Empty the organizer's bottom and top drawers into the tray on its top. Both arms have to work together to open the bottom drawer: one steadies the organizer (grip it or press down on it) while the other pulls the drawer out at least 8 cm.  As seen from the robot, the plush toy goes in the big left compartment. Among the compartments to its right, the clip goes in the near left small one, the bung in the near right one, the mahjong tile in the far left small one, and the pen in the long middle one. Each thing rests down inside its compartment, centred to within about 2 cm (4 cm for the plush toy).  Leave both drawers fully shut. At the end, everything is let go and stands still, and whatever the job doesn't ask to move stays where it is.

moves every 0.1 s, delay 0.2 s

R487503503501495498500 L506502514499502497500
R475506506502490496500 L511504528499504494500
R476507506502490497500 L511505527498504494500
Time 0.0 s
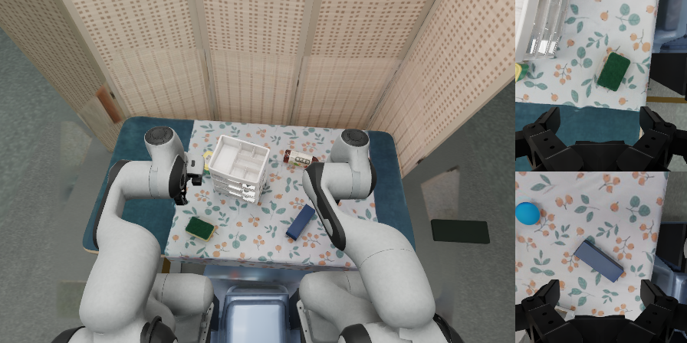C560 R568737365501600501501501400085e568653246 L446735366501600503500503400085e444652246

R470510507503487496500 L515508536497505491500
R468514508503486495500 L517511542495506489500
R464517509503484495500 L519511548495507488500
R461519509502483494500 L520512552495508488500
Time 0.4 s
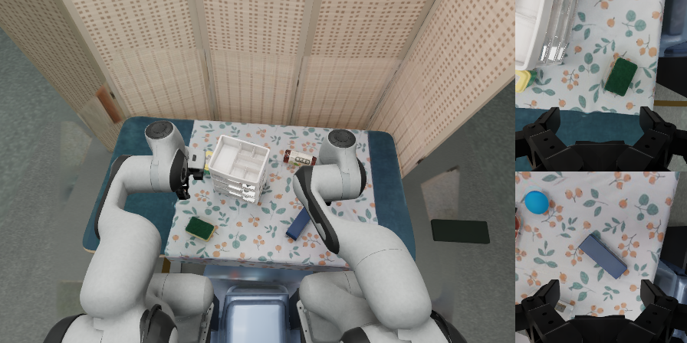C560 R560737368504600505512505401085e569653247 L449735374506600503497504400085e443649254

R461519510502482493500 L521513555495508488500
R462519511502482493500 L521513555495508487500
R474515509501486494500 L515510542496506490500
R476515509502486494500 L514510542496506490500
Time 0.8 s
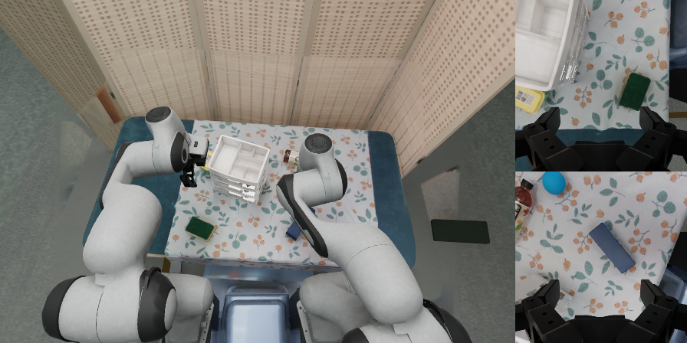C560 R549740370508599509526507404085e569652249 L454737385516599500491501400085e442646268

R475514510502485493500 L516509543497506490500
R469514512503483493500 L519508547497507488500
R475512509502486494500 L515507537497506491500
R473512510502486494500 L515509538496507491500
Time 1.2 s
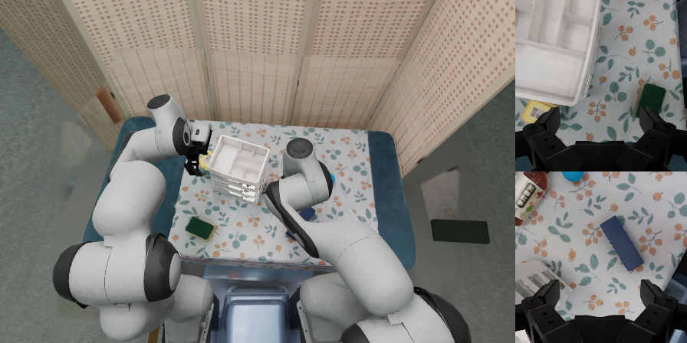C560 R540743372511598515540509409085e569650253 L459739398526596497486501401085e442644284

R472511512502485493500 L516509540495507490500
R467512514503483492500 L519509545495508488500
R473511511501486494500 L514508537496507491500
R470512512501486494500 L514509540496507491500
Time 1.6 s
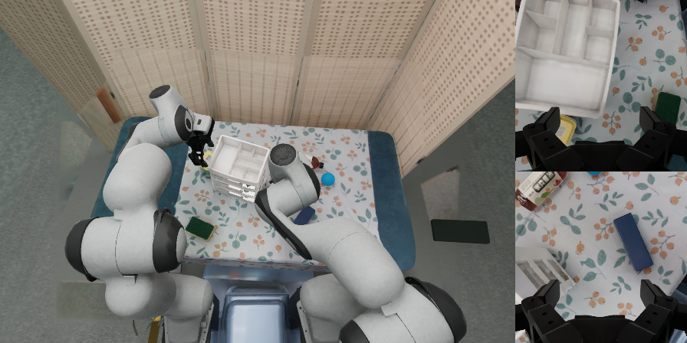C560 R533745374514597519551510414085e568649256 L463740407533594494482500402085e443645295

R469512513502485494500 L516510542496507490500
R465513514503483493500 L518509546496508488500
R472512511501486494500 L513508538497506491500
R468513511501485494500 L512509540497507491500
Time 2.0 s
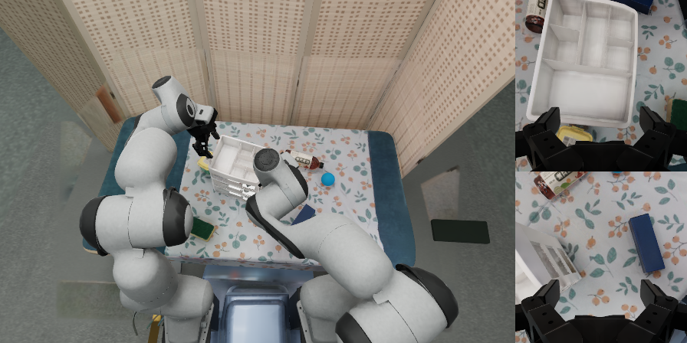C560 R524747376516596524562510422085e566647261 L467742417540591490477499403085e444649309

R463513514502483493500 L513509542497507490500
R463513514503483493500 L512507539497507490500
R457515514503482493500 L511507538498506490500
R455517515503482493500 L511508536498506491500
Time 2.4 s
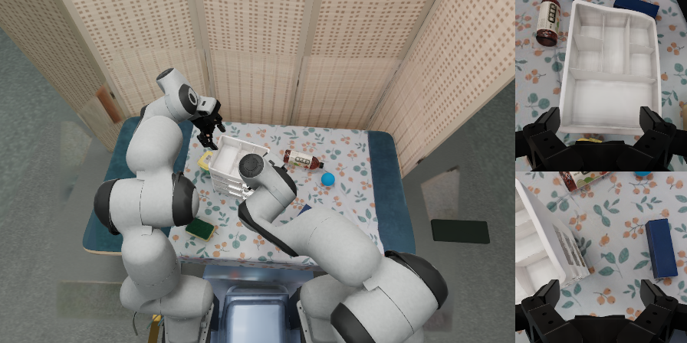C560 R515749379517594530573508432085e563646267 L472743427546587485472499404085e445654321

R458516515503484494500 L510507530498505492500
R460516515502485494500 L508505521498504494500
R465515515502487495500 L505503513499503495500
R470513514502489496500 L503501507499503496500
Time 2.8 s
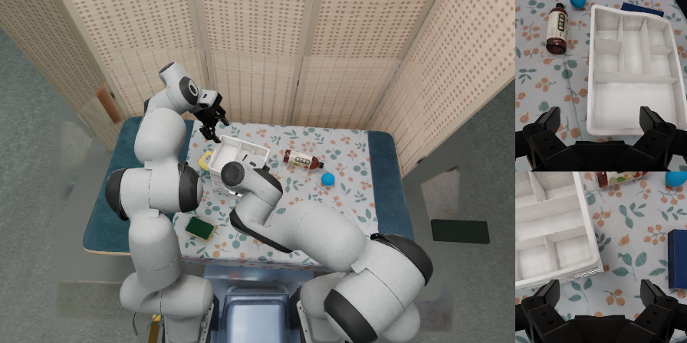C560 R502752381517591538586505449085e560645275 L475745437551584482468499405085e446661331

R474512513502491497500 L502499503499502496500
R481510510501494498500 L502499502499502496500
R484509509501495498500 L502500502500502496500
R486508508501496498500 L501502502500501497500
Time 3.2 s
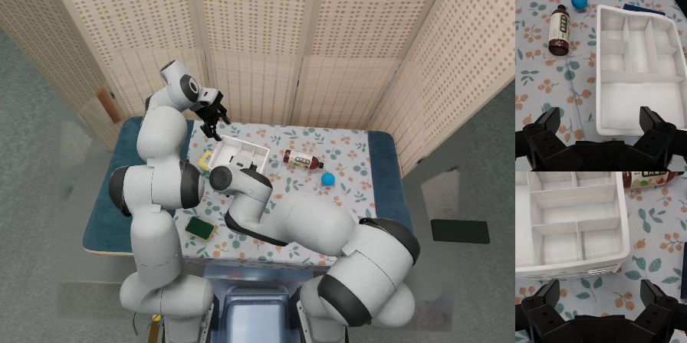C560 R495754383517590541591502458085e558645282 L475745438552583481467499406085e446663334

R487507508501496498500 L500503502
R487507508501497498500 L501502501
R488508507501497498500 L501501501
R488508507501497498500
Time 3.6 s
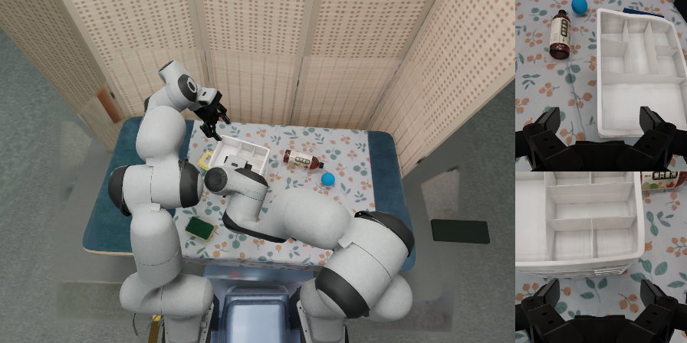C560 R491755385516589542593501462085e557645285 L475745439554582481466500406085e445664335

R491508506
R493507506
R496506505
R498505505
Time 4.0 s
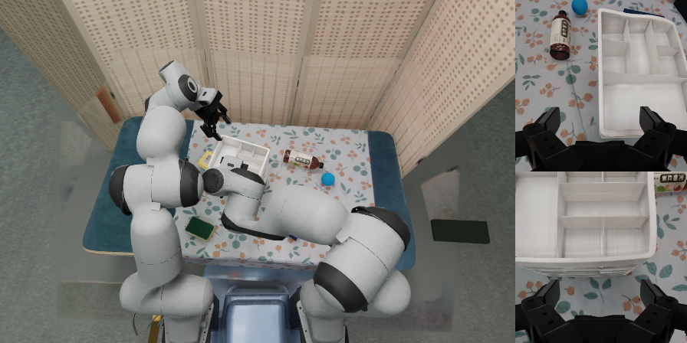C560 R488756385516589544594500466085e556645288 L476746439554582480466500406085e445664335

R499505505
R499505504
R499505503
R499504502
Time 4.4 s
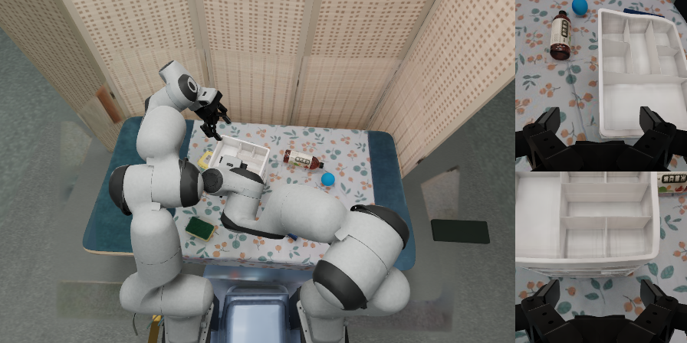C560 R488756386516588544594500466085e556645289 L476746439554582480466500406085e445664335

R499502501
hold
hold
R501498499
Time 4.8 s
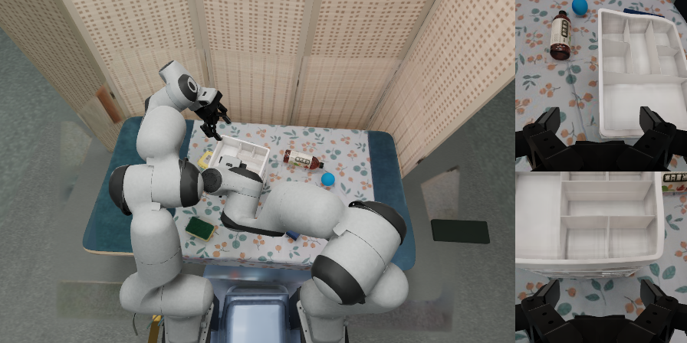C560 R488757387516589544594500465085e555646291 L476746439554582480466500406085e445664335

R501499499
hold
hold
hold
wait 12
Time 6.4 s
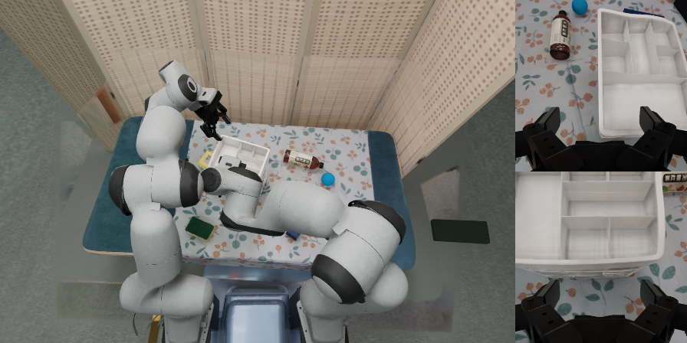C560 R487757387516588544594500465085e555646291 L475745439554582480466500406085e445664335

hold
hold
R496512500501499500460 L504507499500500501460
R490526501502499499460 L507513498500500501460
R483539500503499500460 L510518498500500501460
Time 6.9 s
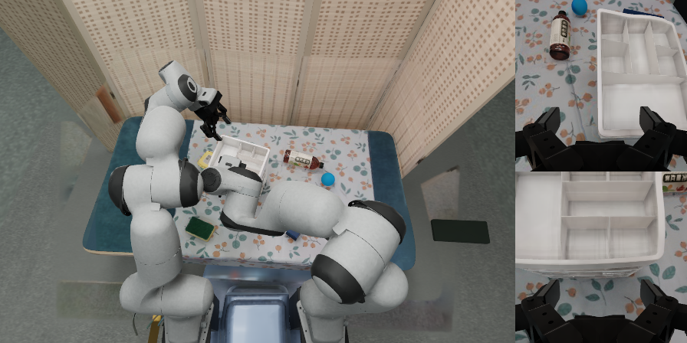C560 R488757387517588544594499465084e555646292 L475746438554582480466500406082e445664335

R476551500501499500466 L511521498500499501463
R475550501498499501480 L510518500501499500478
R476548507497499502492 L510516501501499500490
R479541513497500502500 L510514501
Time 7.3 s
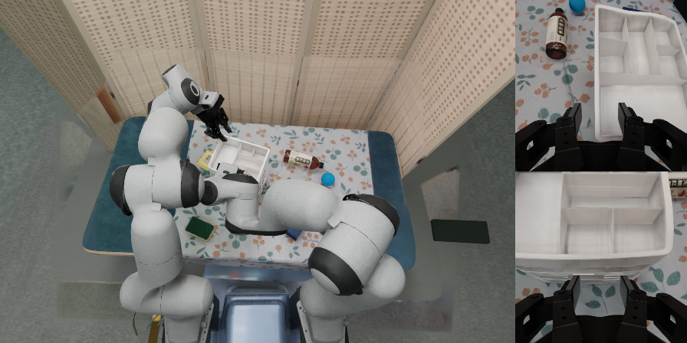C560 R486764386519584551594499466040e554647297 L477750437554582479466499406035e446664335

R482530515497500502500 L509511502
R488524518497500501500 L510510503
R492519520 L510510503
R494514518 L509508504
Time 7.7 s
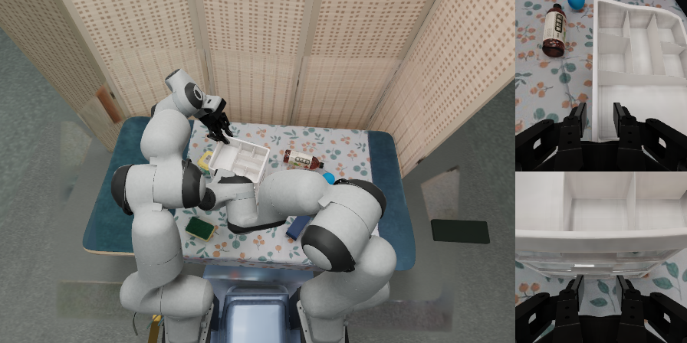C560 R483774387518585550594500467035e552650307 L478753436553582479467498406030e446664335

R495512517 L508506504
R495511516 L507504505
R495510514 L506503505
R495510514 L506502505502500499470
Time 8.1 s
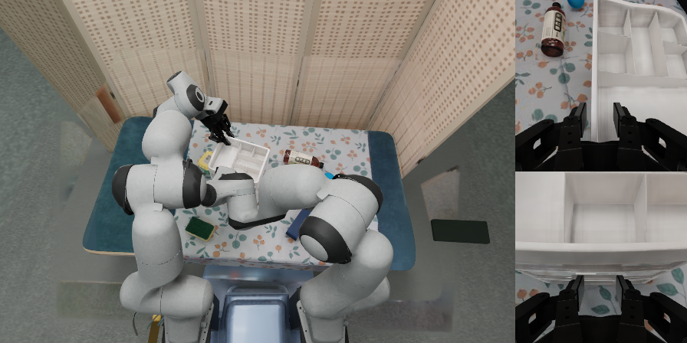C560 R484776391518585550594500467035e551651311 L479755435553582479467498406030e447664335

R495511515 L506502505502500499470
R495511515 L505502504502501499472
R495511513 L503504501501501499488
R494511511497500501500 L502505499500501499494
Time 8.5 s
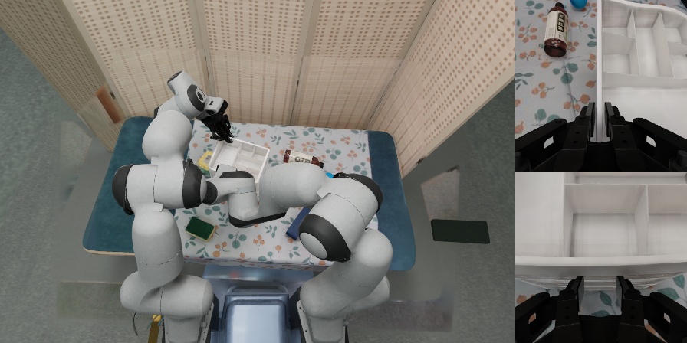C560 R484776394518584550594500466035e551652312 L480755437553582482468500405006e447664335

R494510510 L502506499500501499494
R494509510 L502507499500501499494
R494509510 L502507499
R495509510 L502507499
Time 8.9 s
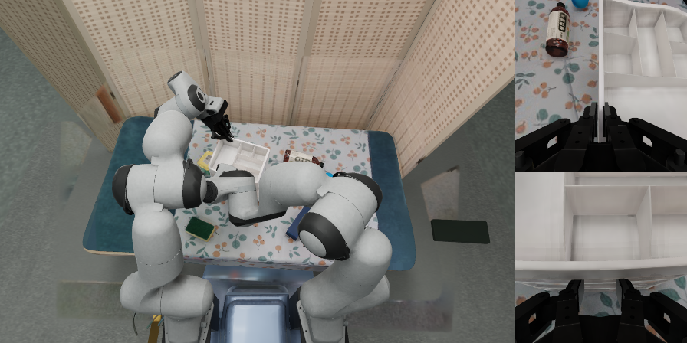C560 R484776394518585550594500466035e551652313 L480755437553582482468500405006e447664335

R495509509 L502507499
R496507507 L502507499
R497504505 L502507499
R498500502 L502507498
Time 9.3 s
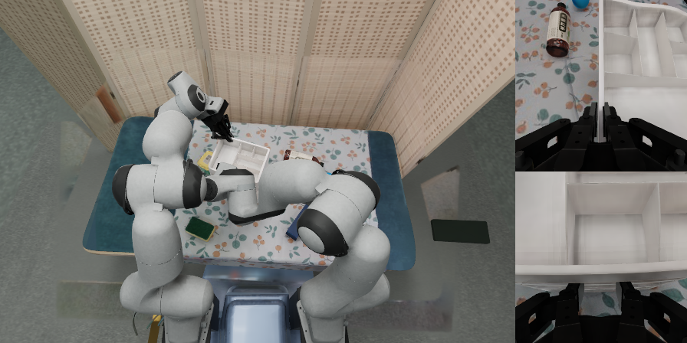C560 R484778396518586549594500465035e551653315 L480755437554582482468500405006e447664335

R499498500 L501507498
R500498500 L501507498
R500497499 L501507498
R500497499 L501507498
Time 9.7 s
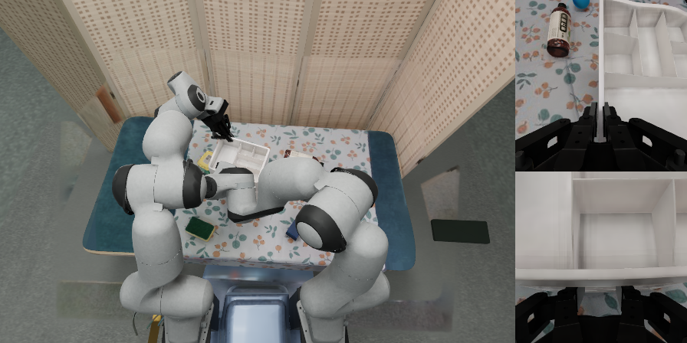C560 R483779397517586548594500466035e550654317 L480755437554582482468500405006e447664335

R501498500501499500513 L501507498
R502499501501499500513 L501507498
R502500501501499500517 L501507498
R501500501500499500506 L501507497
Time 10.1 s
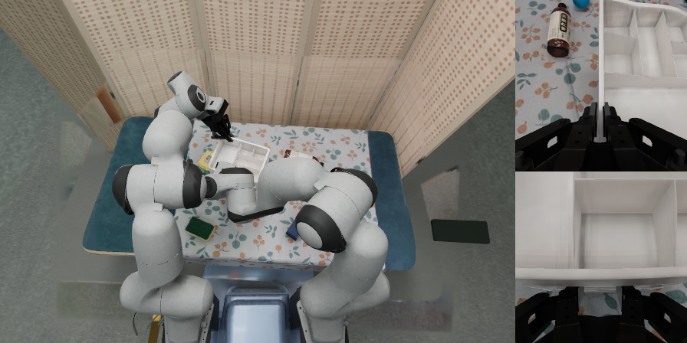C560 R483779397518586548594500466041e550654317 L480755437554582482468501405006e447664335

R501500501500499500509 L501507497
R502500501 L501507497
R503500501500500500509 L501507497
R501500501500500501505 L501507497
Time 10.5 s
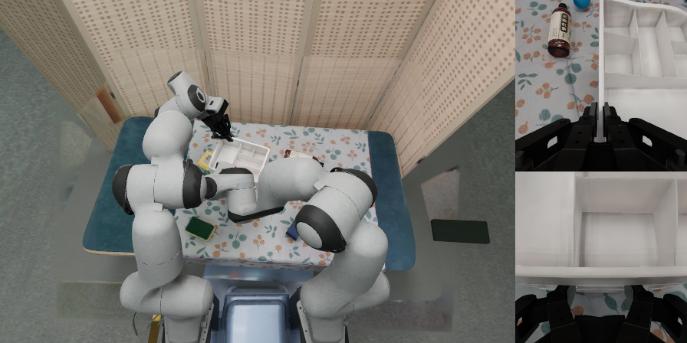C560 R483779397517586548594499467055e550654317 L481755438554582483468501405006e447664335

R499500494500500501509 L501507497
R497499487500500501509 L501507497
R493499477500500501509 L501507497
R490499467500500501509 L501507497
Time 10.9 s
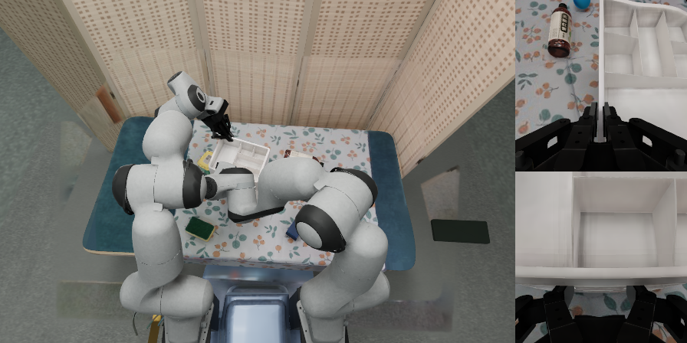C560 R483779397518586548594499467057e550654317 L481755438554582483468501405006e447664335

R486499455500500501509 L501507497
R482499444500500501509 L501507497
R480499438500500501509 L501507497
R479499436499500501509 L501507497
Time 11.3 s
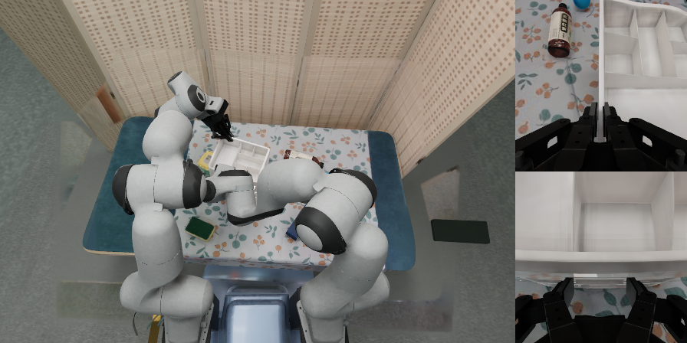C560 R482779393518585549594499467057e550653316 L481755438554582483468501405006e447664335

R480499439499500501509 L501507497
R482499445499500501509 L501507497
R485499453498500501509 L501507497
R488499460498500502509 L501507497
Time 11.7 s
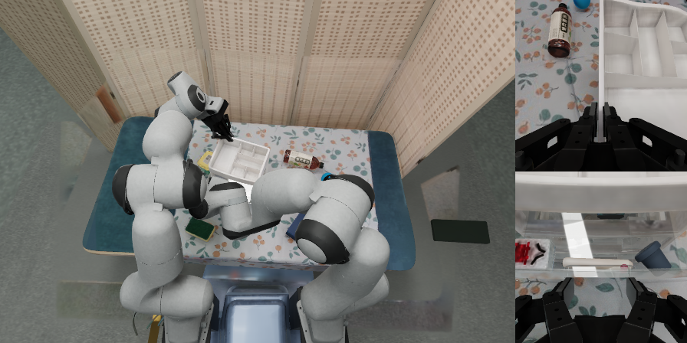C560 R477779380518585550594499467057e548652311 L481755438554582483468501405006e447664335

R489499465498500502509 L501507497
R490499468498500502509 L501507497
R491499469498500502509 L501507497
R492499472498500502509 L501507497
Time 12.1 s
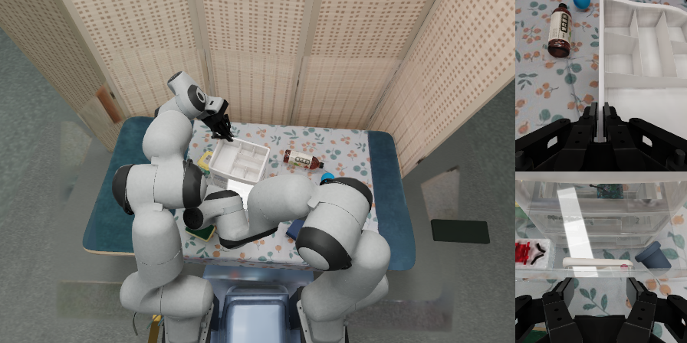C560 R475779373518585550594499467057e547651308 L481755438554582483468501405006e447664335

R492499472498500501509 L501507497
R492499473498500501509 L501507497
R492499472498500501509 L501507497
R492499472498500501509 L501507497
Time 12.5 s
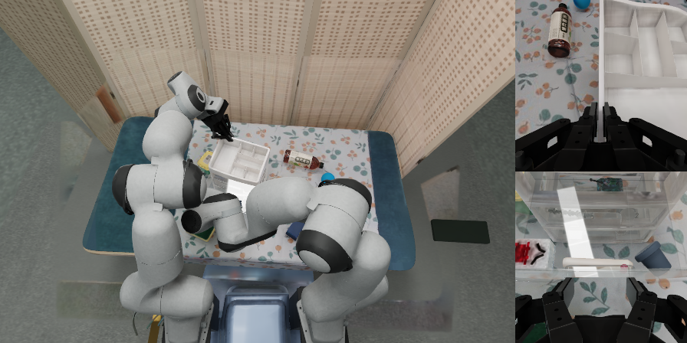C560 R474779371518585550594499467057e547651307 L481755438554582483468501405006e447664335

R493499475498499501509 L501507497
R495499477498499501509 L501507497
R496499480498499501509 L501507497
R496499481498499501509 L501507497
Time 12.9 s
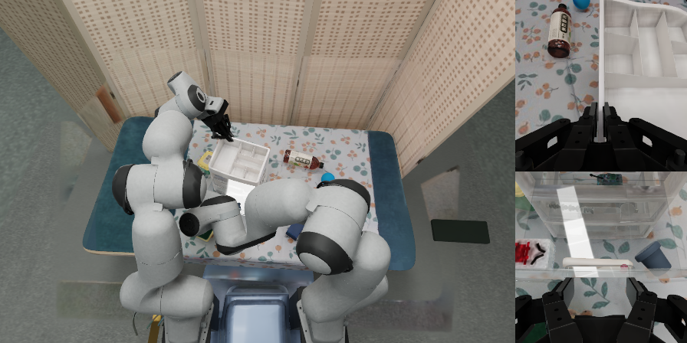C560 R473779368518585550594499466057e547651306 L481755438554582483468501405006e447664335

R496499481498499501509 L501507497
R496499481498499501509 L501507497
R496499481498499501509 L501507497
R496499481498499501509 L501507497
R495499478498499501509 L501507497
R494499475498499501509 L501507497
R494499475499499501509 L501507497
R494499476499499501509 L501507497
R496500485498499501496 L501507497
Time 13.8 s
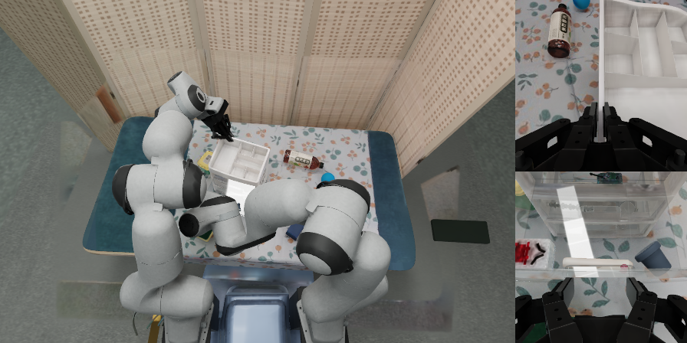C560 R473779368518585550594499466057e547651306 L481755438554582483468501405006e447664335

R498500492 L501507497
R498500492 L501507497
R498500492 L501507497
R499500492 L501507497
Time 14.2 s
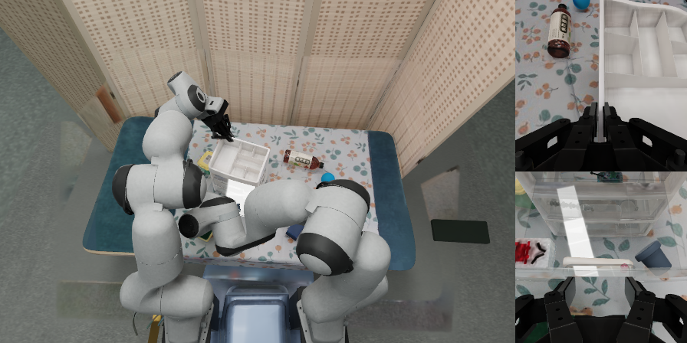C560 R472779367518585549594499467053e547651306 L481755437554582483468501405006e447664335

R499500492 L501507497
R499500492499500501491 L501507497
R499500492499500501491 L501507497
R497497484496500502491 L501507497
R499495477493501502500 L501507497
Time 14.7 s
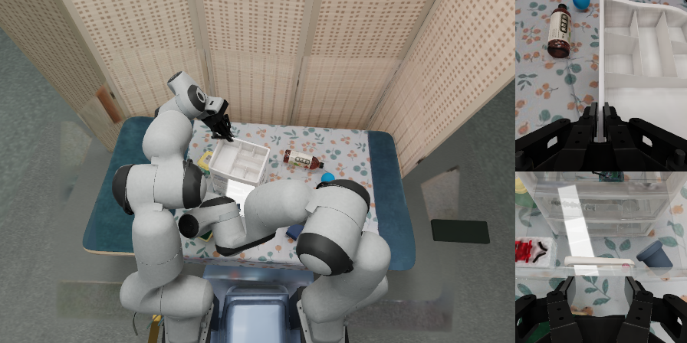C560 R471779367517585549595500468044e547651306 L481755437554582483468501405006e447664335

R506486479490501504500 L501507497
R513476484489500507500 L501507497
R521470493491500507500 L501507497
R527469498493500507500 L501507497
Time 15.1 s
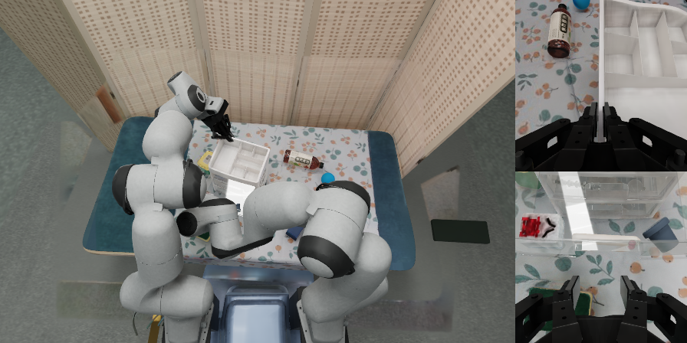C560 R467778360512592538595501468044e548649302 L481755437554582483468501405006e447664335

R529471498494501506500 L501507497
R528474495494501506500 L501507497
R527475495494501506500 L501507497
R527476495493500506500 L501507497
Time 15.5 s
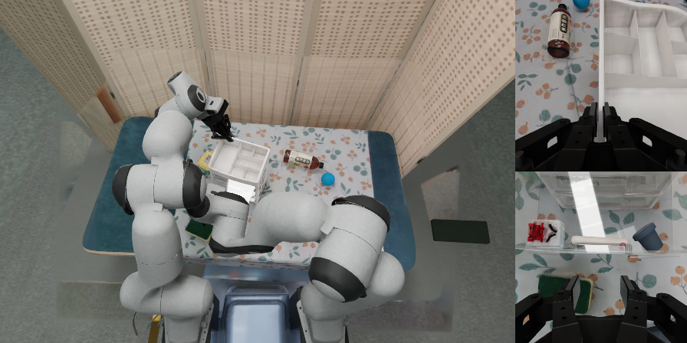C560 R471769360503596528595506469044e553646291 L481755437554582483468501405006e447664335

R525476494492500507500 L501507497
R524476493492500507500 L501507497
R524478493490495506500 L500507497
R524481492489490505500 L501507497
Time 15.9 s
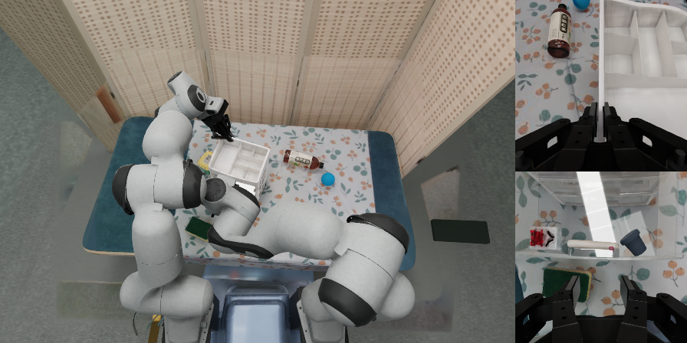C560 R474763360495598521595511470044e557645282 L481755437554582483468501405006e447664335

R521488493489484503500 L501507497
R517495494490480501500 L501507497
R512501495491477500500 L501507497
R508504495491476499500 L501507497
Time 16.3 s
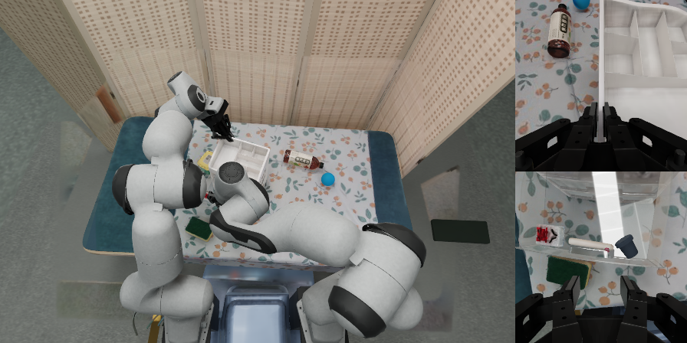C560 R479757362487598511597515480044e562645278 L481755437554582483468501405006e447664335

R505504496491475500500 L501507497
R502504497490475500500 L501507497
R500506499489475500500 L501507497
R499507500489475499500 L501507497
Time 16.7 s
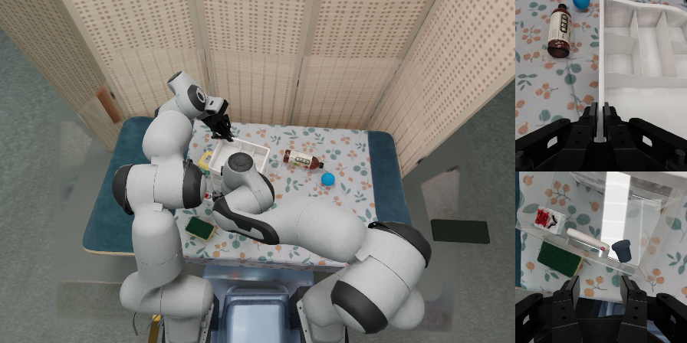C560 R482756362485599503599515505044e563644280 L481755437554582483468501405006e447664335

R498508501489475499500 L501507497
R498508500489474500500 L501507497
R498508500489474500500 L501507497
R499507500489474500500 L501507497
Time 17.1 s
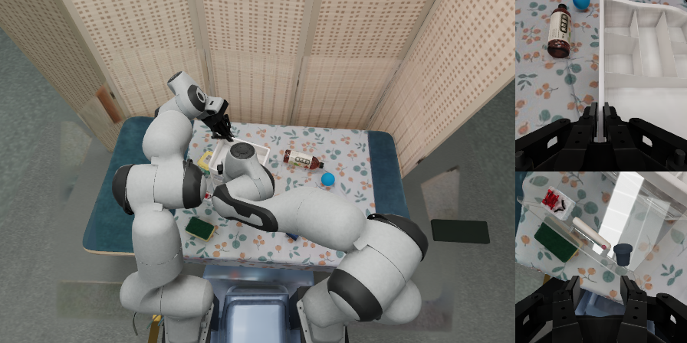C560 R483756363485599493594516530044e562644284 L481755437554582483468501405006e447664335

R499506500489475500500 L501507497
R499506500489475499500 L501507497
R499506501489475499500 L501507497
R500506502489474499500 L501507497
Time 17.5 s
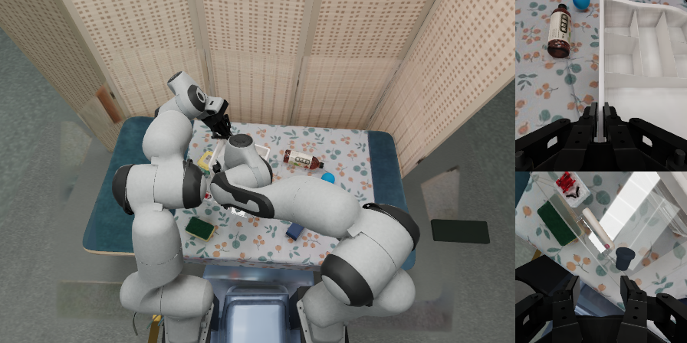C560 R484757364488598483582519553044e560645290 L481755437554582483468501405006e447664335

R501506503489474499500 L501507497
R503506504490474498500 L501507497
R505506505491474497500 L501507497
R507506506492473497500 L501507497
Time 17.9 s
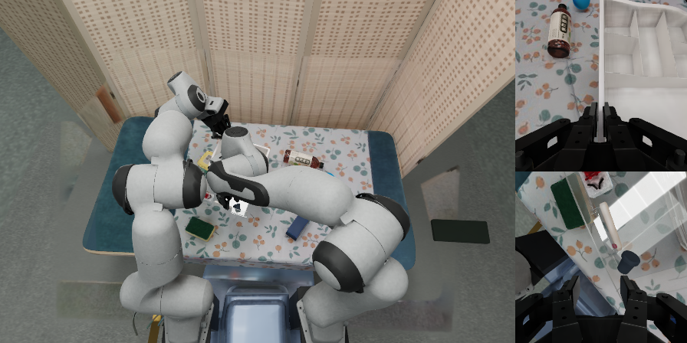C560 R483757365492596473565526572044e557646296 L481755437554582483468501405006e447664335

R508506507492473496500 L501507497
R509506508492473496500 L501507497
R509506509492473496500 L501507497
R509506509492473496500 L501507497
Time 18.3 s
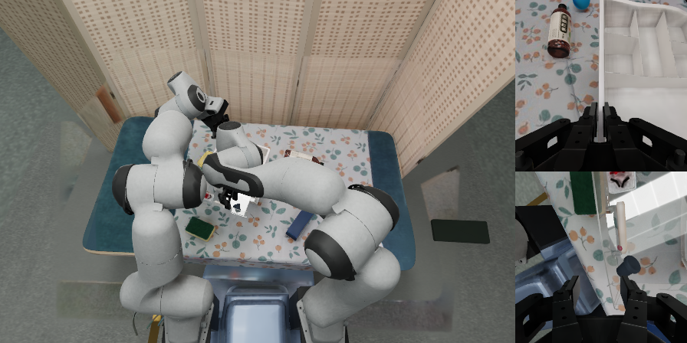C560 R483757365498594466543532585044e554648302 L481755437554582483468501405006e447664335

R509505509492473496500 L501507497
R509505509492473496500 L501507497
R508505508493473496500 L501507497
R508505508493473496500 L501507497
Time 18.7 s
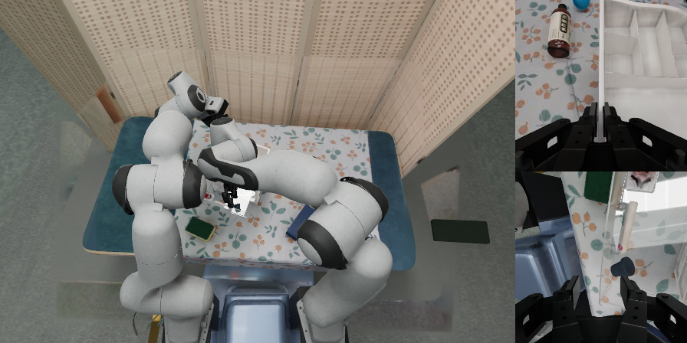C560 R485758367507592461518537591044e551650308 L481755437554582483468501405006e447664335

R508504508493474496500 L501507497
R508504508493476496500 L501507497
R507503508494479496500 L501507497
R507503507495482495500 L501507497
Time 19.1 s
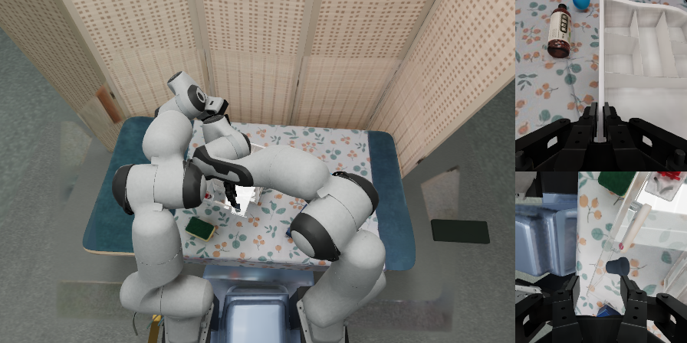C560 R486758369517590460493542590044e548653313 L481755437554582483468501405006e447664335

R507503505497488495500 L501507497
R507502503498493495500 L501507497
R507501502499497495500 L500507497
R508501502499498495500 L501507497
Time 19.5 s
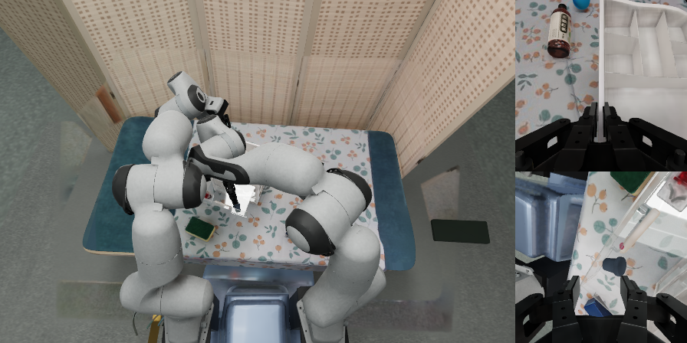C560 R486759371523589460479545587044e546655316 L481755437554582483468501405006e447664335

R508500502499498494500 L501507497
R508501502499498494500 L500507497
R506501501499499495500 L500507497
R502502501 L501507497
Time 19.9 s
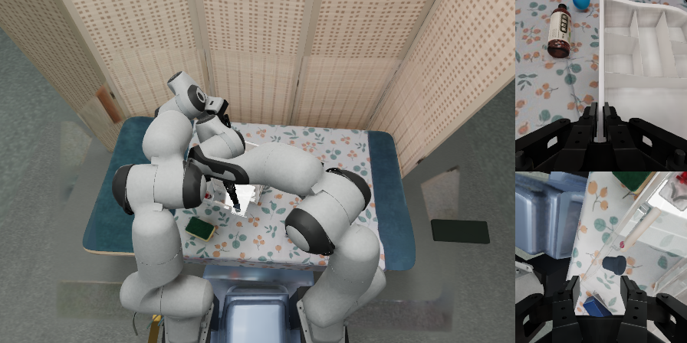C560 R487759371525588460478546586044e545655316 L481755437554582483468501405006e447664335

R501502501 L501507497
L501507497
L501507497
L501507497
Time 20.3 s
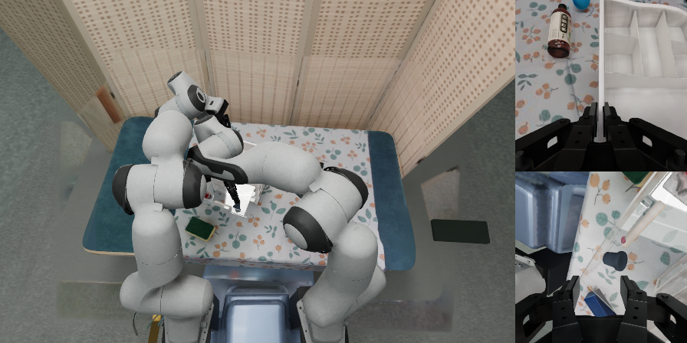C560 R488760371528587459478547585044e545656317 L481755437554582483468501405006e447664335

L500507497
L501507497
L501507497
L501507497
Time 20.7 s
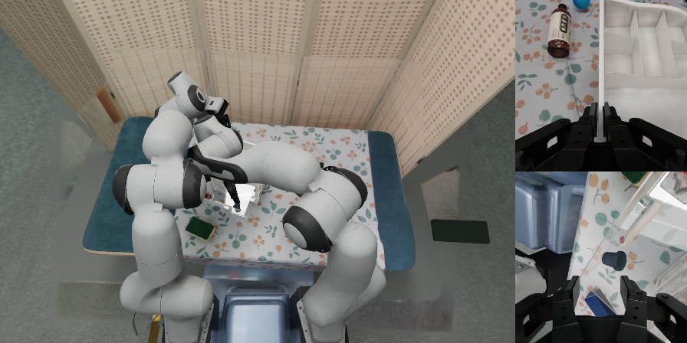C560 R488760371529587459479547585044e544656318 L481755437554582483468501405006e447664335

L501507497
L501507497
L501507497
L500507497
L501507497
L501507497
L501507497
L501507497
L501507497
R500499499502505499500 L500507497
R500499499503510498500 L500507497
R500500500504516496500 L501507497
R500501500505520495500 L501507497
R499502500506523495500 L501507497
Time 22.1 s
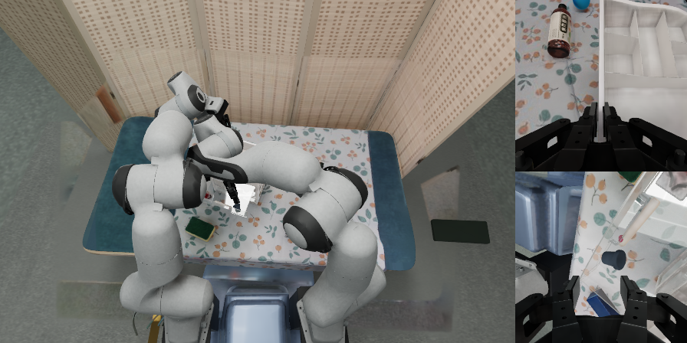C560 R488759372528587459485546587044e545656318 L481755437554582483468501405006e447664335

R498503499506525495500 L501507497
R497503499506526496500 L501507497
R496504498506526496500 L501507497
R496504497506527497500 L501507497
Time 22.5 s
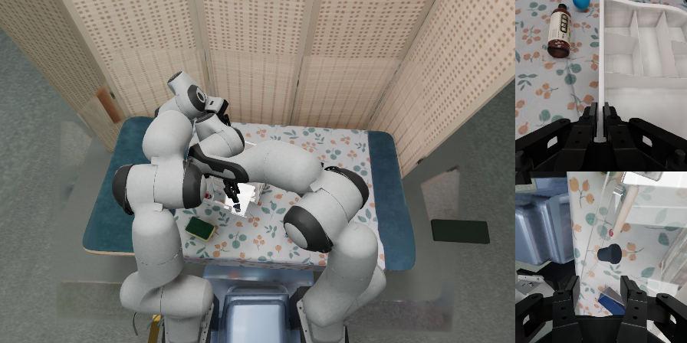C560 R488759373528587460507540591044e545656317 L481755437554582483468501405006e447664335

R496504496507527497500 L501507497
R495503496507527497500 L501507497
R495503496507527497500 L501507497
R495502496506527497500 L501507497
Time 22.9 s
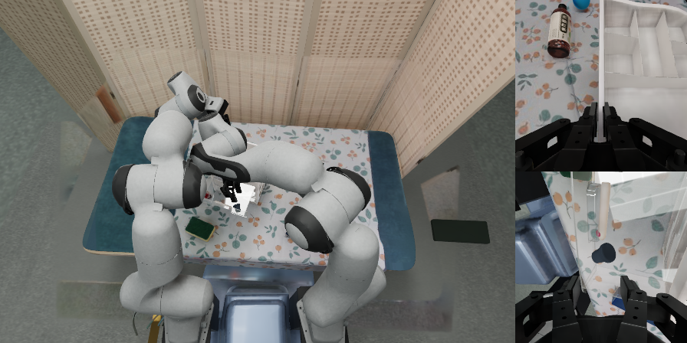C560 R488759373524588460532532589044e546655317 L481755437554582483468501405006e447664335

R495503496506527496500 L500507497
R495503496506527496500 L501507497
R494503496507527496500 L501507497
R494503496507527497500 L501507497
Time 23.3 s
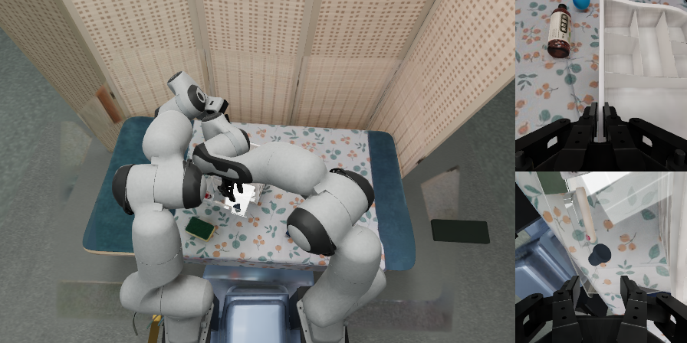C560 R488759374521590461556522580044e547654315 L481755437554582483468501405006e447664335

R494503495507527497500 L501507497
R495503495506527497500 L501507497
R495503496506527497500 L500507497
R495503496506527497500 L501507497
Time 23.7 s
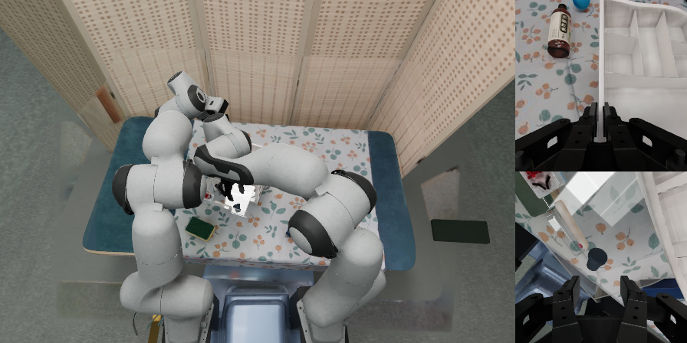C560 R488760374518592464578509562044e548653313 L481755437554582483468501405006e447664335

R494503497507527497500 L501507497
R494503496507527497500 L500507497
R494502496507527497500 L500507497
R495502496507527496500 L501507497
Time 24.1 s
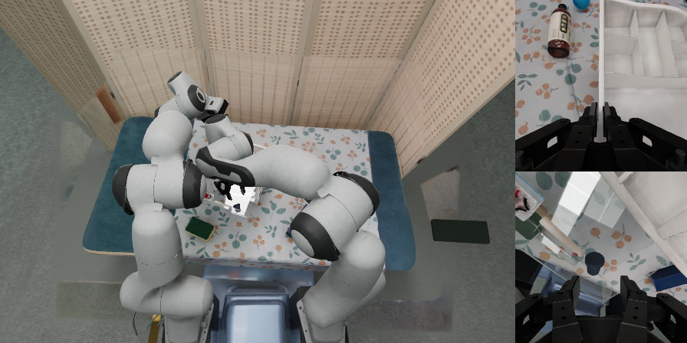C560 R488760375516593466590500544044e548652312 L481755437554582483468501405006e447664335

R496502497507527496500 L501507497
R496502497506525497500 L501507497
R497503498506524497500 L501507497
R497503498505520498500 L501507497
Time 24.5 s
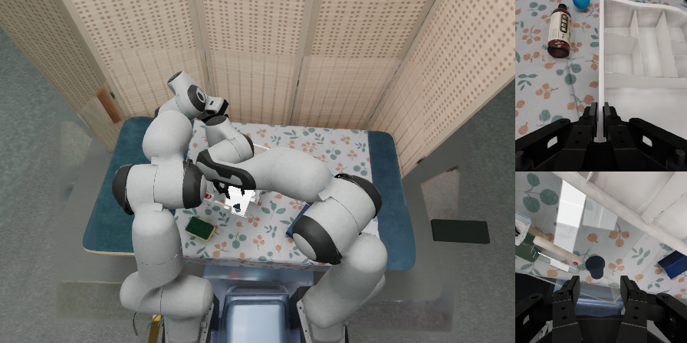C560 R487760375514594470598490516044e549651310 L481755437554582483468501405006e447664335

R498503498505517498500 L500507497
R498503498503511500500 L500507497
R498502498502507501500 L501507497
R499509499501504502500 L500507497
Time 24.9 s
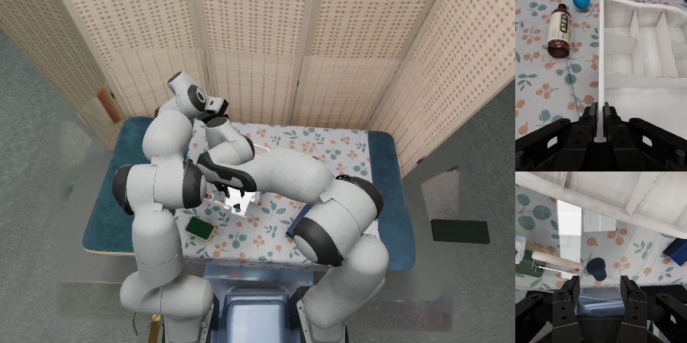C560 R487761375514595472599486499044e549651309 L481755437554582483468501405006e447664335

R500516499499503503500 L501507497
R500522499498502503500 L500507497
R500527499497502504500 L501507497
R497528499496502504500 L501507497
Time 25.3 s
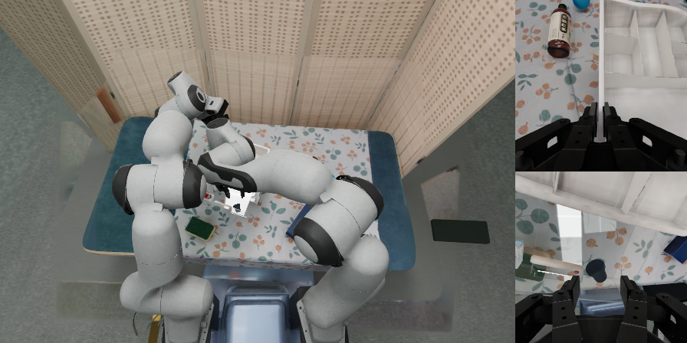C560 R487762375513595472599485497044e549651309 L481755437554582483468501405006e447664335

R496528499496501505500 L501507497
R494526499495501505500 L501507497
R494523500496501505500 L501507497
R494518501496501505500 L500507497
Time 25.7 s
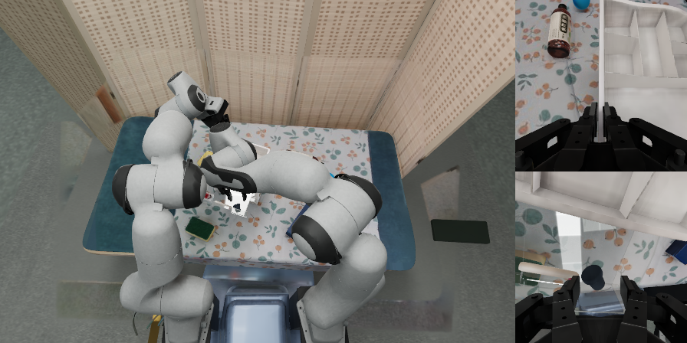C560 R489767374513594470599485496044e549652311 L481755437554582483468501405006e447664335

R494516501497501505500 L501507497
R495516501497501505500 L501507497
R495515501497501506500 L500507497
R495513501497501505500 L500507497
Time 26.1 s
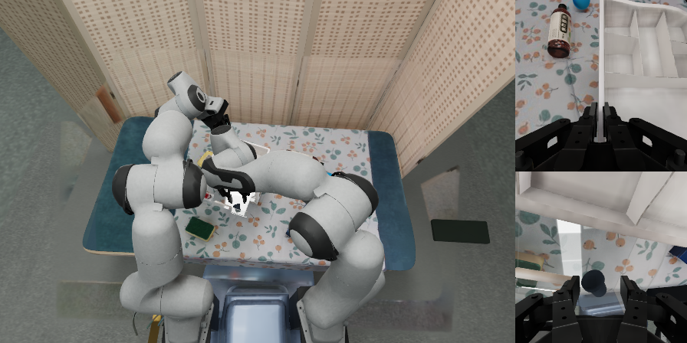C560 R489771373513594468599485496044e548653312 L481755437554582483468501405006e447664335

R495511501497501505500 L501507497
R494511499497501505500 L500507497
R493511496498501505500 L501507497
R493510496498501505500 L501507497
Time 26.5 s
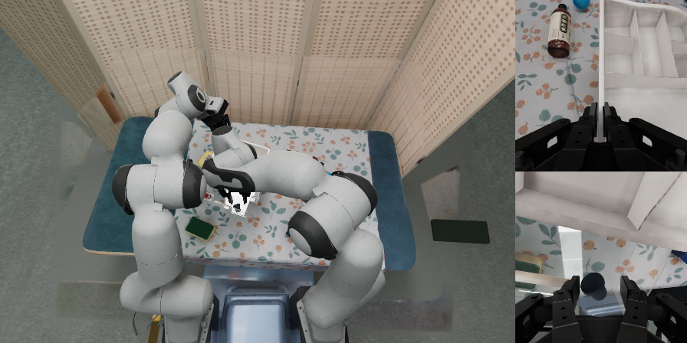C560 R489772373513594467599485496044e547653313 L481755437554582483468501405006e447664335

R494510497498500505500 L500507497
R493508498498500505500 L500507497
R493507499498500505500 L501507497
R493507499498501505500 L501507497
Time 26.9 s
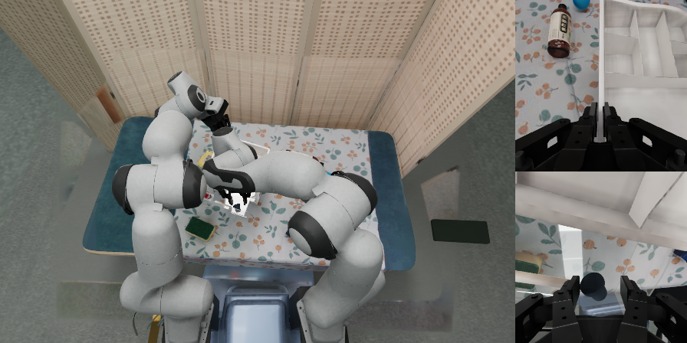C560 R489773372512593467599486496044e547653313 L481755437554582483468501405006e447664335

R493507499498501505500 L501507497
R495507500499501503500 L500507497
R497506501 L501507497
R498504501 L500507497
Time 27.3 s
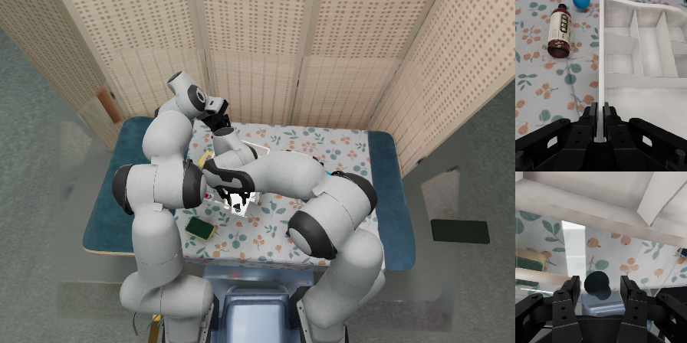C560 R488774372510593466599488496044e547653313 L481755437554582483468501405006e447664335

R498502500 L501507497
L501507497
L501507497
L501507497
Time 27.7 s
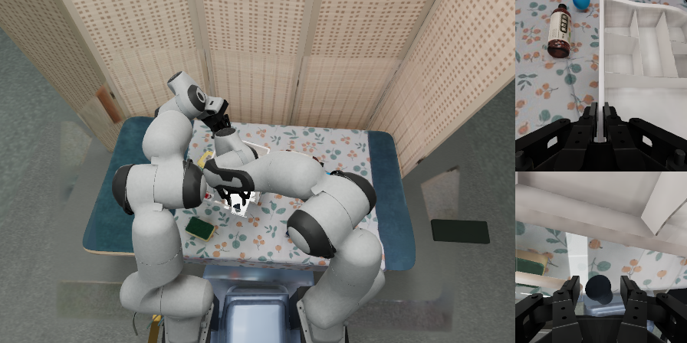C560 R488775372508593465599489496044e547653314 L481755437554582483468501405006e447664335

L501507497
L501507497
L501507497
R499499501500500500460 L501507497
R499499501500500500460 L501507497
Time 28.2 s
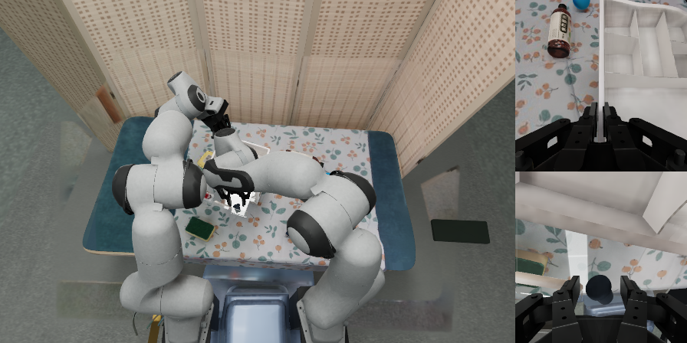C560 R488775372509593465599489496044e547653314 L481755437554582483468501405006e447664335

R499499500500500500460 L501507497
R501500500500500500472 L501507497
R501500500500500500472 L500507497
R501500500500500500472 L500507497
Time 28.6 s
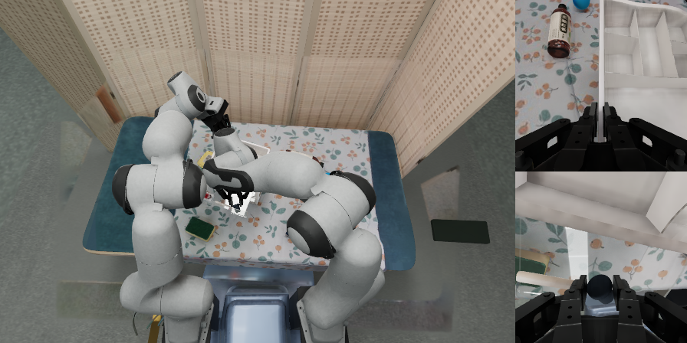C560 R487775372508594466599490496028e547653314 L481755437554582483468501405006e447664335

L501507497
L500507497
L500507497
L500507497
R500489502502500499490 L500507497
R499477504503500499490 L500507497
R501464505507503499490 L500507497
R505452506511505499490 L500507497
R512444504516510499490 L500507497
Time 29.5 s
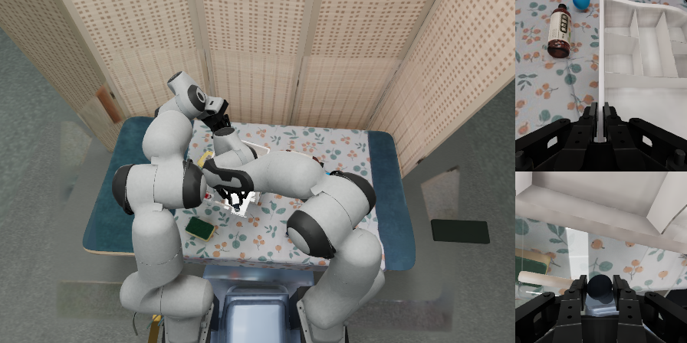C560 R486773373507594467599491495028e548653312 L481755437554582483468501405006e447664335

R520441502519514499490 L500507497
R528443502522516499490 L500507497
R533446504523517500490 L500507497
R536459515519514500490 L500507497
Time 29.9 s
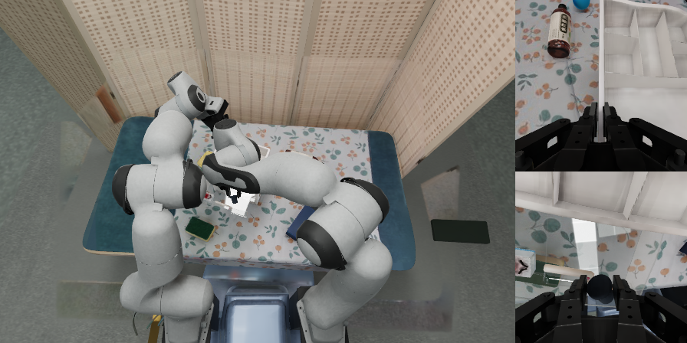C560 R486760376503597477599493485028e552649305 L481755437554582483468501405006e447664335

R536471527515511500490 L500507497
R533482533511508499490 L500507497
R530492540508506498490 L500507497
R527497544505504497490 L500507497
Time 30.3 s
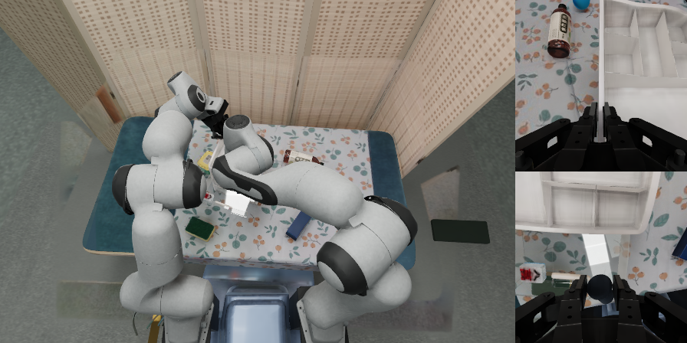C560 R492748381498600493596500471028e560645294 L481755437554582483468501405006e447664335

R521498540504502497490 L500507497
R517498541503500497490 L500507497
R513499540503500497490 L500507497
R511499533503499497490 L500507497
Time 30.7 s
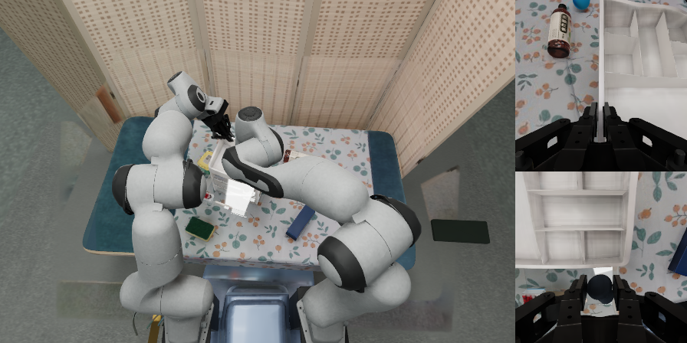C560 R499746392497600498594502466028e560646296 L481755437554582483468501405006e447664335

R508498524502499496490 L500507497
R506498515502498496490 L500507497
R505497510502498496490 L500507497
R506496507502498497490 L500507497
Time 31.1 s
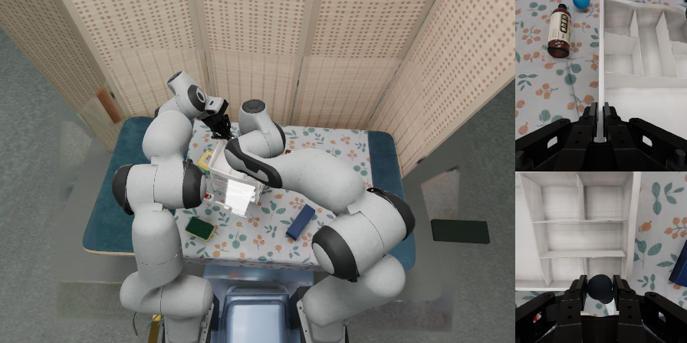C560 R501747399497600498594502465028e559647300 L481755437554582483468501405006e447664335

R506500506502498497490 L500507497
R506504505502498497490 L500507497
R505508504501499497490 L500507497
R504512503 L500507497
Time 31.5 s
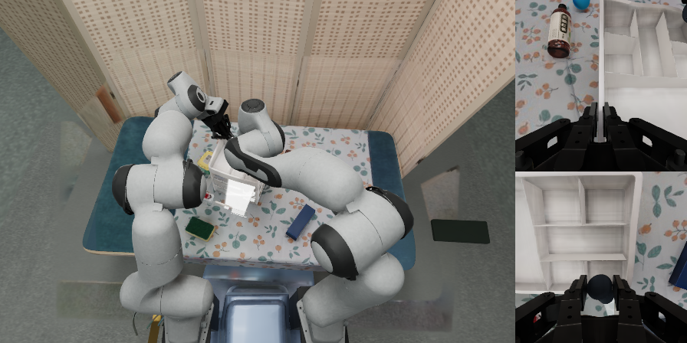C560 R501747399498600499594502465028e559647301 L481755437554582483468501405006e447664335

R504514503 L500507497
R504514502 L500507497
R504512501 L500507497
R505511500 L500507497
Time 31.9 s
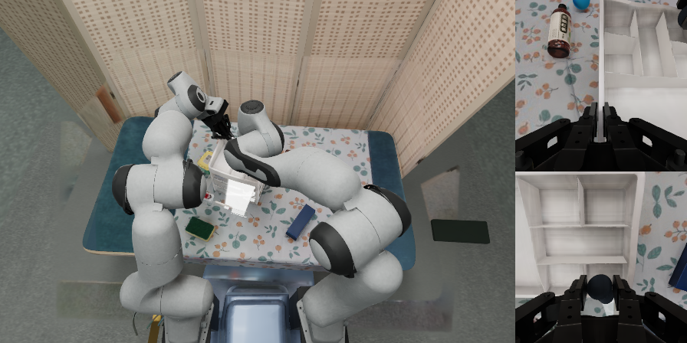C560 R501750400498600498594501466028e558647302 L481755437554582483468501405006e447664335

R505510500 L500507497
R505509499 L500507497
R505507500 L500507497
R505505500 L500507497
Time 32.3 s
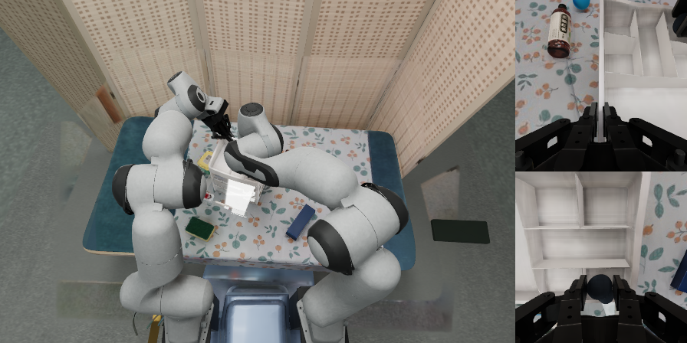C560 R501753400499600498594501465028e557648303 L481755437554582483468501405006e447664335

R505503500 L500507497
R504502500 L500507497
R505501500 L500507497
R504501499 L500507497
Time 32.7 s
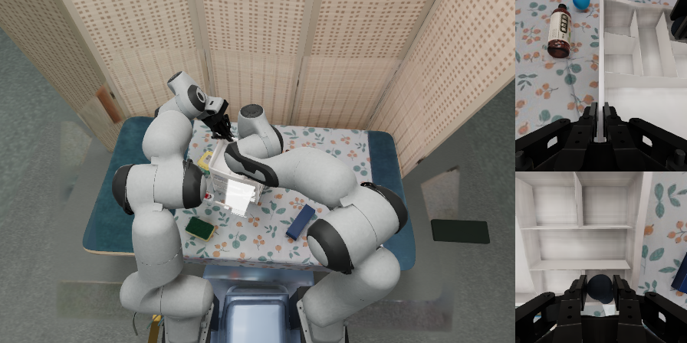C560 R501754400499600498594500466028e557648304 L481755437554582483468501405006e447664335

R503500499 L500507497
R502499499 L500507497
R502499498 L500507497
R502499498 L500507497
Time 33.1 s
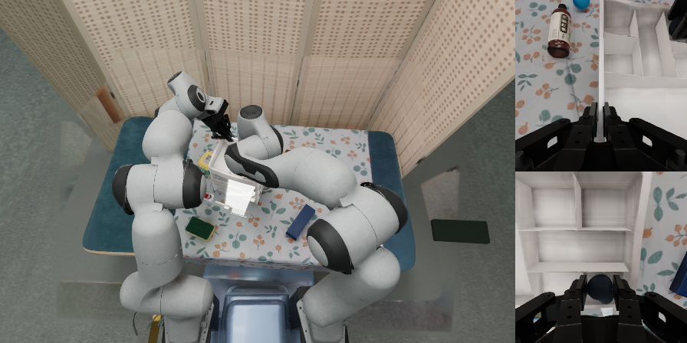C560 R502755400500600499594500467028e557648304 L481755437554582483468501405006e447664335

R502499498 L500507497
R502499498 L500507497
R502499498 L500507497
R501499498 L500507497
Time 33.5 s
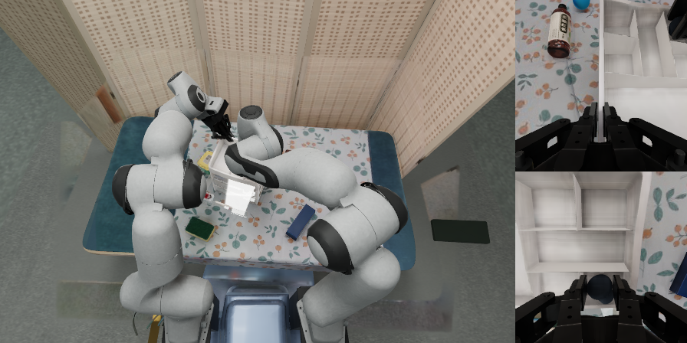C560 R502755400500600500594500466028e557648304 L481755437554582483468501405006e447664335

L500507497
R499498499 L500507497
R498497500 L500507497
R498497500 L500507497
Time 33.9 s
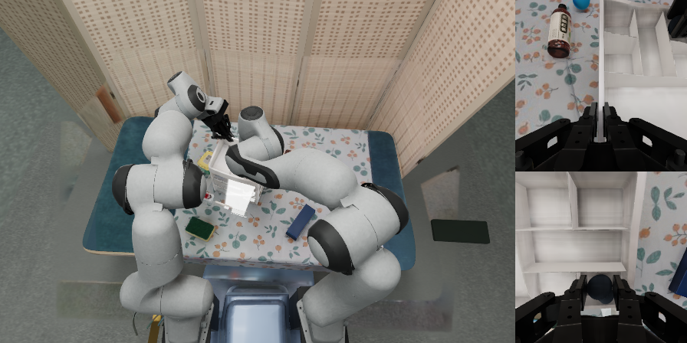C560 R503755400501600499594499466028e557648303 L481755437554582483468501405006e447664335

R498498500 L500507497
L500507497
L500507497
L500507497
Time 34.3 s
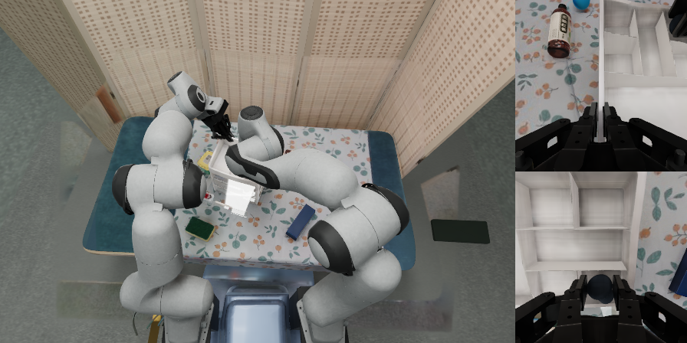C560 R502754400500600500594500466028e558647303 L481755437554582483468501405006e447664335

L500507497
R500501500500500500514 L500507497
R500501500500500500507 L500507497
R500501500500500500507 L500507497
L500507497
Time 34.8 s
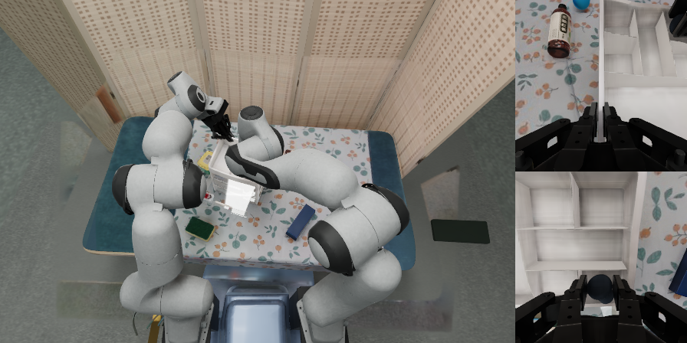C560 R502754400500600500594500466030e558647303 L481755437554582483468501405006e447664335

L500507497
L500507497
L500507497
L500507497
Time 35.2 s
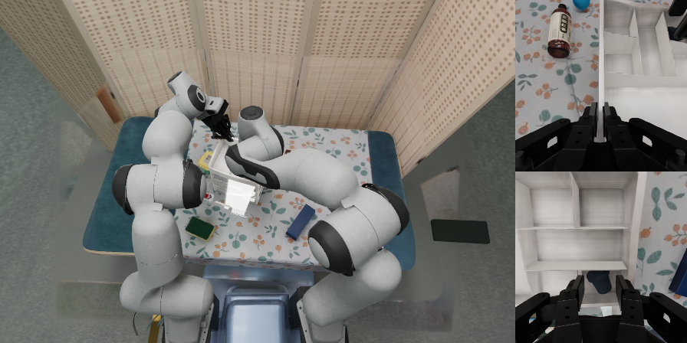C560 R502754399500600500594500466035e558647302 L481755437554582483468501405006e447664335

L501507497
L500507497
L500507497
L500507497
R497492495501500501500 L500507497
R495484489502500502500 L500507497
R490485475503500503509 L500507497
R486489462505500505509 L500507497
R485495456505500506509 L500507497
R478502455505500506500 L500507497
R473505458504500507500 L500507497
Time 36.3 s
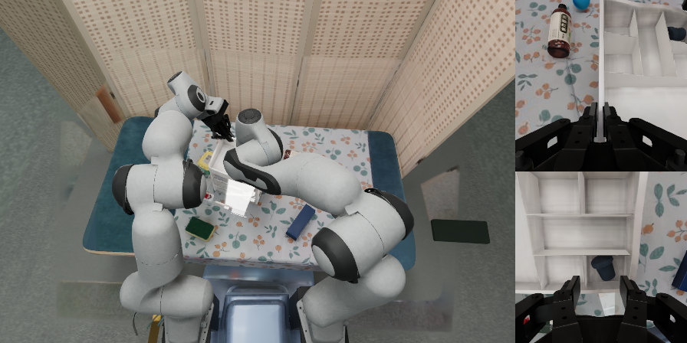C560 R499752395499600503594502466043e559646298 L481755437554582483468501405006e447664335

R466507462504500507500 L500507497
R473505473502501506500 L500507497
R469506483501501506500 L500507497
R464506491501501505500 L500507497
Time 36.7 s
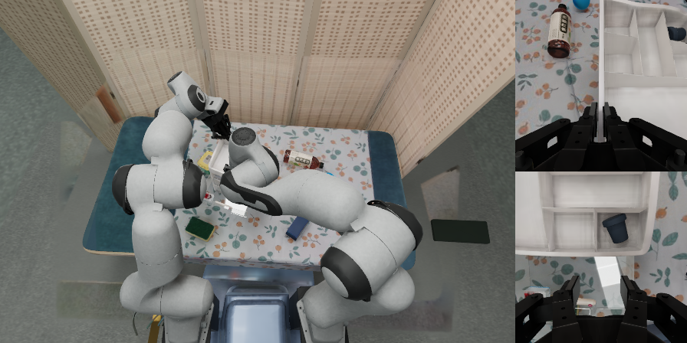C560 R490754383494599510594509468044e561645291 L481755437554582483468501405006e447664335

R456508496501501505500 L500507497
R461509498500501504500 L500507497
R459512500499501504500 L500507497
R460512505499501503500 L500507497
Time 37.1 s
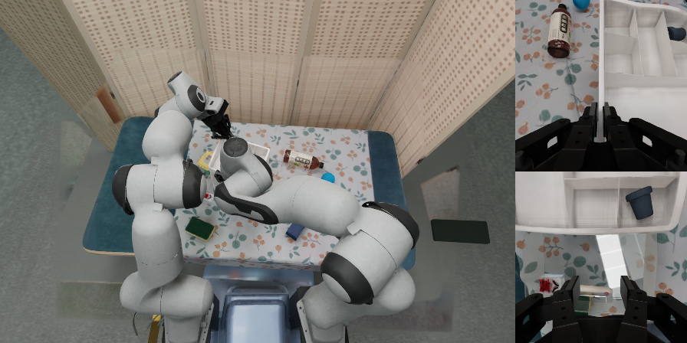C560 R481755379491599513594513468044e559645291 L481755437554582483468501405006e447664335

R461511507 L500507497
R463510508499500502500 L500507497
R471508508 L500507497
R475507509 L500507497
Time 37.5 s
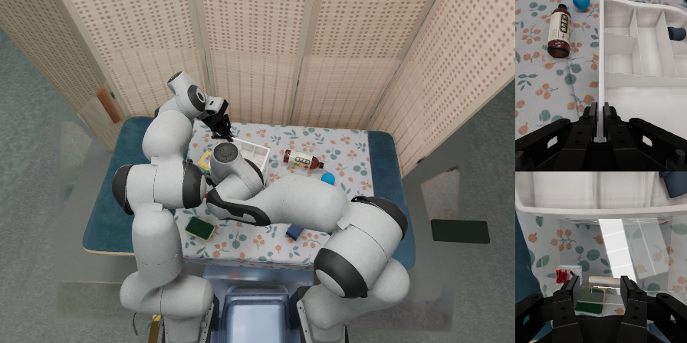C560 R473757378488598513593515467044e556646294 L481755437554582483468501405006e447664335

R479506509500500501500 L500507497
R480505508 L500507497
R481505507 L500507497
R482505507 L500507497
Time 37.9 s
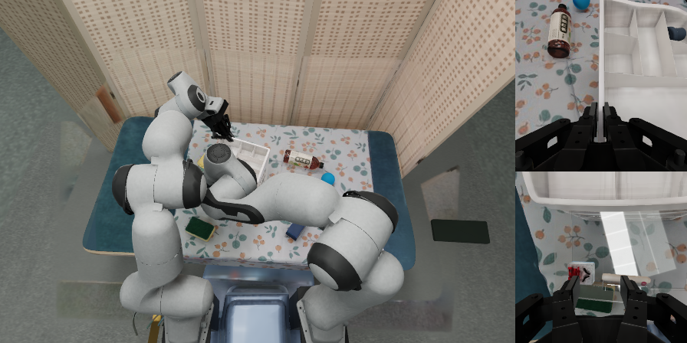C560 R468759378487598513593517468044e554647297 L481755437554582483468501405006e447664335

R482504507501500500500 L500507497
R481505507 L500507497
R484504507 L500507497
R487504507 L500507497
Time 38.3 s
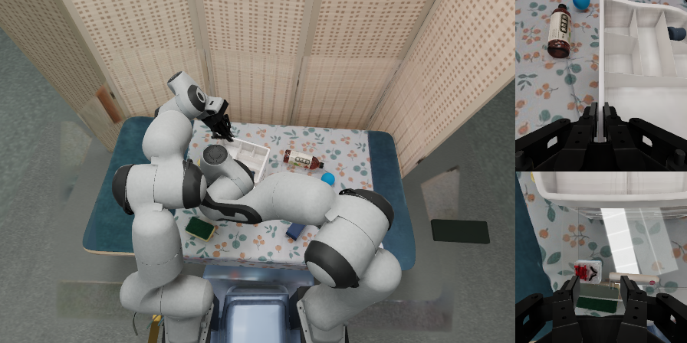C560 R465760378487598514593517468044e552647299 L481755437554582483468501405006e447664335

R490503507 L501507497
R491503508 L500507497
R492502507 L500507497
R493502507 L500507497
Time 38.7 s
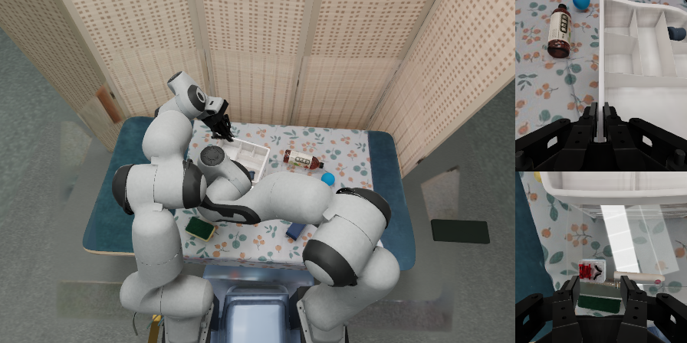C560 R463760378487598514593517468044e551648300 L481755437554582483468501405006e447664335

R495502505 L500507497
R497502503 L500507497
L500507497
L500507497
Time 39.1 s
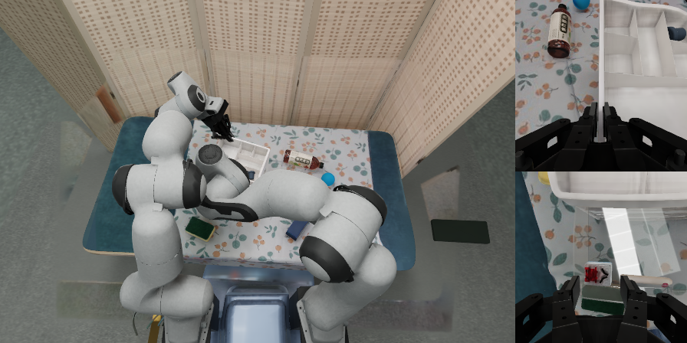C560 R461761380486598514593518468044e550648301 L481755437554582483468501405006e447664335

R503498498 L500507497
R503498498 L500507497
R503498498 L500507497
R503498499 L500507497
R504498499 L500507497
R504498499 L501507497
R503498498 L500507497
R503498498 L500507497
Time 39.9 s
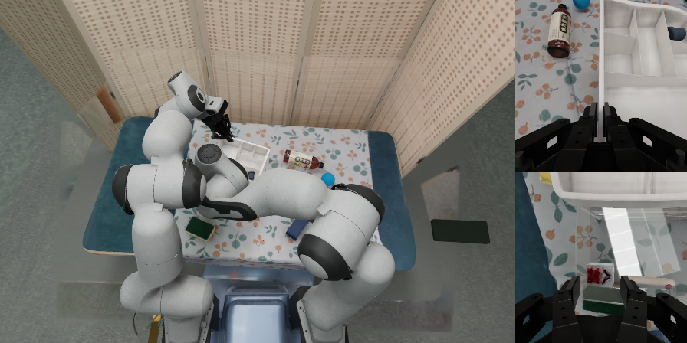C560 R461761381486598514593517468044e549649302 L481755437554582483468501405006e447664335

R502498498 L500507497
R502498498 L500507497
R502499498 L500507497
R502500499 L500507497
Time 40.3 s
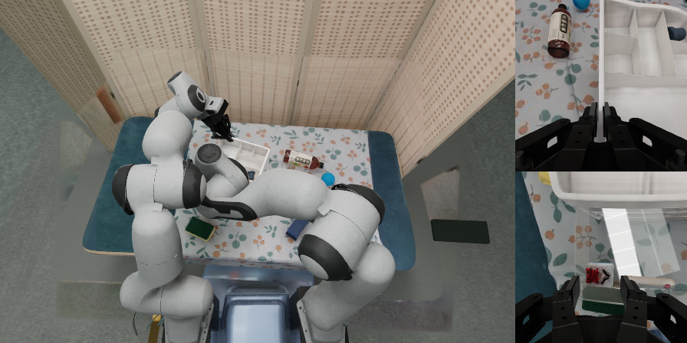C560 R461761381487598514593517468044e550649302 L481755437554582483468501405006e447664335

R502501499 L500507497
R502501499 L500507497
R501501499 L500507497
L500507497
L500507497
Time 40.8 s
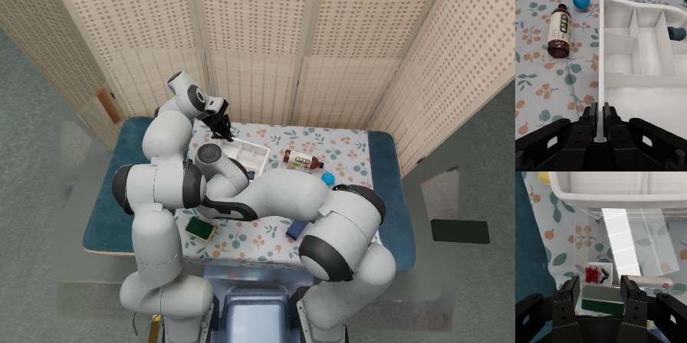C560 R461761380487598514593517468044e550649302 L481755437554582483468501405006e447664335

L500507497
L500507497
R496509500499500499460 L500507497
R492517500499500498460 L500507497
R489525500498500496460 L500507497
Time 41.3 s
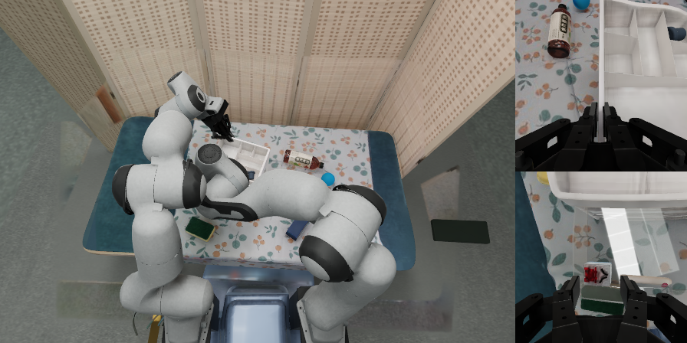C560 R462761380487598514593517468043e550649302 L481755437554582483468501405006e447664335

R485532501498501496472 L500507497
R485532502498501497487 L500507497
R484529504 L500507497
R484524505 L500507497
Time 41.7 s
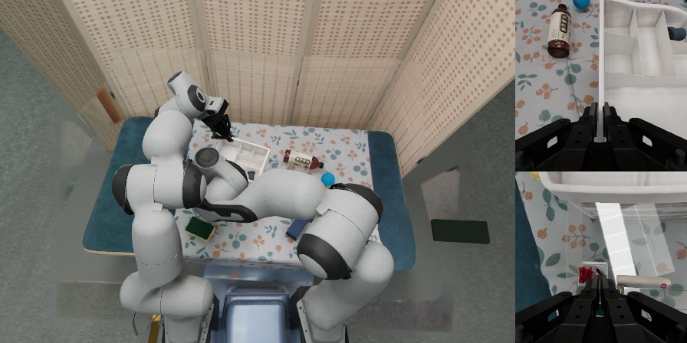C560 R462766378491599513594513467001e548650304 L481755437554582483468501405006e447664335

R485520506 L500507497
R485519506 L500507497
R486518506 L500507497
R486515506 L500507497
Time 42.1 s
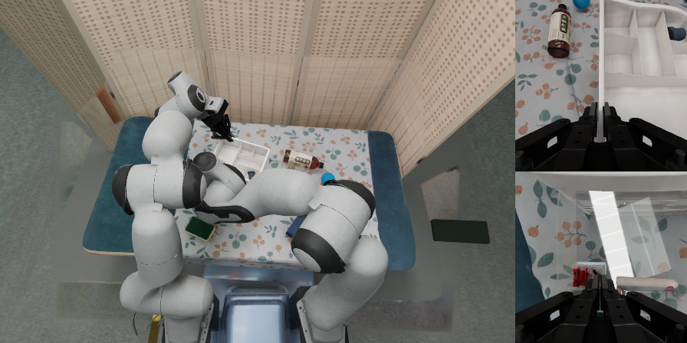C560 R461771378492599513594511467001e546651306 L481755437554582483468501405006e447664335

R487512506 L500507497
R488512506503500499499 L500507497
R489512506507501497499 L500507497
R489512506511501495499 L500507497
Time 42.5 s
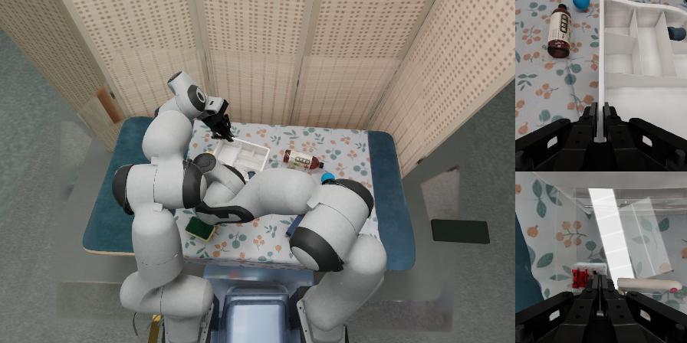C560 R461772378493599514594511467001e545651307 L481755437554582482468501405006e447664335

R490512505514502494499 L500507497
R491513503516502493499 L500507497
R491513501517502493499 L500507497
R492513499516501493499 L500507497
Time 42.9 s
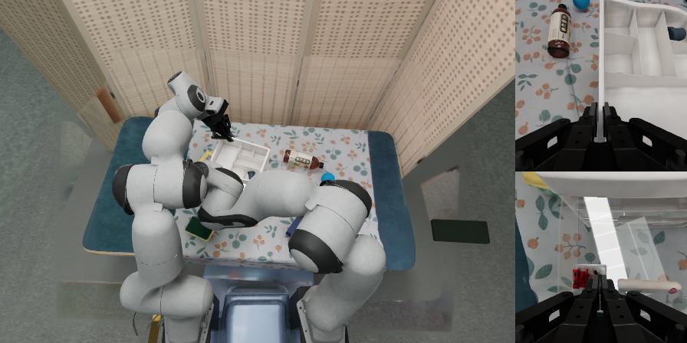C560 R461771380499597526594509468001e545651306 L481755437554582482468501405006e447664335

R493514499514501493499 L500507497
R495515500511501493499 L500507497
R496515501509502494499 L500507497
R496515502505501495499 L500507497
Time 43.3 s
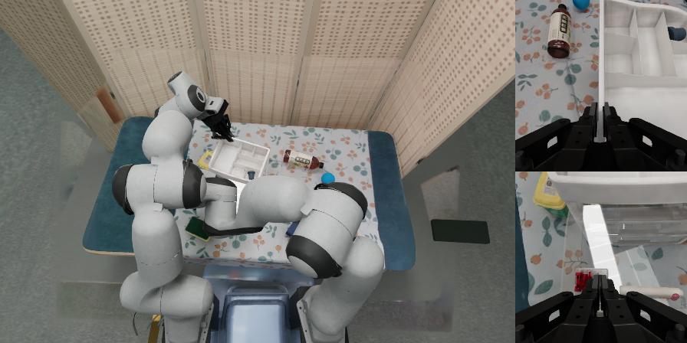C560 R461771380506590544595509469001e543651304 L481755437554582482468501405006e447664335

R496515503502501496499 L500507497
R497516503495501499499 L500507497
R497517503490501501499 L500507497
R498517503483500504499 L500507497
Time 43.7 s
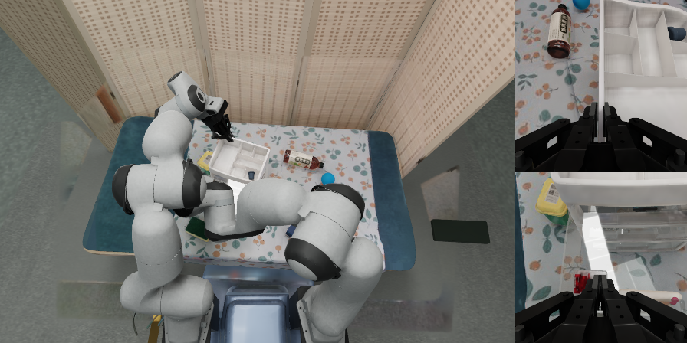C560 R461771379509586549595508469001e542652304 L481755437554582482468501405006e447664335

R498518503478499506499 L500507497
R498518502478499507499 L500507497
R498518501479499506499 L500507497
R502518496484499505499 L500507497
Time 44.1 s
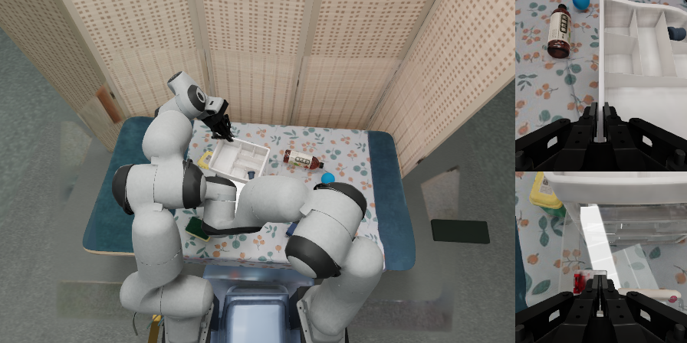C560 R462771380506592538594507467001e543651305 L481755437554582482468501405006e447664335

R505518493488499503499 L500507497
R509518491492499502499 L500507497
R514518489493499501499 L500507497
R517518487494499500499 L500507497
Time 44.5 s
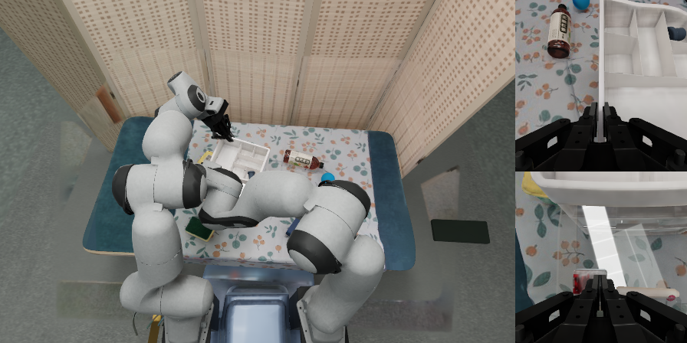C560 R462771381501596527594508467001e544651306 L481755437554582482468501405006e447664335

R520518486494500499499 L500507497
R520518485494500499499 L500507497
R519517485494500499499 L500507497
R517517486494499500499 L500507497
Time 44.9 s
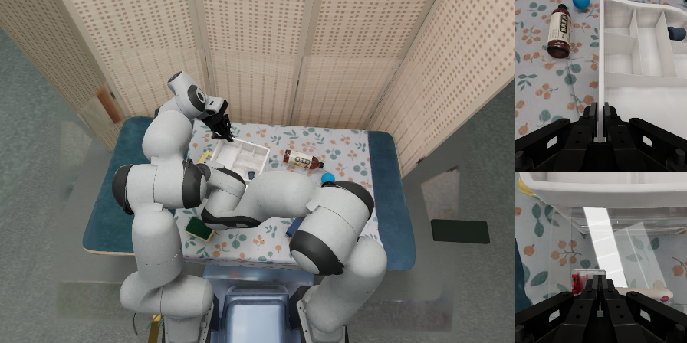C560 R465771381500596527594509467001e546651305 L481755437554582482468501405006e447664335

R517517486494499500499 L500507497
R515517487495499500499 L500507497
R513517488495500499499 L500507497
R510517489495500499499 L500507497
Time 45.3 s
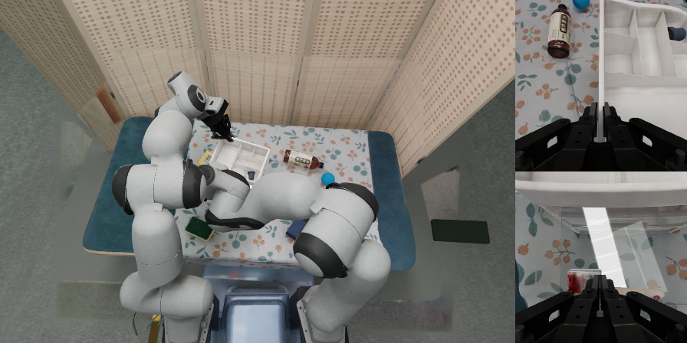C560 R468772379500596526594509467001e547650304 L481755437554582482467501405006e447664335

R508517490495500499499 L500507497
R507517491495500499499 L500507497
R507517491495500499499 L500507497
R507517491495500499499 L500507497
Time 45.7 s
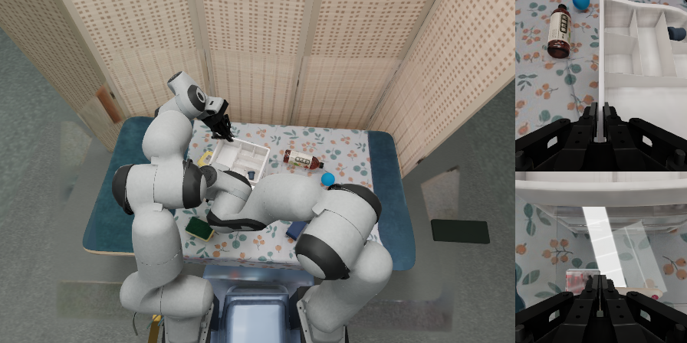C560 R469772379500596526594509467001e548649303 L481755437554582482467501405006e447664335

R507517491495500499499 L500507497
R507517491495500499499 L500507497
R506506493494500500499 L500507497
R506496496493499500499 L500507497
R505485497491499501499 L500507497
R502475498490498502499 L500507497
R495468499487497504540 L500507497
R490466500485496506540 L500507497
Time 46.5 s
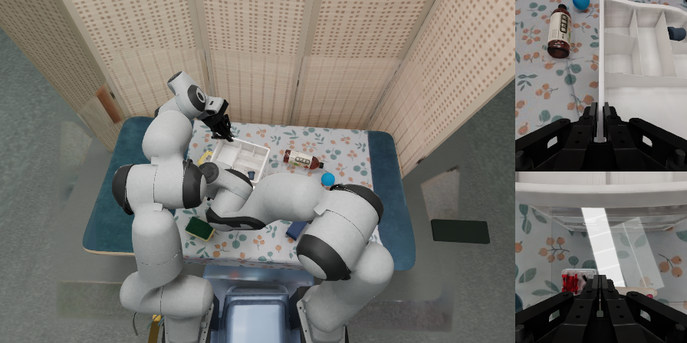C560 R471770378500598522594508467001e549649302 L481755437554582482467501405006e447664335

R486472500485496507540 L500507497
R485480502486496507534 L500507497
R486490501489497505522 L500507497
R488497500492498503510 L500507497
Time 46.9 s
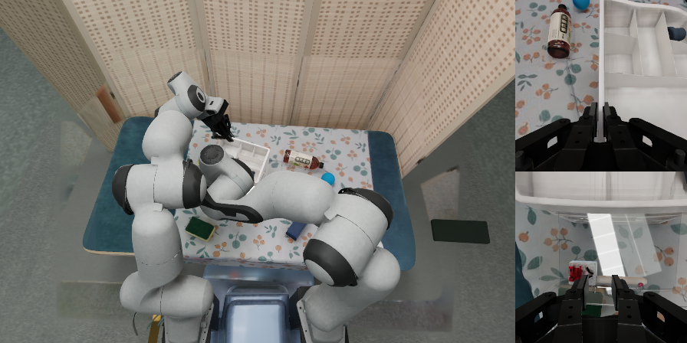C560 R471760378495599509594508468038e552648299 L481755437554582482467501405006e447664335

R488501499494498503500 L500507497
R488502499495498503500 L500507497
R488503499496498503500 L500507497
R489503500496498502500 L500507497
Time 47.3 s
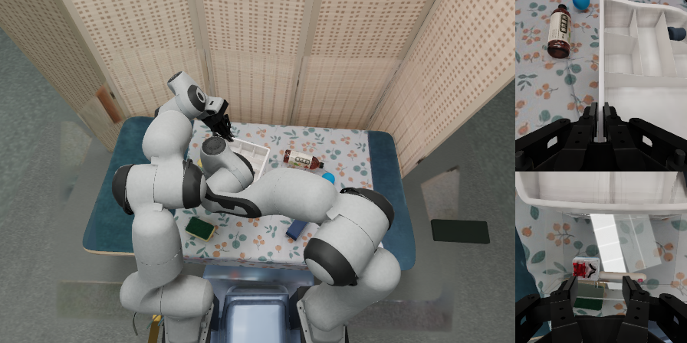C560 R470759379494600506595508469048e552647299 L481755437554582482467501405006e447664335

R490503501496499502500 L500507497
R492503503497500501500 L500507497
R495503503 L500507497
R497502503 L500507497
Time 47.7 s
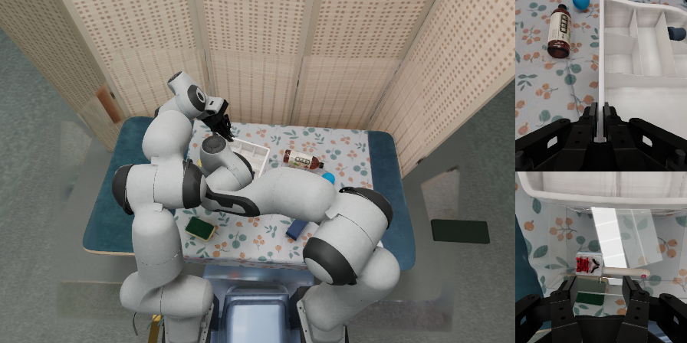C560 R469759378492600504595509470048e552648300 L481755437554582482467501405006e447664335

L500507497
L500507497
R502498498 L500507497
R502498498 L500507497
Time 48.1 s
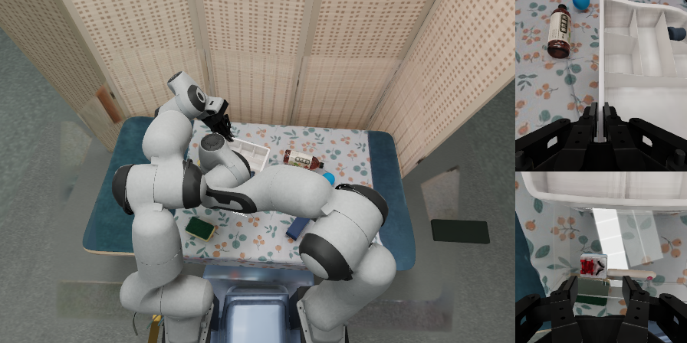C560 R467760379492600502595509469048e551649302 L481755437554582482468501405006e447664335

R502498498 L500507497
R502498498 L500507497
R502498498 L500507497
R502498498 L500507497
R502498498 L500507497
R502498499 L500507497
R502498499 L500507497
R502499499 L500507497
R502499499 L500507497
R502500499 L500507497
R502501499 L500507497
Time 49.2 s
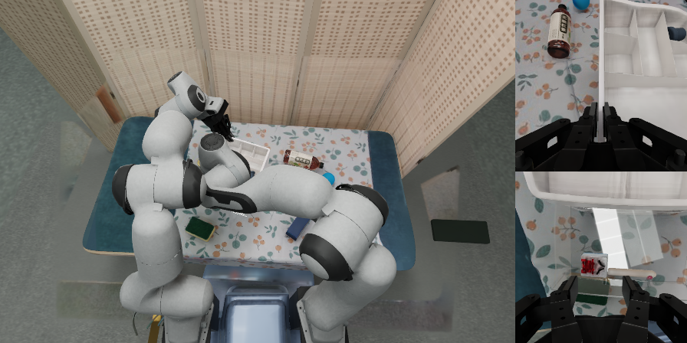C560 R467759379492600502595509469048e551648302 L481755437554582482468501405006e447664335

R502501499 L500507497
R502501499 L500507497
L500507497
L500507497
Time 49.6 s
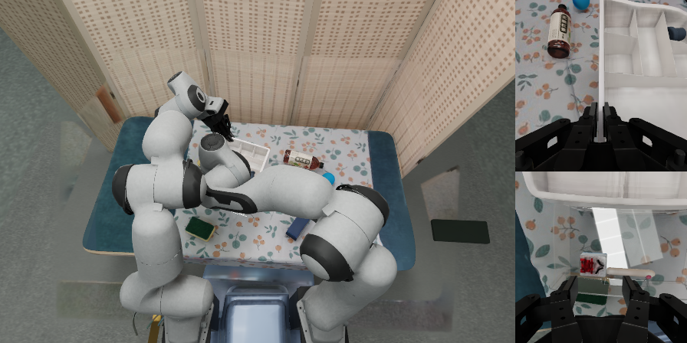C560 R467759378492600502595508469048e551648302 L481755437554582482468501405006e447664335

L500507497
L500507497
L500507497
R498502504501503502500 L500507497
R497504508502506505500 L500507497
R496505510503508506500 L500507497
R496506511503508506500 L500507497
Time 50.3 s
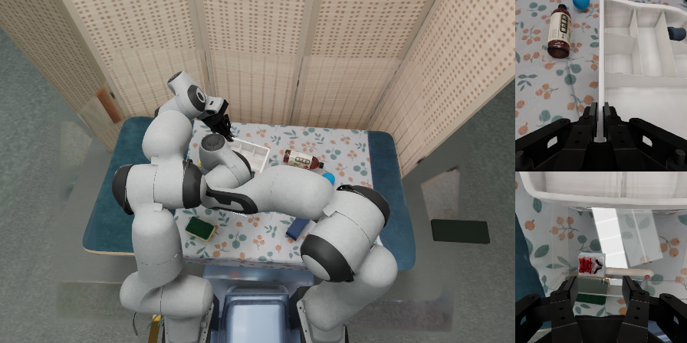C560 R467759379491600503594510468048e551648301 L481755437554582482468501405006e447664335

R496512508502506504500 L500507497
R495518505501504503500 L500507497
R494523504 L500507497
R493528504 L500507497
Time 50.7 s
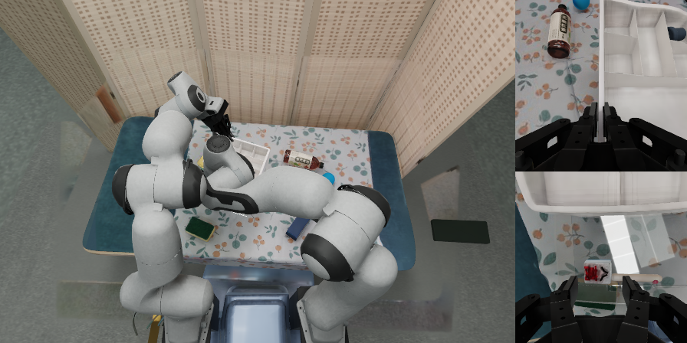C560 R467761381487599506592514463048e551648302 L481755437554582482468501405006e447664335

R492524504 L500507497
R491524505 L500507497
R490522505 L500507497
R491518505 L500507497
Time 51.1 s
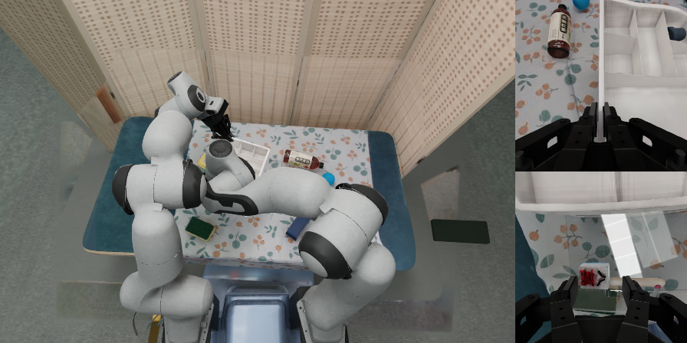C560 R468766381486599506591515462048e550649303 L481755437554582482468501405006e447664335

R491517505 L500507497
R491516504 L500507497
R491516504 L500507497
R491516504 L500507497
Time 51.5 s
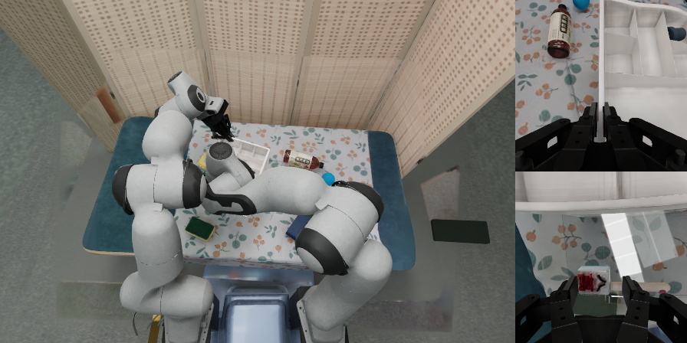C560 R467769381486599506591515462048e549650305 L481755437554582482468501405006e447664335

R491517504 L500507497
R491517504 L500507497
R491515504 L500507497
R491513504 L500507497
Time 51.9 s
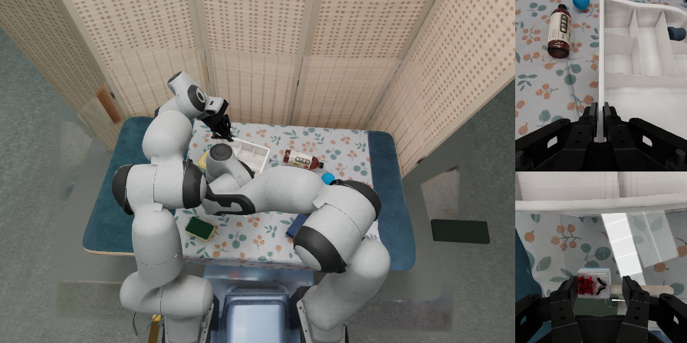C560 R467771381486599506591516462048e548650306 L481755437554582482468501405006e447664335

R492510504 L500507497
R492508503 L500507497
R492508503 L500507497
R492508503 L500507497
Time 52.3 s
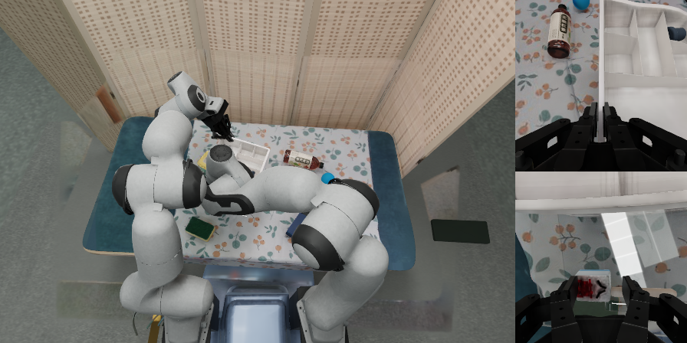C560 R467773381486599506591516462048e547651307 L481755437554582482468501405006e447664335

R492507503 L500507497
R493506503 L500507497
R495503504 L500507497
R497501504 L500507497
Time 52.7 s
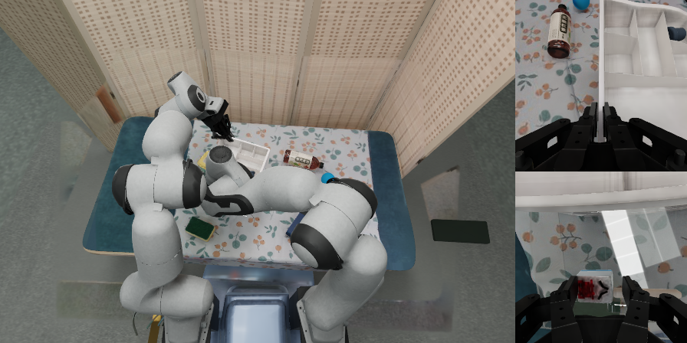C560 R466774381485599506591516461048e547651308 L481755437554582482468501405006e447664335

R500501503 L500507497
R502502502 L500507497
R502500501 L500507497
R502499501 L500507497
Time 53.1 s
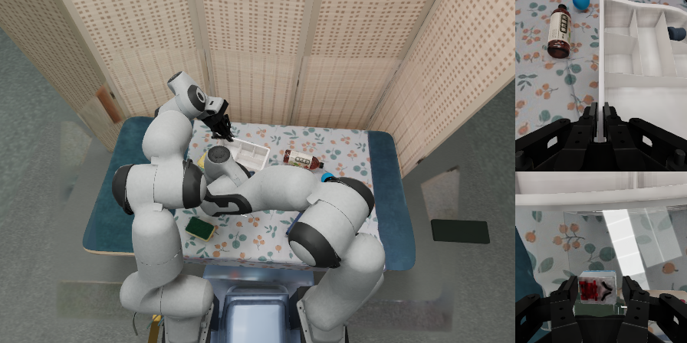C560 R464775382485599506591516461048e546652309 L481755437554582482468501405006e447664335

R503499500 L500507497
R503499500 L500507497
R502499500 L500507497
R502498500 L500507497
R501498499 L500507497
R501498499 L500507497
R501498499 L500507497
R501498499 L500507497
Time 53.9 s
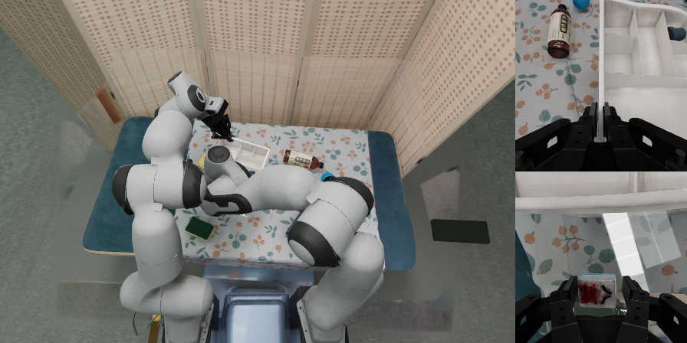C560 R465775382485599506591516461048e546652309 L481755437554582482468501405006e447664335

R501498499 L500507497
R501498499 L500507497
R501498499 L500507497
R501497499 L500507497
R500496499 L500507497
R500496499500500500460 L500507497
R500497499500500500460 L500507497
R501498499500500500460 L500507497
R501499499500500500461 L500507497
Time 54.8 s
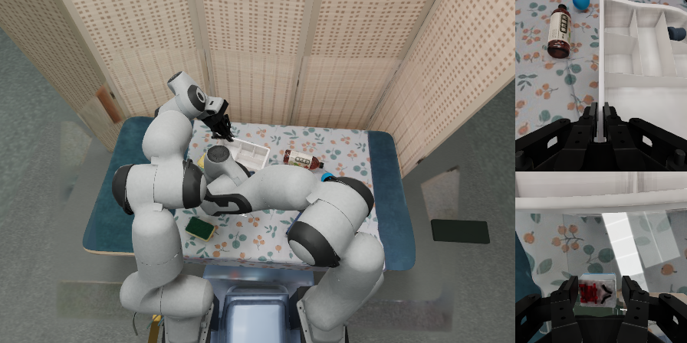C560 R465774382486599506591516461043e546652309 L481755437554582482468501405006e447664335

R501500499500500500461 L500507497
R500500499500500500461 L500507497
L500507497
L500507497
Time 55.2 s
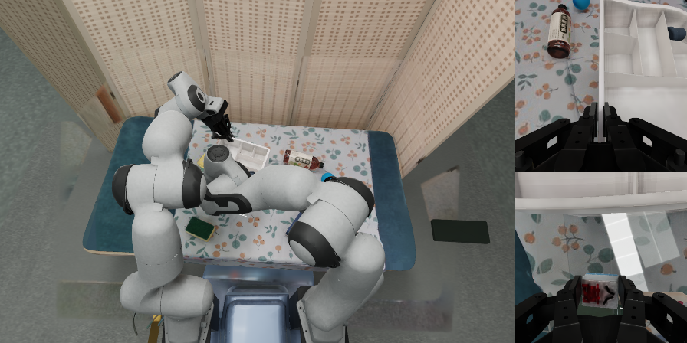C560 R465774382486599506591515461039e546652309 L481755437554582482468501405006e447664335

L500507497
L500507497
R502488499 L500507497
R504476498 L500507497
R512462497500499499490 L500507497
R519451497499499497490 L500507497
R533442496498498495490 L500507497
R543438496497497493490 L500507497
R549440505497495492490 L500507497
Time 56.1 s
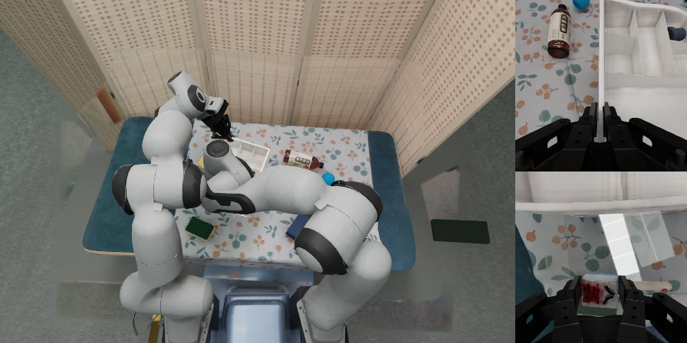C560 R468765381488599505591513461039e550649304 L481755437554582482468501405006e447664335

R552444513497494492490 L500507497
R540461528498495494490 L500507497
R528478540499496497490 L500507497
R516492543499496499490 L500507497
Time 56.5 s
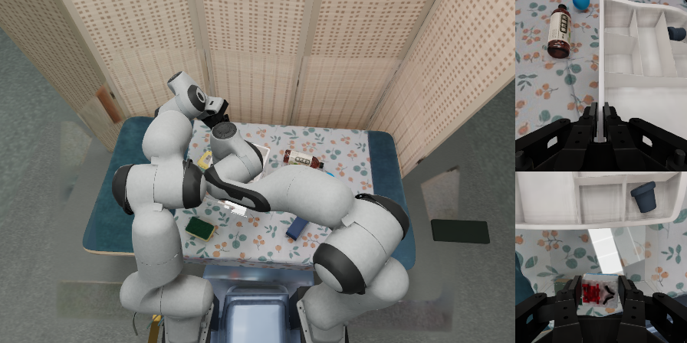C560 R484745382498600501593503463039e558646295 L481755437554582482468501405006e447664335

R509502547499496499490 L500507497
R506506551498496499490 L500507497
R502507550498497499490 L500507497
R502507553498497499490 L500507497
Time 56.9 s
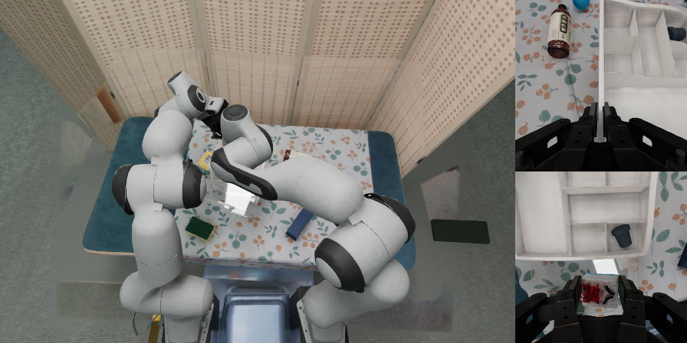C560 R490741391499600502593502463039e559646296 L481755437554582482468501405006e447664335

R503506555498497500490 L500507497
R503505552498496500490 L500507497
R504505553498496500490 L500507497
R504504554498496500490 L500507497
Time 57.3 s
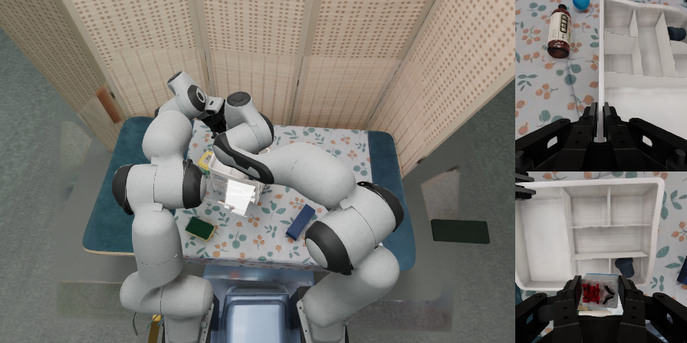C560 R493742404500600501593501463039e555648305 L481755437554582482468501405006e447664335

R502504549499496500490 L500507497
R502505548499496500490 L500507497
R501505544499497500490 L500507497
R500506536499497500490 L500507497
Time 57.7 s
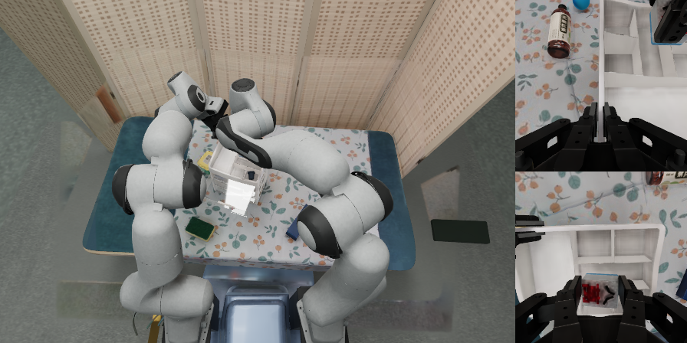C560 R496741418500600501593500463039e553652314 L481755437554582482468501405006e447664335

R498505526499497500490 L500507497
R496506517499496500490 L500507497
R495505511499496501490 L500507497
R496504508499496501490 L500507497
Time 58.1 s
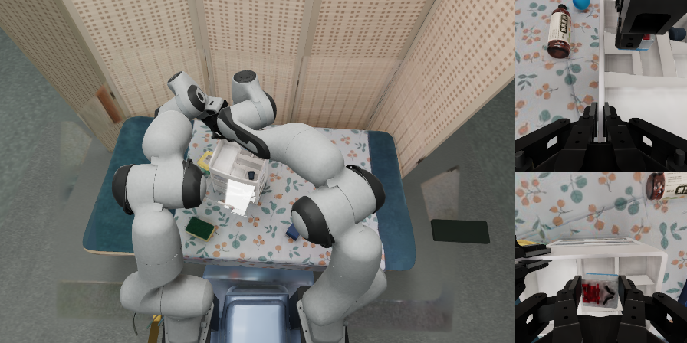C560 R497741425501600501593500463039e551655319 L481755437554582482468501405006e447664335

R496508507499496501490 L500507497
R496513506499496501490 L500507497
R496517505499497501490 L500507497
R496519505 L500507497
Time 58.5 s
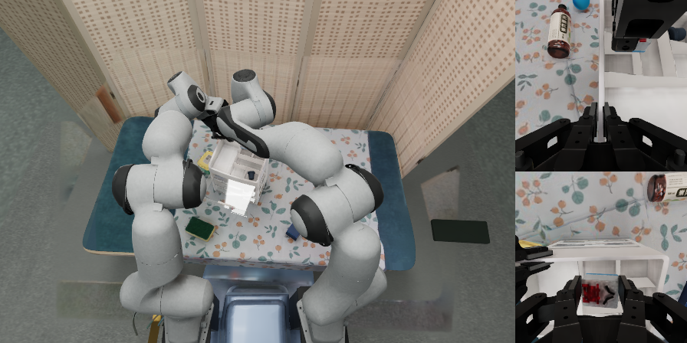C560 R497742425501600501593499464039e551655320 L481755437554582482468501405006e447664335

R496519505 L500507497
R496518505 L500507497
R496515505 L500507497
R496515504 L500507497
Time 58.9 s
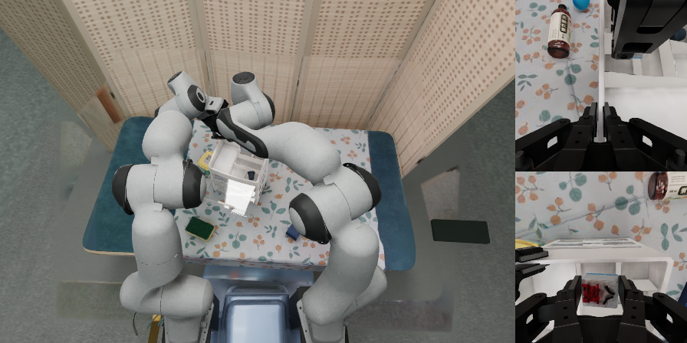C560 R497745425502600499593498464039e550656321 L481755437554582482468501405006e447664335

R497515503 L500507497
R497515502 L500507497
R497513502 L500507497
R497511502 L500507497
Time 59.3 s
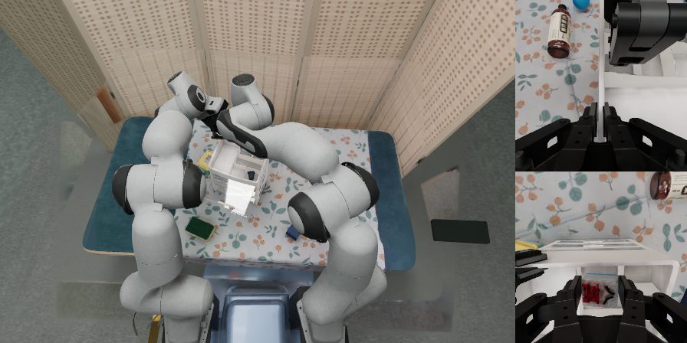C560 R497748426502600499593498464039e550657322 L481755437554582482468501405006e447664335

R497509503 L500507497
R497507503 L500507497
R497507503 L500507497
R497507503 L500507497
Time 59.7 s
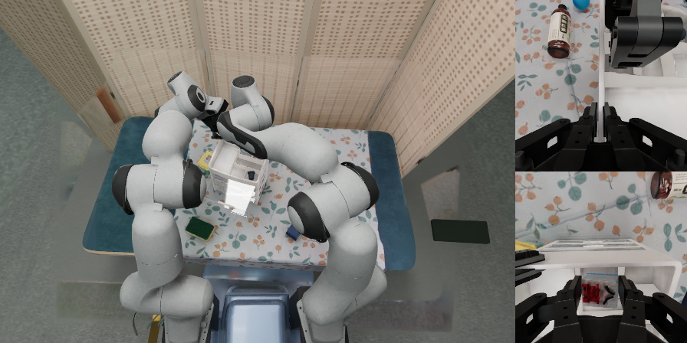C560 R497749426502600499593498464039e549657322 L481755437554582482468501405006e447664335

R497507502 L500507497
R498505501 L500507497
R499503500 L500507497
L500507497
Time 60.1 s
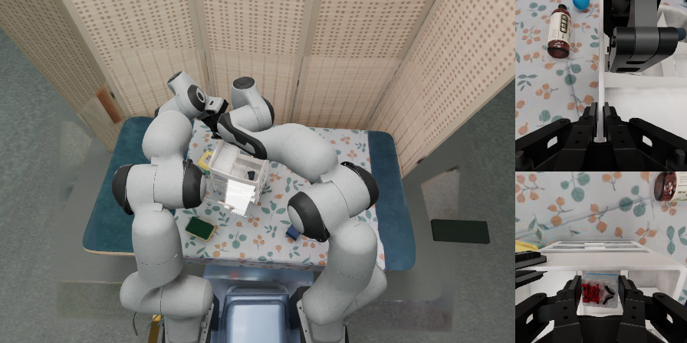C560 R496751426501600500594500466039e550657323 L481755437554582482468501405006e447664335

L500507497
L500507497
R499500499500500500514 L500507497
R499500499500500500507 L500507497
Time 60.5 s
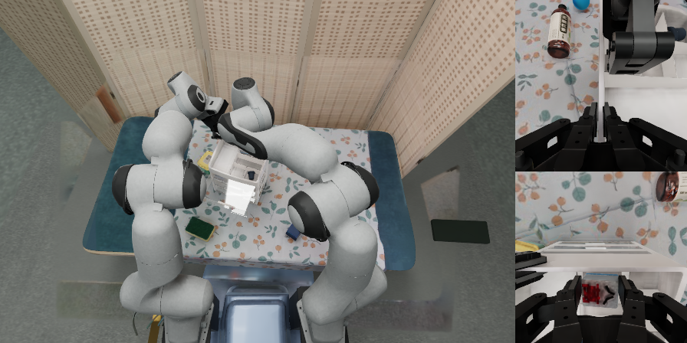C560 R496751427500600500594500466039e550657323 L481755437554582482468501405006e447664335

R500500499500500500507 L500507497
L500507497
L500507497
L500507497
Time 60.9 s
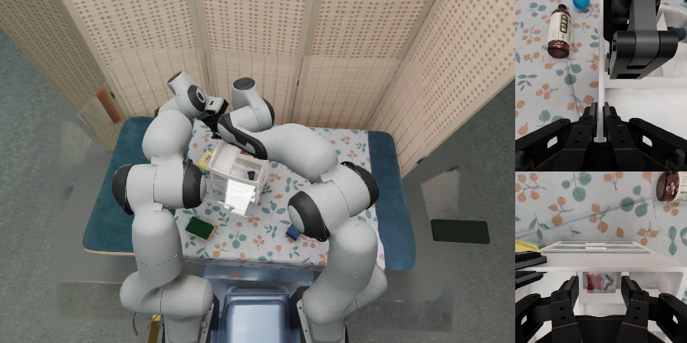C560 R496751426500600500594500466046e550657323 L481755437554582482468501405006e447664335

L500507497
L500507497
L500507497
L500507497
L500507497
R498489496 L500507497
R496479493 L500507497
R491482479499500500539 L500507497
R488486465498501500539 L500507497
R488493461497501500538 L500507497
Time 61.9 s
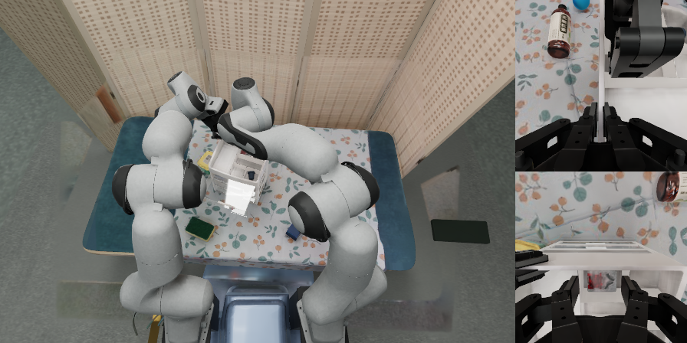C560 R496750426500600501594500467046e550657322 L481755437554582482468501405006e447664335

R488500453497502500526 L500507497
R488503449497503500514 L500507497
R487504446498503501500 L500507497
R490502459499503501500 L500507497
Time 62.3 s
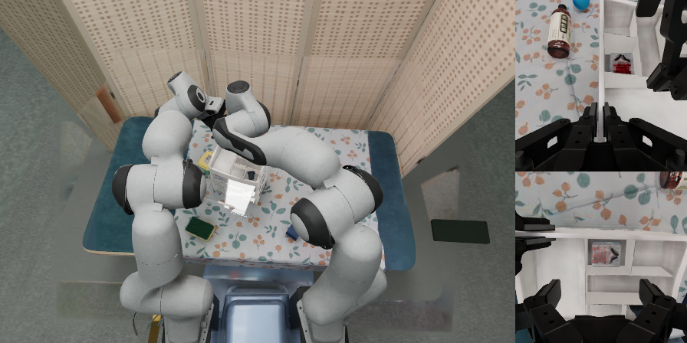C560 R492748417500600499595500469084e550654317 L481755437554582482468501405006e447664335

R490501458499503502500 L500507497
R490502457499504502500 L500507497
R487503452498504502500 L500507497
R490502461499503502500 L500507497
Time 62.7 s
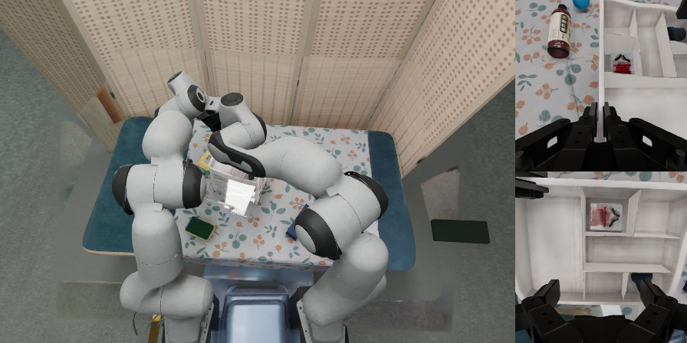C560 R488750406501600498595499469085e552651311 L481755437554582482468501405006e447664335

R489505460499503502500 L500507497
R489508459499503502500 L500507497
R487511454498504502500 L500507497
R490508463498504502500 L500507497
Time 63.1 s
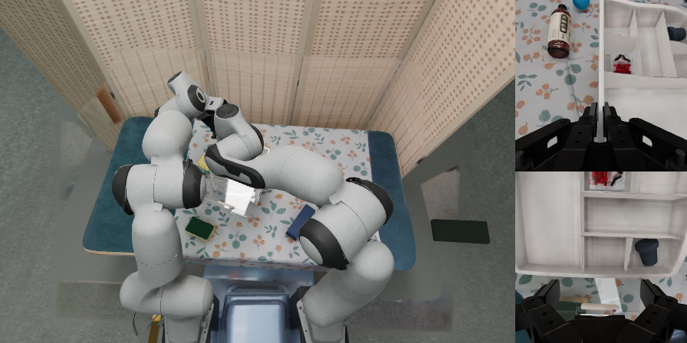C560 R484752394500600497595499469085e553649306 L481755437554582482468501405006e447664335

R491510466498504502500 L500507497
R492511471499503502500 L500507497
R493513473499503502500 L500507497
R493512475499503501500 L500507497
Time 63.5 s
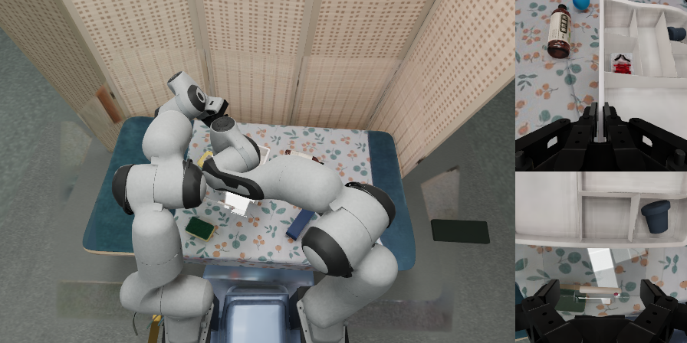C560 R481756384499600495595499469085e553648303 L481755437554582482468501405006e447664335

R494508480499504501500 L500507497
R495505483499504501500 L500507497
R495504486499504502500 L500507497
R495503487499503502500 L500507497
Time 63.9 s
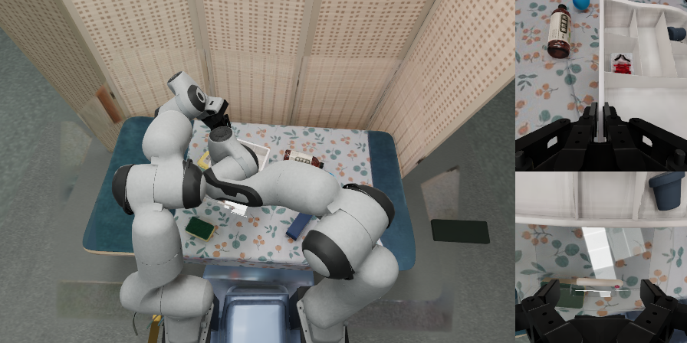C560 R479760380500600495595499469085e553648302 L481755437554582482468501405006e447664335

R495504487499503502500 L500507497
R495504487499503502500 L500507497
R495504487499503502500 L500507497
R495503488499504501500 L500507497
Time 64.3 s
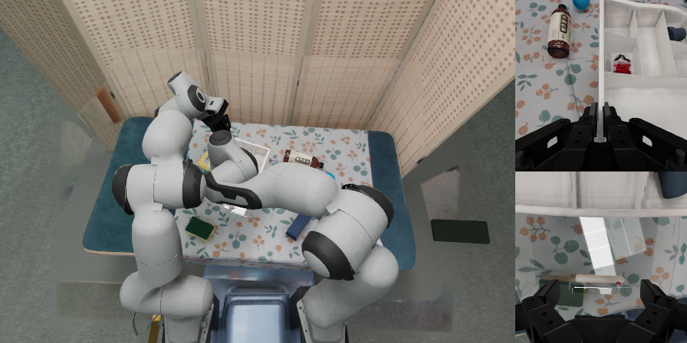C560 R478763377499600494595499469085e552648302 L481755437554582482468501405006e447664335

R496501490499504501500 L500507497
R496499492499504501500 L500507497
R497498494499503501500 L500507497
R497497495499503501500 L500507497
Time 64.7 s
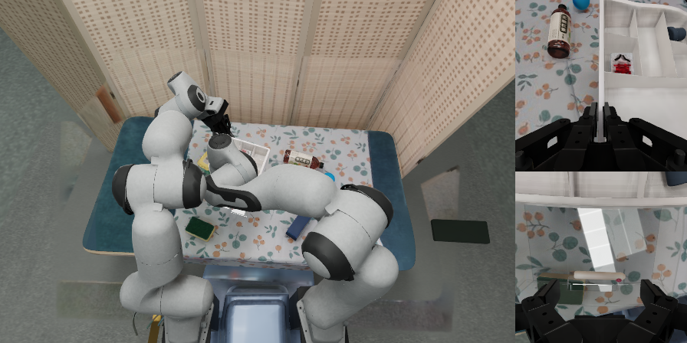C560 R478764375499600494595499469085e552648302 L481755437554582482468501405006e447664335

R497497495499503501500 L500507497
R497497495499503501500 L500507497
R498497496 L500507497
R499498497 L500507497
R500498498 L500507497
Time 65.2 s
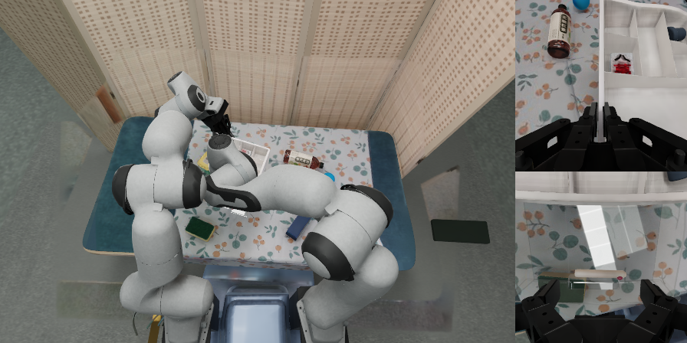C560 R477764375498600493594499467085e552648302 L481755437554582482468501405006e447664335

R501499499 L500507497
R502499499 L500507497
L500507497
L500507497
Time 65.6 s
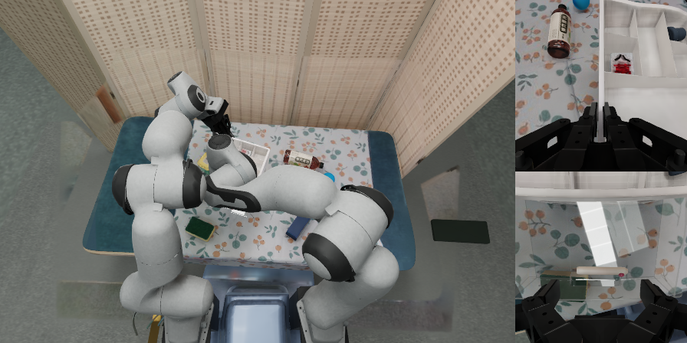C560 R477764374498600493594500466085e552648301 L481755437554582482468501405006e447664335

L500507497
L500507497
L500507497
R501508501 L500507497
R502515502 L500507497
R502522503 L500507497
R500527505501501501500 L500507497
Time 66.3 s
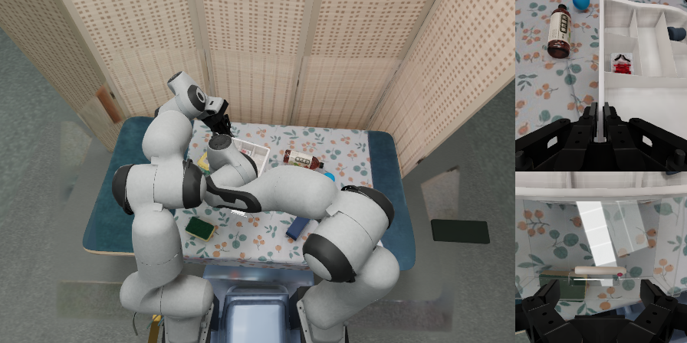C560 R478764374498600493594499466085e553648301 L481755437554582482468501405006e447664335

R498530507 L500507497
R497531507 L500507497
R496524507 L500507497
R494522506 L500507497
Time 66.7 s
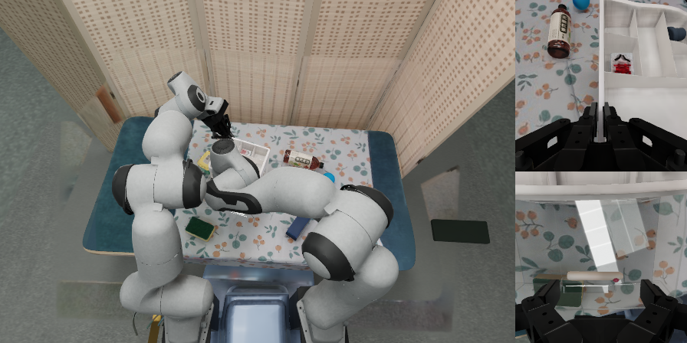C560 R479769373498600493594500465085e552648302 L481755437554582482468501405006e447664335

R494519506 L500507497
R494516506 L500507497
R494516506 L500507497
R494517505 L500507497
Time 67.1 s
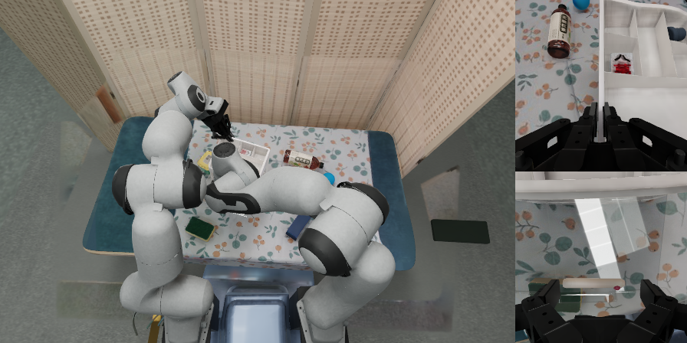C560 R479774373497600493593500465085e551649304 L481755437554582482468501405006e447664335

R494517505 L500507497
R494515505 L500507497
R494513505 L500507497
R493511503 L500507497
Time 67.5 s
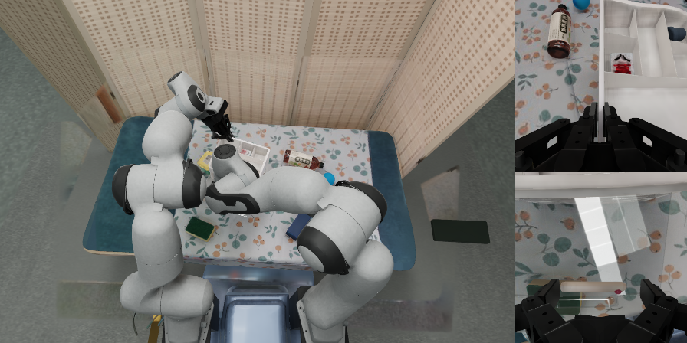C560 R479776373497600493593500464085e550649305 L481755437554582482468501405006e447664335

R492511501 L500507497
R492510501 L500507497
R493510502 L500507497
R494509503 L500507497
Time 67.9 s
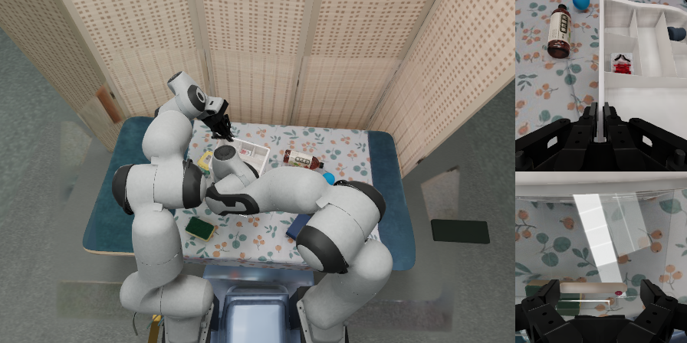C560 R479777373497600493593500464085e550650306 L481755437554582482468501405006e447664335

R494508504 L500507497
R495508504 L500507497
R496506503 L500507497
R497504503 L500507497
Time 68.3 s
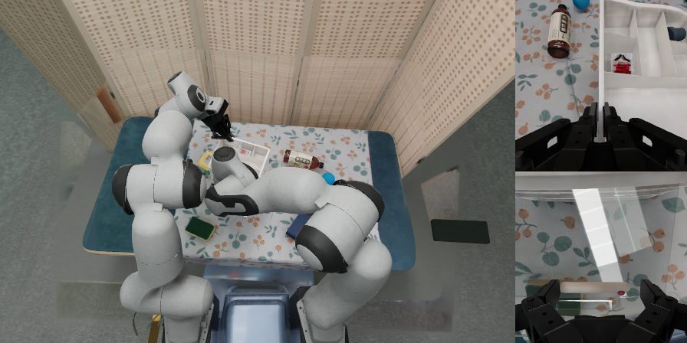C560 R478778373497600493593501464085e549650306 L481755437554582482468501405006e447664335

R498502503 L500507497
R498500503 L500507497
R498498504 L500507497
R499497503 L500507497
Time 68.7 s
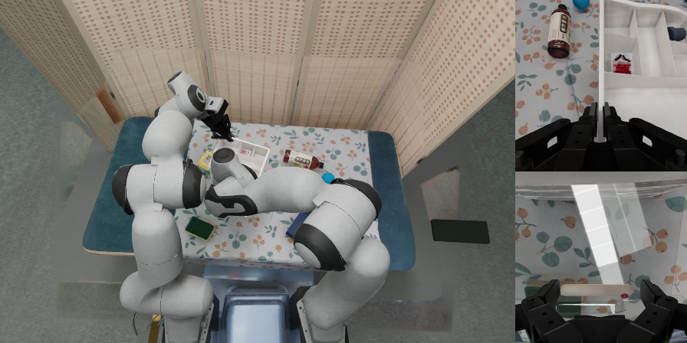C560 R478780373497600493594500465085e548650307 L481755437554582482468501405006e447664335

R501497502 L500507497
R502498500 L500507497
R503498499 L500507497
R503499499 L500507497
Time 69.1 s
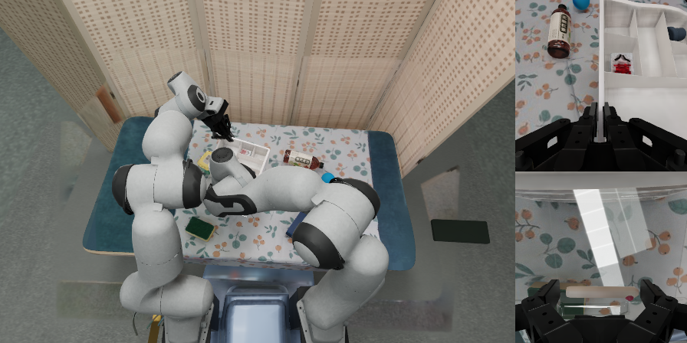C560 R477779374497600494594501465085e548651308 L481755437554582482468501405006e447664335

R503499499 L500507497
R503499499 L500507497
R502499498 L500507497
R502499498 L500507497
R501498498 L500507497
R501498499 L500507497
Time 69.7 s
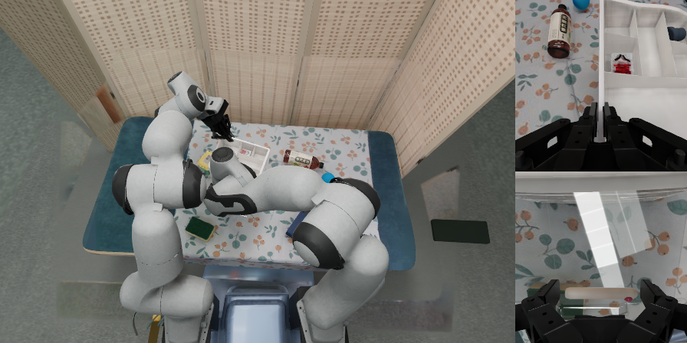C560 R477779374497600494594500465085e548651308 L481755437554582482468501405006e447664335

R501498499 L500507497
R501498500 L500507497
R501498500 L500507497
R501498500 L500507497
R501498500500500500460 L500507497
R500498499500500500460 L500507497
R500499499500500500460 L500507497
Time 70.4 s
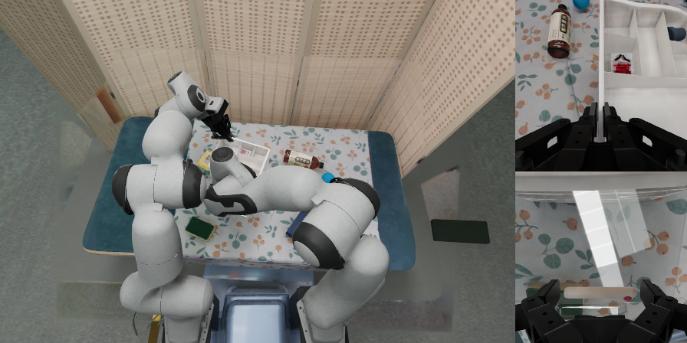C560 R477779374497600493594500465084e548651308 L481755437554582482468501405006e447664335

R500500499500500500460 L500507497
R500501499500500500460 L500507497
R500501499500500500460 L500507497
L500507497
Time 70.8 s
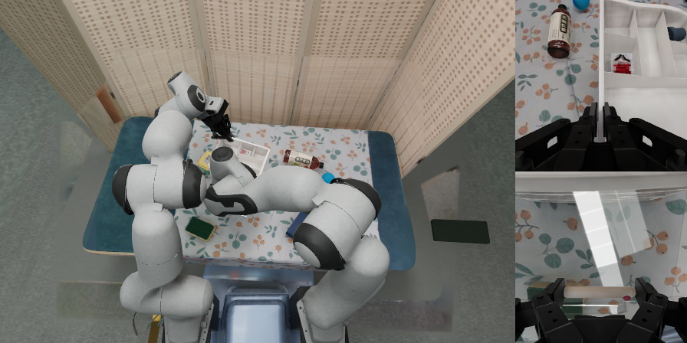C560 R477779374497600494594500465072e548650307 L481755437554582482468501405006e447664335

L500507497
L500507497
L500507497
R501490501 L500507497
R501479502 L500507497
R505465504 L500507497
R507454506501500500490 L500507497
R515443510503499500490 L500507497
R521436512504499499490 L500507497
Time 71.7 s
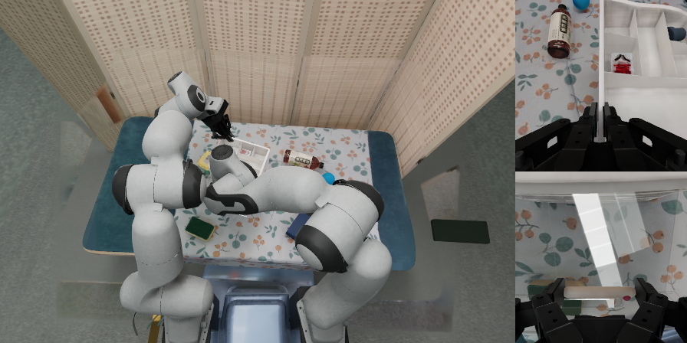C560 R478774374498600493594499465072e550649305 L481755437554582482468501405006e447664335

R528438521504498499490 L500507497
R531442529504497499490 L500507497
R529460539503497500490 L500507497
R524477546502497500490 L500507497
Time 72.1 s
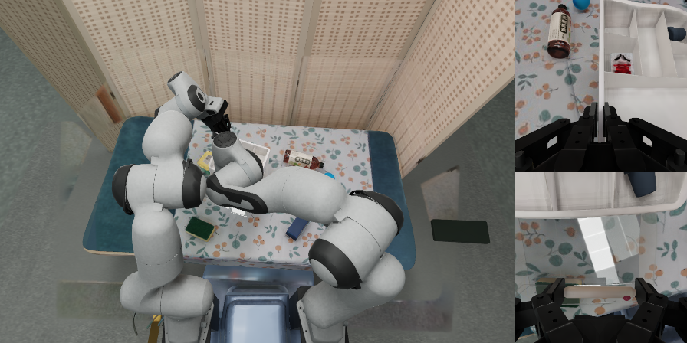C560 R484757377500600497593499464072e556646297 L481755437554582482468501405006e447664335

R517491542 L500507497
R512500544 L500507497
R509505547499497500490 L500507497
R506506545498497500490 L500507497
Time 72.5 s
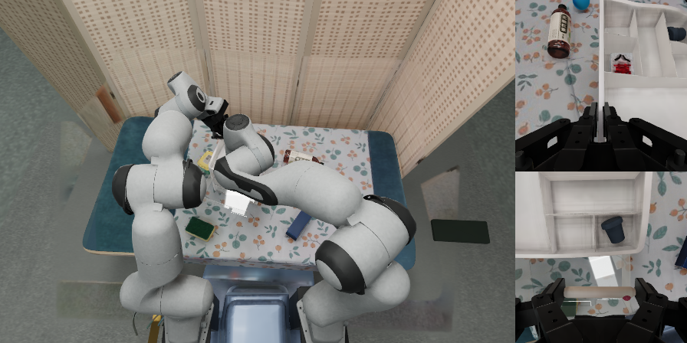C560 R493748387500600501593500464072e559646295 L481755437554582482468501405006e447664335

R507506549498497500490 L500507497
R508506551498497500490 L500507497
R506505545499497500490 L500507497
R505505543499497500490 L500507497
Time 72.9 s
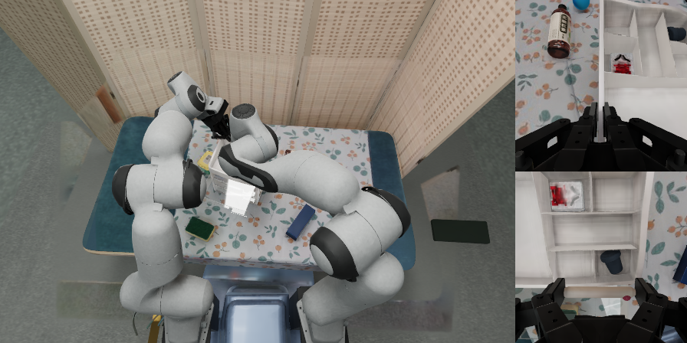C560 R497748398500600501593500464072e558647301 L481755437554582482468501405006e447664335

R504504539499497500490 L500507497
R502504531499497500490 L500507497
R500503523499497500490 L500507497
R498503516499497500490 L500507497
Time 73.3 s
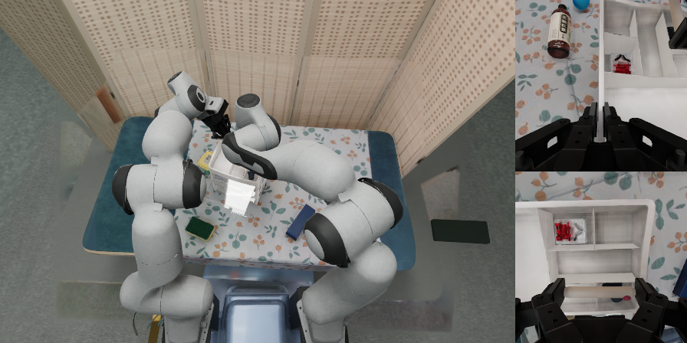C560 R500749408500600501593500464072e556649307 L481755437554582482468501405006e447664335

R497503511499497500490 L500507497
R497503509499497500490 L500507497
R497503508499497500490 L500507497
R497503508499497500490 L500507497
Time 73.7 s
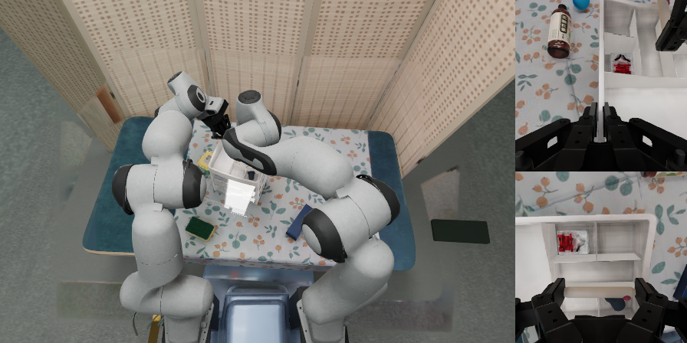C560 R500749411500600501593500464072e555650310 L481755437554582482468501405006e447664335

R497507508 L500507497
R497511506 L500507497
R498514503 L500507497
R498515500 L500507497
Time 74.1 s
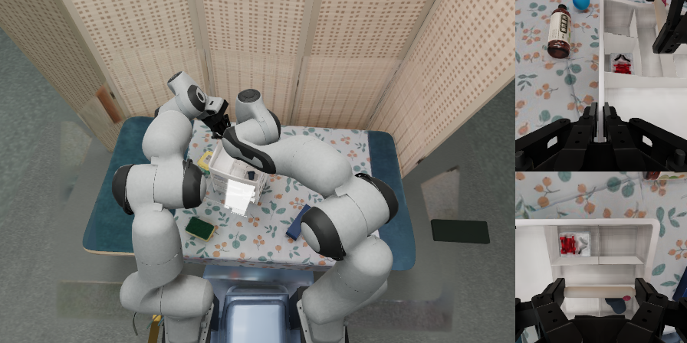C560 R500750412500600500594500466072e555651312 L481755437554582482468501405006e447664335

R497513500 L500507497
R497512500 L500507497
R497510500 L500507497
R498510500 L500507497
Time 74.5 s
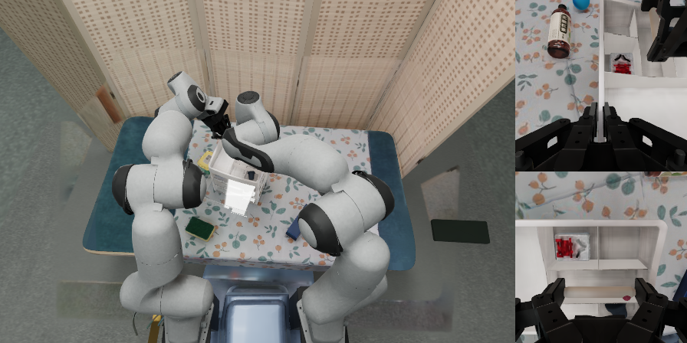C560 R500753412501600498594498466072e554652314 L481755437554582482468501405006e447664335

R498511499 L500507497
R498511498 L500507497
R499509498 L500507497
R499506497 L500507497
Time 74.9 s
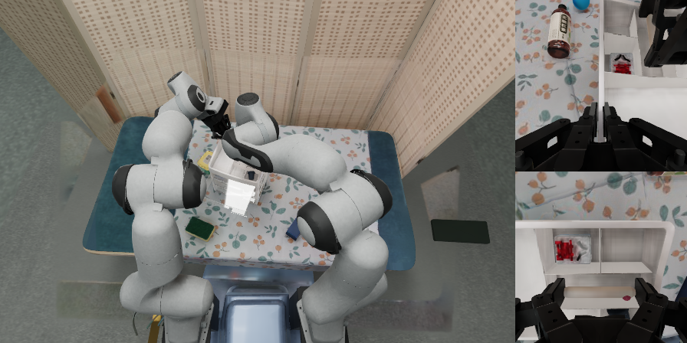C560 R500756413501600498594498466072e553652315 L481755437554582482468501405006e447664335

R499504497 L500507497
R499503497 L500507497
R499502497 L500507497
R500502497 L500507497
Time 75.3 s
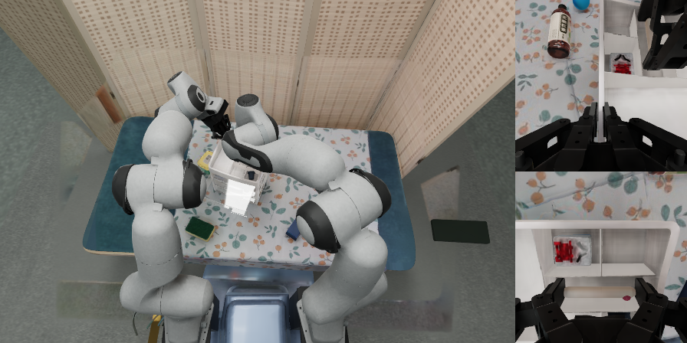C560 R500757413501600498594498466072e553652315 L481755437554582482468501405006e447664335

R500502497 L500507497
R502500497 L500507497
R502498497 L500507497
R503496498 L500507497
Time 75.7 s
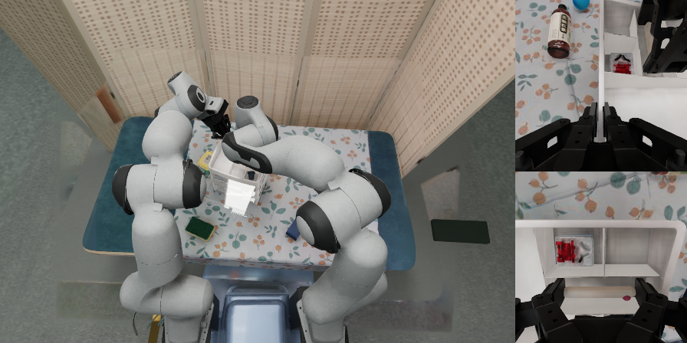C560 R499759413500600499594500466072e553652315 L481755437554582482468501405006e447664335

R502495498 L500507497
R501496498 L500507497
R501498498 L500507497
L500507497
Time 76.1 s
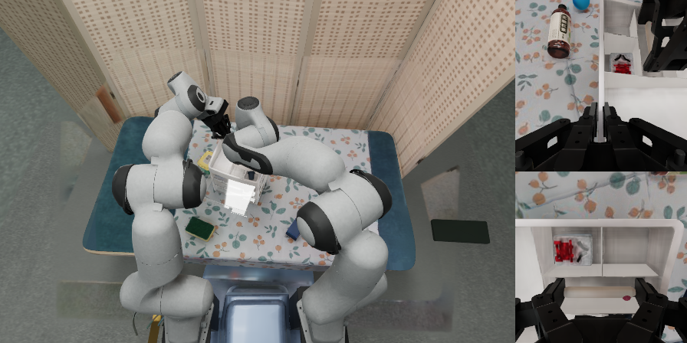C560 R500758412500600500594500466072e553652314 L481755437554582482468501405006e447664335

L500507497
L500507497
L500507497
L500507497
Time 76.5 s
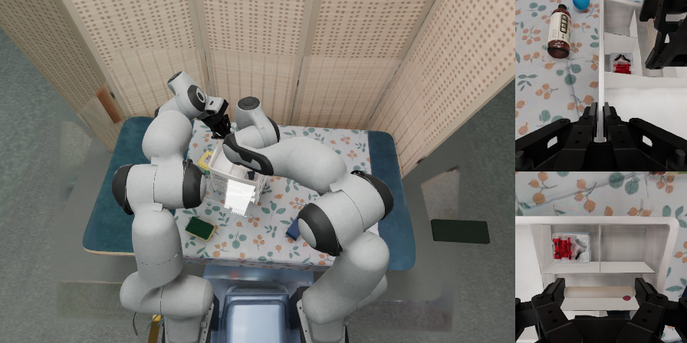C560 R500757412500600500594500466072e554652314 L481755437554582482468501405006e447664335

L500507497
L500507497
L500507497
L500507497
L500507497
L500507497
L500507497
R499501502500500500514 L500507497
R499501502500500500507 L500507497
R499501502500500500507 L500507497
L500507497
L500507497
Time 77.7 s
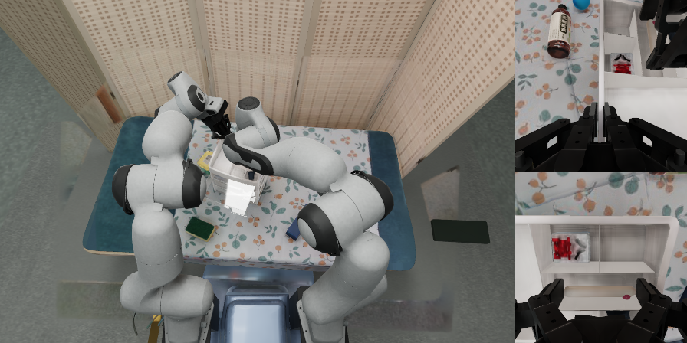C560 R500757412500600500594500466081e554652314 L481755437554582482468501405006e447664335

L500507497
L500507497
L500507497
L500507497
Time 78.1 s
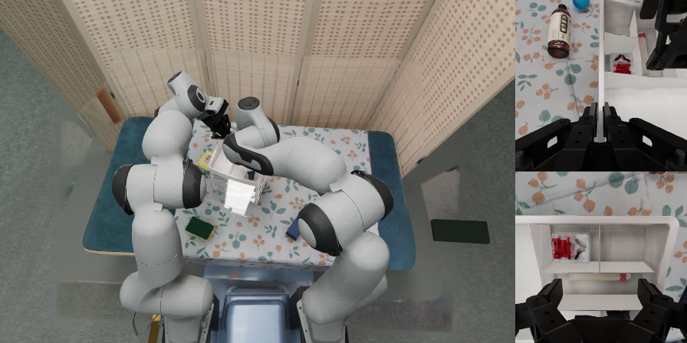C560 R500758412500600500594500466079e554652314 L481755437554582482468501405006e447664335

L500507497
L500507497
L500507497
R499488500 L500507497
R500478500 L500507497
R497472490500500500460 L500507497
R495470479500500501460 L500507497
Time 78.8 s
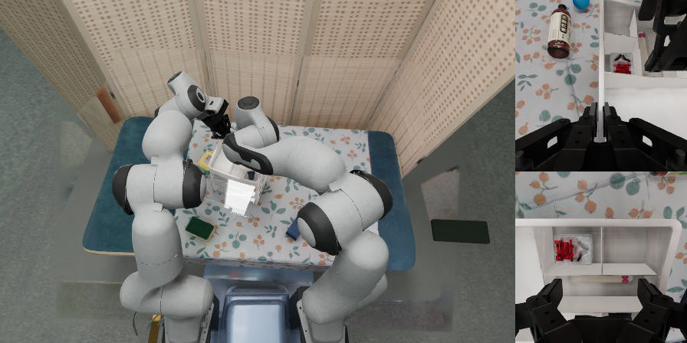C560 R499757413500600500594500466079e553652314 L481755437554582482468501405006e447664335

R492478463501500501460 L500507497
R489486450501501502471 L500507497
R489494441501501502486 L500507497
R489500437502501503500 L500507497
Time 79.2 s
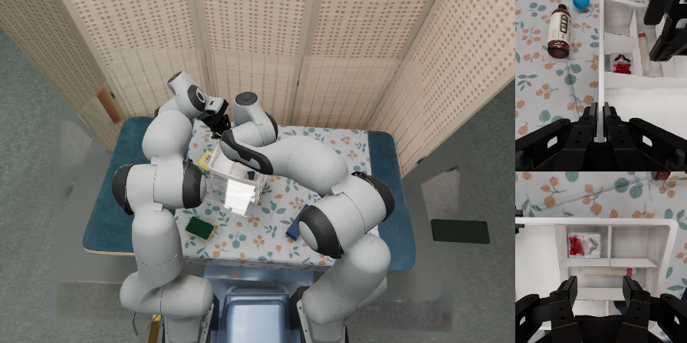C560 R497751412499600502594502467044e554651311 L481755437554582482468501405006e447664335

R489502437502501504500 L500507497
R489503437503502505500 L500507497
R494501448502502505500 L500507497
R491502449501502505500 L500507497
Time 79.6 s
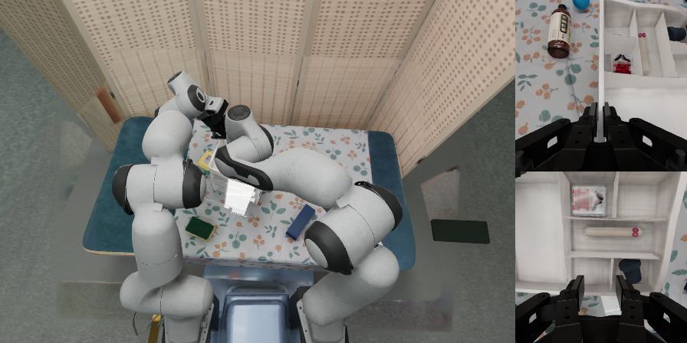C560 R491751399498600504595503468035e556648303 L481755437554582482468501405006e447664335

R488502449501502505500 L500507497
R483503446501503505500 L500507497
R487503454501503505500 L500507497
R485503453501503505500 L500507497
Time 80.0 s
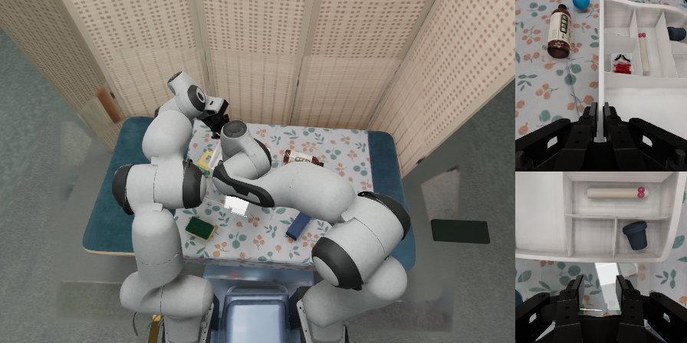C560 R486753387496600507595506469035e558646296 L481755437554582482468501405006e447664335

R484504454501503505500 L500507497
R480505451501503505500 L500507497
R485504458500502504500 L500507497
R485508458500502504500 L500507497
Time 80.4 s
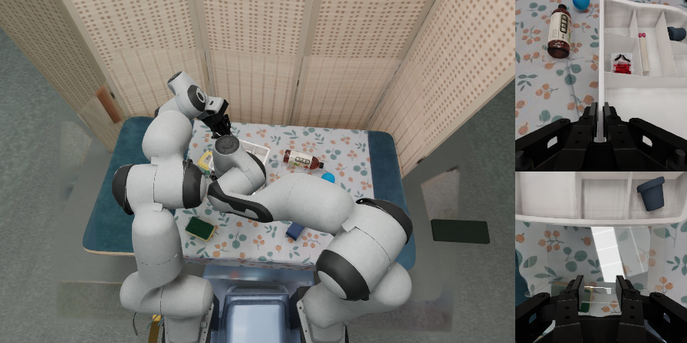C560 R478755376493599510595509469035e558645292 L481755437554582482468501405006e447664335

R485512459500503504500 L500507497
R486514460500503504500 L500507497
R492526468500503503500 L500507497
R499536479500503502500 L500507497
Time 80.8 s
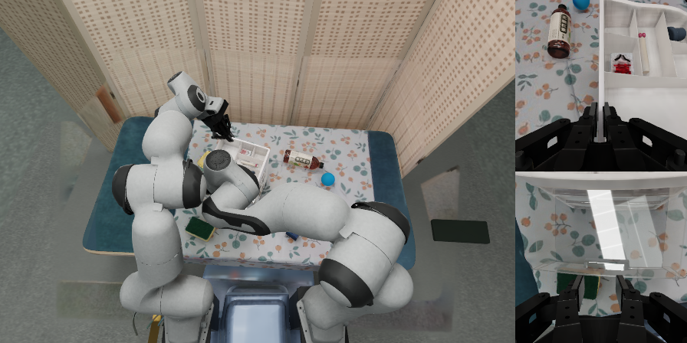C560 R471758367491599511594512469035e557645290 L481755437554582482468501405006e447664335

R508535497499503502500 L500507497
R513532511 L500507497
R515522523502502498500 L500507497
R517513531506502495500 L500507497
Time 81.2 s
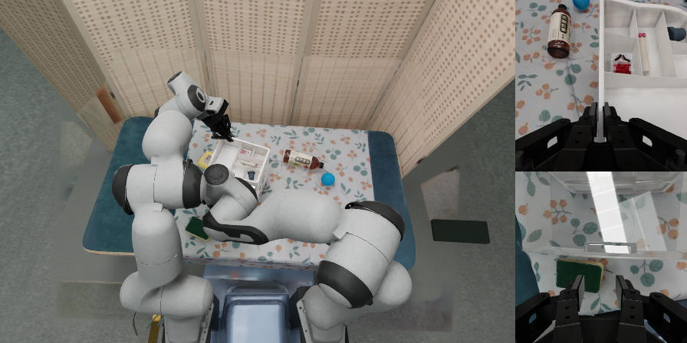C560 R470766363489599511594514468035e556646292 L481755437554582482468501405006e447664335

R517507534510502492500 L500507497
R514503534511503491500 L500507497
R513503534512503490500 L500507497
R514503534512503490500 L500507497
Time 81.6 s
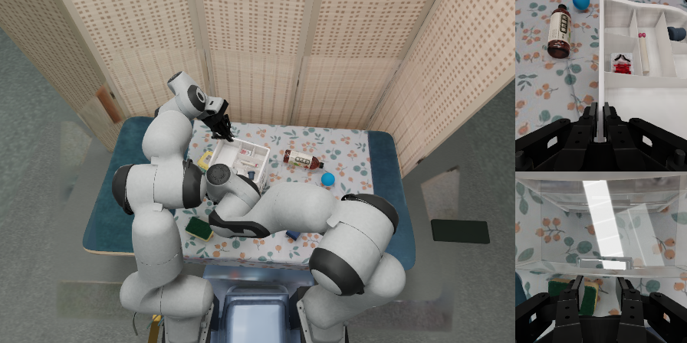C560 R474768371495598518594511469035e554647296 L481755437554582482468501405006e447664335

R515503535512503489500 L500507497
R515502535512504489500 L500507497
R512502526508504492500 L500507497
R511501523507503493500 L500507497
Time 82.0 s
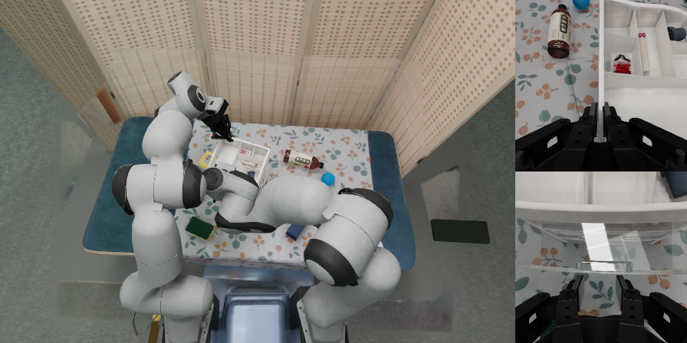C560 R477769381504595532595506469035e552648300 L481755437554582482468501405006e447664335

R511501521506503493500 L500507497
R511500520507503494500 L500507497
R510500518505503495500 L500507497
R509501516503503497500 L500507497
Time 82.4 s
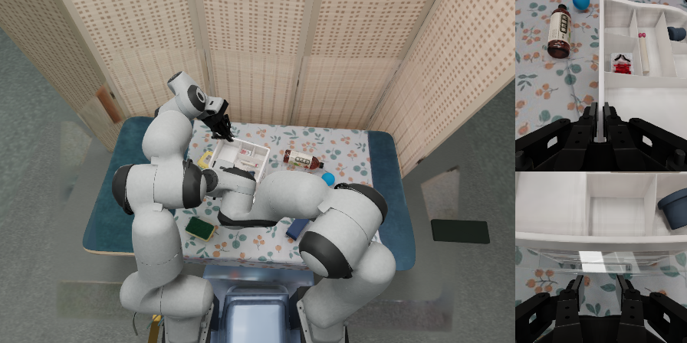C560 R479769388511591540595502469035e550649303 L481755437554582482468501405006e447664335

R509500514501502497500 L500507497
R508500511501502498500 L500507497
R508500510 L500507497
R508500510 L500507497
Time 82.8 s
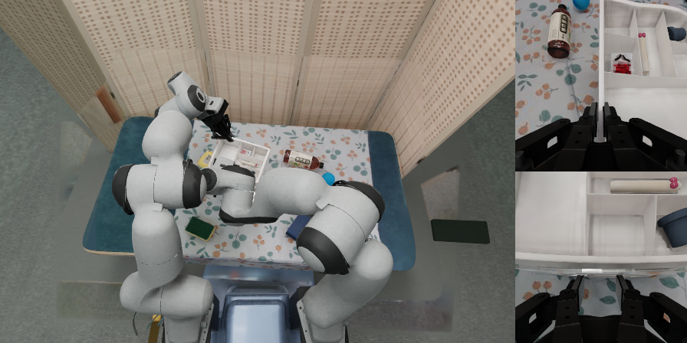C560 R480769392513590542595501468035e550650305 L481755437554582482468501405006e447664335

R508500511 L500507497
R508500509 L500507497
R507500507 L500507497
R506500505 L500507497
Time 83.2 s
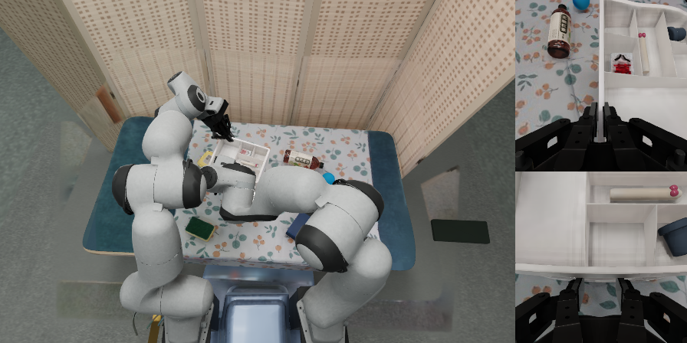C560 R481769394514589543594501467035e549650306 L481755437554582482468501405006e447664335

R506500504 L500507497
R506500504 L500507497
R506500504 L500507497
R506500504 L500507497
R506500504 L500507497
R502507492503501497500 L500507497
R498514480507501496500 L500507497
R497529477509501496500 L500507497
R496542474508501497500 L500507497
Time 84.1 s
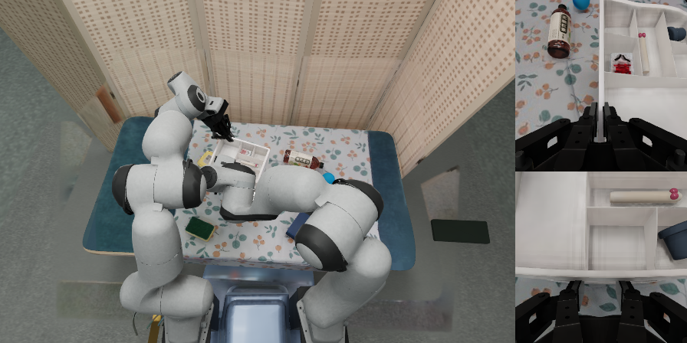C560 R481770395515588544594501467035e549650307 L481755437554582482468501405006e447664335

R496547475506501497500 L500507497
R498549481504502498500 L500507497
R499549488504502498500 L500507497
R500544493504502499500 L500507497
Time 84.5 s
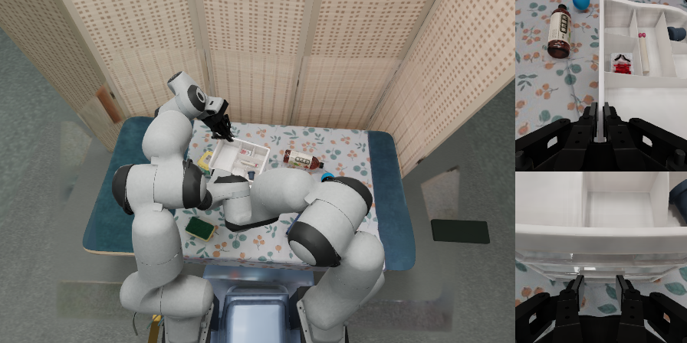C560 R480780390518583552595500468035e545653310 L481755437554582482468501405006e447664335

R499544498504501499500 L500507497
R498545500504501500500 L500507497
R497533500503501500500 L500507497
R496531500 L500507497
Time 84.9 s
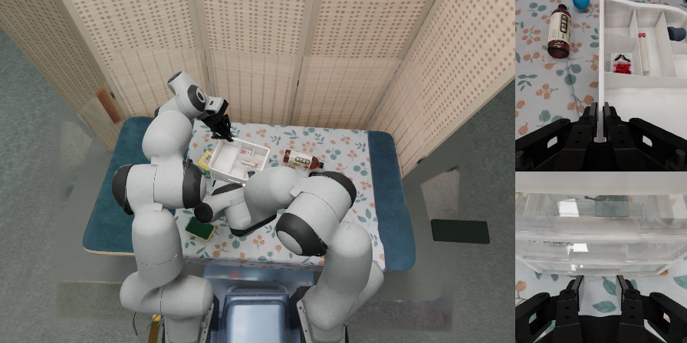C560 R481793389520581556595499468035e539658317 L481755437554582482468501405006e447664335

R496528500502502500500 L500507497
R496520499 L500507497
R496513497 L500507497
R496506496 L500507497
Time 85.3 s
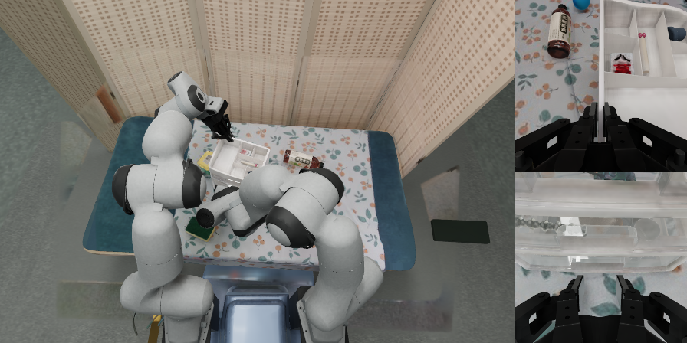C560 R481803390521580557594499467035e534663322 L481755437554582482468501405006e447664335

R497503500 L500507497
R499503505 L500507497
R502505508 L500507497
R503508509 L500507497
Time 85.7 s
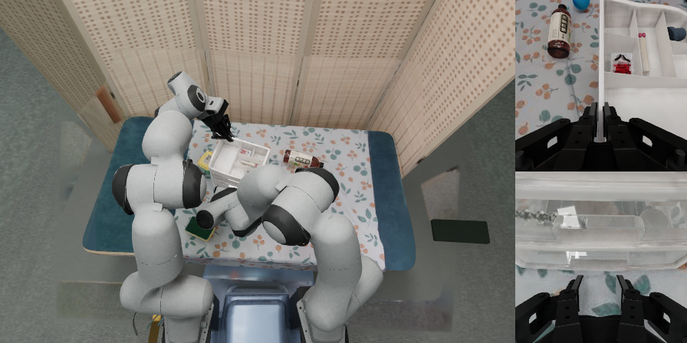C560 R481806391521579557594499466035e532666324 L481755437554582482468501405006e447664335

R502508506 L500507497
R500508504 L500507497
R499507504 L500507497
R499505503 L500507497
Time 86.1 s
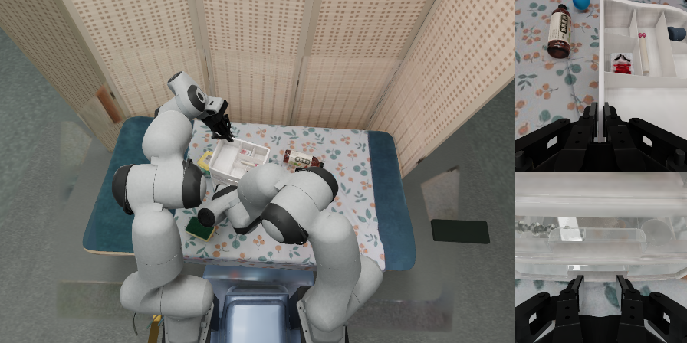C560 R483807394522578558594498466035e532666325 L481755437554582482468501405006e447664335

R500504505 L500507497
R501504506 L500507497
R501503507 L500507497
R501502506 L500507497
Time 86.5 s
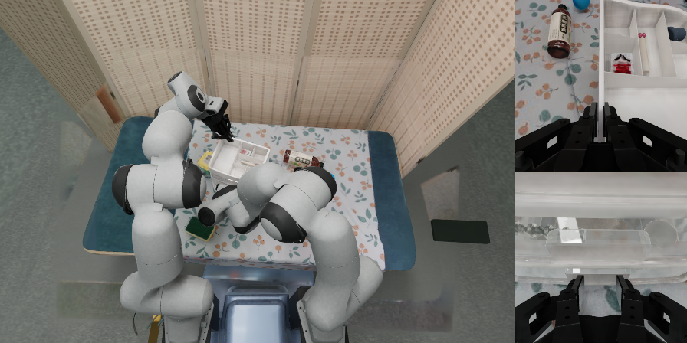C560 R483808395523578558594498466035e531667326 L481755437554582482468501405006e447664335

R501501505 L500507497
R500501505 L500507497
R500500504 L500507497
R500500504 L500507497
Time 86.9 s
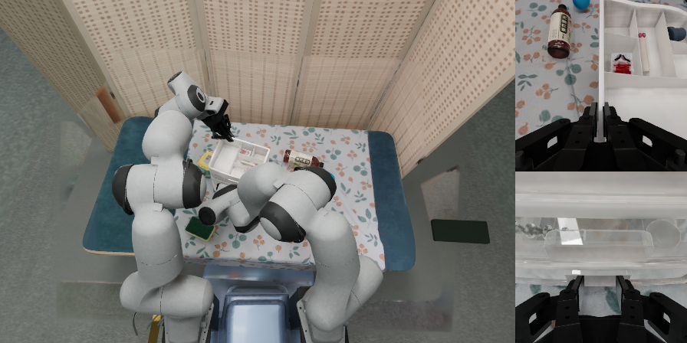C560 R483809396522578558594498466035e531668327 L481755437554582482468501405006e447664335

R500500504 L500507497
R501500504 L500507497
R501499503 L500507497
R501499503 L500507497
R501499503 L500507497
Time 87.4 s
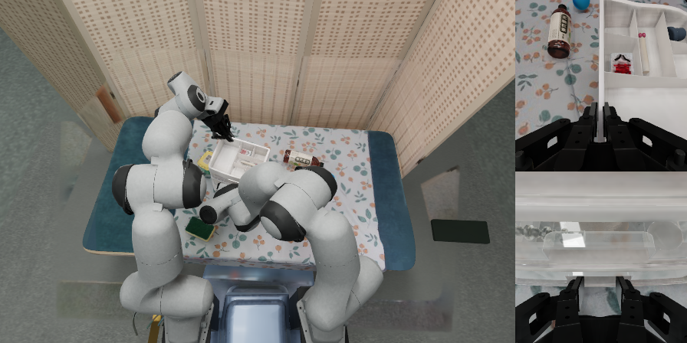C560 R483809396521579557594499466035e532668327 L481755437554582482468501405006e447664335

R501499503 L500507497
R501499503501500500513 L500507497
R501500504501500500513 L500507497
R502500504501500500518 L500507497
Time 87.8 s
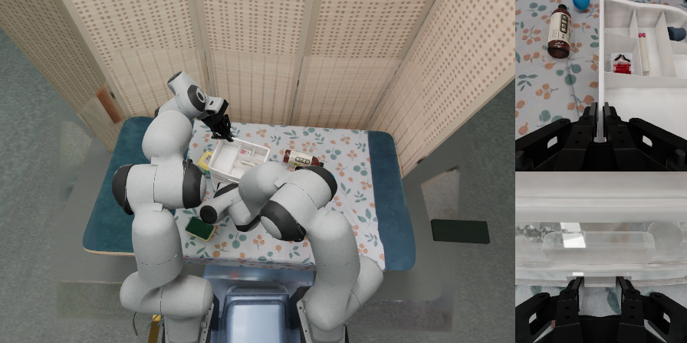C560 R483809396521579557594500466035e532668327 L481755437554582482468501405006e447664335

R501500503501500500506 L500507497
R501499503501500500509 L500507497
R501499502 L499507497
R501498502500500500509 L499507497
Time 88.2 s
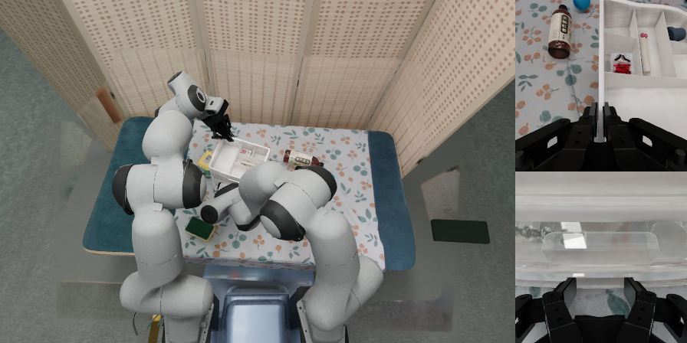C560 R483810397521579557594500466053e532668328 L481755438554582483468501405006e447664335

R500498502500500500505 L499507497
R498497495500500499509 L499507497
R495495488500500499509 L499507497
R492495479500500500509 L499507497
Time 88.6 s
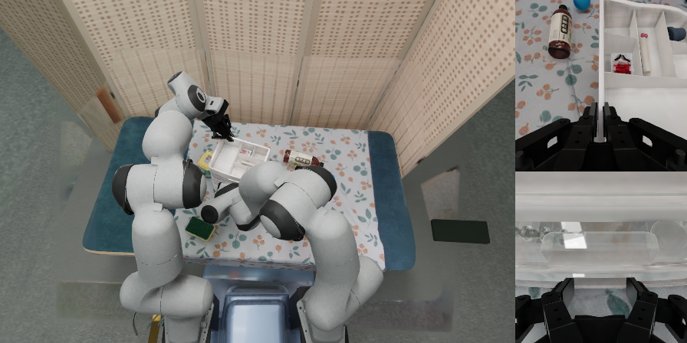C560 R483810397521579558594500466057e532669328 L481755438555582483468502405006e447664335

R489495469499500500509 L499507497
R486495460498500500509 L499507497
R483495452497500500509 L499507497
R481495446497500501509 L499507497
R480495443496500501509 L499507497
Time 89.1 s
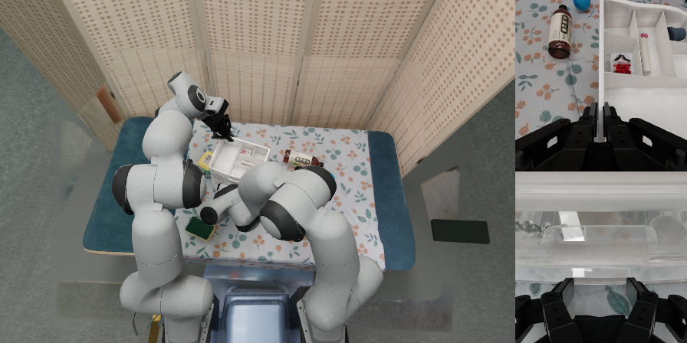C560 R483810395521579558594500466057e531668327 L481755438555582483468502405006e447664335

R480495443495500501509 L499507497
R480495443495500502509 L499507497
R480495445495500502509 L499507497
R481495447495500502509 L499507497
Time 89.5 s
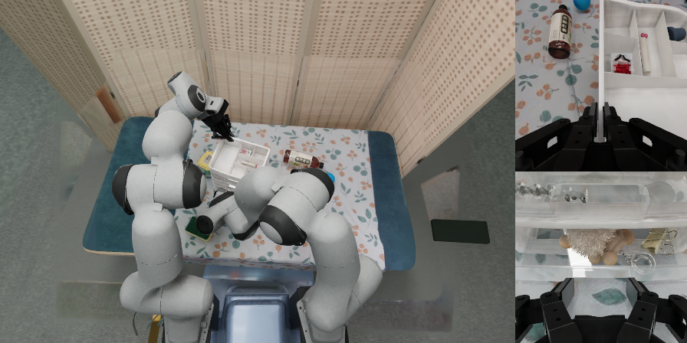C560 R479810386520580557594500466057e530667324 L481755438555582483468502405006e447664335

R484495454495500501508 L499507497
R485495458496500501508 L499507497
R486495461496500501508 L499507497
R487495463496500501508 L499507497
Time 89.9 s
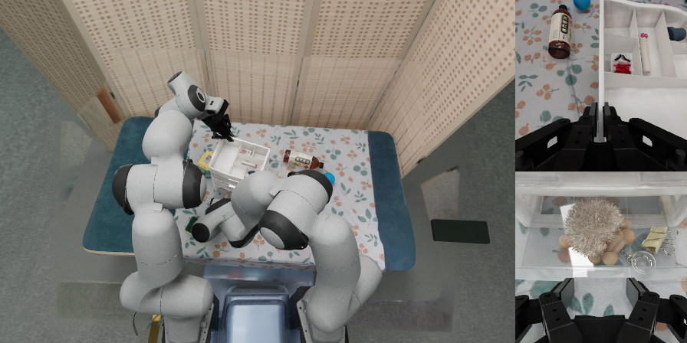C560 R476810378520581555594500466057e530666322 L481755438555582483468502405006e447664335

R487495464496500501508 L499507497
R488495467497500501508 L499507497
R489495468497500501508 L499507497
R489495468497500501508 L499507497
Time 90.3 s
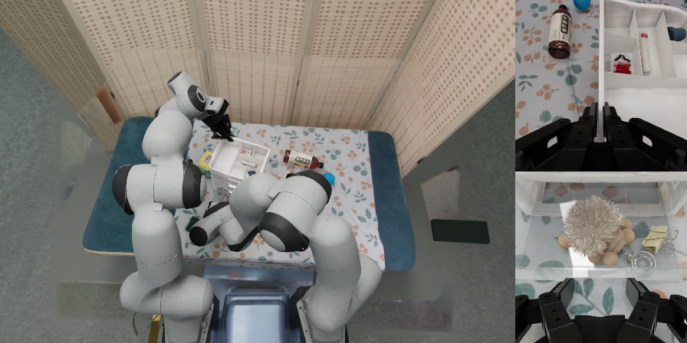C560 R475810374520582554594500466058e529665321 L481755438555582483468502405006e447664335

R488495467497500501508 L499507497
R488495467496500501508 L499507497
R489495469497500501508 L499507497
R490495472497500501508 L499507497
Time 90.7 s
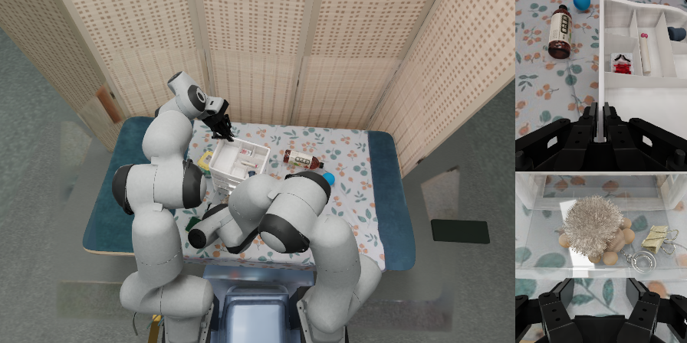C560 R474810371519582553594500466058e529665320 L481755438555582483468502405006e447664335

R491495475497500501508 L499507497
R492495476497500501508 L499507497
R492495476497500501508 L499507497
R492495476497500501508 L499507497
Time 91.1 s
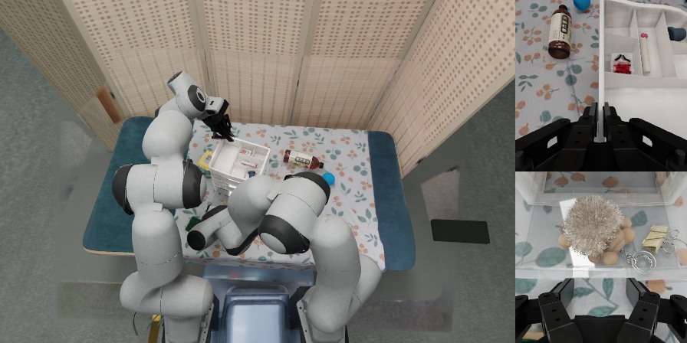C560 R473810370519583553594500466058e529665320 L481755438555582483468502405006e447664335

R492495477497500501508 L499507497
R492495477497500501508 L499507497
R491495474497500501508 L499507497
R490495471497500501508 L499507497
R489495468497500501508 L499507497
R488495466497500501508 L499507497
R489495468497500501508 L499507497
R490495471497500501508 L499507497
R494497483497499501495 L499507497
R498500493497499501495 L499507497
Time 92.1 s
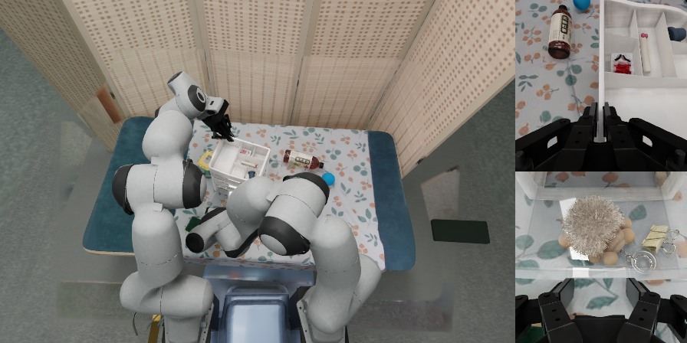C560 R473810367519583553594500466058e528665319 L481755438555582483468502405006e447664335

R498500493497499501495 L499507497
R498500492 L499507497
R499500490 L499507497
R498500488 L499507497
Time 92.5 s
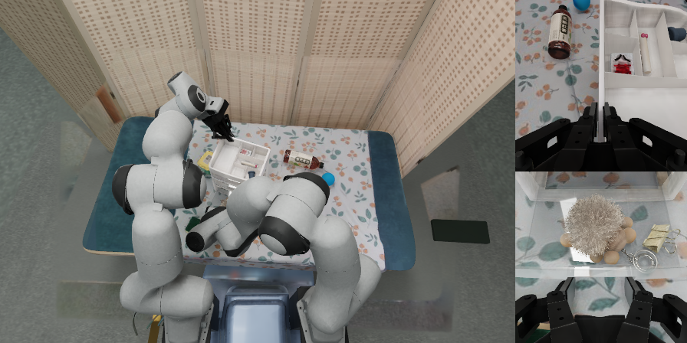C560 R472810368519583552594501465053e528665319 L481755438555582483468502405006e447664335

R498500488498499499491 L499507497
R498500488498499499491 L499507497
R499495486497498500478 L499507497
R500492485497499502486 L499507497
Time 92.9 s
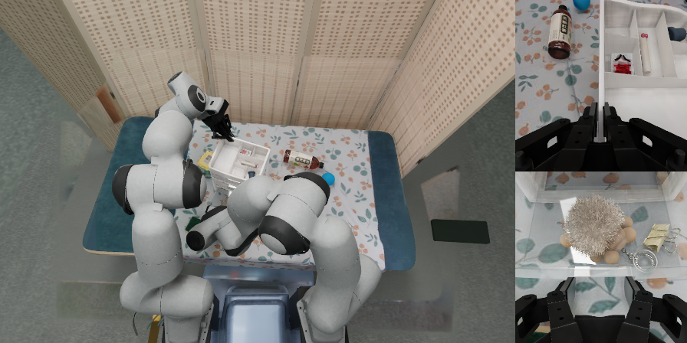C560 R472810368519583552594501466044e529665319 L481755438555582483468502405006e447664335

R504490478497499502477 L499507497
R500500500500500500500 L499507497
R500500500500500500504 L499507497
R502501501500500499510 L499507497
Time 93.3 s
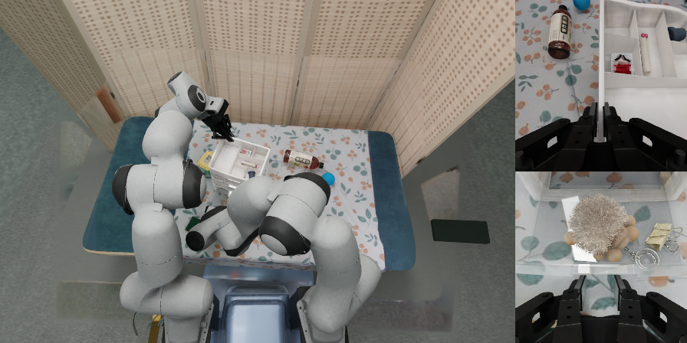C560 R471810368517584552594501467025e529664319 L481755437555582483468502405006e447664335

R502501500500500499510 L499507497
R503502498 L499507497
R503502498 L499507497
R503502498 L499507497
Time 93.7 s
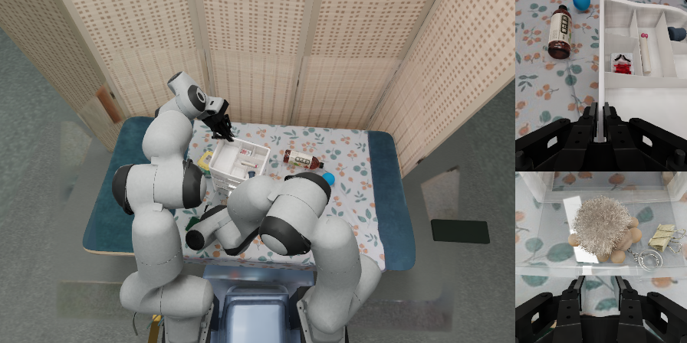C560 R471809369517584552594502466031e529664319 L481755437555582483468502405006e447664335

R503502498 L499507497
R503502498 L499507497
R503502498 L499507497
R503502498 L499507497
R503502498 L499507497
R503501499 L499507497
R502500499 L499507497
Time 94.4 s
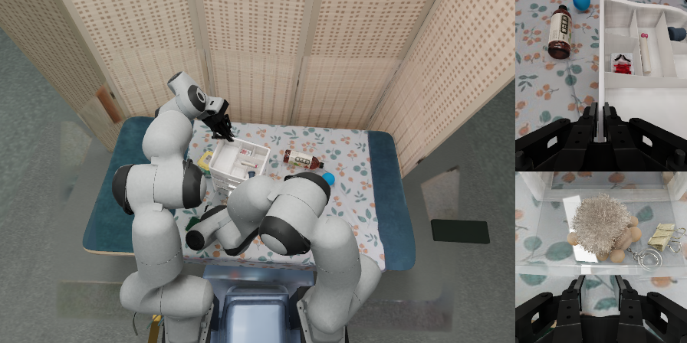C560 R471810368517584552594502467031e529665319 L481755437555582483468502405006e447664335

R502500499 L499507497
R503497496499501500500 L499507497
R504494493 L499507497
R506493487498501500493 L499507497
R509492481498501500493 L499507497
R511490475498501500493 L499507497
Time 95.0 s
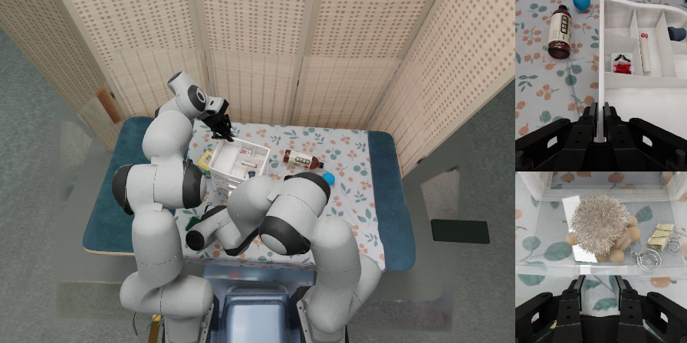C560 R471810368517584552594501467031e529664319 L481755437555582483468502405006e447664335

R511487471497501502500 L499507497
R515475474495502504500 L499507497
R519463479492502507500 L499507497
R521452486486502508520 L499507497
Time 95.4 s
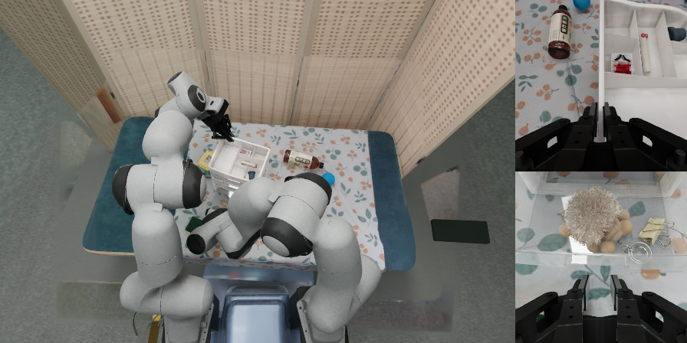C560 R473809363518584551595499468024e531662317 L481755437555582483468502405006e447664335

R523444492482502508520 L499507497
R520447496483501507520 L499507497
R516455497486499506508 L499507497
R513465495488499505500 L499507497
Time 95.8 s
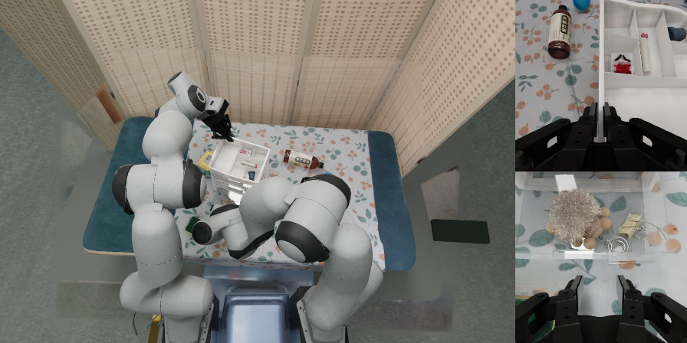C560 R477800361515591538594499466040e539656312 L481755437555582483468502405006e447664335

R510473492488499505500 L499507497
R508481495490492503500 L499507497
R508485500492484501500 L499507497
R508489503493479500500 L499507497
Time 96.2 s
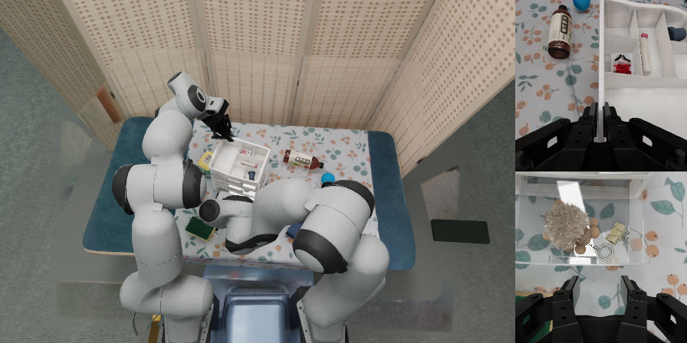C560 R481791361512596525595496469044e547651306 L481755437555582483468502405006e447664335

R508491504494477499500 L499507497
R507491504494476499500 L499507497
R506490504494476500500 L499507497
R505490504494476500500 L499507497
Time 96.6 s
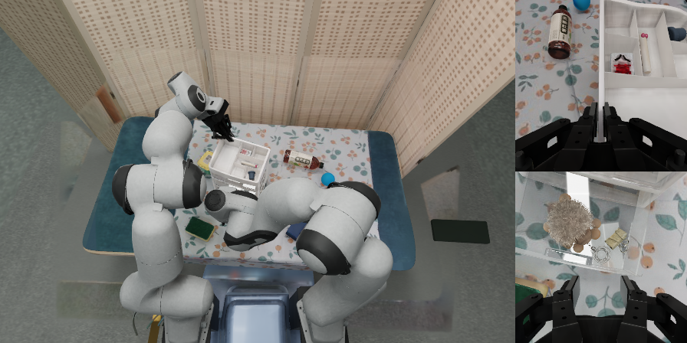C560 R484790363511598519599490494044e549650305 L481755437555582483468502405006e447664335

R505489505495475500500 L499507497
R505489506496475499500 L499507497
R505488506496476499500 L499507497
R504488506495476499500 L499507497
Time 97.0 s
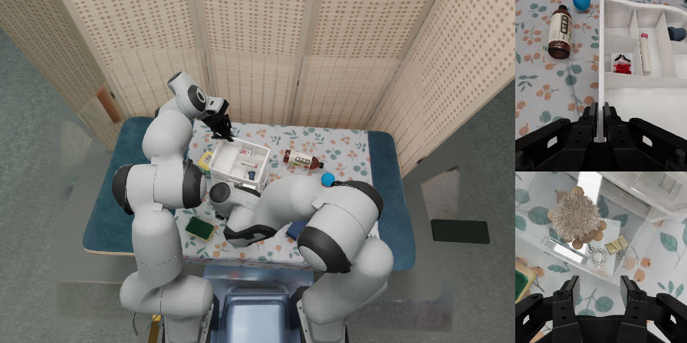C560 R486790365510598514597488519044e550650306 L481755437555582483468502405006e447664335

R504488506495476499500 L499507497
R505487507495476498500 L499507497
R505487508495476497500 L499507497
R504487508495476497500 L499507497
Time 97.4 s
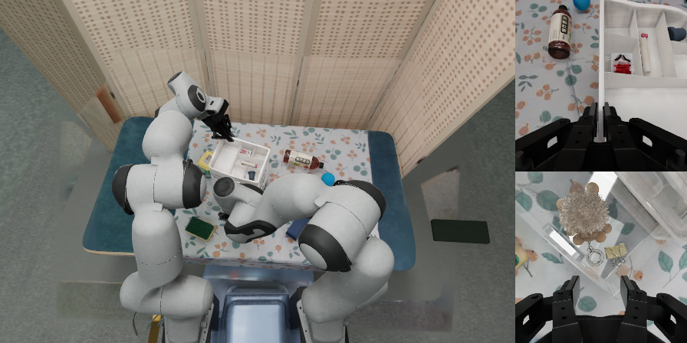C560 R489790367509599511588487545044e551650307 L481755437555582483468502405006e447664335

R503487509494476497500 L499507497
R503488508494476498500 L499507497
R502489508494477498500 L499507497
R500491506496484499500 L499507497
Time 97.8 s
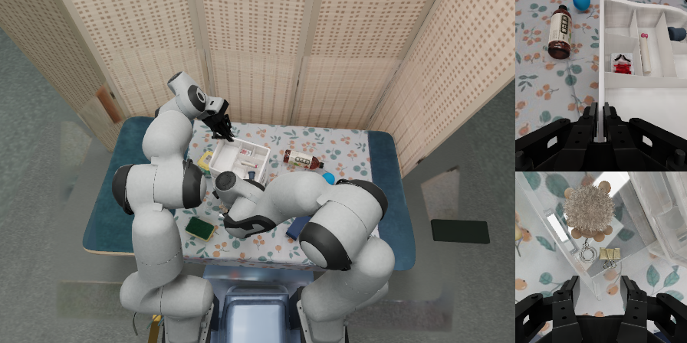C560 R491789369511599508573486568044e552650307 L481755437555582483468502405006e447664335

R500492506496485499500 L499507497
R499492505495484499500 L499507497
R498493504496488500500 L499507497
R497493505496490500500 L499507497
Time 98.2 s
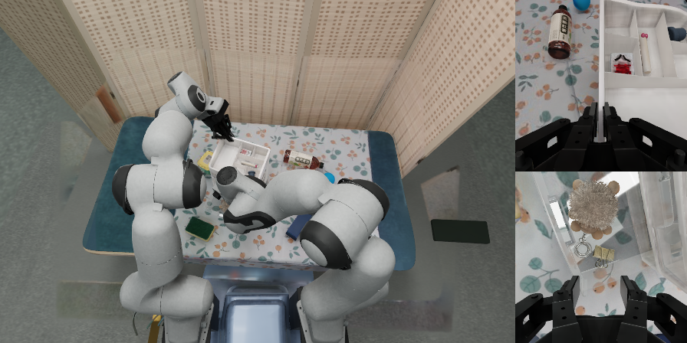C560 R494788371513599506556487582044e552650307 L481755437555582483468502405006e447664335

R497494505496491500500 L499507497
R496495503497494500500 L499507497
R494496502498497501500 L499507497
R493497501 L499507497
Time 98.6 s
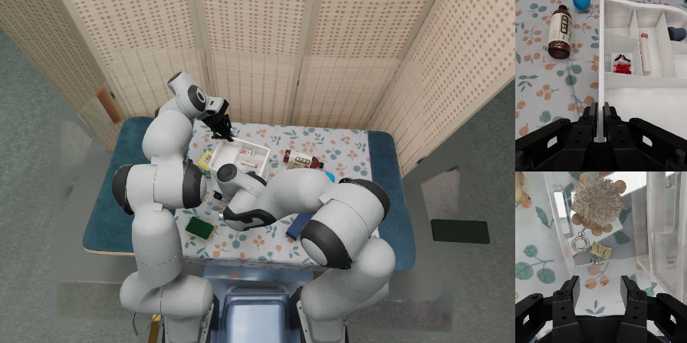C560 R495787372515599505545489589044e552650308 L481755437555582483468502405006e447664335

R493497501 L499507497
R493497501 L499507497
R493497501 L499507497
R494497501 L499507497
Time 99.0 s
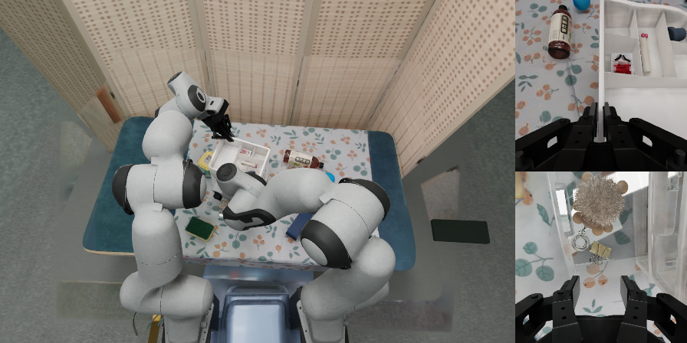C560 R495787373515599505543489590044e552650308 L481755437555582483468502405006e447664335

R496498501 L499507497
R498500500 L499507497
L499507497
L499507497
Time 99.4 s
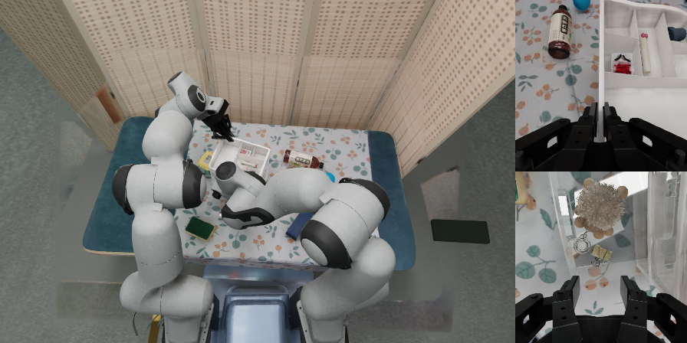C560 R494786373514599505544490589044e552650308 L481755437555582483468502405006e447664335

L499507497
L499507497
L499507497
L499507497
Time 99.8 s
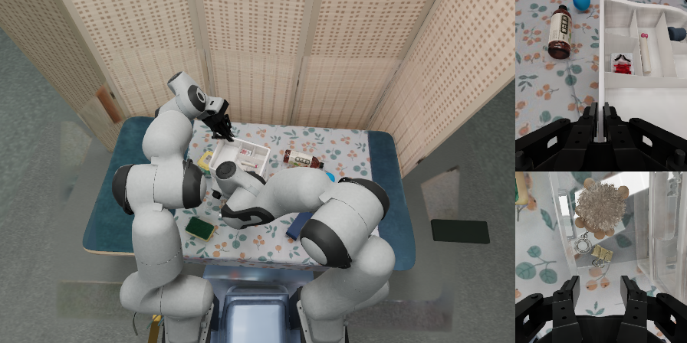C560 R494786373514599504544491589044e552650308 L481755437555582483468502405006e447664335

R497504501498499503478 L499507497
R495509502496499506478 L499507497
R493513503495499507479 L499507497
R492515505495499508493 L499507497
R493513504497499506500 L499507497
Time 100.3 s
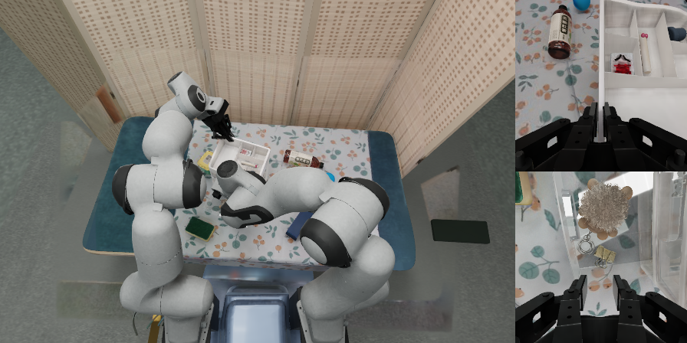C560 R493787372511599501544494590025e552650309 L481755437555582483468502405006e447664335

R494509503498499504500 L499507497
R496511503 L499507497
R498515502 L499507497
R499520503 L499507497
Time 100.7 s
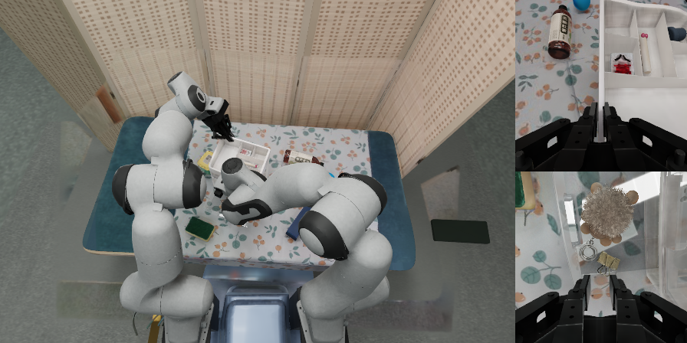C560 R492791373507600497543500590022e552652313 L481755437555582483468502405006e447664335

R502525504 L499507497
R504525505 L499507497
R506524506 L499507497
R507521506503500500500 L499507497
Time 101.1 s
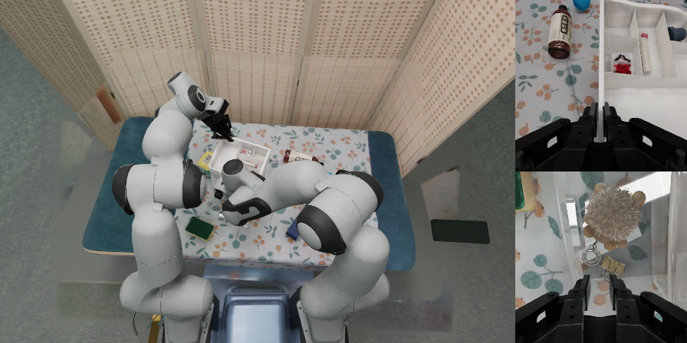C560 R491795372505600495543502590022e552653316 L481755437555582483468502405006e447664335

R506518506504500499500 L499507497
R505513505504500499500 L499507497
R504511505504500499500 L499507497
R503510504504500499500 L499507497
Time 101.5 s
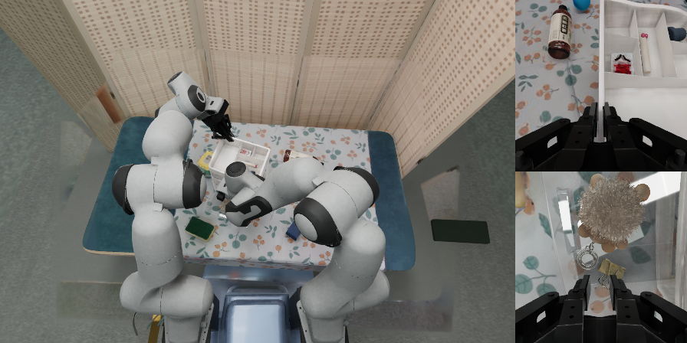C560 R493800373504600494543504590022e551655321 L481755437555582483468502405006e447664335

R504510504504500499500 L499507497
R503508504504500499500 L499507497
R502506504504500499500 L499507497
R505506502504501499500 L499507497
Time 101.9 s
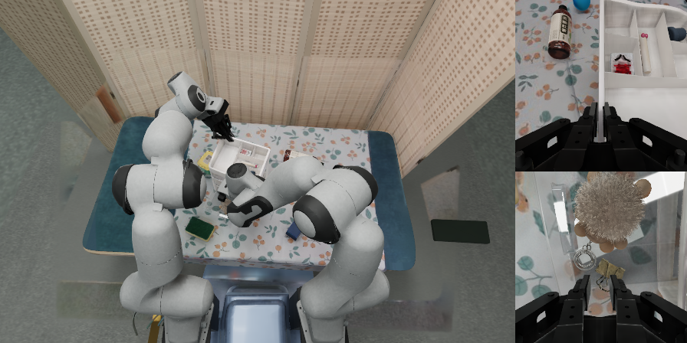C560 R493803373504600494542504591022e551656322 L481755437555582483468502405006e447664335

R507506501504501499500 L499507497
R507506500504500499500 L499507497
R507506500504500499500 L499507497
R506506499504500499500 L499507497
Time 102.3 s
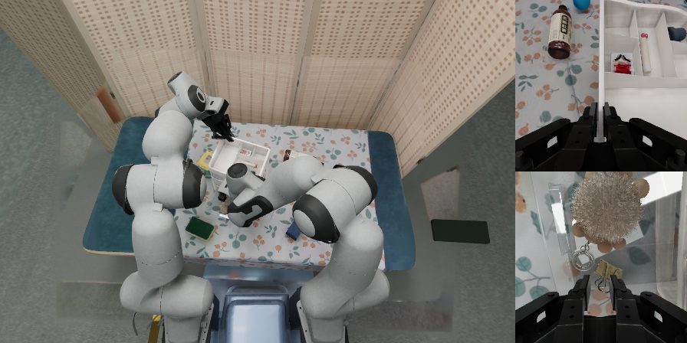C560 R494803374504600494543503590022e551657323 L481755437555582483468502405006e447664335

R505505499504500499500 L499507497
R505504500504500499500 L499507497
R504503500504500499500 L499507497
R504502499503500499500 L499507497
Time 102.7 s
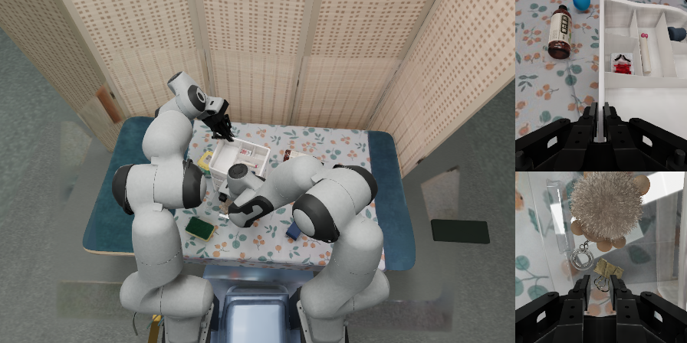C560 R494804373504600495543503590022e551657323 L481755437555582483468502405006e447664335

R502501499 L499507497
L499507497
L499507497
R501498501 L499507497
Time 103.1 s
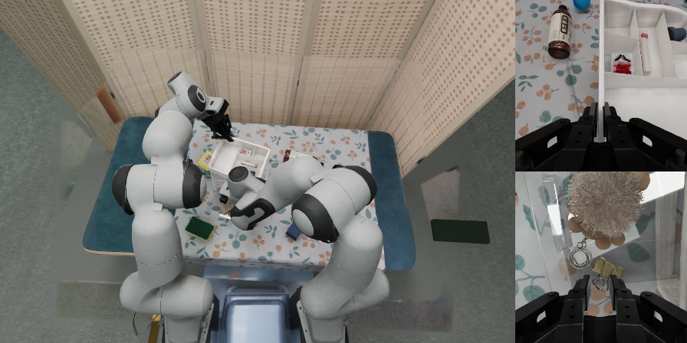C560 R495805373505600497543500590022e550657323 L481755437555582483468502405006e447664335

R501498501 L499507497
R501498501 L499507497
R501498500 L499507497
R501498500 L499507497
R501498500 L499507497
R501498500 L499507497
R501498500 L499507497
R501498500 L499507497
R501498500 L499507497
L499507497
L499507497
L499507497
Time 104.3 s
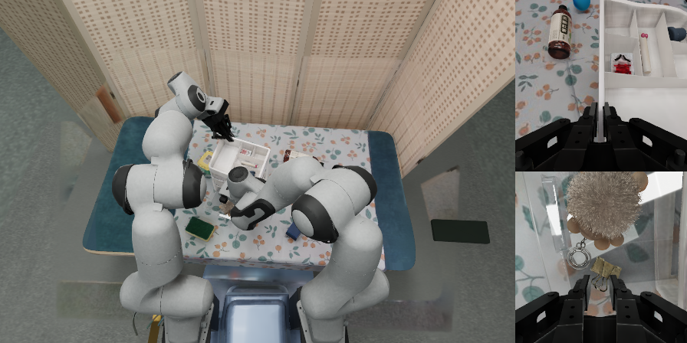C560 R495804374505600498543500590022e550657323 L481755437555582483468502405006e447664335

L499507497
L499507497
L499507497
L499507497
L499507497
R500500500500500500478 L499507497
R500500500500500500478 L499507497
R500500500500500500479 L499507497
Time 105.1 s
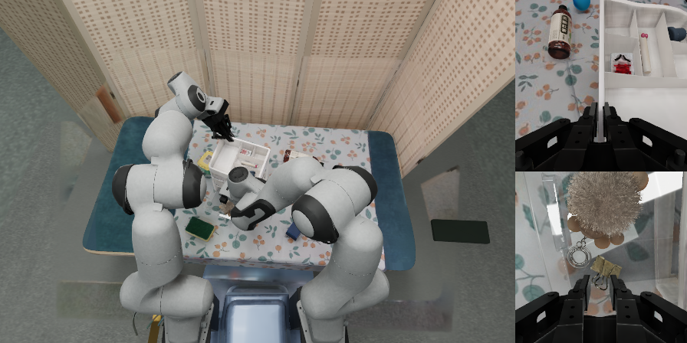C560 R495804373505600498543500590021e550657322 L481755437555582483468502405006e447664335

R500501500500500500487 L499507497
R500501499500500500487 L499507497
R499501500500500500487 L499507497
L499507497
L499507497
L499507497
L499507497
R496490500 L499507497
R493479500 L499507497
R490469500 L499507497
R489460500 L499507497
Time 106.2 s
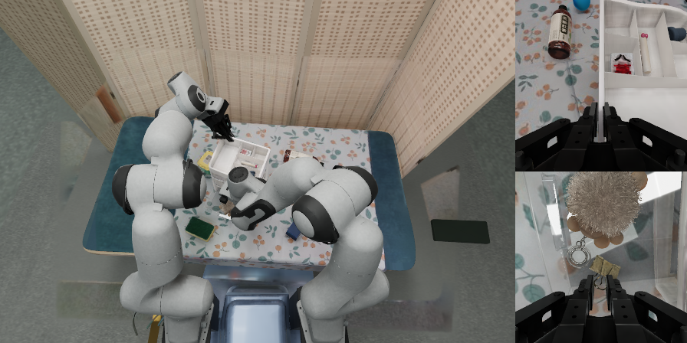C560 R495804373505600498542500591013e551656321 L481755437555582483468502405006e447664335

R487455500 L499507497
R487454500498502501490 L499507497
R487454497498508502490 L499507497
R487455495498513502490 L499507497
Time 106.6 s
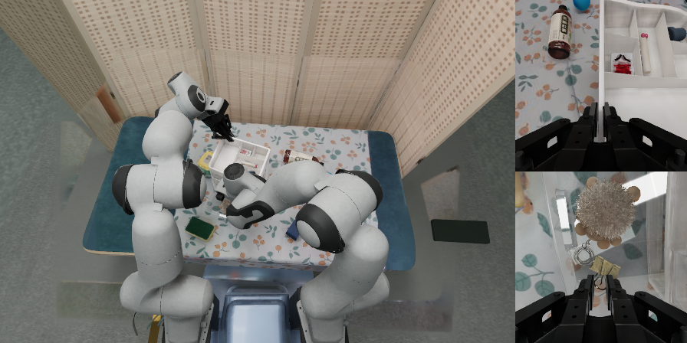C560 R492793373506600500543497590013e552652314 L481755437555582483468502405006e447664335

R486455493499519502490 L499507497
R485454491499523502490 L499507497
R484452490499526503490 L499507497
R483451490499527503490 L499507497
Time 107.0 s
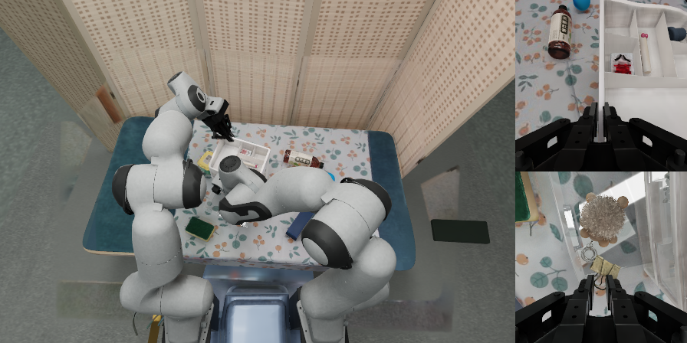C560 R490781373506600500556497583013e553649305 L481755437555582483468502405006e447664335

R485450494499527503490 L499507497
R486450497499527503490 L499507497
R489450504499527504490 L499507497
R491450509499527504490 L499507497
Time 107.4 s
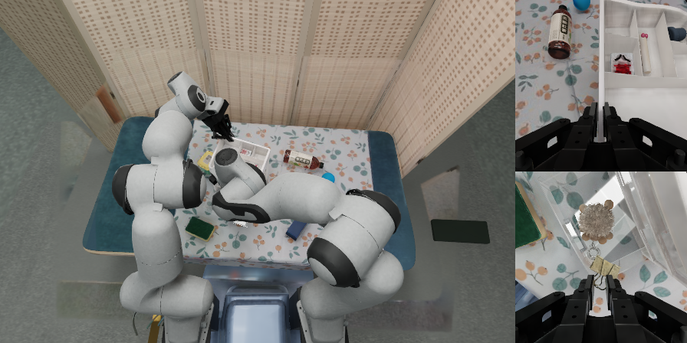C560 R488770372505600500574496567013e555647298 L481755437555582483468502405006e447664335

R493451515498527504490 L499507497
R496452521498527505490 L499507497
R496461530498524505490 L499507497
R496470537497520505490 L499507497
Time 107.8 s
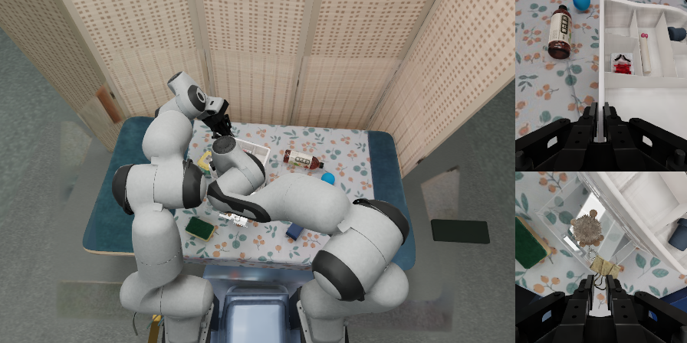C560 R487754376505600502591495542013e557646292 L481755437555582483468502405006e447664335

R495480534497516505490 L499507497
R493490539496513504490 L499507497
R491498544496511503490 L499507497
R490502540495508503490 L499507497
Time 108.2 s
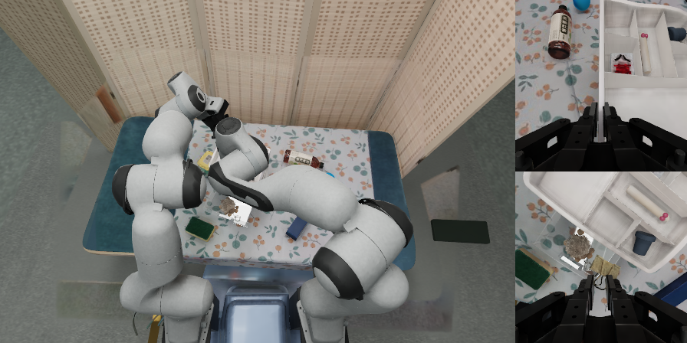C560 R490745386503600504597497524013e557646294 L481755437555582483468502405006e447664335

R490504541496507502490 L499507497
R491504540496506502490 L499507497
R491503530497504501490 L499507497
R491502520497502501490 L499507497
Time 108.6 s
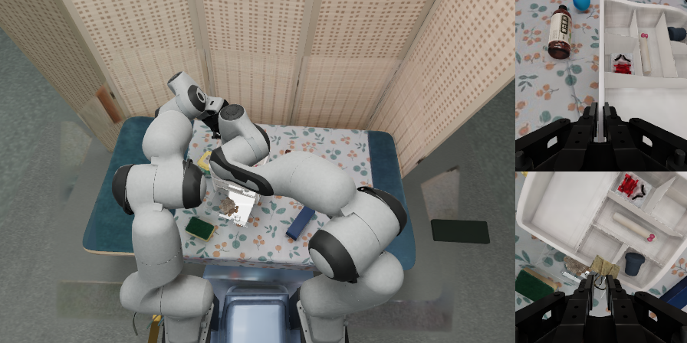C560 R490745396501600502599498517013e557647301 L481755437555582483468502405006e447664335

R491501511497501501490 L499507497
R492501506 L499507497
R493504504 L499507497
R493509503 L499507497
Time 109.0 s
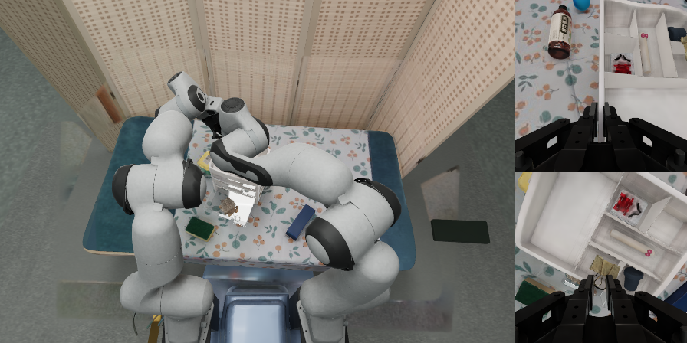C560 R489746401501600501599499514013e556649306 L481755437555582483468502405006e447664335

R493514503 L499507497
R494517502 L499507497
R493518502 L499507497
R493519503 L499507497
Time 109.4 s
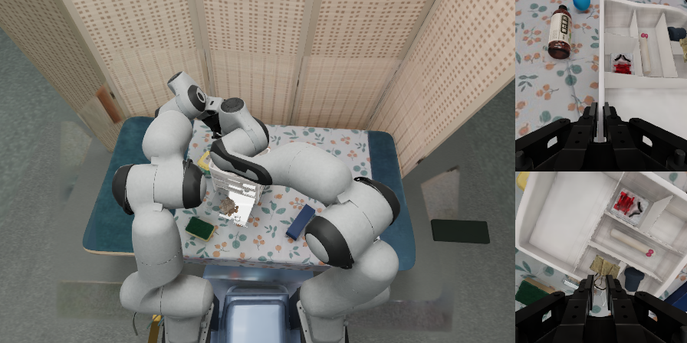C560 R489747401501600500599499513013e556649307 L481755437555582483468502405006e447664335

R493518502 L499507497
R493518502 L499507497
R494516501 L499507497
R494515500 L499507497
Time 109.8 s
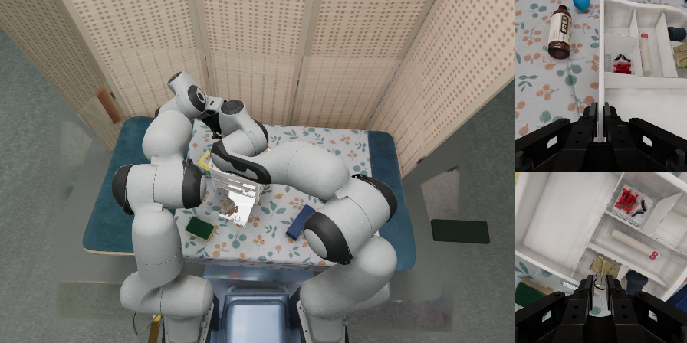C560 R489751401501600499599499513013e555650310 L481755437555582483468502405006e447664335

R494514500 L499507497
R494514500 L499507497
R494512500 L499507497
R494510501 L499507497
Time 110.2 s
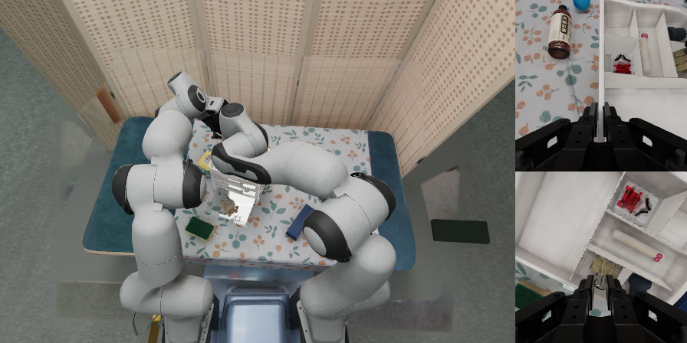C560 R489755401501600499599499513013e555650311 L481755437555582483468502405006e447664335

R494507501 L499507497
R495506501 L499507497
R495505501 L499507497
R495505501 L499507497
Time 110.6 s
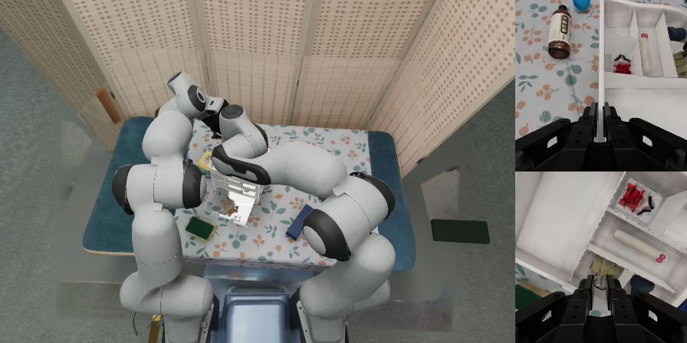C560 R489756401501600499599499513013e555650311 L481755437555582483468502405006e447664335

R495505501 L499507497
R497504500 L499507497
R499502500 L499507497
R500501501 L499507497
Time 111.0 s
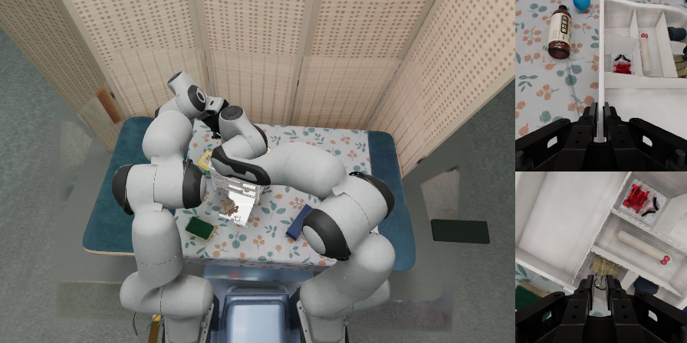C560 R488757401500600500599500514013e555651312 L481755437555582483468502405006e447664335

L499507497
L499507497
L499507497
L499507497
L499507497
L499507497
R500499500500500500514 L499507497
R500499500500500500507 L499507497
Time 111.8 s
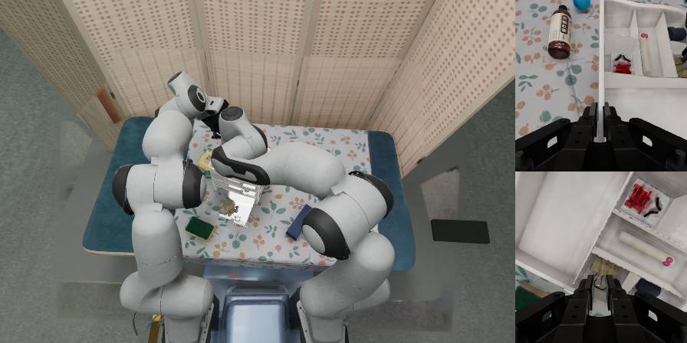C560 R487757401500600500599500514013e555651312 L481755437555582483468502405006e447664335

R500499500500500500507 L499507497
L499507497
L499507497
L499507497
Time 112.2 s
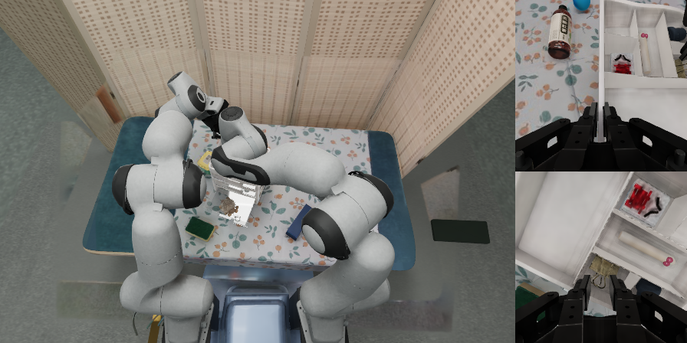C560 R487757401500600500599500514020e555651312 L481755437555582483468502405006e447664335

L499507497
L499507497
L499507497
L499507497
L499507497
L499507497
R500488498 L499507497
R499477497 L499507497
R495477482503500499536 L499507497
R491481466506500498536 L499507497
R492488462505500497536 L499507497
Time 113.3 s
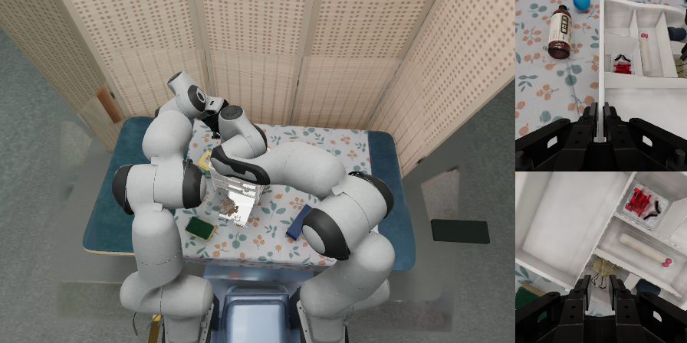C560 R486754402500600501599500514021e555650310 L481755437555582483468502405006e447664335

R492497454507501497524 L499507497
R493504453510501496512 L499507497
R493509451511501496500 L499507497
R497509461509501497500 L499507497
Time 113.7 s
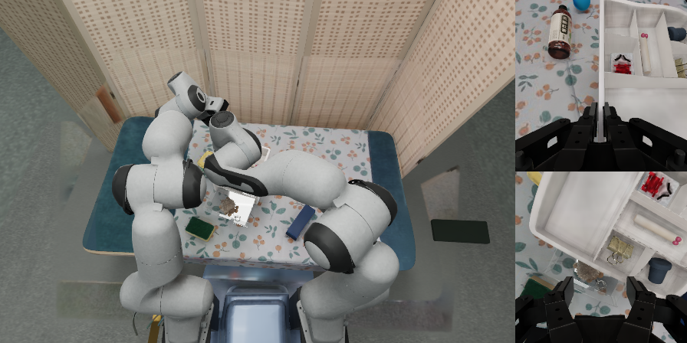C560 R481751393501600506599498513057e554648304 L481755437555582483468502405006e447664335

R497517467510501497500 L499507497
R496525474513501496500 L499507497
R493534475515501496500 L499507497
R494530478511501497500 L499507497
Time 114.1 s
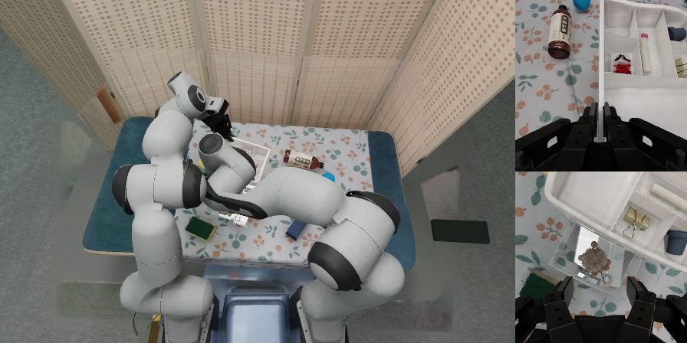C560 R477755382505598518599493512057e554647297 L481755437555582483468502405006e447664335

R494533484508500498500 L499507497
R496534494507500498500 L499507497
R495539501508501498500 L499507497
R494545501507501498500 L499507497
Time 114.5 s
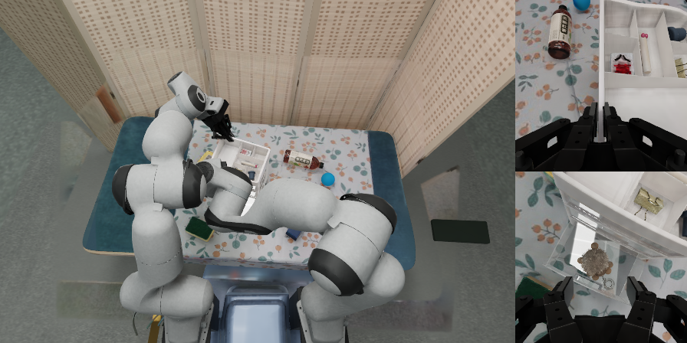C560 R475761377509595529599488510057e553647296 L481755437555582483468502405006e447664335

R495548505506501498500 L499507497
R497546508504501499500 L499507497
R500540512503501500500 L499507497
R500532515 L499507497
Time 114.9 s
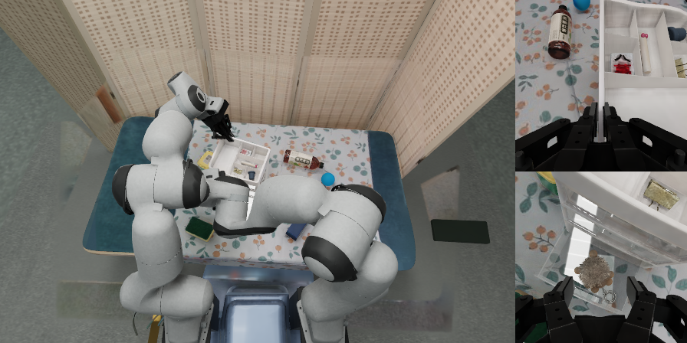C560 R475772378512591539598484508057e550649303 L481755437555582483468502405006e447664335

R498523513501500500500 L499507497
R497518511 L499507497
R496515509501500500500 L499507497
R497514508 L499507497
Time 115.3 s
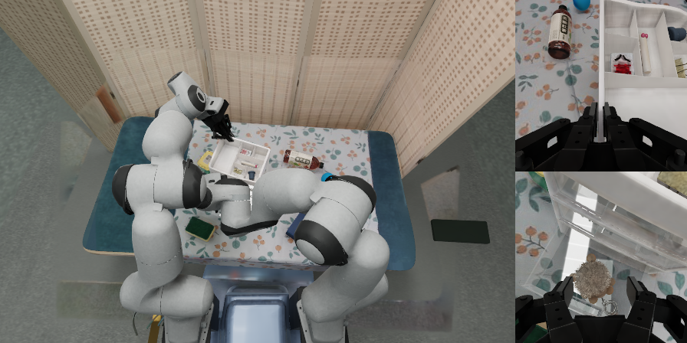C560 R476781382513590541598483507057e548652311 L481755437555582483468502405006e447664335

R498514508 L499507497
R498514508501501500500 L499507497
R498514508 L499507497
R497514507 L499507497
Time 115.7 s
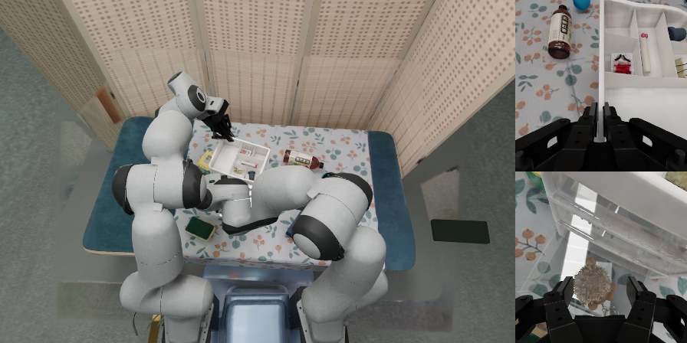C560 R476783384513589543598482507057e547653313 L481755437555582483468502405006e447664335

R497512505 L499507497
R497509504 L499507497
R497507503 L499507497
R497505503 L499507497
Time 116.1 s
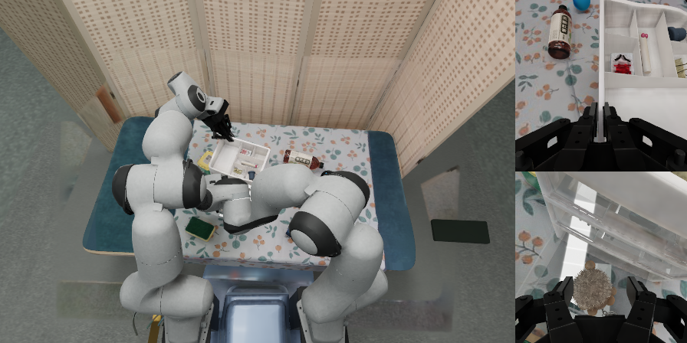C560 R476785385514589543598482506057e546654315 L481755437555582483468502405006e447664335

R497505503 L499507497
R498505502 L499507497
R498505502 L499507497
R499503501 L499507497
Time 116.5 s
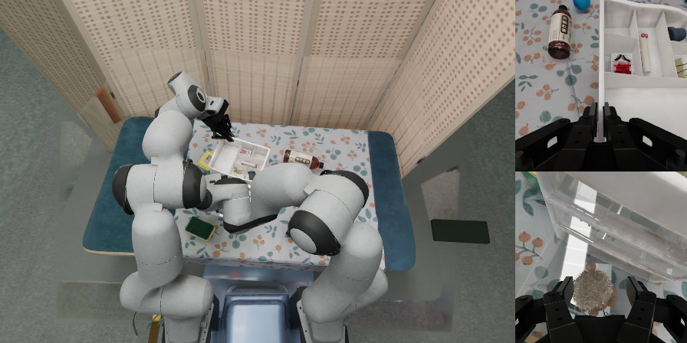C560 R476786385514589543598482506057e546655316 L481755437555582483468502405006e447664335

L499507497
L499507497
L499507497
L499507497
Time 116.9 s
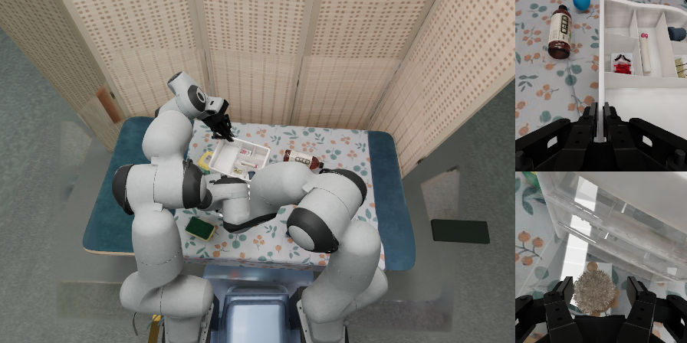C560 R476787386514589543598482506057e545656317 L481755437555582483468502405006e447664335

L499507497
R501498499 L499507497
R501498499 L499507497
R501498499 L499507497
R501498499 L499507497
R501498499 L499507497
R501498499 L499507497
R501498499 L499507497
R501498499 L499507497
R501498499 L499507497
R501498499 L499507497
R501499499 L499507497
L499507497
L499507497
L499507497
R502500499 L499507497
R502508499499500500500 L499506497498501501524
R503515499497500501500 L499505497498501501524
R503522499495500502500 L499504497498501501524
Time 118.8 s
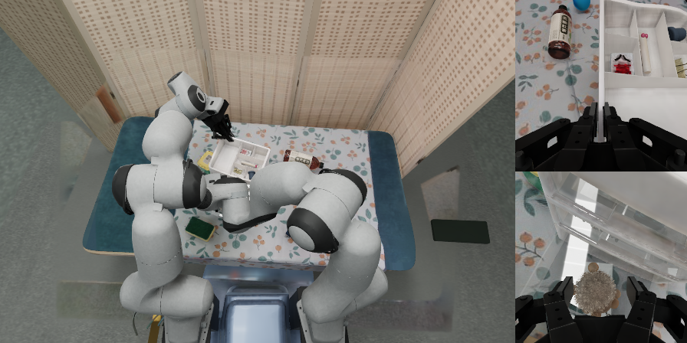C560 R475787386513589543598482506057e545655317 L481755437555582483468502405006e447664335

R502528500494500503500 L497500500499501501512
R501533501493501503500 L490486505
R500537502492501503500 L483473509
R499536502492501503500 L478464511
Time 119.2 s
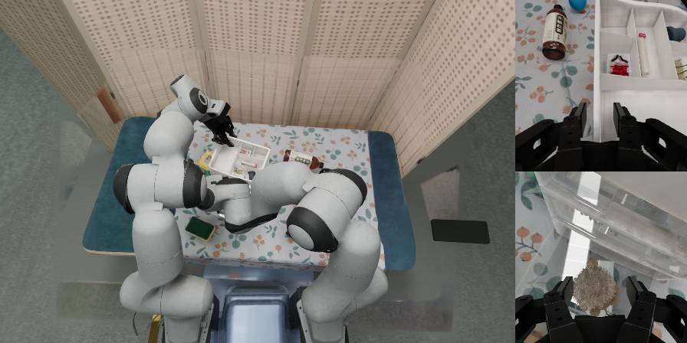C560 R477790384512591540598484507057e545656319 L482758436555581480467499406030e447664335

R498534503492500503500 L474457512
R497529504493500503500 L465456508
R496526505493500502500 L457457503
R495520507495499502500 L462467500499500503500
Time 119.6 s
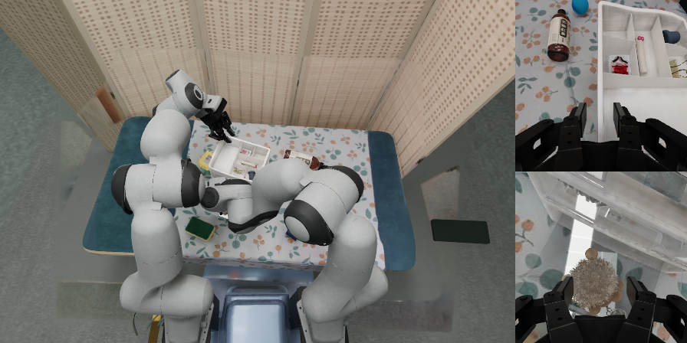C560 R478797383511593535599486507057e545658322 L479752438556581481467501406030e446664335

R494518507495499502500 L457472494499500504500
R494518507495499502500 L453476490500501504500
R495518507495499502500 L450478487500501504500
R495516507495499501500 L446477485500502504500
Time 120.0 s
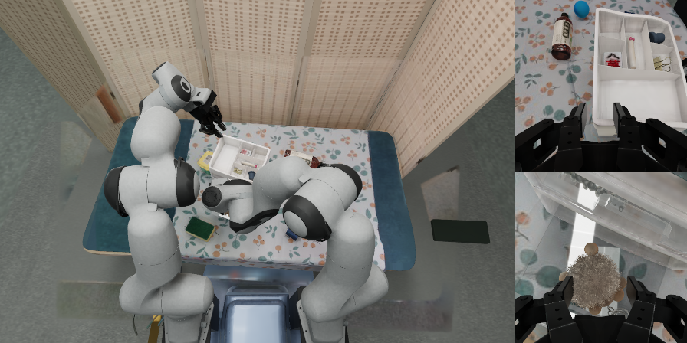C560 R478801382509594532599488506057e545660325 L469744438557580481468501405030e442663334

R494514507496499501500 L444476483500501504500
R494512507496499501500 L445476482500501504500
R494511506497499501500 L449477482500501504500
R494511506497499501500 L455479483500502504500
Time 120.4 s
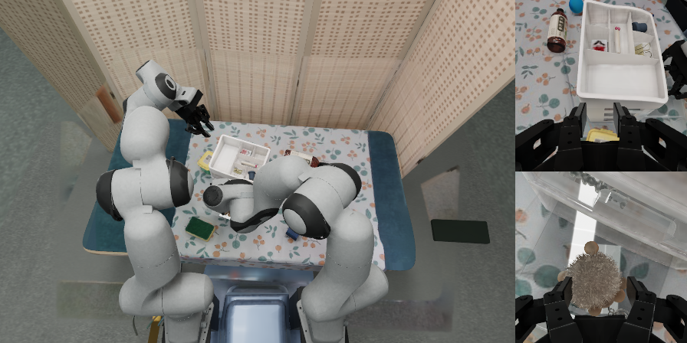C560 R478802382509595531599488507057e545661327 L456740435557580481468501405030e439662332

R494511506497499501500 L461481485500502504500
R495510506497499501500 L467484487500502504500
R496508505 L474486489500501504500
R498505503 L477487490499501504500
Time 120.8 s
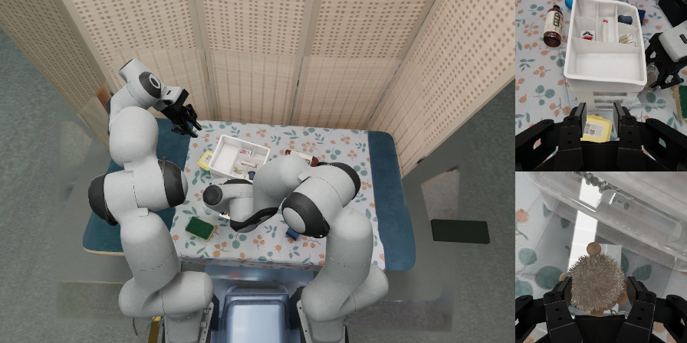C560 R477804383508595530599489508057e544662328 L447737432557580482468501405030e436660330

L478487490499501504500
R499498498 L478487490499502504500
R500497497 L477486490500502504500
R500497497 L477486491500502504500
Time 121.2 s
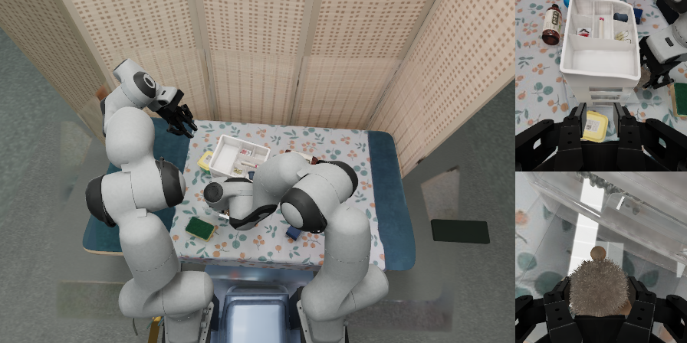C560 R477806385508596528599490509057e544664331 L444736431557580482468501405030e435660330

R500497497 L477485491500501504500
R501497497 L479486491500501504500
R501497497 L481487492499501504500
R501497497 L484488493499502504500
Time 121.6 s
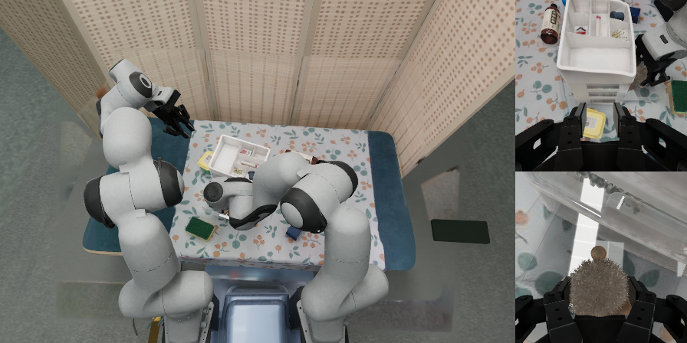C560 R477806385507596528599490508057e544664331 L441735430557580482468502405030e435660329

R501497498 L486489493499502504500
R502497498 L487489494499502505500
R502497499 L486489495500501505500
R503497499 L488489496500501504500
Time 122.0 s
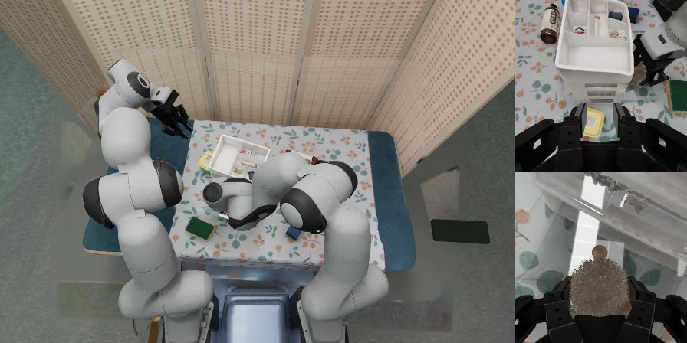C560 R476806384507596528599490508057e544664330 L440735429557580481468501405030e434660329

R503498499 L492491498
R503498499 L497495499
R503499499
R502500499 L502503501
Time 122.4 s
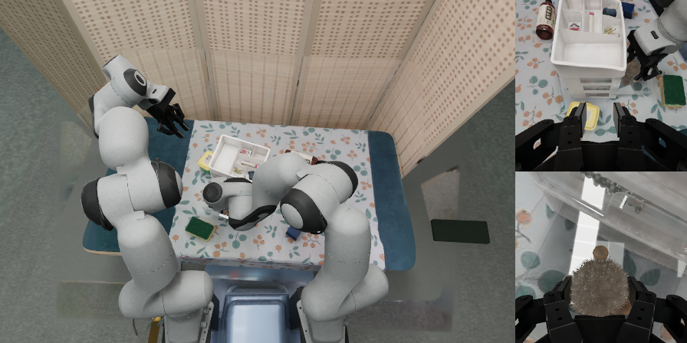C560 R476805384507596528599490508057e544664330 L437732428554582481467500406030e434659328

L503504501
L502504501
L501504501
L500504501
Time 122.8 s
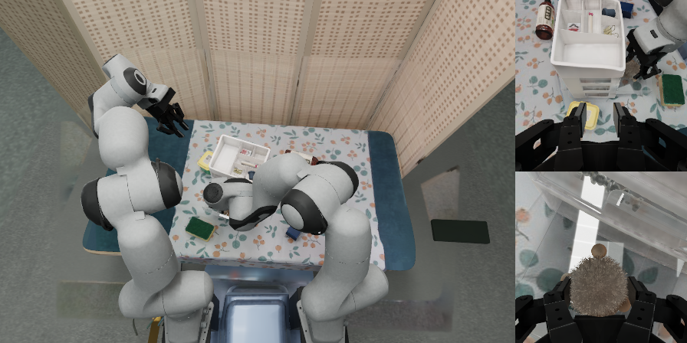C560 R477805384508596528599490509057e544663330 L437731428554582481466500406030e434659328

L499503501
L499502501
hold
hold
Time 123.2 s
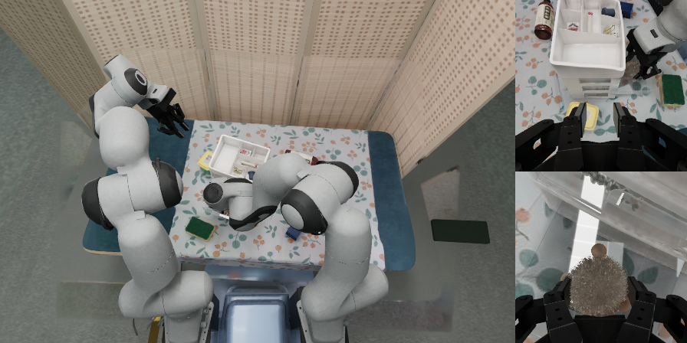C560 R477805384508596528599490509057e544663330 L437732428554582480466500406030e434659328

hold
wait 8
R500500501500501500460
R500500501500501500460
R500500501500500500460
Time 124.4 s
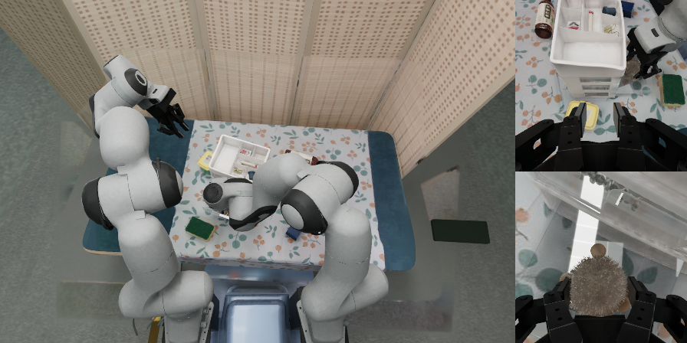C560 R477805384508596528599489508057e544663330 L437733428554582481466500406030e434659328

R500500501500500500460
R499500501500500500460
R499500501500500500460
R499500501500500500460
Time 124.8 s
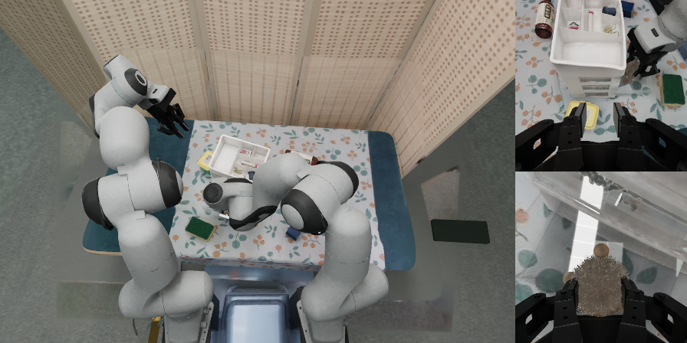C560 R477805384508596528599489508040e544663329 L437733428554582481466500406030e434659328

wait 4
R498489502503500499490
R497477504507500497490
R496466505511500496490
R495457505513500496490
R495451503514501496490
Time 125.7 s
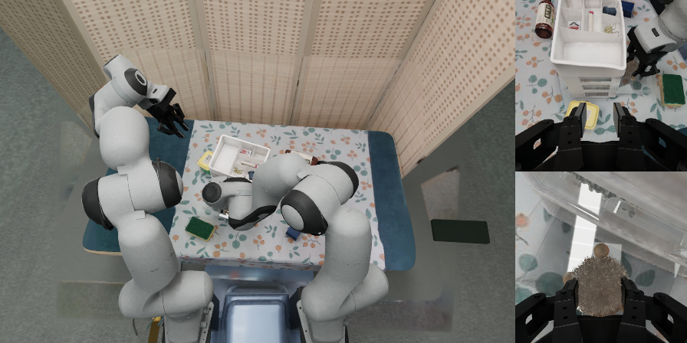C560 R477802385510595531599487507040e544662327 L437732428554582481466500406030e434659328

R498449501513503497490
R501452493508509499490
R504456484503515502490
R506459476498521504490
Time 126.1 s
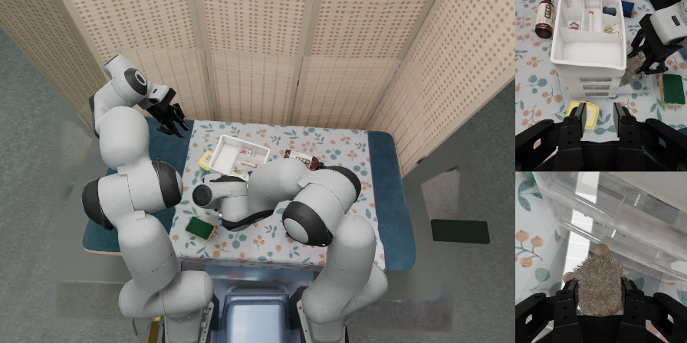C560 R474790387514591540599484503040e544658321 L437732428554582481467500406030e434659328

R508459472497524505490
R508458472496525505490
R509458474497525506490
R507457481497525506490
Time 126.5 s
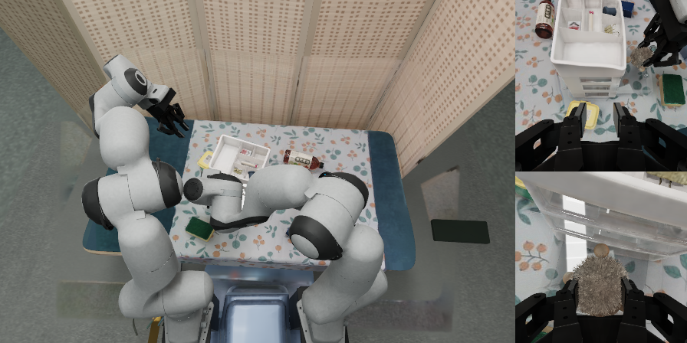C560 R473777380519593533597488479040e546653311 L437732428554582481467500406030e434659328

R505457489497526506490
R501457502497526506490
R496457513496527506490
R492458522496527506490
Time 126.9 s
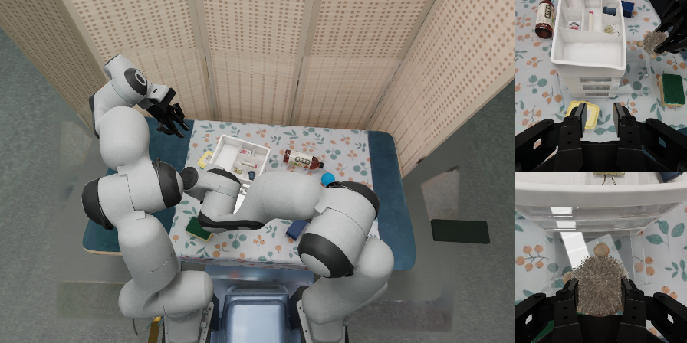C560 R474766375520595524590492458040e549649304 L437732428554582481467500406030e434659328

R490459527496527506490
R492463537496526506490
R493468546495525506490
R498481553495520505490
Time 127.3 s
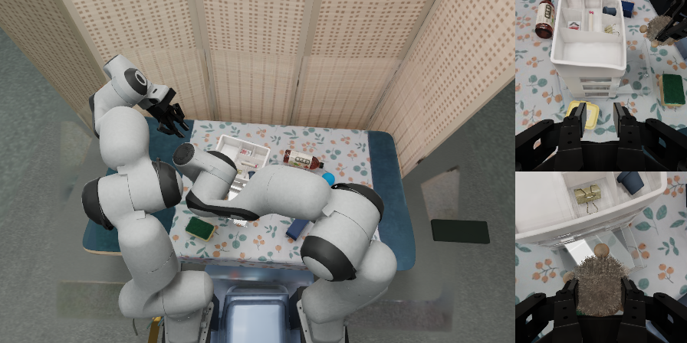C560 R472752379520597515576495435040e550649303 L437732428554582481467500406030e434659328

R501491557495515504490
R502500553496511503490
R503503551497509502490
R504502551497508502490
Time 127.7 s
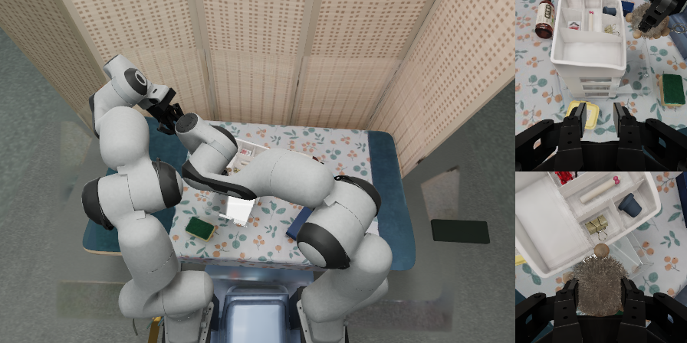C560 R473743392518598509563496422040e549651309 L437732428554582481467500406030e434659328

R504500548498507501490
R505498550498506501490
R507497553499506501490
R506498549499505501490
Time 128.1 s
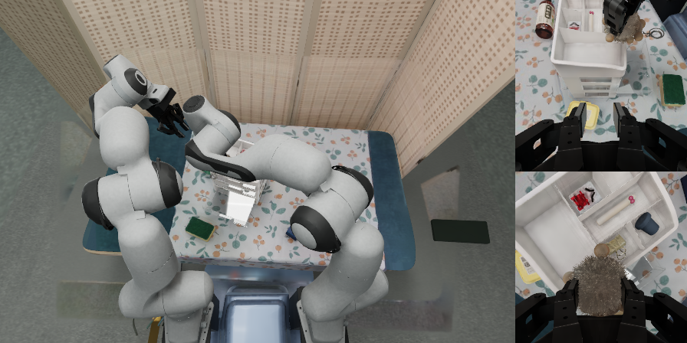C560 R475743405516599505556495418040e548655318 L437732428554582481467500406030e434659328

R507499549499504501490
R507500548499503500490
R505505537
R503510526
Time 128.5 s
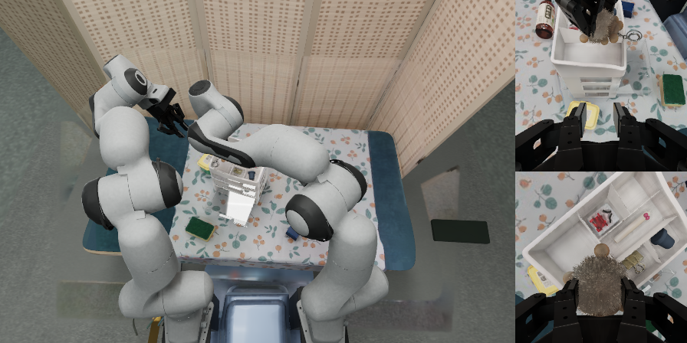C560 R477741416515599502551495414040e546660325 L437732428554582481467500406030e434659328

R502515517
R503516511
R503516510
R503516510503498499490
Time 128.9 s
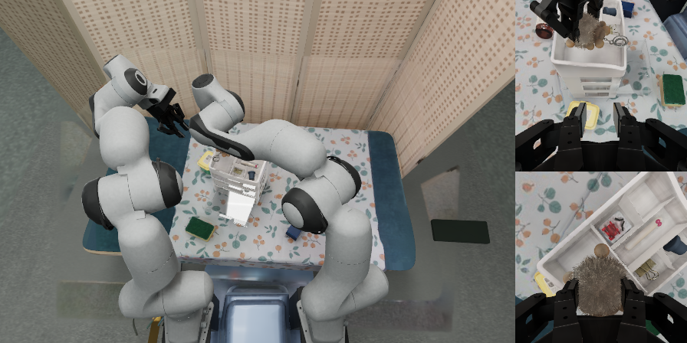C560 R477743421514599500549493413040e545663330 L437732428554582481467500406030e434659328

R503517510503498499490
R503518510503498499490
R504519509503499499490
R505520510504499499490
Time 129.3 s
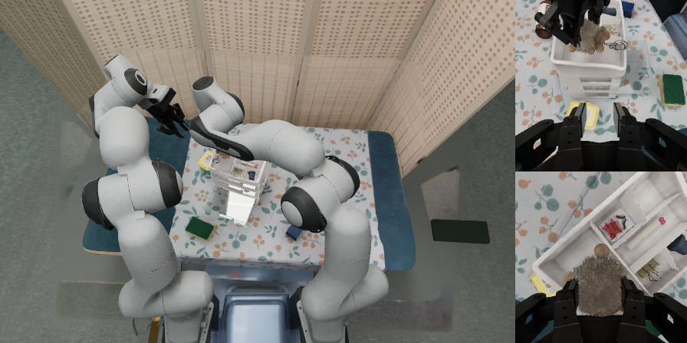C560 R477746421514599499549492413040e545664331 L437732428554582481467500406030e434659328

R505519510504499499490
R506518509504499499490
R506516509504499498490
R506515509504499498490
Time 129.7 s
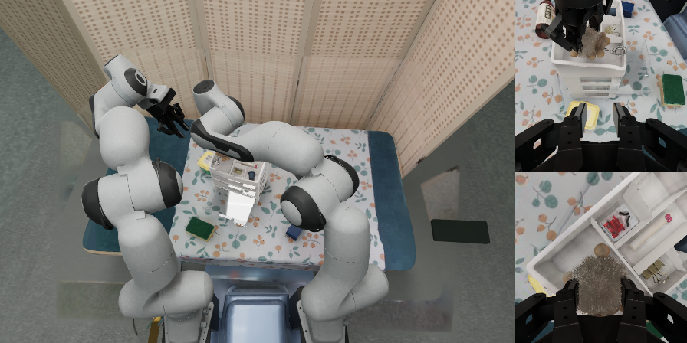C560 R477751421513599499550492414040e545665332 L437732428554582481467500406030e434659328

R506515510504499498490
R506515510504499498490
R506513511504500498490
R506510511505500498490
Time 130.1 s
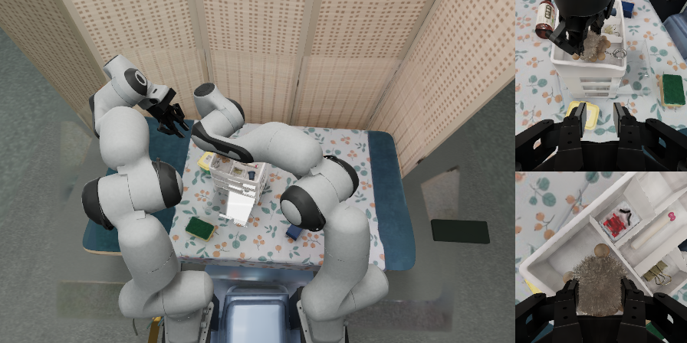C560 R477753421513599498550492414040e545665332 L437732428554582481467500406030e434659328

R506508511505500498490
R505507511505500498490
R506506510505500498490
R506506510505500498490
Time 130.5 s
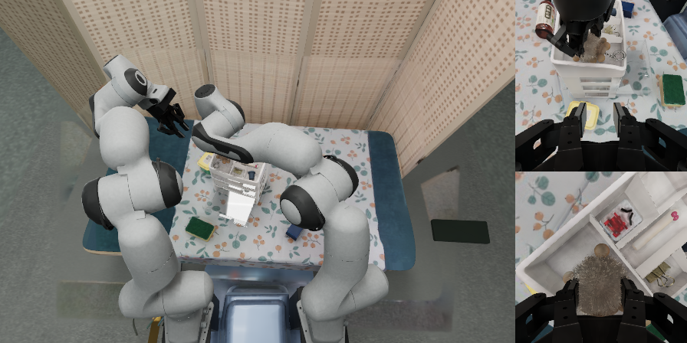C560 R477754421513599498550492414040e545665332 L437732428554582481467500406030e434659328

R505506508504500498490
R504504505
R501502503
hold
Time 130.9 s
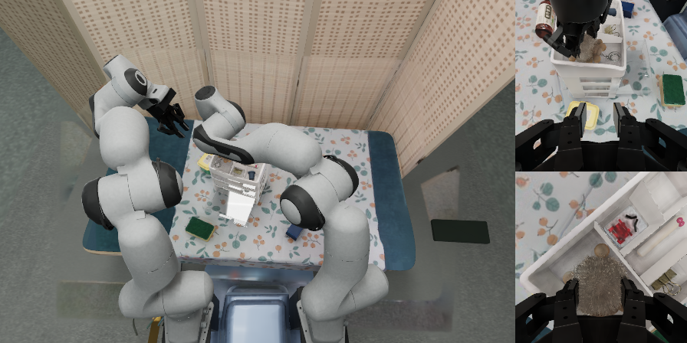C560 R478756423515599502550494413040e545665332 L437732428554582481467500406030e434659328

hold
hold
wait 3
R500499501500500500514
R500499501500500500512
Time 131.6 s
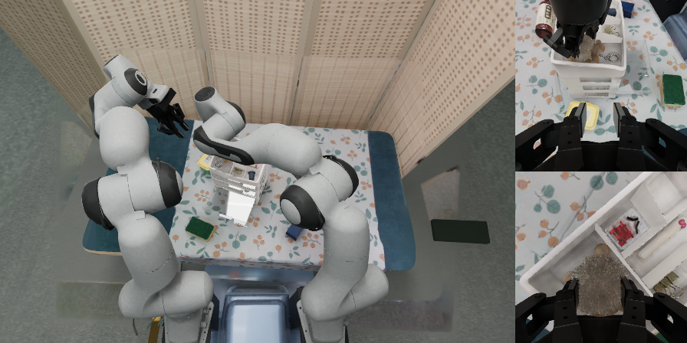C560 R478756423515599503550495413040e545665332 L437732428554582481467500406030e434659328

R500499501500500500512
R500499500500500500507
hold
hold
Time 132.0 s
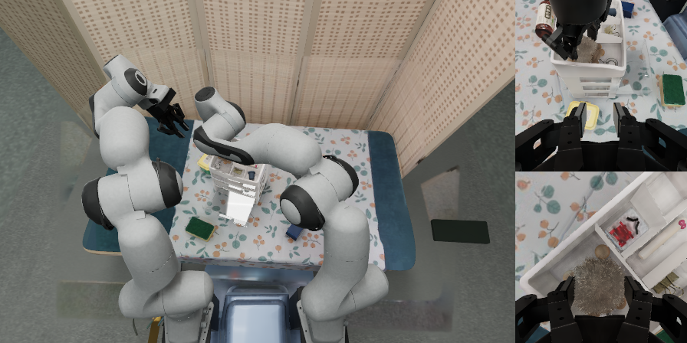C560 R478756423515599503550495413052e545665332 L437732428554582481467500406030e434659328

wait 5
R499489500
R499479500
R499469499
R500462497
R499468481498497500484
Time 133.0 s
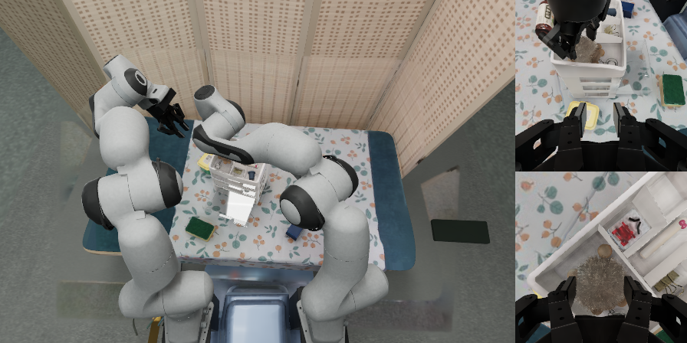C560 R478754424515599503550496413051e544665332 L437732428554582481467500406030e434659328

R498476466498494501484
R497488451497491501484
R498497440496490501500
R500503435496490502500
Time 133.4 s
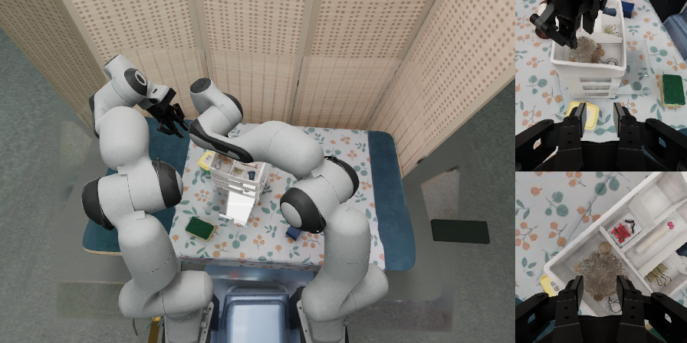C560 R476745423515599505551497414036e545663329 L437732428554582481467500406030e434659328

R501505434497490503500
R502506435497490503500
R504505435498490503500
R505503449498492503500
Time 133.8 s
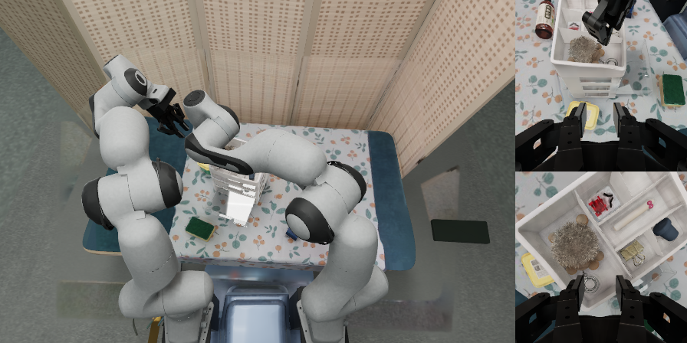C560 R473745408515599505558495419035e546658322 L437732428554582481467500406030e434659328

R506506450498491503500
R506509449497490503500
R505512444497488503500
R505510454497490503500
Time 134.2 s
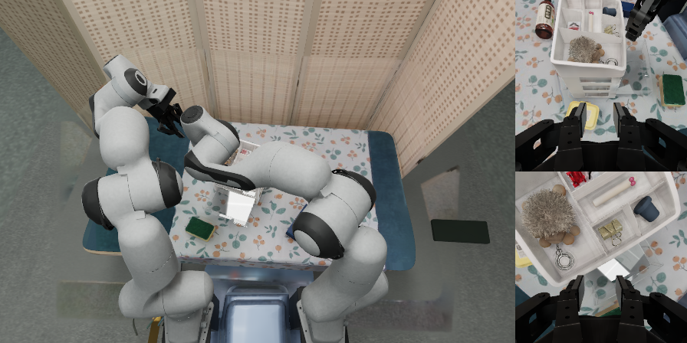C560 R472746396514599506565496424035e549653313 L437732428554582481467500406030e434659328

R508516455498487503500
R511521456498483504500
R512523459498484504500
R515529458497481504500
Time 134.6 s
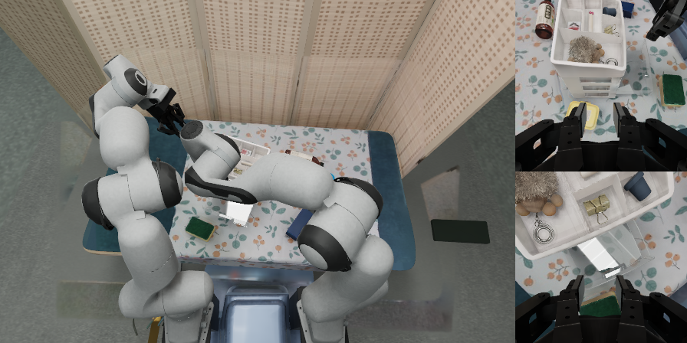C560 R471751384511599507574496433035e550650306 L437732428554582481467500406030e434659328

R516532459497479504500
R514525466498483504500
R514528467498484503500
R513531467498484503500
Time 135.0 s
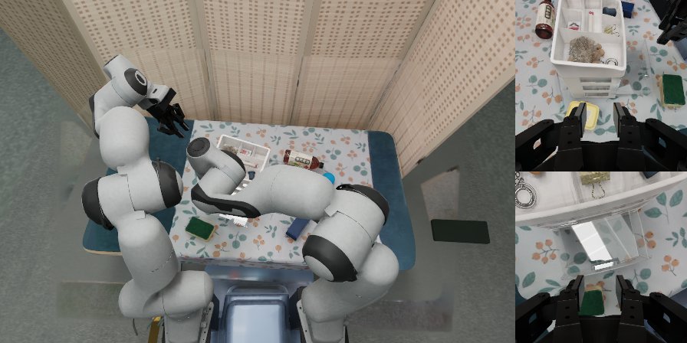C560 R473760375507599507586497449035e552648301 L437732428554582481467500406030e434659328

R512533467498485503500
R510539469498489503500
R508542471499493502500
R505545474499495502500
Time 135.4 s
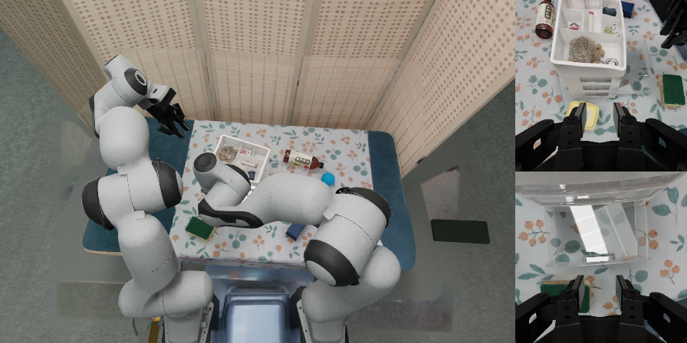C560 R474769368505600507592499462035e552648300 L437732428554582481467500406030e434659328

R504537481499496501500
R502541485
R501545487
R499548487
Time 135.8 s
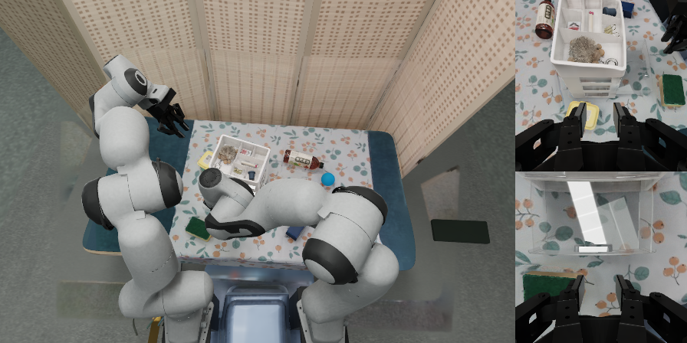C560 R474778363503600507594500466035e551648302 L437732428554582481467500406030e434659328

R500553489
R502556493
R504543496
R506534505
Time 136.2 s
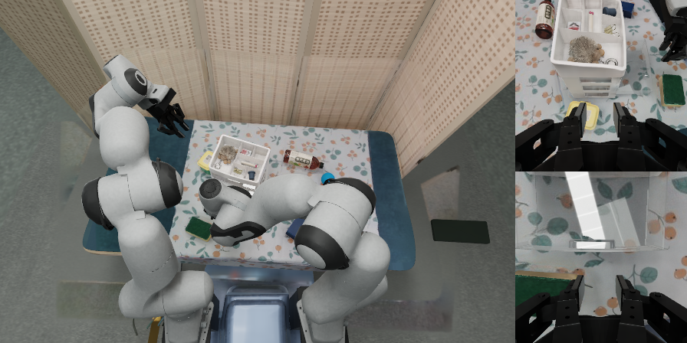C560 R474790361503600508594500467035e547652309 L437732428554582481467500406030e434659328

R508525514
R509514524503501500500
R509509529506501499500
R509506529510501497500
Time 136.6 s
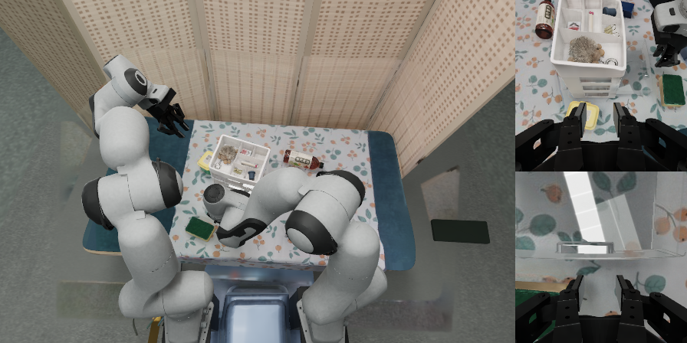C560 R476800362503600507594499467035e544656317 L437732428554582481467500406030e434659328

R508504527512501496500
R507504525514501495500
R507504525514501495500
R508503526514501495500
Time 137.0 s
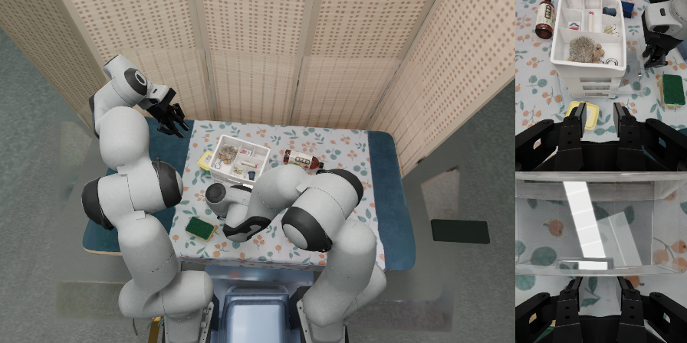C560 R479801372507598520594500467035e543657318 L437732428554582481467500406030e434659328

R509503527514501495500
R511503529515501494500
R511503530515501494500
R511503529515502494500
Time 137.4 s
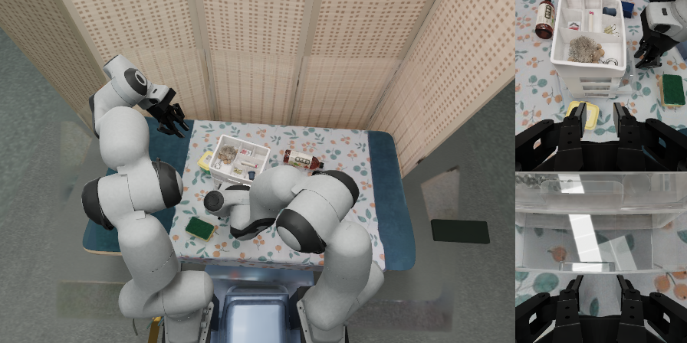C560 R481801378511594533595500467035e540658318 L437732428554582481467500406030e434659328

R510503526514502494500
R508503520510502495500
R506503517507501497500
R506503515504501498500
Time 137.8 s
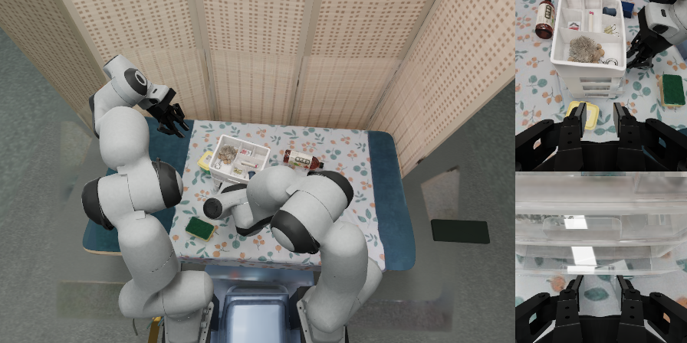C560 R484801387516586547594500467035e537659318 L437732428554582481467500406030e434659328

R506502514503501499500
R506503513502501499500
R506503511
R506503511
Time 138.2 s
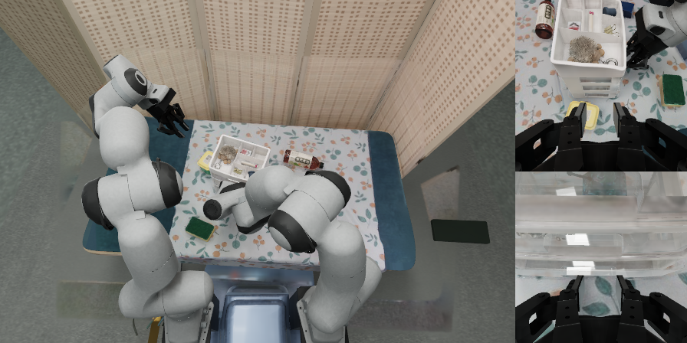C560 R485801390517585550594500467035e536660319 L437732428554582481467500406030e434659328

R506503511
R505504508
R505504506
R504504504
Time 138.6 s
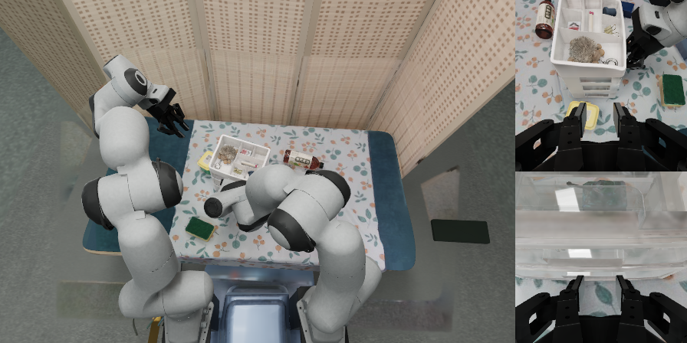C560 R486800393518584551594500467035e536660319 L437732428554582481467500406030e434659328

R504504503
R503504502
R503504502
R503504502
R503504502
R500500494497501500540
R498496487494501501540
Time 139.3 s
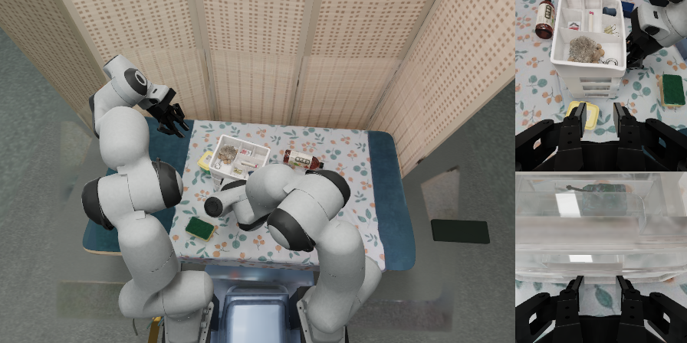C560 R486800393518584551594500467035e536661319 L437732428554582481467500406030e434659328

R496493482492501502540
R494491479492500502537
R494488478492500503526
R495486479493500503514
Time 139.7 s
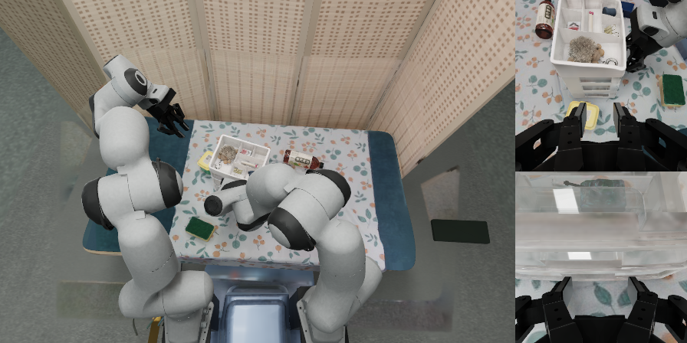C560 R486801392518585549594500466065e536661320 L437732428554582481467500406030e434659328

R497485479493500503500
R499485478494500502500
R501485477494500502500
R502486476494500502500
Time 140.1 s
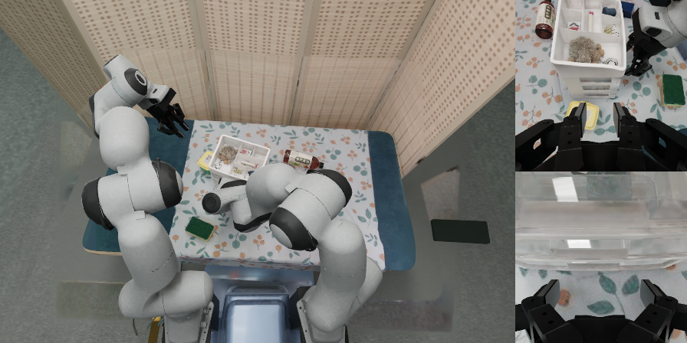C560 R483800390516588545594500466085e537660319 L437732428554582481467500406030e434659328

R503486477494500502500
R503487480495500502500
R504489483496500501500
R505490484496500501500
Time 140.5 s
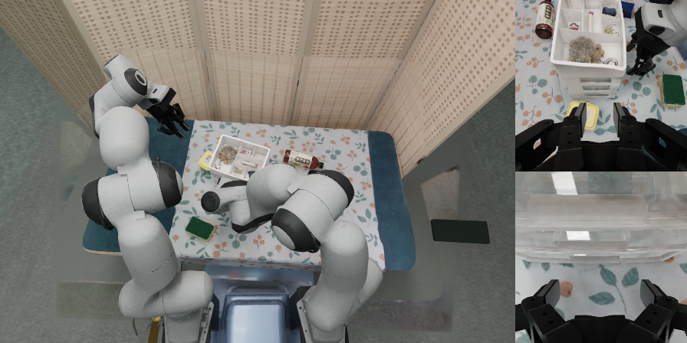C560 R482799387515589542594500466085e538659319 L437732428554582481467500406030e434659328

R505491485496500501500
R505491485497500501500
R504491487
R503492491
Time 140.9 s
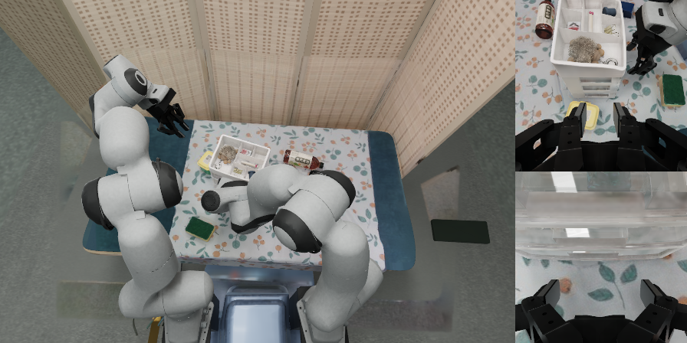C560 R482798386515590540594499466085e539658317 L437732428554582481467500406030e434659328

R502495495
R501498498
hold
R499504502
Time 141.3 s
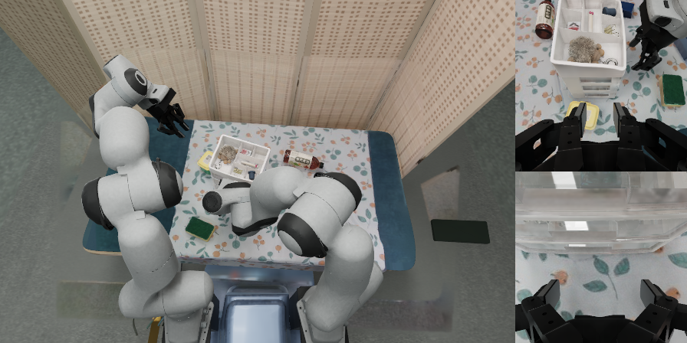C560 R483795383514591540594500466085e541656315 L437732428554582481467500406030e434659328

R498504502
R498504502
R497504502
R497504502
R497504502
R497503502
R497503502
R497502503
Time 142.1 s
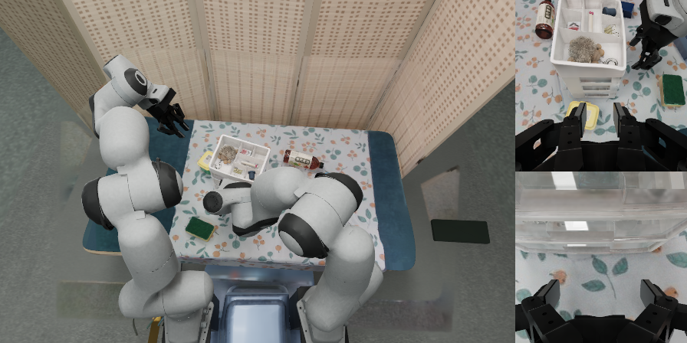C560 R484796383514591540594500466085e541656315 L437732428554582481467500406030e434659328

R497501503
R498500503
hold
hold
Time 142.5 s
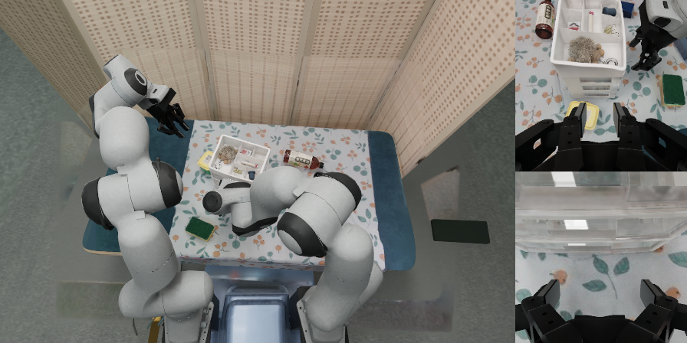C560 R483796383514591539594500466085e541656315 L437732428554582481467500406030e434659328

hold
hold
hold
hold
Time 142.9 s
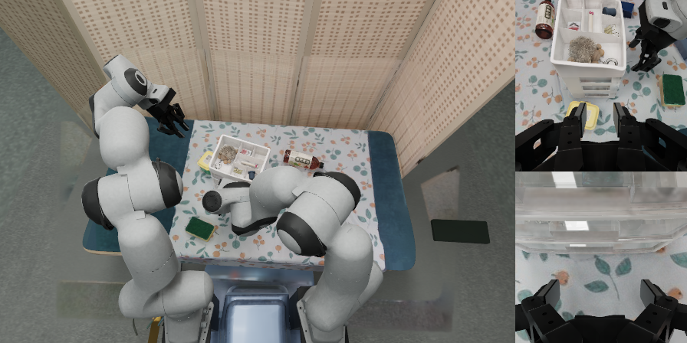C560 R483796384514591539594500466085e541657316 L437732428554582481467500406030e434659328

hold
hold
hold
hold
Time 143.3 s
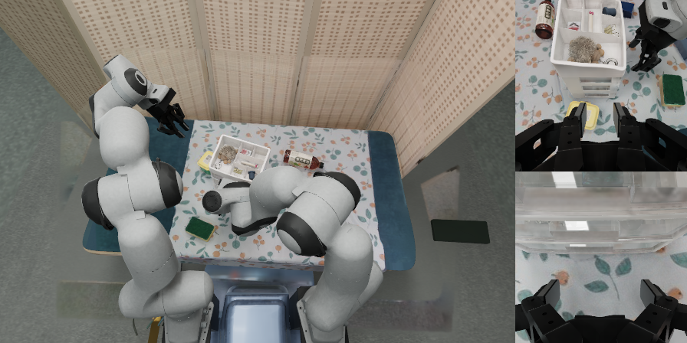C560 R483796384514591539594500466085e541657316 L437732428554582481467500406030e434659328

hold
hold
hold
hold
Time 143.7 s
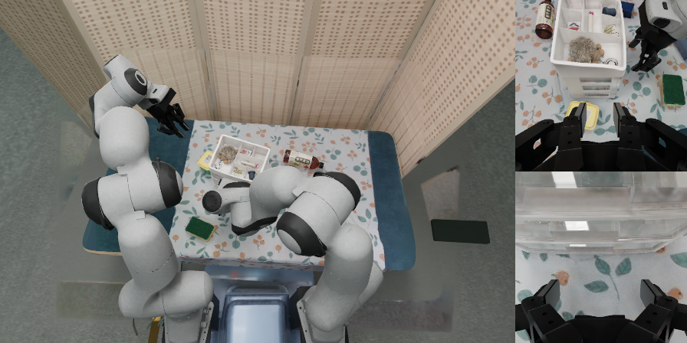C560 R483796384514591539594500466085e541657316 L437732428554582481467500406030e434659328

hold
hold
hold
hold
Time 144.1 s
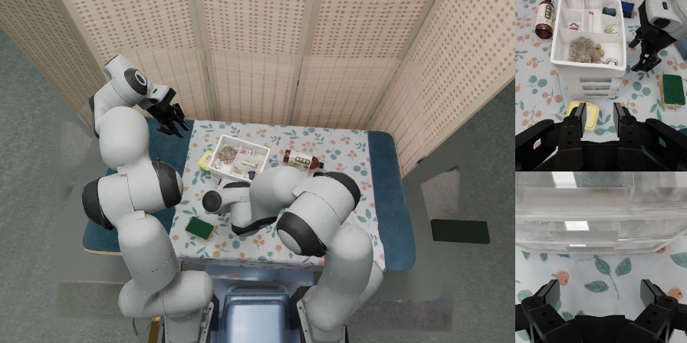C560 R483796384514591539594500466085e541657316 L437732428554582481467500406030e434659328

done
